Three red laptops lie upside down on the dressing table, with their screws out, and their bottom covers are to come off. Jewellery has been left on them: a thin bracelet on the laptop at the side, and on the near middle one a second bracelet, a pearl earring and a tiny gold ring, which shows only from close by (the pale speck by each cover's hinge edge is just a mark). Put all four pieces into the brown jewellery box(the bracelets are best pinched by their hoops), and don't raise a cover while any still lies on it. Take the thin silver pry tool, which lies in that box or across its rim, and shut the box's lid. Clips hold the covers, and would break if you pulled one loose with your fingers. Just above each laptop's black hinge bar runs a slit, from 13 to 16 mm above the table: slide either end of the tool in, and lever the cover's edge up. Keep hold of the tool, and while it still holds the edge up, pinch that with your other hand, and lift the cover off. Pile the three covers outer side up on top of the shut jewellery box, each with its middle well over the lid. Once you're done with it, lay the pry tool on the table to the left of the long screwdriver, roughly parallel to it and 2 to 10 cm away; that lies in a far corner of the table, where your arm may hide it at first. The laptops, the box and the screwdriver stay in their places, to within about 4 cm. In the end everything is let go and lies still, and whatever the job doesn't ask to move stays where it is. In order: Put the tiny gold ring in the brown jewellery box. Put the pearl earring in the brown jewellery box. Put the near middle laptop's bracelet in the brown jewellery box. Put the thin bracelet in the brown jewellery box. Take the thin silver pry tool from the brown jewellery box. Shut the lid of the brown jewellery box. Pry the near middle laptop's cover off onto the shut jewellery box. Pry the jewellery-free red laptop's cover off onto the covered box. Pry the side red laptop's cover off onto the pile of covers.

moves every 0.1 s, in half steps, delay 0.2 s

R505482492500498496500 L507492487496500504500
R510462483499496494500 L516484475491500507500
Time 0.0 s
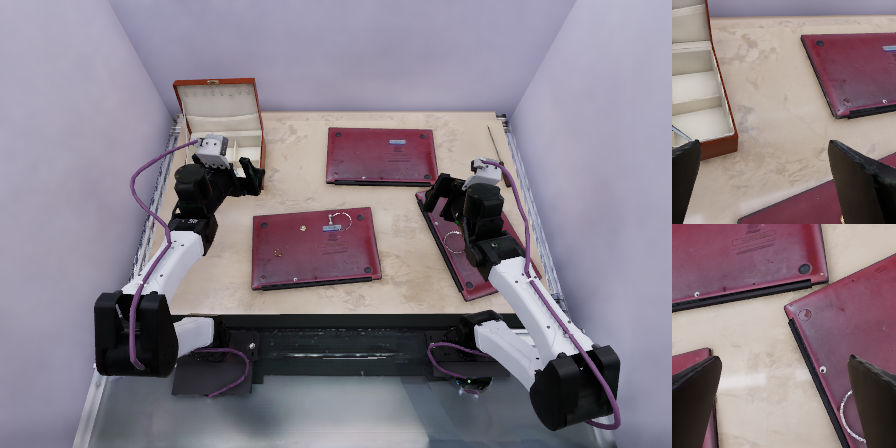C562 R569693371501540592597522489087 L448689389529522593595482474087

R517420466499492488500 L533462447483500514500
R525374454502486482500 L547432426480502522500
R532346443502484476500 L553406411477500530500
R535352431497480472500 L550406398472498536500
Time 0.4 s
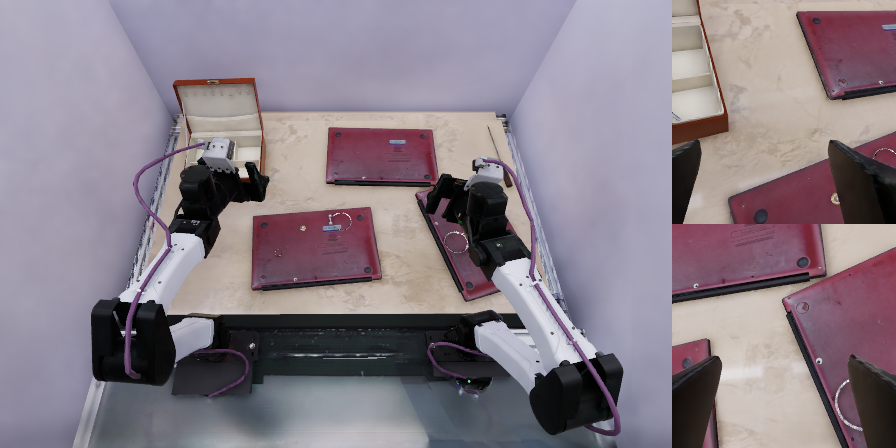C562 R570685368499541591598520492087 L453689383531532590595483473087

R531380427489480469500 L538436399464492537500
R529404426483480468500 L523466404460490538500
R520436438482480474500 L501488424465486533500
R513458451482482478500 L489498443469484527500
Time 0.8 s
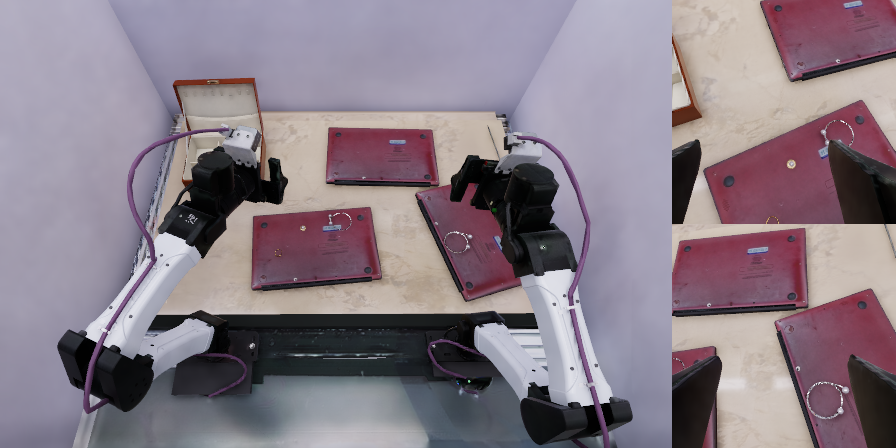C562 R576658360499536593600509497087 L467671369532543585594494468087

R503494470483486486500 L477504466480484520500
R498510484485490490500 L477498484489486511500
R497512490491492493500 L480490494497488506500
R499502494496494496500 L488482501502492500500
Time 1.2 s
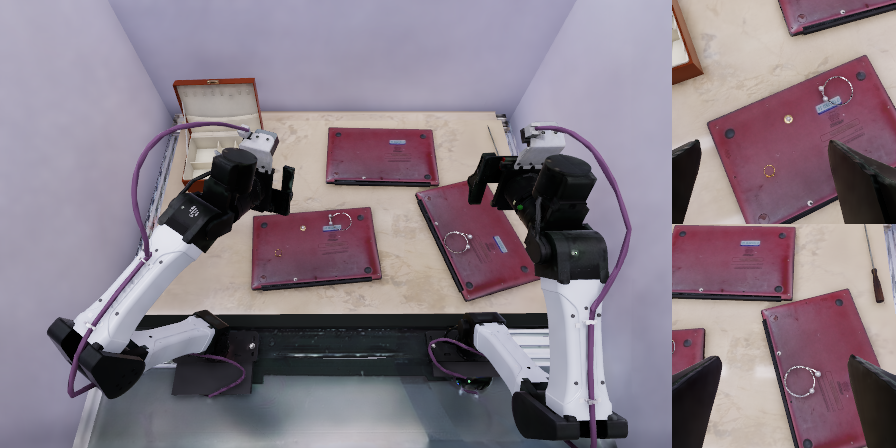C562 R578652354498540592600502502087 L467672362524556579596501470087

R498494498 L494476503504494498500
R498490500 L495474506504494496500
R500490500 L497476506504496496500
R500490500 L498486504
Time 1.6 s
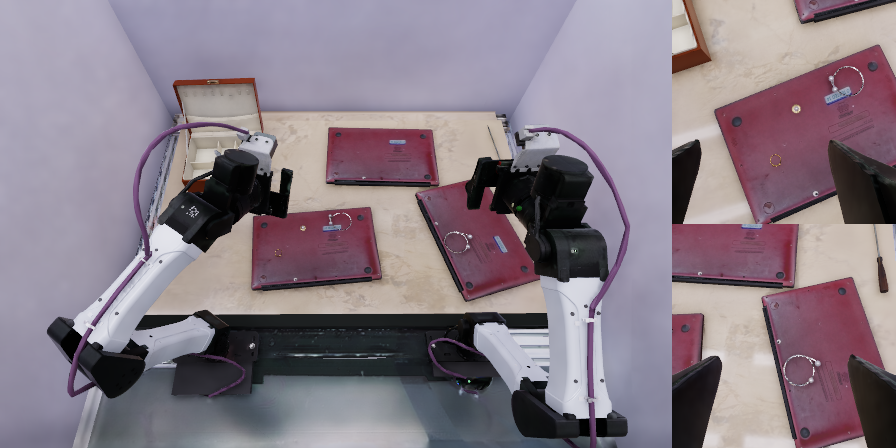C562 R578654353496544590600501504087 L466673361520558579596502473087

R500494502
hold
hold
hold
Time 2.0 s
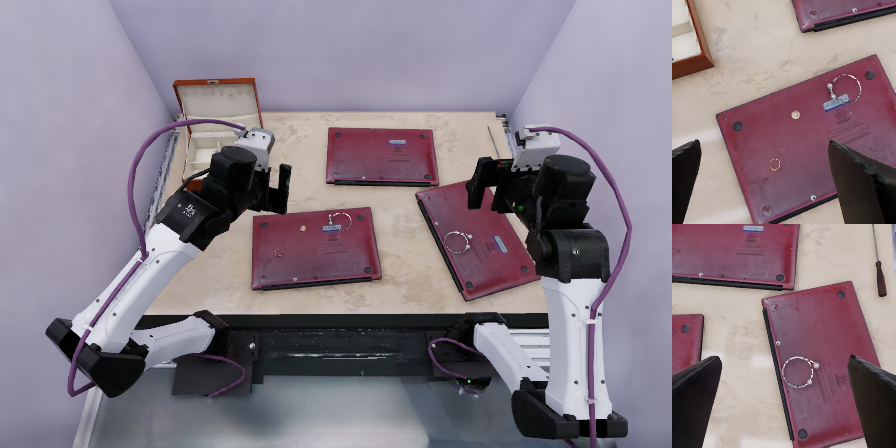C562 R578653353495543590600500505087 L466671362520557580597502474087

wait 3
L501524494492500503494
L499546490483500504494
L496596480465500511481
L495642471448500515485
L494686459432500518474
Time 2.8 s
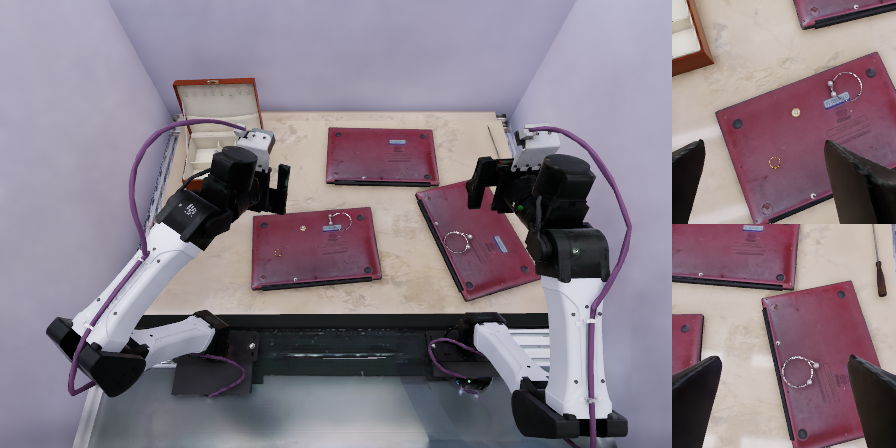C562 R578653353495543590600500505087 L465673361519559578597502475078

L489708451424500519484
L487694448426498517477
L489674449430498513487
L492632457445498509486
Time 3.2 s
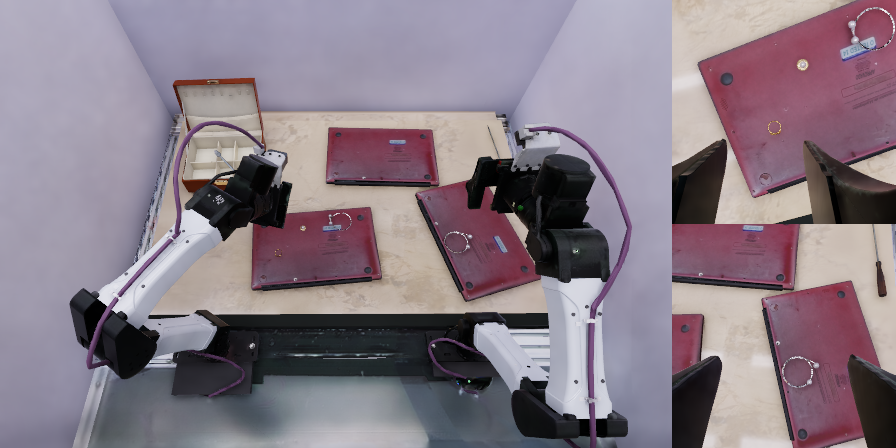C562 R578653353495543590600500505087 L464699357510583555597505475049

L492604461457498504494
L493564467472500501500
L494536475484500498500
L496522482490500497500
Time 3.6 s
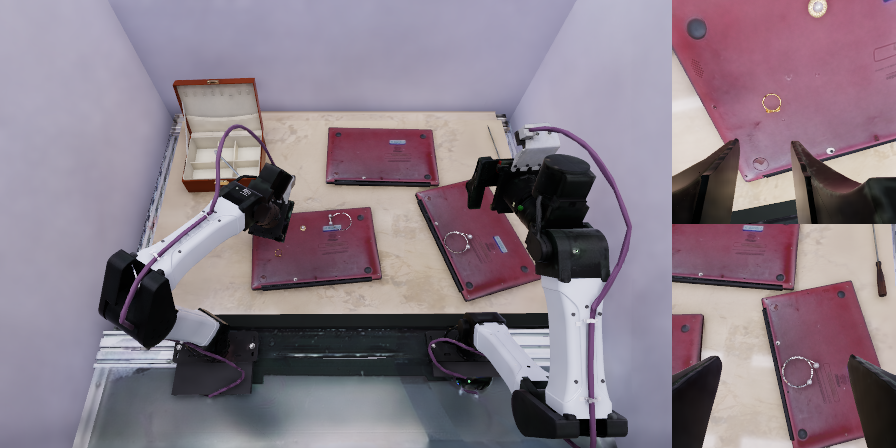C562 R578653353495543590600500505087 L463715353504593536597505475035

L496518483490500497500
L494520483490500499500
L494518483492500499500
L493518485492498499500
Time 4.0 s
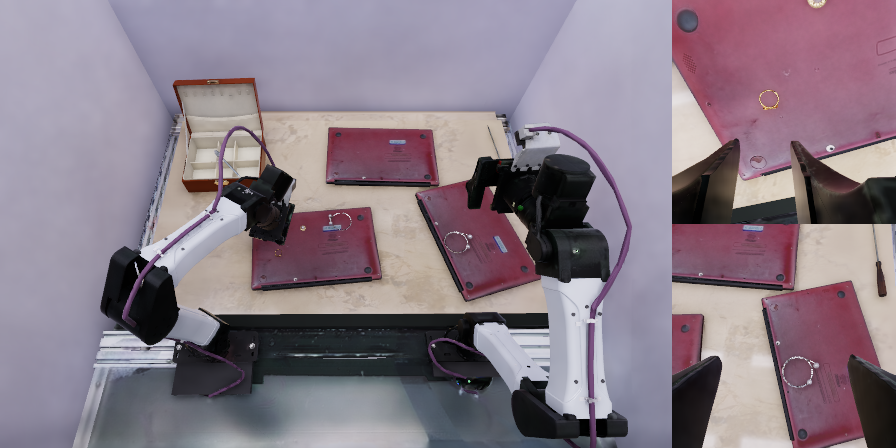C562 R578653353495543590600500505087 L464716352505594534597504475035

L497512490
L498504496
hold
hold
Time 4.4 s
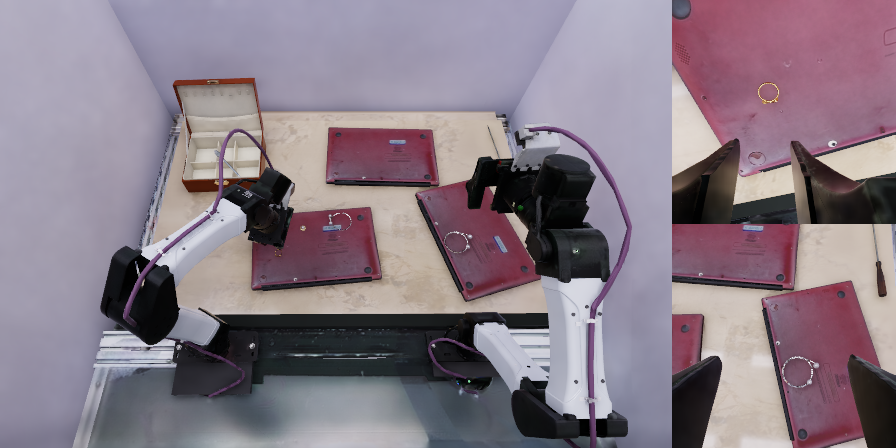C562 R578653353495543590600500505087 L463718350505595531597503475035

hold
L502518504
L501538506
L503564510
L506582517
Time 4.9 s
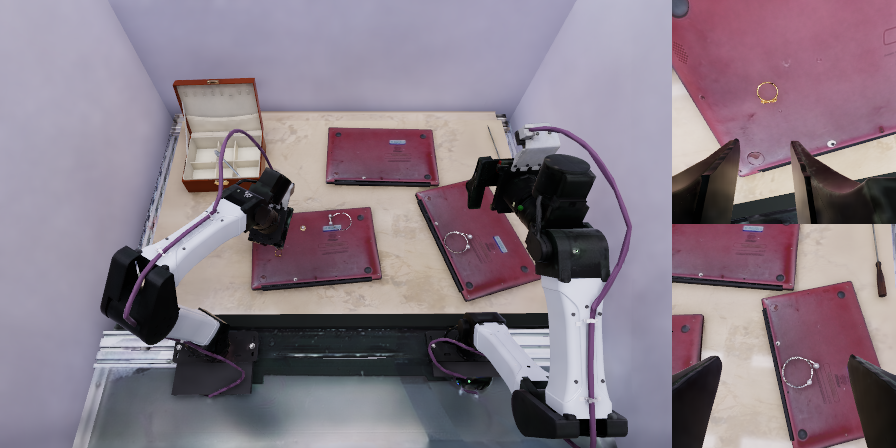C562 R578653353495543590600500505087 L463720350505595531597502475035

L508570521
L512552525508502497500
L513530527511502495500
L514522525511502495500
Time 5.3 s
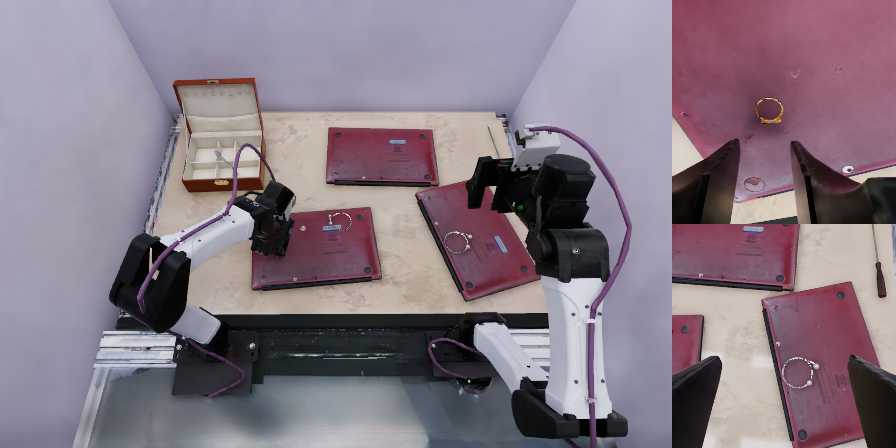C562 R578653353495543590600500505087 L462731349503596527597504476035

L508514519508502497500
L505508513
L505504511
L503504510
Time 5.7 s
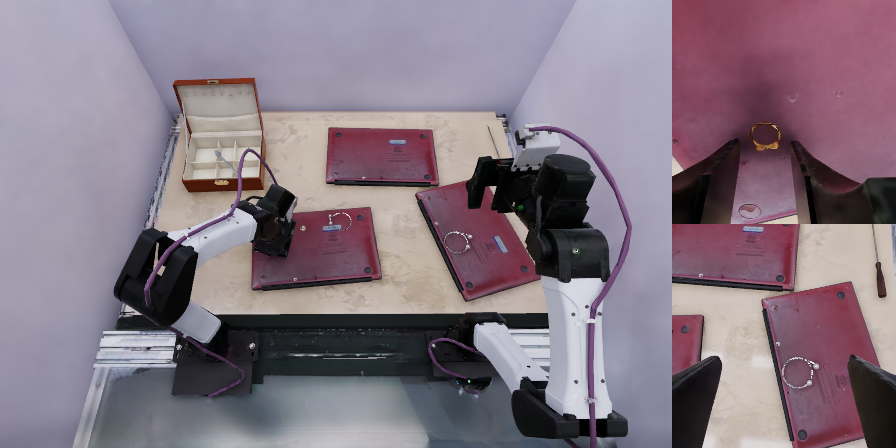C562 R578653353495543590600500505087 L463735351505595530597503476035

L505504511
L503504510
L503502510
L503504510
L503502510
L503502510
L503502510
L503504510
L503504510
L503506510
L505510511
L505510511504502498478
L503510510504502498478
L501510510504500500484
L497510506
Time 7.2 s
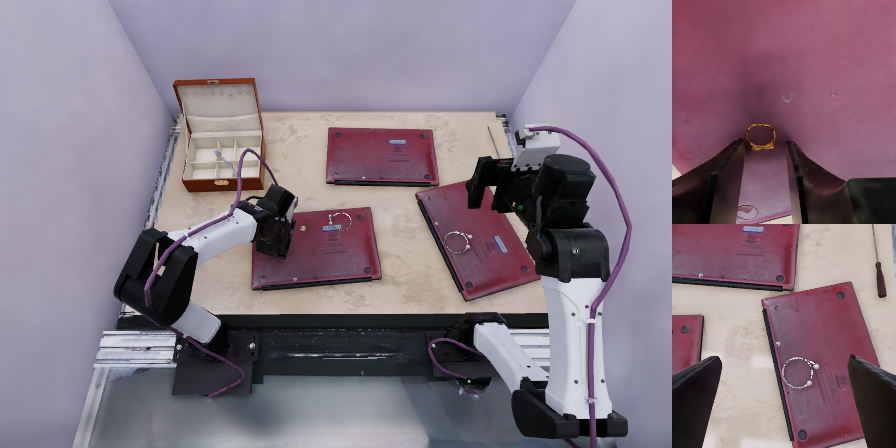C562 R578653353495543590600500505087 L464735351507595530597500475016

L497510506
L495510508
L496490504
L496468502
L494434497
L493402493
L493388493
L493390493
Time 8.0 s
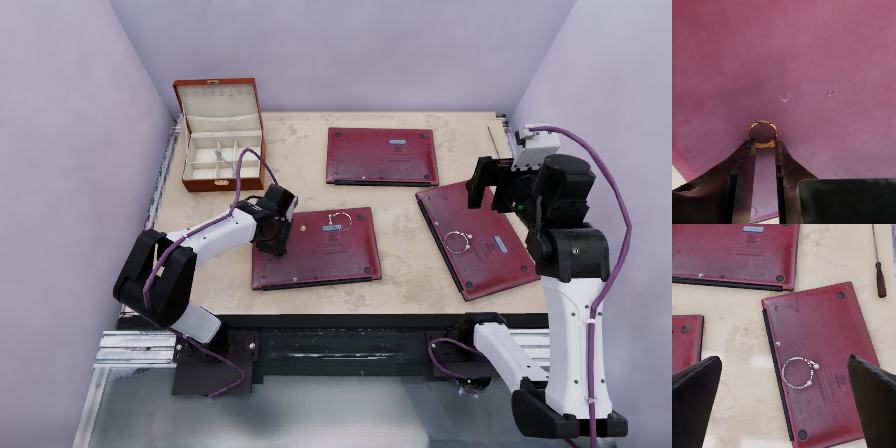C562 R578653353495543590600500505087 L464732351507595529597500475013

L489426487
L488458483497500508500
L489474485497500508500
L493474491499500506500
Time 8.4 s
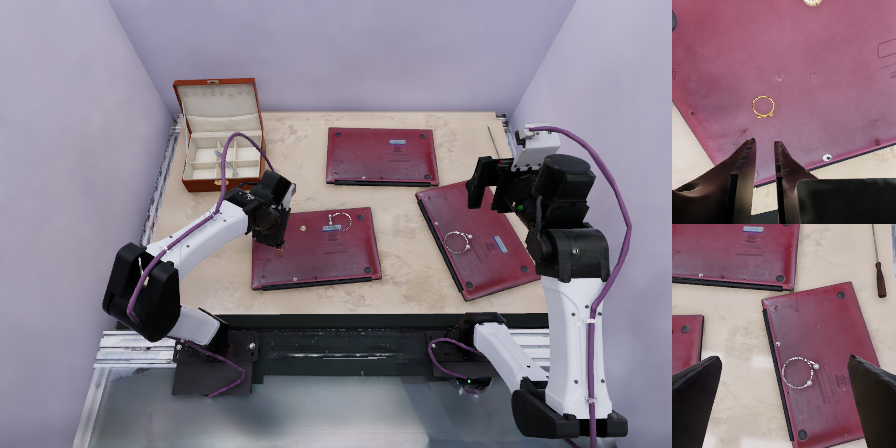C562 R578653353495543590600500505087 L464721352509594532597499475013

L496474498
L496472500
L498474502
L498480500
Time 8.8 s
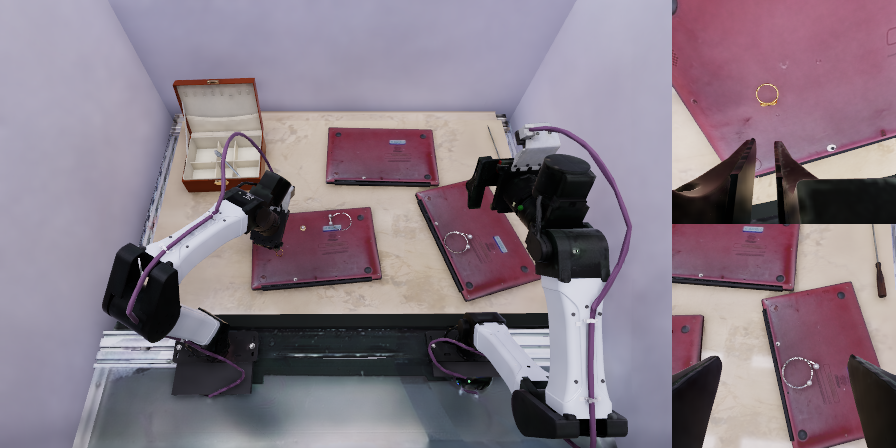C562 R578653353495543590600500505087 L463721350507595529597501475013

L498490498
L500496498
hold
hold
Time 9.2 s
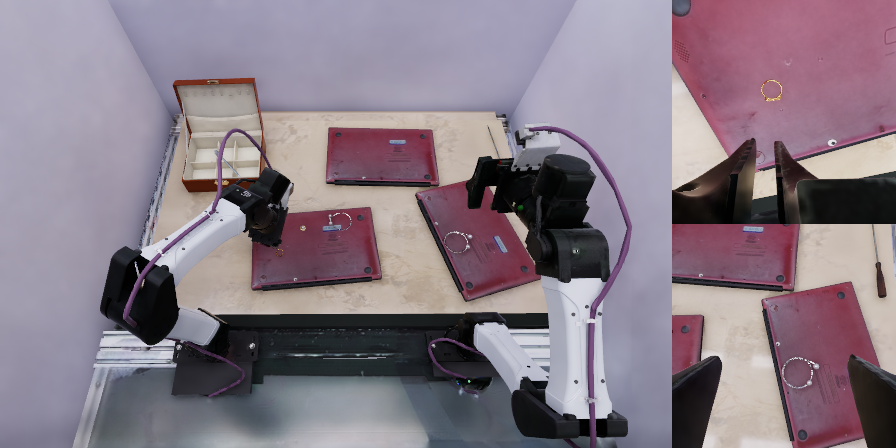C562 R578653353495543590600500505087 L462718350505595531597502476013

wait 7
L505520507500500500508
L507540511502500502508
L511566515501500506518
L509590515501500508512
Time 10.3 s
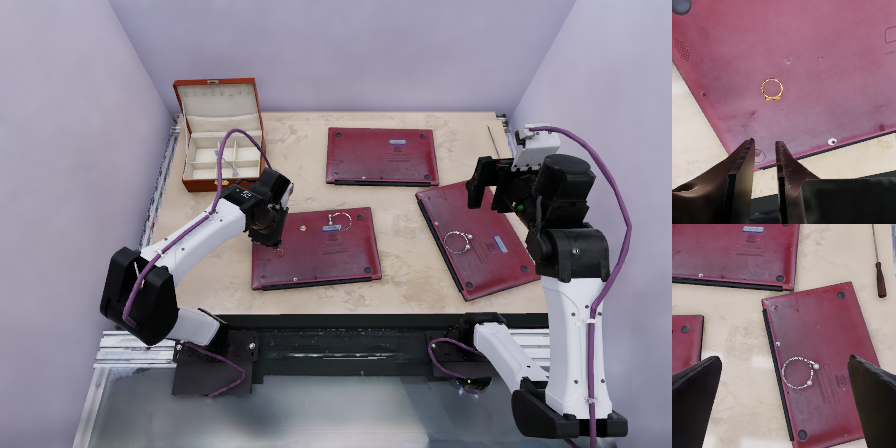C562 R578653353495543590600500505087 L463718351506595532597502476020

L501592508499500510510
L498578504499498508500
L495556506
L496548502
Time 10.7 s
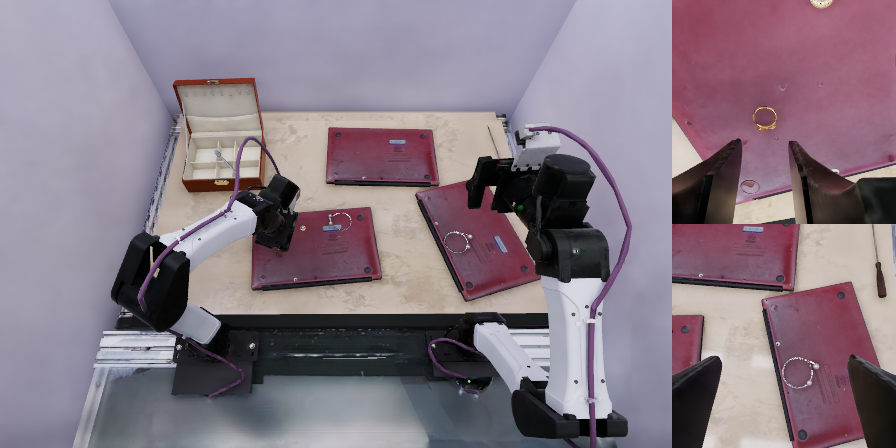C562 R578653353495543590600500505087 L465728353503595531597505475033

L492540495
L489536491
L489528489
L489526489
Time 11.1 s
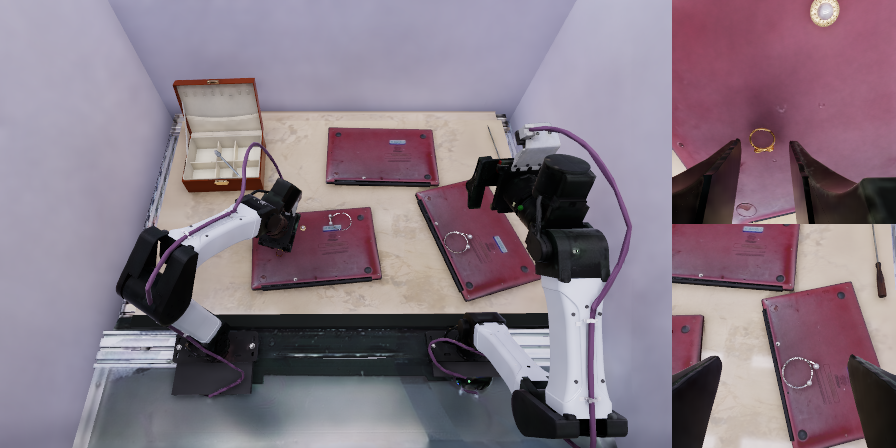C562 R578653353495543590600500505087 L466731354503594534597505476033

L487528485496500504500
L485528485493500505500
L487524485494500503500
L493514493
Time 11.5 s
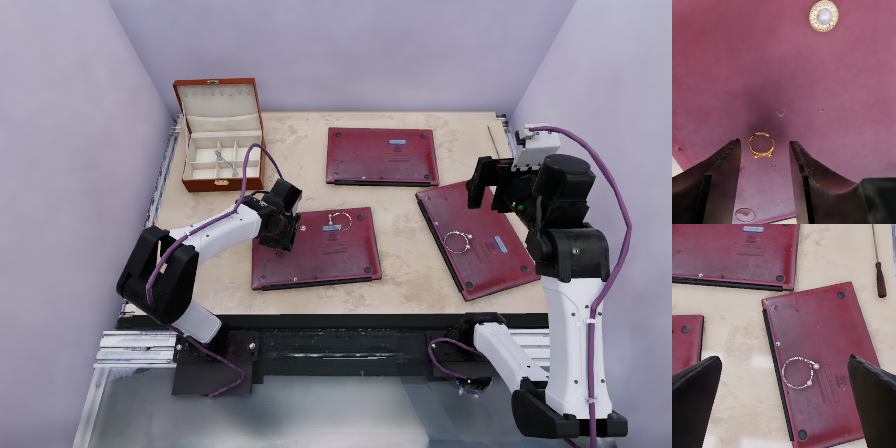C562 R578653353495543590600500505087 L465732354503594533597505476033

L496504498
hold
hold
hold
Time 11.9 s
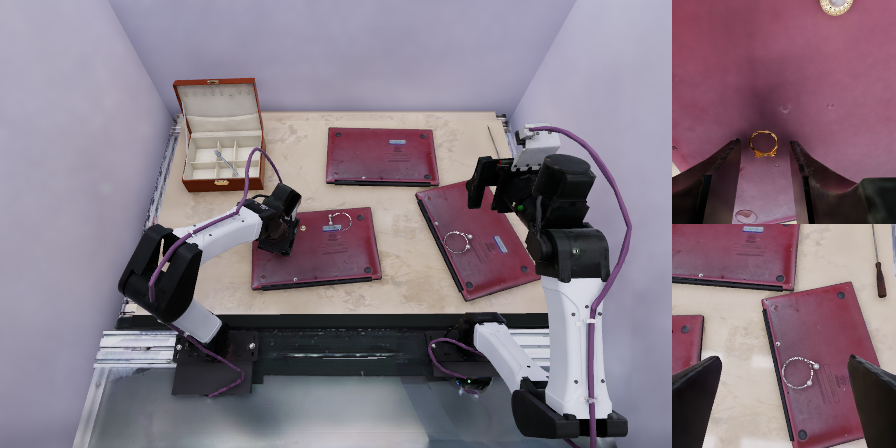C562 R578653353495543590600500505087 L465734353502595532597506476033

hold
L500506500
L498512502
L498512502500500500479
L498510502500500500479
L494510501500500502484
L494510499500500502494
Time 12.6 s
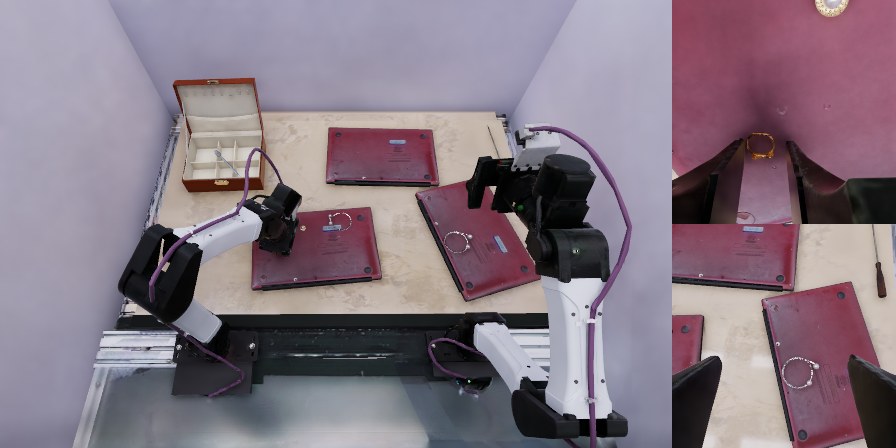C562 R578653353495543590600500505087 L465734353503595532597505475019

L494510499500500502494
L494510499500500502494
L496510500500500502504
L496510500
L496510500
L496510500
L494510499
L494510499
L496510500
L496510500
L496510500
L494510499
L494510499
L496510500
L494510499
L494488497
L494468495
L493434489
L493402485
L495388489
L499390494
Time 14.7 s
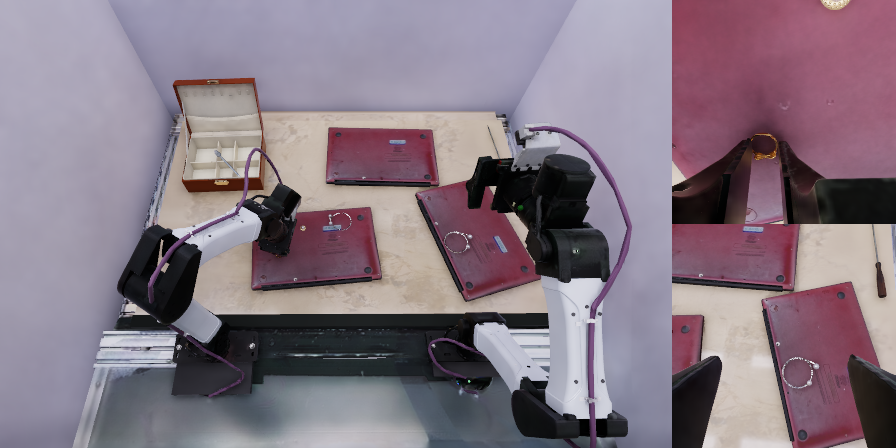C562 R578653353495543590600500505087 L464732351502595530597506475019

L495426489
L491458485
L495474489
L498474496
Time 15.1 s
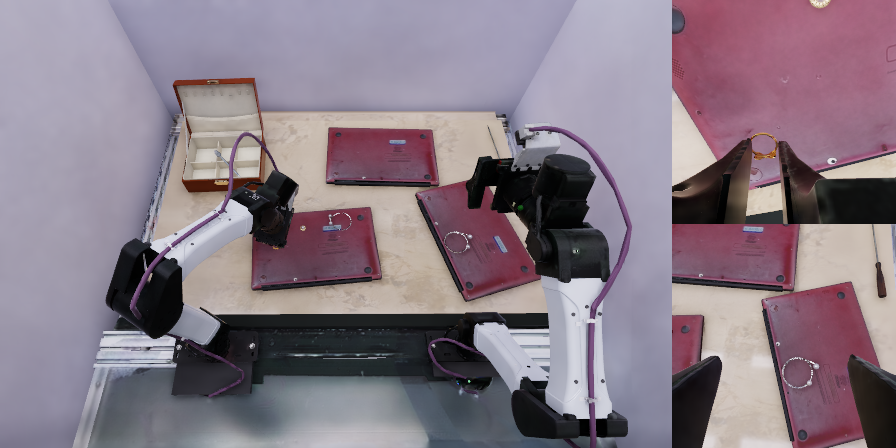C562 R578653353495543590600500505087 L464721352503595532597506475019

L502472500
L504472502
L504474504
L504482502
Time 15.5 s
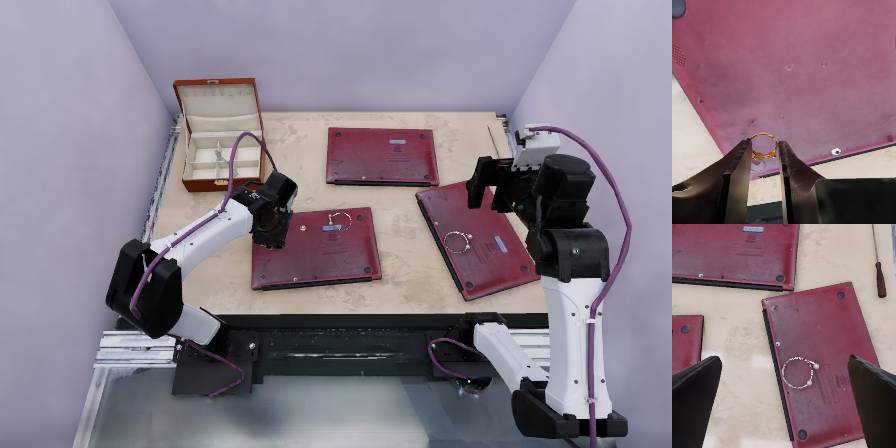C562 R578653353495543590600500505087 L463720351501595531597507475019

L500490500
L500496498
hold
hold
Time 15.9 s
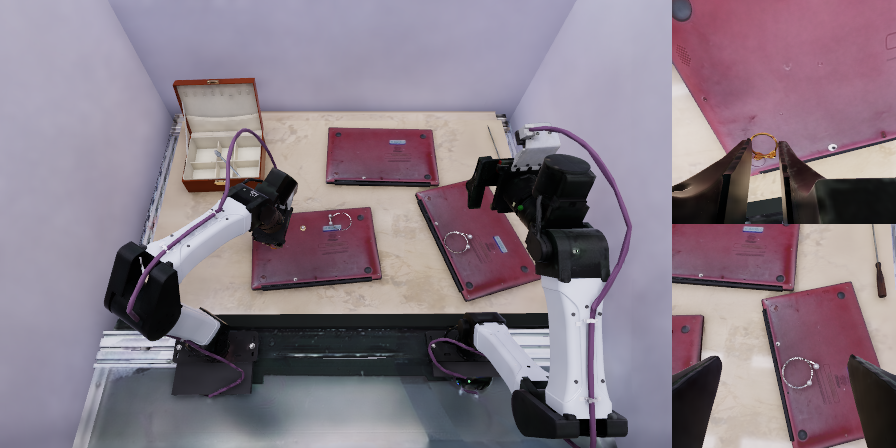C562 R578653353495543590600500505087 L463718351502595532597506476019

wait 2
L484496519
L469492533502496500500
L437484564504494498500
L407482589504492498500
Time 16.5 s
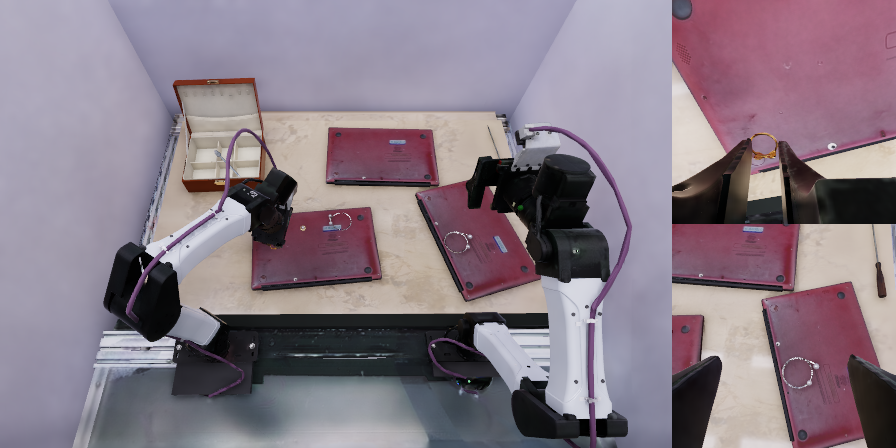C562 R578653353495543590600500505087 L463717352502594533597506477019

L389482606502494496500
L389488612500498496500
L393492610500502496500
L397492611501504494500
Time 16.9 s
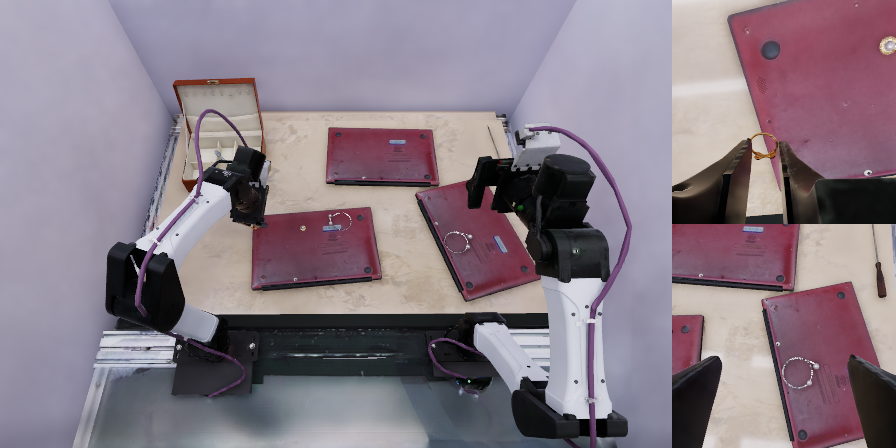C562 R578653353495543590600500505087 L445712367497593537599507489019

L397492611503504494500
L395494610503502492500
L393504608503500492500
L393510608501500492500
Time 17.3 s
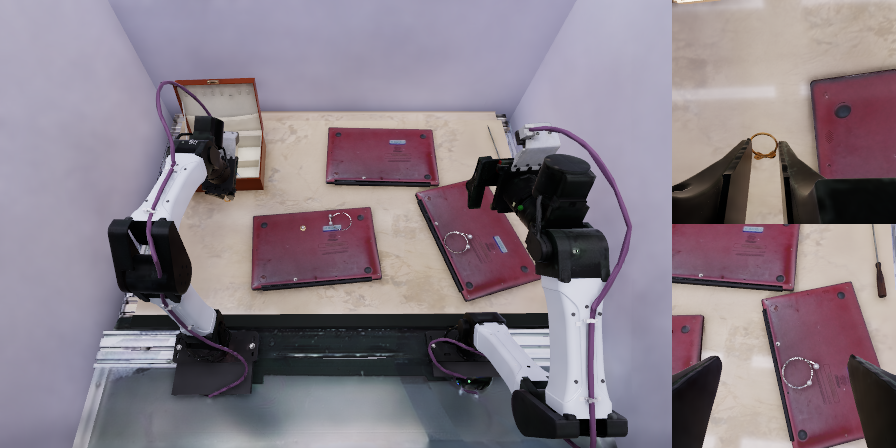C562 R578653353495543590600500505087 L430708384496591540600507495019

L393520606501498490500
L395528604501496490500
L413542586501498490500
L433554570499500490500
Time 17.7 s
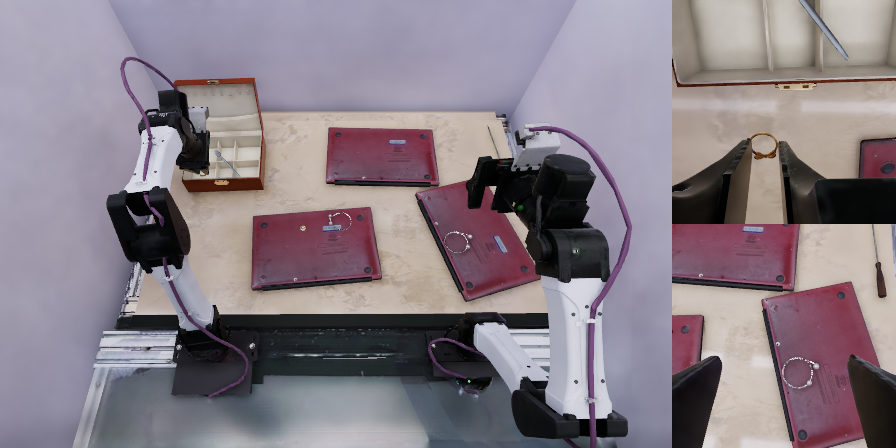C562 R578653353495543590600500505087 L409707405494589544600505503019

L465572547497504490500
L485584535497506492500
L497592526499506492500
L497594530503506494500
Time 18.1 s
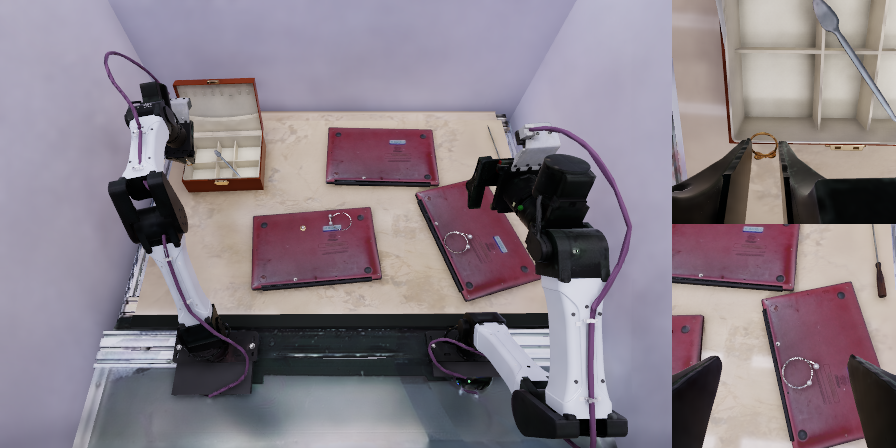C562 R578653353495543590600500505087 L400714413494590543600504507019

L499606530503506494500
L499616530501506494500
L501614526501506494500
L502606524501506494500
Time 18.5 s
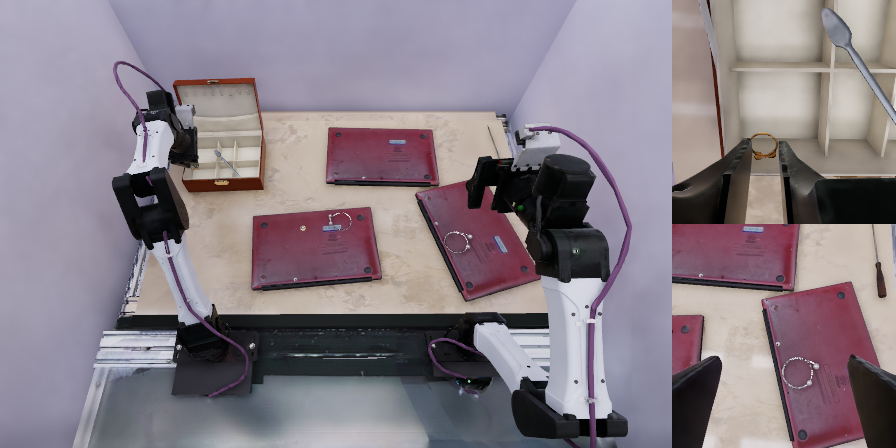C562 R578653353495543590600500505087 L399722416494590544600504507019

L504578517501506494500
L505554515503506494500
L505540507503506494500
L508534505501506494500
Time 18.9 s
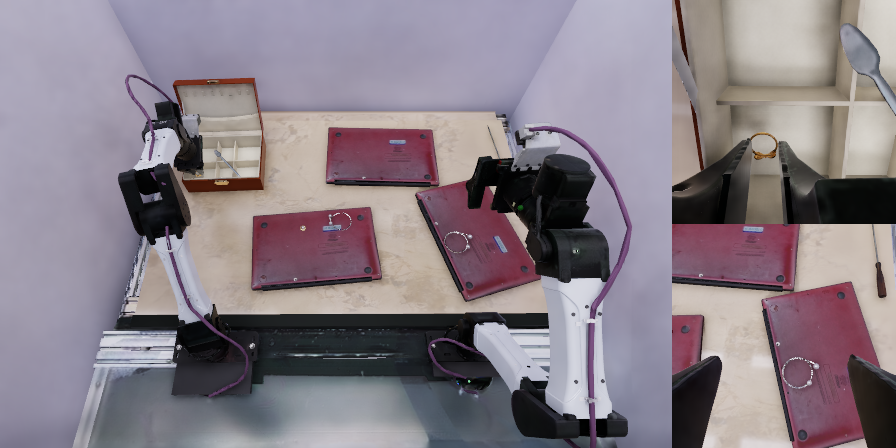C562 R578653353495543590600500505087 L399732419494590543600504507019

L508536501499506494500
L508536499499506494500
L508536497499506494500
L505532494496506496500
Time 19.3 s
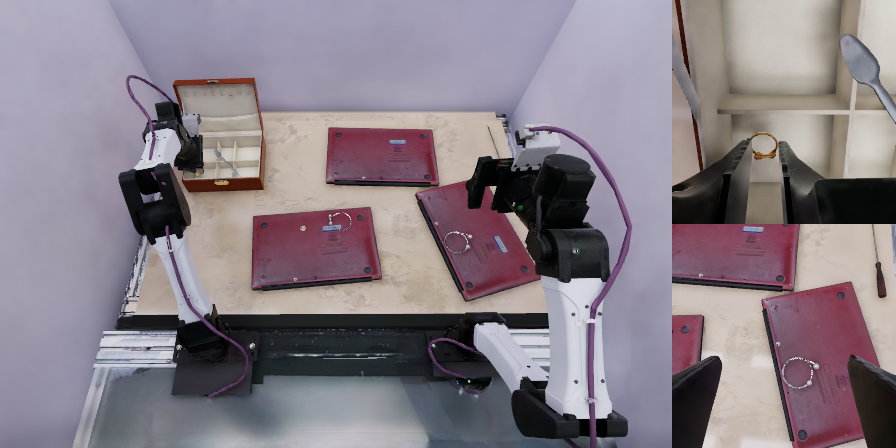C562 R578653353495543590600500505087 L399733420494589545600503506019

L502518498
hold
L496494502
L496494502
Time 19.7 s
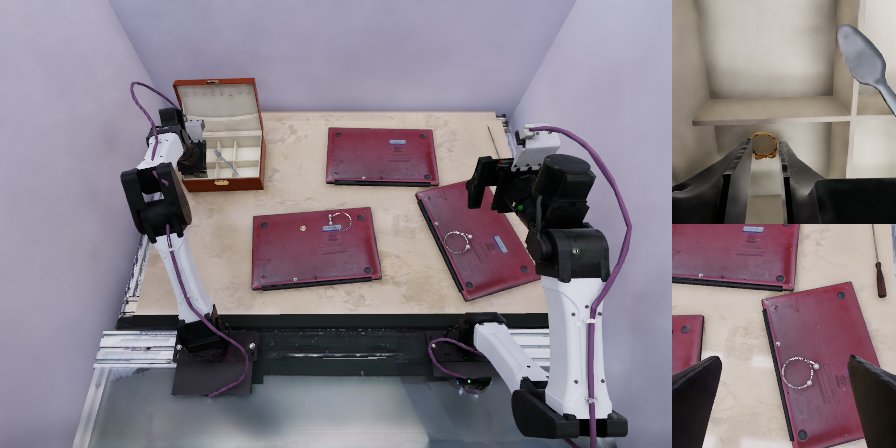C562 R578653353495543590600500505087 L400737419498590543600501503019

L496494502
L496494502
L496494502
L496494502
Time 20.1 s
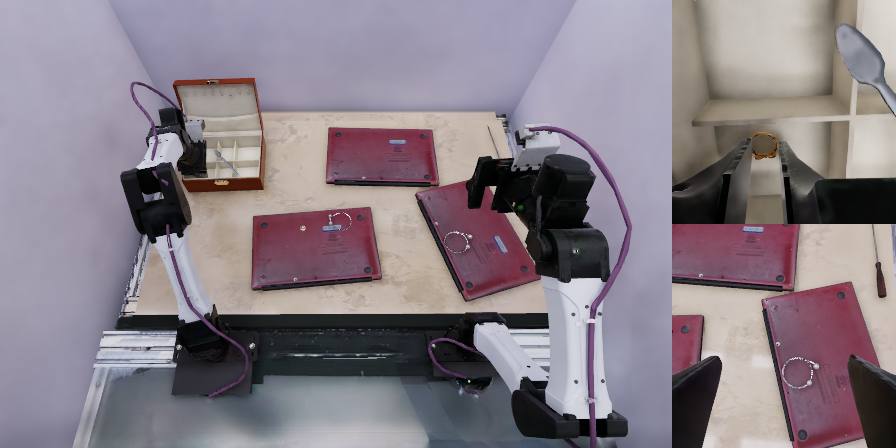C562 R578653353495543590600500505087 L400737419498590543600501503019

L496494502
L496494502
L496494502
L496496502502498500514
L498496502502498500511
L498496502502498500509
L492496501
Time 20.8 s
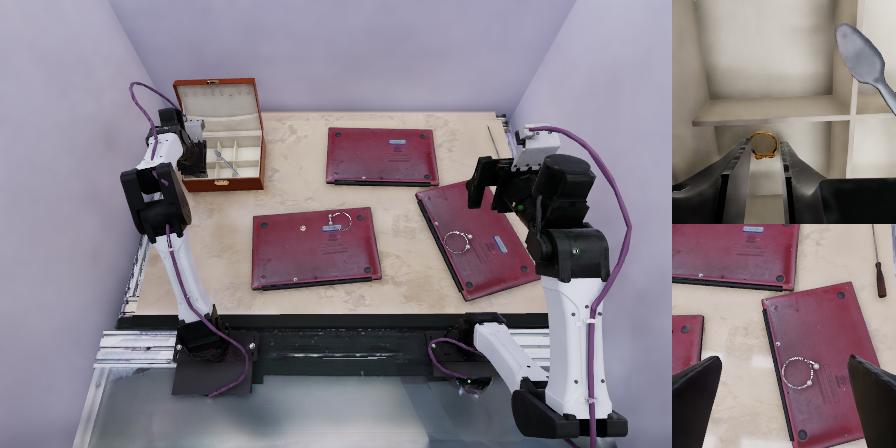C562 R578653353495543590600500505087 L401737419499590544600500503025

L490496501
L490496501
L492472495
L493448489
L494408479
L493370469
L512344455502500504500
L535332445502504502500
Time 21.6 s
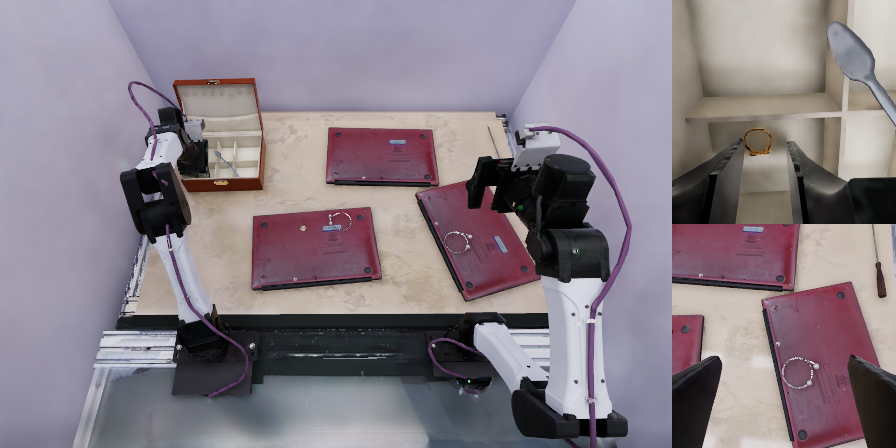C562 R578653353495543590600500505087 L400734417499591542600500504029

L592376425498512502500
L635424409492516499500
L673476396486520499500
L689508392482522496500
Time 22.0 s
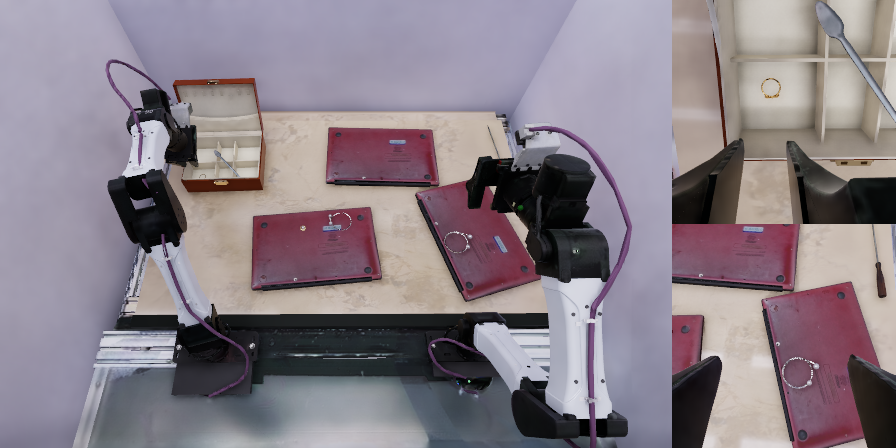C562 R578653353495543590600500505087 L404713411496588546600503503029

L679516399484518496500
L664514403488514499500
L660506409494512499500
L657502411496510500500
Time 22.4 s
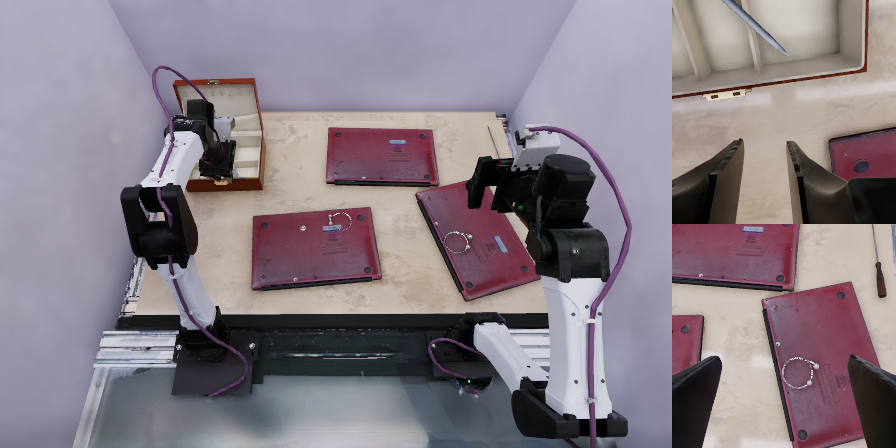C562 R578653353495543590600500505087 L433716396503593537599502487029

L657502411496510500500
L660504409494510499500
L647508410492508499500
L637510409492506499500
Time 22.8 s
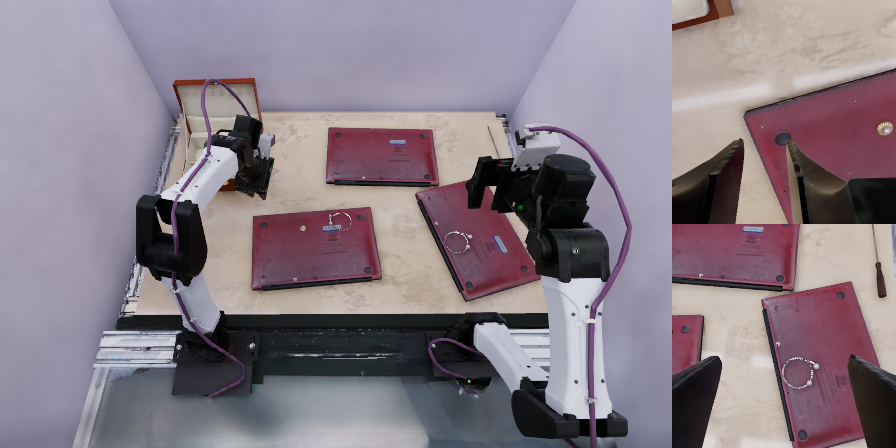C562 R578653353495543590600500505087 L457717384506593535597502478029

L604510422492502501500
L577510431492500501500
L537508451492496503500
L509508465491494505500
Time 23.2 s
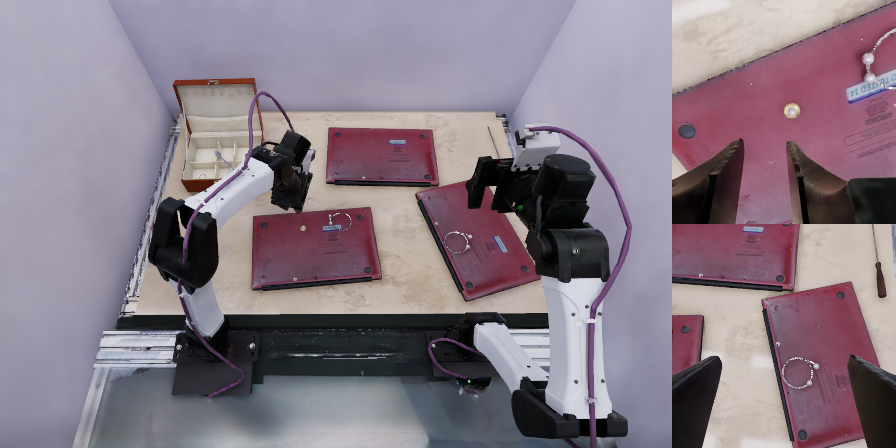C562 R578653353495543590600500505087 L478717374510594534595501470029

L497508474491494505500
L495508473491496505500
L495508473491498505500
L497508474491500505500
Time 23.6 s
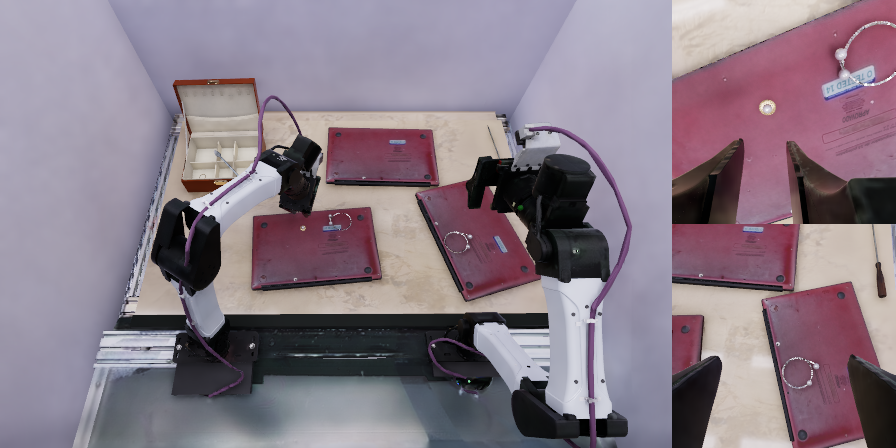C562 R578653353495543590600500505087 L480717373509594534596501472029

L496508476491500505500
L496508480494500503500
L497506486
L499504492
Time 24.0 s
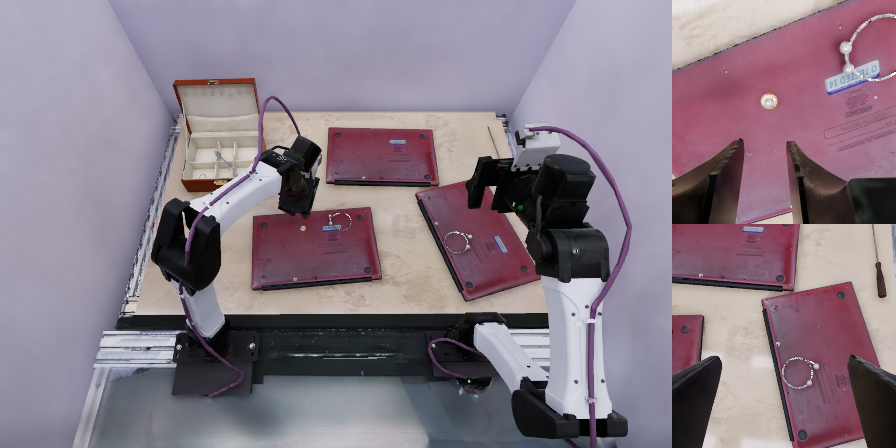C562 R578653353495543590600500505087 L479718371507595532596501474029

L498500496
hold
hold
hold
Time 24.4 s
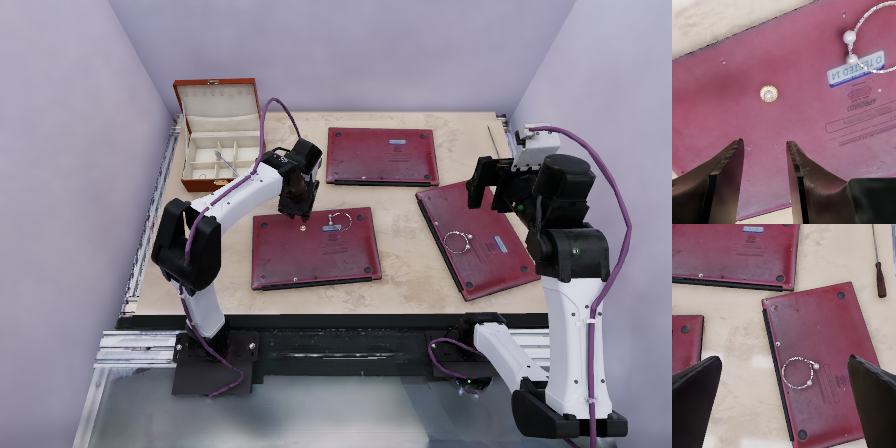C562 R578653353495543590600500505087 L478719370506595530596502473029

L502496502
L502496502
L504516504502500502500
L505534509
L507560513503500506500
L510578521505500507500
L512576525505500507500
L510570525504500504500
L510554523
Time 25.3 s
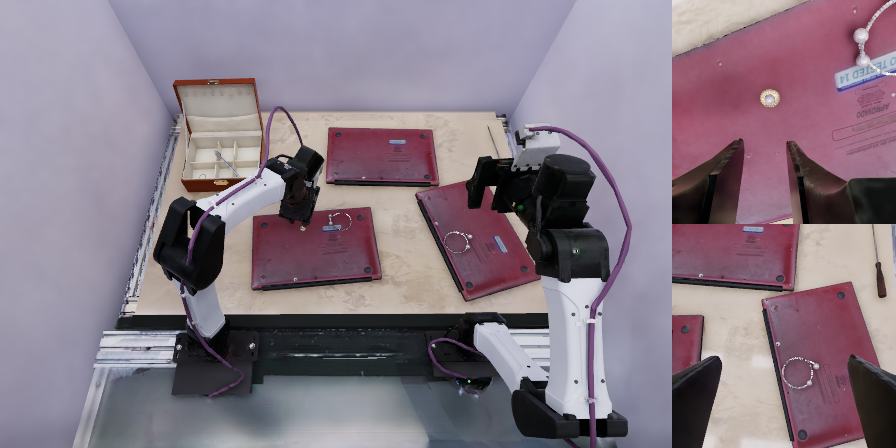C562 R578653353495543590600500505087 L478726369503595530596505473029

L508542521506500499500
L506534519
L505528515
L505522515
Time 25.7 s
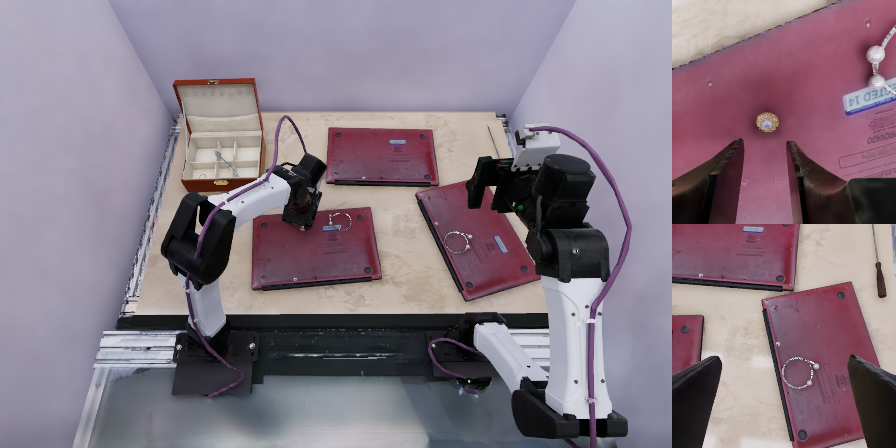C562 R578653353495543590600500505087 L479731370503595531596506473029

L505520513
L503520510
L501520508
L501518508
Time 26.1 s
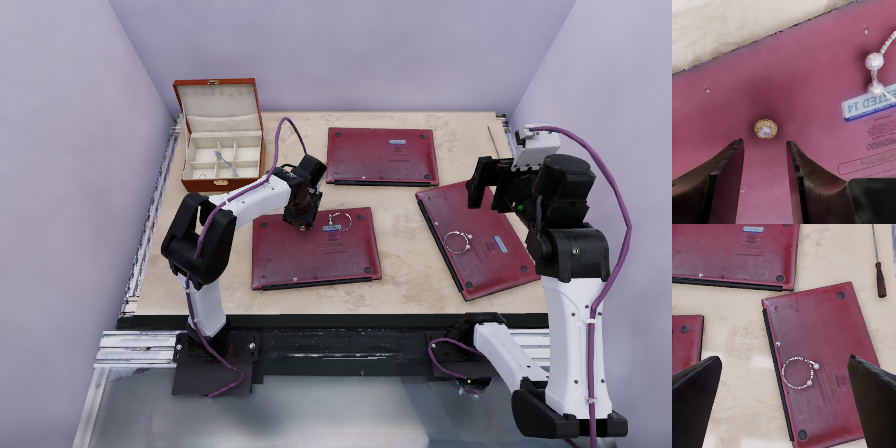C562 R578653353495543590600500505087 L479732371504595532596505473029

L501512506
L502502504
L502498504
hold
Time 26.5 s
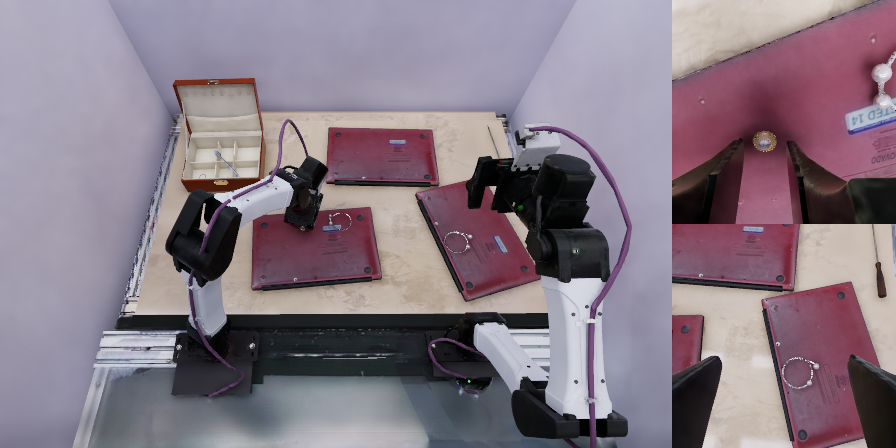C562 R578653353495543590600500505087 L480735372503595531596506473029

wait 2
L500504502
L502510504
L502510504500500500479
L500510502500500500479
L498510500500500502486
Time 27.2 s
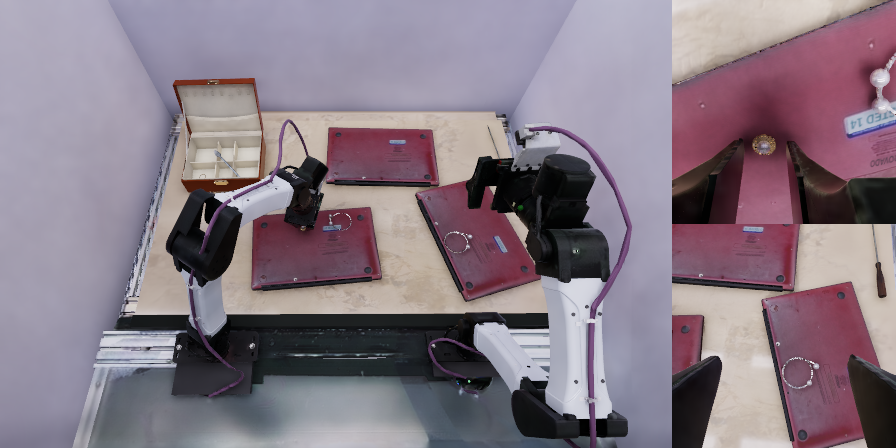C562 R578653353495543590600500505087 L480735372504595532596506473024

L496508500
L496508500500500502495
L496510500500500502495
L496488496498500502504
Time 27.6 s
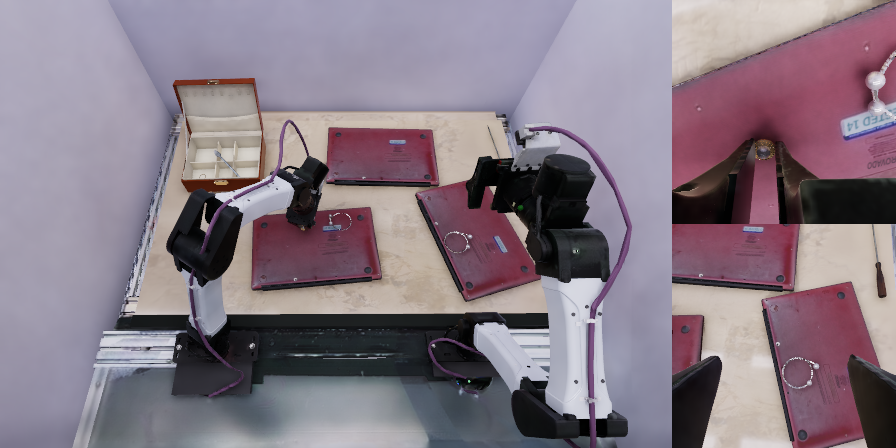C562 R578653353495543590600500505087 L480735372504595532596505473014

L497466494
L495434489
L495402485
L497386488
L499380490
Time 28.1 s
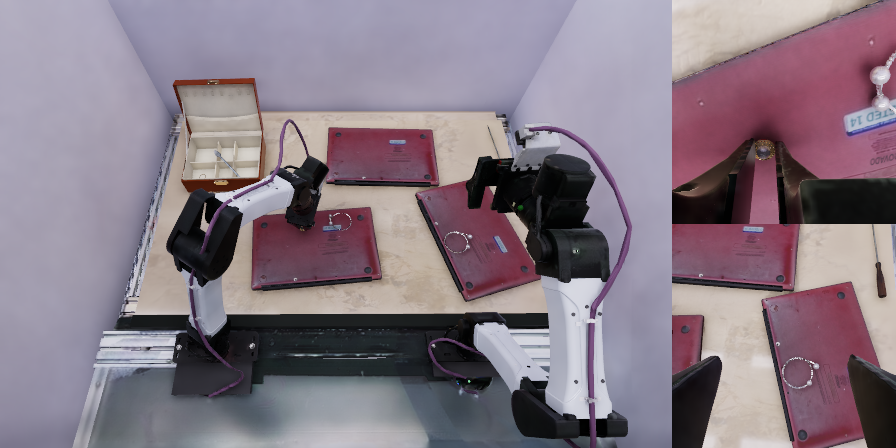C562 R578653353495543590600500505087 L479733371501595530596507473014

L497404488
L497432488
L497454488
L499460490
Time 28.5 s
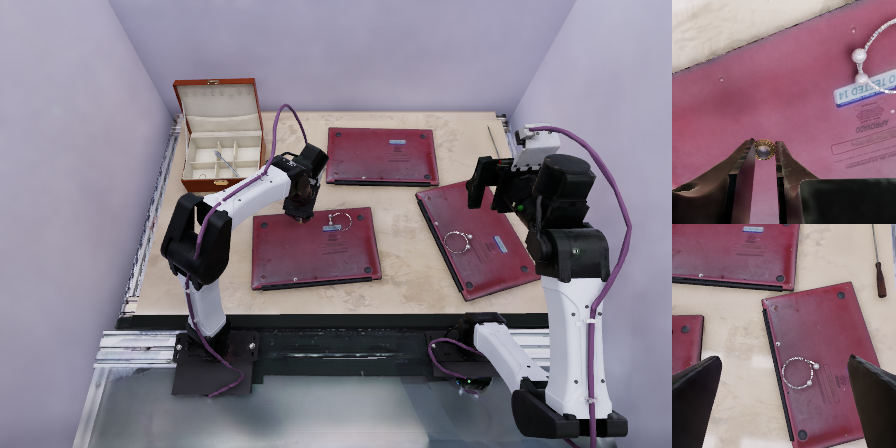C562 R578653353495543590600500505087 L479723371502595531596507473014

L503460494
L504458496504500496500
L506460499505500494500
L506466501507500495500
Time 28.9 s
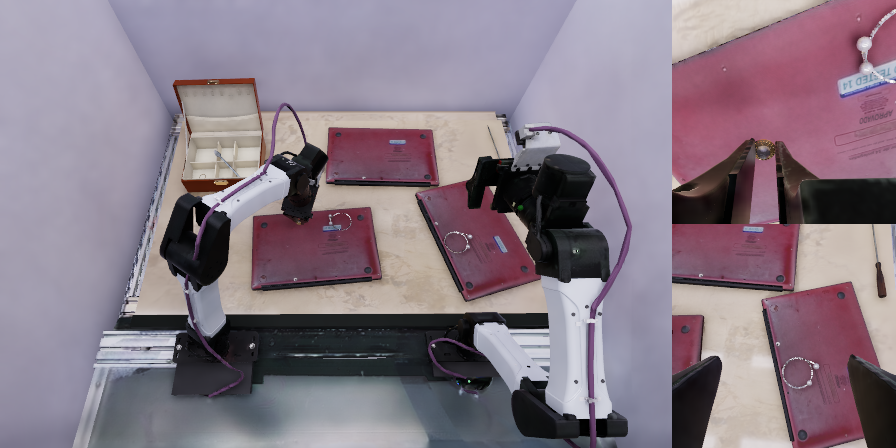C562 R578653353495543590600500505087 L478723370500596529596508473014

L504480500
hold
L500508498
L500510500
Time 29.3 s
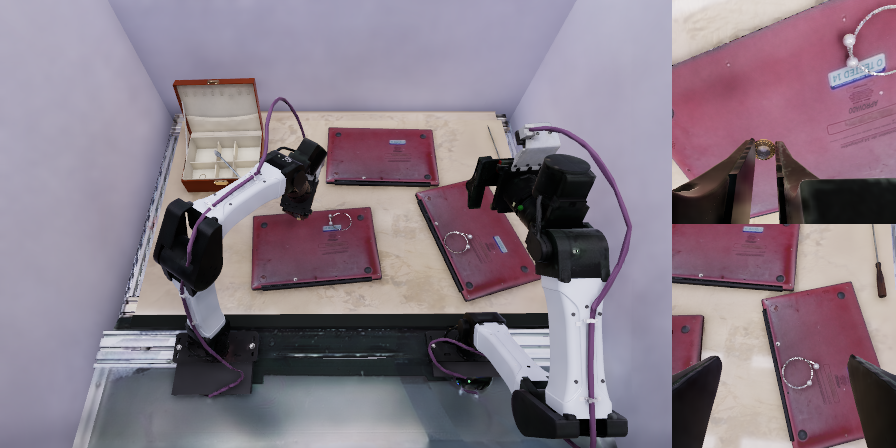C562 R578653353495543590600500505087 L479717370503594533596507473014

L500510500
L500510500
L500510500
L500510500
L500510500
L500510500
L500508500
L481506510498498500500
L464500523500496500500
L425492543502492498500
L391484564504490498500
L368476578506488497500
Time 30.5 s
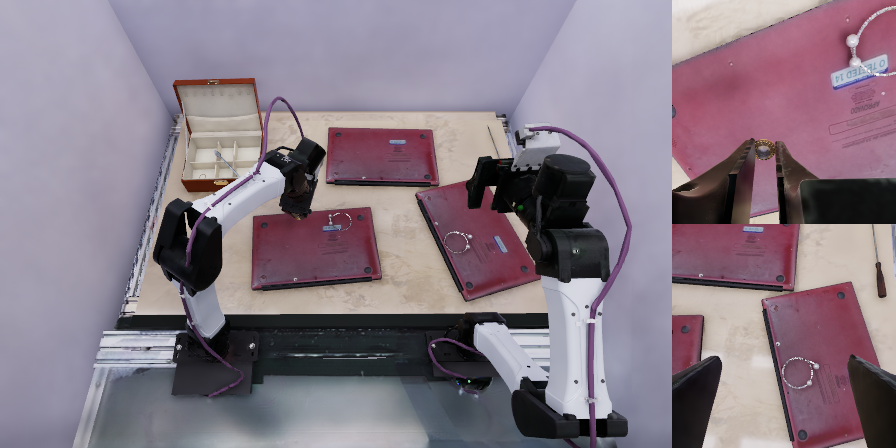C562 R578653353495543590600500505087 L476717372502594533597507475014

L364466581509492495500
L369458584511496493500
L375452590513498493500
L375460590513498493500
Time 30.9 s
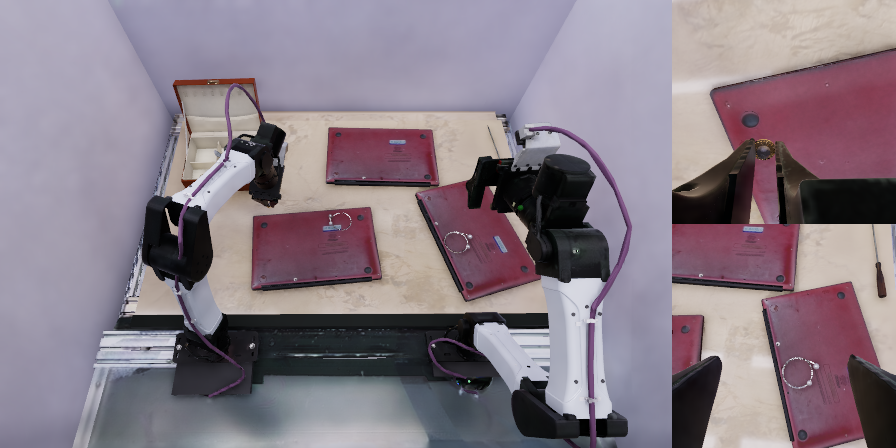C562 R578653353495543590600500505087 L453715383498594534599507488014

L371474584509498495500
L370486576505498494500
L370490576505496494500
L372494574507496495500
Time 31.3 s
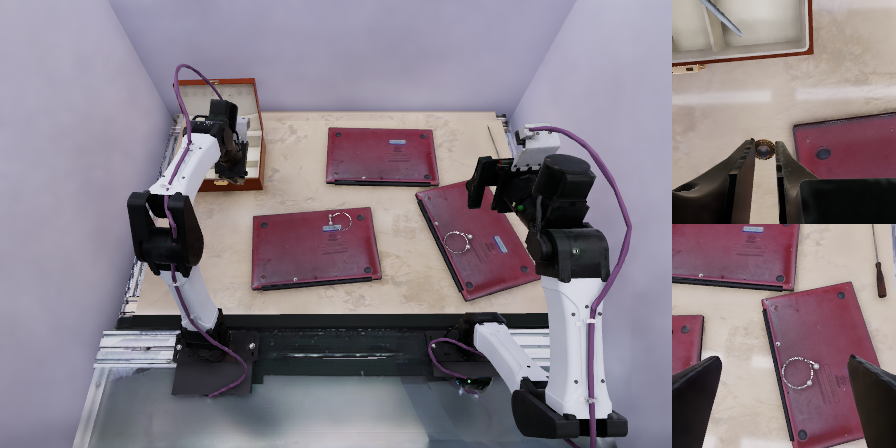C562 R578653353495543590600500505087 L432711398496592540600505497014

L374498572507496493500
L400512561507498495500
L423524553505500494500
L460544534503504494500
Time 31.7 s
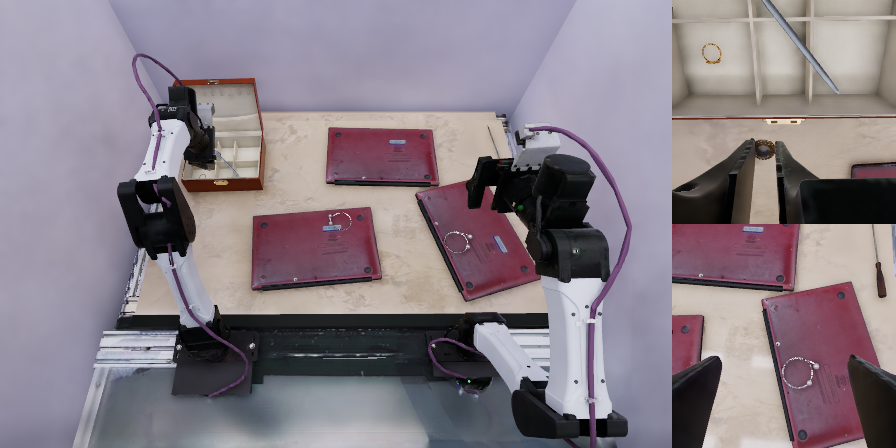C562 R578653353495543590600500505087 L410712410494590543600504505014

L487552535505508494500
L497558534508508497500
L497564534508506497500
L497576530506506497500
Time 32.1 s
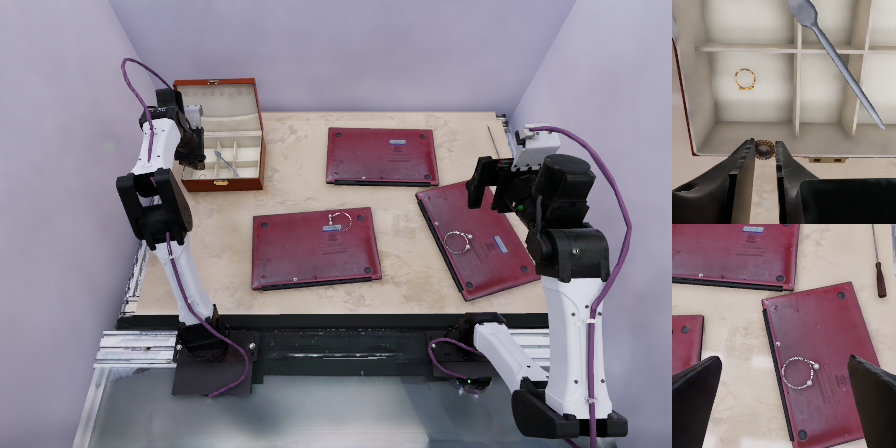C562 R578653353495543590600500505087 L406719413495591541600503506014

L499582530504506496500
L499576526504506496500
L499566526506506499500
L502540520506506499500
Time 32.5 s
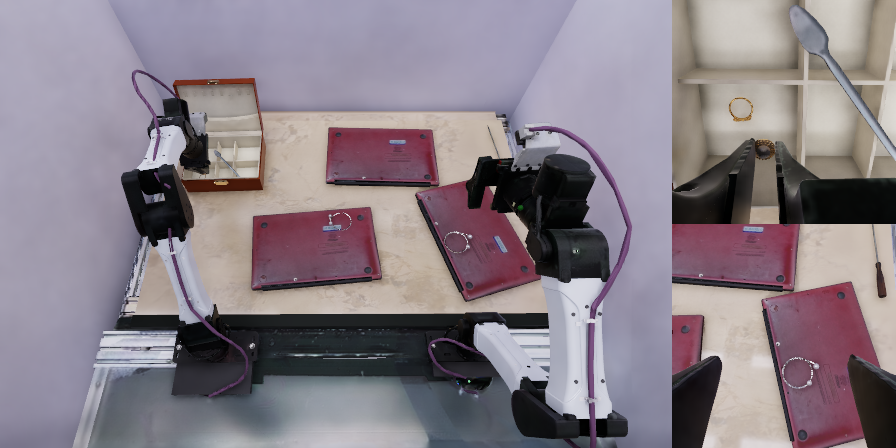C562 R578653353495543590600500505087 L405731417495591541600502506014

L502520516508506499500
L503508512506506499500
L503504508506506499500
L504504504504506496500
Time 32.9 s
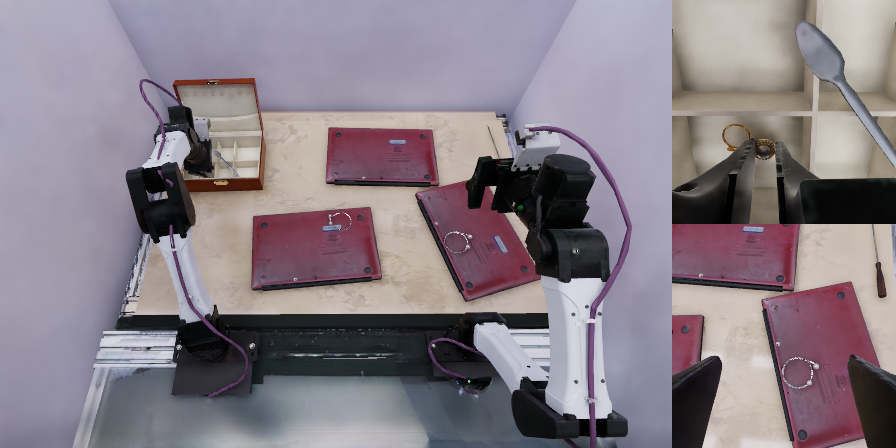C562 R578653353495543590600500505087 L405736419495590542600503506014

L504504504502506496500
L504502502502506498500
hold
hold
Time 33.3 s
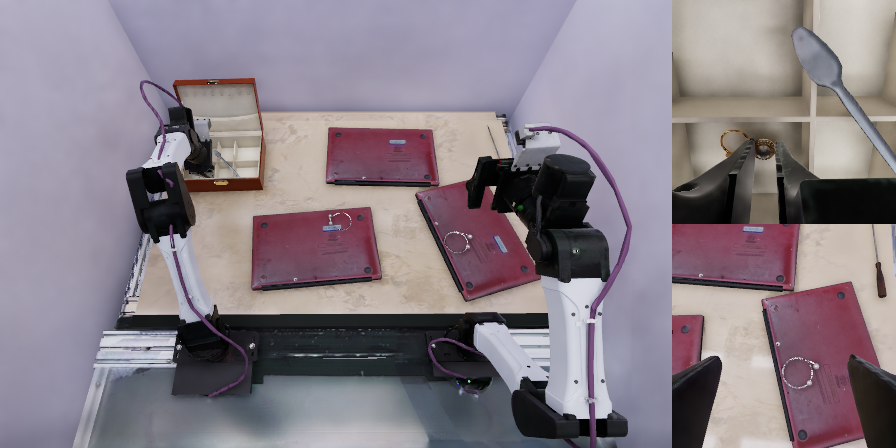C562 R578653353495543590600500505087 L405737419496590543600502505014

hold
hold
hold
hold
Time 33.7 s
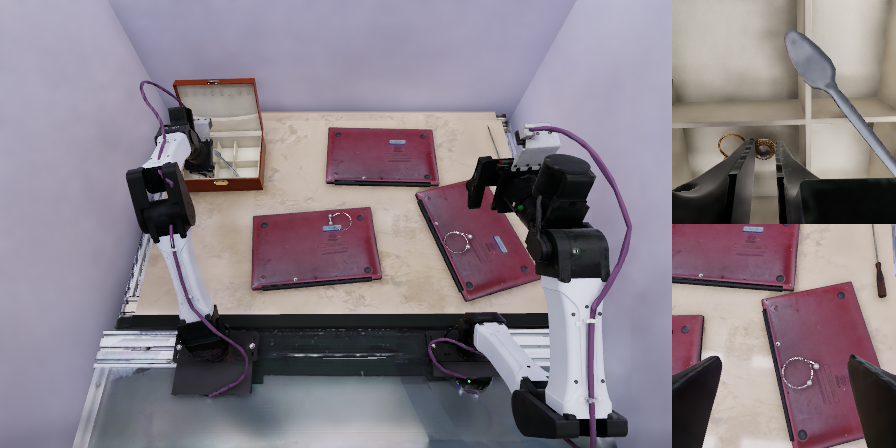C562 R578653353495543590600500505087 L406737420497590544600502503014

L498500498500498500514
L498498498500498500511
L498498498500498500509
hold
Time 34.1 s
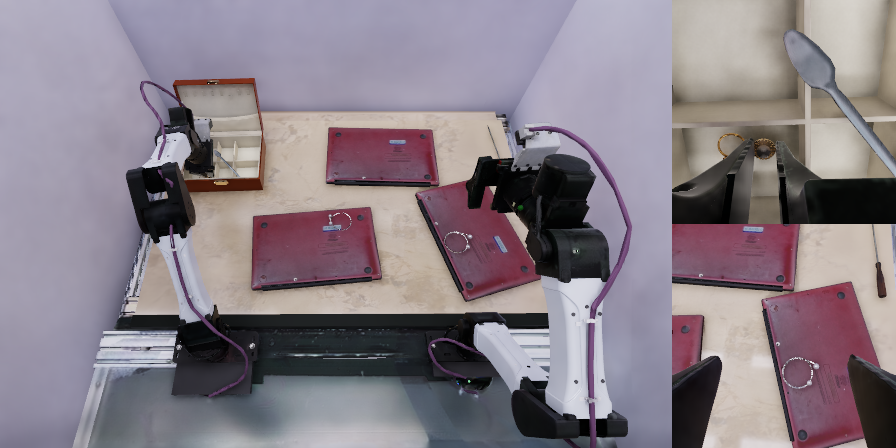C562 R578653353495543590600500505087 L405737419497590544600502503025

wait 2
L501474494
L501450488
L502412478
L501374468
L516346463502502500500
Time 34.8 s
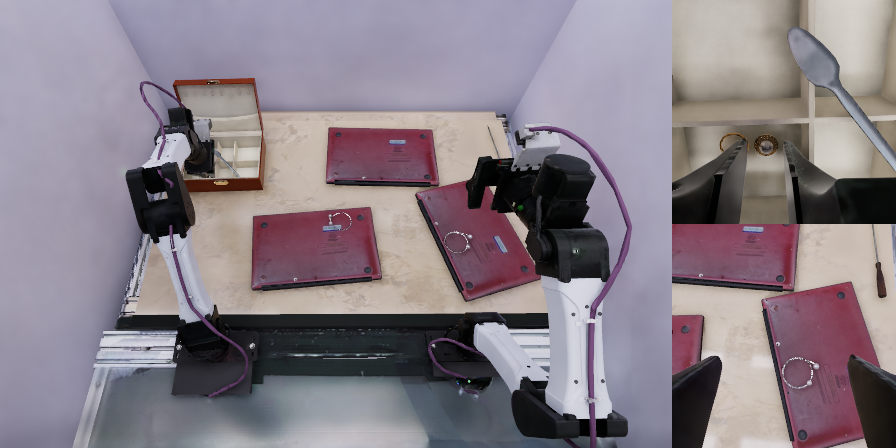C562 R578653353495543590600500505087 L405737419497590543600502503025

L530328463506504501500
L575364451504512500500
L621410437500518500500
L658458427494524501500
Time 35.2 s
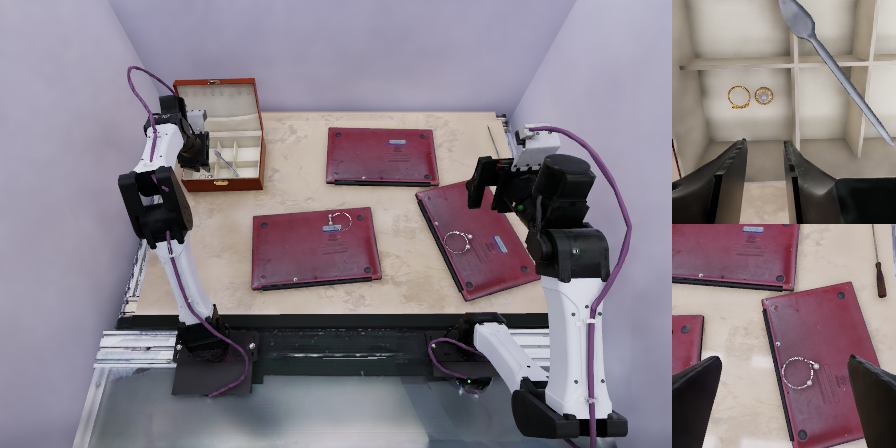C562 R578653353495543590600500505087 L407718413497590544600502503025

L675492420488526501500
L664502424490522503500
L649500430493518505500
L645492434497516506500
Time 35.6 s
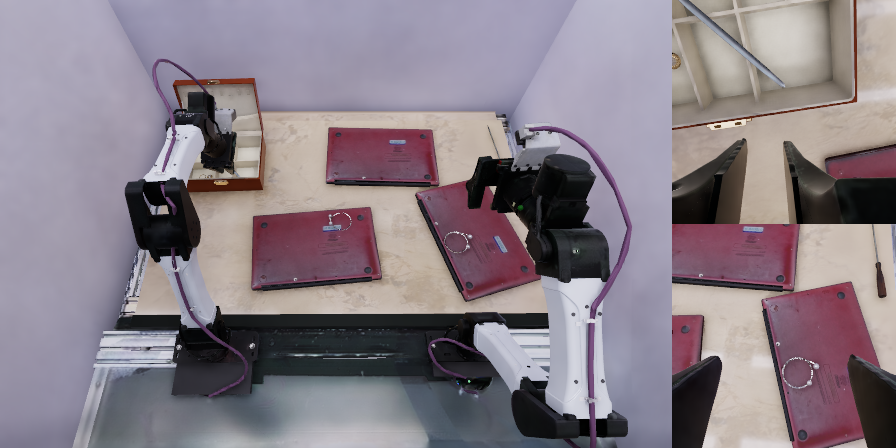C562 R578653353495543590600500505087 L435715403507592539599499485025

L642486441501516506500
L644484444501516506500
L648490442502516504500
L646492442499516506500
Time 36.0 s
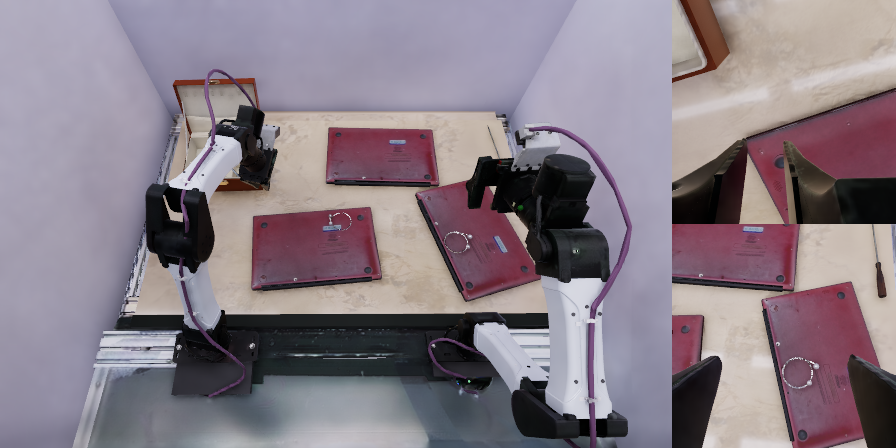C562 R578653353495543590600500505087 L459717392510593534596500472025

L643496439499516506500
L640500441497514506500
L644502444495514508500
L639506451495514508500
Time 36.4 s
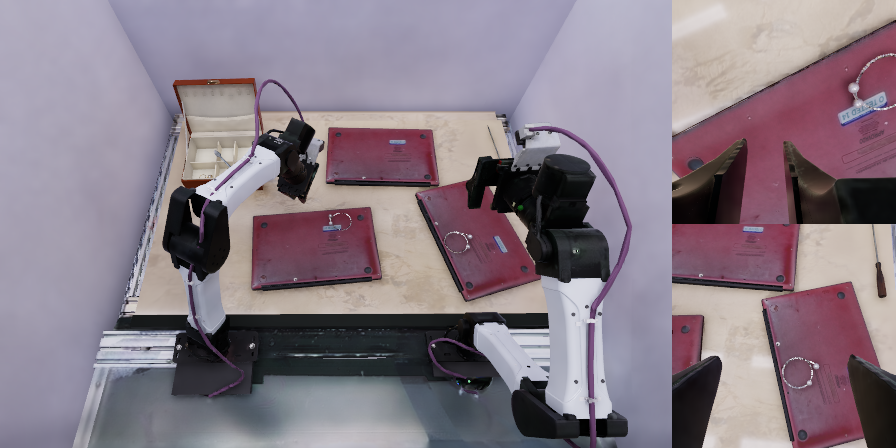C562 R578653353495543590600500505087 L484717381515594532591500459025

L631510452495514510500
L596508459495508510500
L569502471497504510500
L530498485499500508500
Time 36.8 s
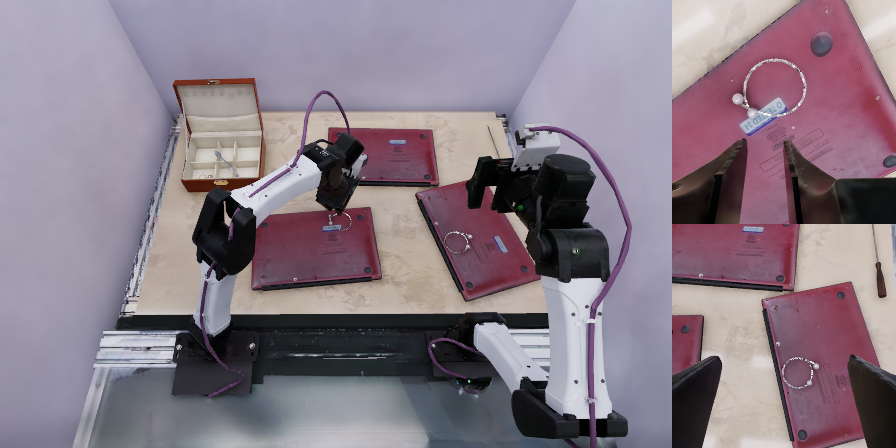C562 R578653353495543590600500505087 L506718374518594529586499449025

L504496498501496508500
L491496505501494508500
L491496507501496508500
L491496507501496506500
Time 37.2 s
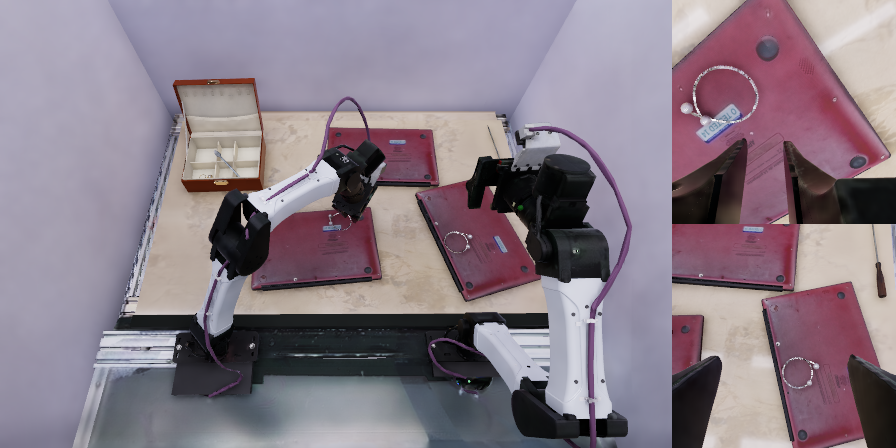C562 R578653353495543590600500505087 L513719370518595526584499446025

L493496507503496506500
L493498507501496506500
L495500506
hold
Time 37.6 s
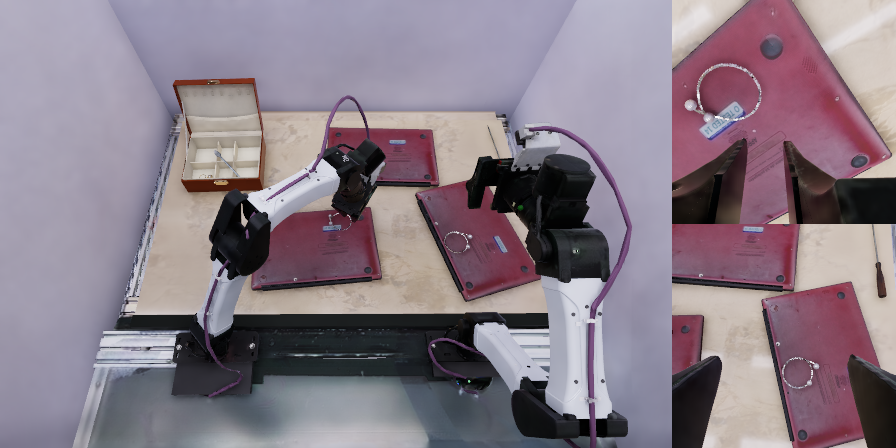C562 R578653353495543590600500505087 L512718370516595527585501448025

hold
hold
hold
hold
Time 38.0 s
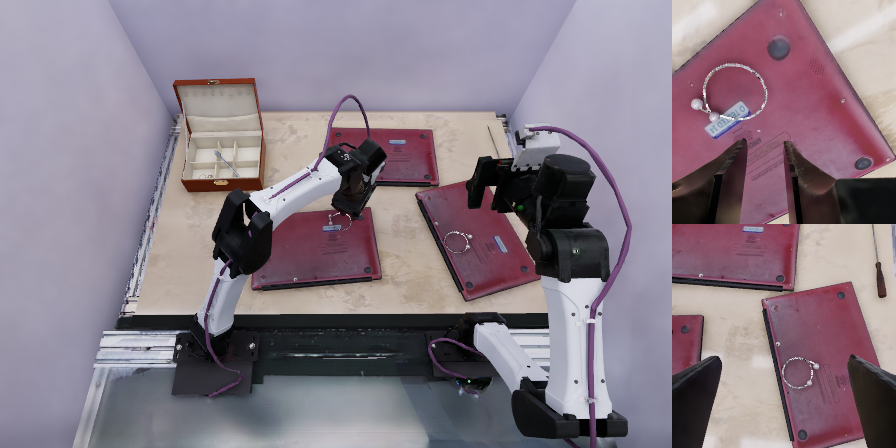C562 R578653353495543590600500505087 L512718371514595527586502448025

hold
L504518504
L505536509502498498500
L507562513502496498500
L508586517500494498500
L507586515
L507574515
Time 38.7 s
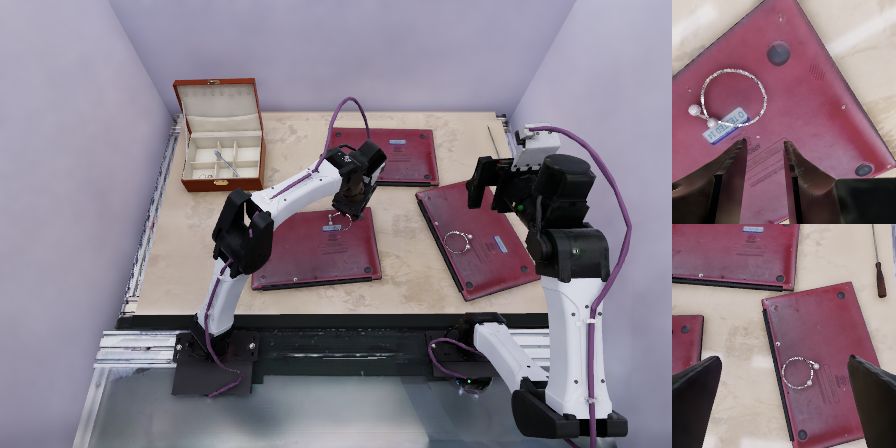C562 R578653353495543590600500505087 L513723371514595528586502449025

L503552512
L503538512504498496500
L501528510
L497524508
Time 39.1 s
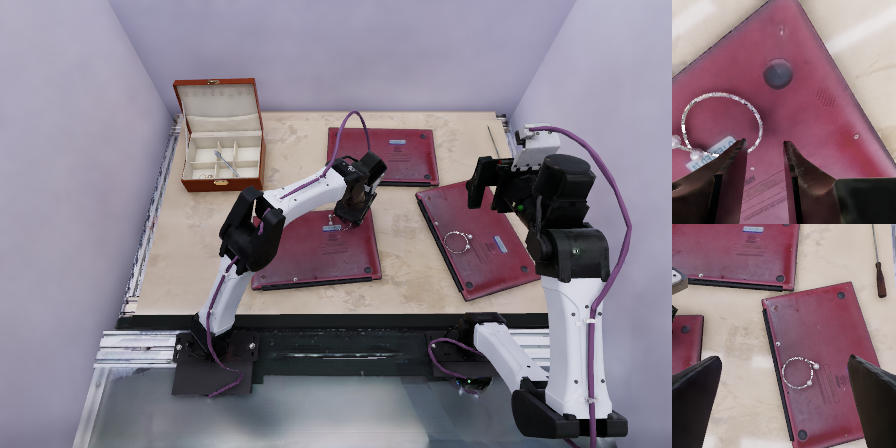C562 R578653353495543590600500505087 L514731372513595527586502450025

L495522506
L494520503
L492520503
L492520501
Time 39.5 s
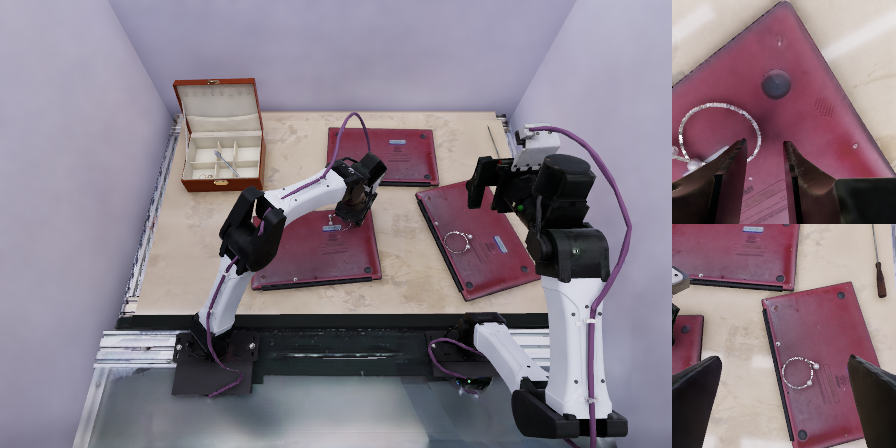C562 R578653353495543590600500505087 L514732373515595528587502450025

L492516501
L496510504
L500504504
hold
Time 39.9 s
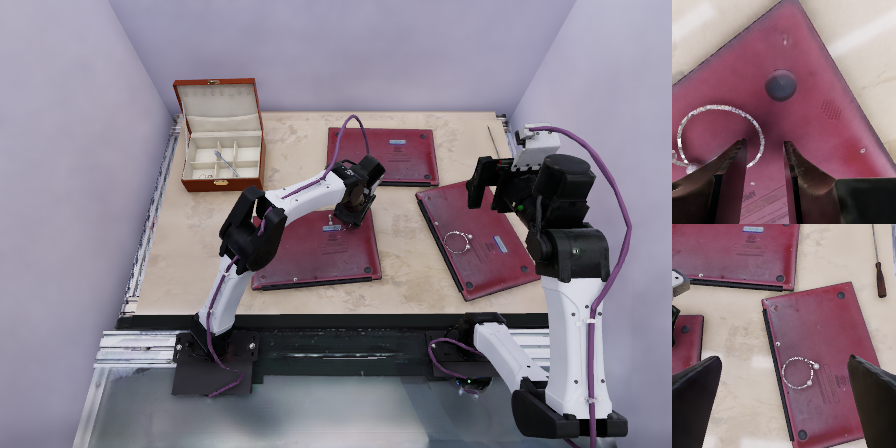C562 R578653353495543590600500505087 L513734373514595528587502450025

hold
hold
hold
L498506498
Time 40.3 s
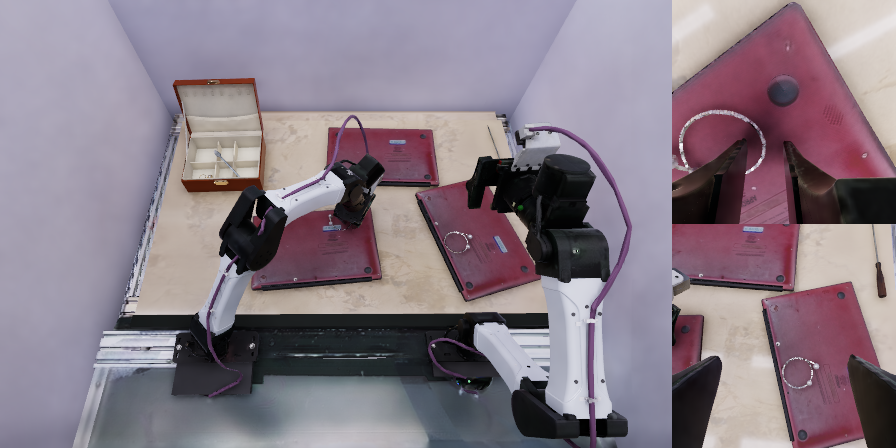C562 R578653353495543590600500505087 L513734373514595528587502451025

L498514498
L500512498500500500475
L500508500500500500475
L498508500500500502485
L496508500
L496508500
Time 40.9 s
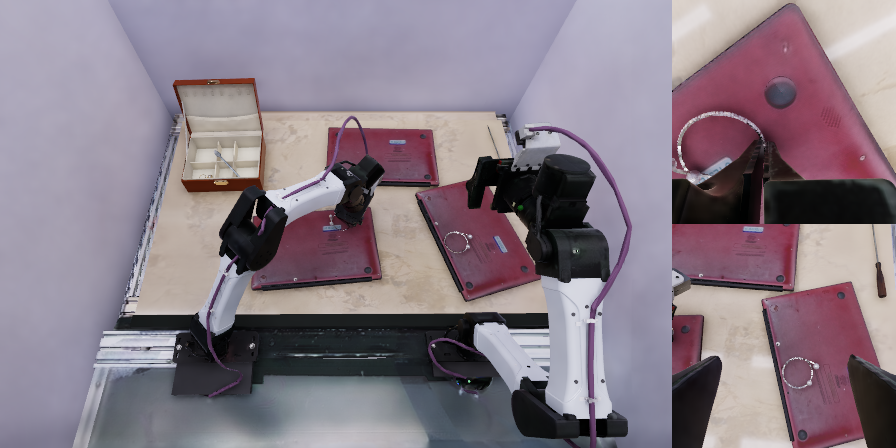C562 R578653353495543590600500505087 L514735373515595528587501451003

L496508500
L494488497
L493466493
L491434491
L489402487
L491386487
L499378492
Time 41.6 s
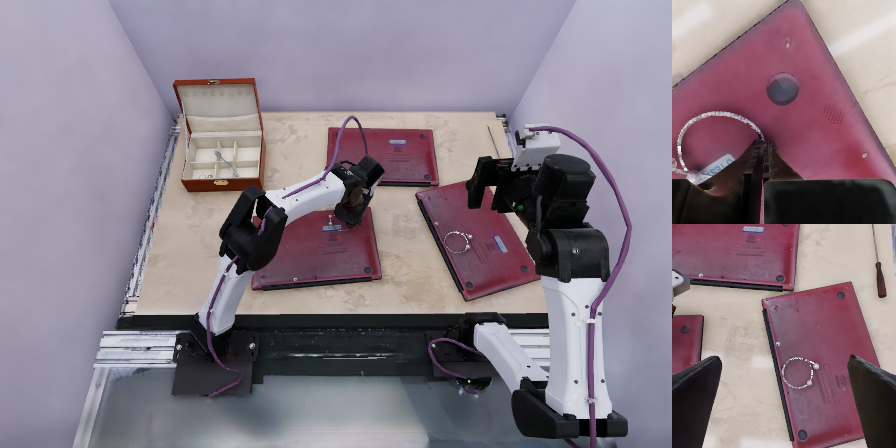C562 R578653353495543590600500505087 L513734372513595527587502451003

L499398490504502496499
L497416490505502494499
L501428490505502494499
L505430494507502493499
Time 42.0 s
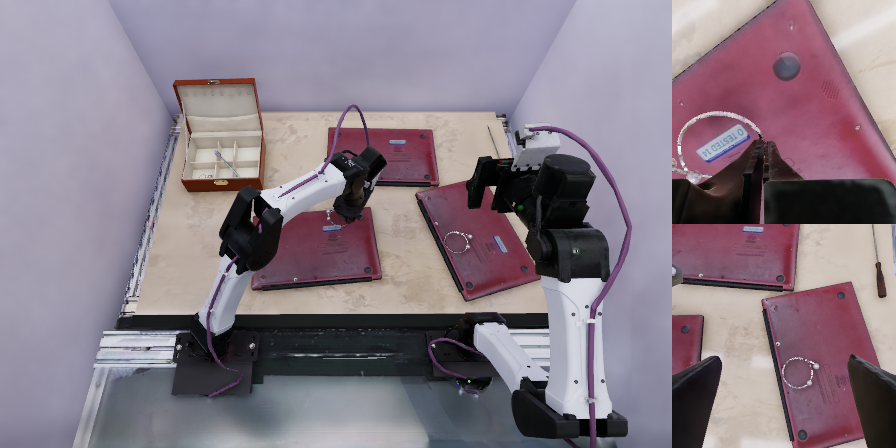C562 R578653353495543590600500505087 L511727372510596525587504452003

L506430497507502491499
L510430499509502489499
L510434499509502489499
L510448499507502491499
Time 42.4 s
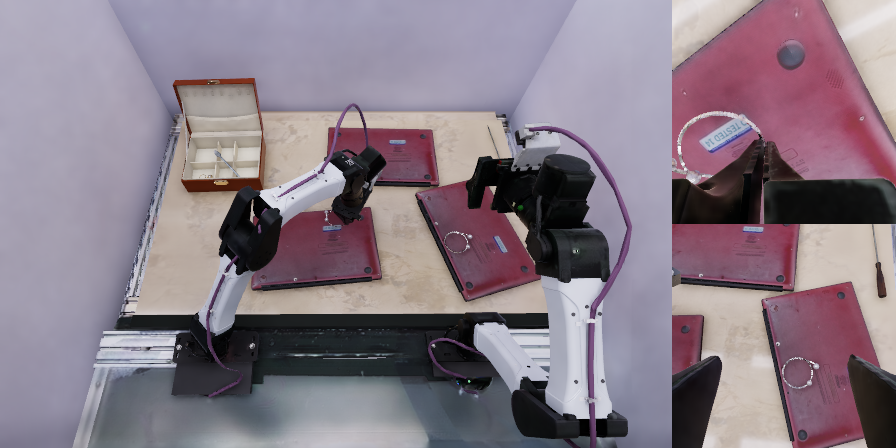C562 R578653353495543590600500505087 L511725371509596525587504452003

L508472499503500494499
L504502498
L501520494
L499522494496500504499
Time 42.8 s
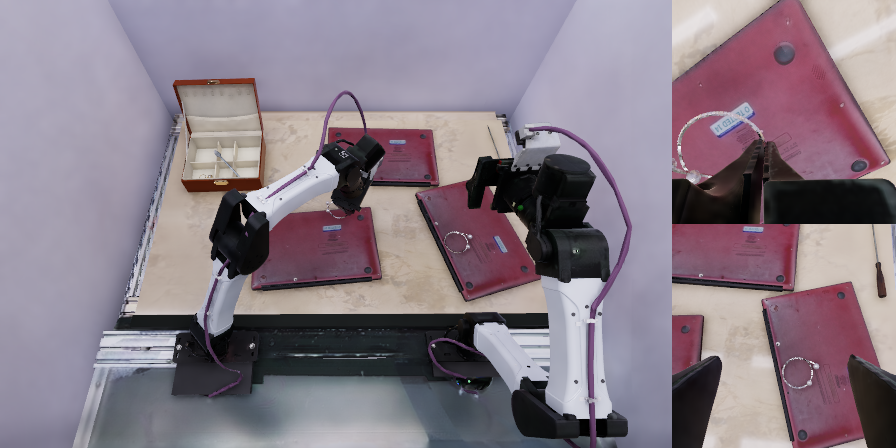C562 R578653353495543590600500505087 L512716372515594530588502452003

L500522496
L500522498
L500522498
L500520498
L500520498
L500516498
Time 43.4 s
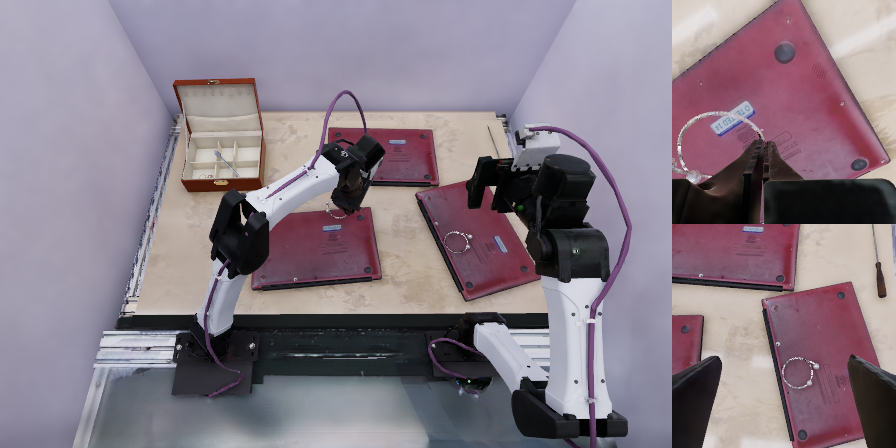C562 R578653353495543590600500505087 L512716372514594530588502452003

L500510498
L500504498
hold
hold
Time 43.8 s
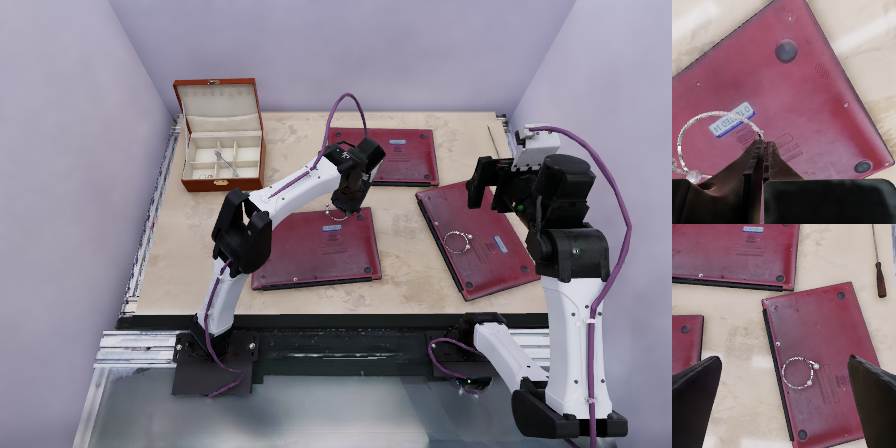C562 R578653353495543590600500505087 L511718372513595528588503452003

L504498502
L504498502
hold
hold
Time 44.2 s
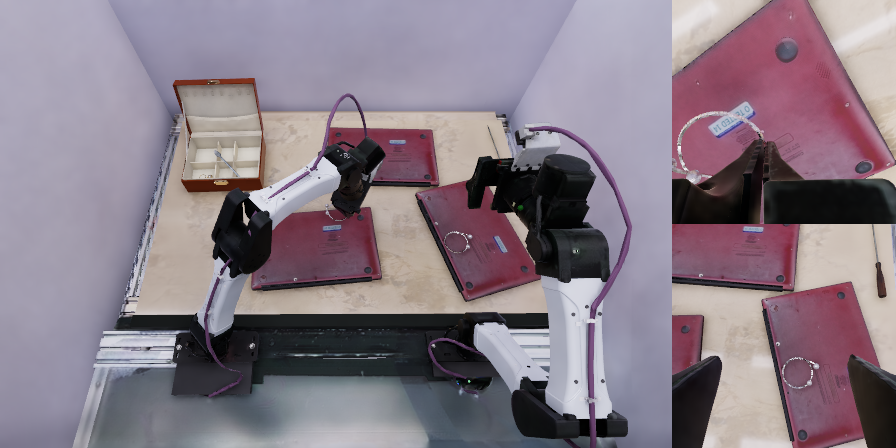C562 R578653353495543590600500505087 L511718372513595528588503452003

hold
hold
L479496508500498498499
L456494518500496498499
L412486536501490494499
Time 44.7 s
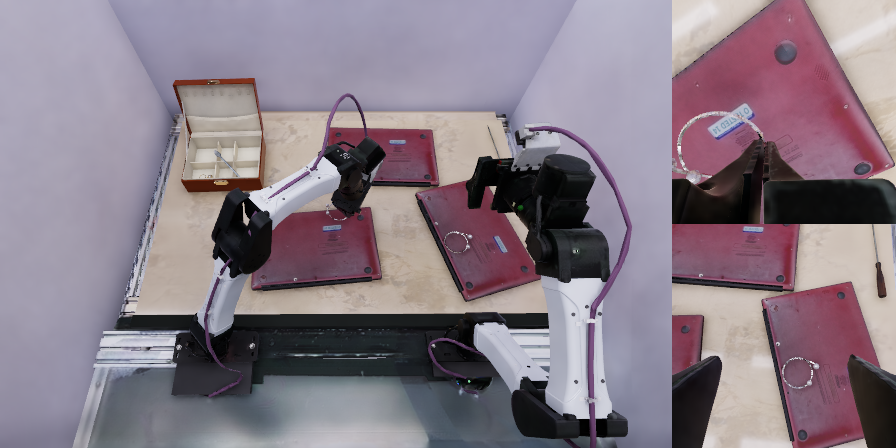C562 R578653353495543590600500505087 L512718372513595529588502452003

L378464556505486490499
L352440578512482485499
L347426588516482481499
L353430582518486482499
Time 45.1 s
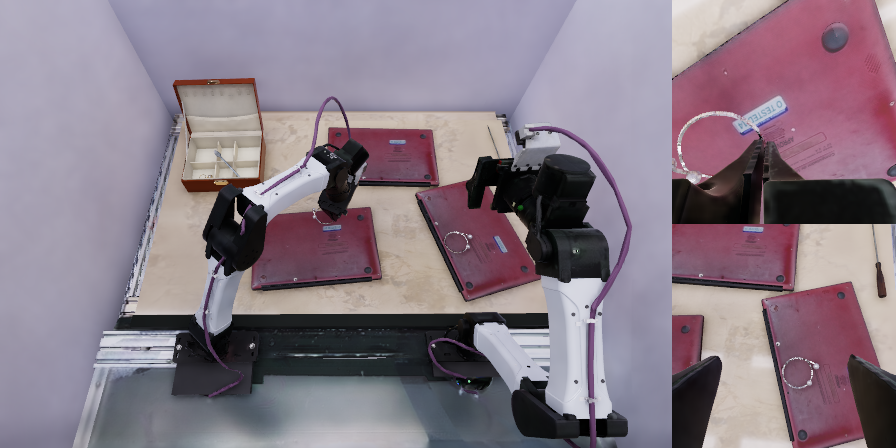C562 R578653353495543590600500505087 L496722376509596525592501460003

L356444572514490483499
L357454568512492485499
L355456566510492485499
L353454566512492485499
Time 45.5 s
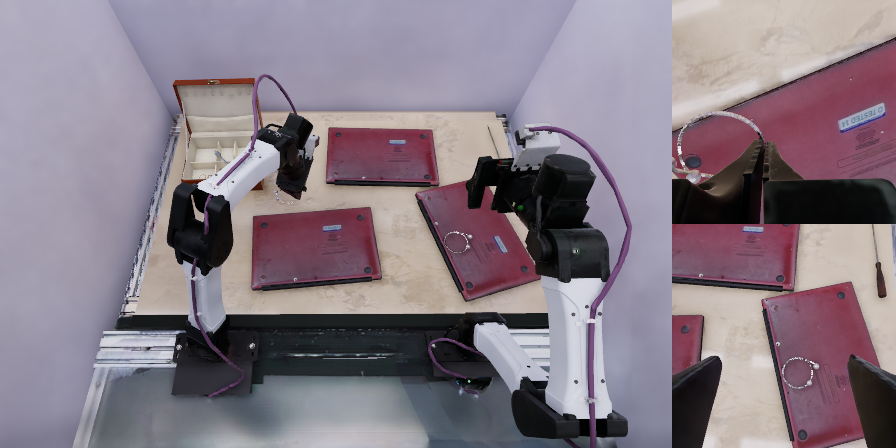C562 R578653353495543590600500505087 L475717387512594530596497471003

L355448566512492485499
L357446570513490485499
L358448575513490485499
L357472570510486485499
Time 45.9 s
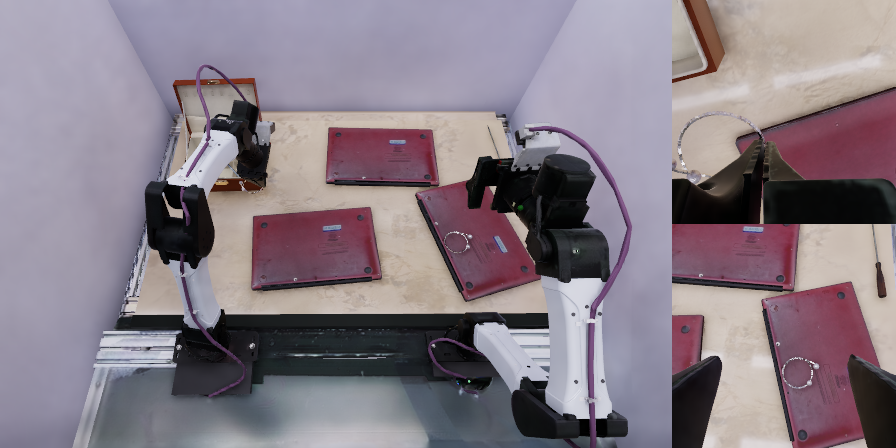C562 R578653353495543590600500505087 L447713399515592535598491484003

L355494560504484482499
L362502555502480480499
L370500554504480480499
L403510543506486484499
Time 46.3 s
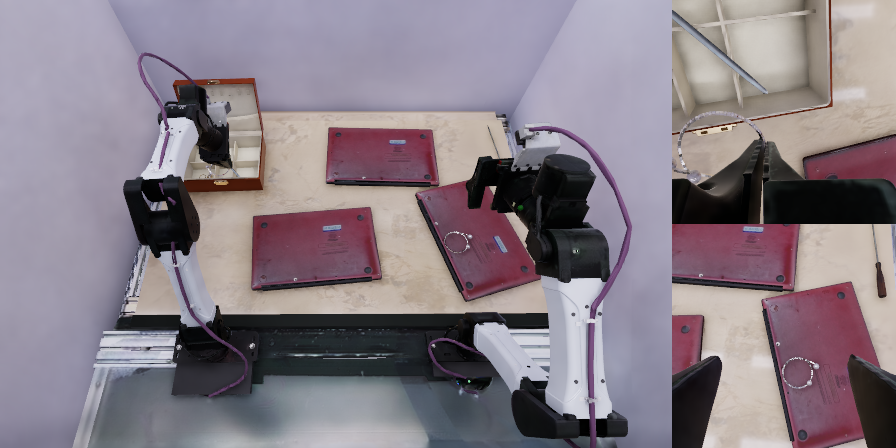C562 R578653353495543590600500505087 L423712410515590541599485497003

L435524532505492486499
L472544517503500490499
L492552521507504493499
L498562524509504495499
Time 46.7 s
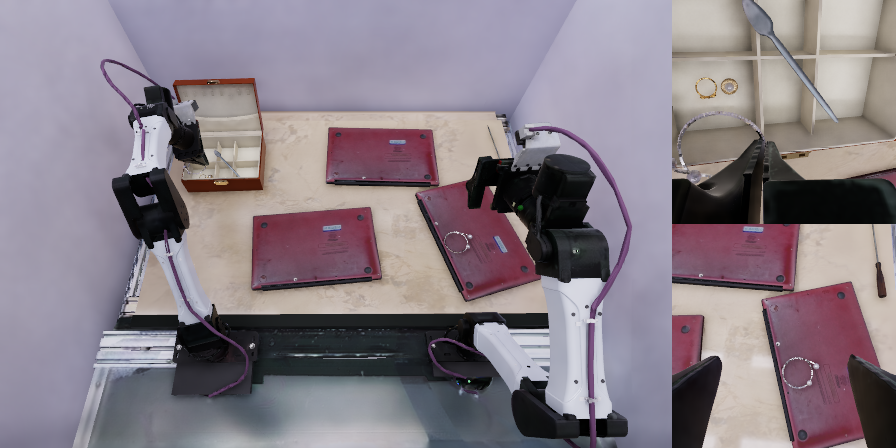C562 R578653353495543590600500505087 L410718415516589542598479507003

L496574520506504497499
L494570522506504497499
L494564522506502497499
L494538520508502499499
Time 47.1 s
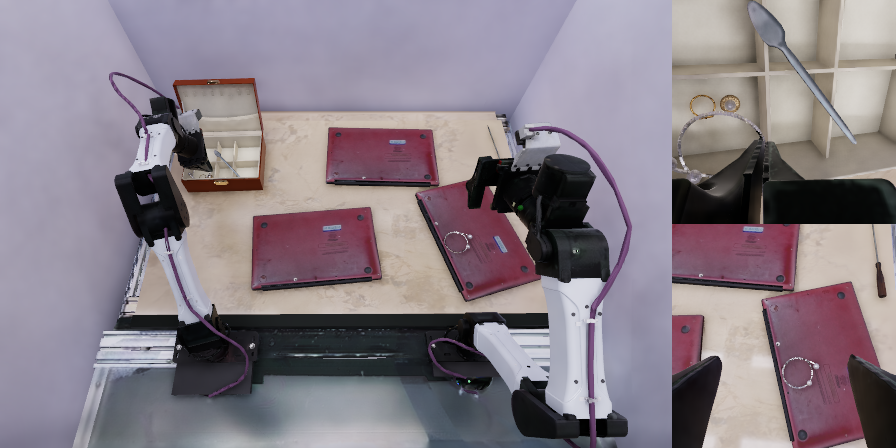C562 R578653353495543590600500505087 L410727416517589542597478506003

L499522514506504497499
L499508510506504497499
L499498510506504497499
L499496506504504496499
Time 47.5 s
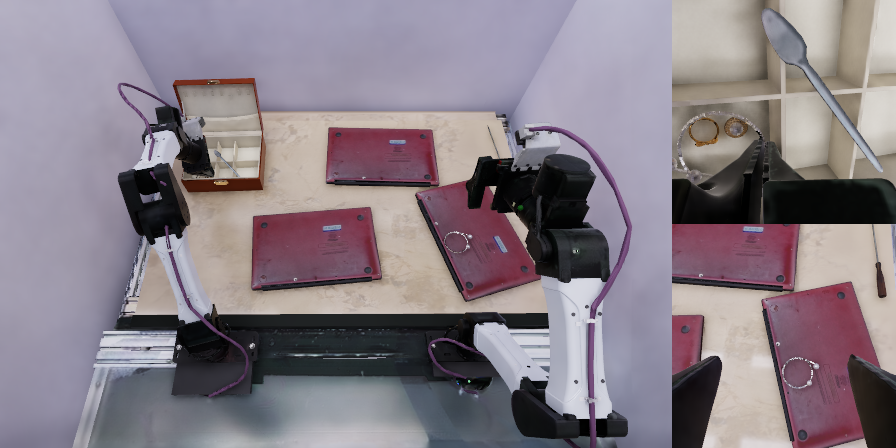C562 R578653353495543590600500505087 L410734417517589543597478506003

L500498504
hold
hold
hold
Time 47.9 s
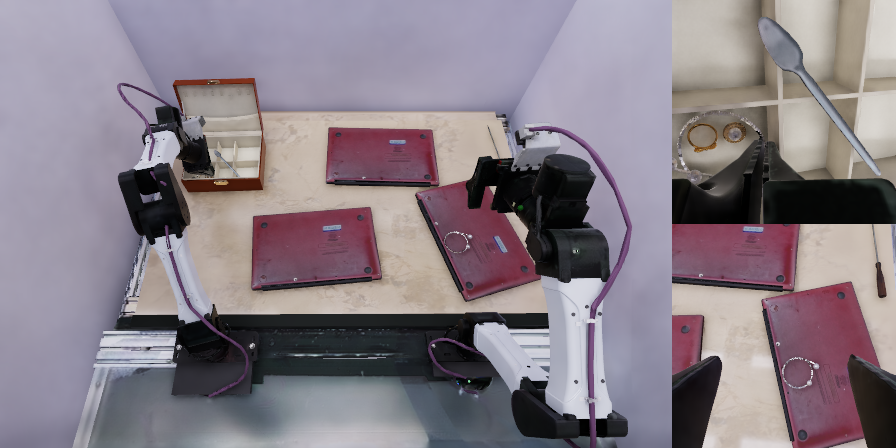C562 R578653353495543590600500505087 L410733418518588544597477505003

hold
hold
L498496502
L498494502
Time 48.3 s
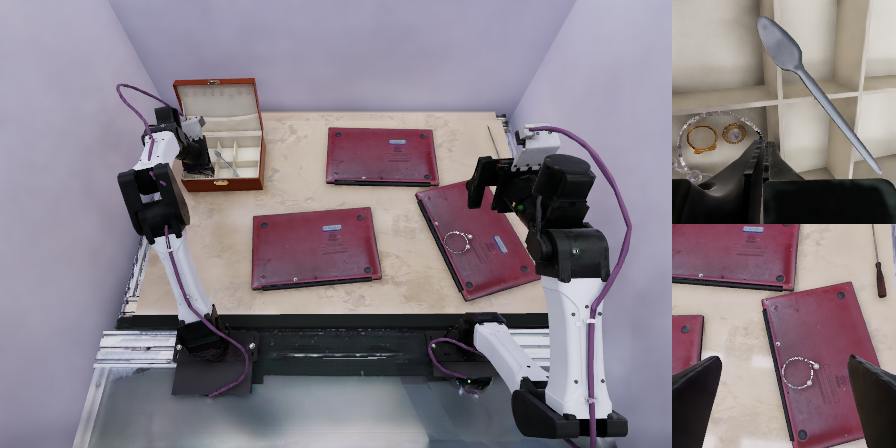C562 R578653353495543590600500505087 L410734418520588544597476504003

L498494502
L498494502
R503474490506502501484 L498494502502498502514
R506450482510504499484 L498494502502498502511
R509404465520508500460 L498470500502498502509
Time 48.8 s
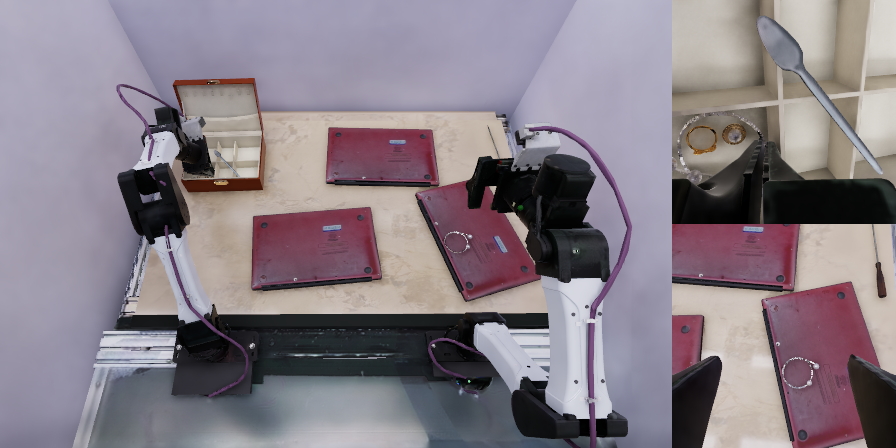C562 R578653353495543590600500505083 L410734418520588544597476504003

R515368453528510501470 L504448496
R517378453526512501466 L507410493
R516408459518512502486 L508376485
R512464477504508502491 L537364469504508500500
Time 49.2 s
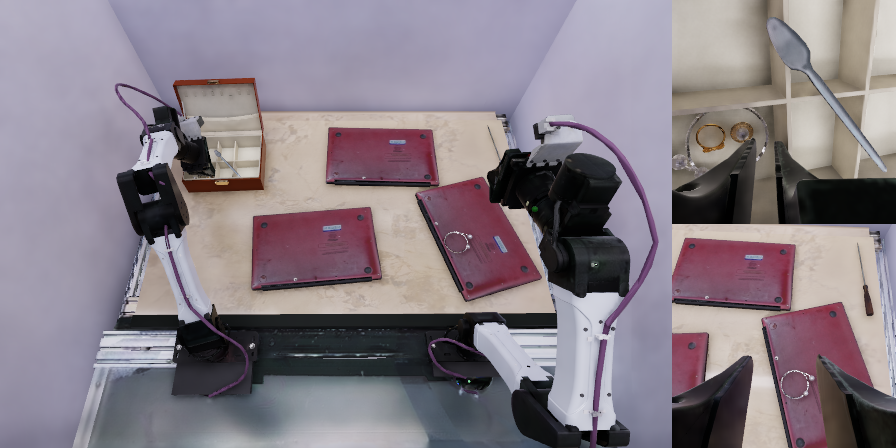C562 R579634348497528596600499503039 L409732418519588544597476504013

R511498489494508501500 L567364452506516501500
R506512499492504501500 L617396433508528501500
R504512500492502501500 L654432423510540503500
R504506498496504502500 L679472415508546501500
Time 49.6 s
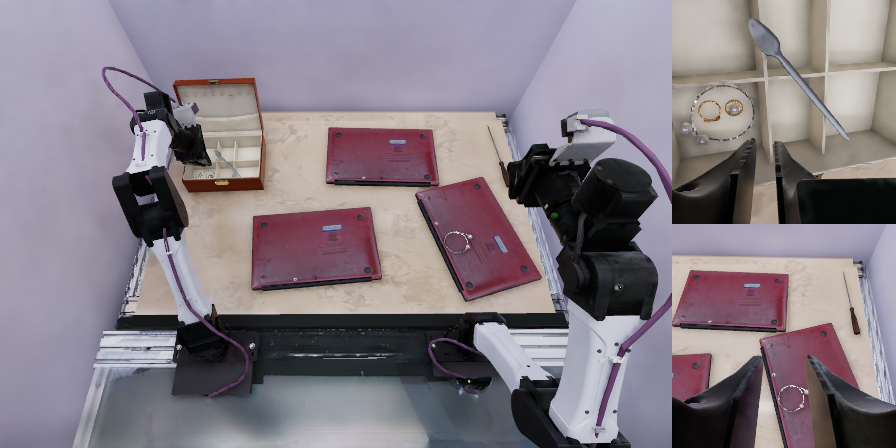C562 R580629345499525597600499501030 L412715416520586547597477501013

R502502496 L678492429512548501500
L665494440518546502500
L658490445522544502500
L656482447524542500500
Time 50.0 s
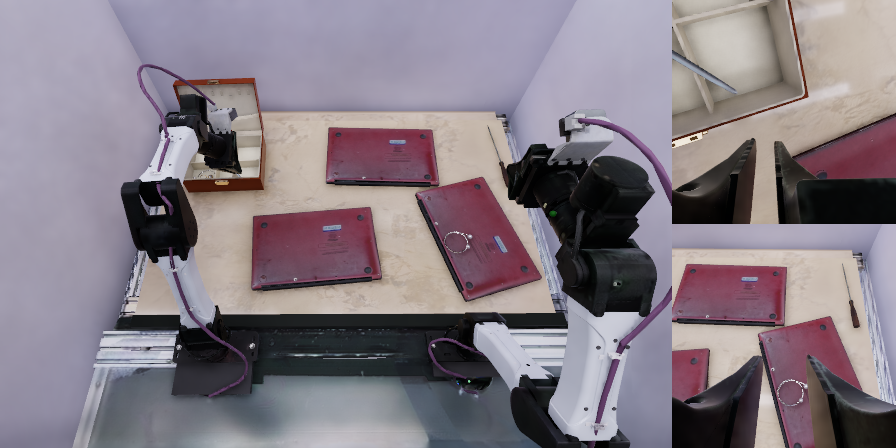C562 R580630345500526596600499500030 L441714403531586540594477476013

L656476447526542499500
L658480447526542499500
L658484443524542498500
L654488443522540498504
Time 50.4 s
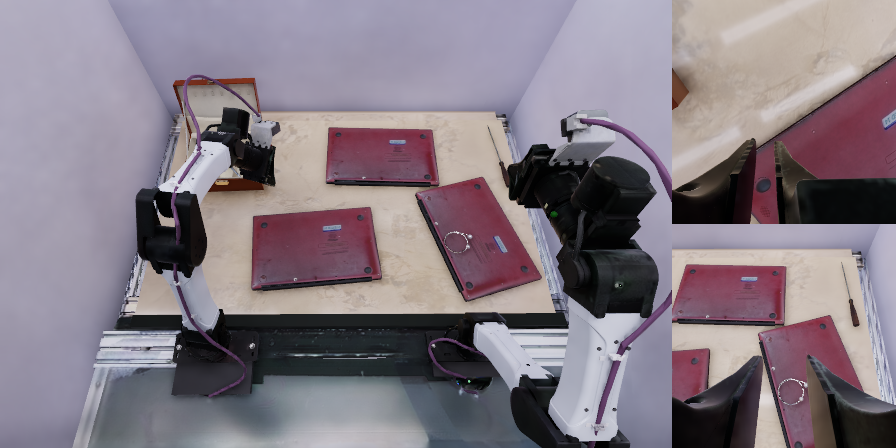C562 R580629345501526596600500499030 L466714393541583539586479453013

L652490442522540498500
L648490442522538496500
L648490444522536496500
L646494446522536496500
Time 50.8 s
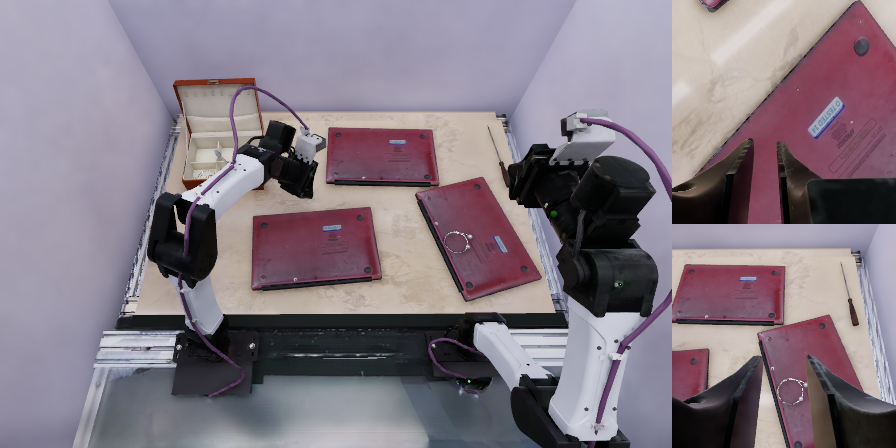C562 R581630345501527596600500499030 L492714383552579533571481432017

L648500446520536496500
L650506450520536496500
L655506457520536496500
L659498459523536494500
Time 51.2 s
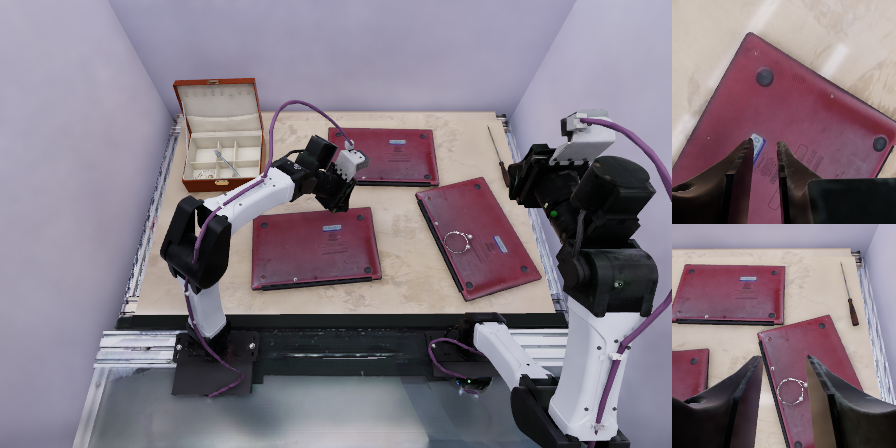C562 R581630345501527596600500499030 L515714372561575525553484417017

L661490459523536490500
L661490457523536490500
L661494455521536490500
L661496451519538490505
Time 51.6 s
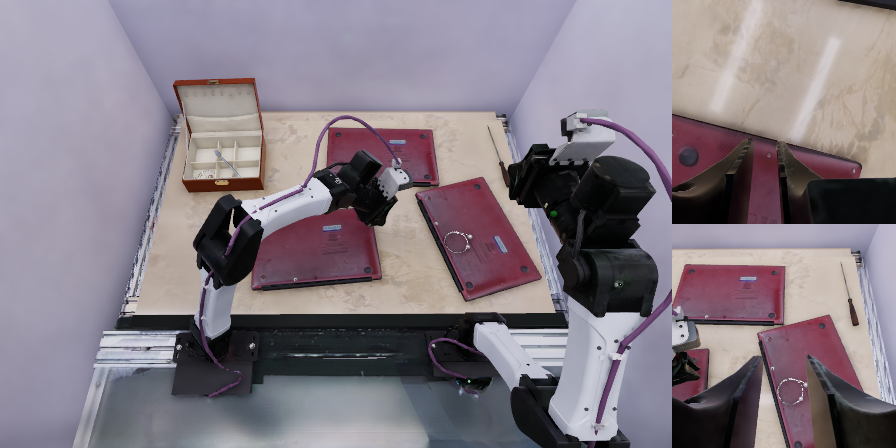C562 R581630345501527596600500499030 L540715363568572516533489406017

L660498445517540490505
L646502442515538491500
L633504439511538495500
L598508447508532499500
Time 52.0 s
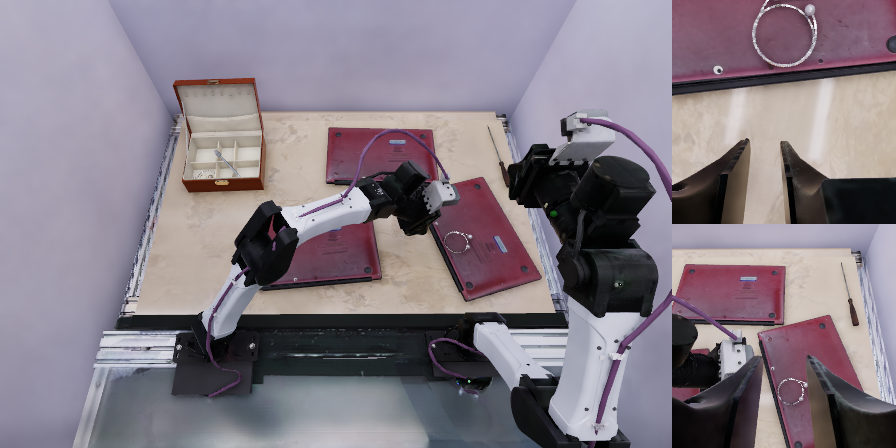C562 R581630345501527596600500499030 L563715358575566509516495401021

L569510456504524500500
L527514468502516504500
L506510476499508506500
L497504488499504506500
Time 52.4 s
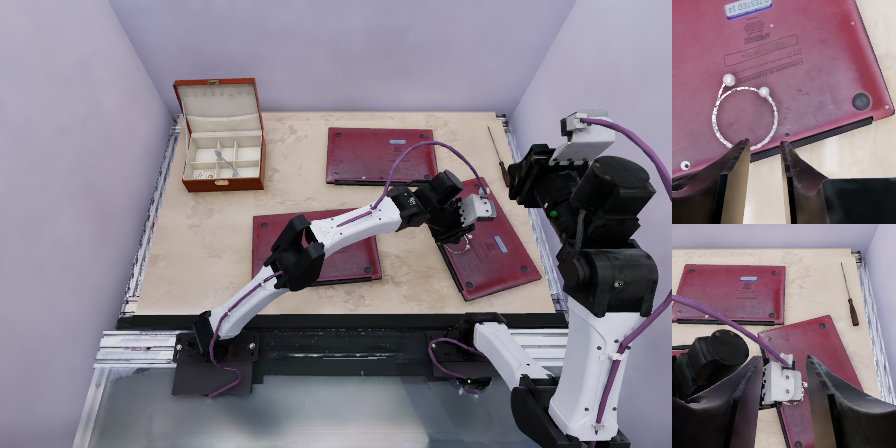C562 R580630345501527596600500499030 L582716350578562499499500400021

L499500490
L503498492
L501504492
L501506492
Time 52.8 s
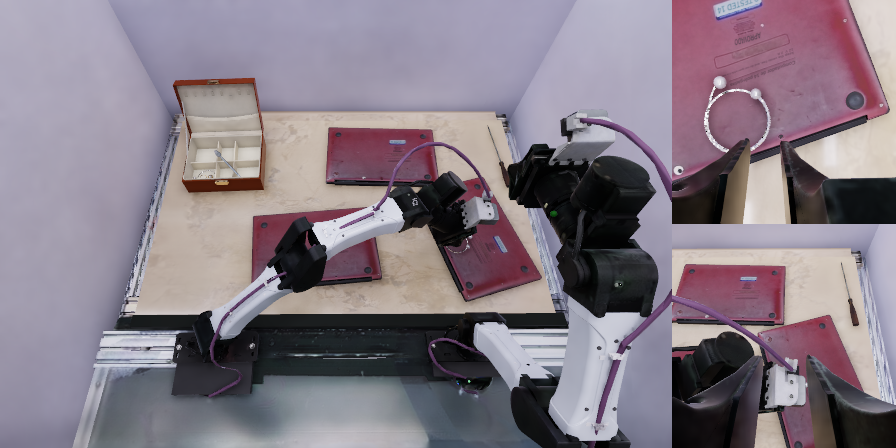C562 R580630345501527596600500499030 L581715350577563499498500400021

L501506494
L500502496
hold
hold
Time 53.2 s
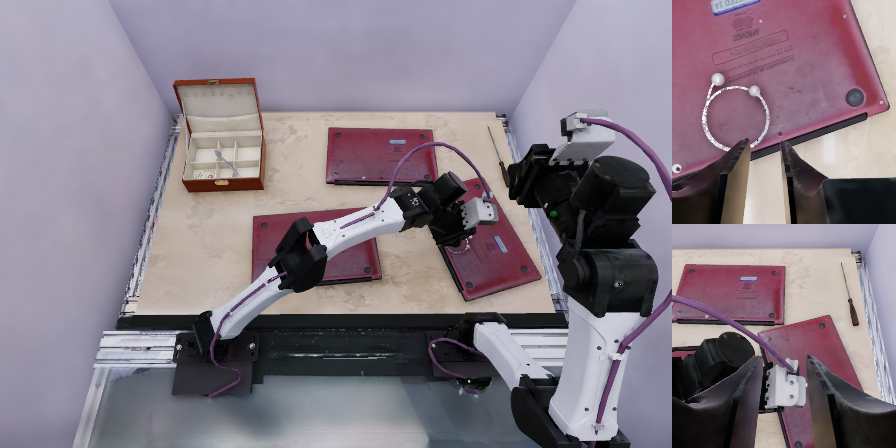C562 R580630345501527596600500499030 L581717350576565498498500400021

hold
L510516499
L518534500500502498500
L528560499
L538578500
L536568499
L532544501503502492500
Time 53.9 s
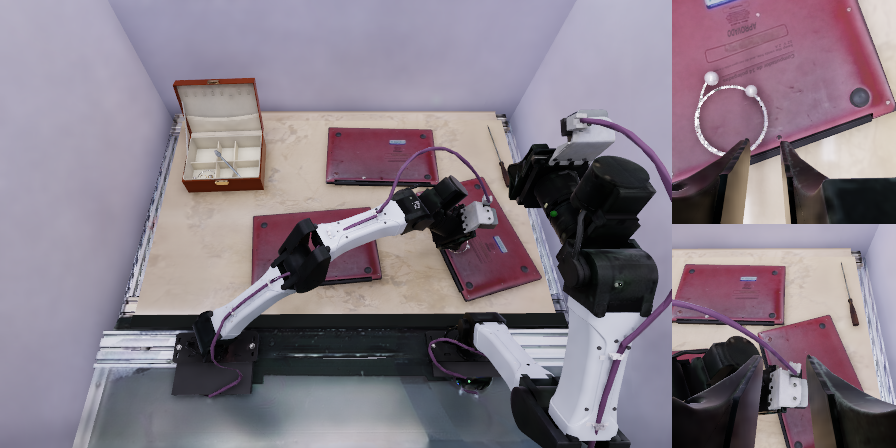C562 R580630345501527596600500499030 L582725349575566497497498400021

L524518504505502490500
L520504506505500490500
L516504504503500492500
L512506503503500494500
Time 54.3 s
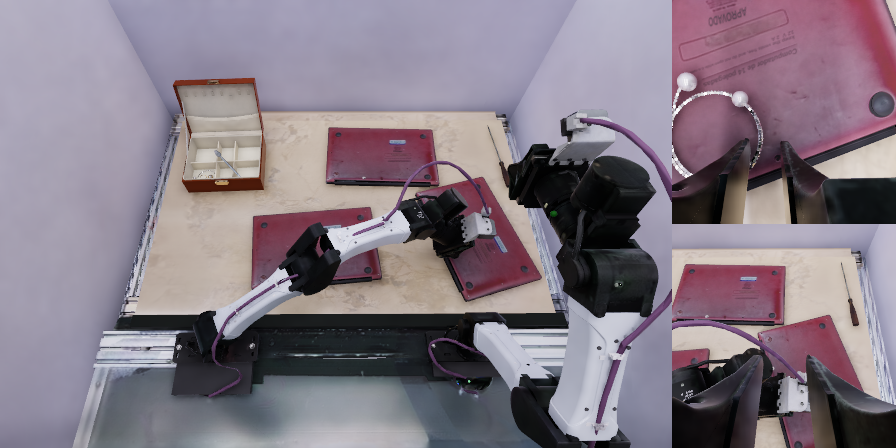C562 R580630345501527596600500499030 L585732349575566497496499400021

L508510501
L506510501
L506510501
L504512498
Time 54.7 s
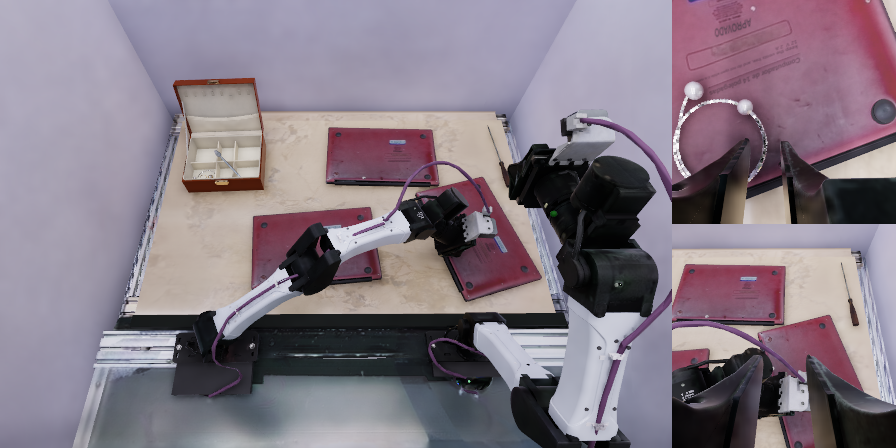C562 R580630345501527596600500499030 L586731349576565497496500400021

L502512498
L500514498
L498508498
hold
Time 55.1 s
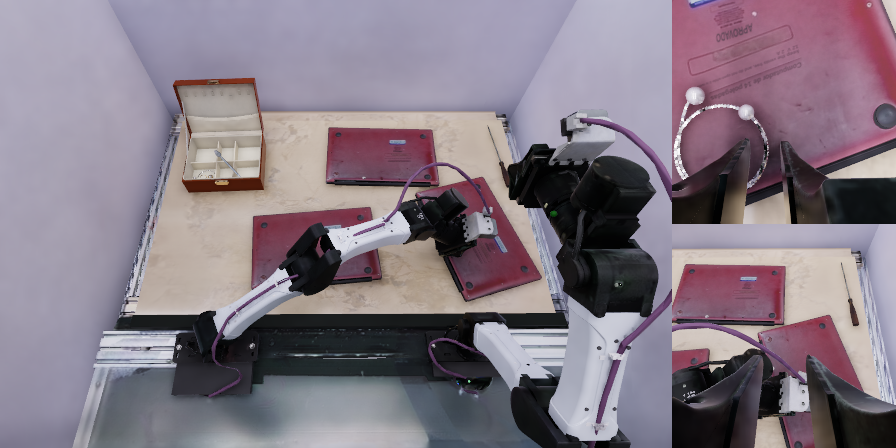C562 R580630345501527596600500499030 L586732349577564497496500400021

hold
hold
L500496502
L500496502
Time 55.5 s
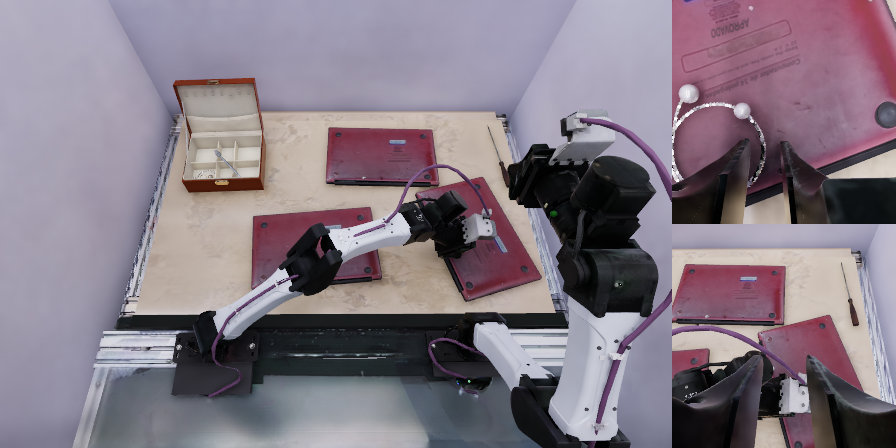C562 R580630345501527596600500499030 L586733349577564497496500400021

L500496502
L500496502
L500496502
L500496502
hold
L500504502
L500510502
L500510500500500500479
L500510500500500500479
L500510500500500500487
L498512500
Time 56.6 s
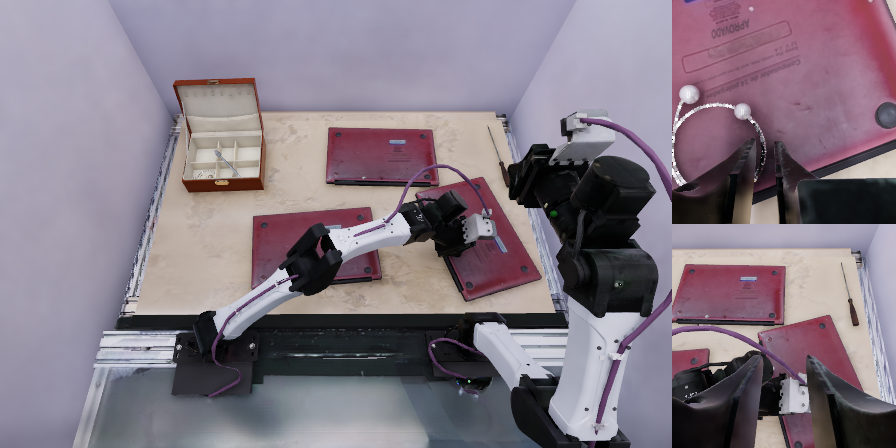C562 R580630345501527596600500499030 L586733349577564497496500400003

L498510500
L498510500
L500490500500500498499
L500468500501500494499
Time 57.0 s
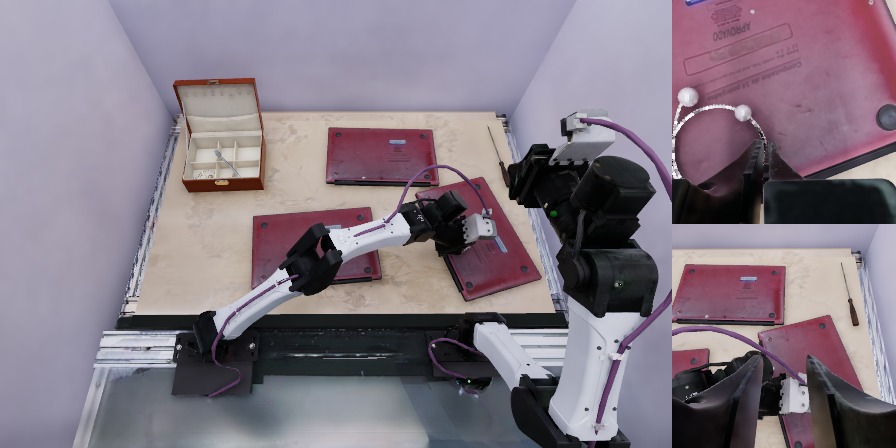C562 R580630345501527596600500499030 L587733349577563497496500400003

L502434500503500490499
L506400501506500484499
L508384501506500482499
L508368501508500481499
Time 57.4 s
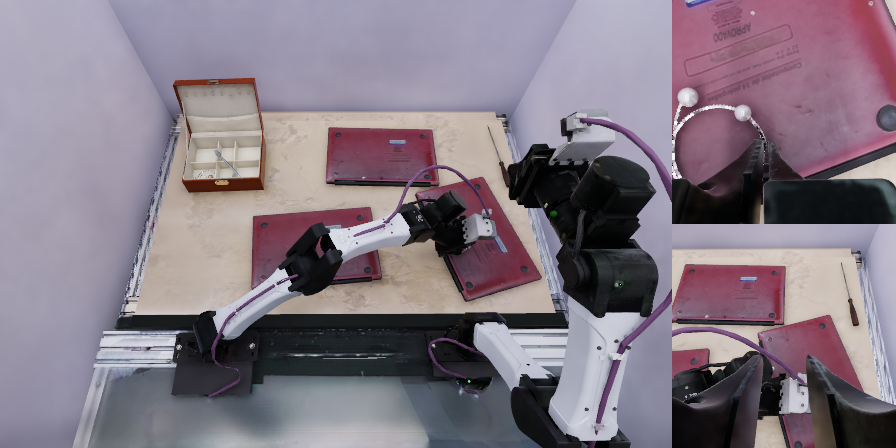C562 R580630345501527596600500499030 L587733349578563497496501400003

L508372503506500480499
L506384501506500482499
L504400500506500484499
L504412498503500486499
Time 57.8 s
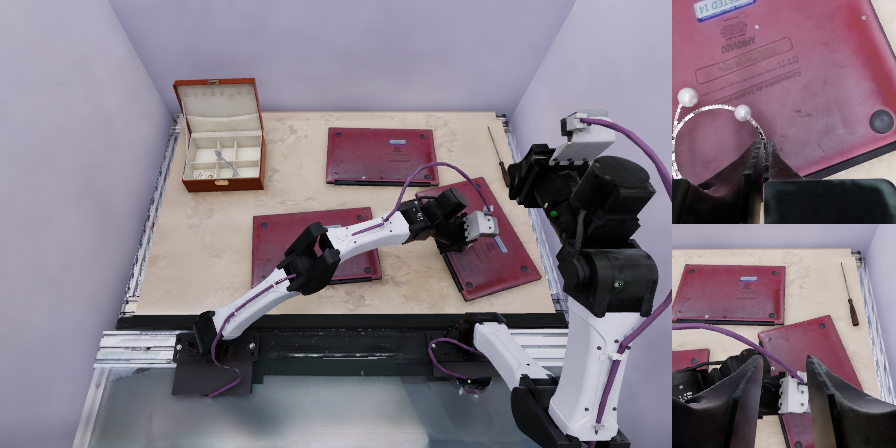C562 R580630345501526596600500499030 L587727350580561498496502400003

L504418500503500488499
L504418500503500488499
L504420500503500488499
L504430498503502490499
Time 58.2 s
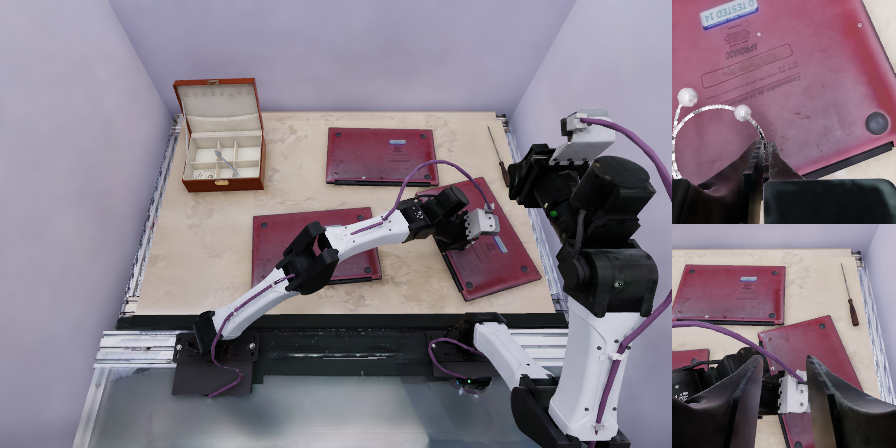C562 R580629345501526596600500499030 L587725350580560499496503400003

L504450500503502492499
L502480498
L498510498
L498526498
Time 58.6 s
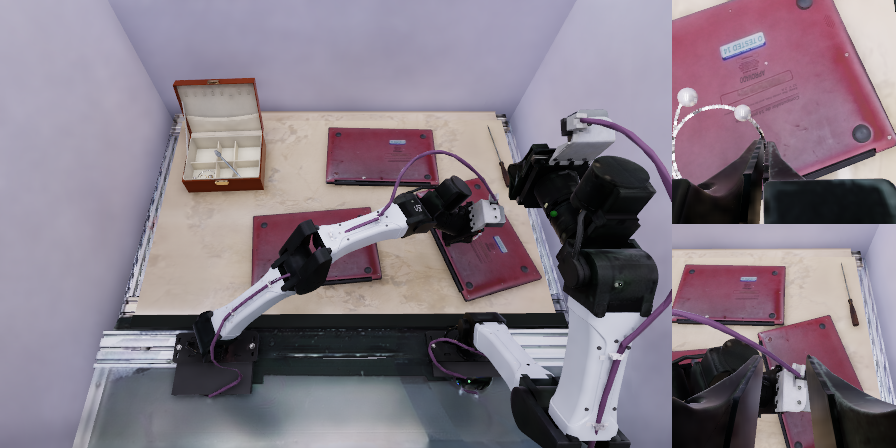C562 R580629345501526596600500499030 L589713350584554500496505400003

L498526500
L498524500
L500522502
L500520500
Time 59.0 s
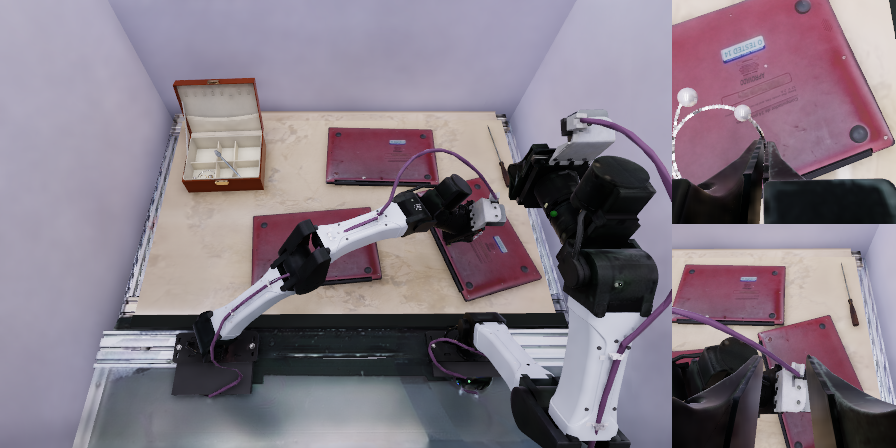C562 R580629345501526596600500499030 L588714350584555499496505400003

L500520502
L500520500
L500520500
L481518512498494502499
L461516524496490502499
L419510548492480501499
L388464578495472493499
L371410610498462482499
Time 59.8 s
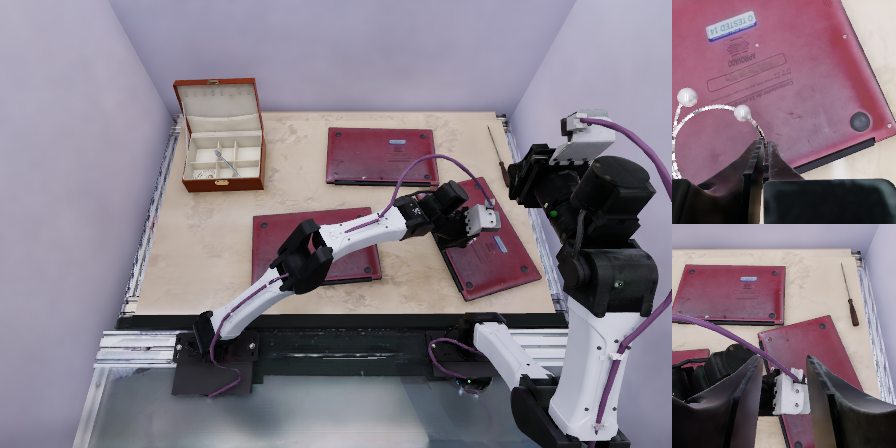C562 R580629345501526596600500499030 L584723348580560498496501400003

L371376628505458472499
L375380625505458472499
L373410608502462478499
L368442596498464484499
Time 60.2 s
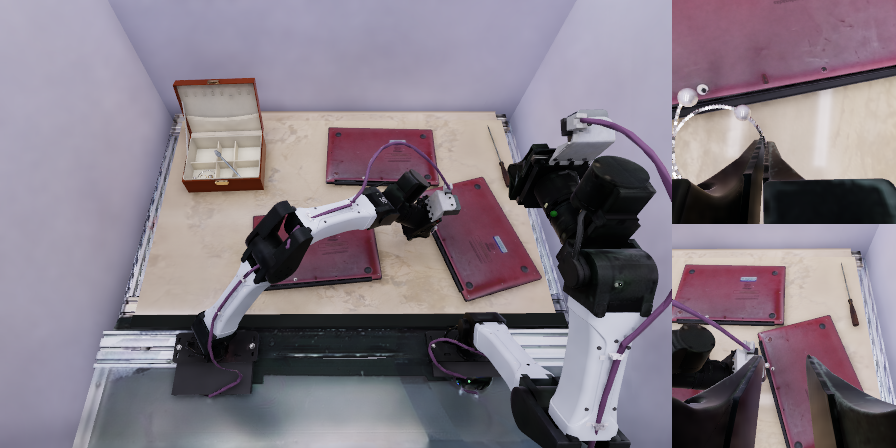C562 R580629345501526596600500499030 L562722361578563508514495401003

L361460589493464487499
L357462591493464489499
L356454593495464489499
L356446593497466488499
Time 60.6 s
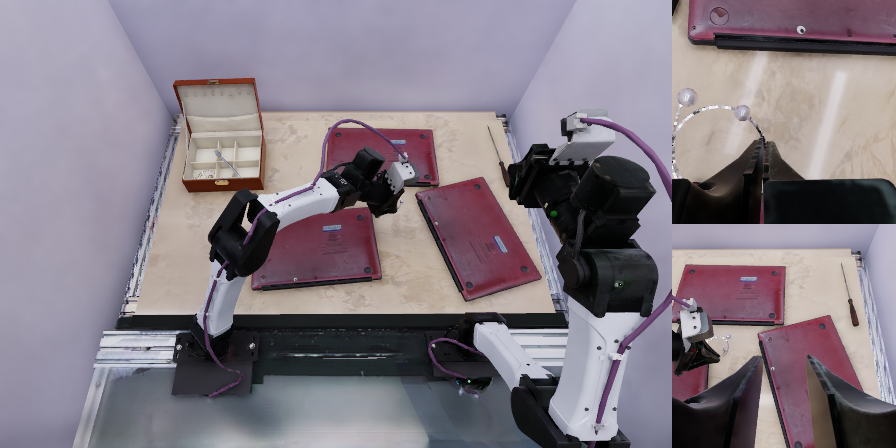C562 R580629345501526596600500499030 L540718376577561521533491406003

L355450588495466489499
L353458582493466491499
L350466578491466493499
L348474572488466495499
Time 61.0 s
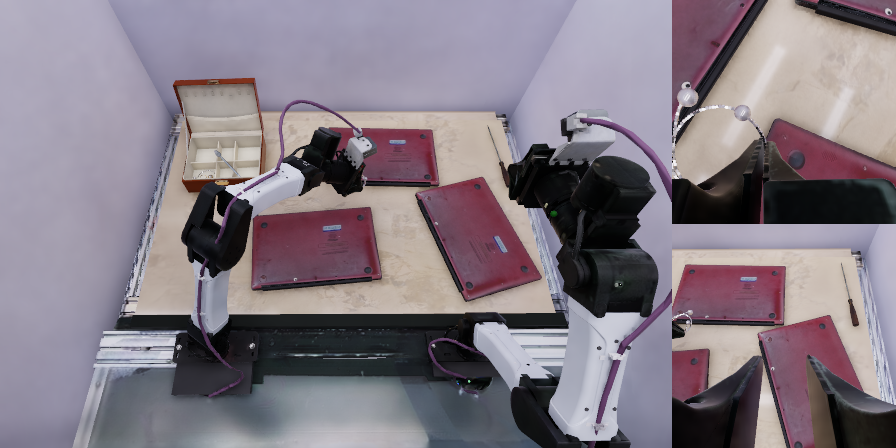C562 R580629345501526596600500499030 L515713395573558536552487416003

L349476568486468497499
L349470570486466497499
L352462576488466495499
L355464582489460493499
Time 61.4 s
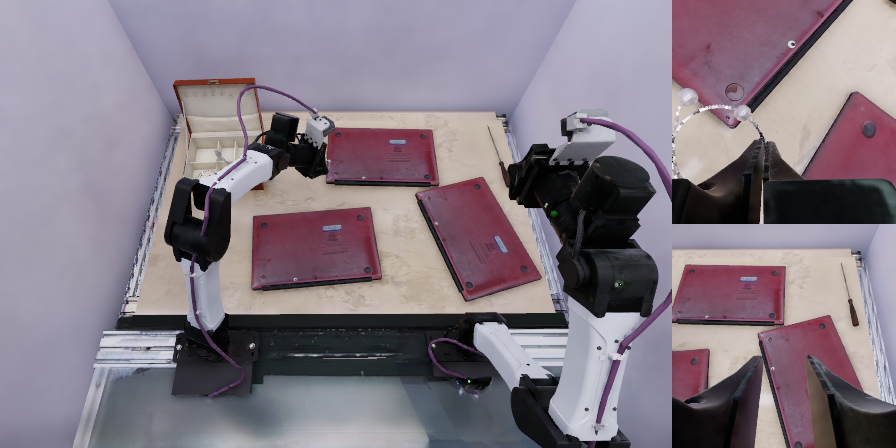C562 R580629345501526596600500499030 L491713407565561545568481429003

L356486580485452492499
L356512574475438492499
L357526570471426491499
L360524571471416491499
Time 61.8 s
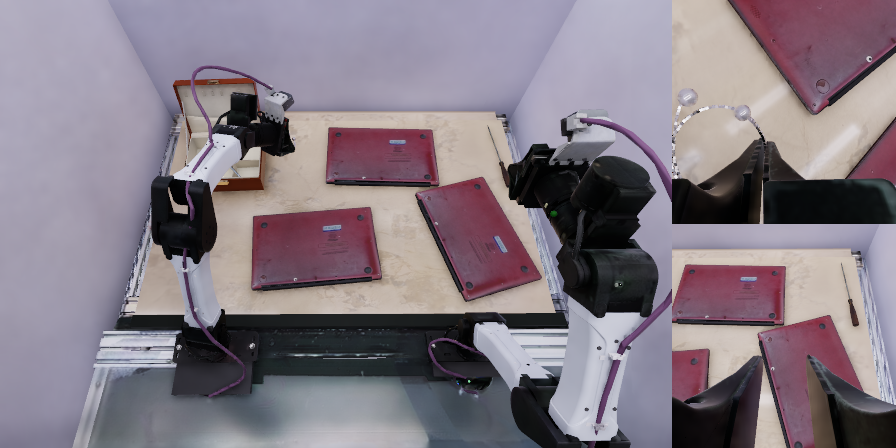C562 R580629345501526596600500499030 L469706421556560558581477446003

L362516571475410492499
L381526563479418492499
L398538554482430494499
L428562537486450497499
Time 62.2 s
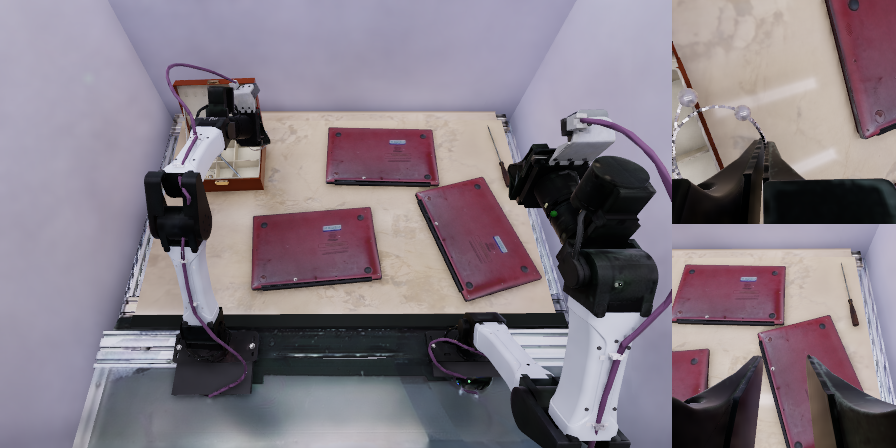C562 R580629345501526596600500499030 L451709431535565567593468482003

L451578527490466499499
L468582523496478502499
L476582524502484502499
L476584520504488504499
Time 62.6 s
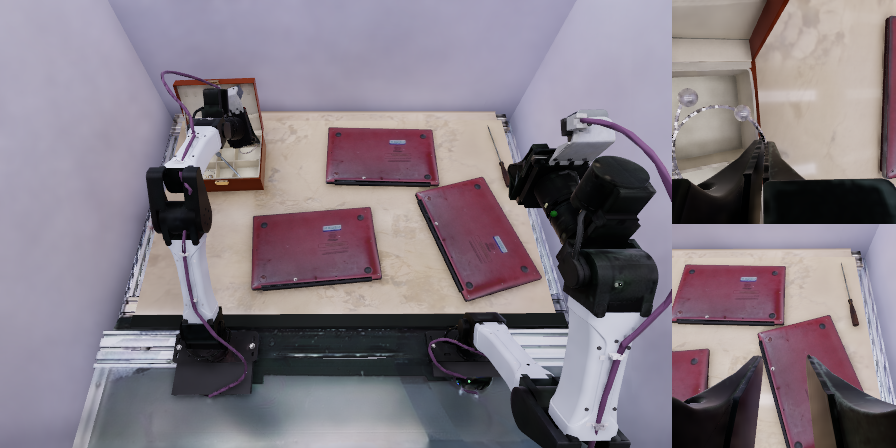C562 R580629345501526596600500499030 L445719435525570567594466500003

L478582518504490504499
L500500500500500500499
L500500500
L501502494
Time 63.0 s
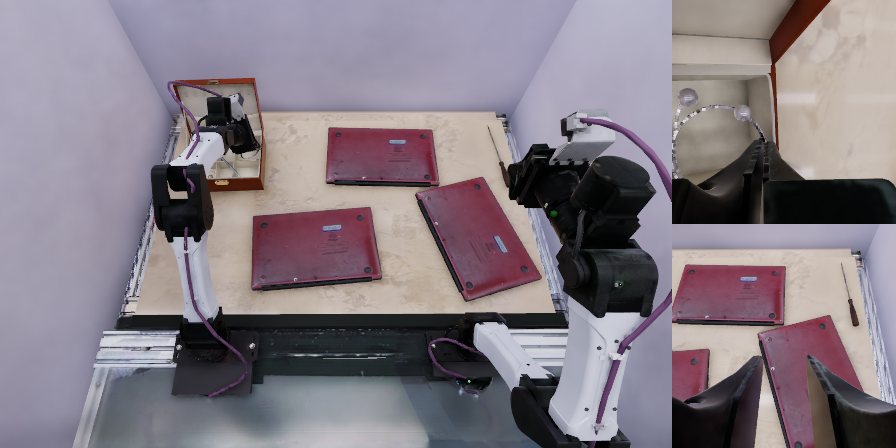C562 R580629345501526596600500499030 L444724437524569569594465502003

L499502494
L494502495496488502499
L488500499496478504499
L480504502496464504499
L468508503495454508499
L474520501497462506499
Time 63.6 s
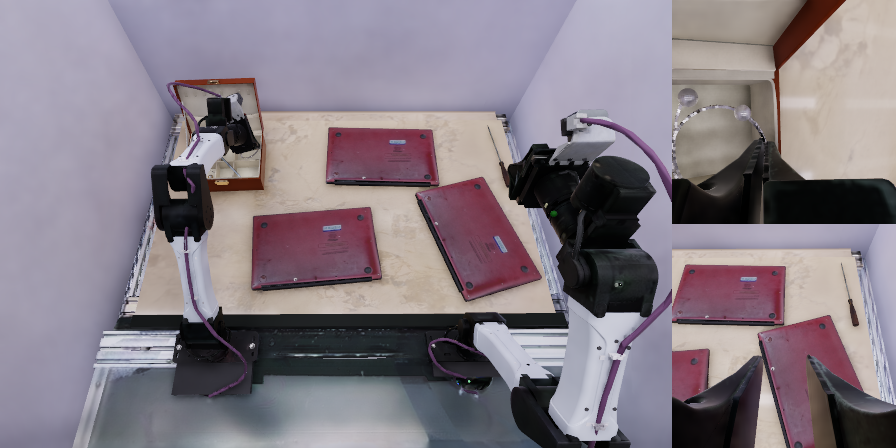C562 R580629345501526596600500499030 L443724437522569569594465505003

L480532500497474506499
L484540498500482504499
L486548497498488504499
L486546495497490506499
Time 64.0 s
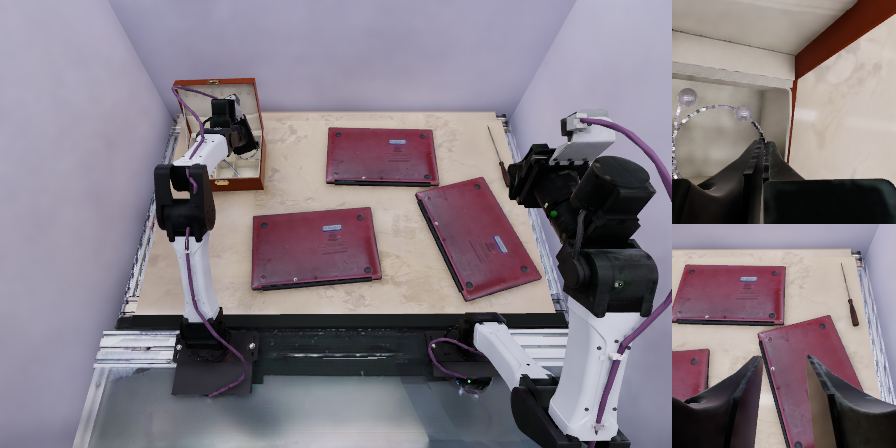C562 R580629345501526596600500499030 L442726438512570571592466518003

L487542491495492506499
L489538491493492505499
L489534491493492505499
L489532491493492505499
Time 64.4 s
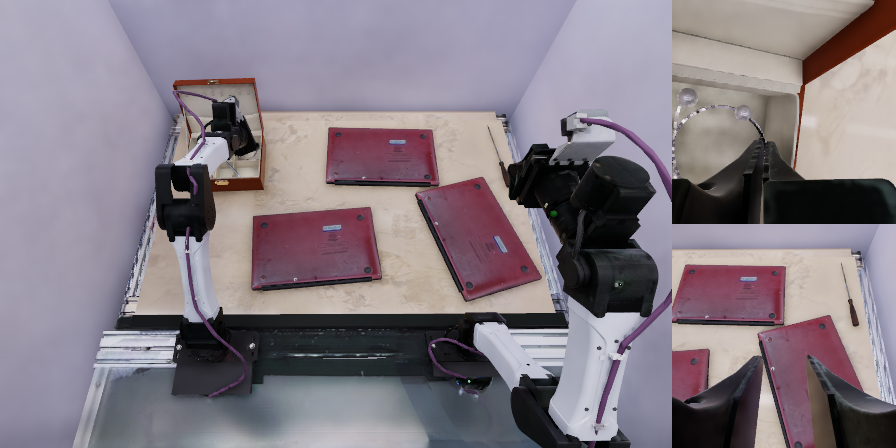C562 R580629345501526596600500499030 L442727439511569572592466518003

L489532491493492505499
L491530491494494503499
L493524491494496501499
L497518492494498501499
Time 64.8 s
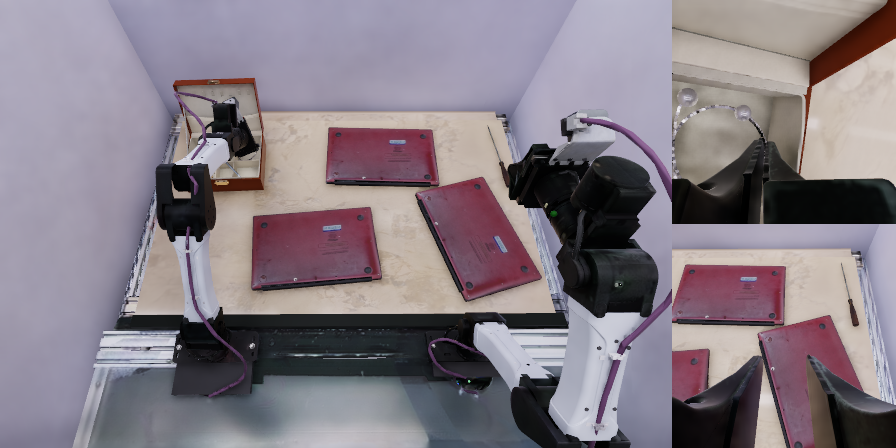C562 R580629345501526596600500499030 L441729439509569572592467520003

L499512492
L499508492
L501506492
L501506492
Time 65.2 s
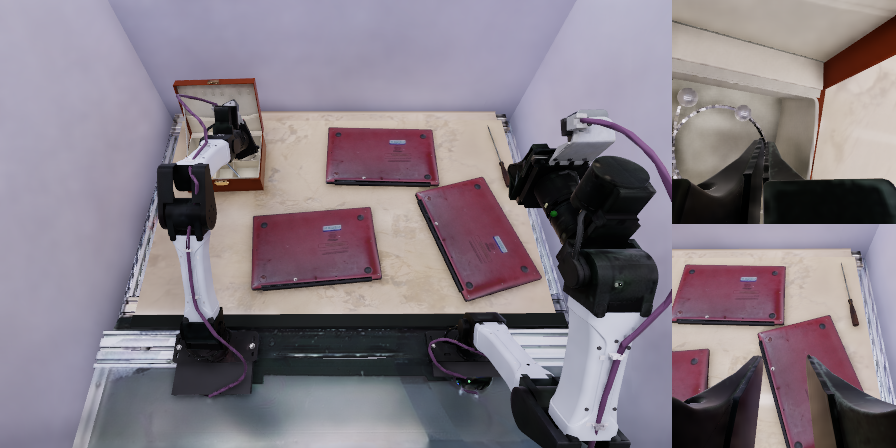C562 R580629345501526596600500499030 L440731438507569572592468522003

L501506492
L501506492
L501506492
L501506492
L501504492
L501504494
L501506492
L501504492
L501504494
L500502496
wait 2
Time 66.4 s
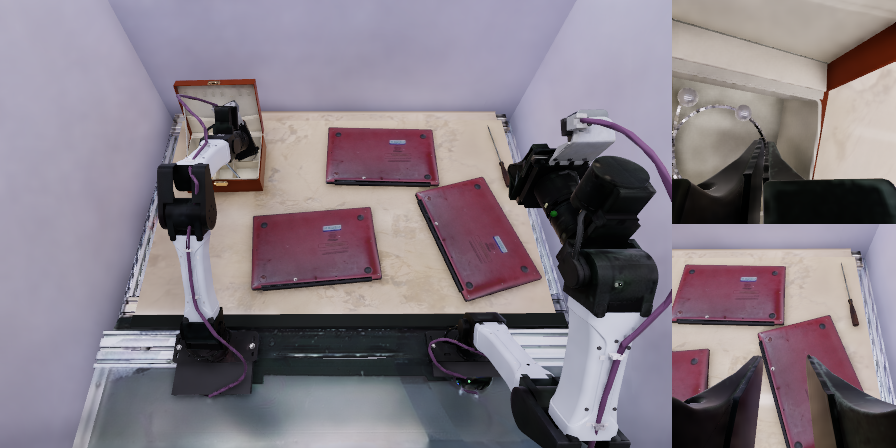C562 R580629345501526596600500499030 L440731438507571570592468522003

hold
hold
L500496504
L500496504
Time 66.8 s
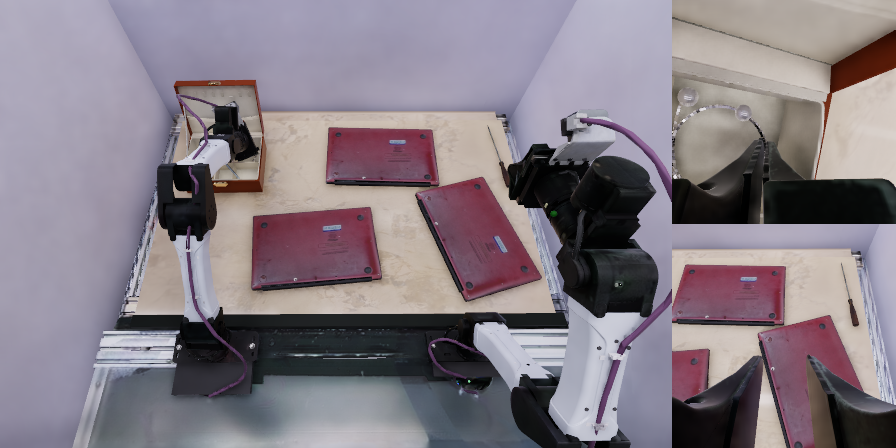C562 R580629345501526596600500499030 L440732437507571570592469523003

L500496502502500500514
L500496504502500500511
L500496504502500500509
L500484518510500499500
L500482520512500499500
L500482520512500499500
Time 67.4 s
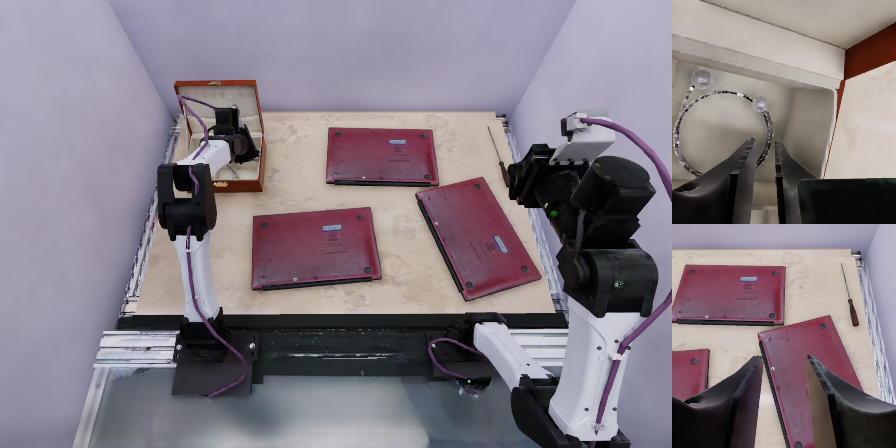C562 R580629345501526596600500499030 L440734435507574567592470524013

L500462516510500499500
L499442514510500499500
L495408508510500499500
L492374503508498501500
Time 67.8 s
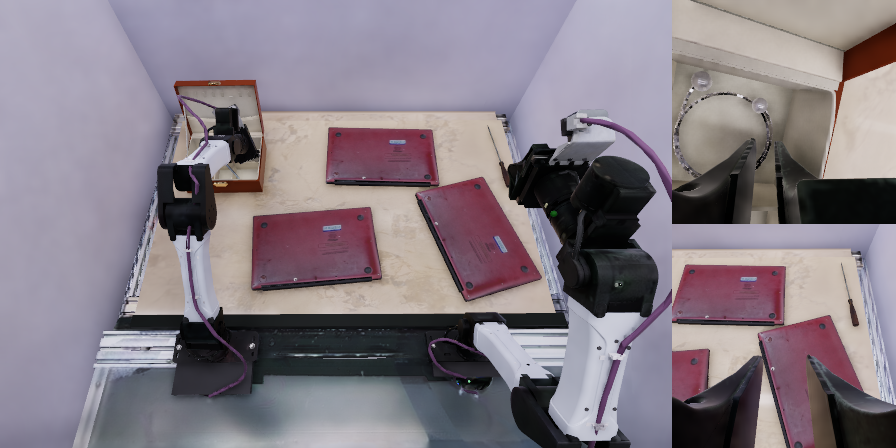C562 R580629345501526596600500499030 L440734435507574567592470524013

L475350490503486508500
L456332480500472516500
L431352463495456528500
L414388449487442535500
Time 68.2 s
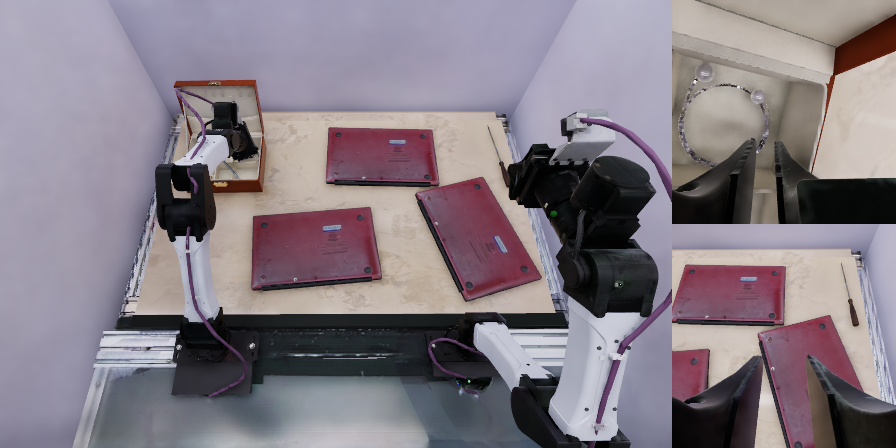C562 R580629345501526596600500499030 L438726434504577564592473528013

L407430441478436538500
L410456437474434538500
L425466444479444534500
L436482454481454528500
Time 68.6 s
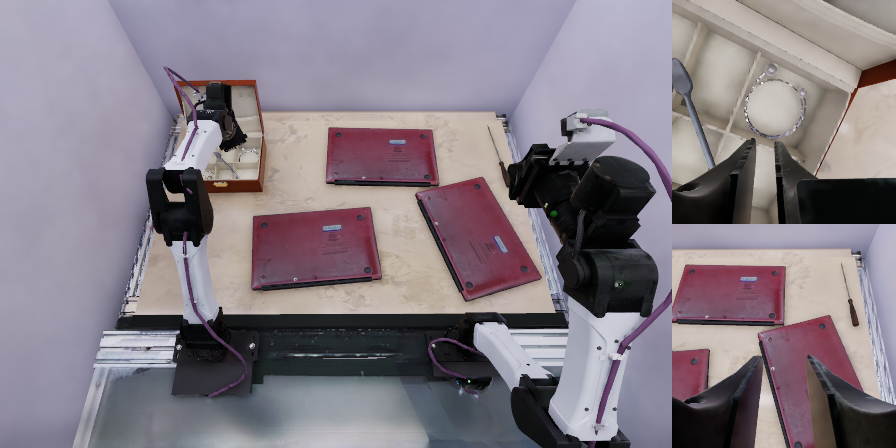C562 R580629345501526596600500499030 L427714428476580556585489551013

L455498465486470521500
L470500477491480513500
L481490488495488510500
L486484495499492508500
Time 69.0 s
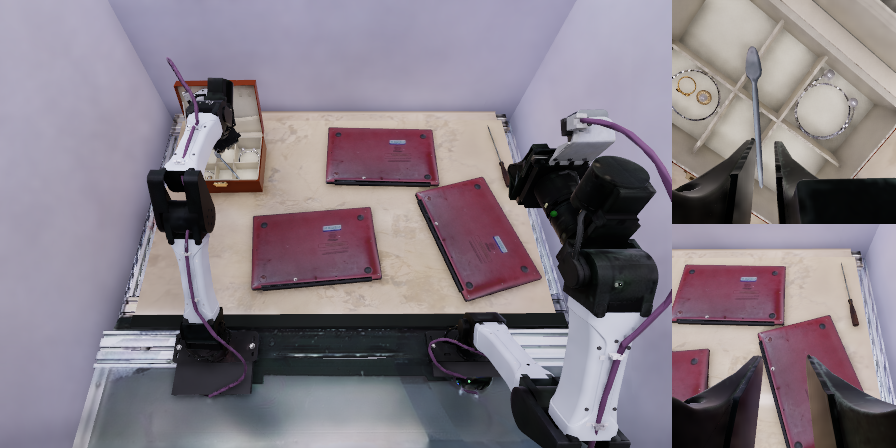C562 R580629345501526596600500499030 L421713424461580545577501564013

L488482499501494506500
L490482501503494506500
L492484503504496504500
L496486504
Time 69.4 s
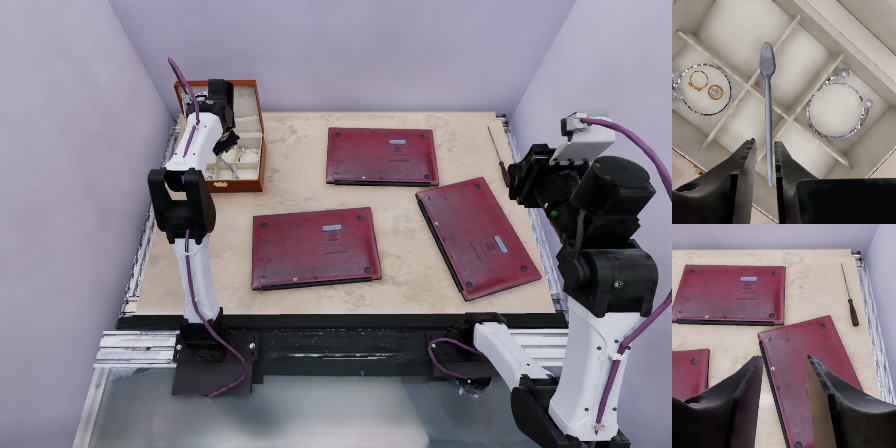C562 R580629345501526596600500499030 L420713422458580542575504566013

L498490502
hold
hold
hold
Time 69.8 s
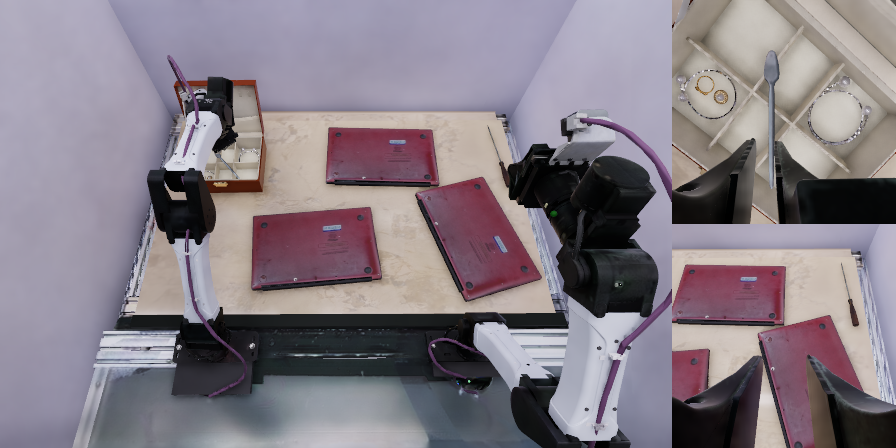C562 R580629345501526596600500499030 L419711423456579543574504567013

hold
L504518500493500493500
L504536500485502487500
L508564499476502476500
L513592491465504466500
L510594485465504466500
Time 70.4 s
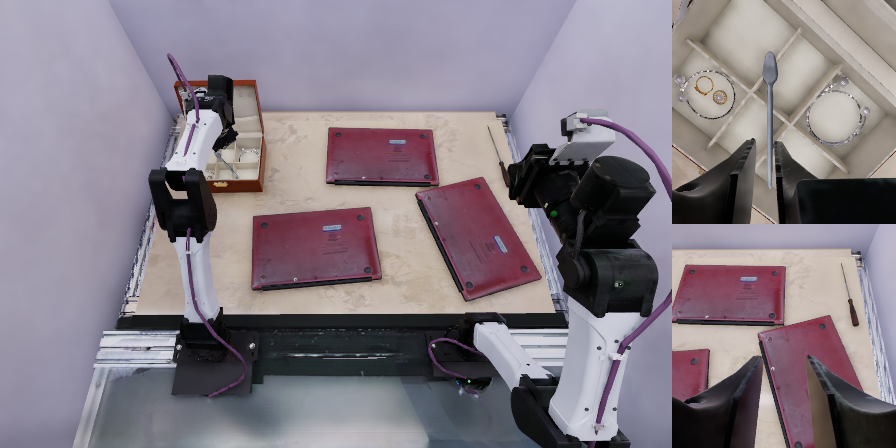C562 R580629345501526596600500499030 L420712424458581541574504567013

L504582480470502473500
L502562476482502480500
L506544484491502485500
L505528492497502488500
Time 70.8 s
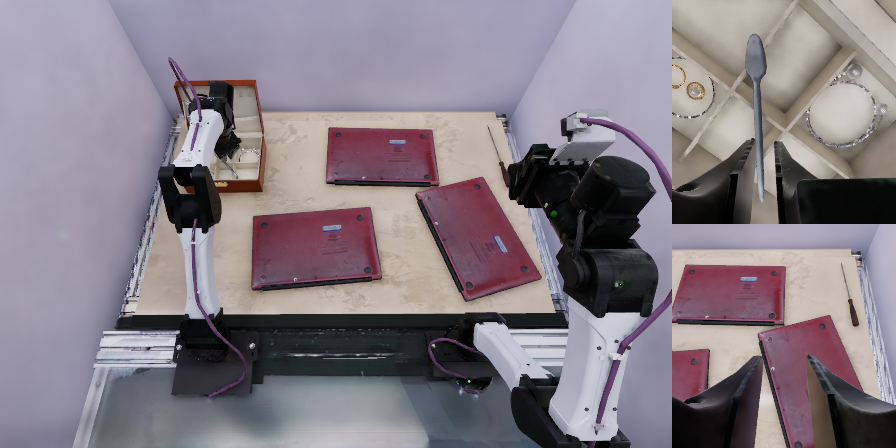C562 R580629345501526596600500499030 L421724423466589530575506566013

L503520494499500490500
L500508500501500492500
L500506500501500492500
L498506498501500492500
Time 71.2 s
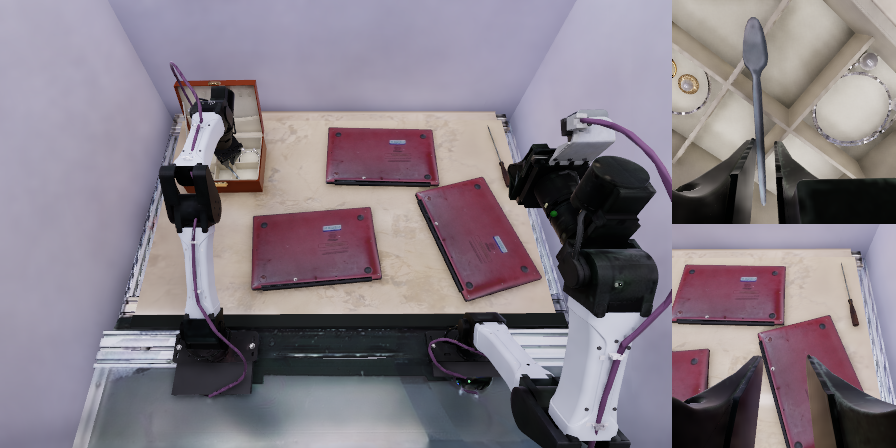C562 R580629345501526596600500499030 L422728422469591527576506565013

L498506498501500492500
L498506498501500494500
L496502498
L498494502
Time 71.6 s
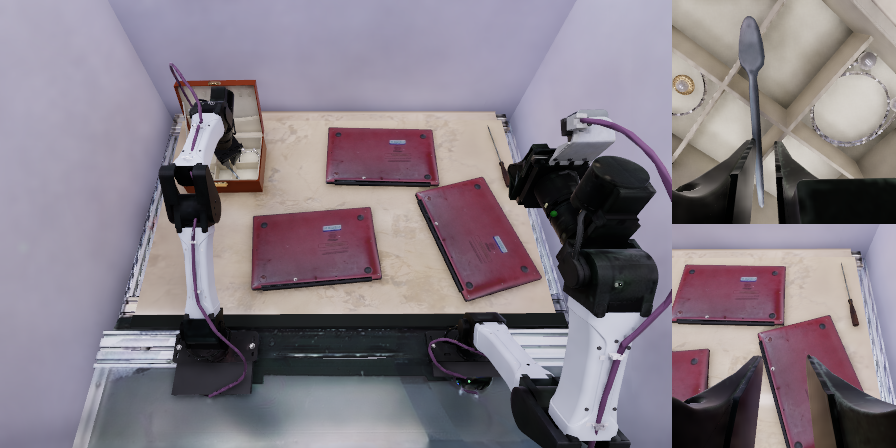C562 R580629345501526596600500499030 L422729421471592527576505565013

L498494502
L498494502
L498494502
L500494502
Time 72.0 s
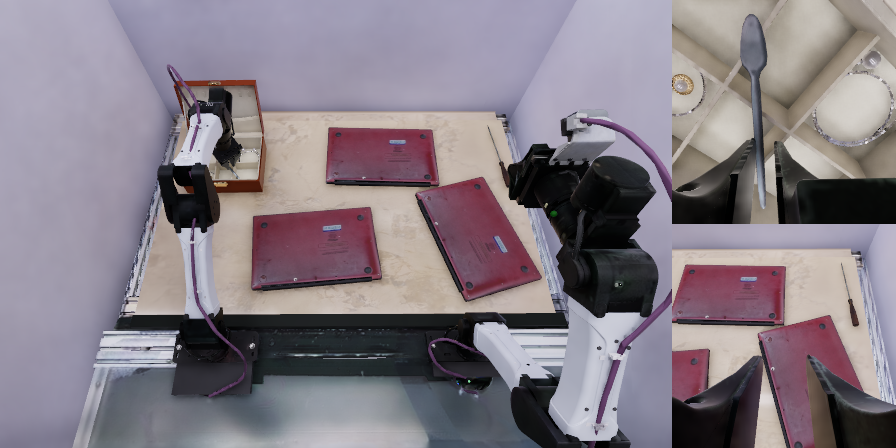C562 R580629345501526596600500499030 L422729421472592527576504565013

L494494501502500500505
L490494503502498500505
L490500503502498500505
L492504503
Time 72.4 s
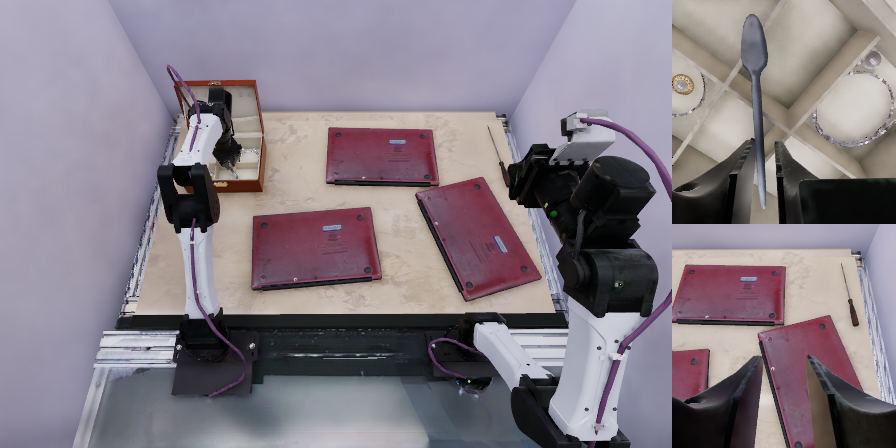C562 R580629345501526596600500499030 L421729421472592527575504566017

L498510502
L502514500
L504510498
L506504499
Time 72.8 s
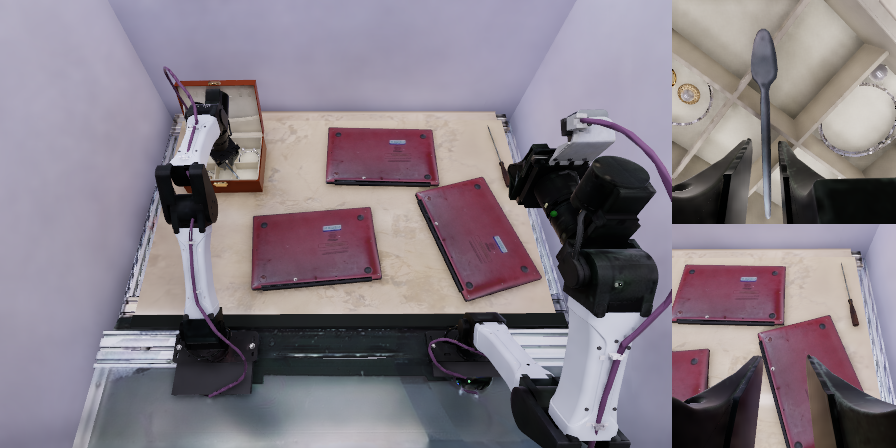C562 R580629345501526596600500499030 L420730422472592528575503567018

L506504499
L506504499
L506504499
L506504499
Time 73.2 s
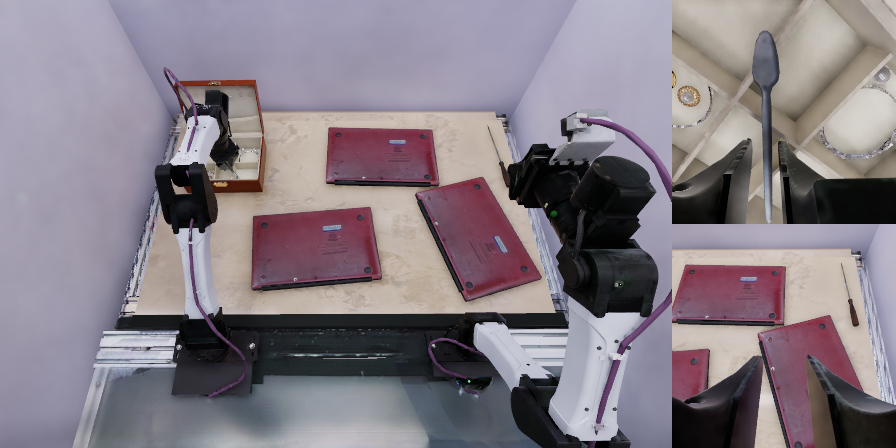C562 R580629345501526596600500499030 L419731422471592528574503567018

L506504499
L506504499
L506504499
L506504499
L506502499
L504502498
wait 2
R489512507499496510500 L502504498498500500496
R479524514500492520500 L502504498
R457548530500484542500 L502506498498500500493
R438564542502478560500 L502506498500500502495
R419572552503470577500 L502506496500500502487
R404568557504464585500 L502506498500500502489
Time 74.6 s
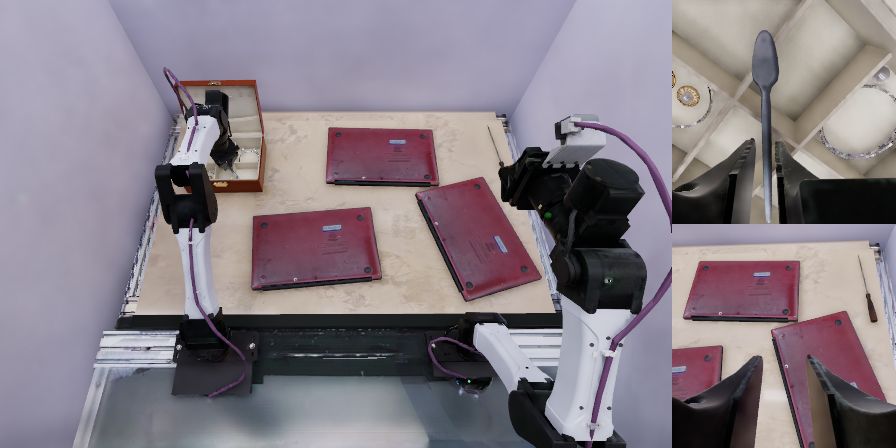C562 R578636347495528596600509502030 L420731422472592528575503567013

R398556558503462589500 L502496502502500502495
R396548558501460591500
R396544558497460590500
R398544556491458590500
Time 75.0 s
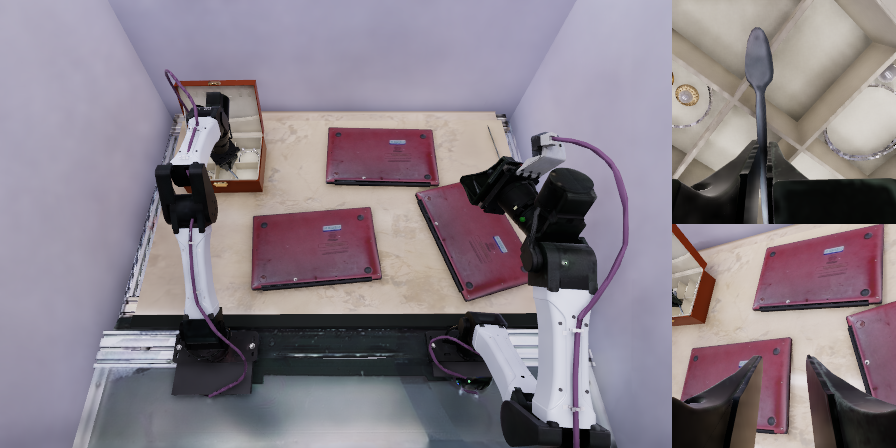C562 R564655357469527591585551514030 L420732421472592527575503566006

R396546558486454585500 L500476496
R396548556480452582500 L501454488
R396548552476450578500 L504422478502500498496
R399546548475450576500 L507390467504500496496
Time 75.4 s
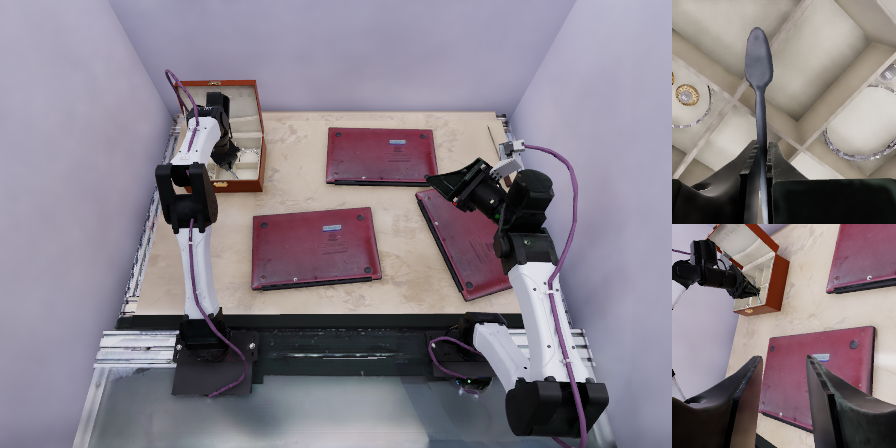C562 R551670367443520580554583517030 L420732421471592527575504566005

R399540544473450572500 L531374453515500485496
R399538542469448567500 L553370447529500473496
R391520530479456554500 L595392433543502454496
R382500517486464543500 L624412444556504441496
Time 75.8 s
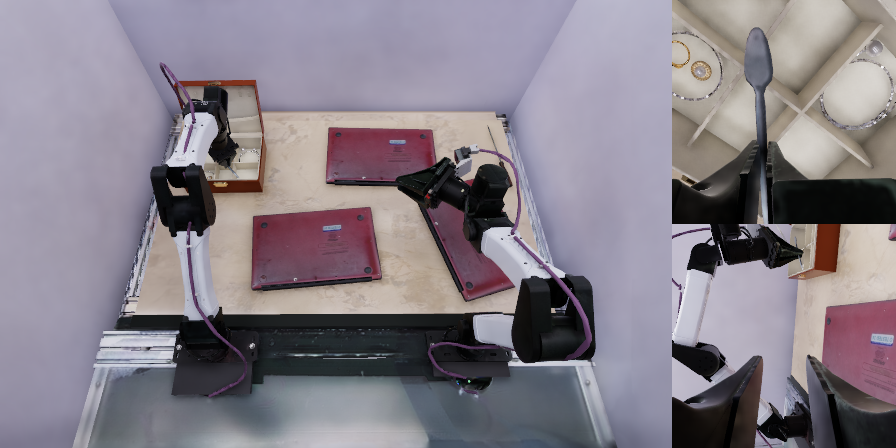C562 R536686377422514561519598502030 L423720414475592529575500566005

R395462508503478528500 L643430458565508430496
R415442508514490519500 L653432475568510422496
R459452512513500511500 L656428485566516416496
R486470519507506507500 L658420485565520412496
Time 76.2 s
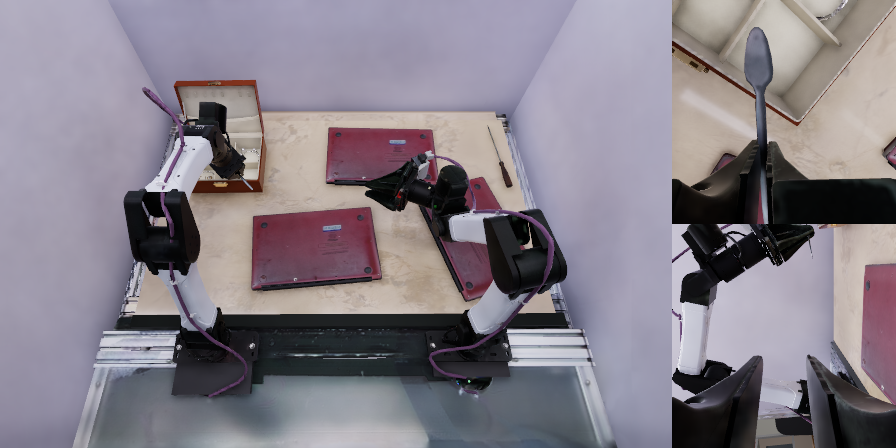C562 R518690376411506545503600494030 L441712398499587548572467561005

R500484520504508502500 L663412480561528409496
R502490518502506502500 L665406472557534409496
R502492516 L668398466551542411496
R500492516 L667394460547548410496
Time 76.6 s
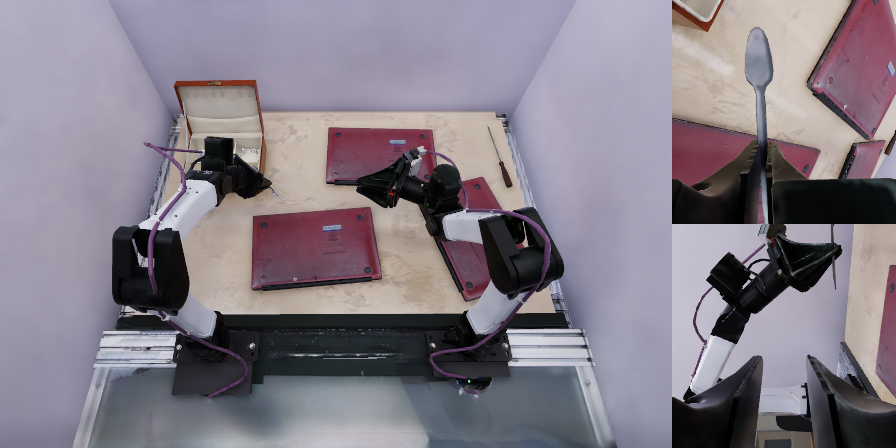C562 R516687377411503545501600497030 L463708390534568565556430544005

R501494514 L665392454543554414496
R501496510 L662390443540558417496
R502500504 L646396446535558427496
L628410448530556435496
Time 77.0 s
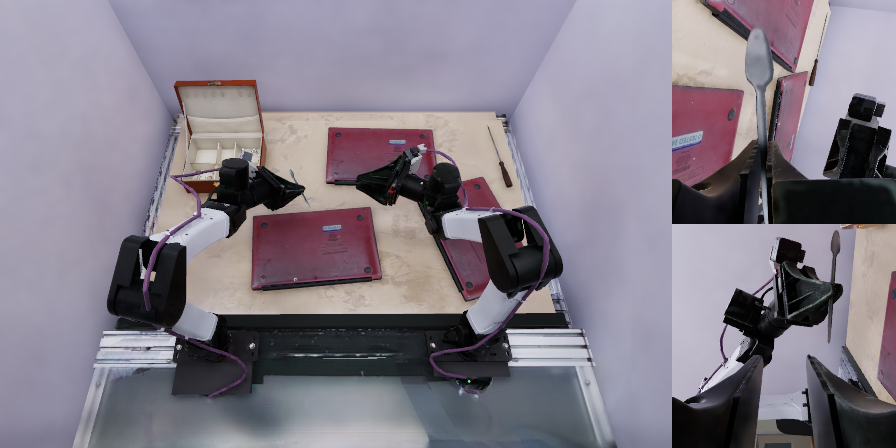C562 R516686378412502547501600498030 L487700381568538562532408522005

L592428459523546450496
L568438466520536460496
L536452479517524473496
L517462490514514481496
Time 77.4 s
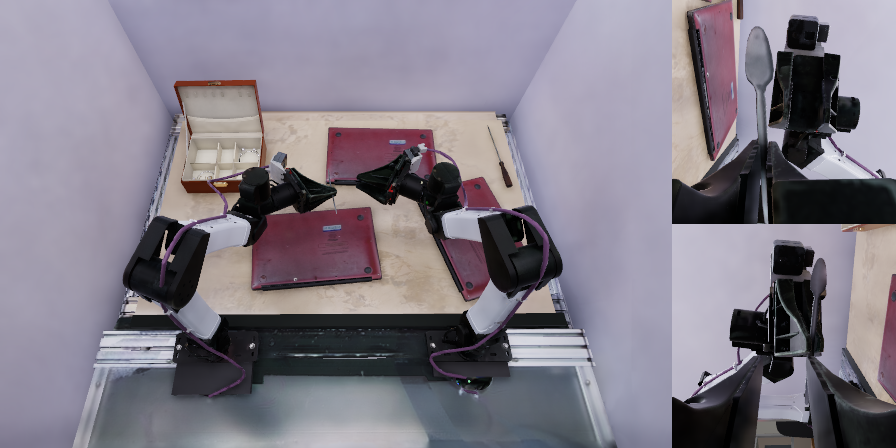C562 R516686379412501547501600498030 L504692374587514547511401510005

L506476499511510489496
L504484500509506493496
L504492500506506497496
L502496502504506496496
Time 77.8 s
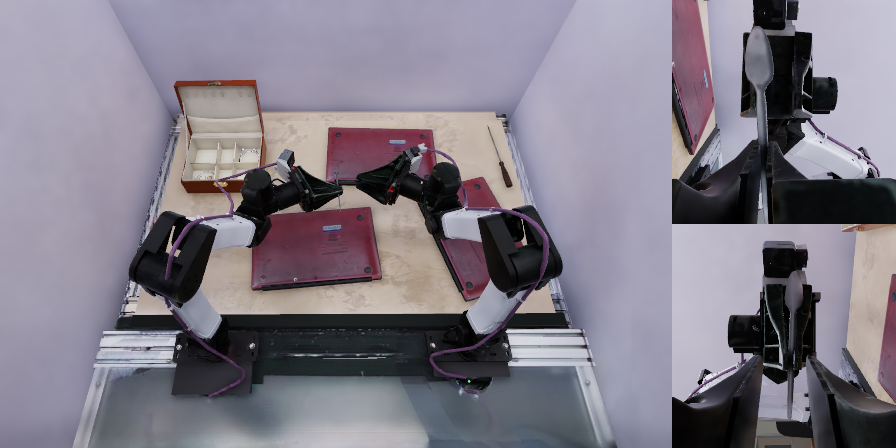C562 R516686379412501547501600498030 L506688372590506544504400505005

hold
L502498504
L504492502
L502488504
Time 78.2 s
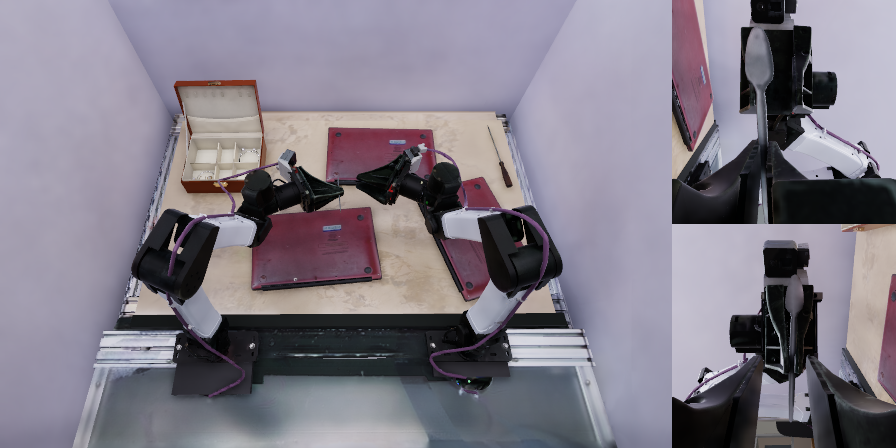C562 R516686379412501547501600498030 L506689372591505542504400505005

L501488506
L501490506
L499492506
L500496504
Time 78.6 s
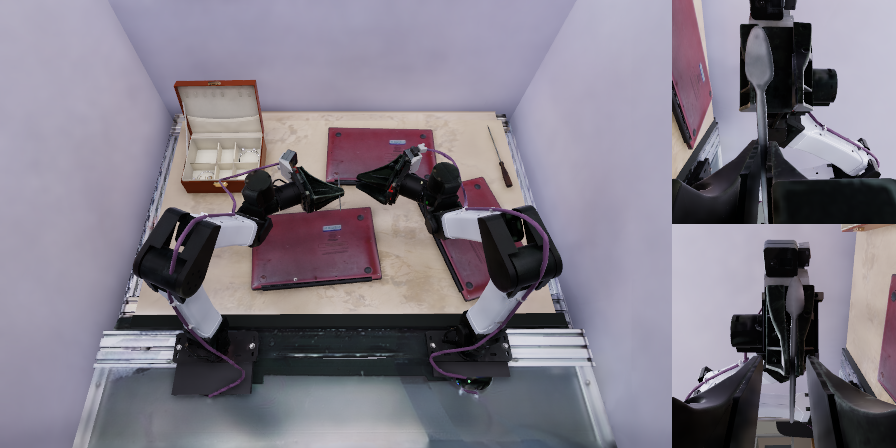C562 R516686379412501547501600498030 L507688372591504541503400504005

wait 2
R486500501
R470502499500496500500
R454502502
R442498500500494500500
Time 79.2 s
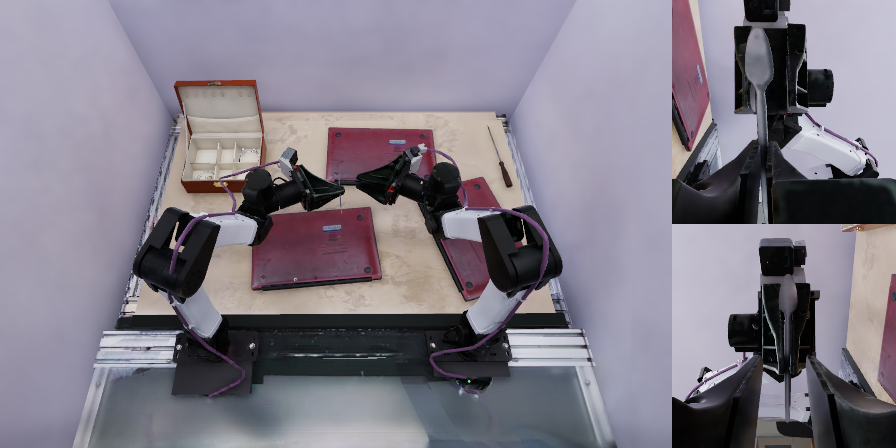C562 R515687379412502547501600497030 L507688372591504541503400503005

R441496502500496500494
R447494505500496500494
R465498507500500500495
R479500506
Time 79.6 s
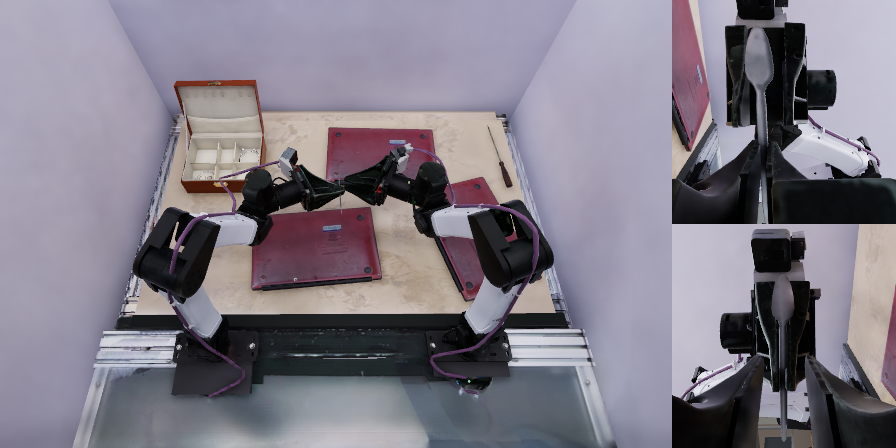C562 R506687378410501543501600498024 L507688372591504541503400503005

R491502505
R496500504
R496500502
R496500502
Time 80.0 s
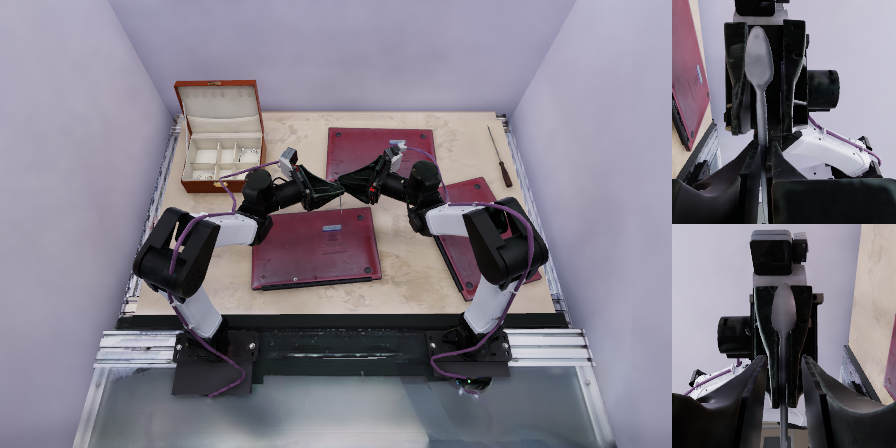C562 R505687379410501543501600498024 L507688372591504541503400503005

R494500501
R496500500
hold
hold
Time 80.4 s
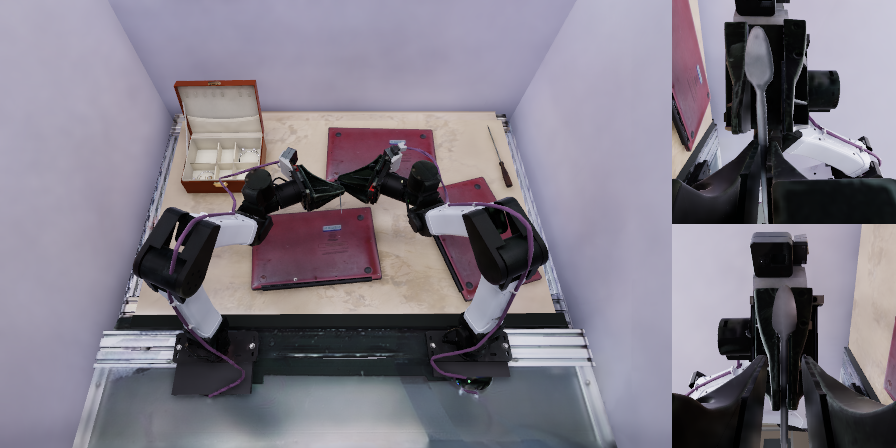C562 R504687379410501543500600499024 L507688372591504541503400503005

hold
hold
hold
hold
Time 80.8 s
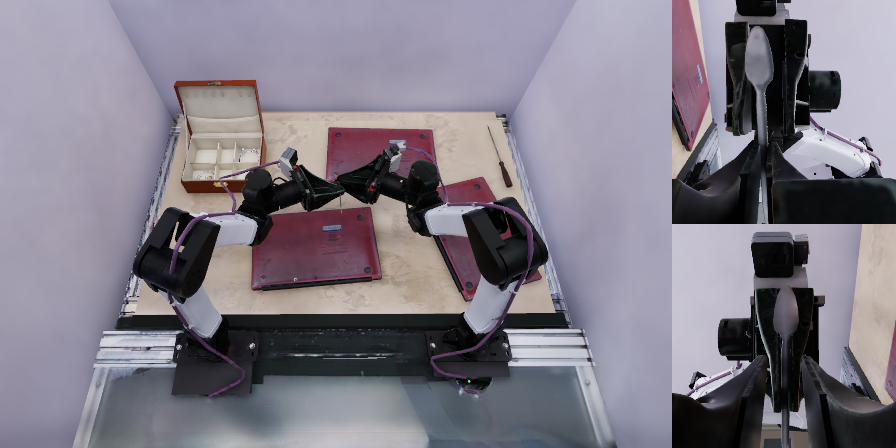C562 R504687379410502543501600498024 L507688372591504541503400503005

hold
hold
R500498500500500500476
R500498500500500500476
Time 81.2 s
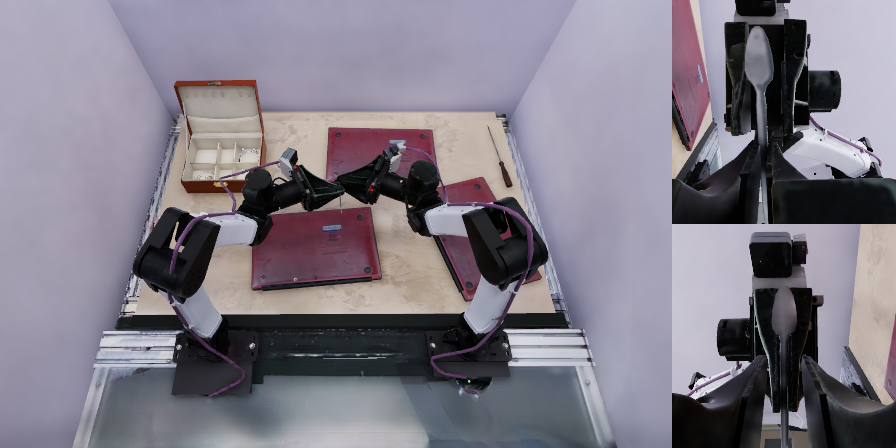C562 R504688379410502543501600497024 L507688372591504541503400503005

R500498500500500500486
R500498500500500500495
R500498500500500500495
R500498500500500500495
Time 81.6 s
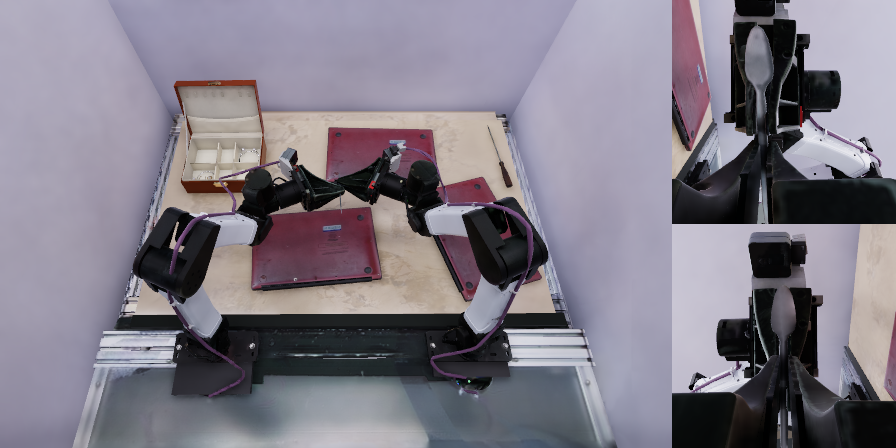C562 R504688379410502543501600497006 L507688372591504541503400504005

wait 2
L500500500500500500522
L500500500500500500522
L500500500500500500519
R500496500
R500496500
R500496500
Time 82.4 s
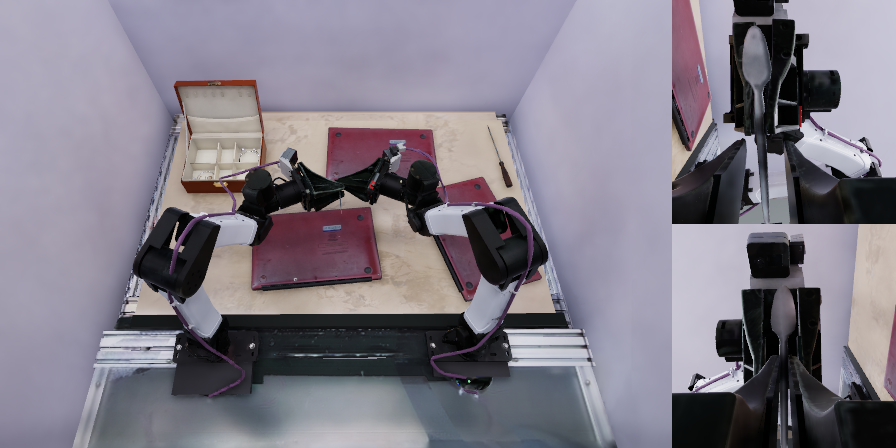C562 R504688379410503543501600496006 L507688372591504541503400504026

R500496500
L476500500
R500496500 L452500499
R524496498 L415500504504498502500
R548496499 L390502499507498507500
R577516469497504486495 L389506509528494523500
R597536437493510471495 L399510524546488541500
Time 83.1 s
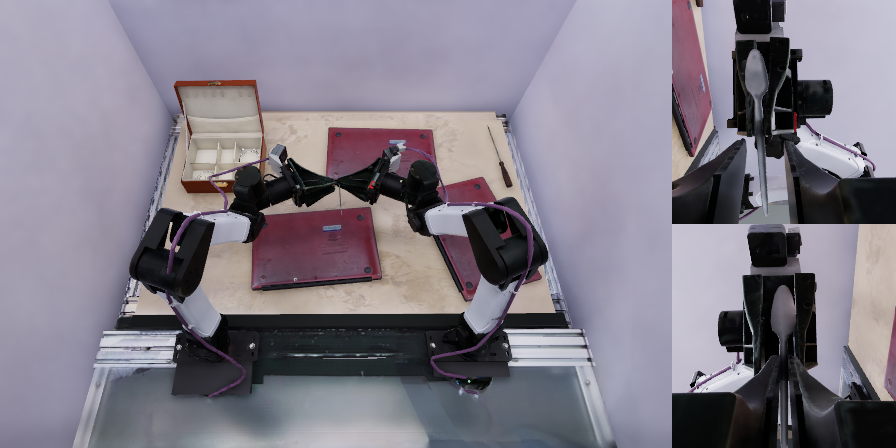C562 R505688379410503543501600497006 L496686377589503546502400502026

R569566392489512447495 L419516546566482561500
R533586369487512426495 L429514565579478572500
R507610370489508410495 L430508584586474583505
R506638378488508398495 L425510593588470589500
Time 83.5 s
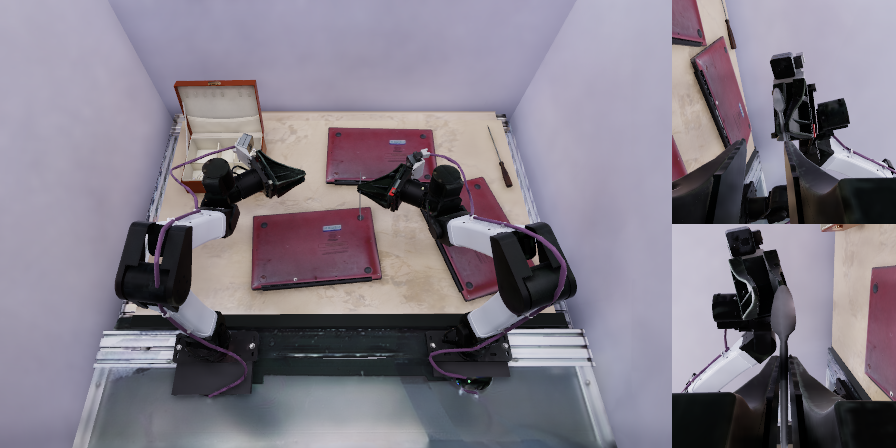C562 R516687369415515551516599497006 L481686384583507556524406477026

R520656395493508389495 L418512599585466597505
R533656407499508385495 L416510602582466604500
R538634415511502387495 L414510604576466610500
R541604426525498392495 L409514606569468615500
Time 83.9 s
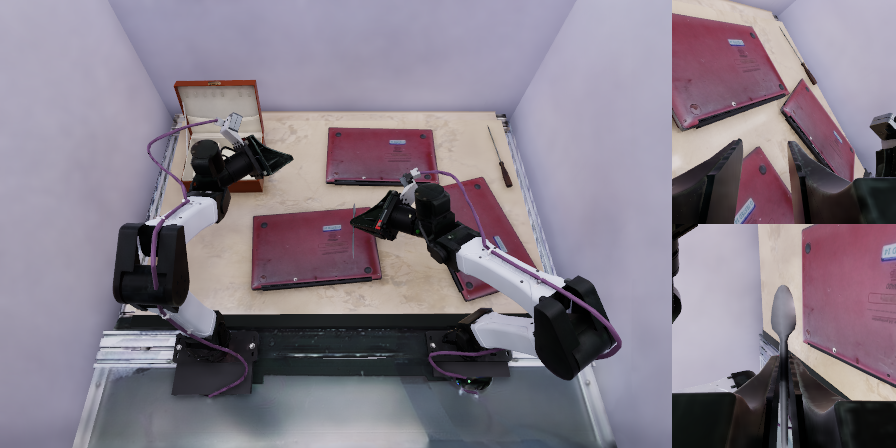C562 R512700350428549550555583499006 L471685399570511571561440449032

R544584438534494397495 L407522608561468620500
R546576444542492400495 L405534607552468624500
R547570454545492404495 L405540605542470627500
R546568460547490406495 L408536602538474630500
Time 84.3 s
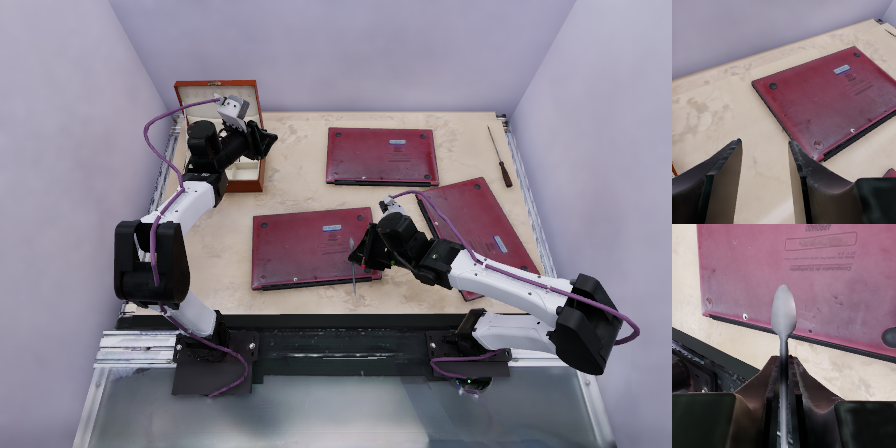C562 R511711335450569553585550515006 L459682415551514585586499449032

R548556477542494420495 L412526600531478634506
R547540489536498435495 L414520598527480635506
R543522508526504456495 L416518596517482636506
R537512514519506470495 L421520593511484638500
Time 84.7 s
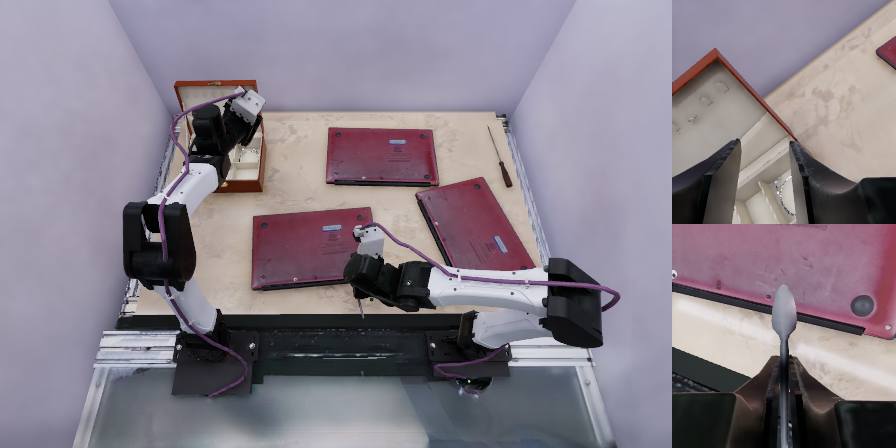C562 R512719326470572562594514530006 L444684431529521593574557464037

R533508515512506479495 L428520581504486627500
R527510513508504483495 L437522570501486619500
R523512508506502484495 L453520552497490594500
R523512508506502484495 L466516539497492574500
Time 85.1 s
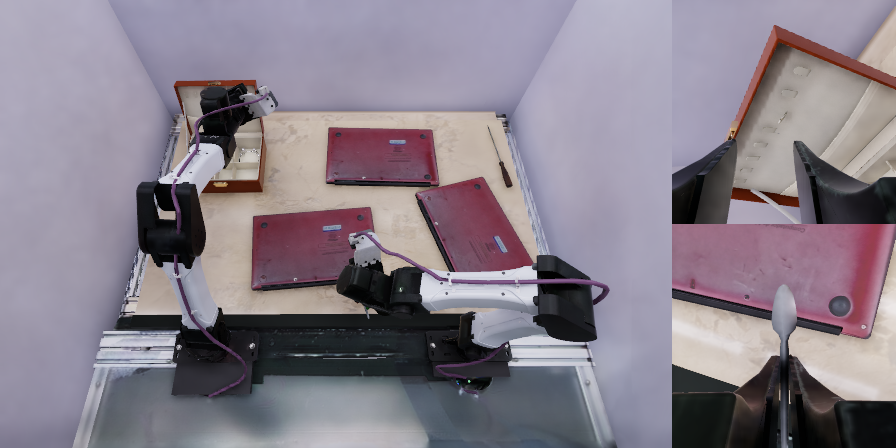C562 R514719327475570567595506530006 L432684446508525596530592473039

R520510506503502486495 L482512520497496548500
R516508504503502490495 L495508512497498528500
R508504501 L504510504497500514500
L508512505497500508500
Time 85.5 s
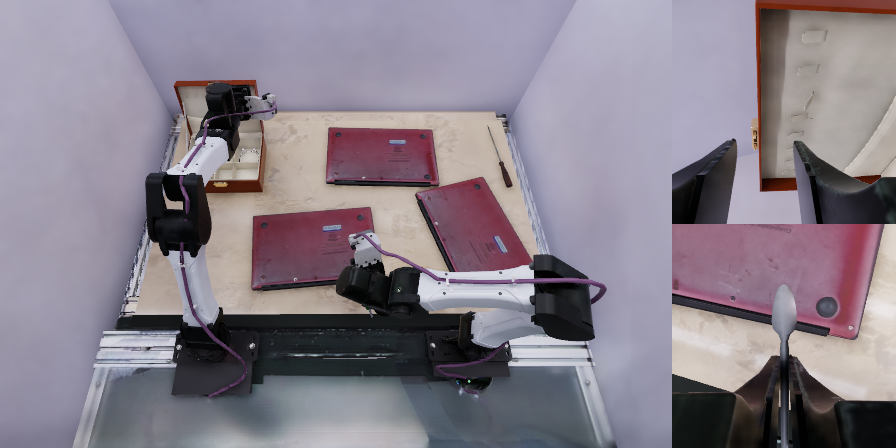C562 R516720328480571568596499529006 L427684450499527596503596473039

L510516503
L510518503
L508516503
L508514503
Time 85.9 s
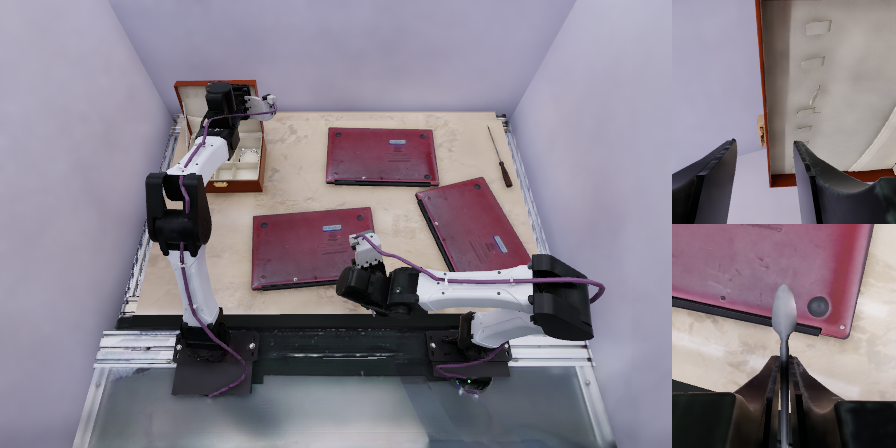C562 R517721328481570569596498529006 L427683450497527596500596474039

L506508503
L504500500
L500496500
L500494500
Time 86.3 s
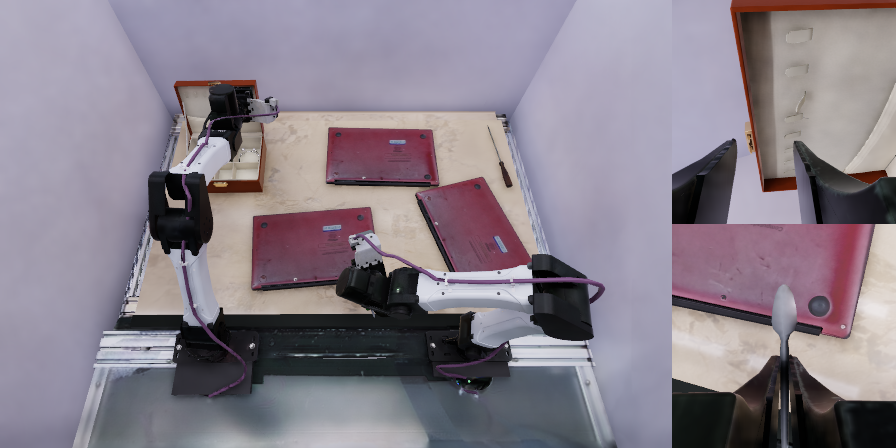C562 R517721328481570569596498529006 L428686451497528596500596472039

L500496500
hold
hold
hold
L499498512
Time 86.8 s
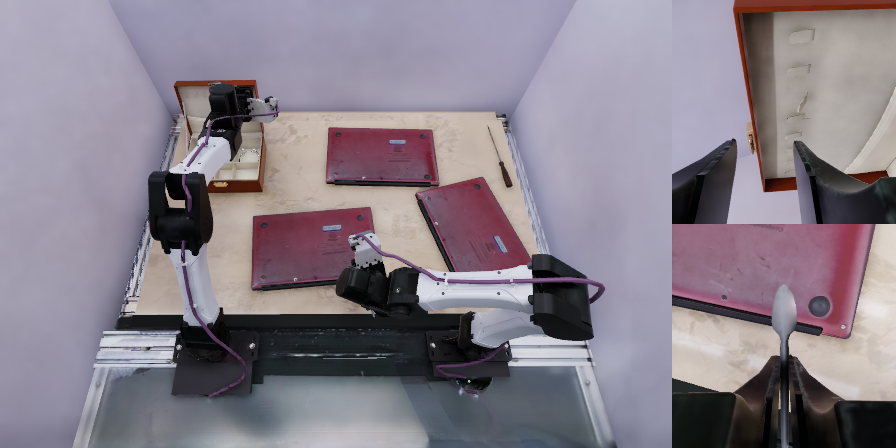C562 R517720328481570569596498529006 L428686451497528596500596472039

L500500524502500500500
L499502536504500498496
L498512540
L498520538500500500495
L498516538
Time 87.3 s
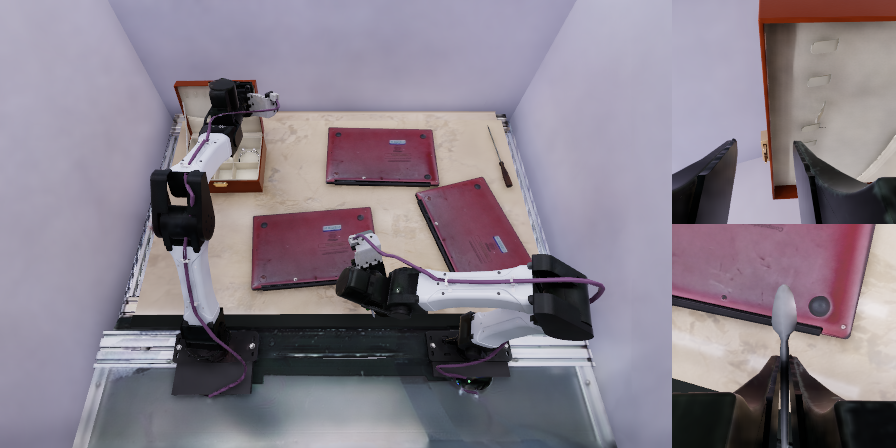C562 R517720328481570569596498529006 L428684455497525597500597475036

L498512524
L499508512
L500508502498502500495
L500506500500502500495
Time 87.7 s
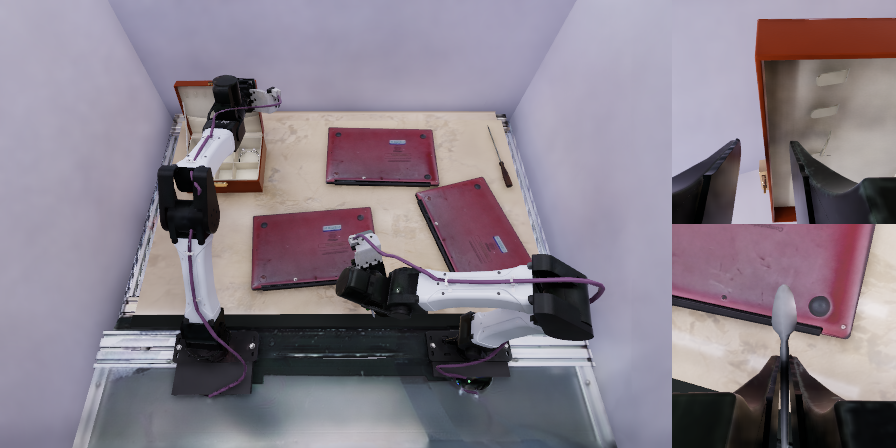C562 R517720328481570569596498529006 L428686460497525597500597475034

L500506500500502500495
L500506500500502500495
L500506500500502500495
L500506500500500500495
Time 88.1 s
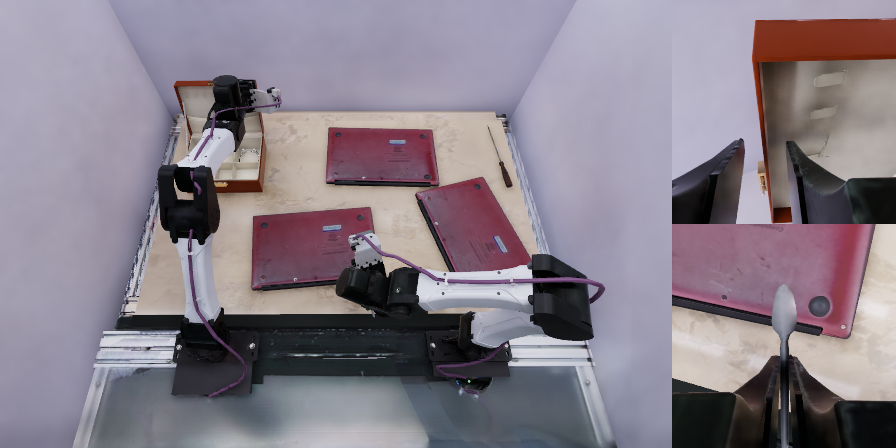C562 R517720328481570569596498529006 L428686460497525597500597475027

L500506500500500500495
L498506500500500500495
L500504500500500500495
L500504500500500500495
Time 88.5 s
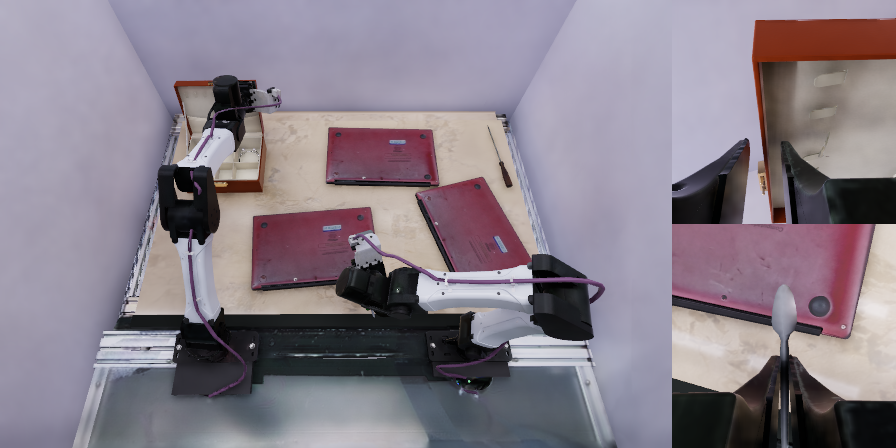C562 R517720328481570569596498529006 L428686460497525597500597475021

L500504500500500500495
L500504500500500500495
L500506500500500500495
L500506500498500500495
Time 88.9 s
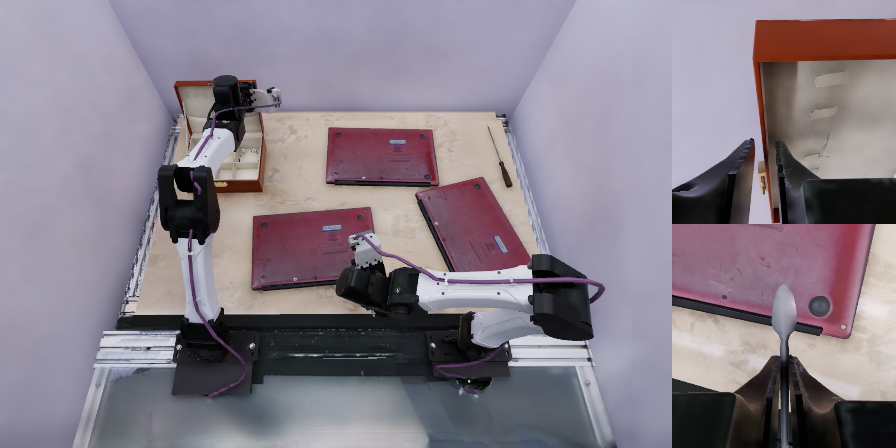C562 R517720328481570569596498529006 L428686460497525597500597475014

L500508500498500500495
L500506500498500500495
L498504498498500500495
L500500498
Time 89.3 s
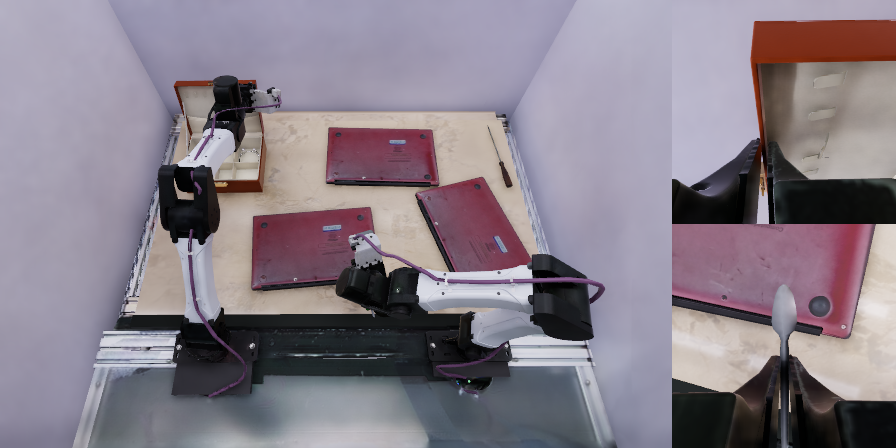C562 R517720328481570569596498529006 L428686460497525597500597475003

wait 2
L499494486510500501508
L501490474520500500500
L499482450536500501500
L500478434544500500500
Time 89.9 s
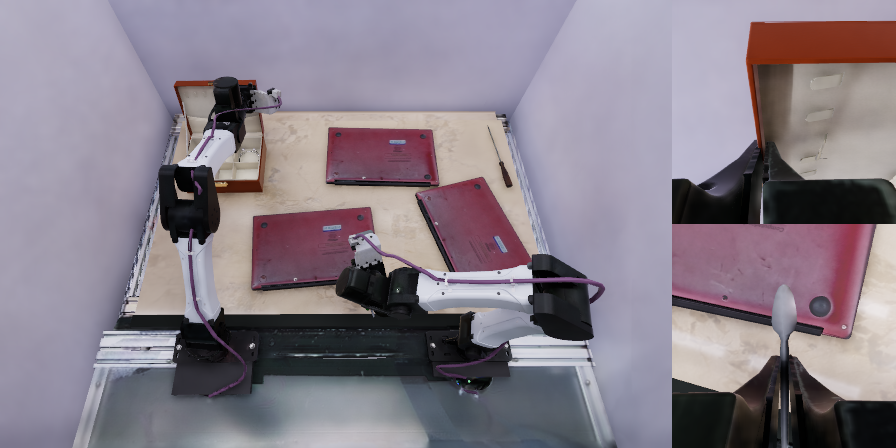C562 R517720328481570569596498529006 L428686459497520598500598480003

L500482422548500501500
L500486418548500501500
L500494416540500502500
L500500416532500501500
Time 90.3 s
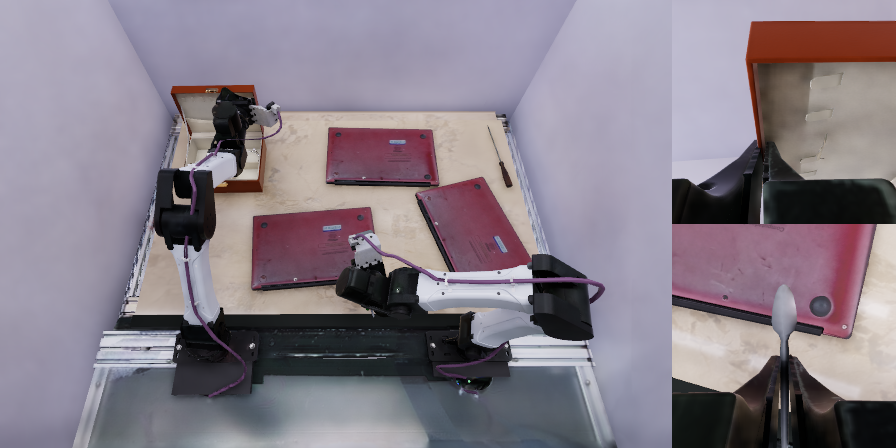C562 R517720328481570568596498529006 L429684450498500600500600500003

L503502412516498502523
L501502410504498500522
L501506408490498499534
L499492407488498499518
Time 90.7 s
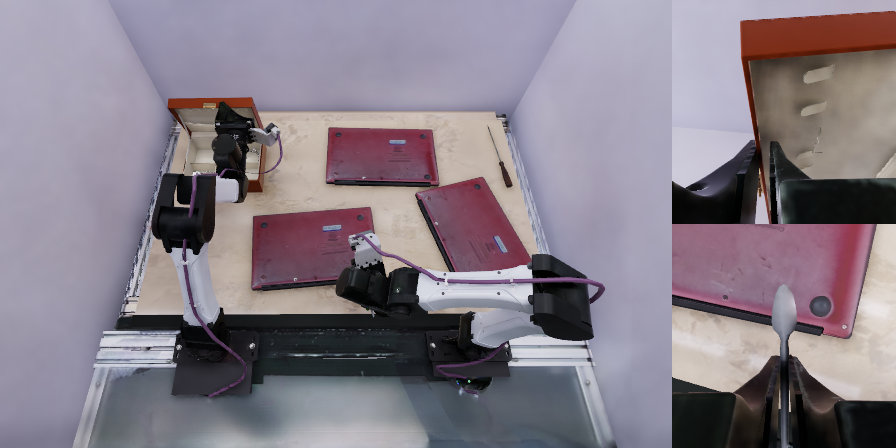C562 R517720328481570568596498529006 L428688435499486599498599514024

L500504416486498497513
L501516426484496496500
L500536438484496496500
L499552444482496496500
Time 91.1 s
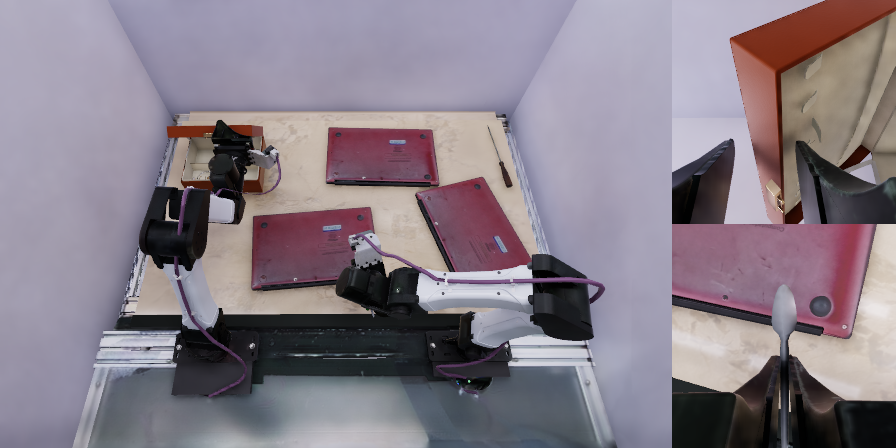C562 R517720328481570568596498529006 L429692422500496600497600504042

L499556450482496496500
L498552456484496494500
L499536470491496493500
L498528480495496493500
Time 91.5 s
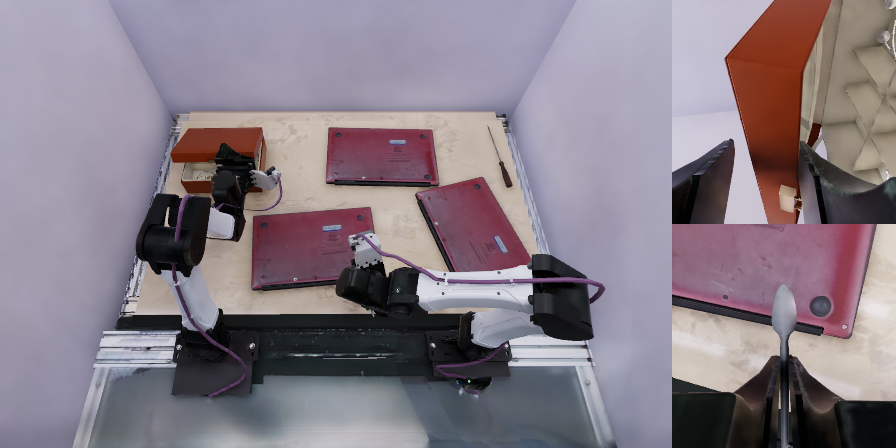C562 R517720328481570568596498529006 L429707413499511599496599489042

L499528488497496494500
L499538490496496496500
L499544492494496495500
L499540492496496496500
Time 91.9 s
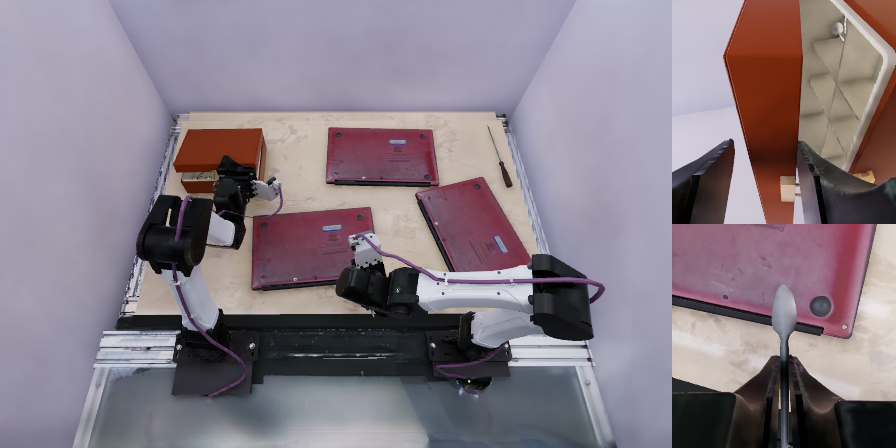C562 R517720328481570568596498529006 L429714410499517599497599483042

L500514496502496496500
L500494500507496495500
L500486484507496495500
L499482468505496494500
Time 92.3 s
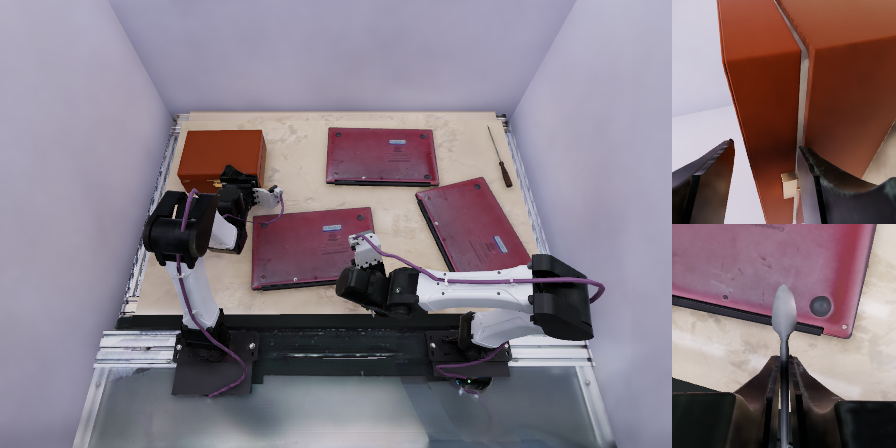C562 R517720328481570568596498529006 L429720408499521598497598479042

L501478452504496496500
L501474446502496496500
L500474462504496496500
L498472484506496497500
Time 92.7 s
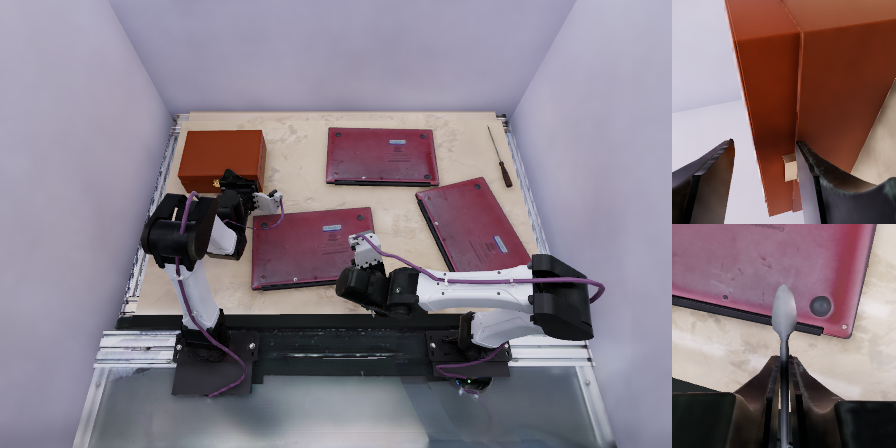C562 R517720328481570568596498529006 L429720403499521598497598479042

L496476498507494495500
L496480500507494495500
L496480500507496495500
L498480502506496497500
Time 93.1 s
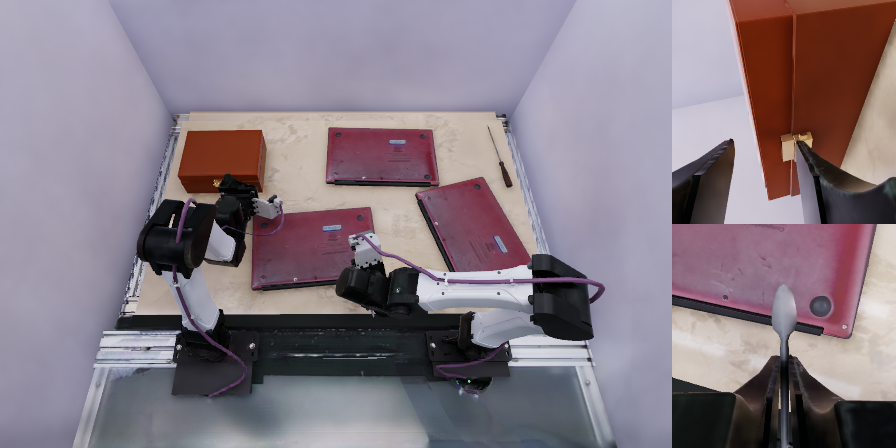C562 R517720328481570568596498529006 L429719400499521598497598479042

L498480502506496497500
L500482502506498497500
L500486502
L500492502
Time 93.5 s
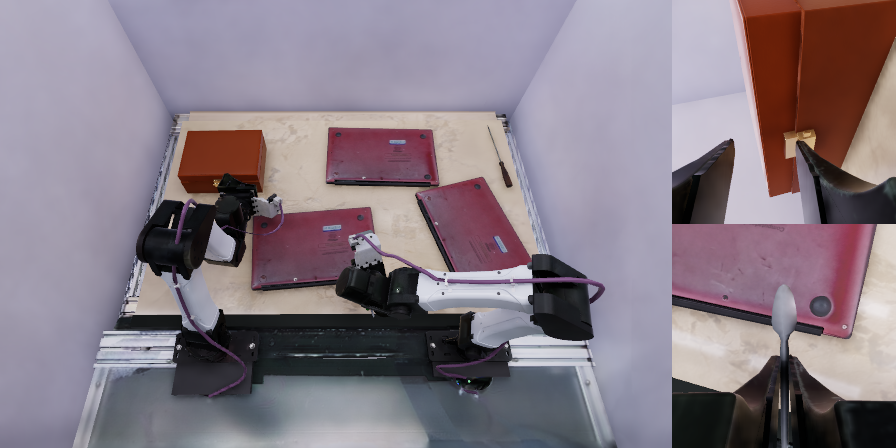C562 R517720328481570568596498529006 L429718400498520598499598480042

hold
hold
hold
hold
hold
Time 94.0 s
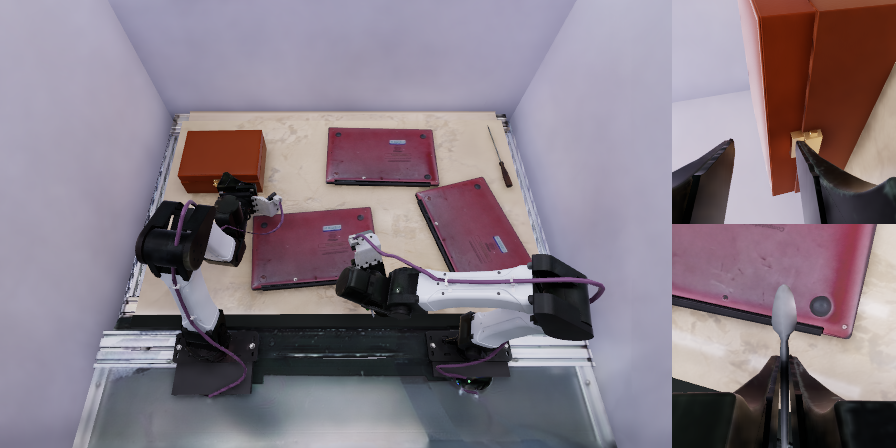C562 R517720328481570568596498529006 L429717400498519598500598481042

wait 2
R504510496490500497495 L501484494492500501500
R507518491482500494495 L501468486486500501500
R514532483467500491495 L512442457474502501500
R520544476453500485495 L521436432462504500500
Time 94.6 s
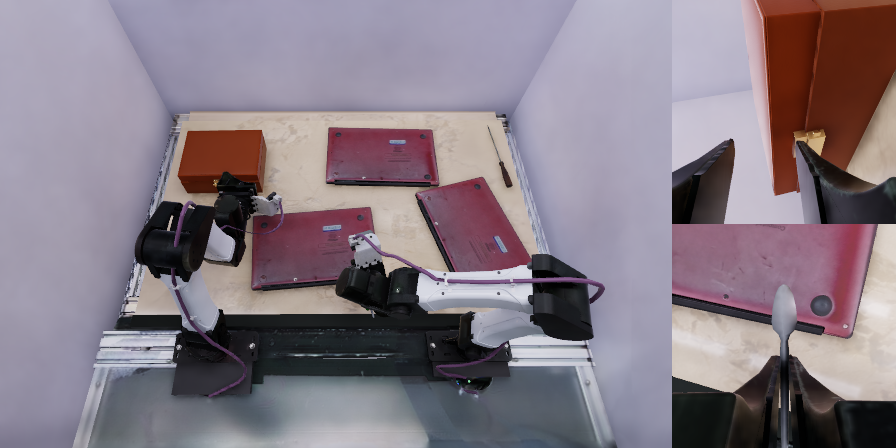C562 R516721327480572567595499530006 L429714399498519598500598481042

R529552469446500481495 L546480398460508502500
R532556461440498478495 L562534375459510504500
R530550459448496481495 L574588362461510506500
R530540463453496483495 L569620352459508510500
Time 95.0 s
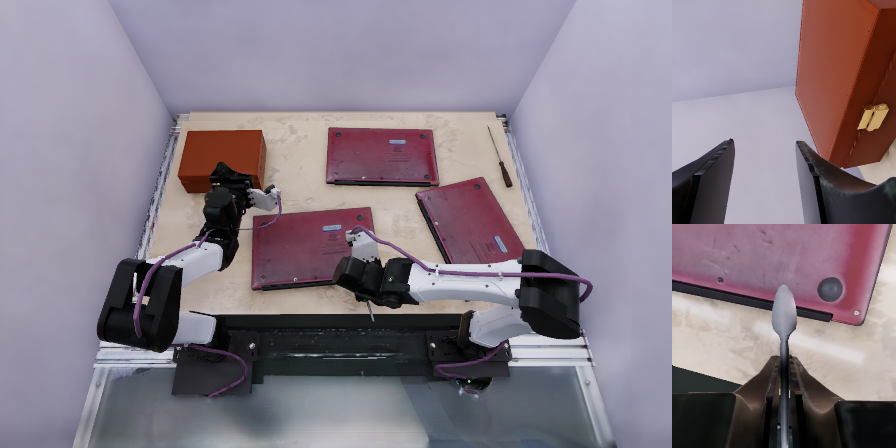C562 R517727325485585551596500528006 L436692388504516599502599484042

R525524470469496487495 L560604353469504511500
R518512478481494490495 L554572359481502510500
R515504485489496493495 L548560360485498511500
R517504490493496493495 L542564361487494513500
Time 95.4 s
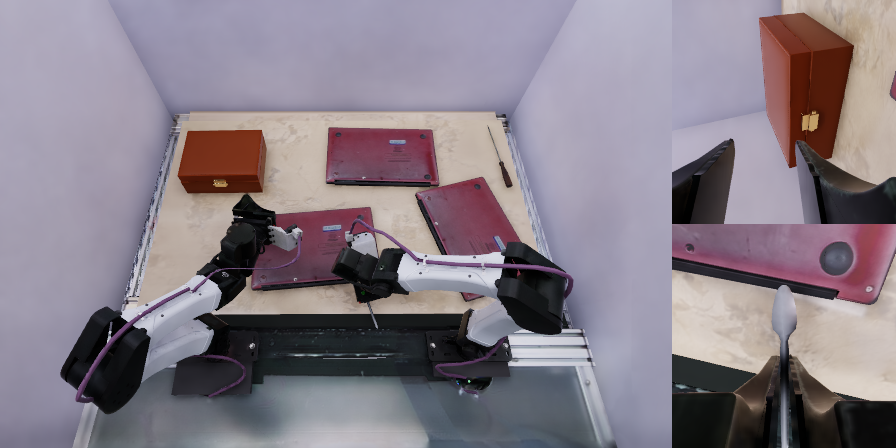C562 R519731322489593536596501527006 L453702366518525595499597475042

R517504492493496493495 L533566365488490517500
R517502494495496493495 L525564368492488519500
R517502494495498493495 L518554373498484522500
R512502497497498494495 L524530380504484517500
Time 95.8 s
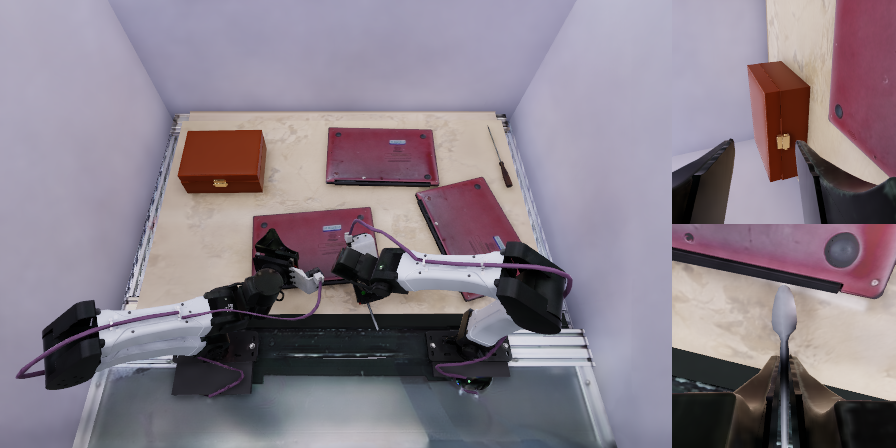C562 R519732321489593534596501528006 L468706345530528591498596472042

R508500499 L521518404511482507500
L516522423516484504500
L499536468516486504500
L491544507516488504500
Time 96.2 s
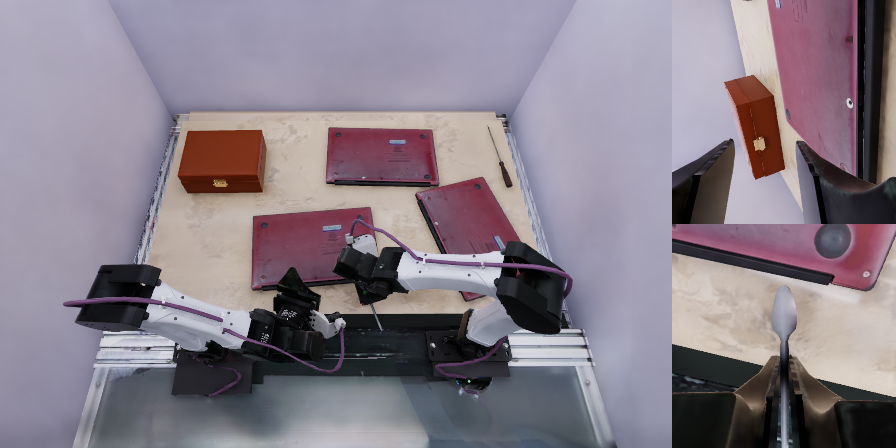C562 R521732320491594532595499530006 L479716324529535589490594467042

L485540535514490501500
L488538543516492504500
L493524531515498510500
L496508520515500512500
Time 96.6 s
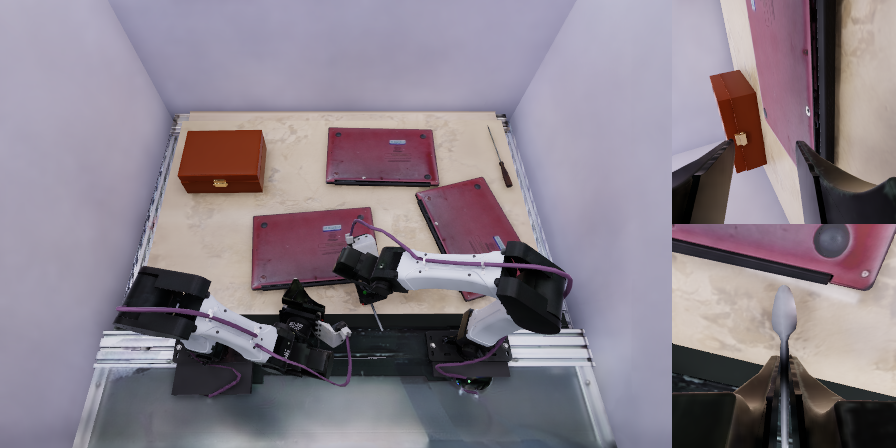C562 R521732320491594532595498530006 L479724324526533591494594467042

L495494512513500511500
L489494511513498513500
L483494512513496515500
L479496512514496517500
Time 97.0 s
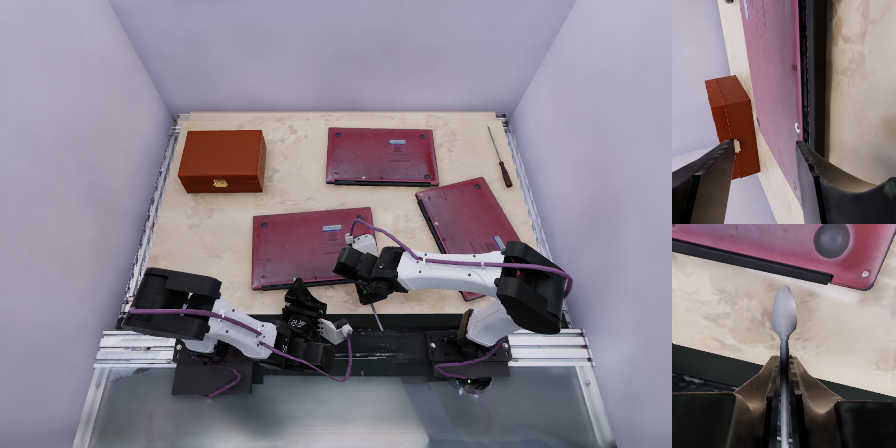C562 R521732320491594532595498530006 L481726325528532590497595468042

L479498512512496517500
L481498508509496515500
L485498507505498511500
L492498503503498506500
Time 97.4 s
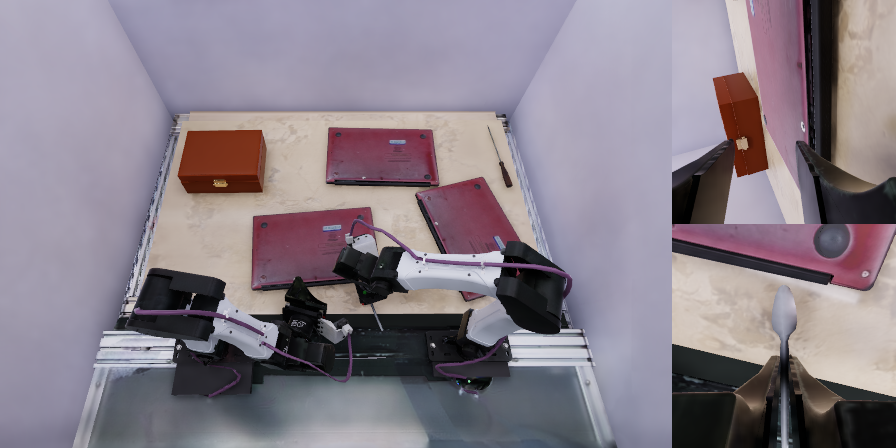C562 R521732320492594532595498530006 L480725326526529592492596472042

L496500502
hold
hold
hold
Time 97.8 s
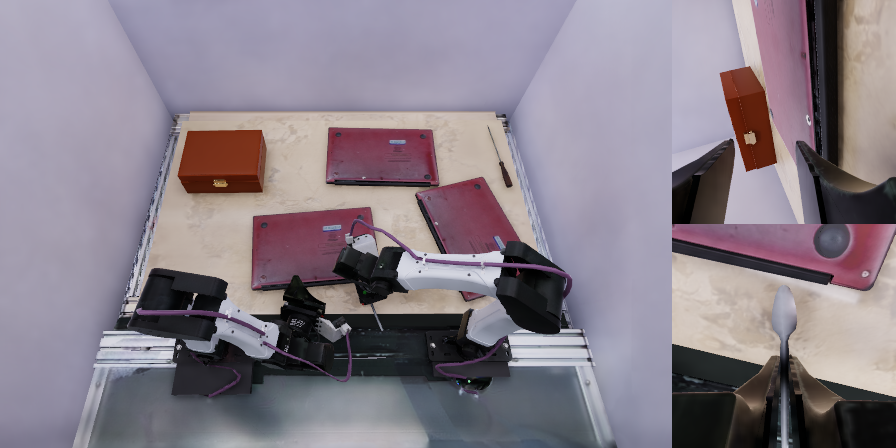C562 R521732320492594532595498530006 L478725327524528593489596474042

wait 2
R498508502
R498514504
R495520506
R495524506
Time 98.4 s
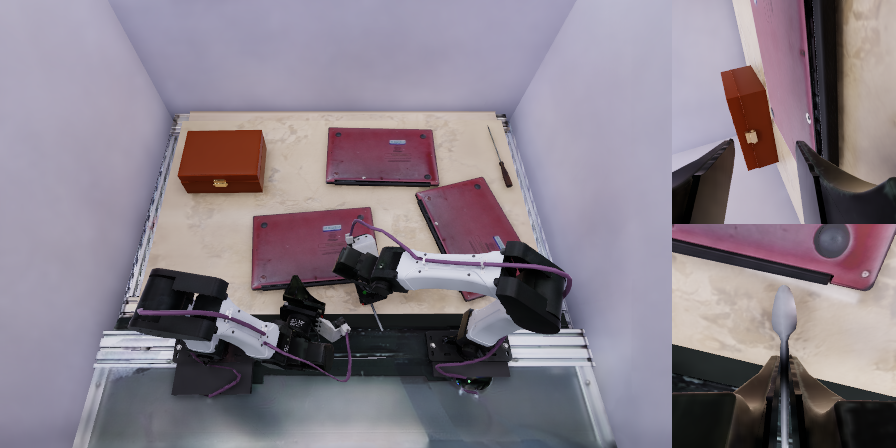C562 R521732320492594532595498530006 L478725327524528593489596474042

R500520502
R502516500
R506512497
R511512495
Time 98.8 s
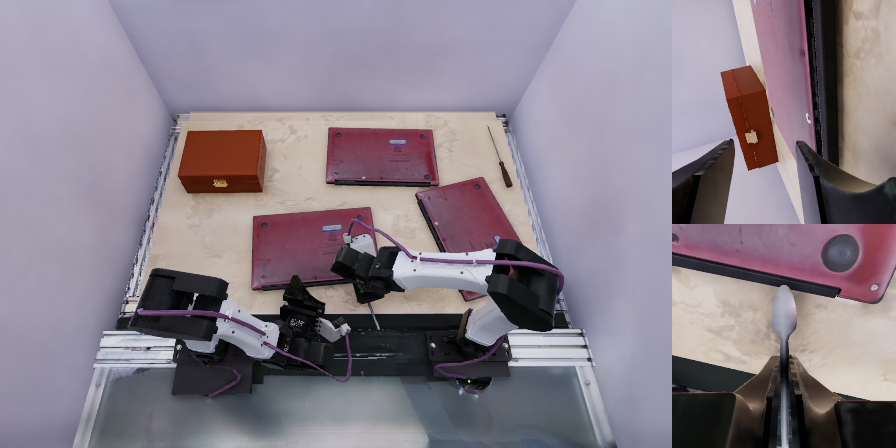C562 R519734322491594533596499529006 L478725327524528593489596474042

R511512495
R513512495
R511510495
R508508497
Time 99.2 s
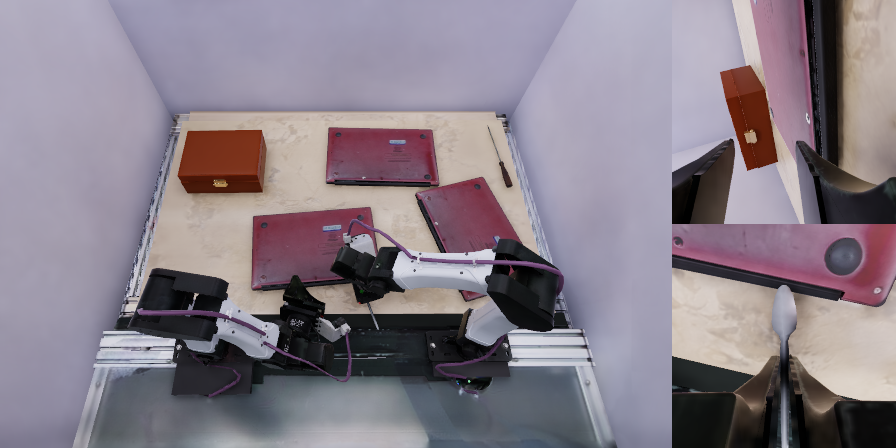C562 R519734322491594533596499529006 L478725327524528593489596474042

hold
hold
hold
hold
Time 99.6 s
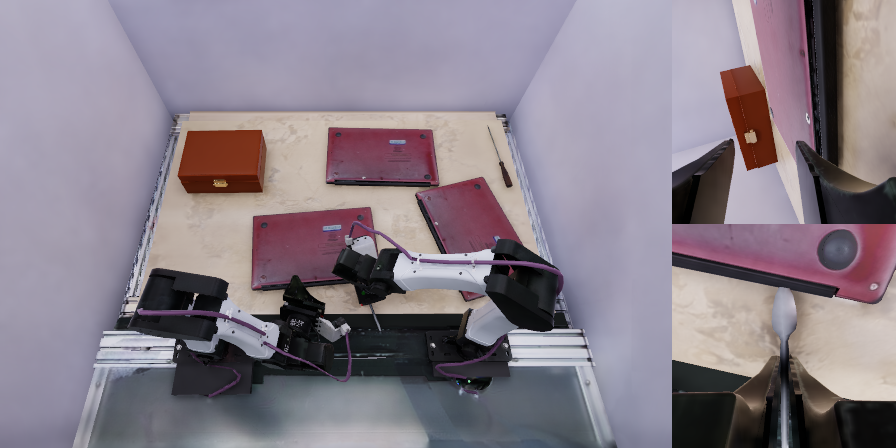C562 R520735321492594532596498529006 L478725327524528593489596474042

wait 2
R497500506
R497500512
R494500518
R490500521
R488500515
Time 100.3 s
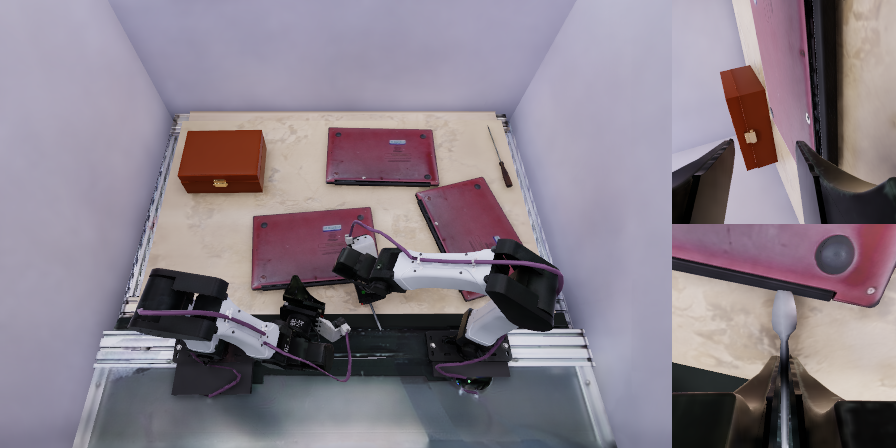C562 R521736322492594532596498529006 L478725327524528593489596474042

R488500515
R487498511
R487496511
R487496511
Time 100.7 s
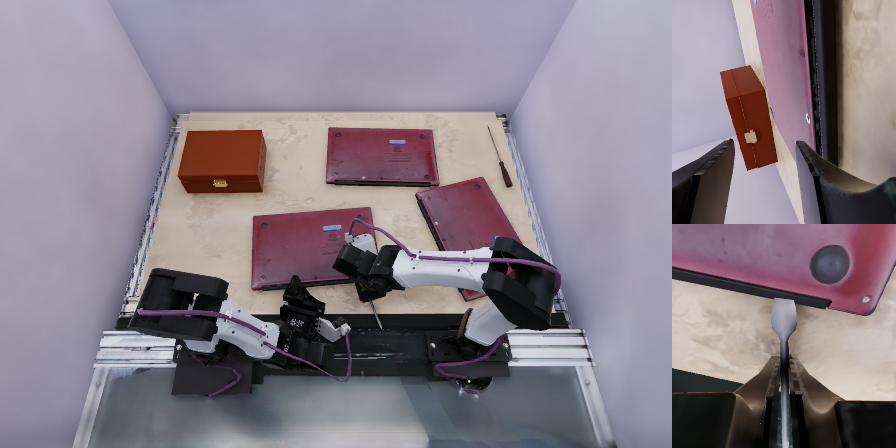C562 R521736323492595532595498530006 L478725327524528593489596474042

R487496511
R489496509
R491496505
R494494503
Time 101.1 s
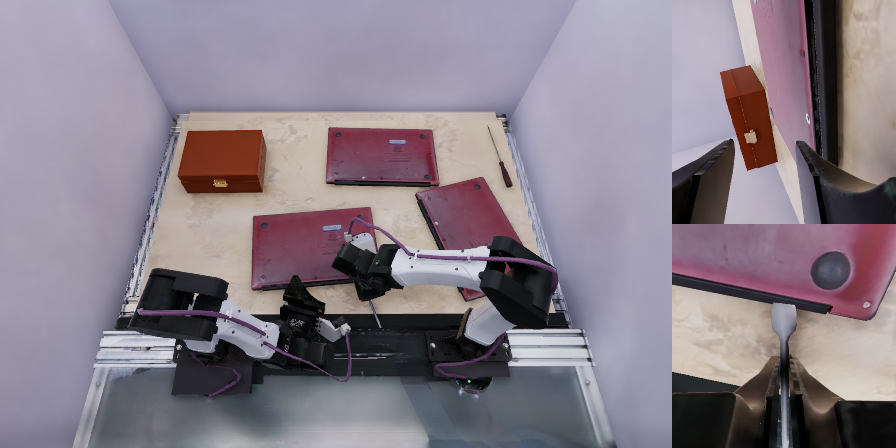C562 R520736324492595532596498530006 L478725327524528593489596474042

R496494502
R498496500
hold
hold
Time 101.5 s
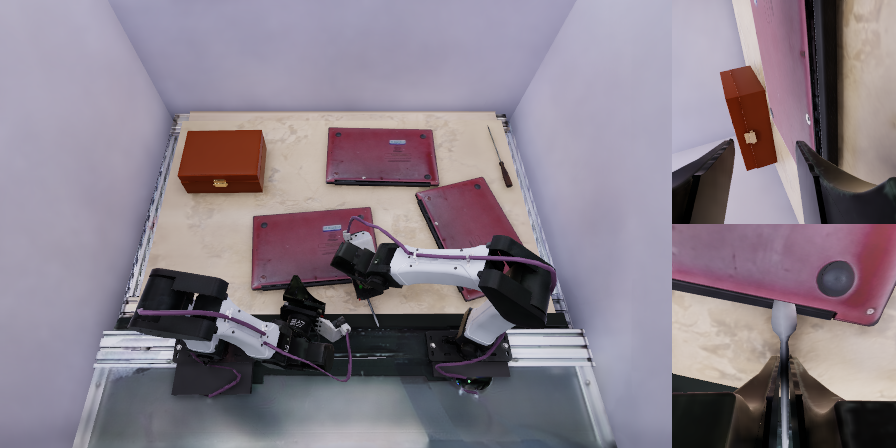C562 R519736324491594532596499530006 L478725327524528593489596474042

hold
R500496502496500500495
R499490506492502497495
R497490514492500497495
R494490520492500497495
R494488525494500499495
R491486529496500500495
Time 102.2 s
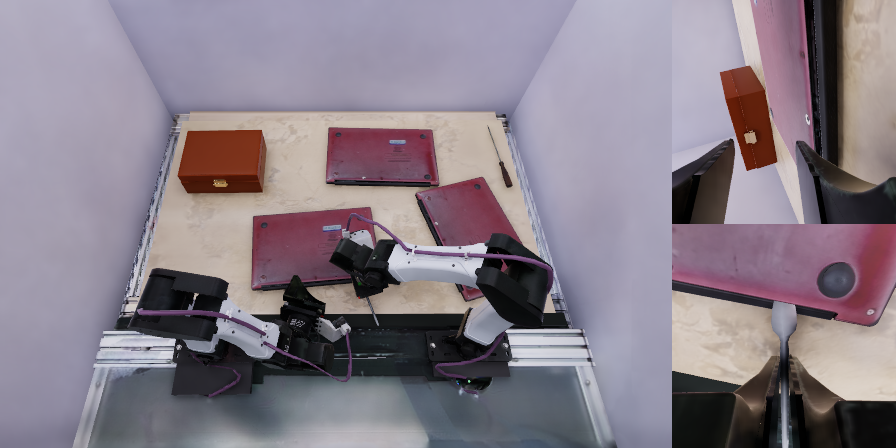C562 R519735325493596528596499529006 L478725327524528593489596474042

R492478523492500499495
R492470521492500499495
R492456521494500499495
R492444525498500500495
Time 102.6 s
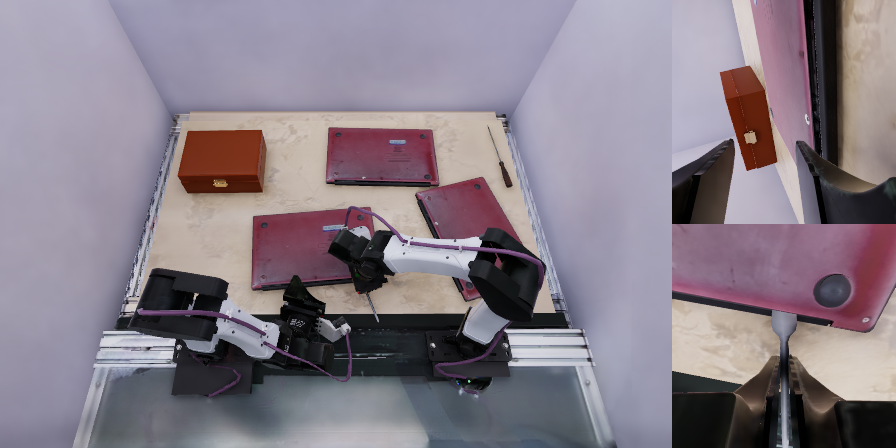C562 R519734326495598521595498530006 L478725327524528593489596474042

R492436525500502502495
R492438525502502502495
R503460510
R515480495497498494495
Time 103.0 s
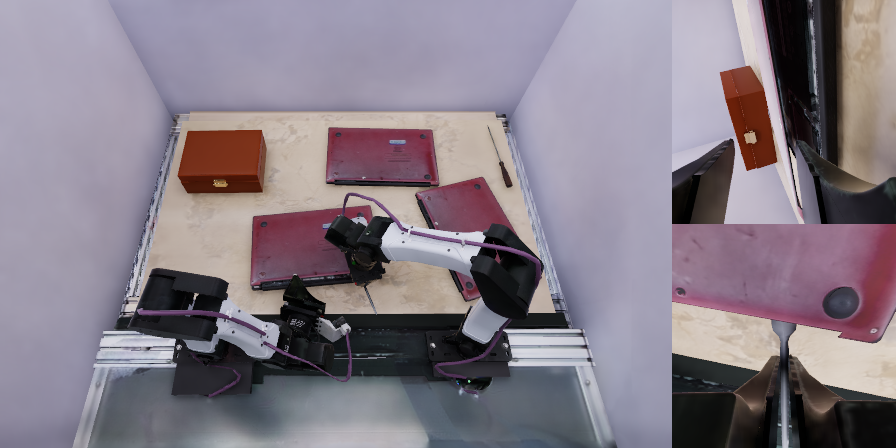C562 R516726330493598520596501529006 L478725327524528593489596474042

R517492490495498493495
R517496490495500493495
R515494491496500496495
R515496491
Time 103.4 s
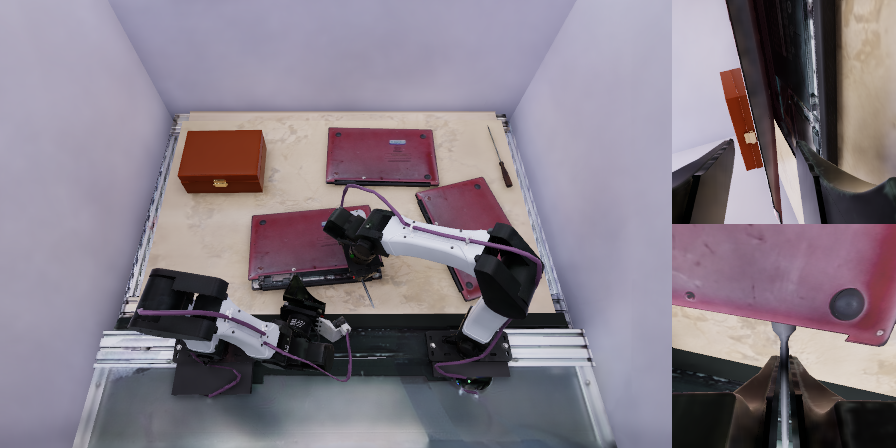C562 R516724331493598520596501529006 L478725327524528593489596474042

R511496493
R509496495
R504496496
R502494498
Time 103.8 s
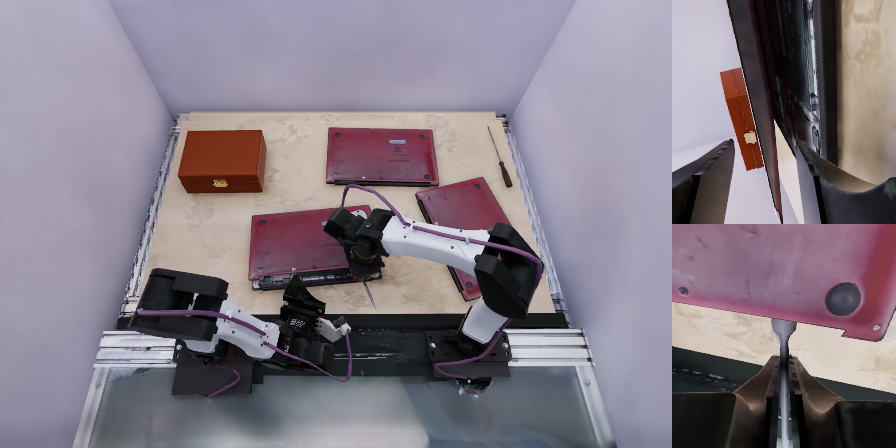C562 R517724330495598519596499529006 L478725327524528593489596474042

R498496500
R498496500
hold
hold
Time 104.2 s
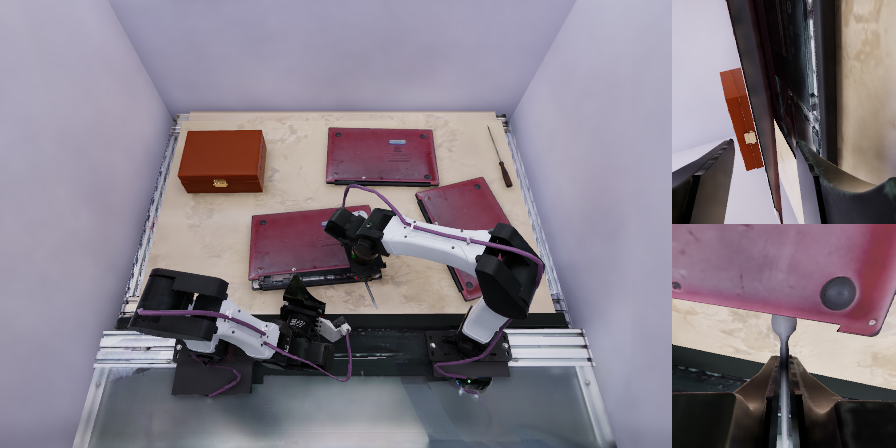C562 R518724330495598519596499529006 L478725327524528593489596473042

hold
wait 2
L503500510
L504502522
L507504535502502500500
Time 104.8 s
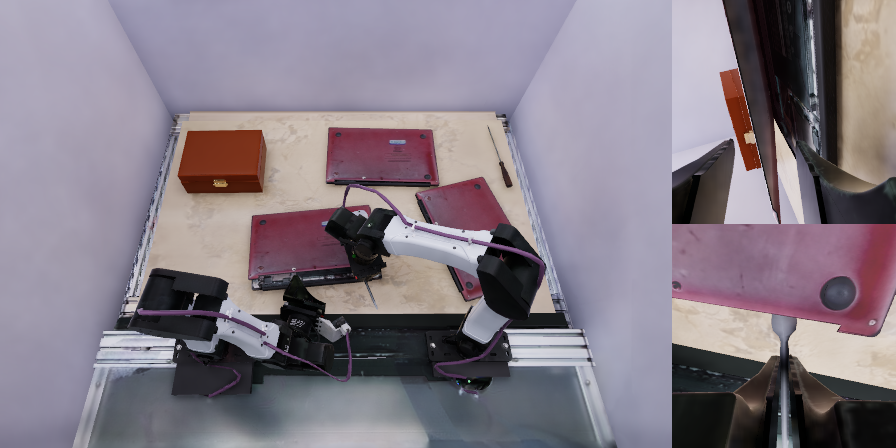C562 R518724330495598519596499529006 L479725327524528593490596473042

L504506541504504500500
L504506541506506503500
L512504539506506501500
L515502536504508500500
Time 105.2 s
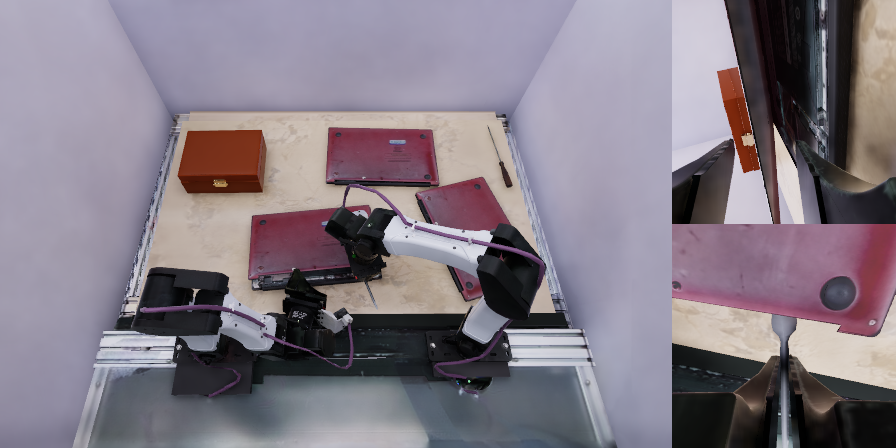C562 R518724330495598519596499529006 L479726333522528594492596474042

L515500534504508498500
L510498521504508498500
L507498511502508500500
L502498500502508500500
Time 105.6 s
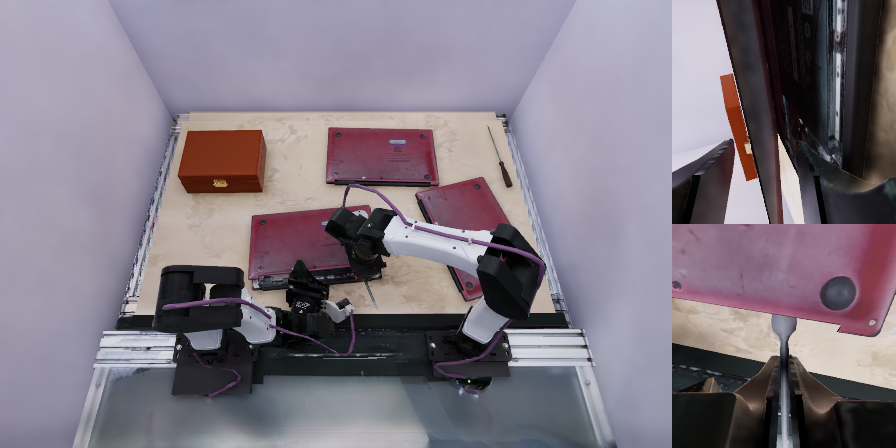C562 R518724330495598519596499529006 L481726339522526594492597475042

L496500498
L492502499
L490504499
L490504499
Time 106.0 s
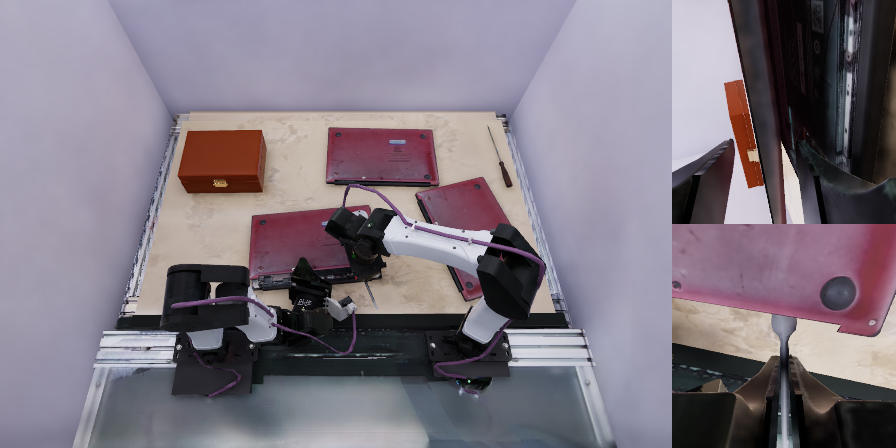C562 R518724330495598519596499529006 L482726339525525594492597476042

L494502499
hold
hold
hold
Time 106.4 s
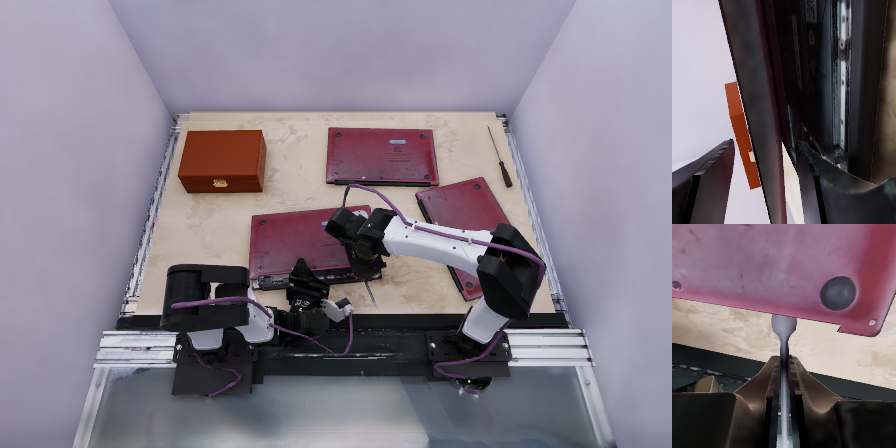C562 R518724330495598519596499529006 L481726339526525593490597476042

hold
L500500500500498500460
L500500500500498500460
L500500500500498500472
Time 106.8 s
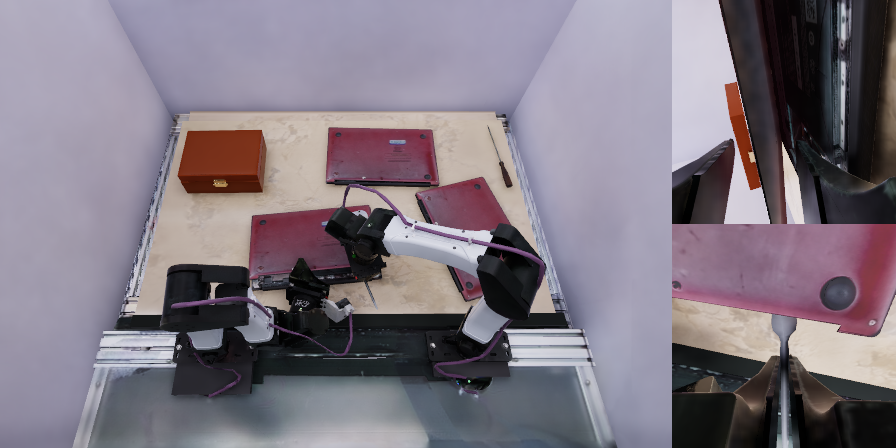C562 R518724330495598519596499529006 L481726339526525593491597476029

L498504500
L498506500499502508500
L498504498499502508500
L500504498499502508497
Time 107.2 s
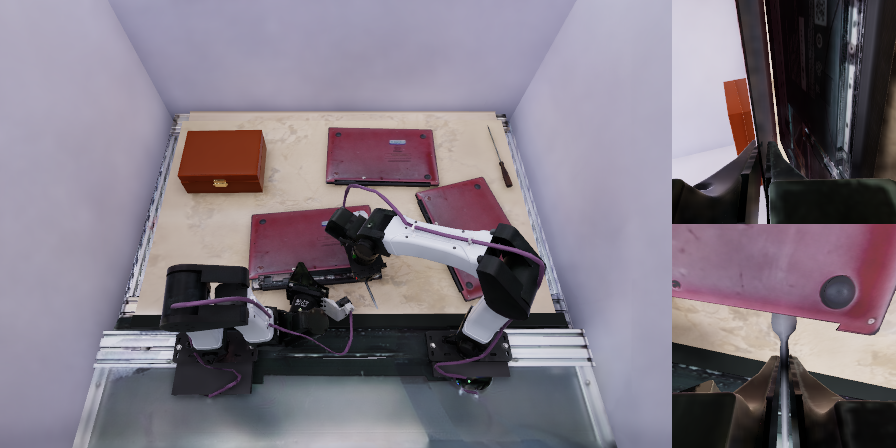C562 R518724330495598519596499529006 L481726339525524594495597477005

L498504500499502508497
R506498480 L498504500499502508497
R512498461 L498504500499502508497
R520496438504500500495 L498504500499502508497
R521492424508500503495 L498504500499502508497
R536486423529502509495 L498504500499502506497
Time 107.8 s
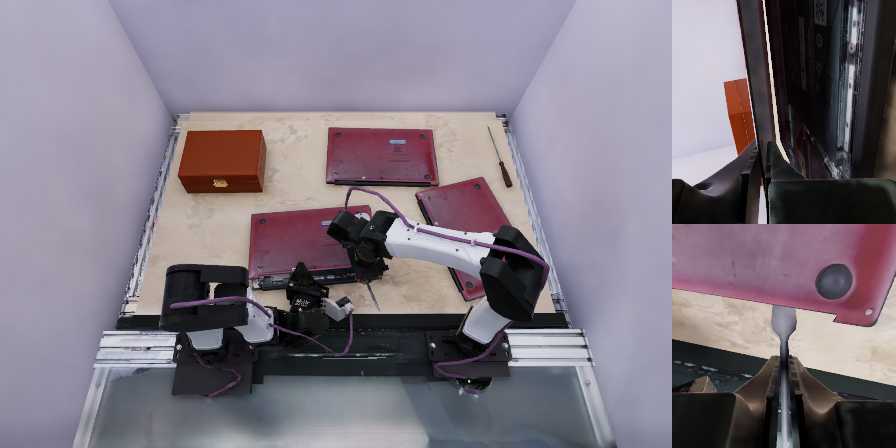C562 R520724326495598518595499530006 L481726339525524594494597477004

R549482428549506515495 L500504500
R556478439566510521495 L500504500
R549470454576512525495
R536476479568518523495
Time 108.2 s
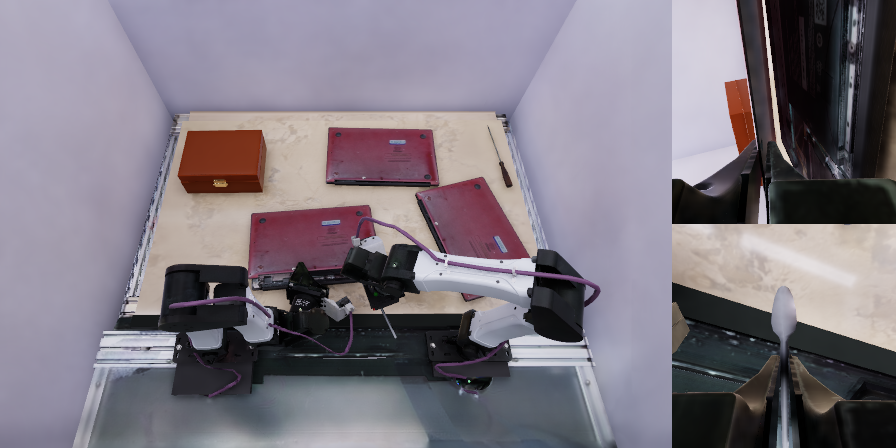C562 R529721309489594532593499536006 L481725339525524594493597477004

R533482495557522516495
R522490518541524510495
R514492525529522507495
R505494527520516504495 L496484496
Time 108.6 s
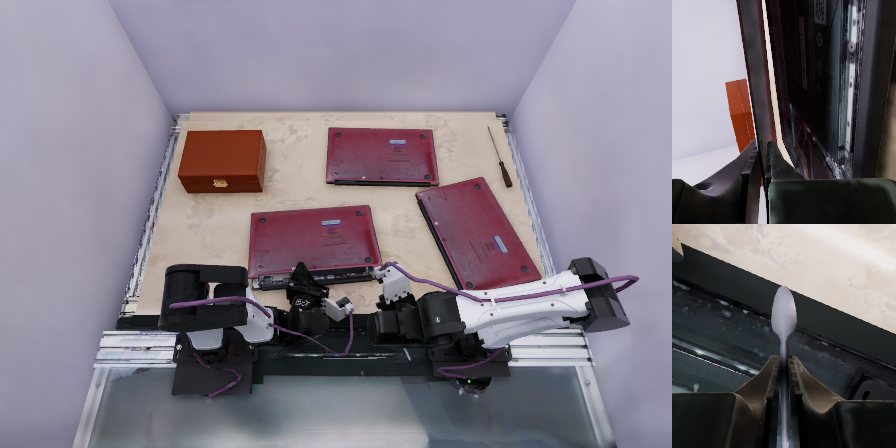C562 R533719302480582554594499535006 L481725339525524594493597477004

R502496520514510503495 L493464493502500500497
R500498516512506501495 L489436489
R499498514510504501495 L487418485504500498497
R499498512508504499495 L488406481506498497497
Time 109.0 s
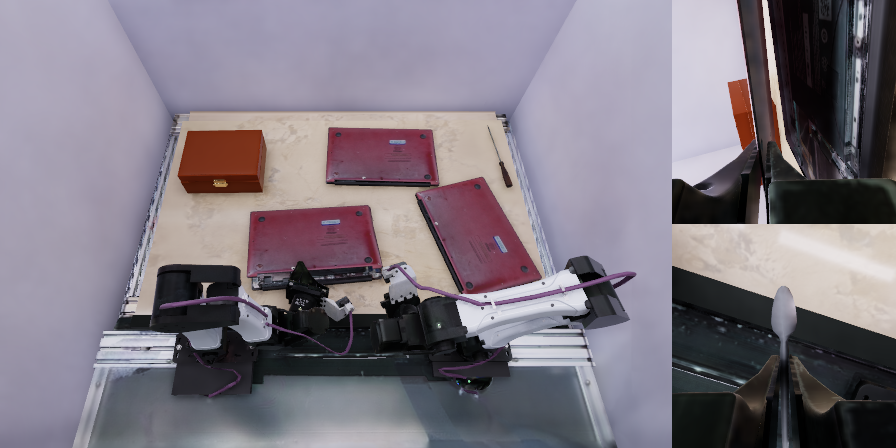C562 R534718304481579559595501530006 L480722339525525593490597477004

R499500506506502499495 L490402479509498493498
L492392481511494487498
L490382483512490481499
L489370487514488475499
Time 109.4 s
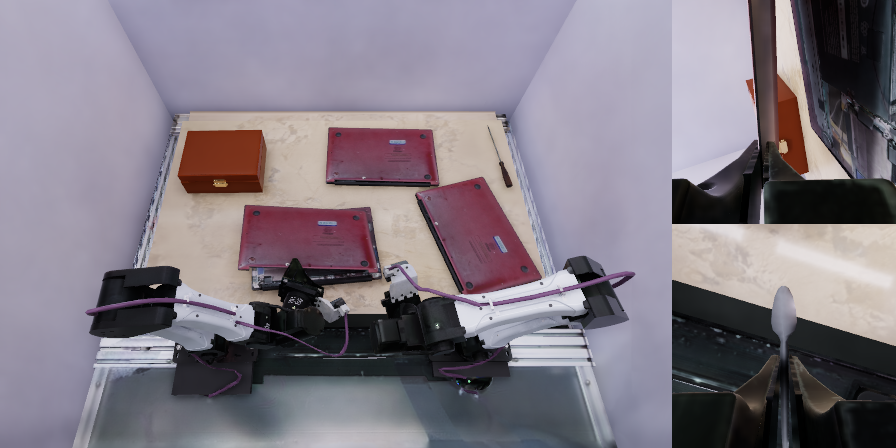C562 R534718306482576562596500528006 L478713336528528592480595477003

L485364487517484470499
L483376488517484468499
L483388490515482467499
L484412494513482467499
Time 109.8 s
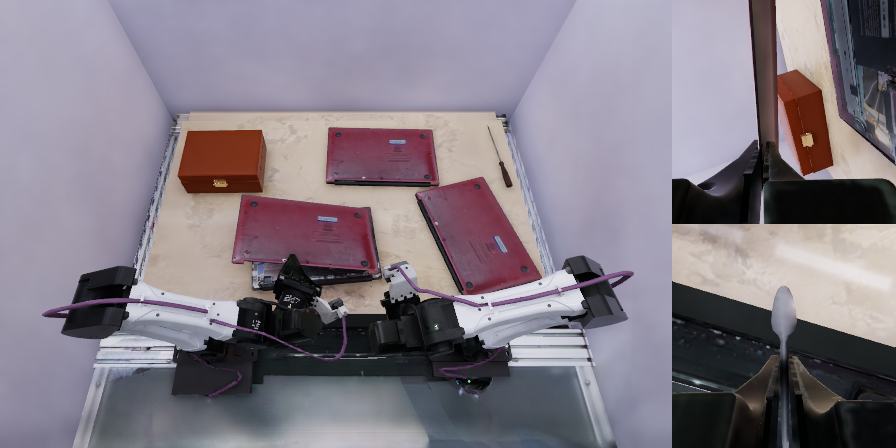C562 R534718306482576563596500528006 L478701334529527592477595479003

L488430499511482465499
L490444499512484463499
L494446499512484459499
L498444500510484455499
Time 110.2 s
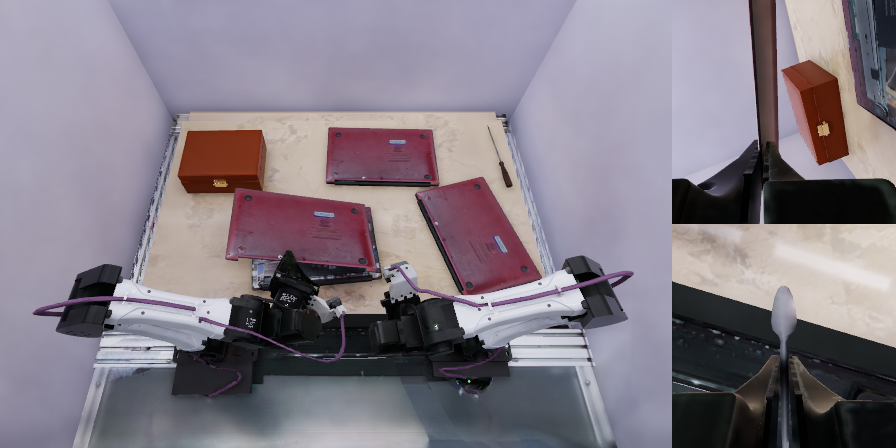C562 R534718306482576563596499528006 L477695333528527592473594481003

L498444500510484455499
L500448500510484457499
L500454500509486465499
L500468502509488473499
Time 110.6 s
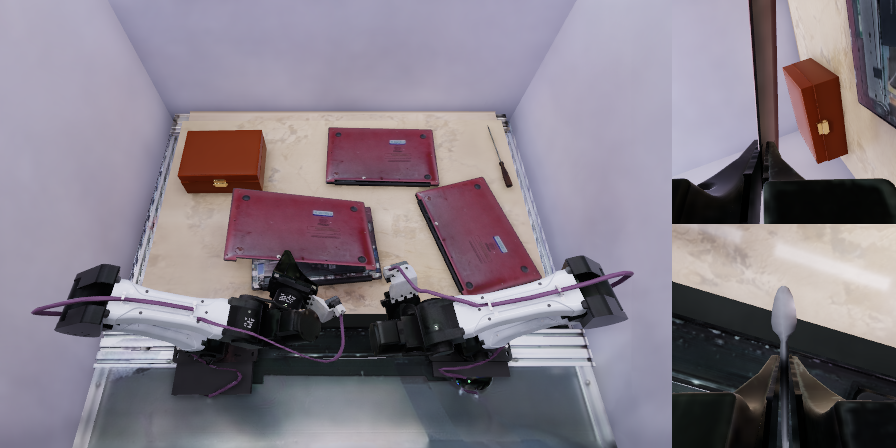C562 R534718306482576563596499528006 L477692333528523593480596482003

L500480502506492482499
L500490502503496490499
L500496500
hold
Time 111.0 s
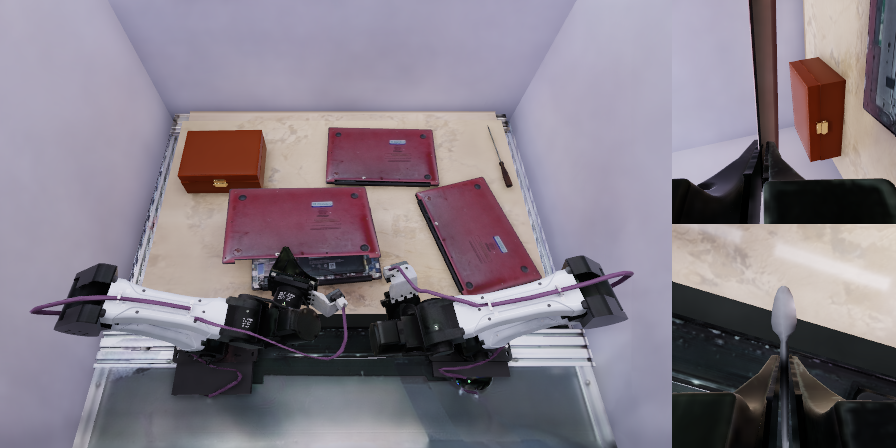C562 R534718306482576563596499528006 L476689333525517595491598484003

hold
L502504500
L502504500
L502504500
L502504500
L502504500
L502504500
L502504498
L484504517
L466504535
R504500522 L435504568502504500499
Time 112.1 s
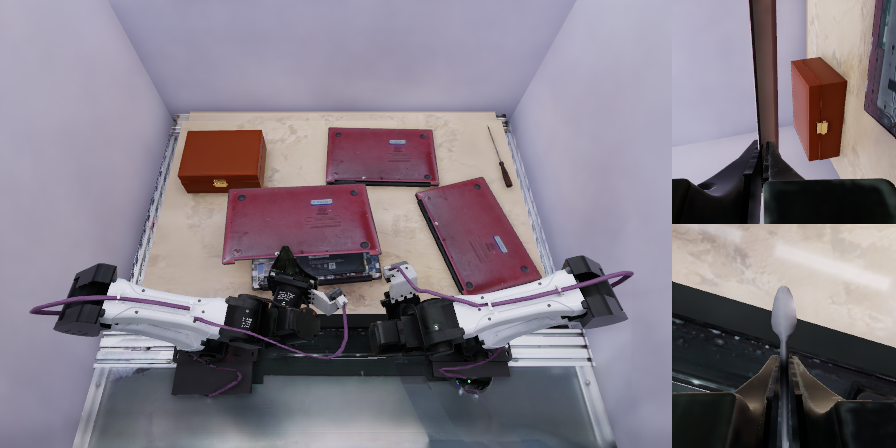C562 R534718306482576563596499528006 L476688333525516595493599485003

R509500547500504500495 L413510592504504504499
R521502592502508500495 L410510604503510506499
R530504627504510502495 L423504605505518509499
R530506648506506503495 L442504605503528510499
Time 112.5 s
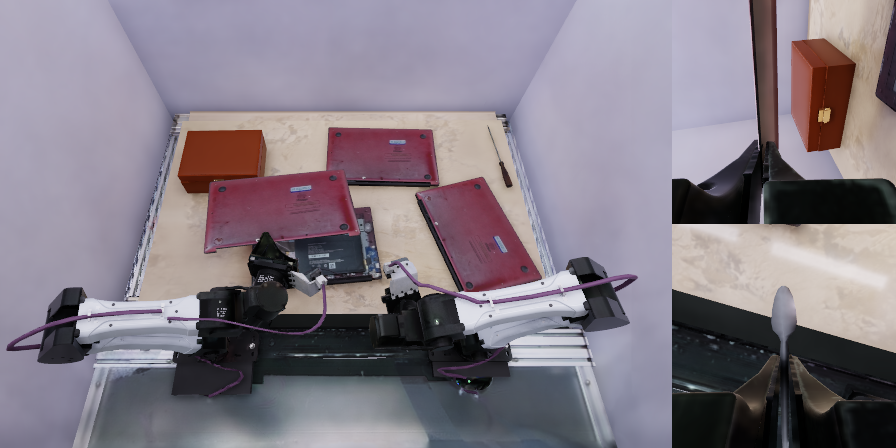C562 R536718311486577563597498524006 L459687346517515597500599485003

R521504655508498503495 L456512604503536510499
R509500660510492503495 L466514605501544508499
R504498665512490505495 L473506608504548502499
R501498671512490505495 L475498612508550499499
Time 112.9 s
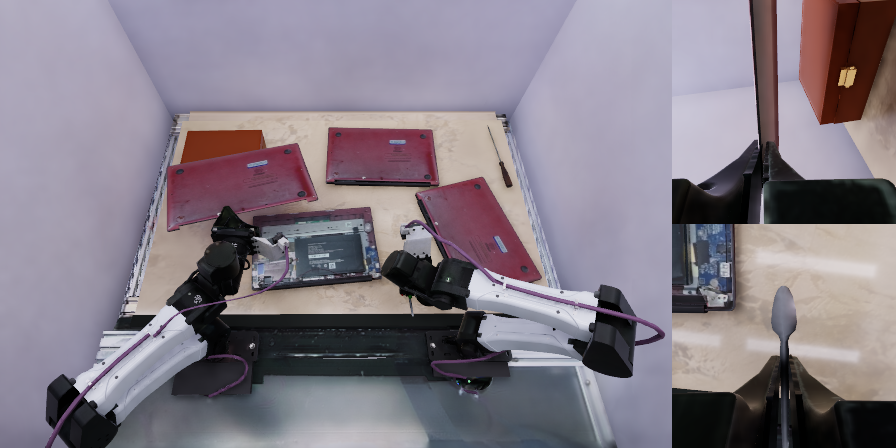C562 R546719334497577564600497508006 L437688362507517598498599483003

R499488679515492510495 L473480616515548495499
R494474690521494512495 L470448618527546493499
R493464700527496515495 L464418623537544494498
R501462701529498513495 L452422620534538497499
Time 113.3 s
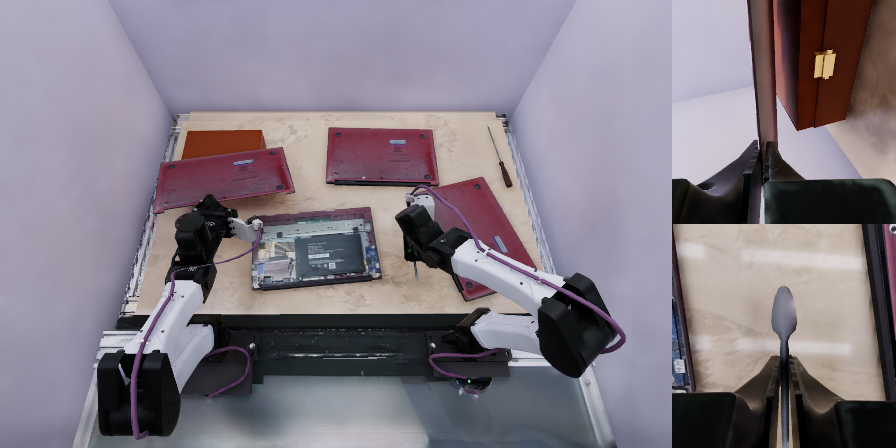C562 R552724356503580560600494504006 L423698379514528595499596472003

R509466700527502511495 L442422619534534501499
R512466690525502510495 L458448598534530503499
R514468682525504508495 L473478576532528505499
R512468648523502508495 L498520540526524505499
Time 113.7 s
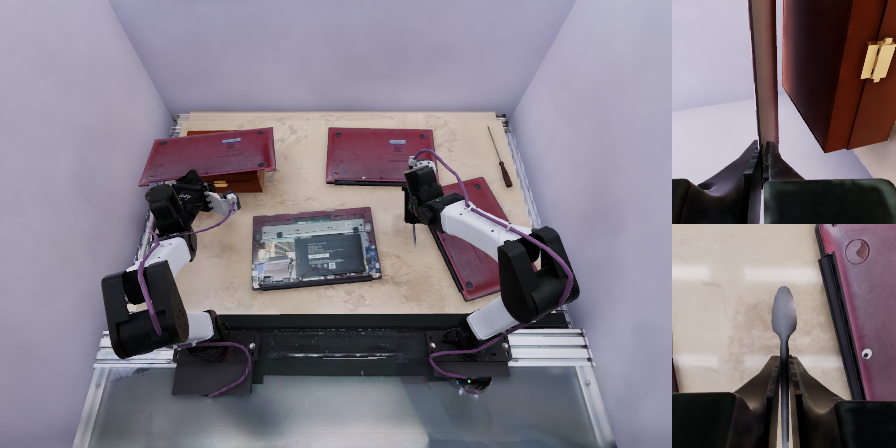C562 R555724383504578563600496499006 L409696397520522595501597477003

R508470619522502506495 L514544521522522504499
R503470577518500506495 L517542510524518504499
R499470552518498504495 L518546500524516504499
R497472536516498504495 L519544494520516504499
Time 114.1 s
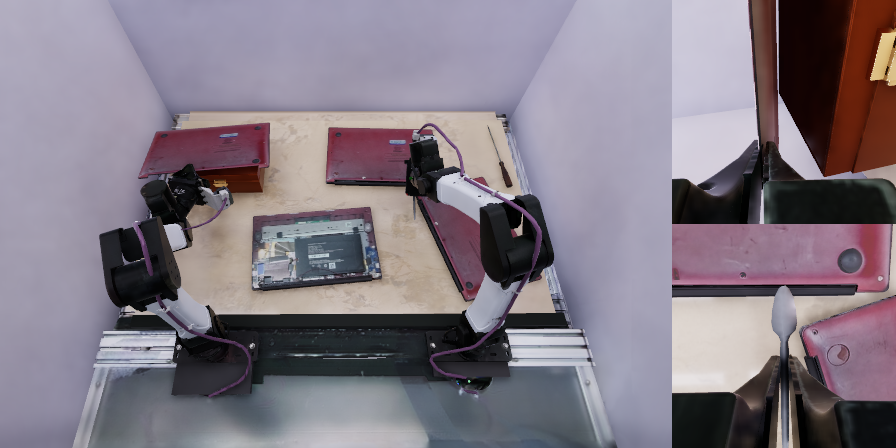C562 R557724398505576565600497495006 L407706402524520595501598480003

R497474530516498504495 L519544490512514501499
R499474530516498506495 L519548486506514499499
R499474530516498506495 L520556484500512498499
R497476528514498503495 L520550482498512498499
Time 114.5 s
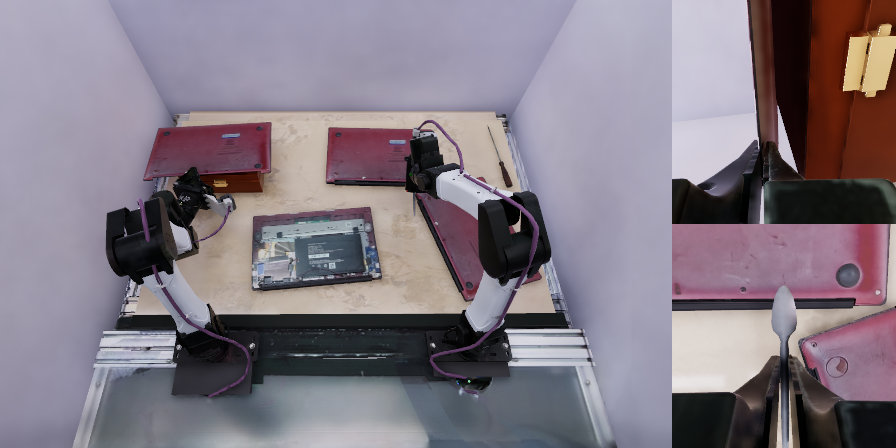C562 R557724400505575566600497495006 L407711404525511596498599489003

R498478522512498503495 L520546480494510495499
R498482516508500503495 L520542480490510495499
R499488510 L520540480488510495499
R499492506 L520540480488510495499
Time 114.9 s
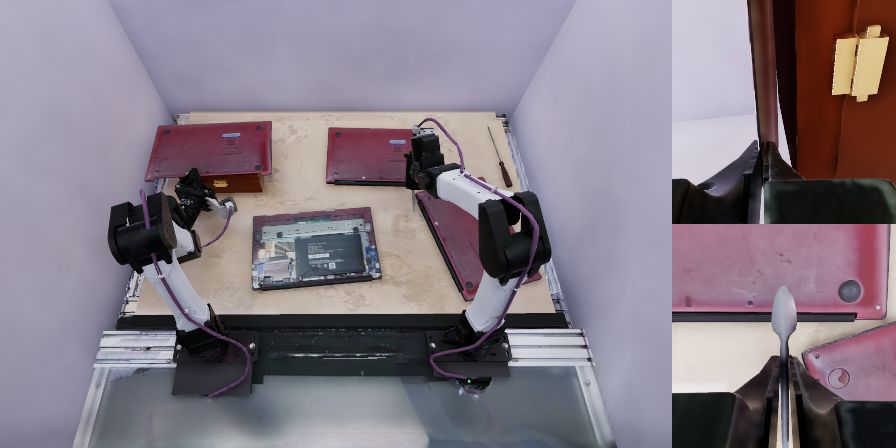C562 R557722403503572570600499497006 L407713405526507596496600494003

R500496502 L520540480488510495499
L518538482488510495499
L517536486488510495498
L515530489488510495498
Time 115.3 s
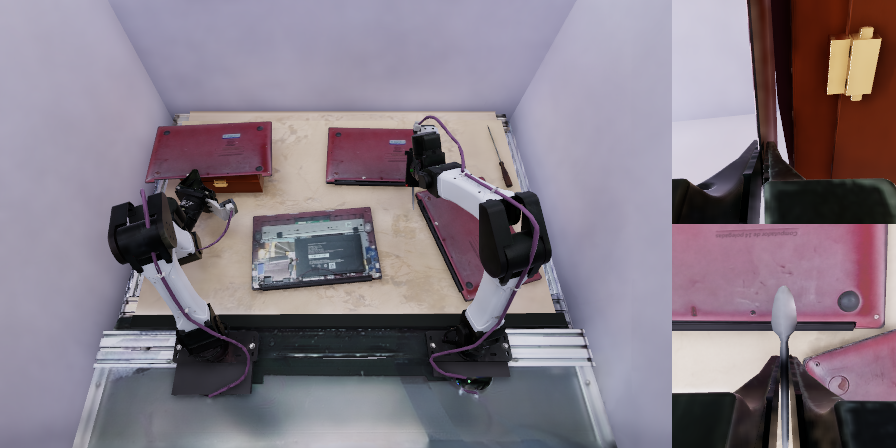C562 R557721404503571571600500497006 L407714403526507596496600494003

L515528493488508495498
L513526493490508495498
L513526495490506497498
L513524495490506497498
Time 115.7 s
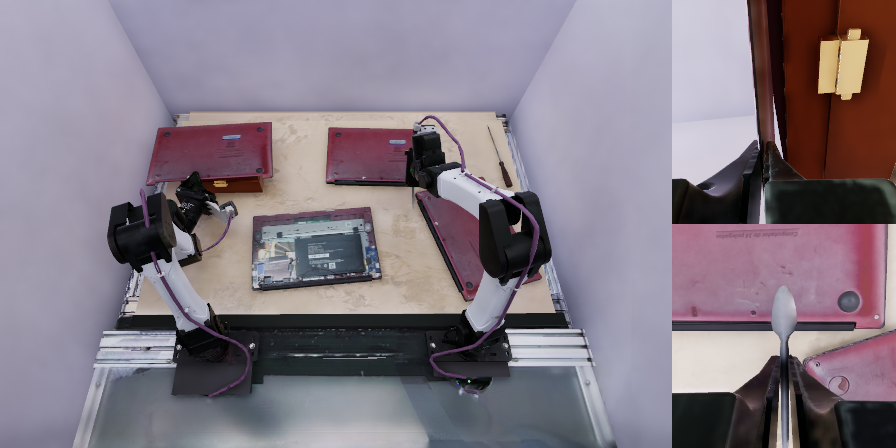C562 R557721404503571571600500497006 L407714403527507596497600494003

L512522497490506497498
L510520497490506497498
L510516497492506497498
L510514499494504497498
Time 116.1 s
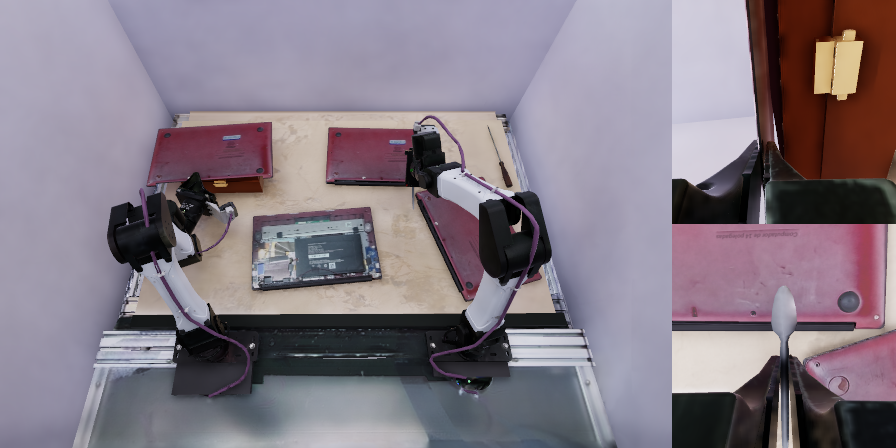C562 R557721404503571571600500497006 L408715402528508596497600493003

L508512499494504497498
L506512499
L504510498
L502508498
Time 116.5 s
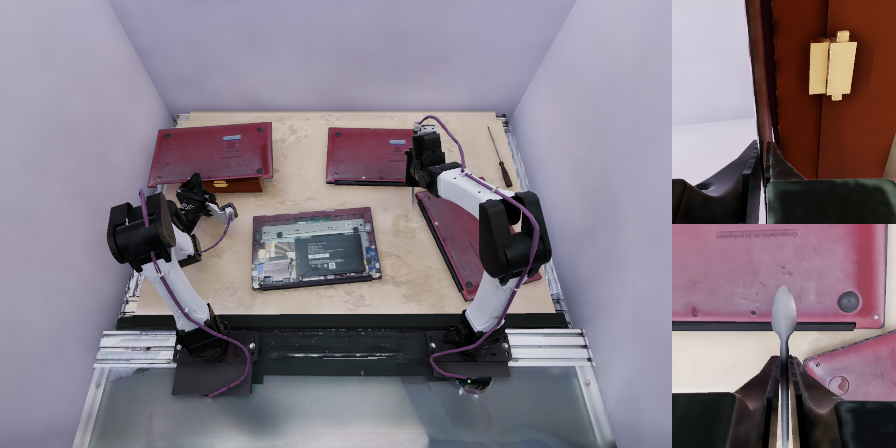C562 R557721404503571571600500497006 L408715402529509595497600492004

L502506500
L502506500
hold
hold
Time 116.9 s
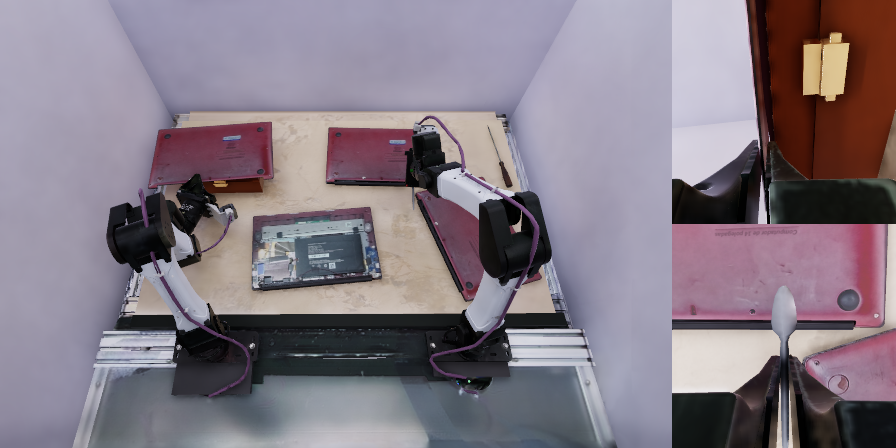C562 R557721404503571570600499497006 L408716402529510595497600491005

R494508495490500501495 L502502500498498500514
R489516489480500500495 L502502500498498500512
R480532482462500502495 L498494502502498500509
R475556469445500503495 L493480505508496501500
R474576453432500501495 L493478505510496501500
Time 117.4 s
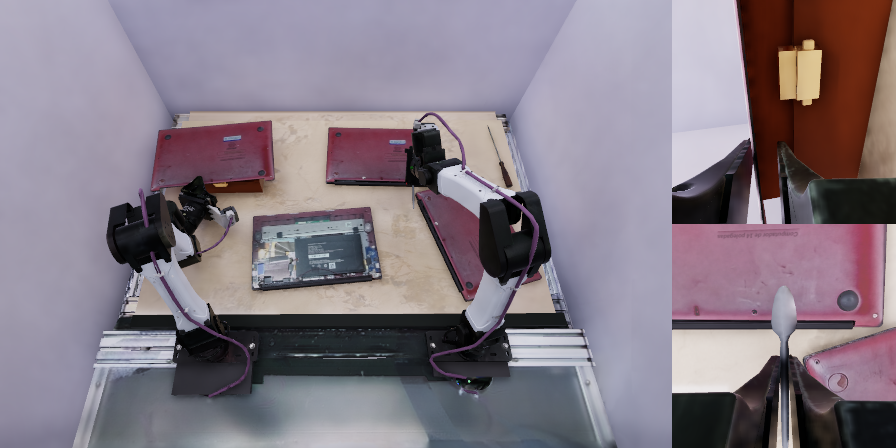C562 R556718405503573568600500496006 L409719401531514594498599486017

R476586437424500501495 L493480505508496501500
R479576432430500499495 L489478491504496502500
R480564434438498500495 L484476474500496504500
R488548439456498500495 L480472460493496505500
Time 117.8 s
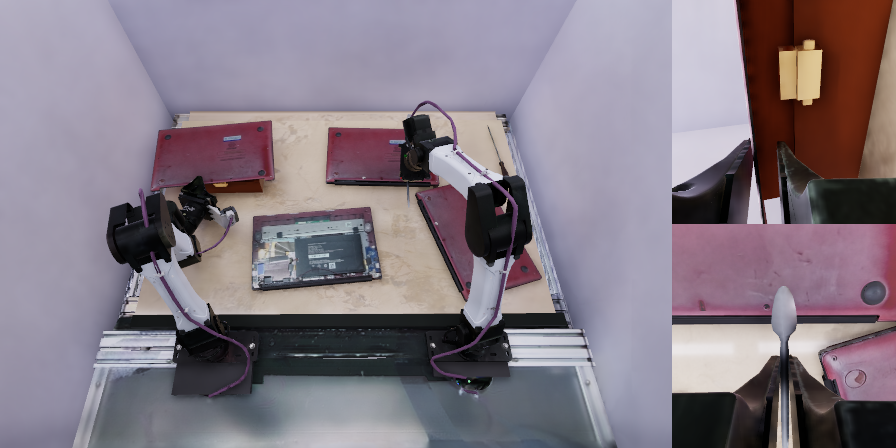C562 R553724405502587550600500496006 L409719401531514594498599486017

R491534449468498499495 L471468451491494507500
R492526459480498500495 L460436452495494508500
R493522471484498498495 L450404455503490510500
R492520479488498499495 L473368463501484492500
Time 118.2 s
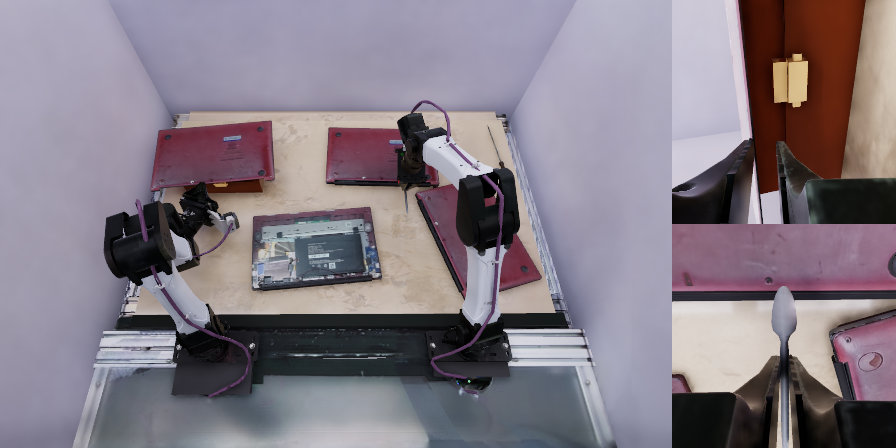C562 R552729400502594533600500496006 L412720393536522591501597476016

R492520481490498499495 L503348470495478471500
R492520483490498499495 L546378482478470438509
R493516485494500499495 L571412497462460412509
R497510490 L577438512452450397512
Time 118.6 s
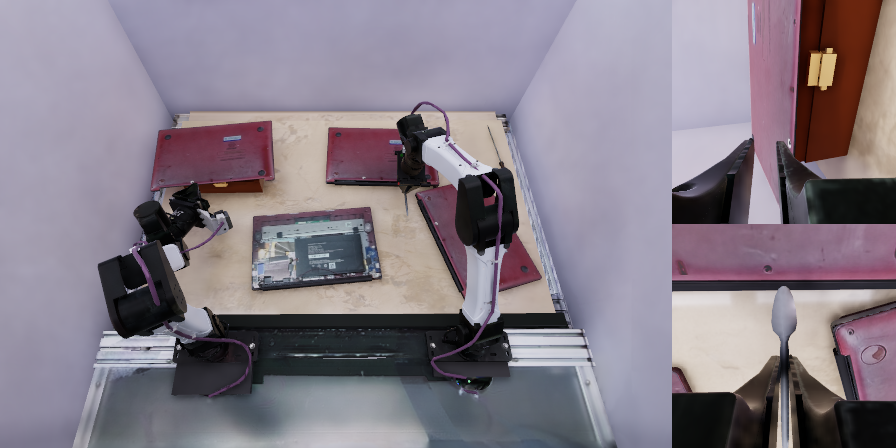C562 R551730398501595530600500496006 L417704385538523590514594470017

R500504496 L571444515446438390506
R502502496 L563430518450428391510
R504502496 L562412524456420391506
R504502498 L551404529467420400508
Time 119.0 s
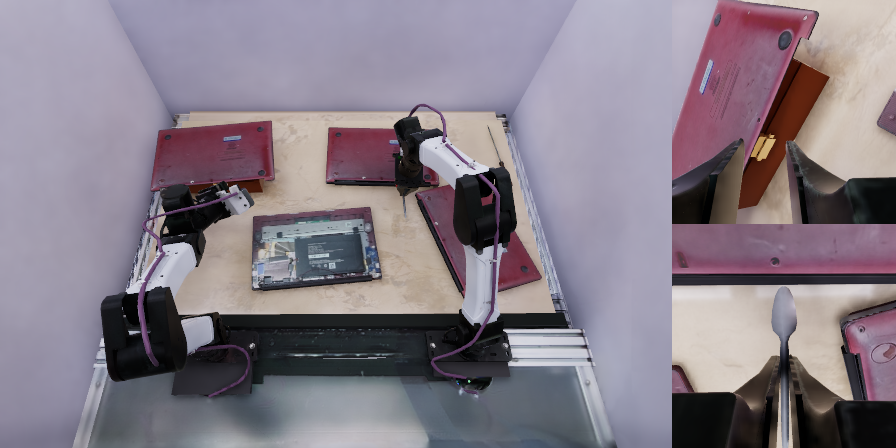C562 R550731398501596529600500496006 L439705382543538582558558443031

R502502498 L541402534477422409500
L518406540491432431505
L504406547501440446500
L485408553515452467500
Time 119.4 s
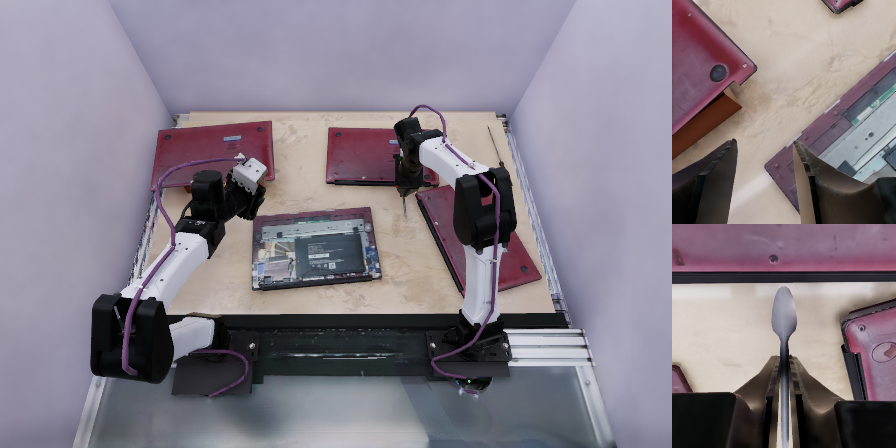C562 R551732397502596528600499496006 L455703379539547579586511451039

R502496504 L474406556524462480500
R502496504 L468404557531470491500
R502496504 L468402559537476496500
R502496504 L468400561538478500500
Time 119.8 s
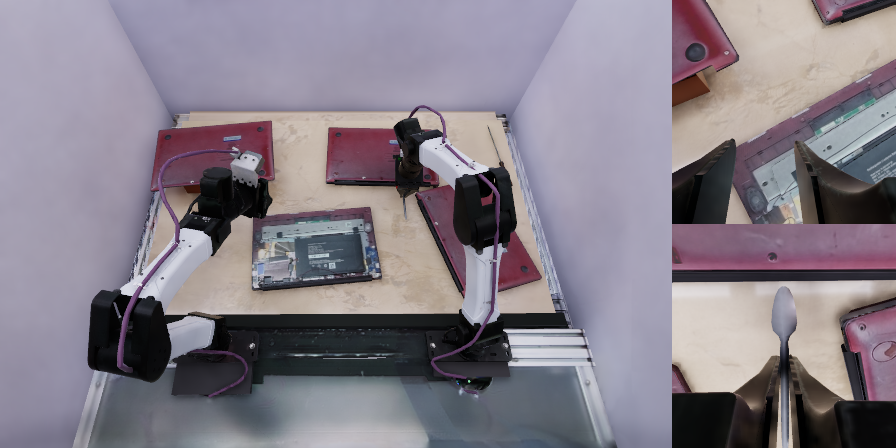C562 R551732397502596528600499496006 L457704378535551579593495463040

R502496504 L468398561540480502500
R502496504 L474404558538482502500
R502496504 L477422548534486501500
R502496504 L483444534526490501500
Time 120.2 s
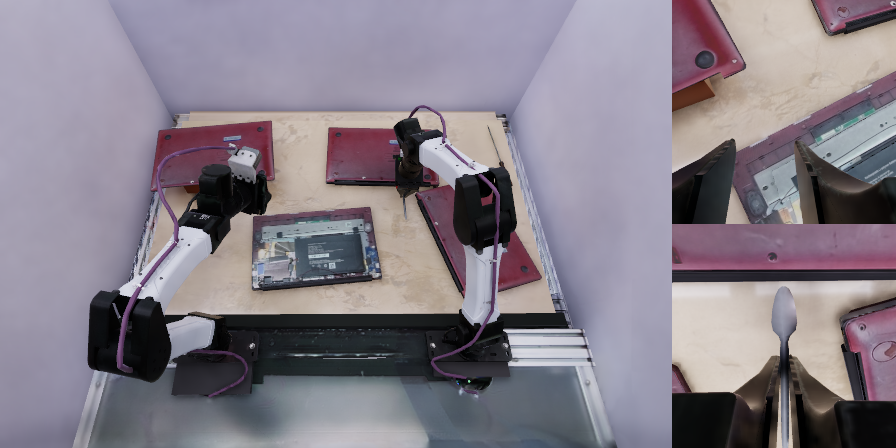C562 R551732397502596528600499496006 L456699381531547582594496466040

R502496502 L488460525520494500500
R502498502 L492468517516496500500
L497474512512500499500
L501482506508502499500
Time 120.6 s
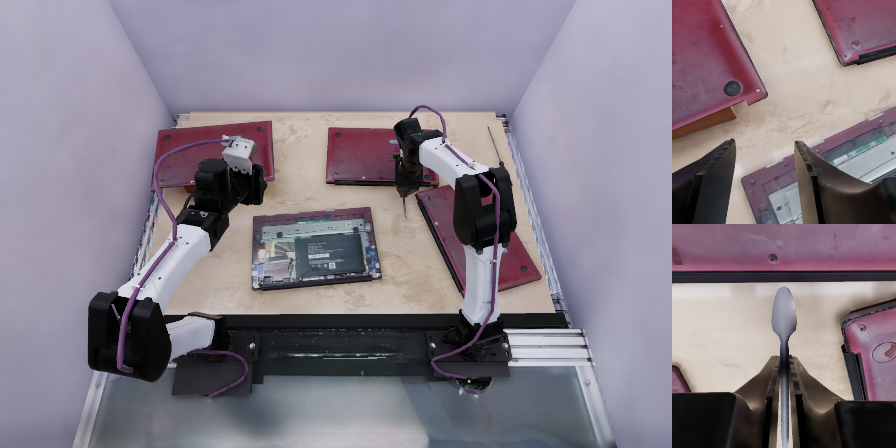C562 R551732397502596528600500496006 L453694385527541587596499471040

L502490502
L504494498
L502498496
hold
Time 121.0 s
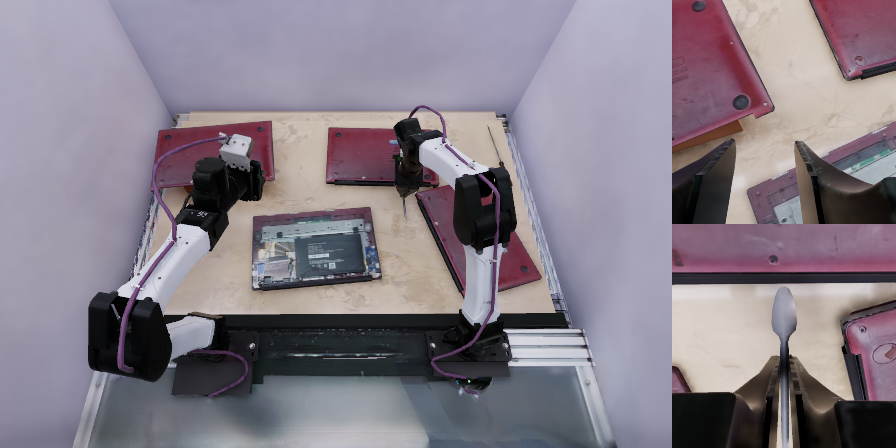C562 R551732397502596528600500496006 L453692386527537589596500471040

R500496500 L502502496
R500496502 L502504498
R500496502 L504506498
R502496502 L504506498
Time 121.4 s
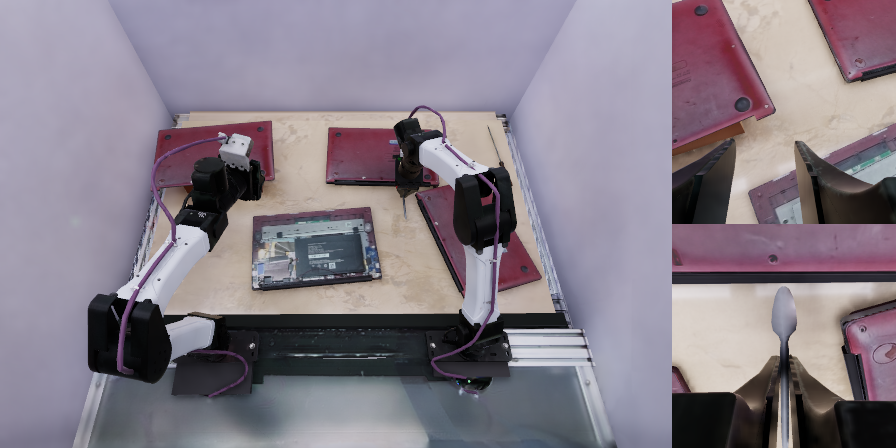C562 R551732397502596528600499496006 L453691386527536589596501471040

R500496502 L502506498
L502506498
R500496500 L502506498
L500504498
L500506498
R500504500498498500495 L500506498
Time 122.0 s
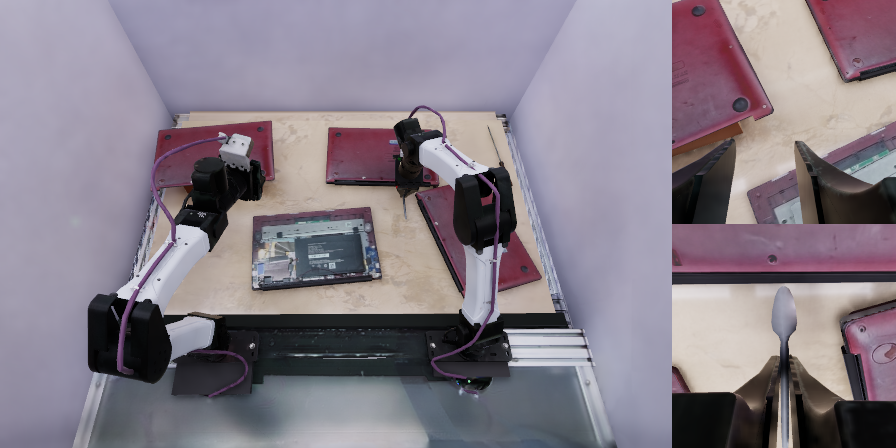C562 R551732397502596528600499496006 L453691386527537589596500470040

R500512500 L500506498
R500518500496500500495 L500504500
R498526500494500499495 L500504500
R498524500 L500504500
R498524500 L500504498
R498524500 L500504500
R498524500 L500504500
R498524500
R498524500
R498520500
R498510500
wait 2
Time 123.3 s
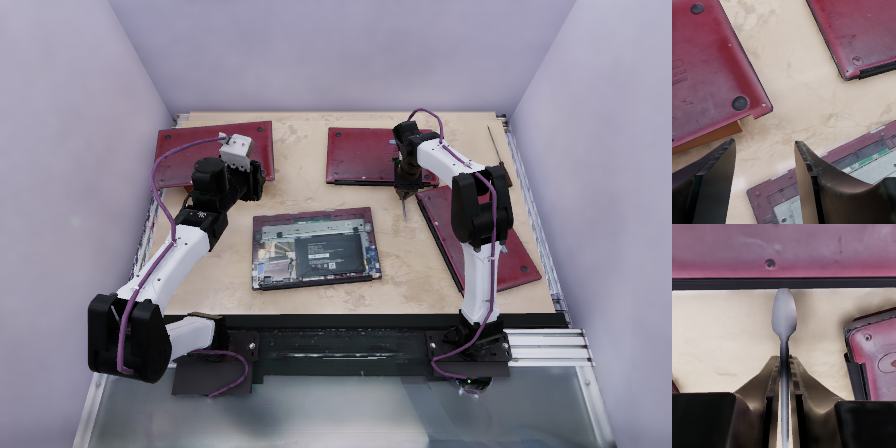C562 R551735397502597526600499496006 L453692386527537589596500470040

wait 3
R499500506
R501500512
R500500516
R501500514
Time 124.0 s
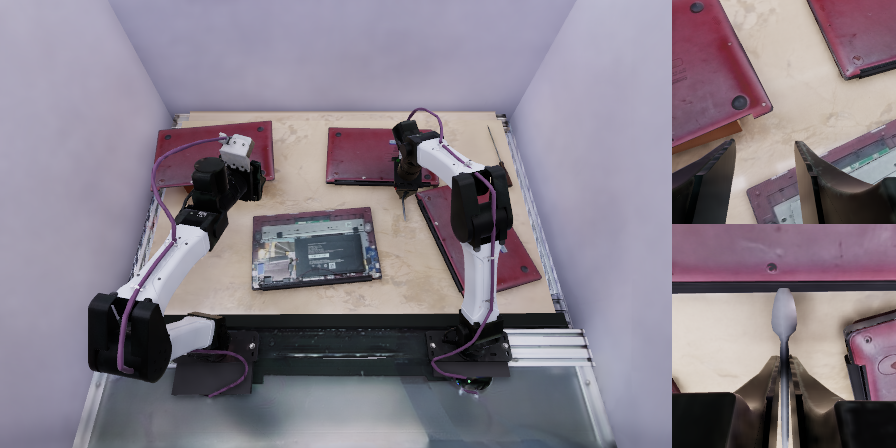C562 R550735398502596527600499496006 L453692386527537589596500470040

hold
R504500496
R505500490
R505500490
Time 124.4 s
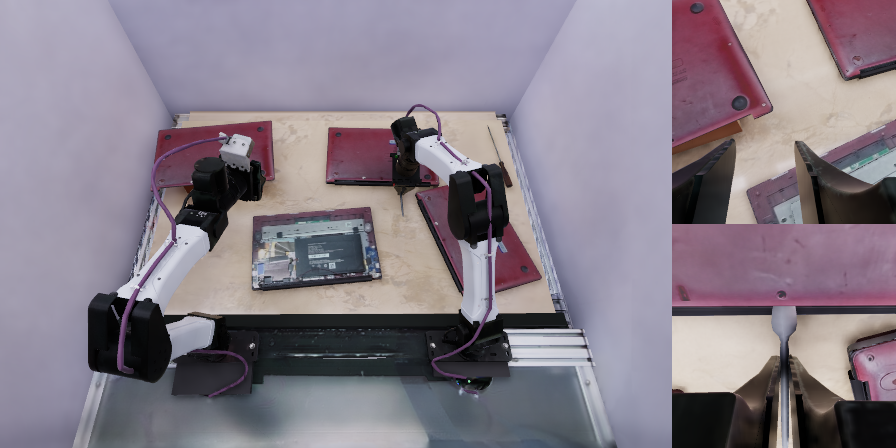C562 R550735401502596528600499496006 L453692386527537589596500470040

R503500490
R503500490
R503500490
R503498492
R502498496
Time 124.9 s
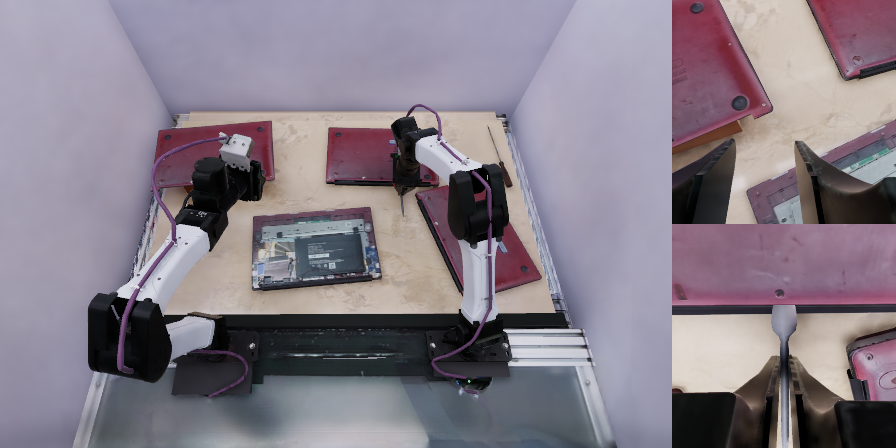C562 R550735401502596527600499496006 L453692386527537589596500470040

hold
hold
R500494502 L514504501497494494500
R501492508 L530508505495490485500
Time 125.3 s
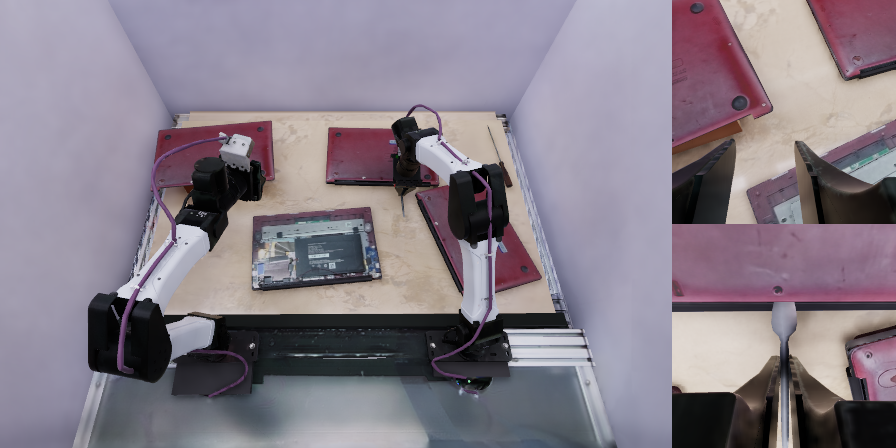C562 R550735400502597526600499496006 L453692386527537589596500470040

R500490516 L565518510489478467500
R499494526500500502495 L593524517485470450500
R501492530498500502495 L618524528482456432500
R501490534 L627520534482444418500
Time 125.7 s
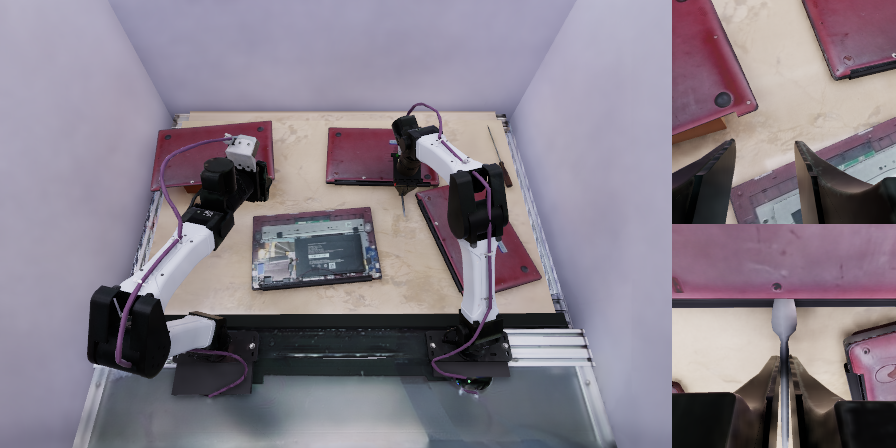C562 R550734400502597523600499497006 L462696386527541587596490475040

R499480528498500502495 L633514541487434408500
R498470522498500500495 L634512543489430403500
R498456522 L634510545494426401500
R498444524504500500495 L634508545496426397500
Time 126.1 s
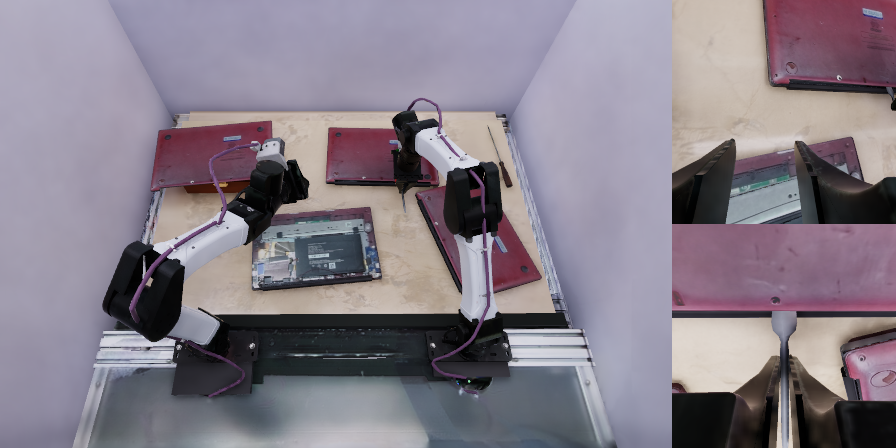C562 R551734402502599517600499497006 L485704389522545586590457499040

R499432526506500503495 L632506545500428396500
R499426528506500503495 L630506545502428394500
R497448526508502503495 L623506542506432398500
R499484506 L615506539507436402505
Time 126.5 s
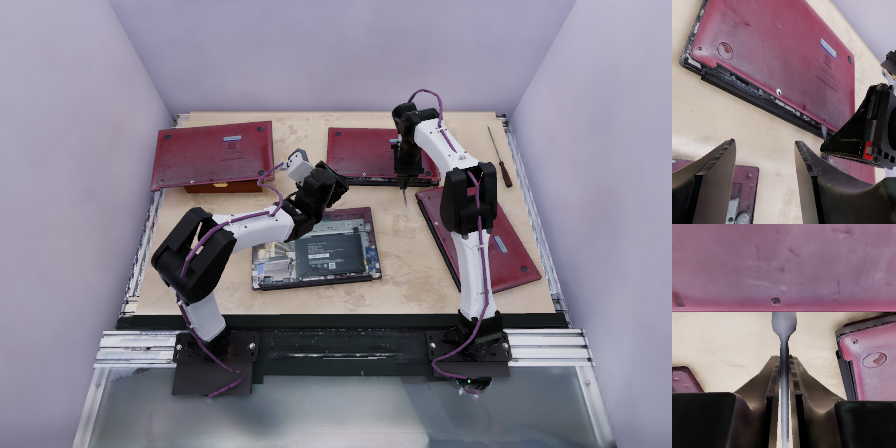C562 R550728404502599516600499497006 L507710393516543589566428523040

R501514488492500497495 L587514539510446417505
R499518488492500497495 L563522538509454431500
R499514492494500499495 L526536543509466453500
R499510494 L506546547507474471500
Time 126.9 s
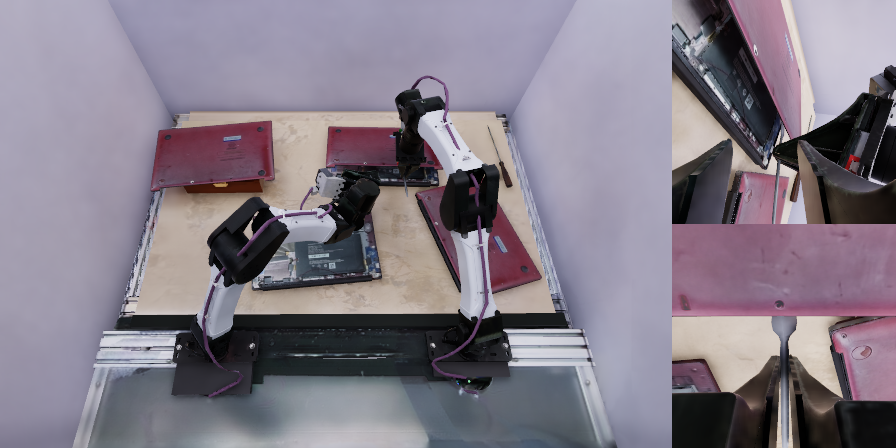C562 R551722406501598519600500497006 L530715398510537592520408534045

R500508496 L492544543506482482500
R498506498 L488542543505486490500
R498506498 L483522532505490492500
R500506498 L484504523505492494500
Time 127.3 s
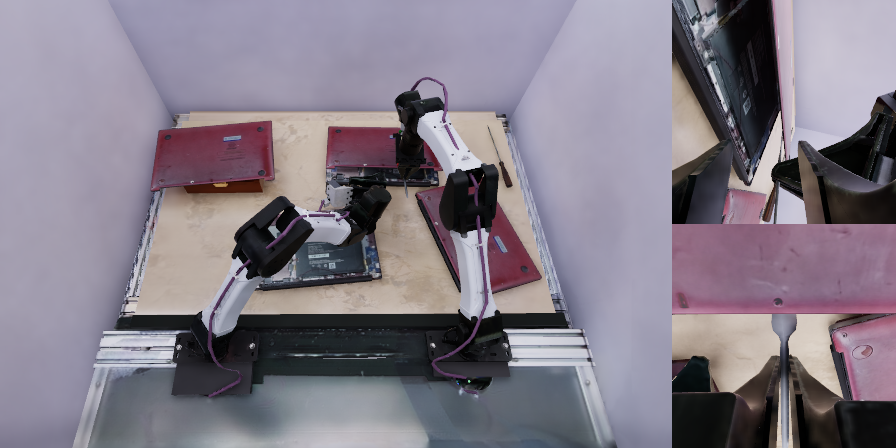C562 R551723406501598518600500497006 L533724403506536593507407535045

L487494513504494496500
L489494507504494498500
L489494507504494498500
L487496507
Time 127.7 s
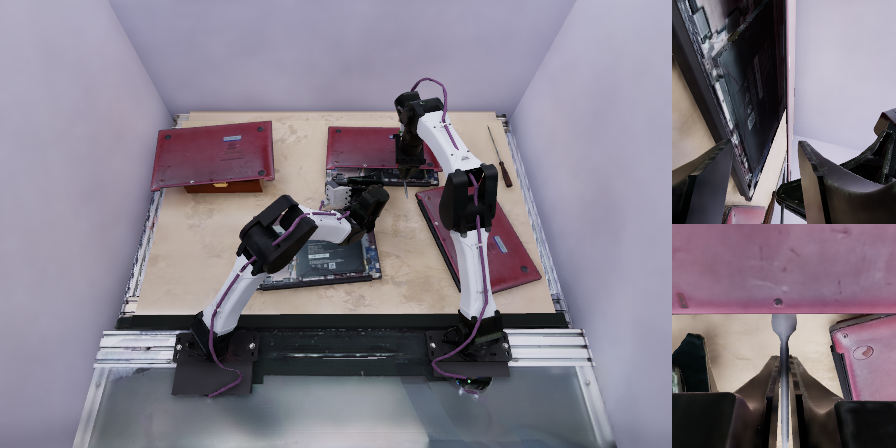C562 R551723406501598518600500497006 L532725406506534594505406534045

L487498505
L489502505
L490504503
L492506501
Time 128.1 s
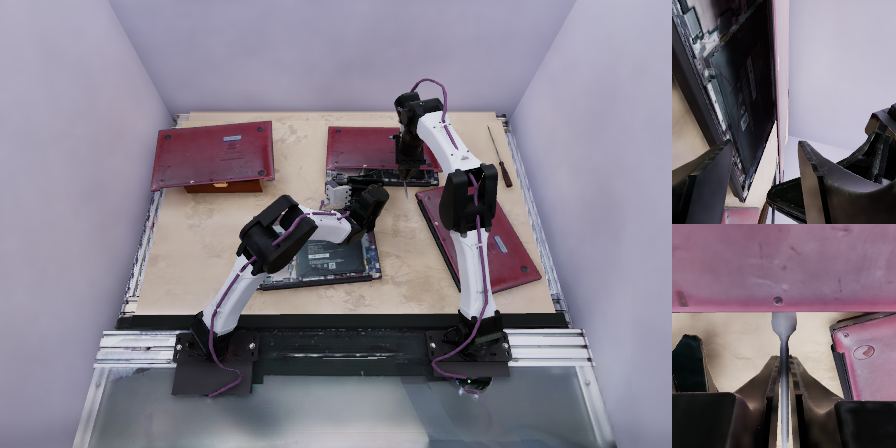C562 R551724405501599517600500497006 L532724406505533594503405533045

L494508499
L498508498
L498508496
L500508496
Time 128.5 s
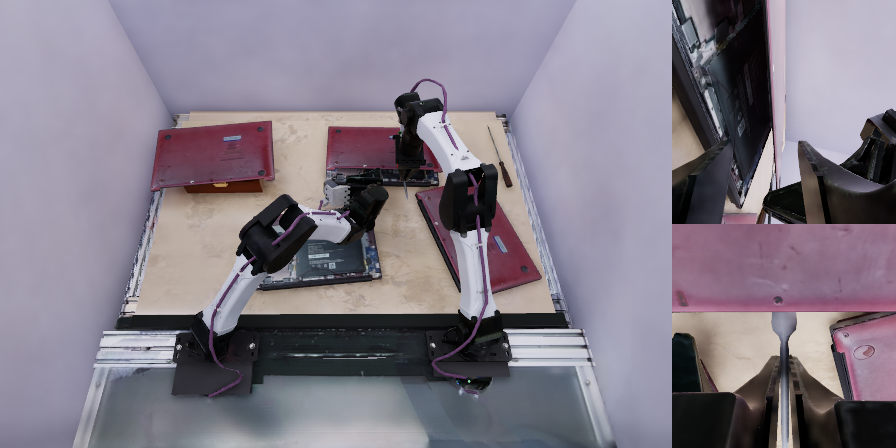C562 R551724405501599517600500497006 L531724407503532595503405532045

L498508496
L498508498
L498508498
L500508496
L498508498
L500506498
L500506498
L500504498
L500504498
L500504498
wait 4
L501502510
L502504522
L503506534502502500500
L506498547
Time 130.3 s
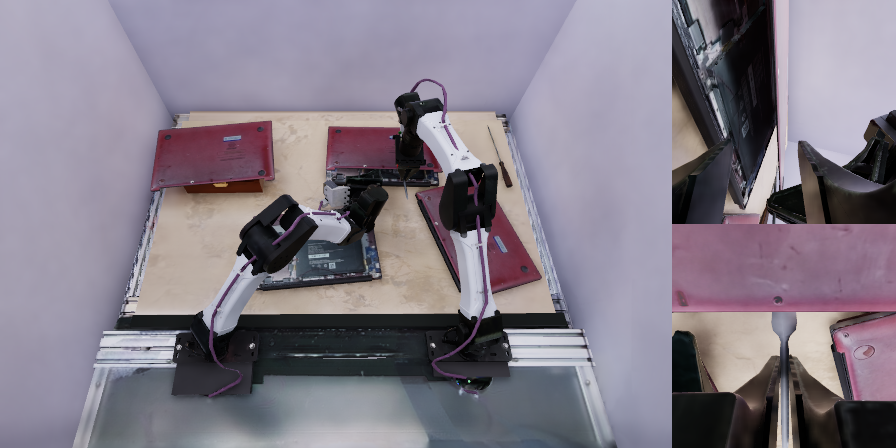C562 R551724405501599517600500497006 L530726407503533594504406533045

L513484553506504497500
L519472556511504495500
L521470556511506495500
L516474562511504493500
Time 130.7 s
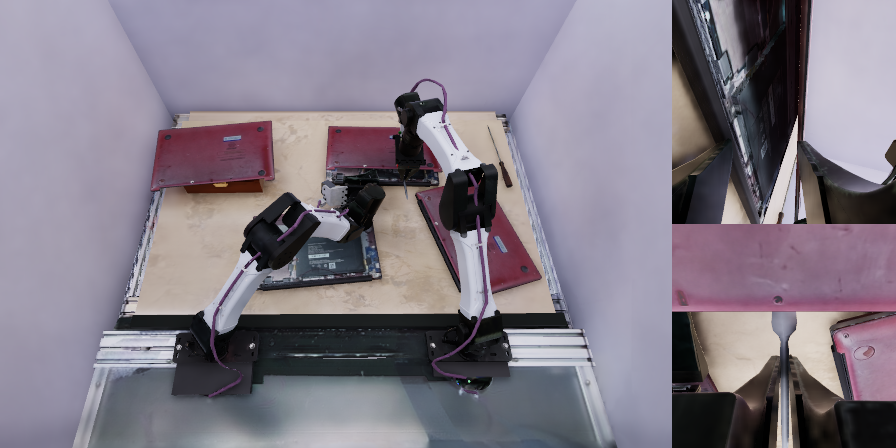C562 R550724406501598517600500497006 L529730411501534594506406534045

L510474543508504497500
L511476527506504499500
L515474513504506498500
L517474512504506498500
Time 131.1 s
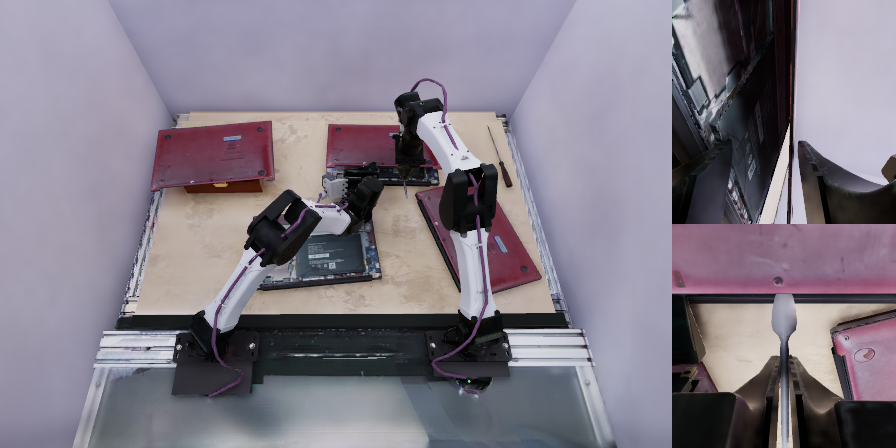C562 R550724406501598518600500497006 L529730417501532595504405532045

L517474512504506498500
L517474510504506498500
L513476509504504498500
L507484507
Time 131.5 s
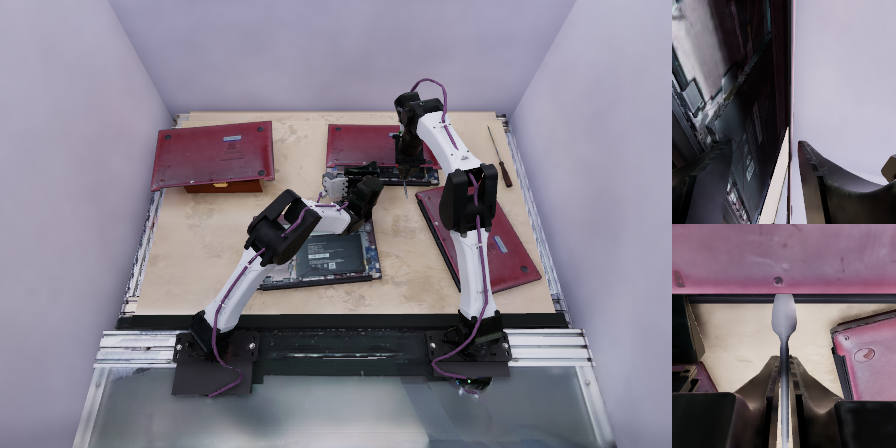C562 R550724406501598518600500497006 L530729418503531595504405531045

L504492504
L500496502
hold
hold
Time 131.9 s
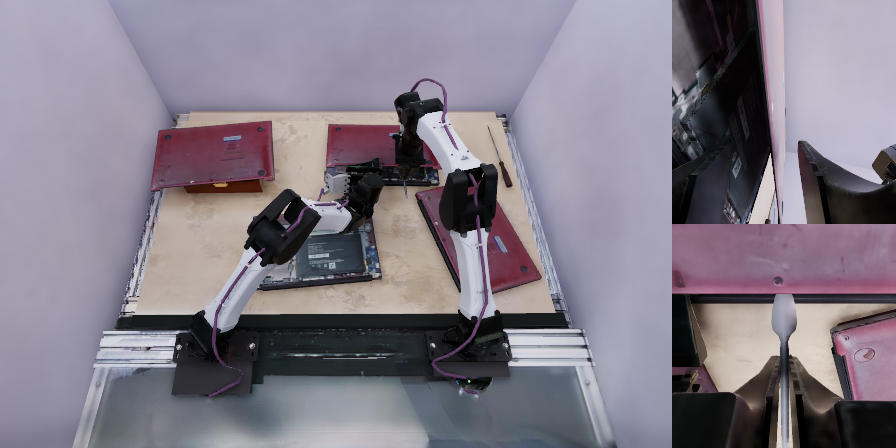C562 R550724406501598518600500497006 L531727419504530595504405530045

hold
L498500500500500500460
L500500500500500500460
L500500500500500500468
L498508498
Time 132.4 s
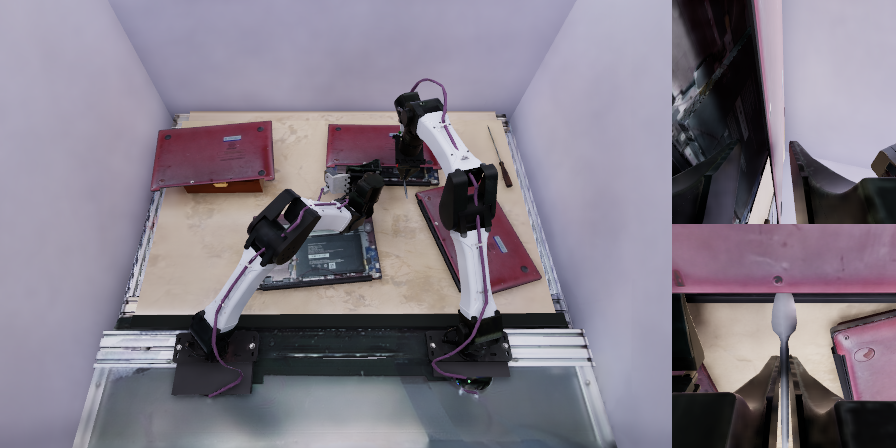C562 R550724406501598517600500497006 L531726419504529596503404529004

L498508496
L498508496
L498508496
L498508496
L498508496
R498498482 L498508496
R498498460 L498508498
R496492437506500499495 L498508496
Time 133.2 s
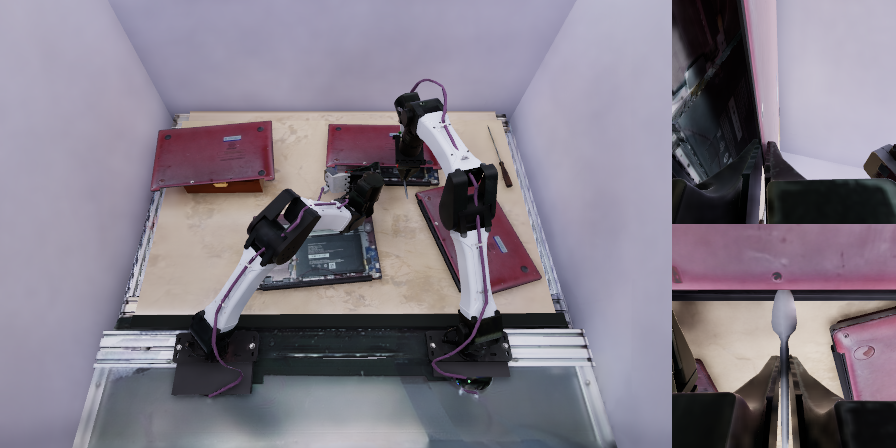C562 R551724405501599516600500497006 L531726419504529596503404529004

R494470439518502502495 L498508498
R485430448548502503495 L495488493
R478404458570500503495 L493468491500500502498
R479392466584500502495 L489440487502500502498
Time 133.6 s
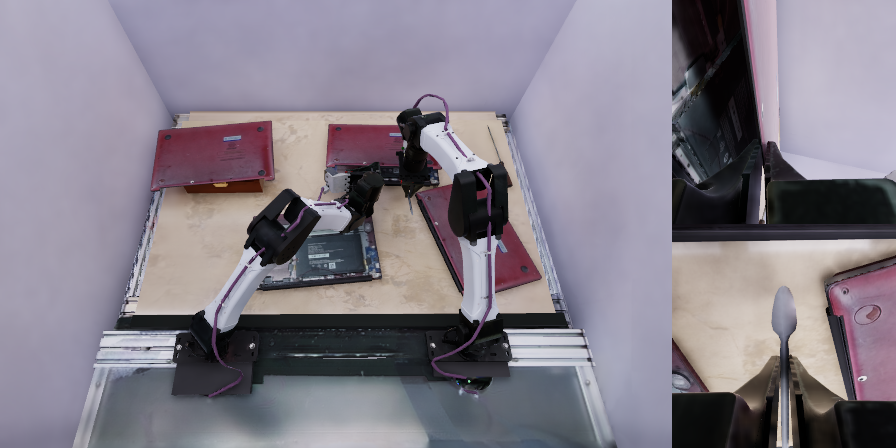C562 R553725390503599512600498497006 L531726419504529596503404529004

R477384484592502501495 L486412483
R483408506580504502495 L482386480506500503498
R487434515564508500495 L484370482508500501498
R491462529542508502495 L486362483512500497498
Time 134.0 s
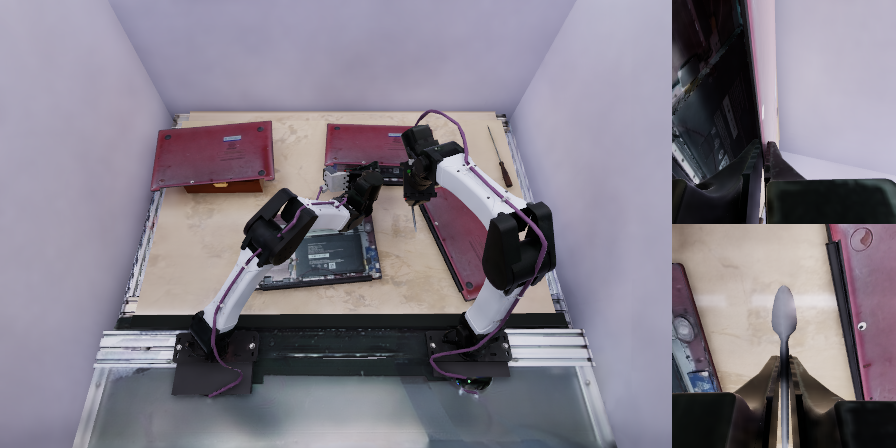C562 R551710377501589546600498500006 L530721418504530595505405530004

R493482531526508501495 L487356485515498493498
R493490529518506502495 L487350485517498492498
R494492525514504501495 L485344485517498490499
R494494522512504501495 L487346487519498486499
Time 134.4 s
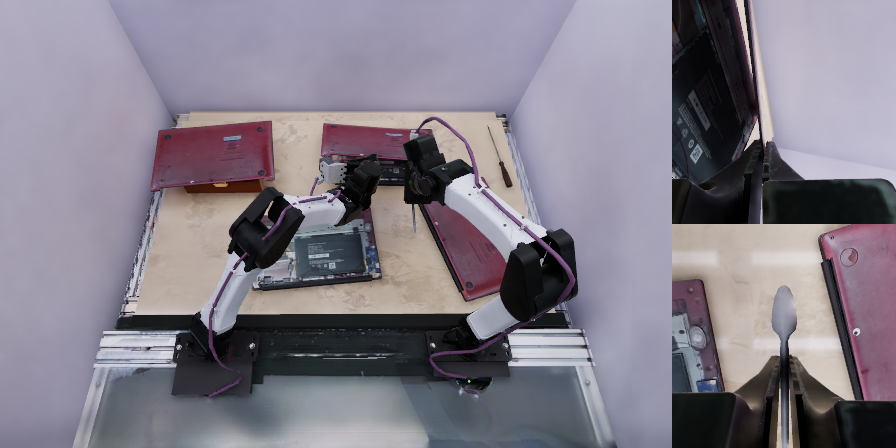C562 R551706378503582557600498498006 L528710416503531595510405530002

R494494520510504501495 L491346487522496482499
R494494518510502501495 L495366491522496480499
R495498512506502501495 L497390494520496480499
R495500506 L498406498518496480499
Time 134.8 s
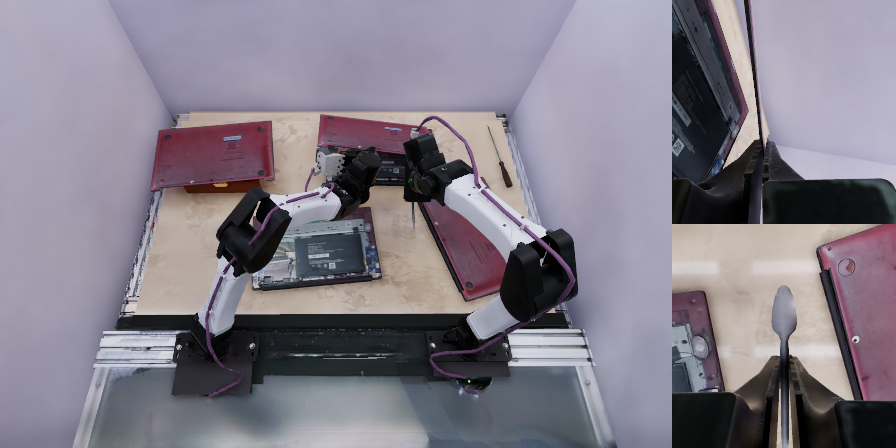C562 R550705380503580560600499496006 L526701414504530595513405529002

L498408498518494478499
L500406498520496478499
L502404498520496476499
R502504498 L500406502520494476499
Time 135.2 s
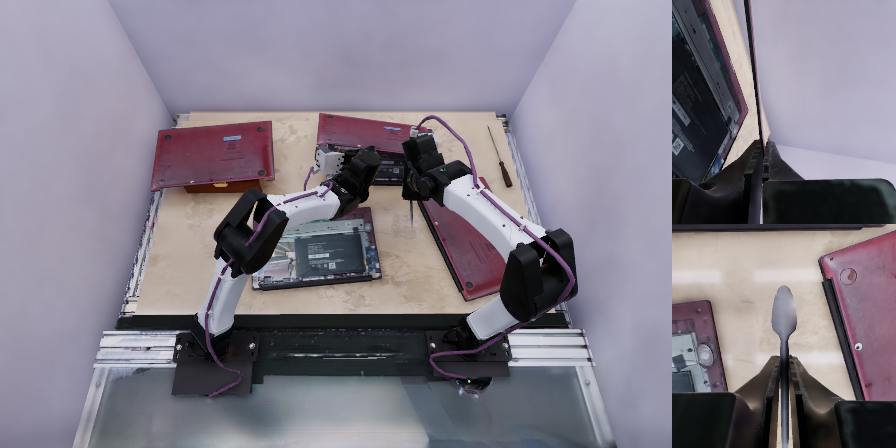C562 R550705381503579562600499496006 L526701414503531595514406530002

L498418504518494478499
L500442504516496481499
L504470502509498487499
L508494503505500492499
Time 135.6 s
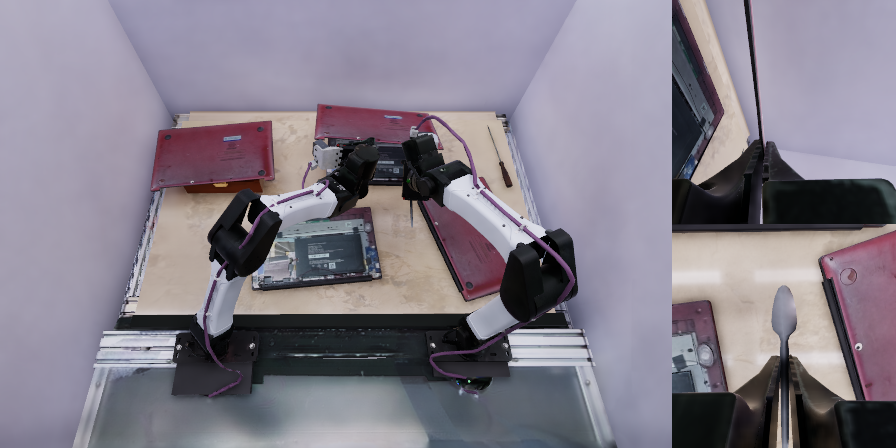C562 R550705381503579562600499496006 L525691414503525597508403525002

L508506501
L506512501
L504514500
L504516502
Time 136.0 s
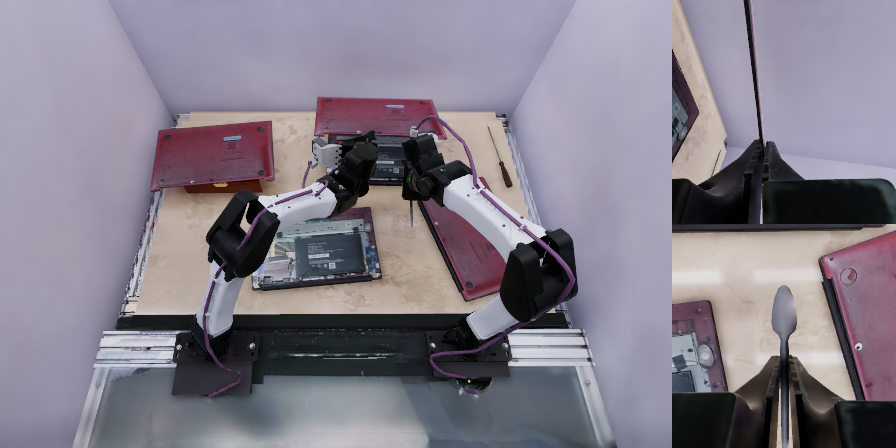C562 R550705381503579562600499496006 L525687414503520598502402520002

L504516502
L504516500
L504516502
L502516502
L502516502
L504514500
R508506485500510500495 L480514498
R517512470502520500495 L456512496
R538524437504544498495 L413508490500500502499
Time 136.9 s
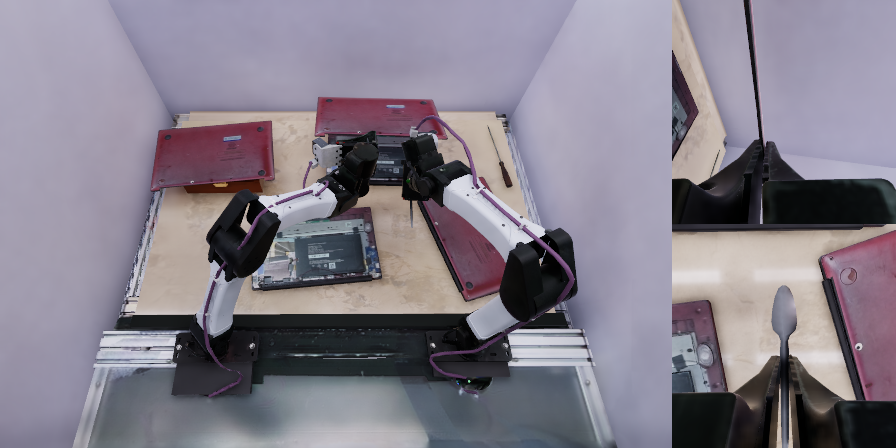C562 R550705381503579561600499496006 L525687414503521598503402521002

R553522413510564497495 L375490484
R564514396518582496495 L342450489511496495499
R575514389523594494495 L336414492517496488499
R585522386523602492495 L346406489521498486499
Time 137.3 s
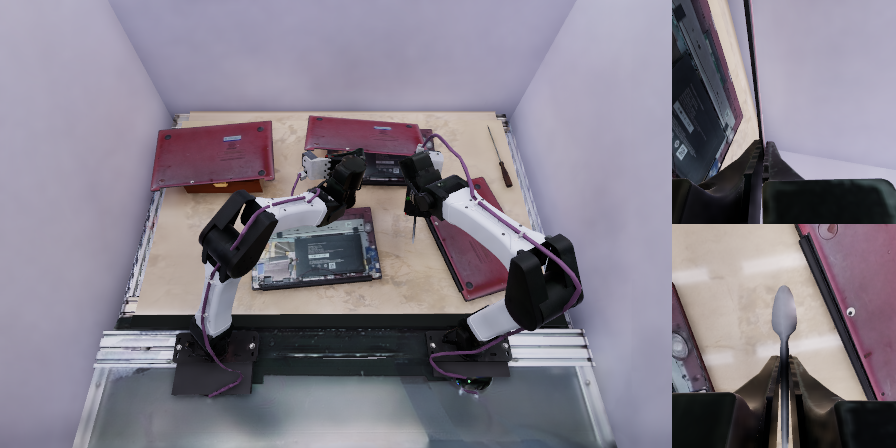C562 R555713368518580557597496475006 L510701411501529596509405529002

R592528380521606490495 L357424484519502490499
R589526386519602488495 L361446480517504494499
R587522392519596488495 L361462479514504497499
R575512413519578488495 L359466478512506499499
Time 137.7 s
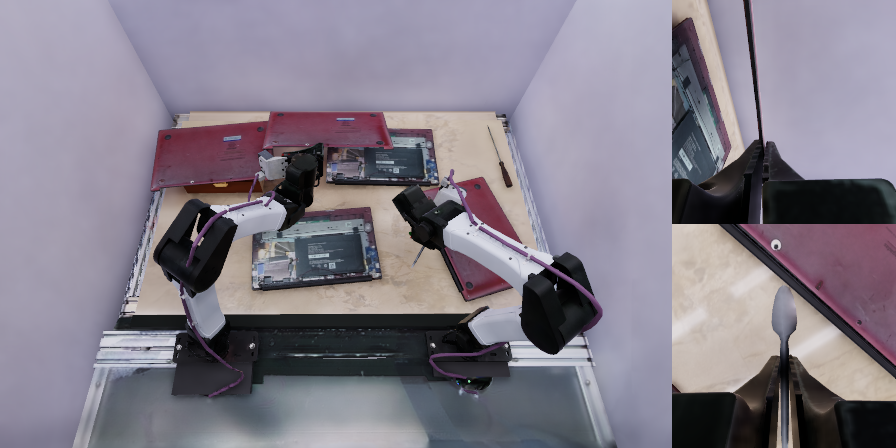C562 R565719351544577546576495435006 L485693410498524597502403524002

R565506430515562487495 L361462479514506499499
R549498454511540487495 L364456477514508497499
R535492473509522489495 L368456475516508498499
R526490484505510488495 L372460473516510500499
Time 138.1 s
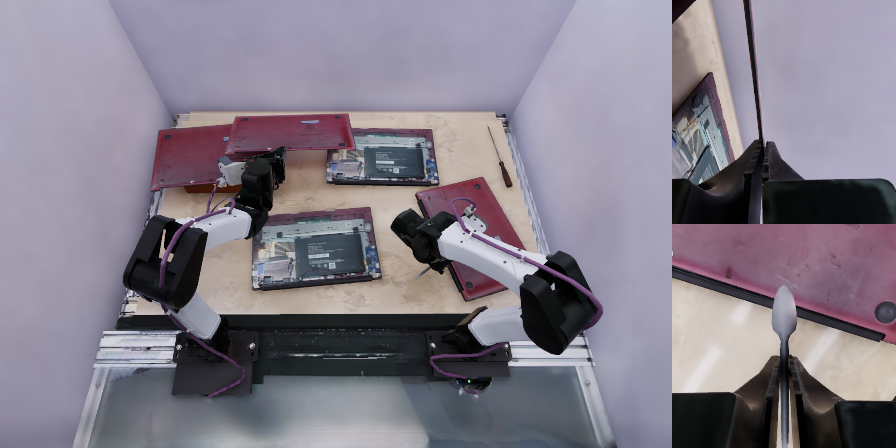C562 R572722341558574534551500414006 L460693408494524597501403524002

R523490488501504488495 L376466474516512502499
R521488490499502488495 L378468474514512501499
R521488490499500488495 L380468472514514503499
R517490490499500488495 L382468472514514503499
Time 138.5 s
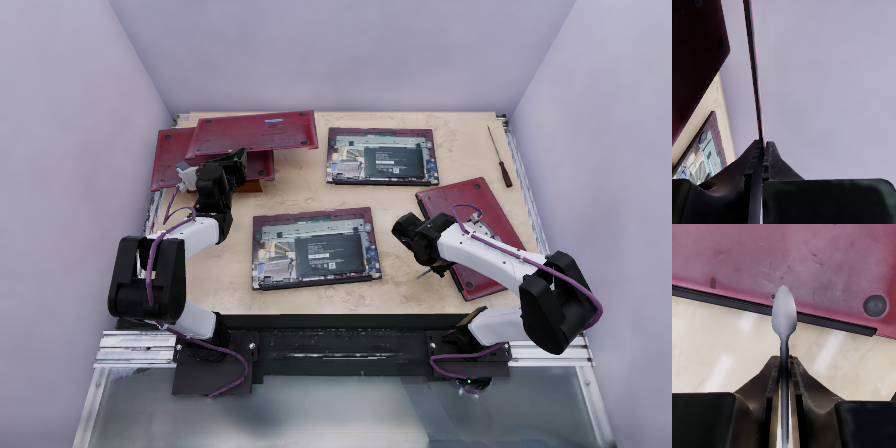C562 R573722340560573533547502412006 L438692405491523597498403523002

R513492493499498492495 L386468471516516506499
R506494497 L414492474516516506499
R504498498 L442520480513518507499
L483558490509520507499
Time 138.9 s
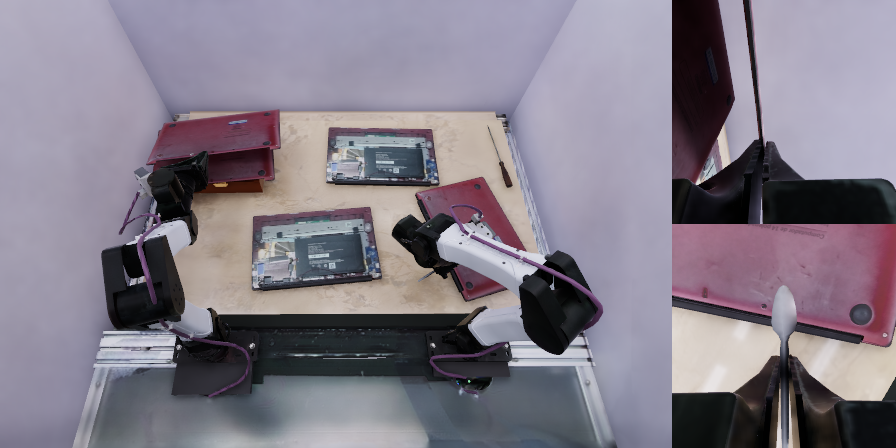C562 R575721339563570533547499412006 L412691402488520597495402520002

L507584491507518507499
L515580491507514507499
L513566491511512507499
L513564491506510503499
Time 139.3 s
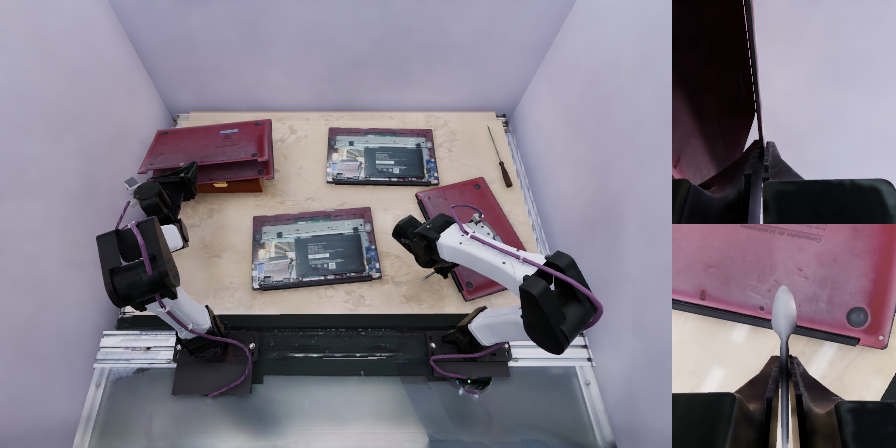C562 R575721339564570533547499412006 L408701402492519598496402519002

L511566489502508500499
L512566485496506500499
L512570485492506497499
L512560485488506497499
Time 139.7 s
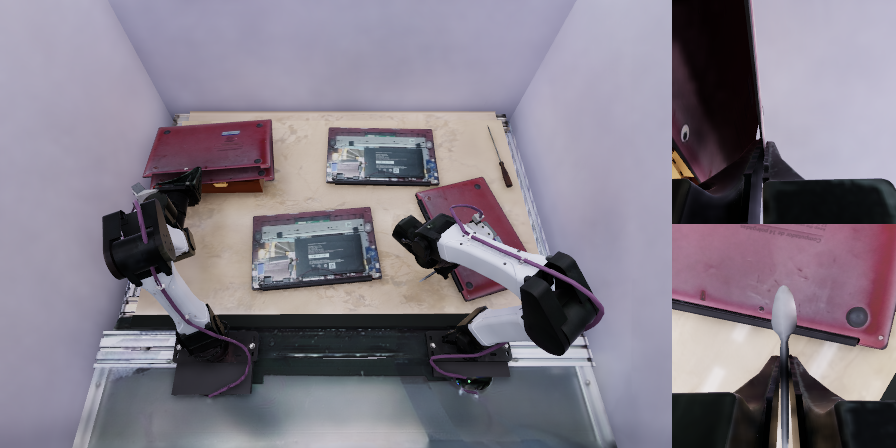C562 R575721339564570533547499412006 L408708402493510599499401510003

L512554485486506497499
L510548483484506496499
L510548483482506496499
L512548483482506496499
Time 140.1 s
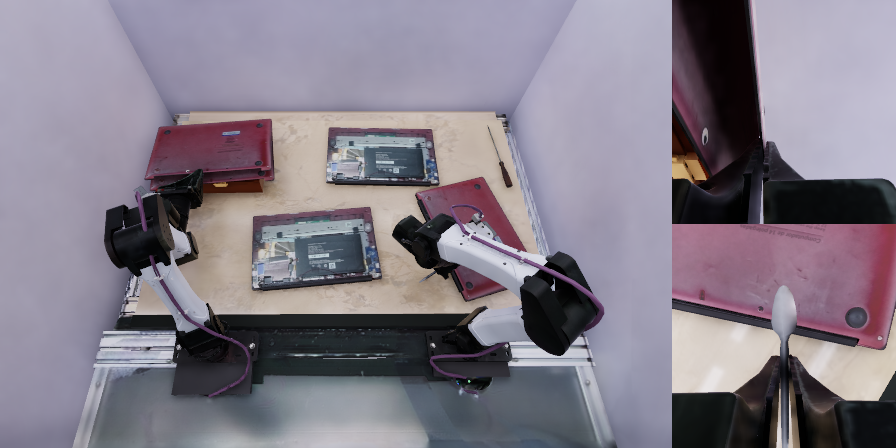C562 R575721339564570533547499412006 L408710403493508599500400508003

L512548483482506496499
L510546485484506496499
L509542487484506496499
L509536491486506497498
L509528493488504497498
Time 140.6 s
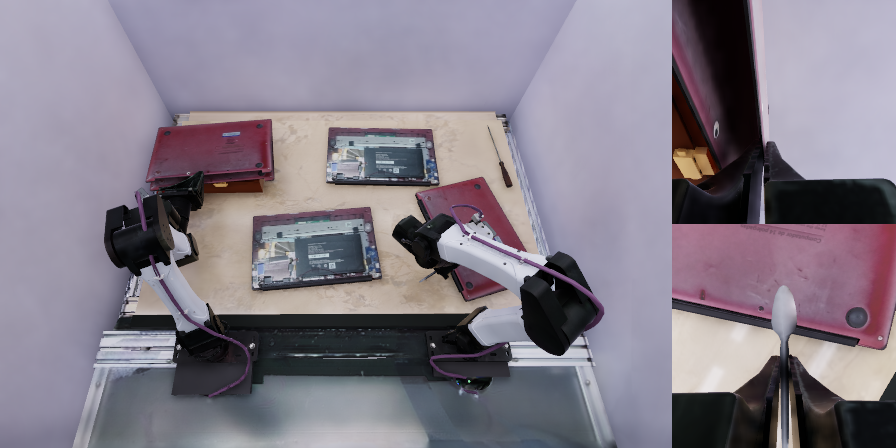C562 R575721339563570533547499412006 L409712401494510599499400510003

L509522495490504497498
L508518497492504497498
L506514499494504497498
L506510499
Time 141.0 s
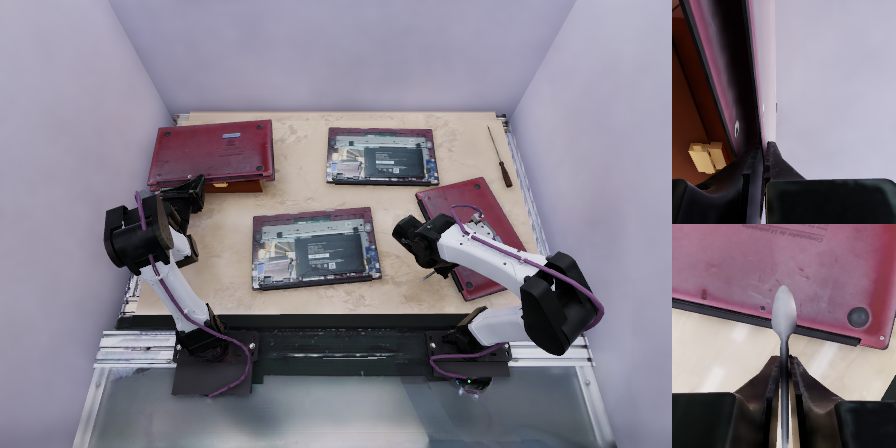C562 R575721339563570533547499412006 L409714401495512599499401512004

L506508499
L504506500
L504504500
L504502500
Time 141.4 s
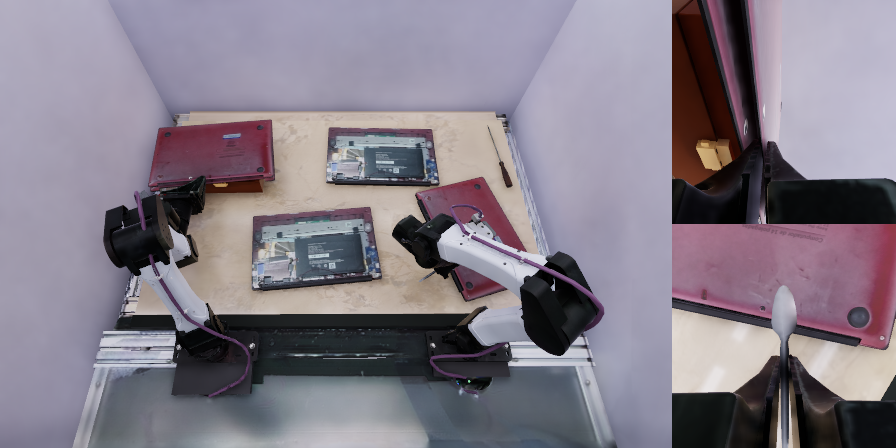C562 R575721339563570533547499412006 L409715400496514599499401514004

L504502500
L504502500
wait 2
R491508505495502510495 L502502500500500500514
R485516511490502519495 L500502500500500500512
R472528519483500534495 L500500500500500500511
R461536528477498546495 L498508500
R448542535474496556495 L498510500
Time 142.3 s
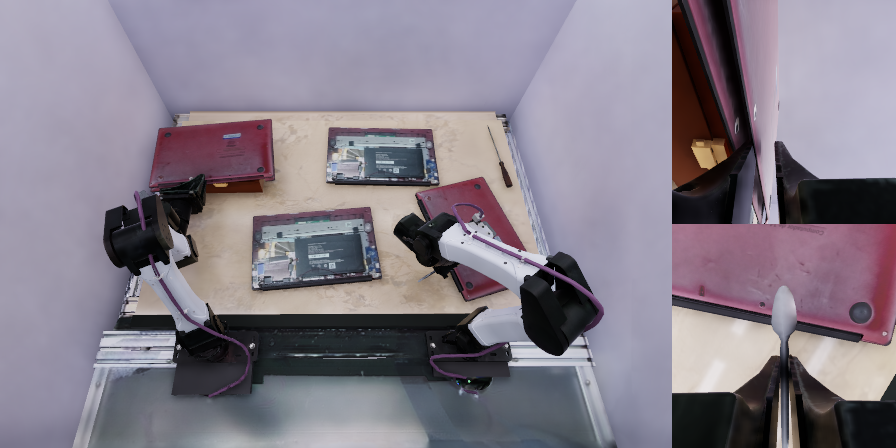C562 R575723339560575529545498411006 L409714400496513599499401513014

R440542540472492560495 L498510500
R440536540477490554495 L498506484492498499500
R442528539483490547495 L499504468488498499500
R453514530493490533495 L501498452484498498500
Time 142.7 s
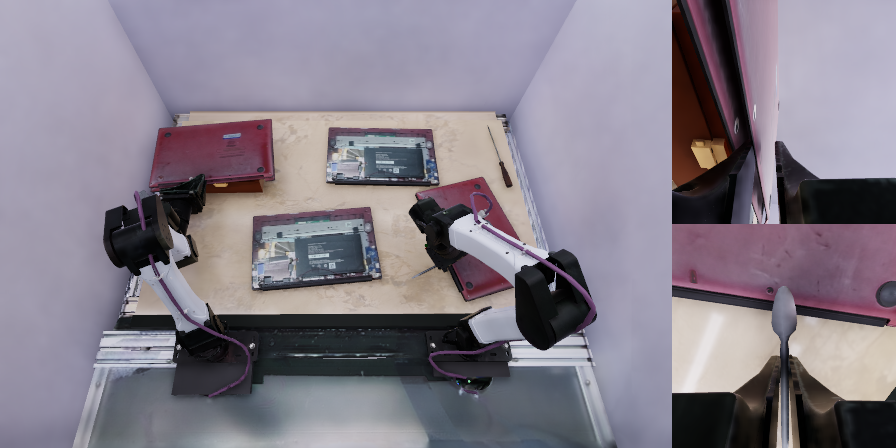C562 R571730342540590515543496410006 L409714400496513599499401513014

R465504525498492522495 L502492440482498500500
R476496522501494512495 L496460441486496503500
R482494520501496508495 L480402454499492510500
R484494519501496506495 L503338474520488518505
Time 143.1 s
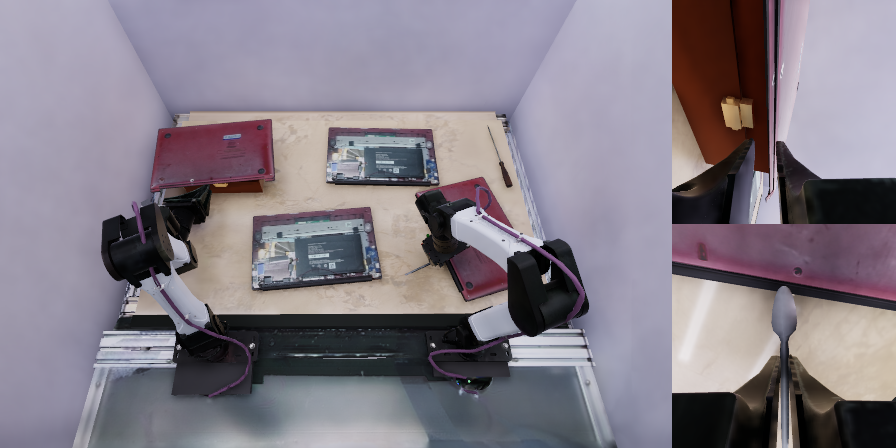C562 R567732343529595511546497411006 L415722389503532595492406532015

R488496517 L534318481526488521505
R491496513 L585360492522488518513
R495498510 L616408503515484513510
R497498506 L615438511513476509514
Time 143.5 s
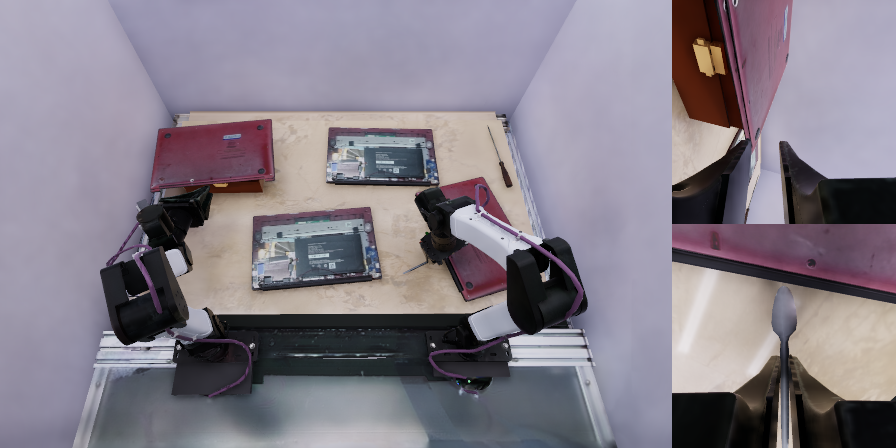C562 R566732345526596512547498412006 L424702384507528596497404529023

L597442517513466507508
L550424525524458506509
L517402532532456503500
L476386542540454500500
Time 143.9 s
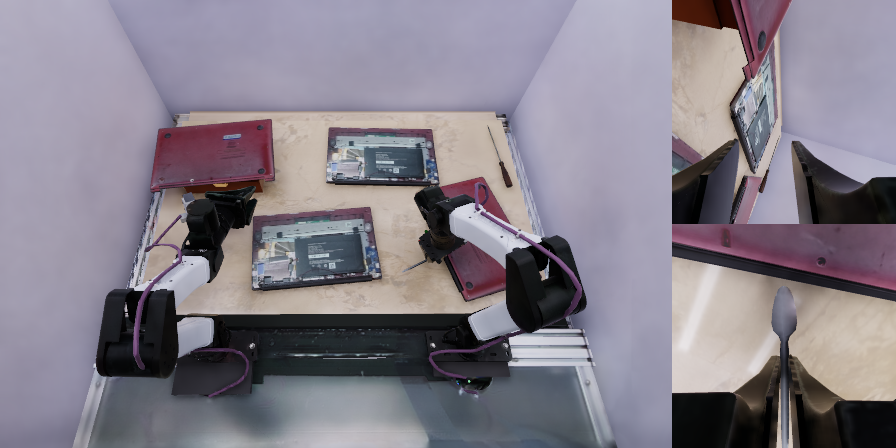C562 R565731346526596512548498412006 L454708379516540590506408540038

L459378546543460496500
L455372548545464494500
L459372548545470492500
L463370547545472492500
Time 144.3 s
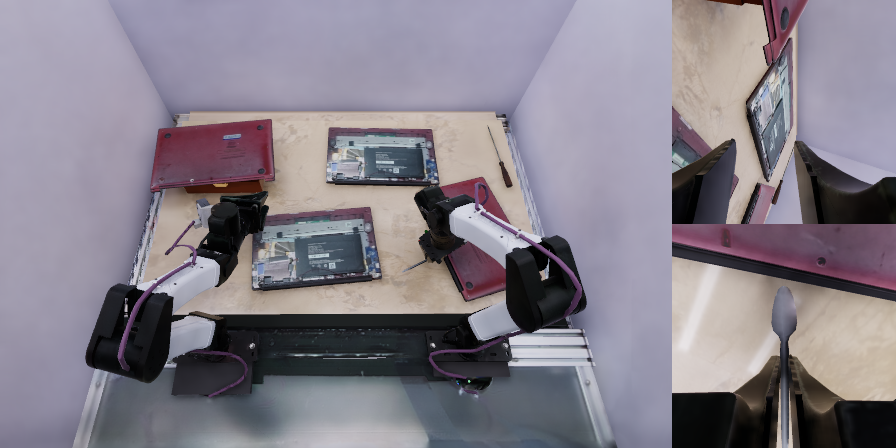C562 R565731346526596512548498412006 L455710379507542590507410542040

L467368545547474493500
L470376541545476492500
L473398532539480494500
L478426522531484495500
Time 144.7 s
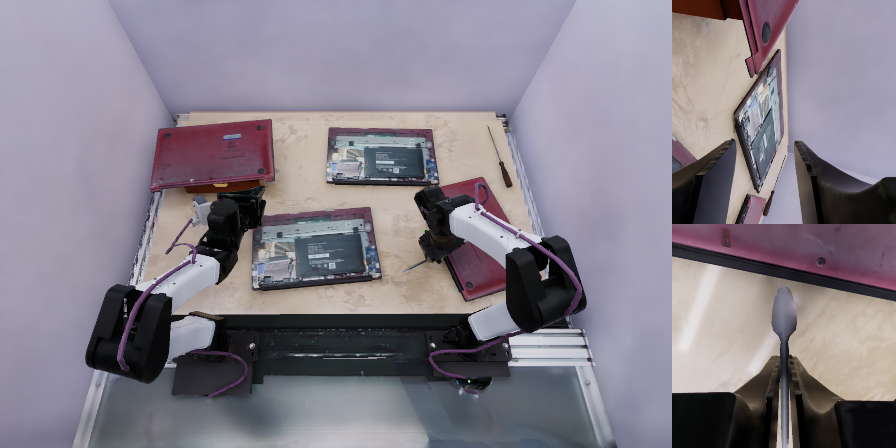C562 R565731346526596512548498412006 L453703382503536593504407536040

L485450515520490496500
L491466509514494497500
L495476506510498499500
L500482504508500499500
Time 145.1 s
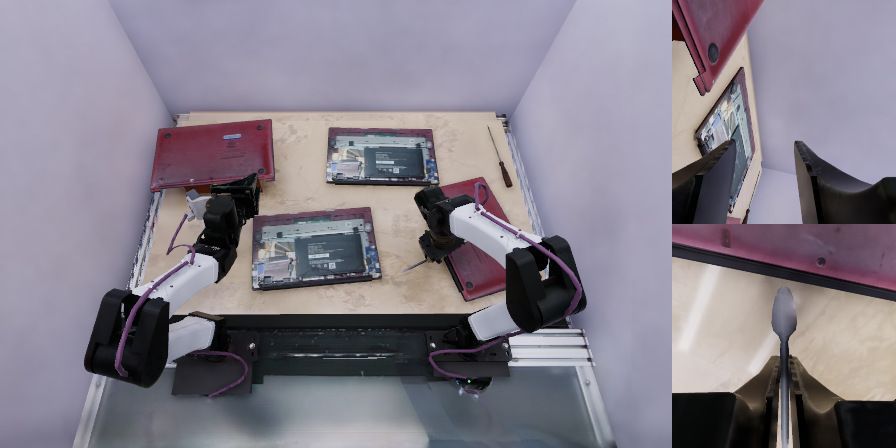C562 R565731346526596512548498412006 L451696385497527596501404527040

L502490502
L502496500
hold
L502506498
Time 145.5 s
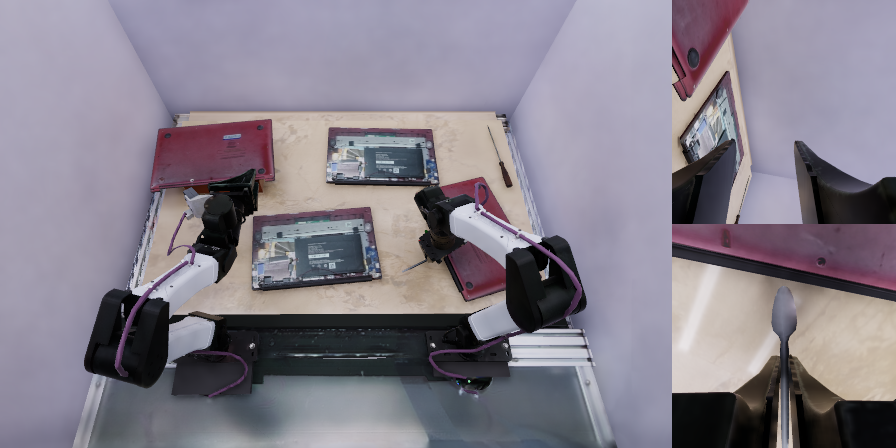C562 R565731346526596512548498412006 L450693385496523597500403523040

L502506498
L502506498
L502506498
L504506498
L504506498
L502506498
L502506498
R502508500 L502506498
R502516500502500498495 L502506498
R502522500 L502506498
R504530496500500496495 L502506498
R507530489 L502504498
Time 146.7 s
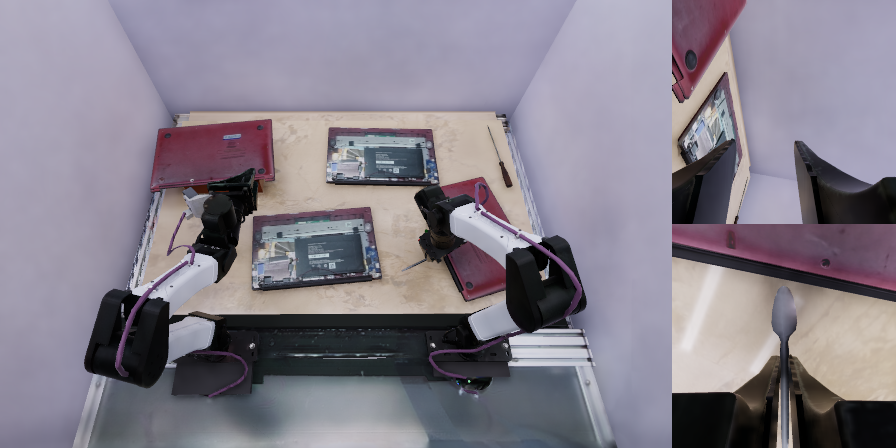C562 R565731347525596513547500412006 L450693385496523597500403523040

R509526487497500494495 L502504498
R509518487497500494495 L502504498
R509516489 L502504498
R510516485496502496495
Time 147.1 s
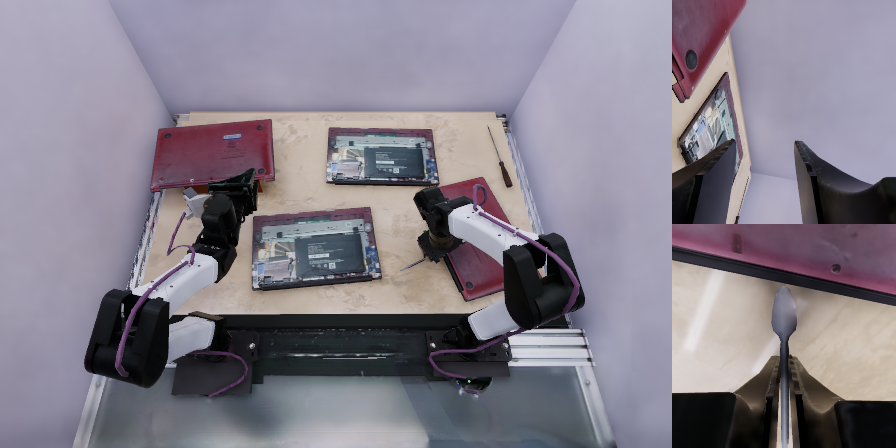C562 R565733347525596515547501412006 L450693385496523597500403523040

R510514485496502496495
R507512487
R505506492
R502502496
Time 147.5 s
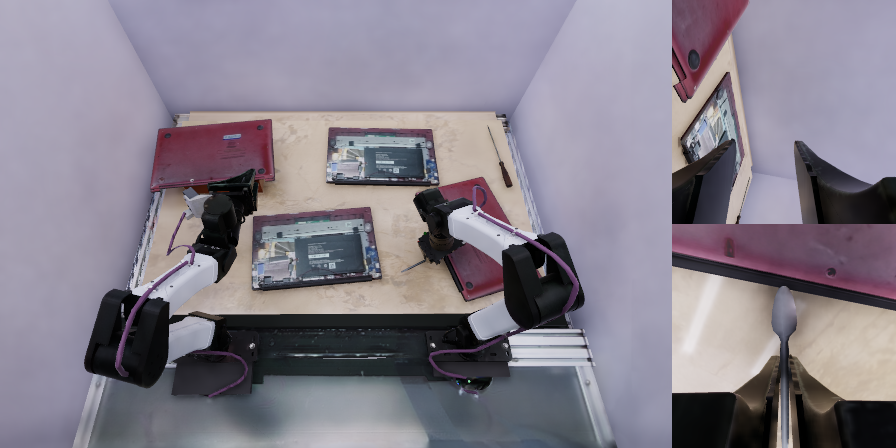C562 R566735346527595513547499412006 L450693385496523597500403523040

hold
hold
hold
hold
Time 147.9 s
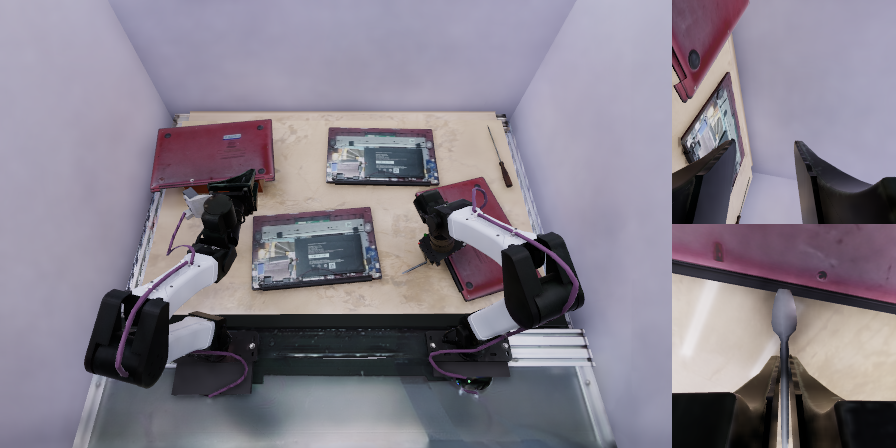C562 R566735346528595513546499411006 L450693385496523597500403523040

R504500502
R509500507
R515500510
R519498512
R515498508
R510498505
R504498504500494500495
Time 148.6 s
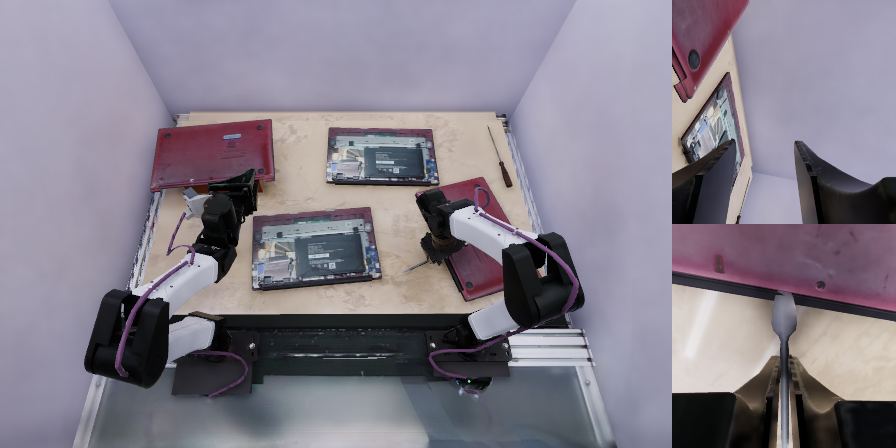C562 R568735347528595513545499411006 L450693385496523597500403523040

R502498504
hold
hold
hold
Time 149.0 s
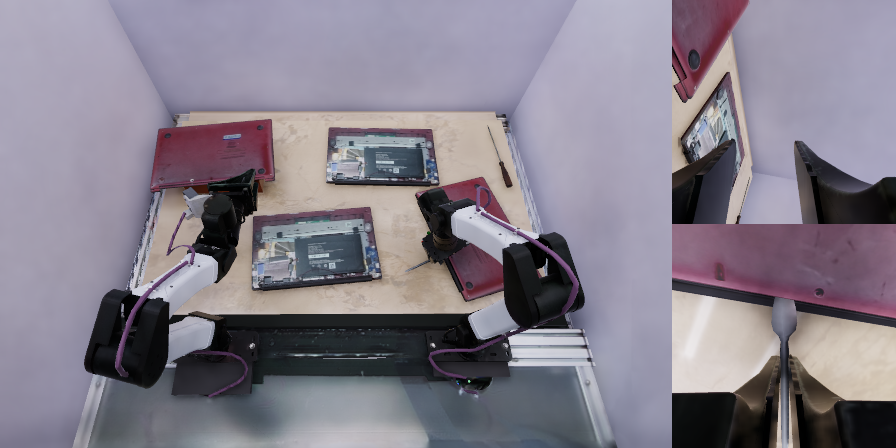C562 R568735347528595513546499411006 L450693385496523597500403523040

R506496505 L518504498498506500500
R511492507 L539508494498514502500
R515492512500500502495 L582514488496530502500
R517492514 L620522482494544503500
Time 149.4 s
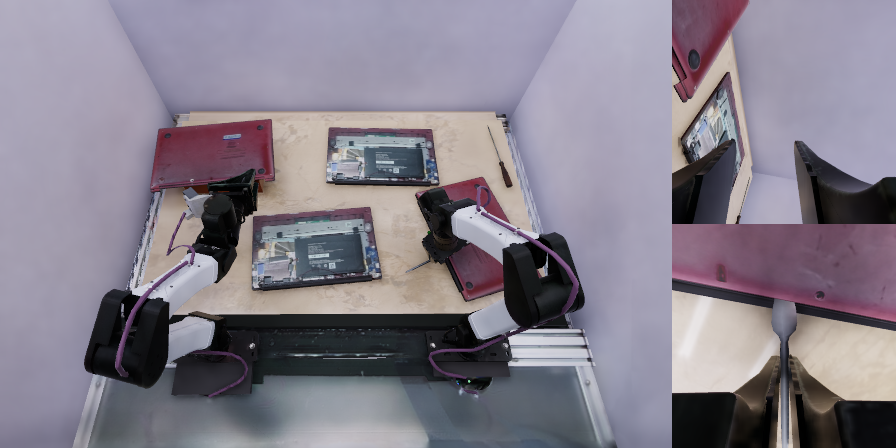C562 R569735347528595513547498412006 L451693385497523597500403523040

R515488515499498506495 L649530478493556505500
R514484517497498508495 L665528478493562505500
R510474517497500510495 L669514482498564504500
R510468517497500512495 L672498483502566498500
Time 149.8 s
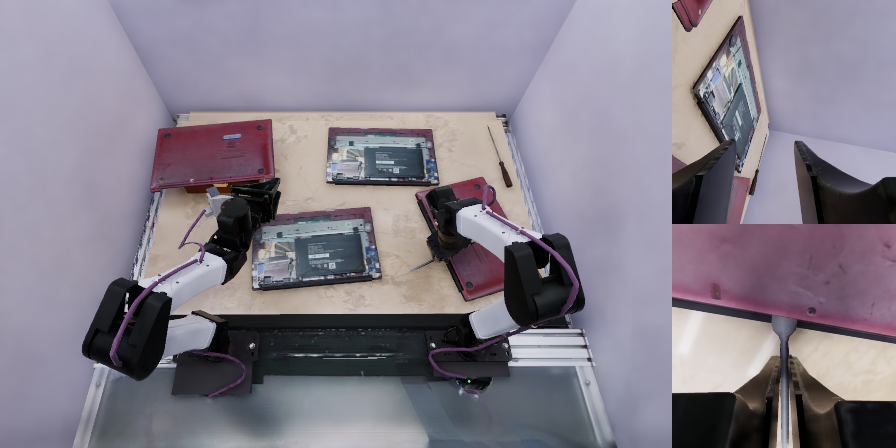C562 R571735347525596511547498412006 L471701380520531593510405530040

R512454517499500508495 L674494483506566497500
R514440519502500504495 L675498479504566496500
R516432522504500500495 L677500477504568496500
R515432515504500500495 L677498475505568494500
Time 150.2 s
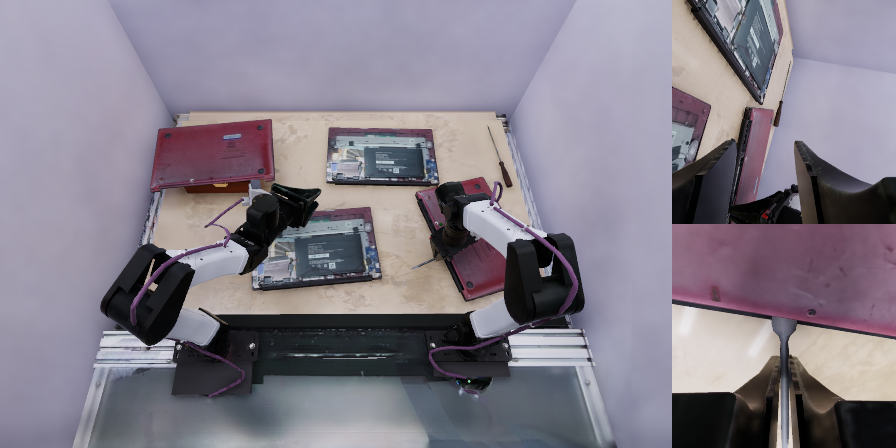C562 R572732347518598506547497412006 L496705376549536580521407529040

R511446511 L677498473505568494500
R504462500 L676504469505568494500
R500476496 L674508467503570494500
R500480496 L672514462502570496500
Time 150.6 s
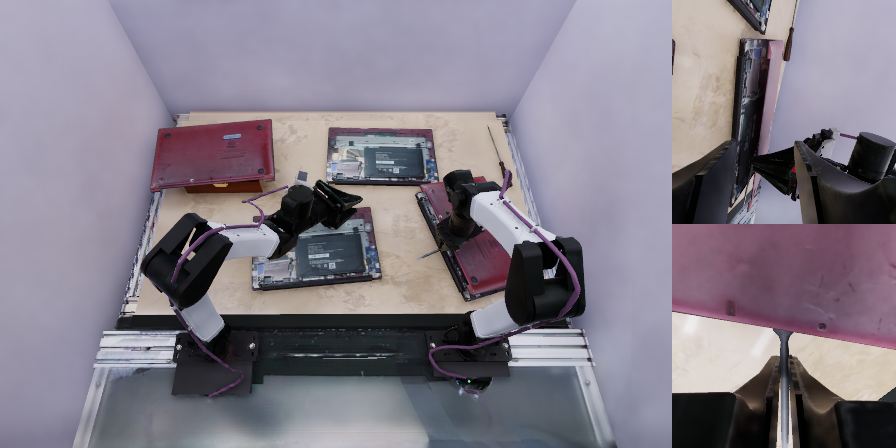C562 R574726351518598508547499412006 L523708373572536559528407522040

R500480498 L664522462498570498505
R500480500 L659528457496568500505
R498482500 L633540459496558502500
R498486502 L608552462496548502500
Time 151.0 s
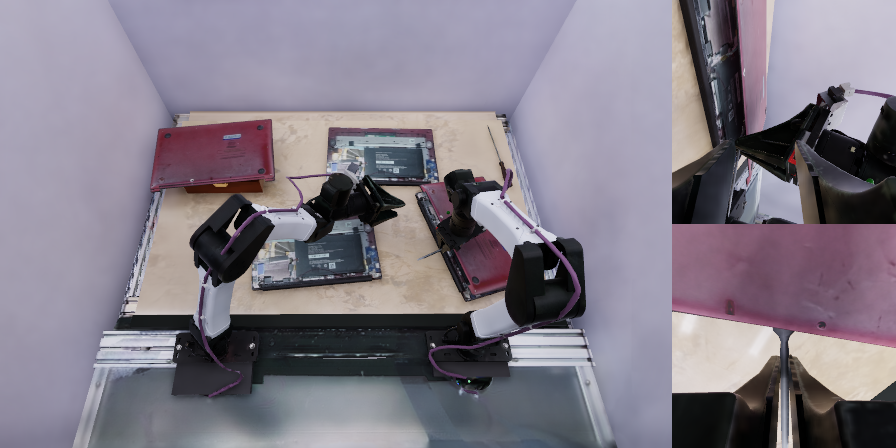C562 R574726350518598508547498412006 L547709370587533537531406512043

R498494502 L577568471494532503500
L562578484496522504500
L547574493496512504500
L538566498498508502500
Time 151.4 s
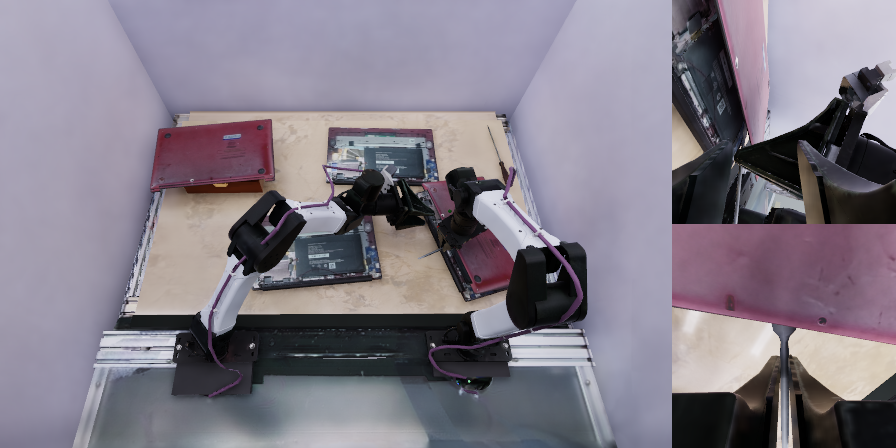C562 R574724350518598509547499412006 L565717366593533516532406507045

L526540497
L516518498
L510500499
L510494501503502494500
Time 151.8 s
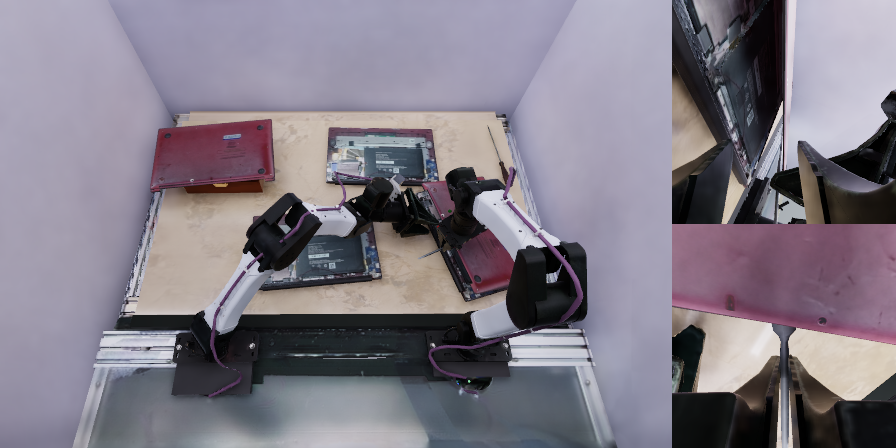C562 R574724350518598509547499412006 L568726366592536514535407508045

L510494501503502494500
L510494501503502494500
L510496501503502494500
L506498501
L504502498
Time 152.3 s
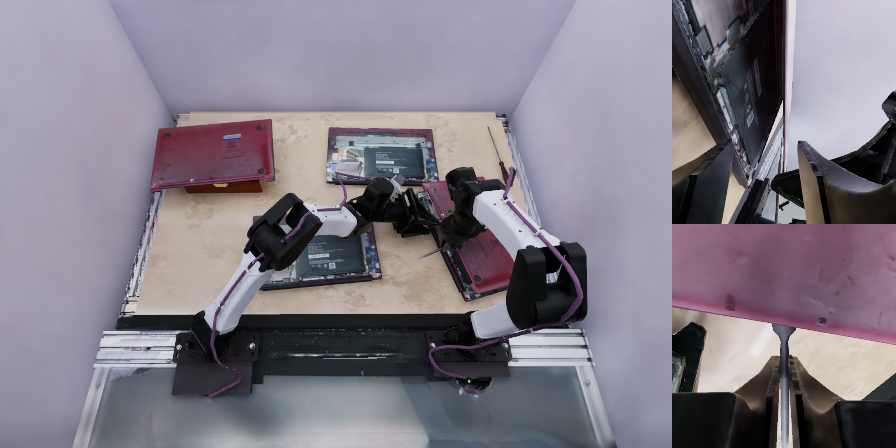C562 R574724350518598509547499412006 L569725366593535514534406507045

hold
hold
hold
hold
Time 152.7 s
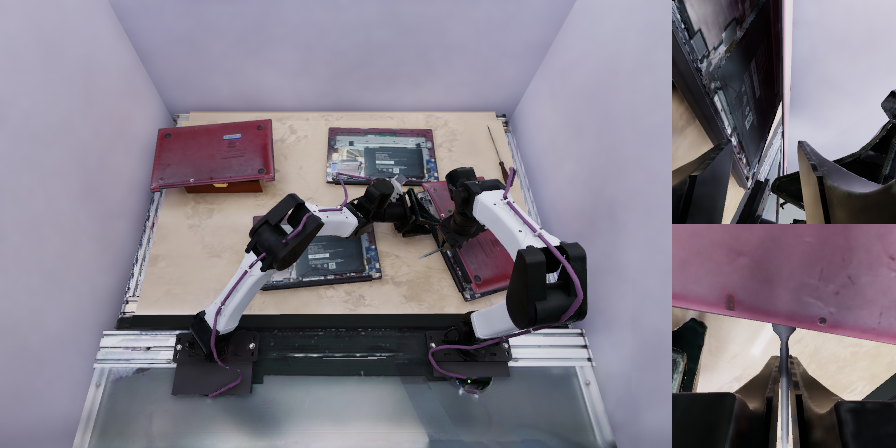C562 R574724350518598509547499412006 L569726366593534513533406507045

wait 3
L514502501
L528502505500500498500
L542506506
L546514504498500500500
L544520504496498502500
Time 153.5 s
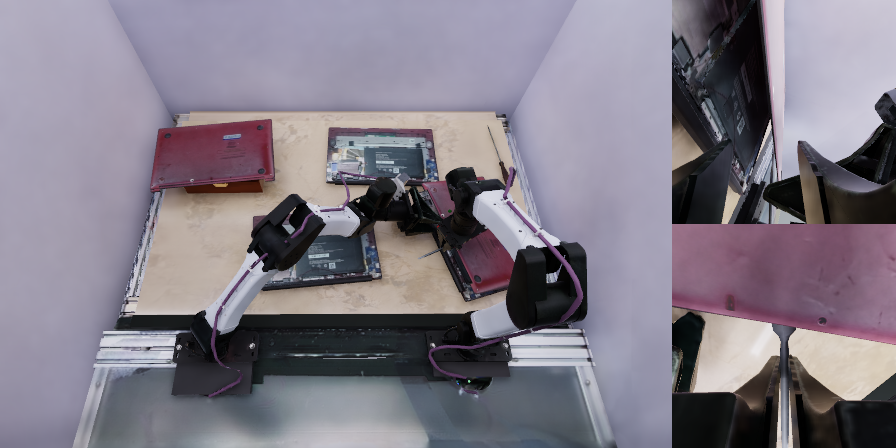C562 R574724350518598509547499412006 L573724367594530513530405505045

L540524506496496504500
L521524508495494506500
L507522509495494508500
L497520510495494508500
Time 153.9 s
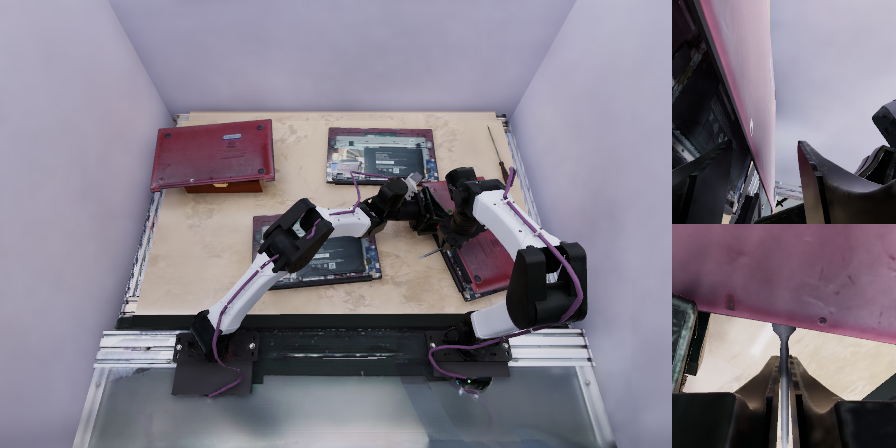C562 R574724350518598509547499412006 L581724366596527511527404503045

L495516512495494508500
L495516512495492508500
L495518512495492508500
L495518510497494508500
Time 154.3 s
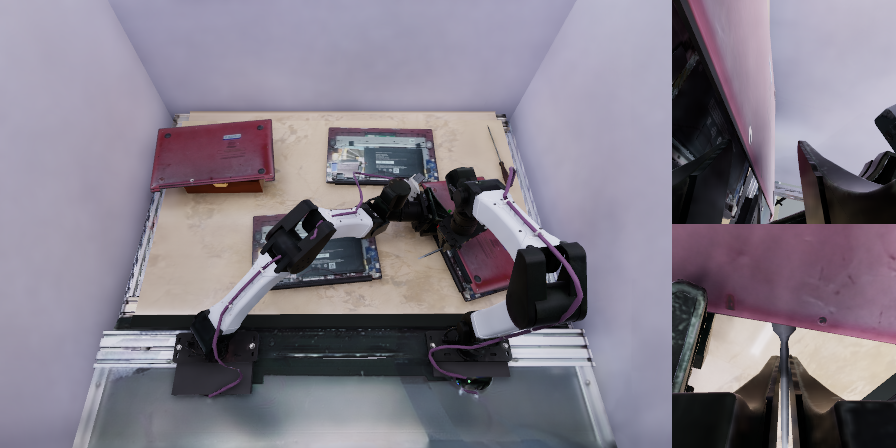C562 R574724350518598508547499412006 L581724366596527510527404504045

L495514508497496506500
L498510504
L500504500
hold
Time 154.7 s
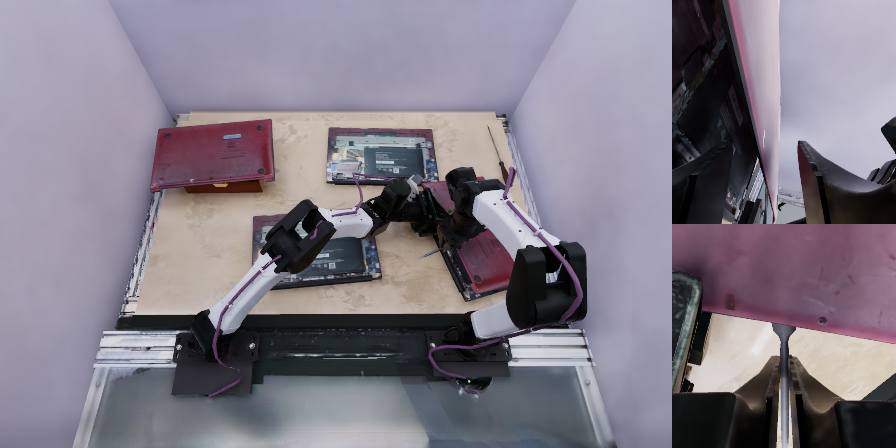C562 R574724350518598508547499412006 L581726367594531512530405506045

hold
L500496500
L500496500
L502496500
L502496498
L502496498
hold
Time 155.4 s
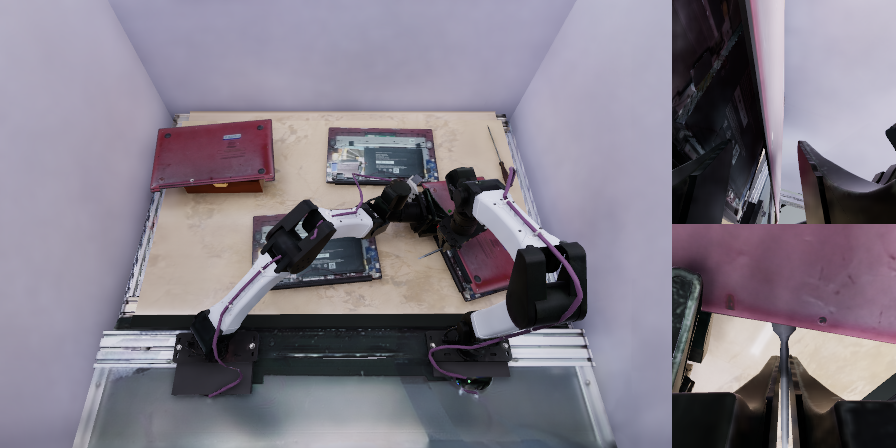C562 R574724350518598508547499412006 L581727367594531513531405507045

hold
L500498500502500498460
L500498500500500498460
L500498500500500498468
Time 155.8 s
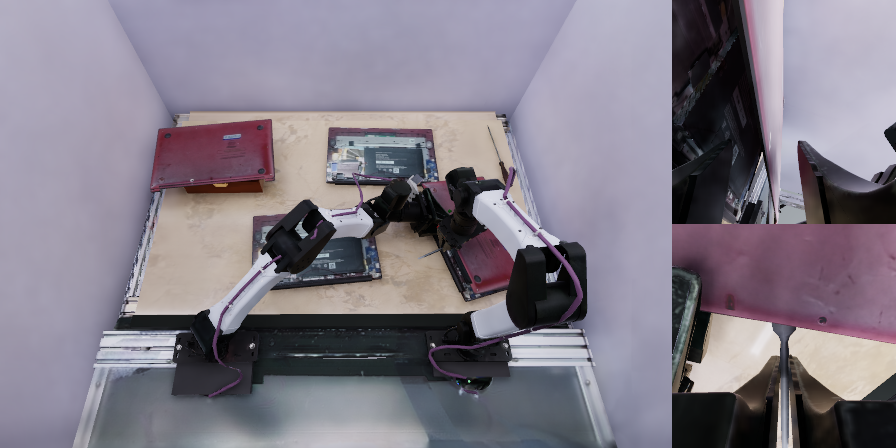C562 R574724350518598508547499412006 L581727367594531513531405507033

L496510500
L496512498
L494514497
L496516496
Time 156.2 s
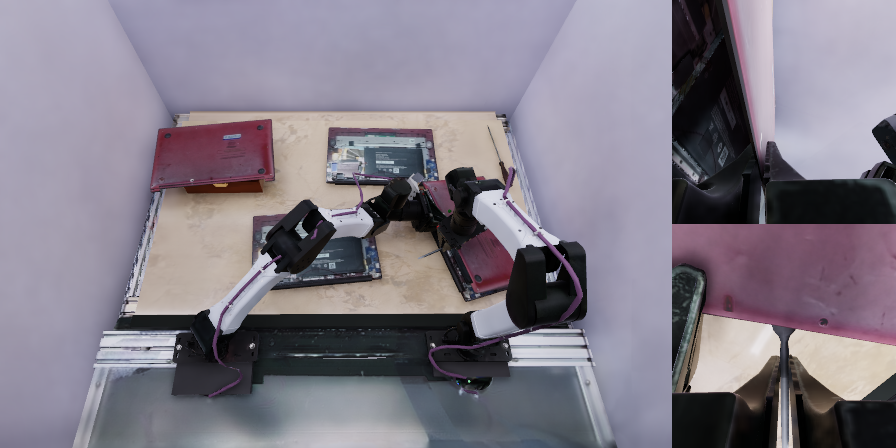C562 R574724350518598508547499412006 L582725367595529513528404507003

L496514498
R483498490 L496514498
R466496483 L494514497
R447494471500498498495 L494514497
R433492461502496496495 L496514498
R434474453512488485495 L496514498
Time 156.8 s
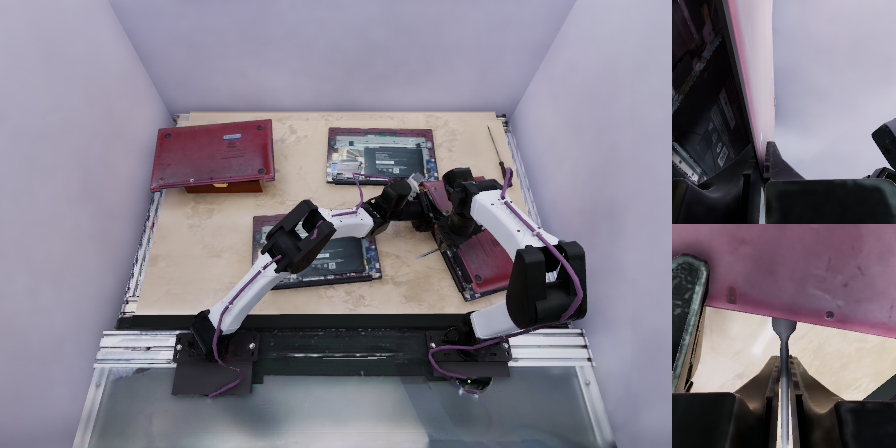C562 R571724350517598509547500412006 L582725367595529513528404507003

R440460452521480472495 L496514496
R445442450530468459495 L496514498
R450432455537464449495 L496514498
R459426466541464448495 L492492499
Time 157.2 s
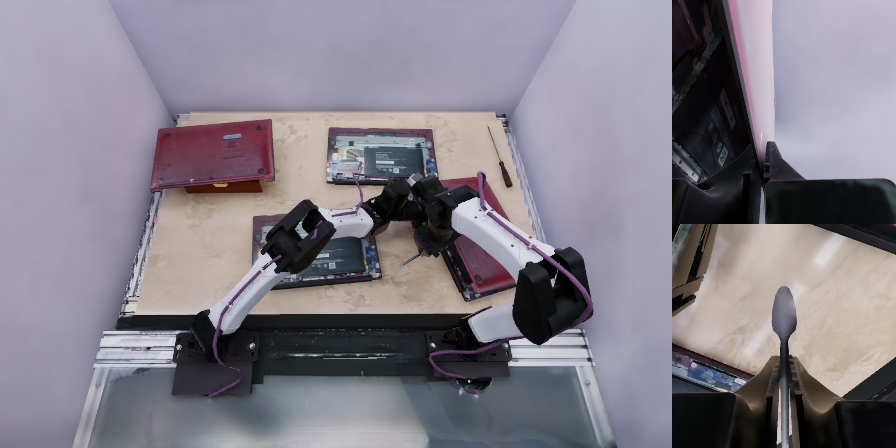C562 R555719343521596520561503421006 L581725367595528513528404506003

R468426477543468448495 L490474501502500502498
R489442485537478453495 L488444503502502500498
R505458492530486459495 L483416504
R520474502521496468495 L481390508500502496498
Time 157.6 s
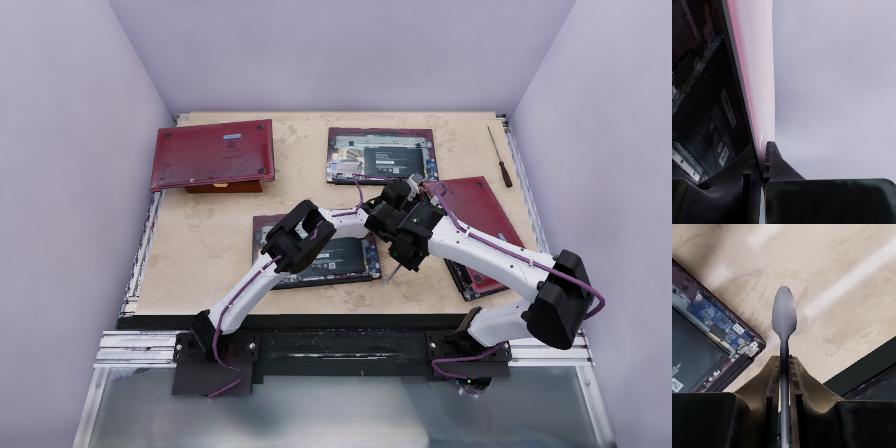C562 R543710337528587540577505436006 L581725367595528513528404506003

R525482506516500477495 L477368512501502494498
R525486508512500483495 L479354514501502488498
R522490506507500487495 L480338516502502482499
R518492506505498486495 L482318518502502478499
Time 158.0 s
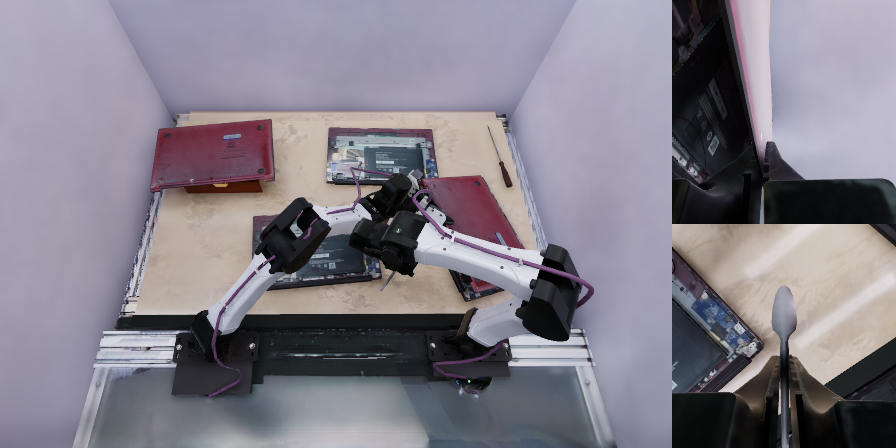C562 R542706336536580549579502439006 L579719367593534513533406506003

R516492504505498488495 L486300519503502472499
R514494503505498490495 L490288519505502468499
R508496503503498494495 L496278518508502463499
R504498502 L504284517510502461499
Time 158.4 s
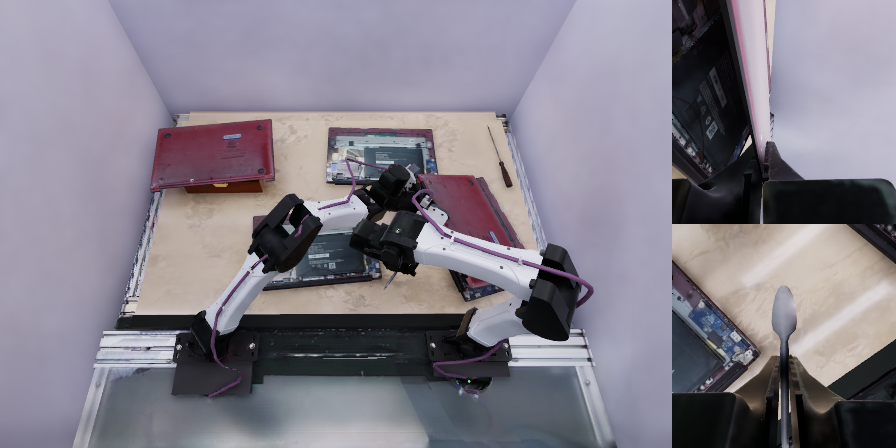C562 R544706336539577550579500439006 L575716368591540512539408510002

L507296513512502459499
L509308511512502459499
L509318509512502461499
L509322509512502461499
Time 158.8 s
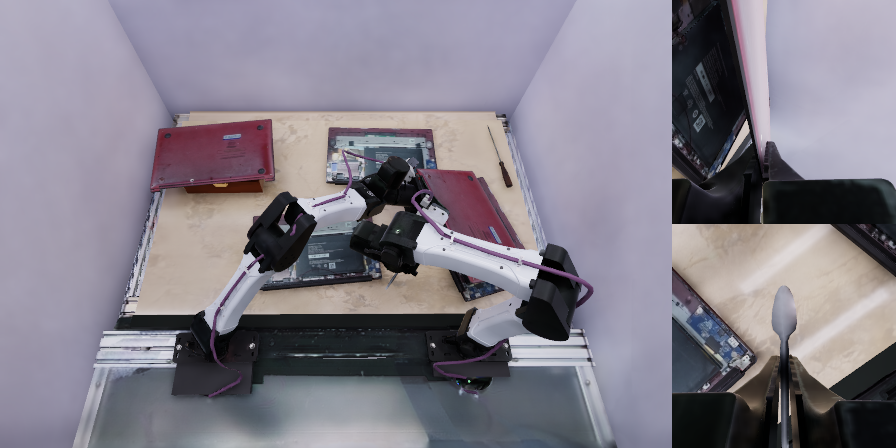C562 R545705336540576551579499439006 L575711369591539512538408510002

L509320511512502461499
L509326511512502461499
L507348509509500465499
L503394506507498473499
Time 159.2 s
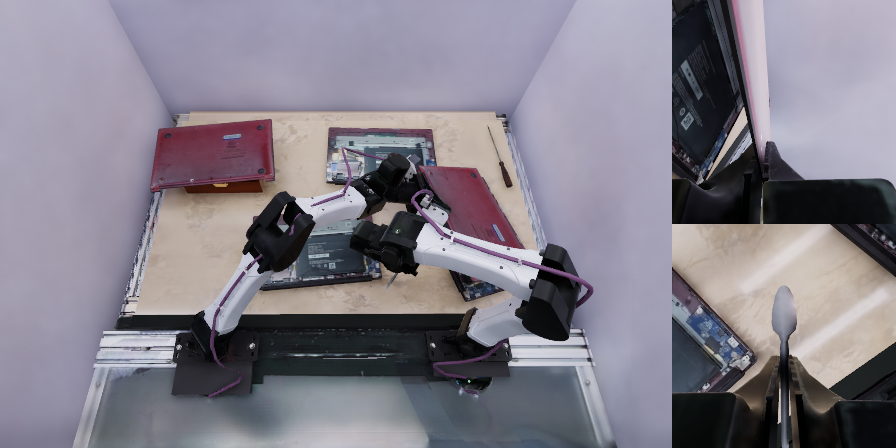C562 R545705336540576551579499439006 L575703369593534511533406508002

L504450502504498484499
L506504503
L506534505
L506542505495498506499
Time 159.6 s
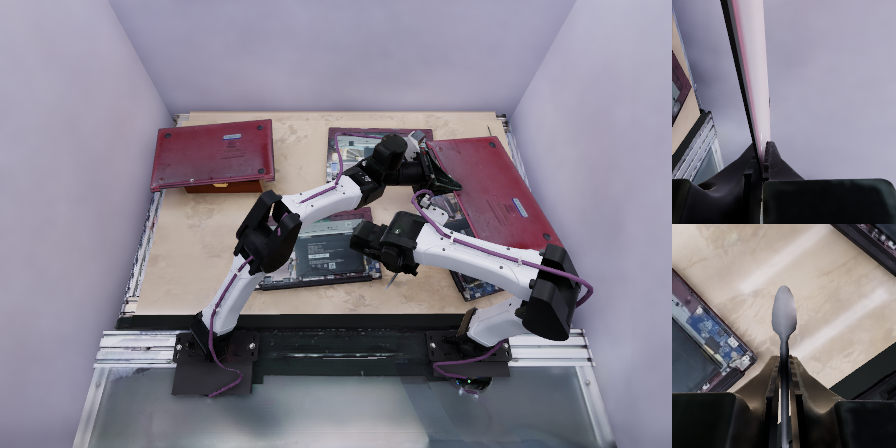C562 R545705336540576551579499439006 L576684370597519513519402503002

L506540505497498506499
L506540505497500506499
L504540502497500508499
L504538502497500508499
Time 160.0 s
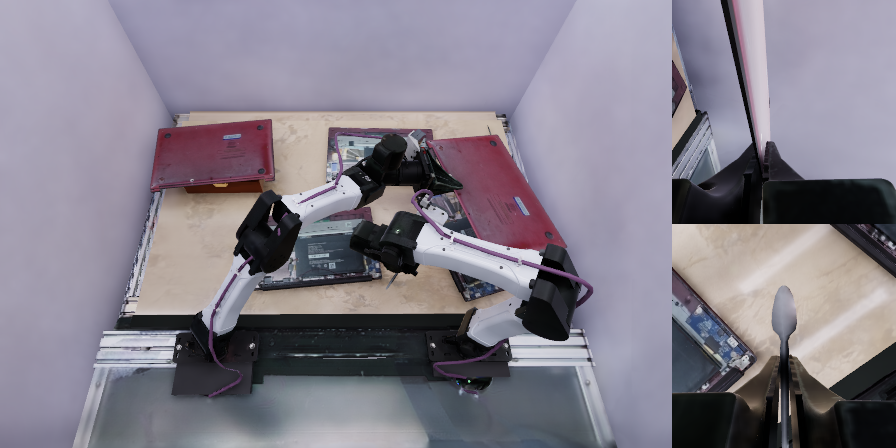C562 R545705336540576551580499439006 L576684370597519513519402503002

L502526502
L500510500
hold
hold
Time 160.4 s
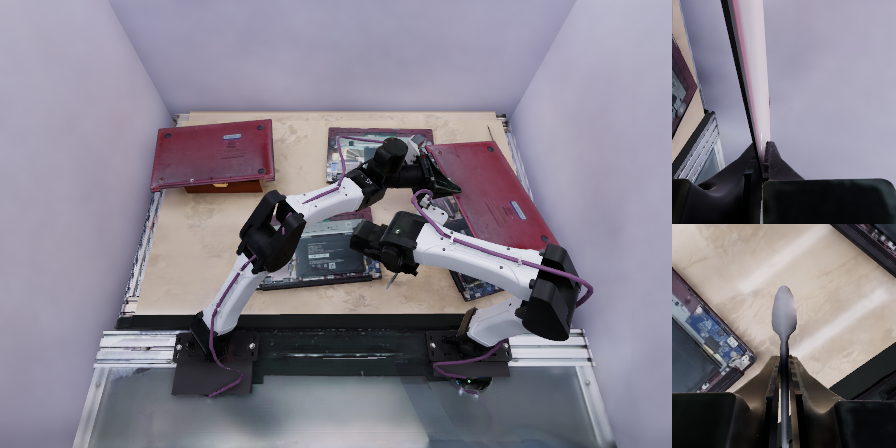C562 R545705336540576551580499440006 L576689371597522512521402505002

hold
hold
L500496500
L500492500
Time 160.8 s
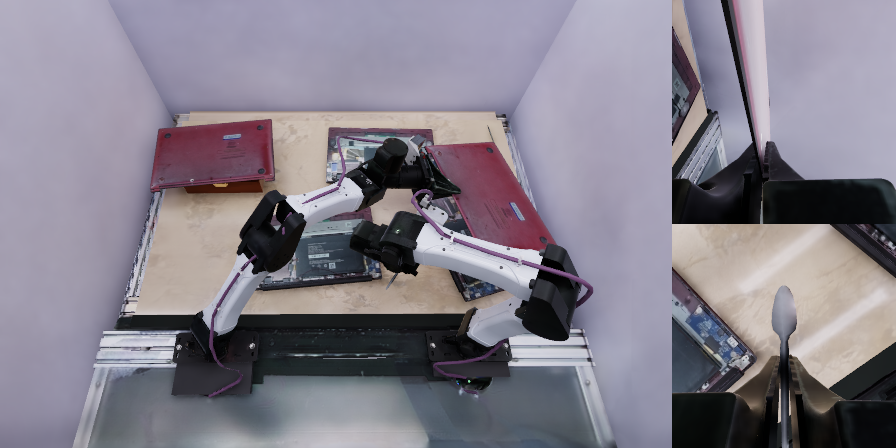C562 R545705336540576551580499440006 L576689371597523512522403505002

L500492500
L500490500
L500490500
L500490500
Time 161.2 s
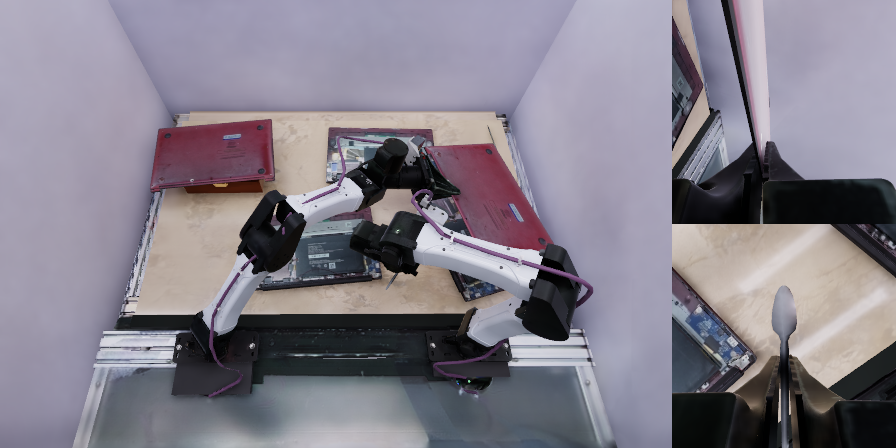C562 R545705336539577551580499439006 L576690371596523512523403505002

L483490514500494498499
L465492527500490496499
L430492554500480496499
L396490578502472496499
L374474596505466494499
L367452604509462489499
L370444600511464487499
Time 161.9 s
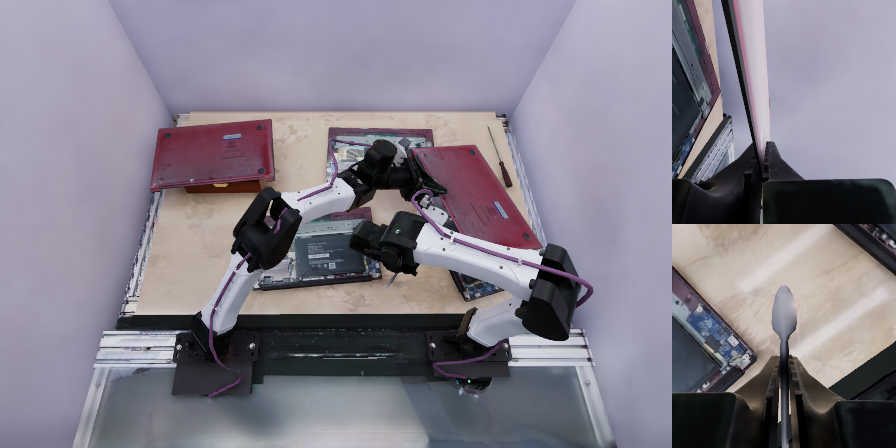C562 R545705336539577551580499439006 L568696377594528519526404510002

L375448588511466487499
L376460578509468489499
L370472572507466491499
L361476561507466491499
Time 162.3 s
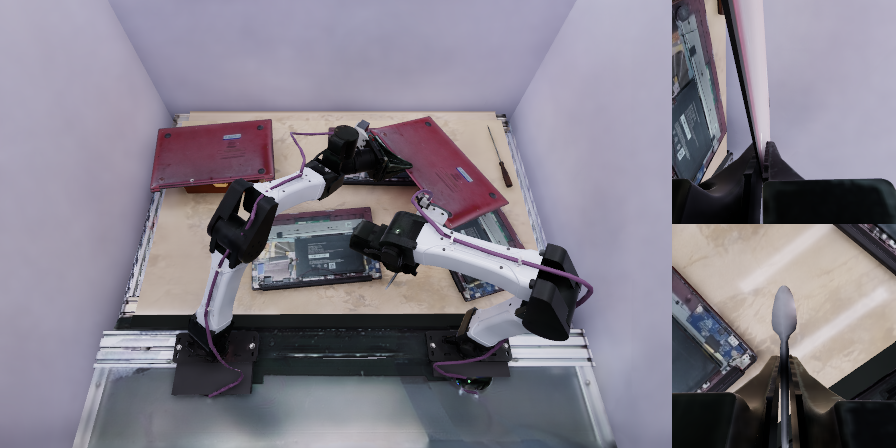C562 R545705336539577551580499439006 L545692396588525539522403511002

L356474552507464491499
R515500515502496498495 L352468538509464491499
R527502533502494498495 L351464526509464491499
R556504568506486499495 L348462509511464491499
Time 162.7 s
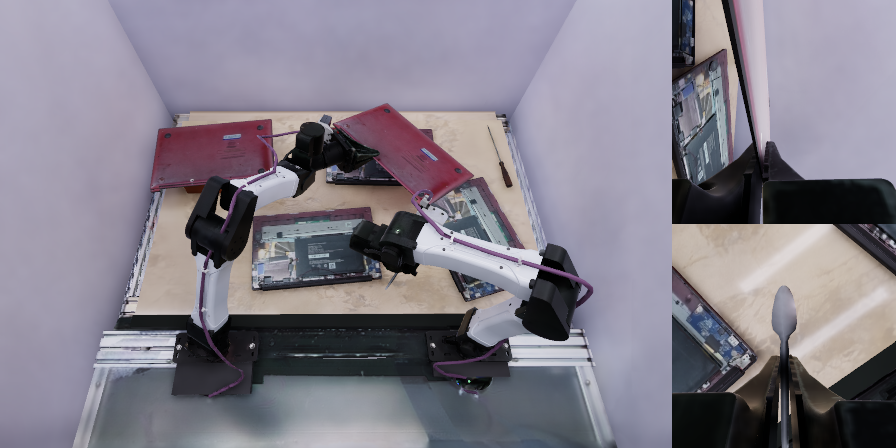C562 R544705336539577551580499440006 L524694406580525555520403515002

R581504592508478497495 L347466499511464491499
R596502612511468495495 L348472489509466491499
R590498627513460495495 L349476485509466491499
R579502636513454495495 L349480483509466491499
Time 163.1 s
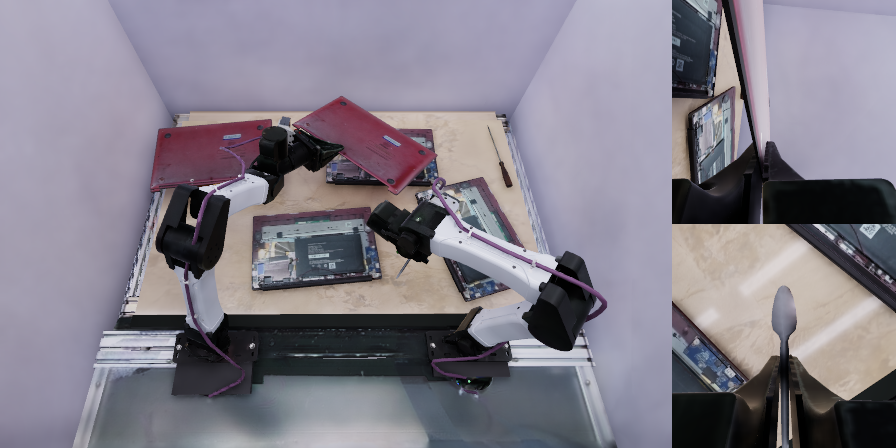C562 R557706347539576552580499440006 L500691407568524569517403517002

R573504642513450495495 L349482481509466493499
R570502643515446495495 L349484479509466493499
R568500647518446496495 L351486478509468493499
R568502649518446496495 L352488476507468493499
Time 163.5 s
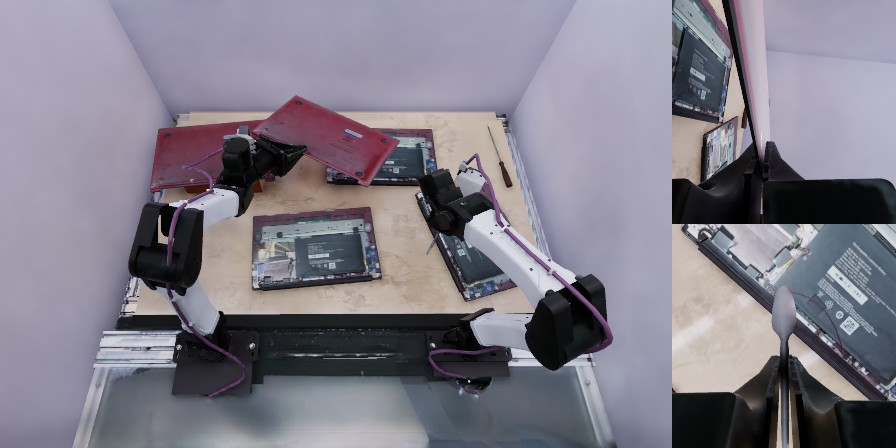C562 R574707365534575557586499450006 L476690406555522581513402517002

R568502651518446496495 L354492474507470493499
R567490657522448498495 L358494470505472492499
R570472666528448499495 L362498469505474494499
R572464670532450499495 L367500467505476494499
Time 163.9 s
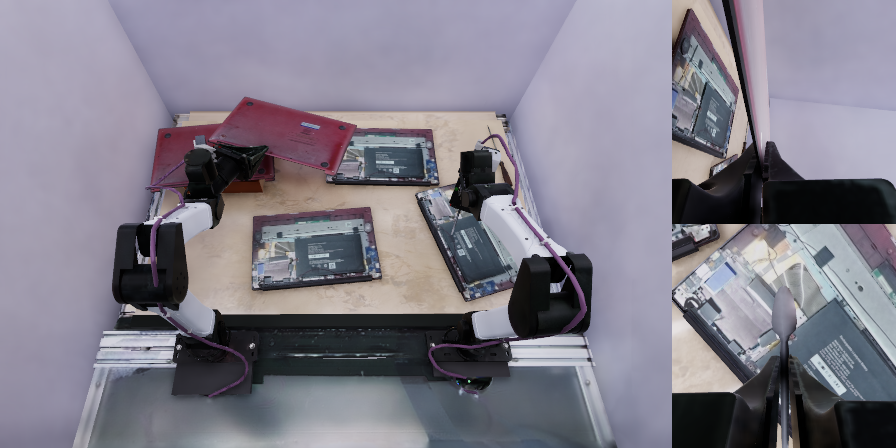C562 R589713383524576560594498465006 L451689405537519591508402517002

R574466664530450497495 L369500467505476494499
R575470660528452497495 L371502467505476494499
R575474654528454497495 L373504468505478494499
R569472641526456497495 L394524470505482494499
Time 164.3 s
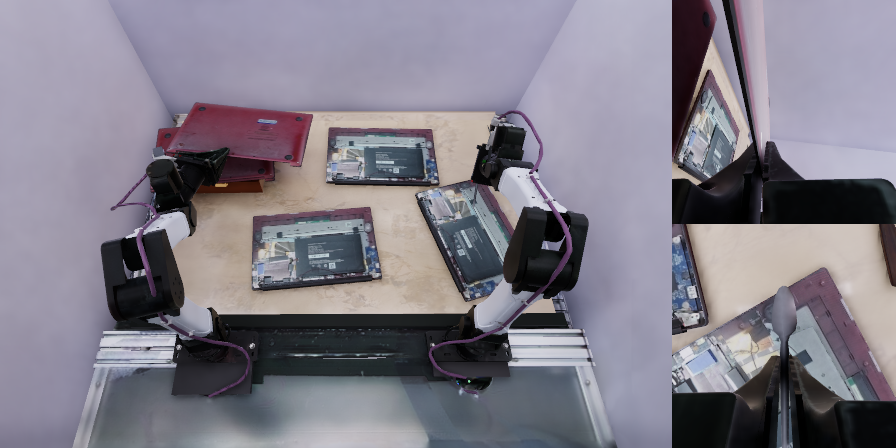C562 R604714405513572568598500480006 L427688402520518596504402517002

R564472629524460496495 L418544472505488494499
R544474603522464496495 L460578478503496494499
R529478577516470498495 L491608485499502494499
R506486541510476501495 L507616487499506494499
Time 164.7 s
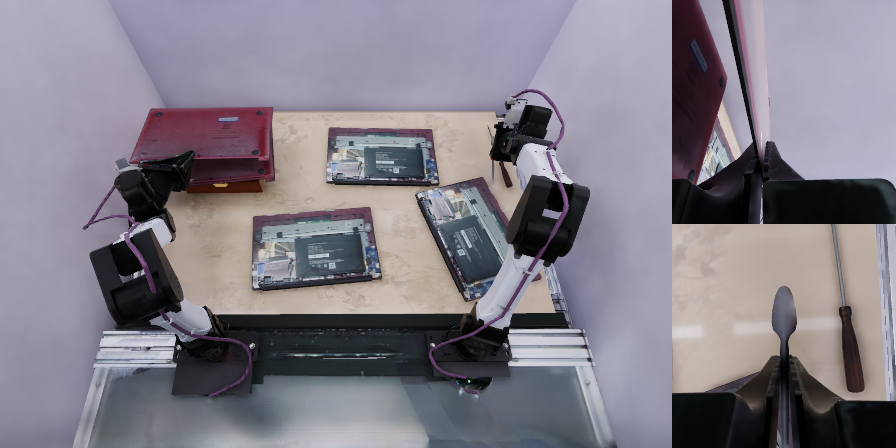C562 R618713425504565576600500495006 L409690400507515599503401514002

R494486524508484501495 L513602487503506494499
R487486511506488503495 L511572489506506497499
R489486509508490501495 L511552487510506499499
R491484509508492501495 L512556485
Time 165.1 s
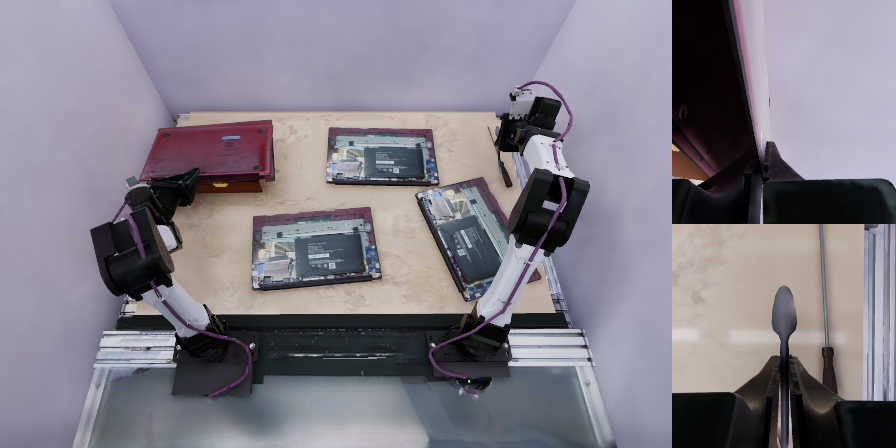C562 R620713429499564576600500501006 L409706400509516598500401516003

R491484511508492501495 L512564481
R493484511508494501495 L510558479494502497499
R497484510508496501495 L510550479492502497499
R499486510506498499495 L510546477488502495499
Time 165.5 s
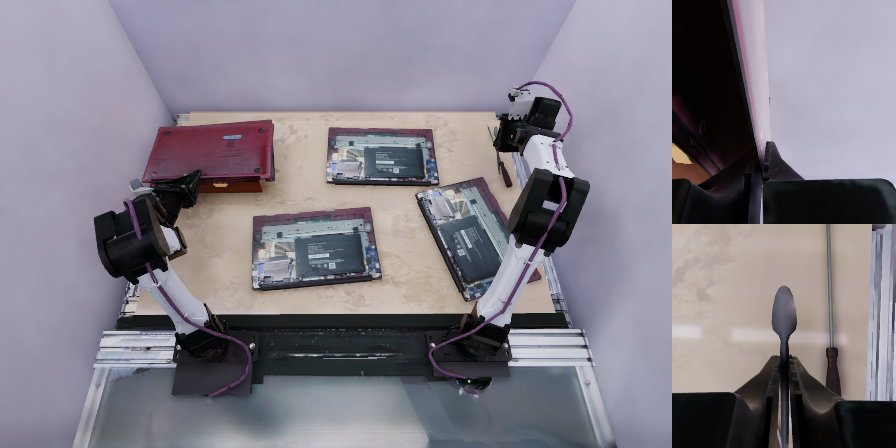C562 R618713429496564577600501504006 L409709401509510599502401510002

R503486508506500499495 L510546477488502495499
R503488506 L510546477488502495499
R504490504 L510546477488502495499
R504492504 L510544481488502495499
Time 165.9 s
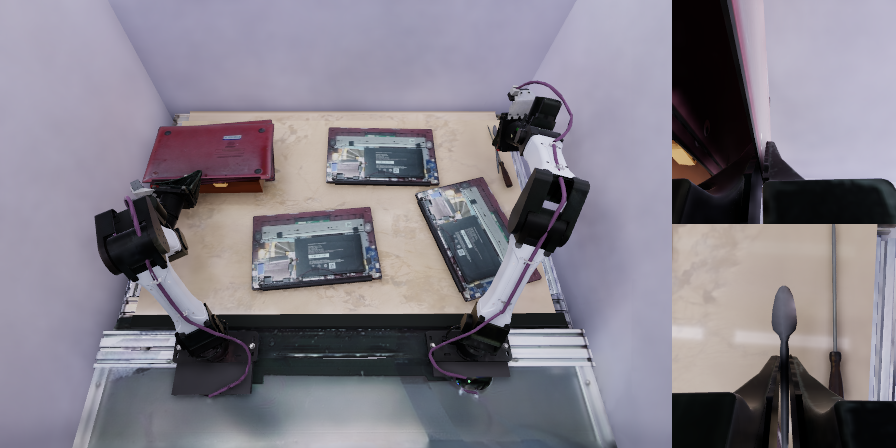C562 R618712429495563578600501505006 L409709401509510599502400509003

R502494502 L510540485486502497499
R502496500 L507534491488502497499
L507530493488502497499
L505530492488502497499
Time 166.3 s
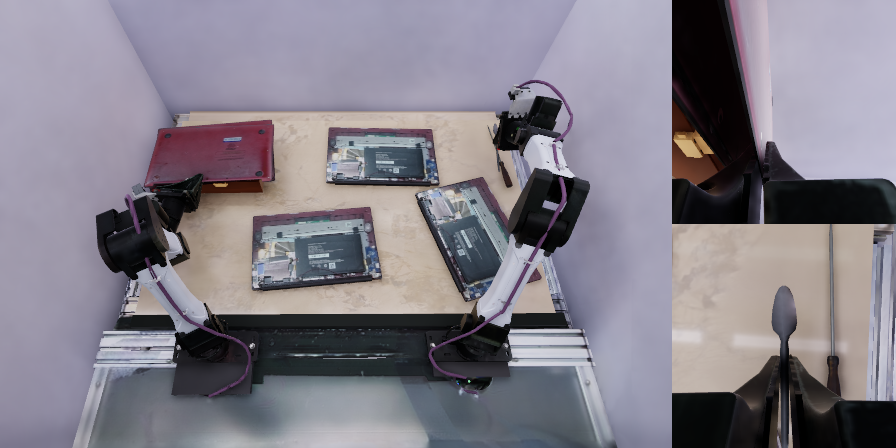C562 R618711430496562578600501505006 L409710399509510599501400509003

L505528494488502497499
L505528494488502497498
L505526494490502497498
L504524496490502499498
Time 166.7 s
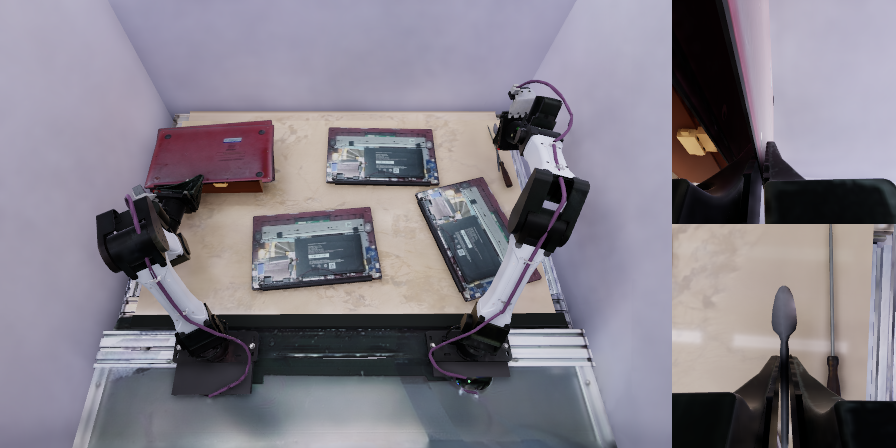C562 R618711430496562578600501505006 L410711399509510599501401510003

L504522496490502499498
L504518496492502499498
L502514496494502499498
L502508498
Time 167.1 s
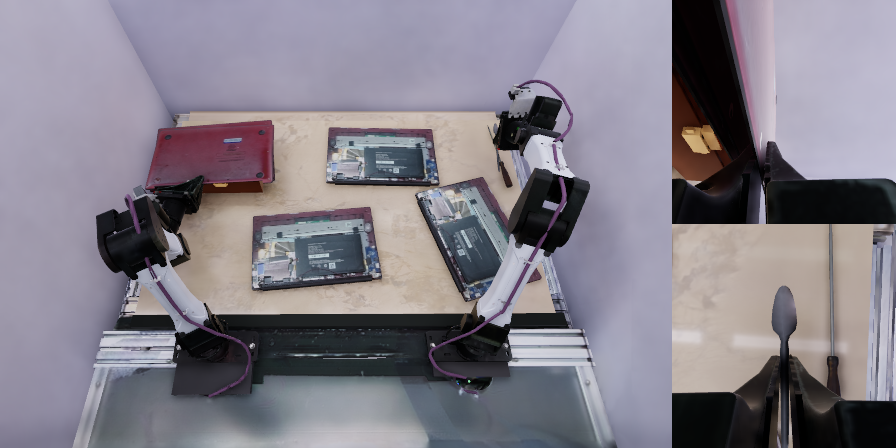C562 R618711430496562578600501505006 L410712398509512599500401512004

L502504498
hold
hold
hold
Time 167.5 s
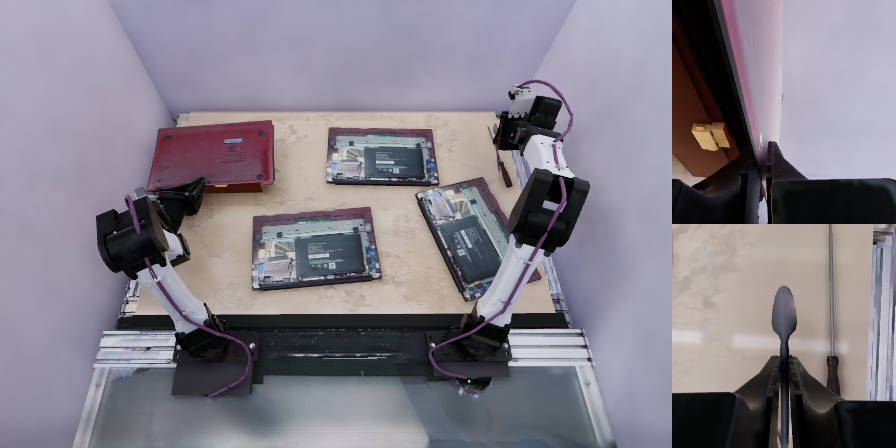C562 R618711430496562578600501505006 L410714398510514599501401514005

hold
hold
R502514504492500499495 L500498500502500500514
R505532511482500498495 L500498500502500500511
R506564521466500497495 L500494502502500500509
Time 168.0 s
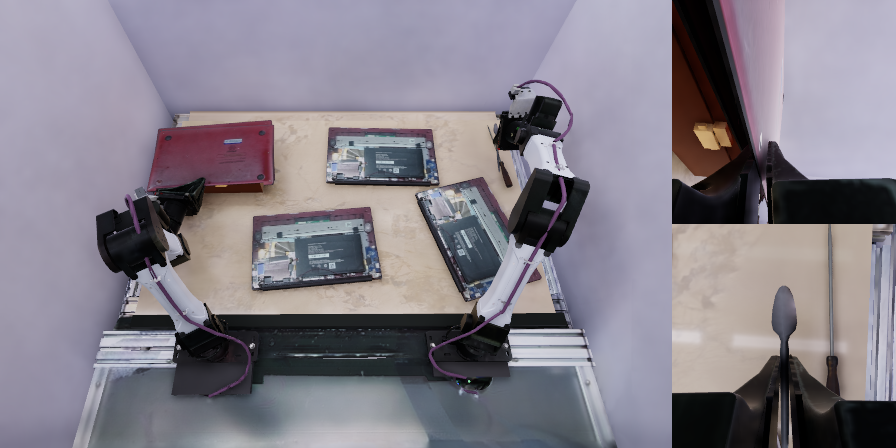C562 R618711430496562579600500505006 L410715398510515598500401516007

R506612519450500499495
R502654504436500500495 L498498504
R489668489429498503495 L498498504499498494500
R479646472437496504495 L497496488495498493500
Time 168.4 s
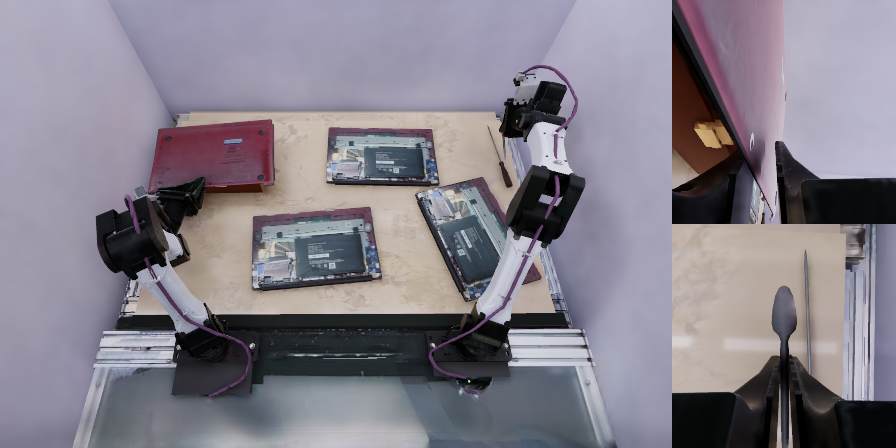C562 R624712440501566575600497502006 L410714398511514598504401513014

R478618462447496503495 L495492473491498493500
R475598449457496504495 L492488457486496495500
R480584454465496505495 L489478453486496495500
R480582460471496505495 L484430460500494500500
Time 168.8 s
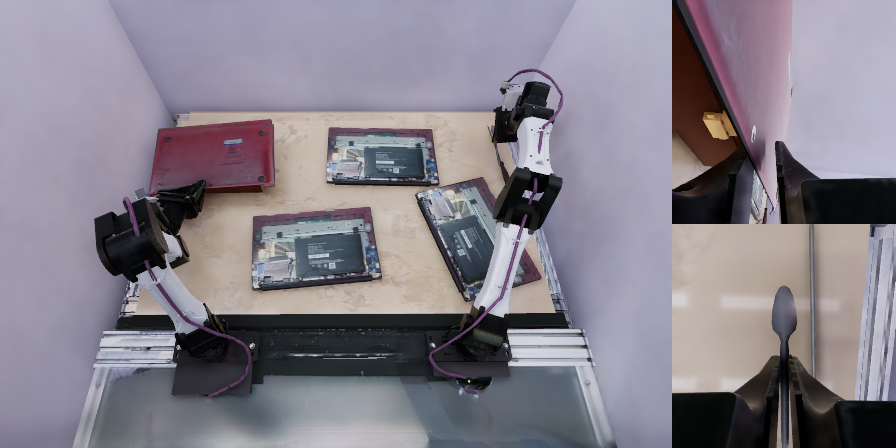C562 R624725440501579561600497502006 L411718393513522597501403522016

R479586468473494505495 L482404462506494503500
R481580472477494506495 L478382474516492506500
R480570474480494504495 L475364488523492508500
R482556476482494504495 L478386502525492508500
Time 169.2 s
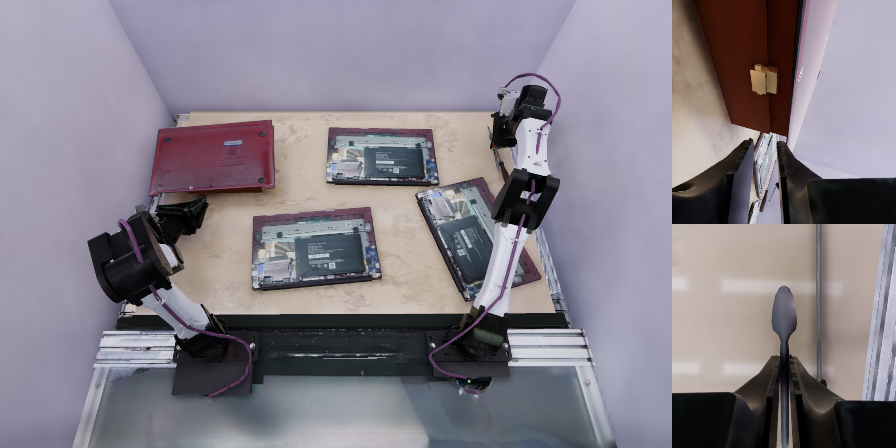C562 R624730438500583556600498502006 L412716383514533593498406534016

R482550478483494504495 L481414512522494506500
R482550478483496504495 L480428522523492508500
R482550478484496502495 L475426526525492508500
R482546480486496503495 L471418529529490513500
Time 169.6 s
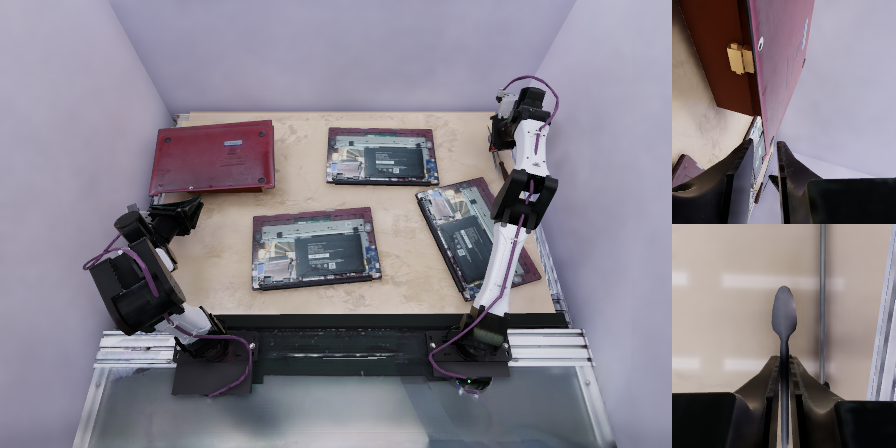C562 R624731438500583555600498502006 L412712380516534593497406535016

R484538482488496503495 L471416531531490513500
R489526487492498503495 L471416531531490513500
R495514491 L471418531531490513500
R500506496 L473426528529492515500
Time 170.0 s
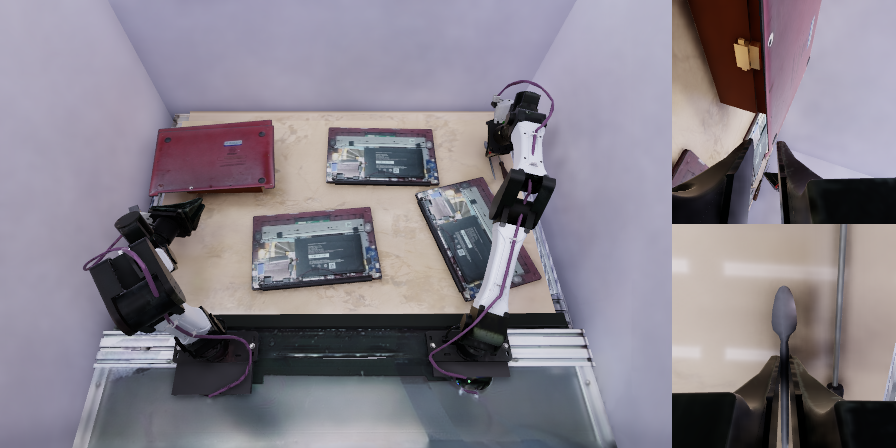C562 R621736436498586550600500504006 L412711379516534593495407535016

L480440522525494514500
R504492502 L487460515517496512500
R504492502 L493476507511498509500
R504492502 L495484506507500507500
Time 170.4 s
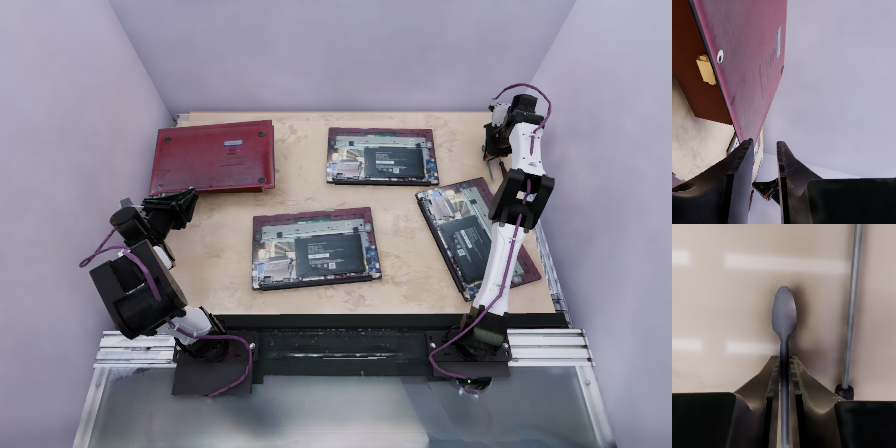C562 R621738435498587549600500504006 L409704382511526596498404527016

R504492502 L500490502506500505500
R504492502 L502494502
R504492502 L502500500
R502494502 L502504498
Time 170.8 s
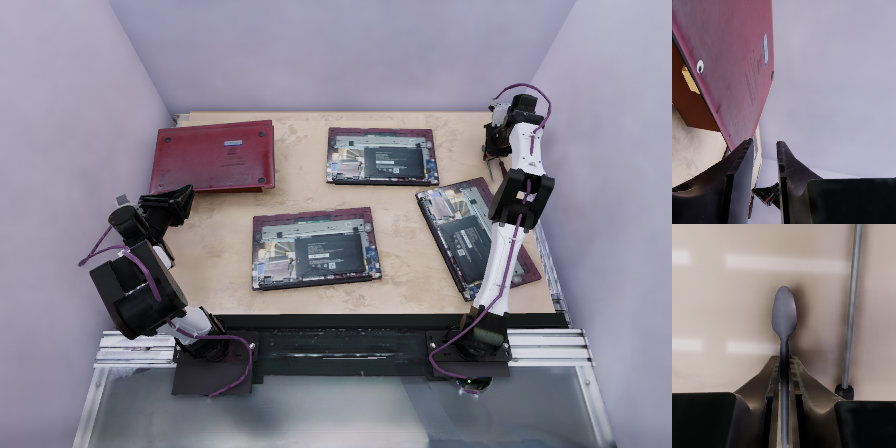C562 R621738435498587549600500504006 L408702383510523597500403523016

R502494502 L504504498
R500494504 L504506498
R502494504 L504506498
R500494504 L504506498
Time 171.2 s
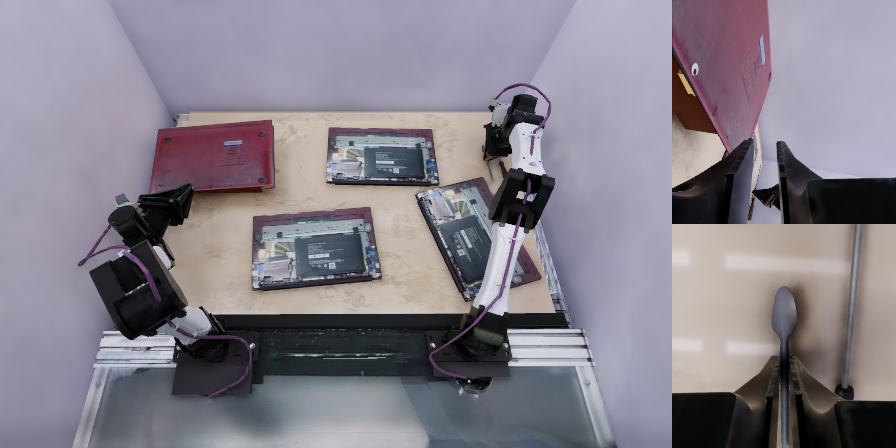C562 R621738435498587549600500504006 L408702383510523597501403523016

R500494502 L502506498
R500494504 L502506498
R500494504 L504506498
R500494504502500500515 L508496499499502512500
R500494504502500500515 L512488497500504524500
R500494502502500500513 L520472498499506548509
R502494502 L526462499497510568509
R502472504504500496500 L528456501496510582514
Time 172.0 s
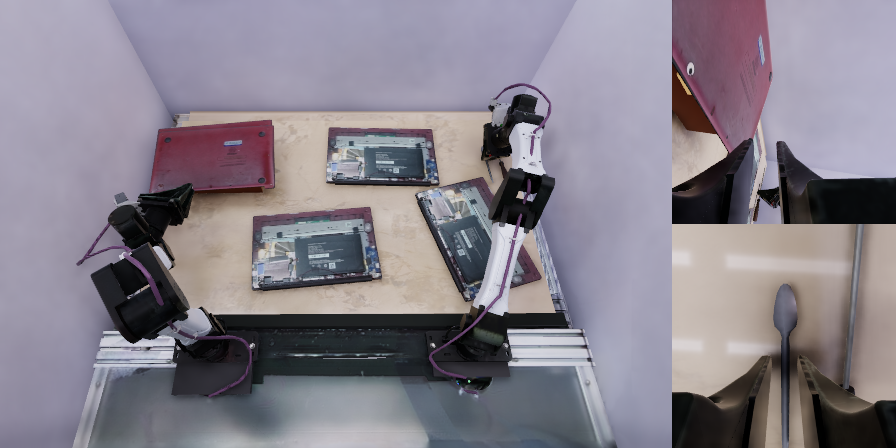C562 R621738435497587549600501504019 L409699383509522597509403521018

R503448508508500497500 L524460498495508590507
R505410511517500494500 L522474496489506591512
R507374515523500492500 L518484496485506591507
R506348505525500492500 L515486495485506591512
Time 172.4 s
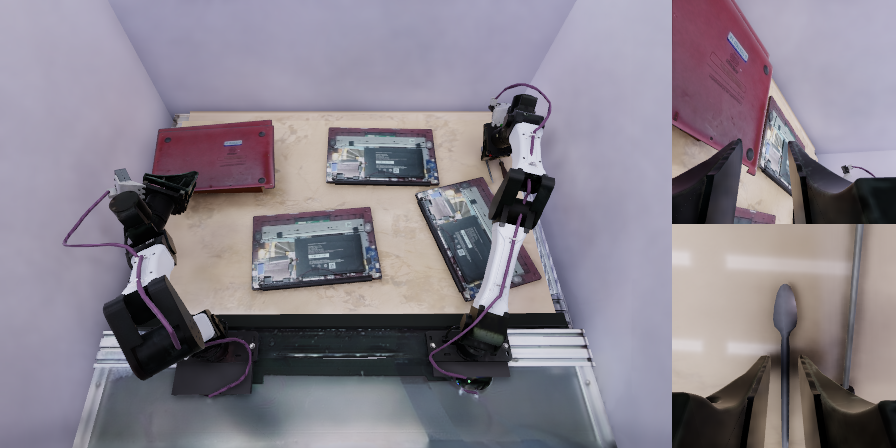C562 R621737435497587550600500504019 L416689383508520598544411514032

R504336496527500493500 L513482495485506593507
R502340454519500494519 L513482493485504595512
R496354413510500497519 L513476493487506597507
R499368389506500497529 L509474493487504595511
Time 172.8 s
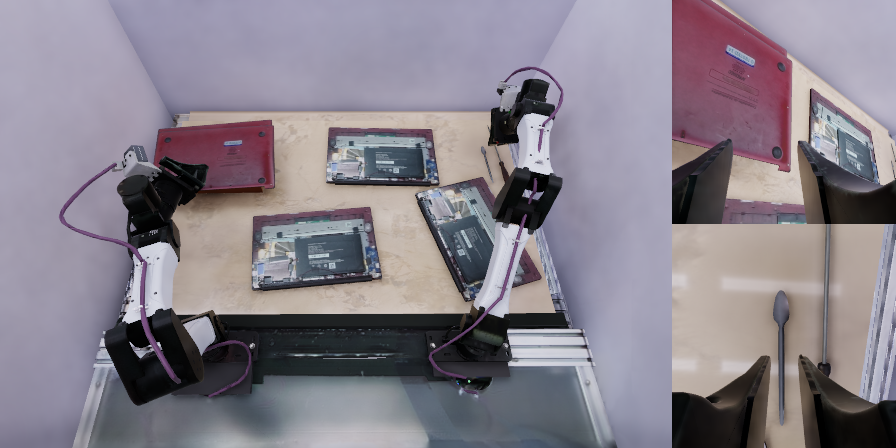C562 R621716435500581559600497504024 L422681383505523597581443510047

R505370388508500497516 L503476492487504593506
R507394410509498495517 L497484494486500577507
R503424430504496496507 L493490493488500565500
R496468455498496498505 L484500494490496543500
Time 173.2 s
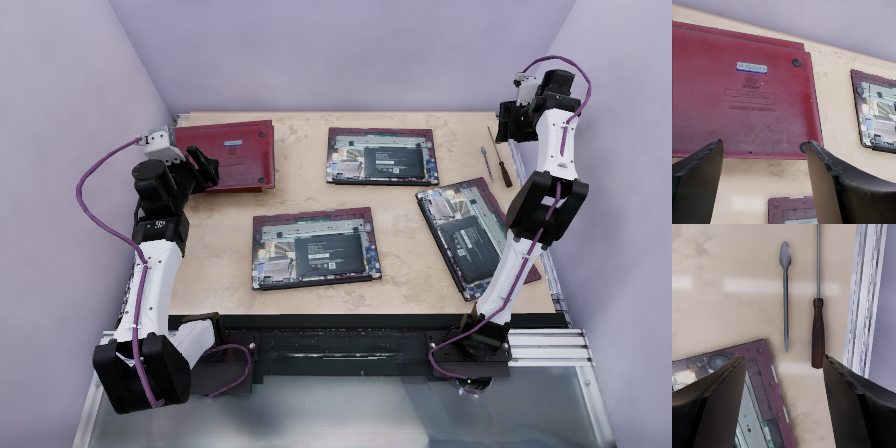C562 R621696419502578562600496502055 L427674383501525597598481504058

R495502469492496501500 L482506496491496527500
R494518479492496501500 L484506496492494515500
R496516483492496501500 L488502499495496508500
R495512485494496501500 L492500499495496506500
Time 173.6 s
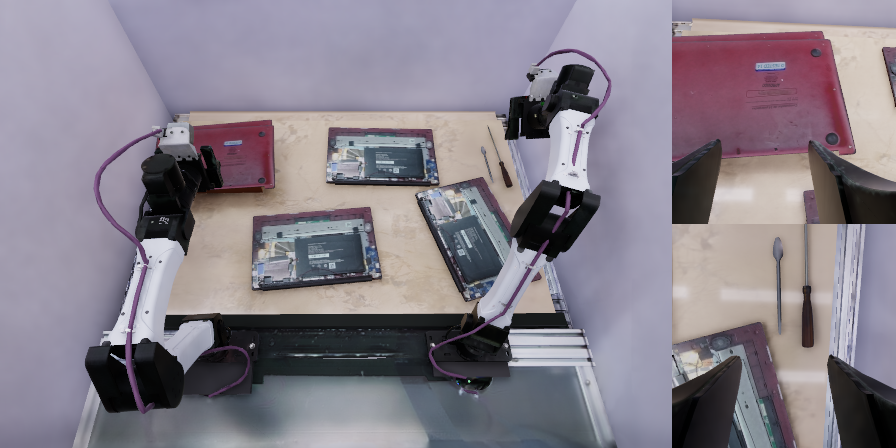C562 R621690415502577564600495503059 L427674383498527596600497503060

R495506489 L492498501
R497504490 L496498502
R499504492
R499500494 L500506502
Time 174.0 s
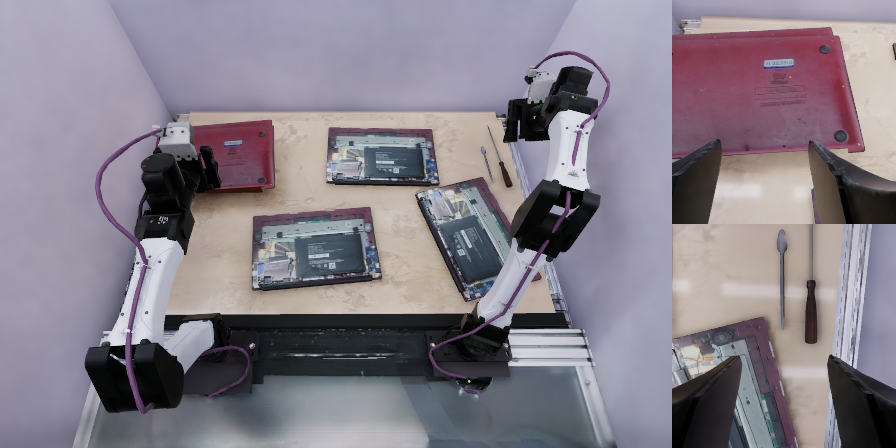C562 R621692414501578562600496504059 L425674382495528596600500505060

R500496496 L502508502
R500494498 L502506502
R500494498
R500494500
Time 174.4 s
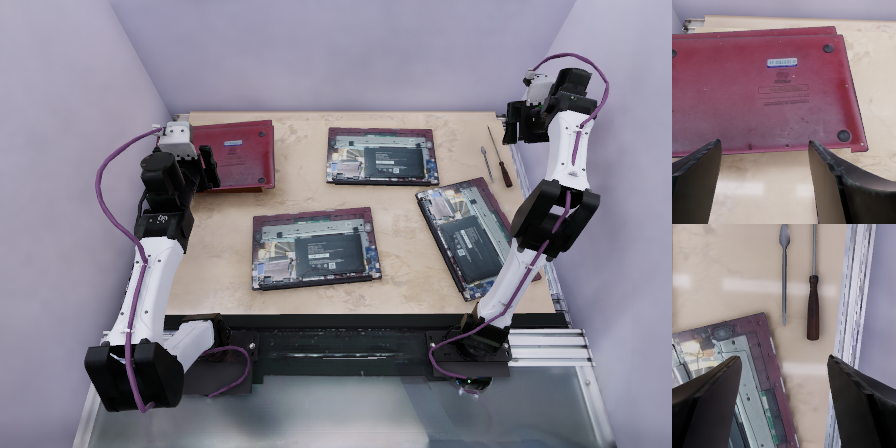C562 R620693413500579561600496505059 L425674382494529595600501506060

R500494500
hold
hold
hold
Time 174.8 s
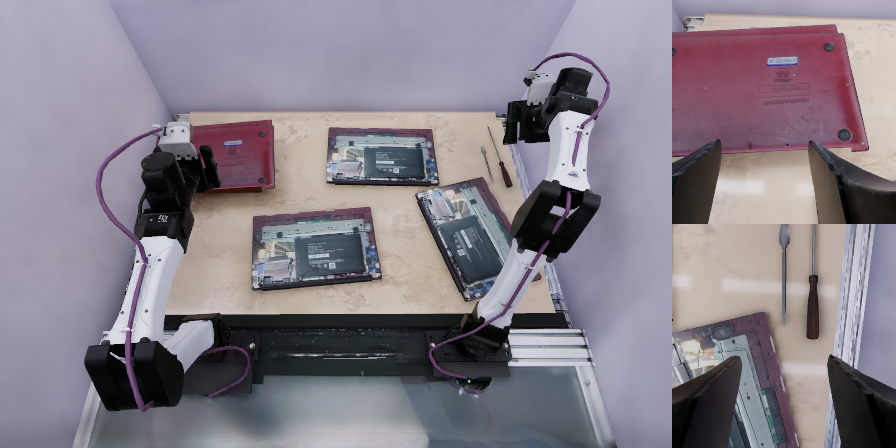C562 R620692413500579562600496505059 L425675382494530595600501506060

hold
hold
hold
hold
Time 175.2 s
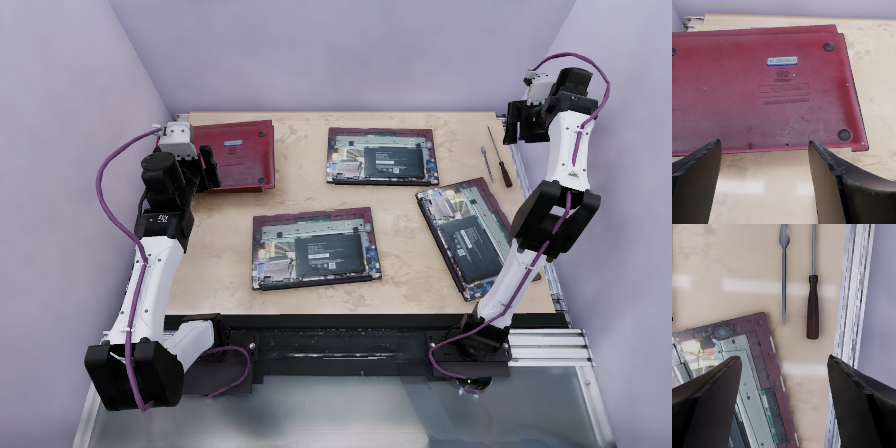C562 R620692413500579562600496505059 L425675382494530595600501506060

hold
hold
hold
hold
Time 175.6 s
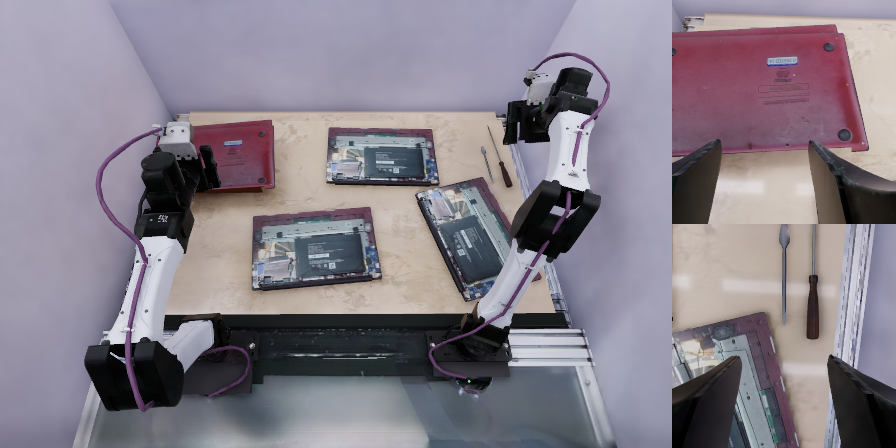C562 R620692413500579562600496505059 L425675382494530595600501506060

hold
hold
hold
hold
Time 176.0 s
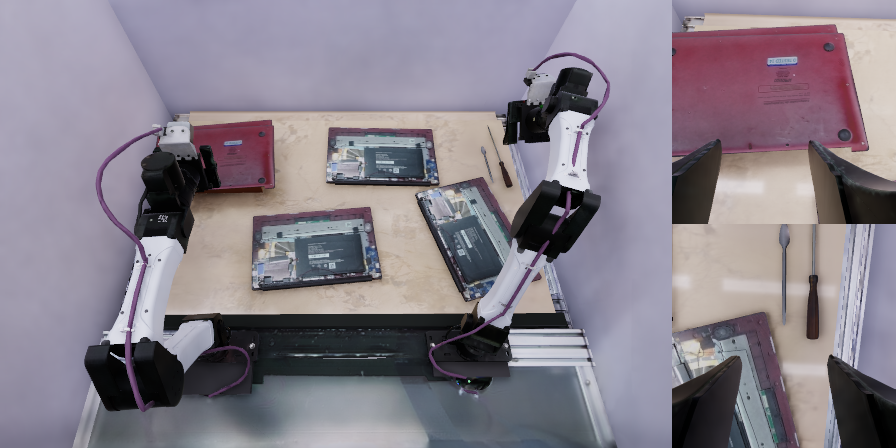C562 R620692413500579562600496505059 L425675382494530595600501506060

done
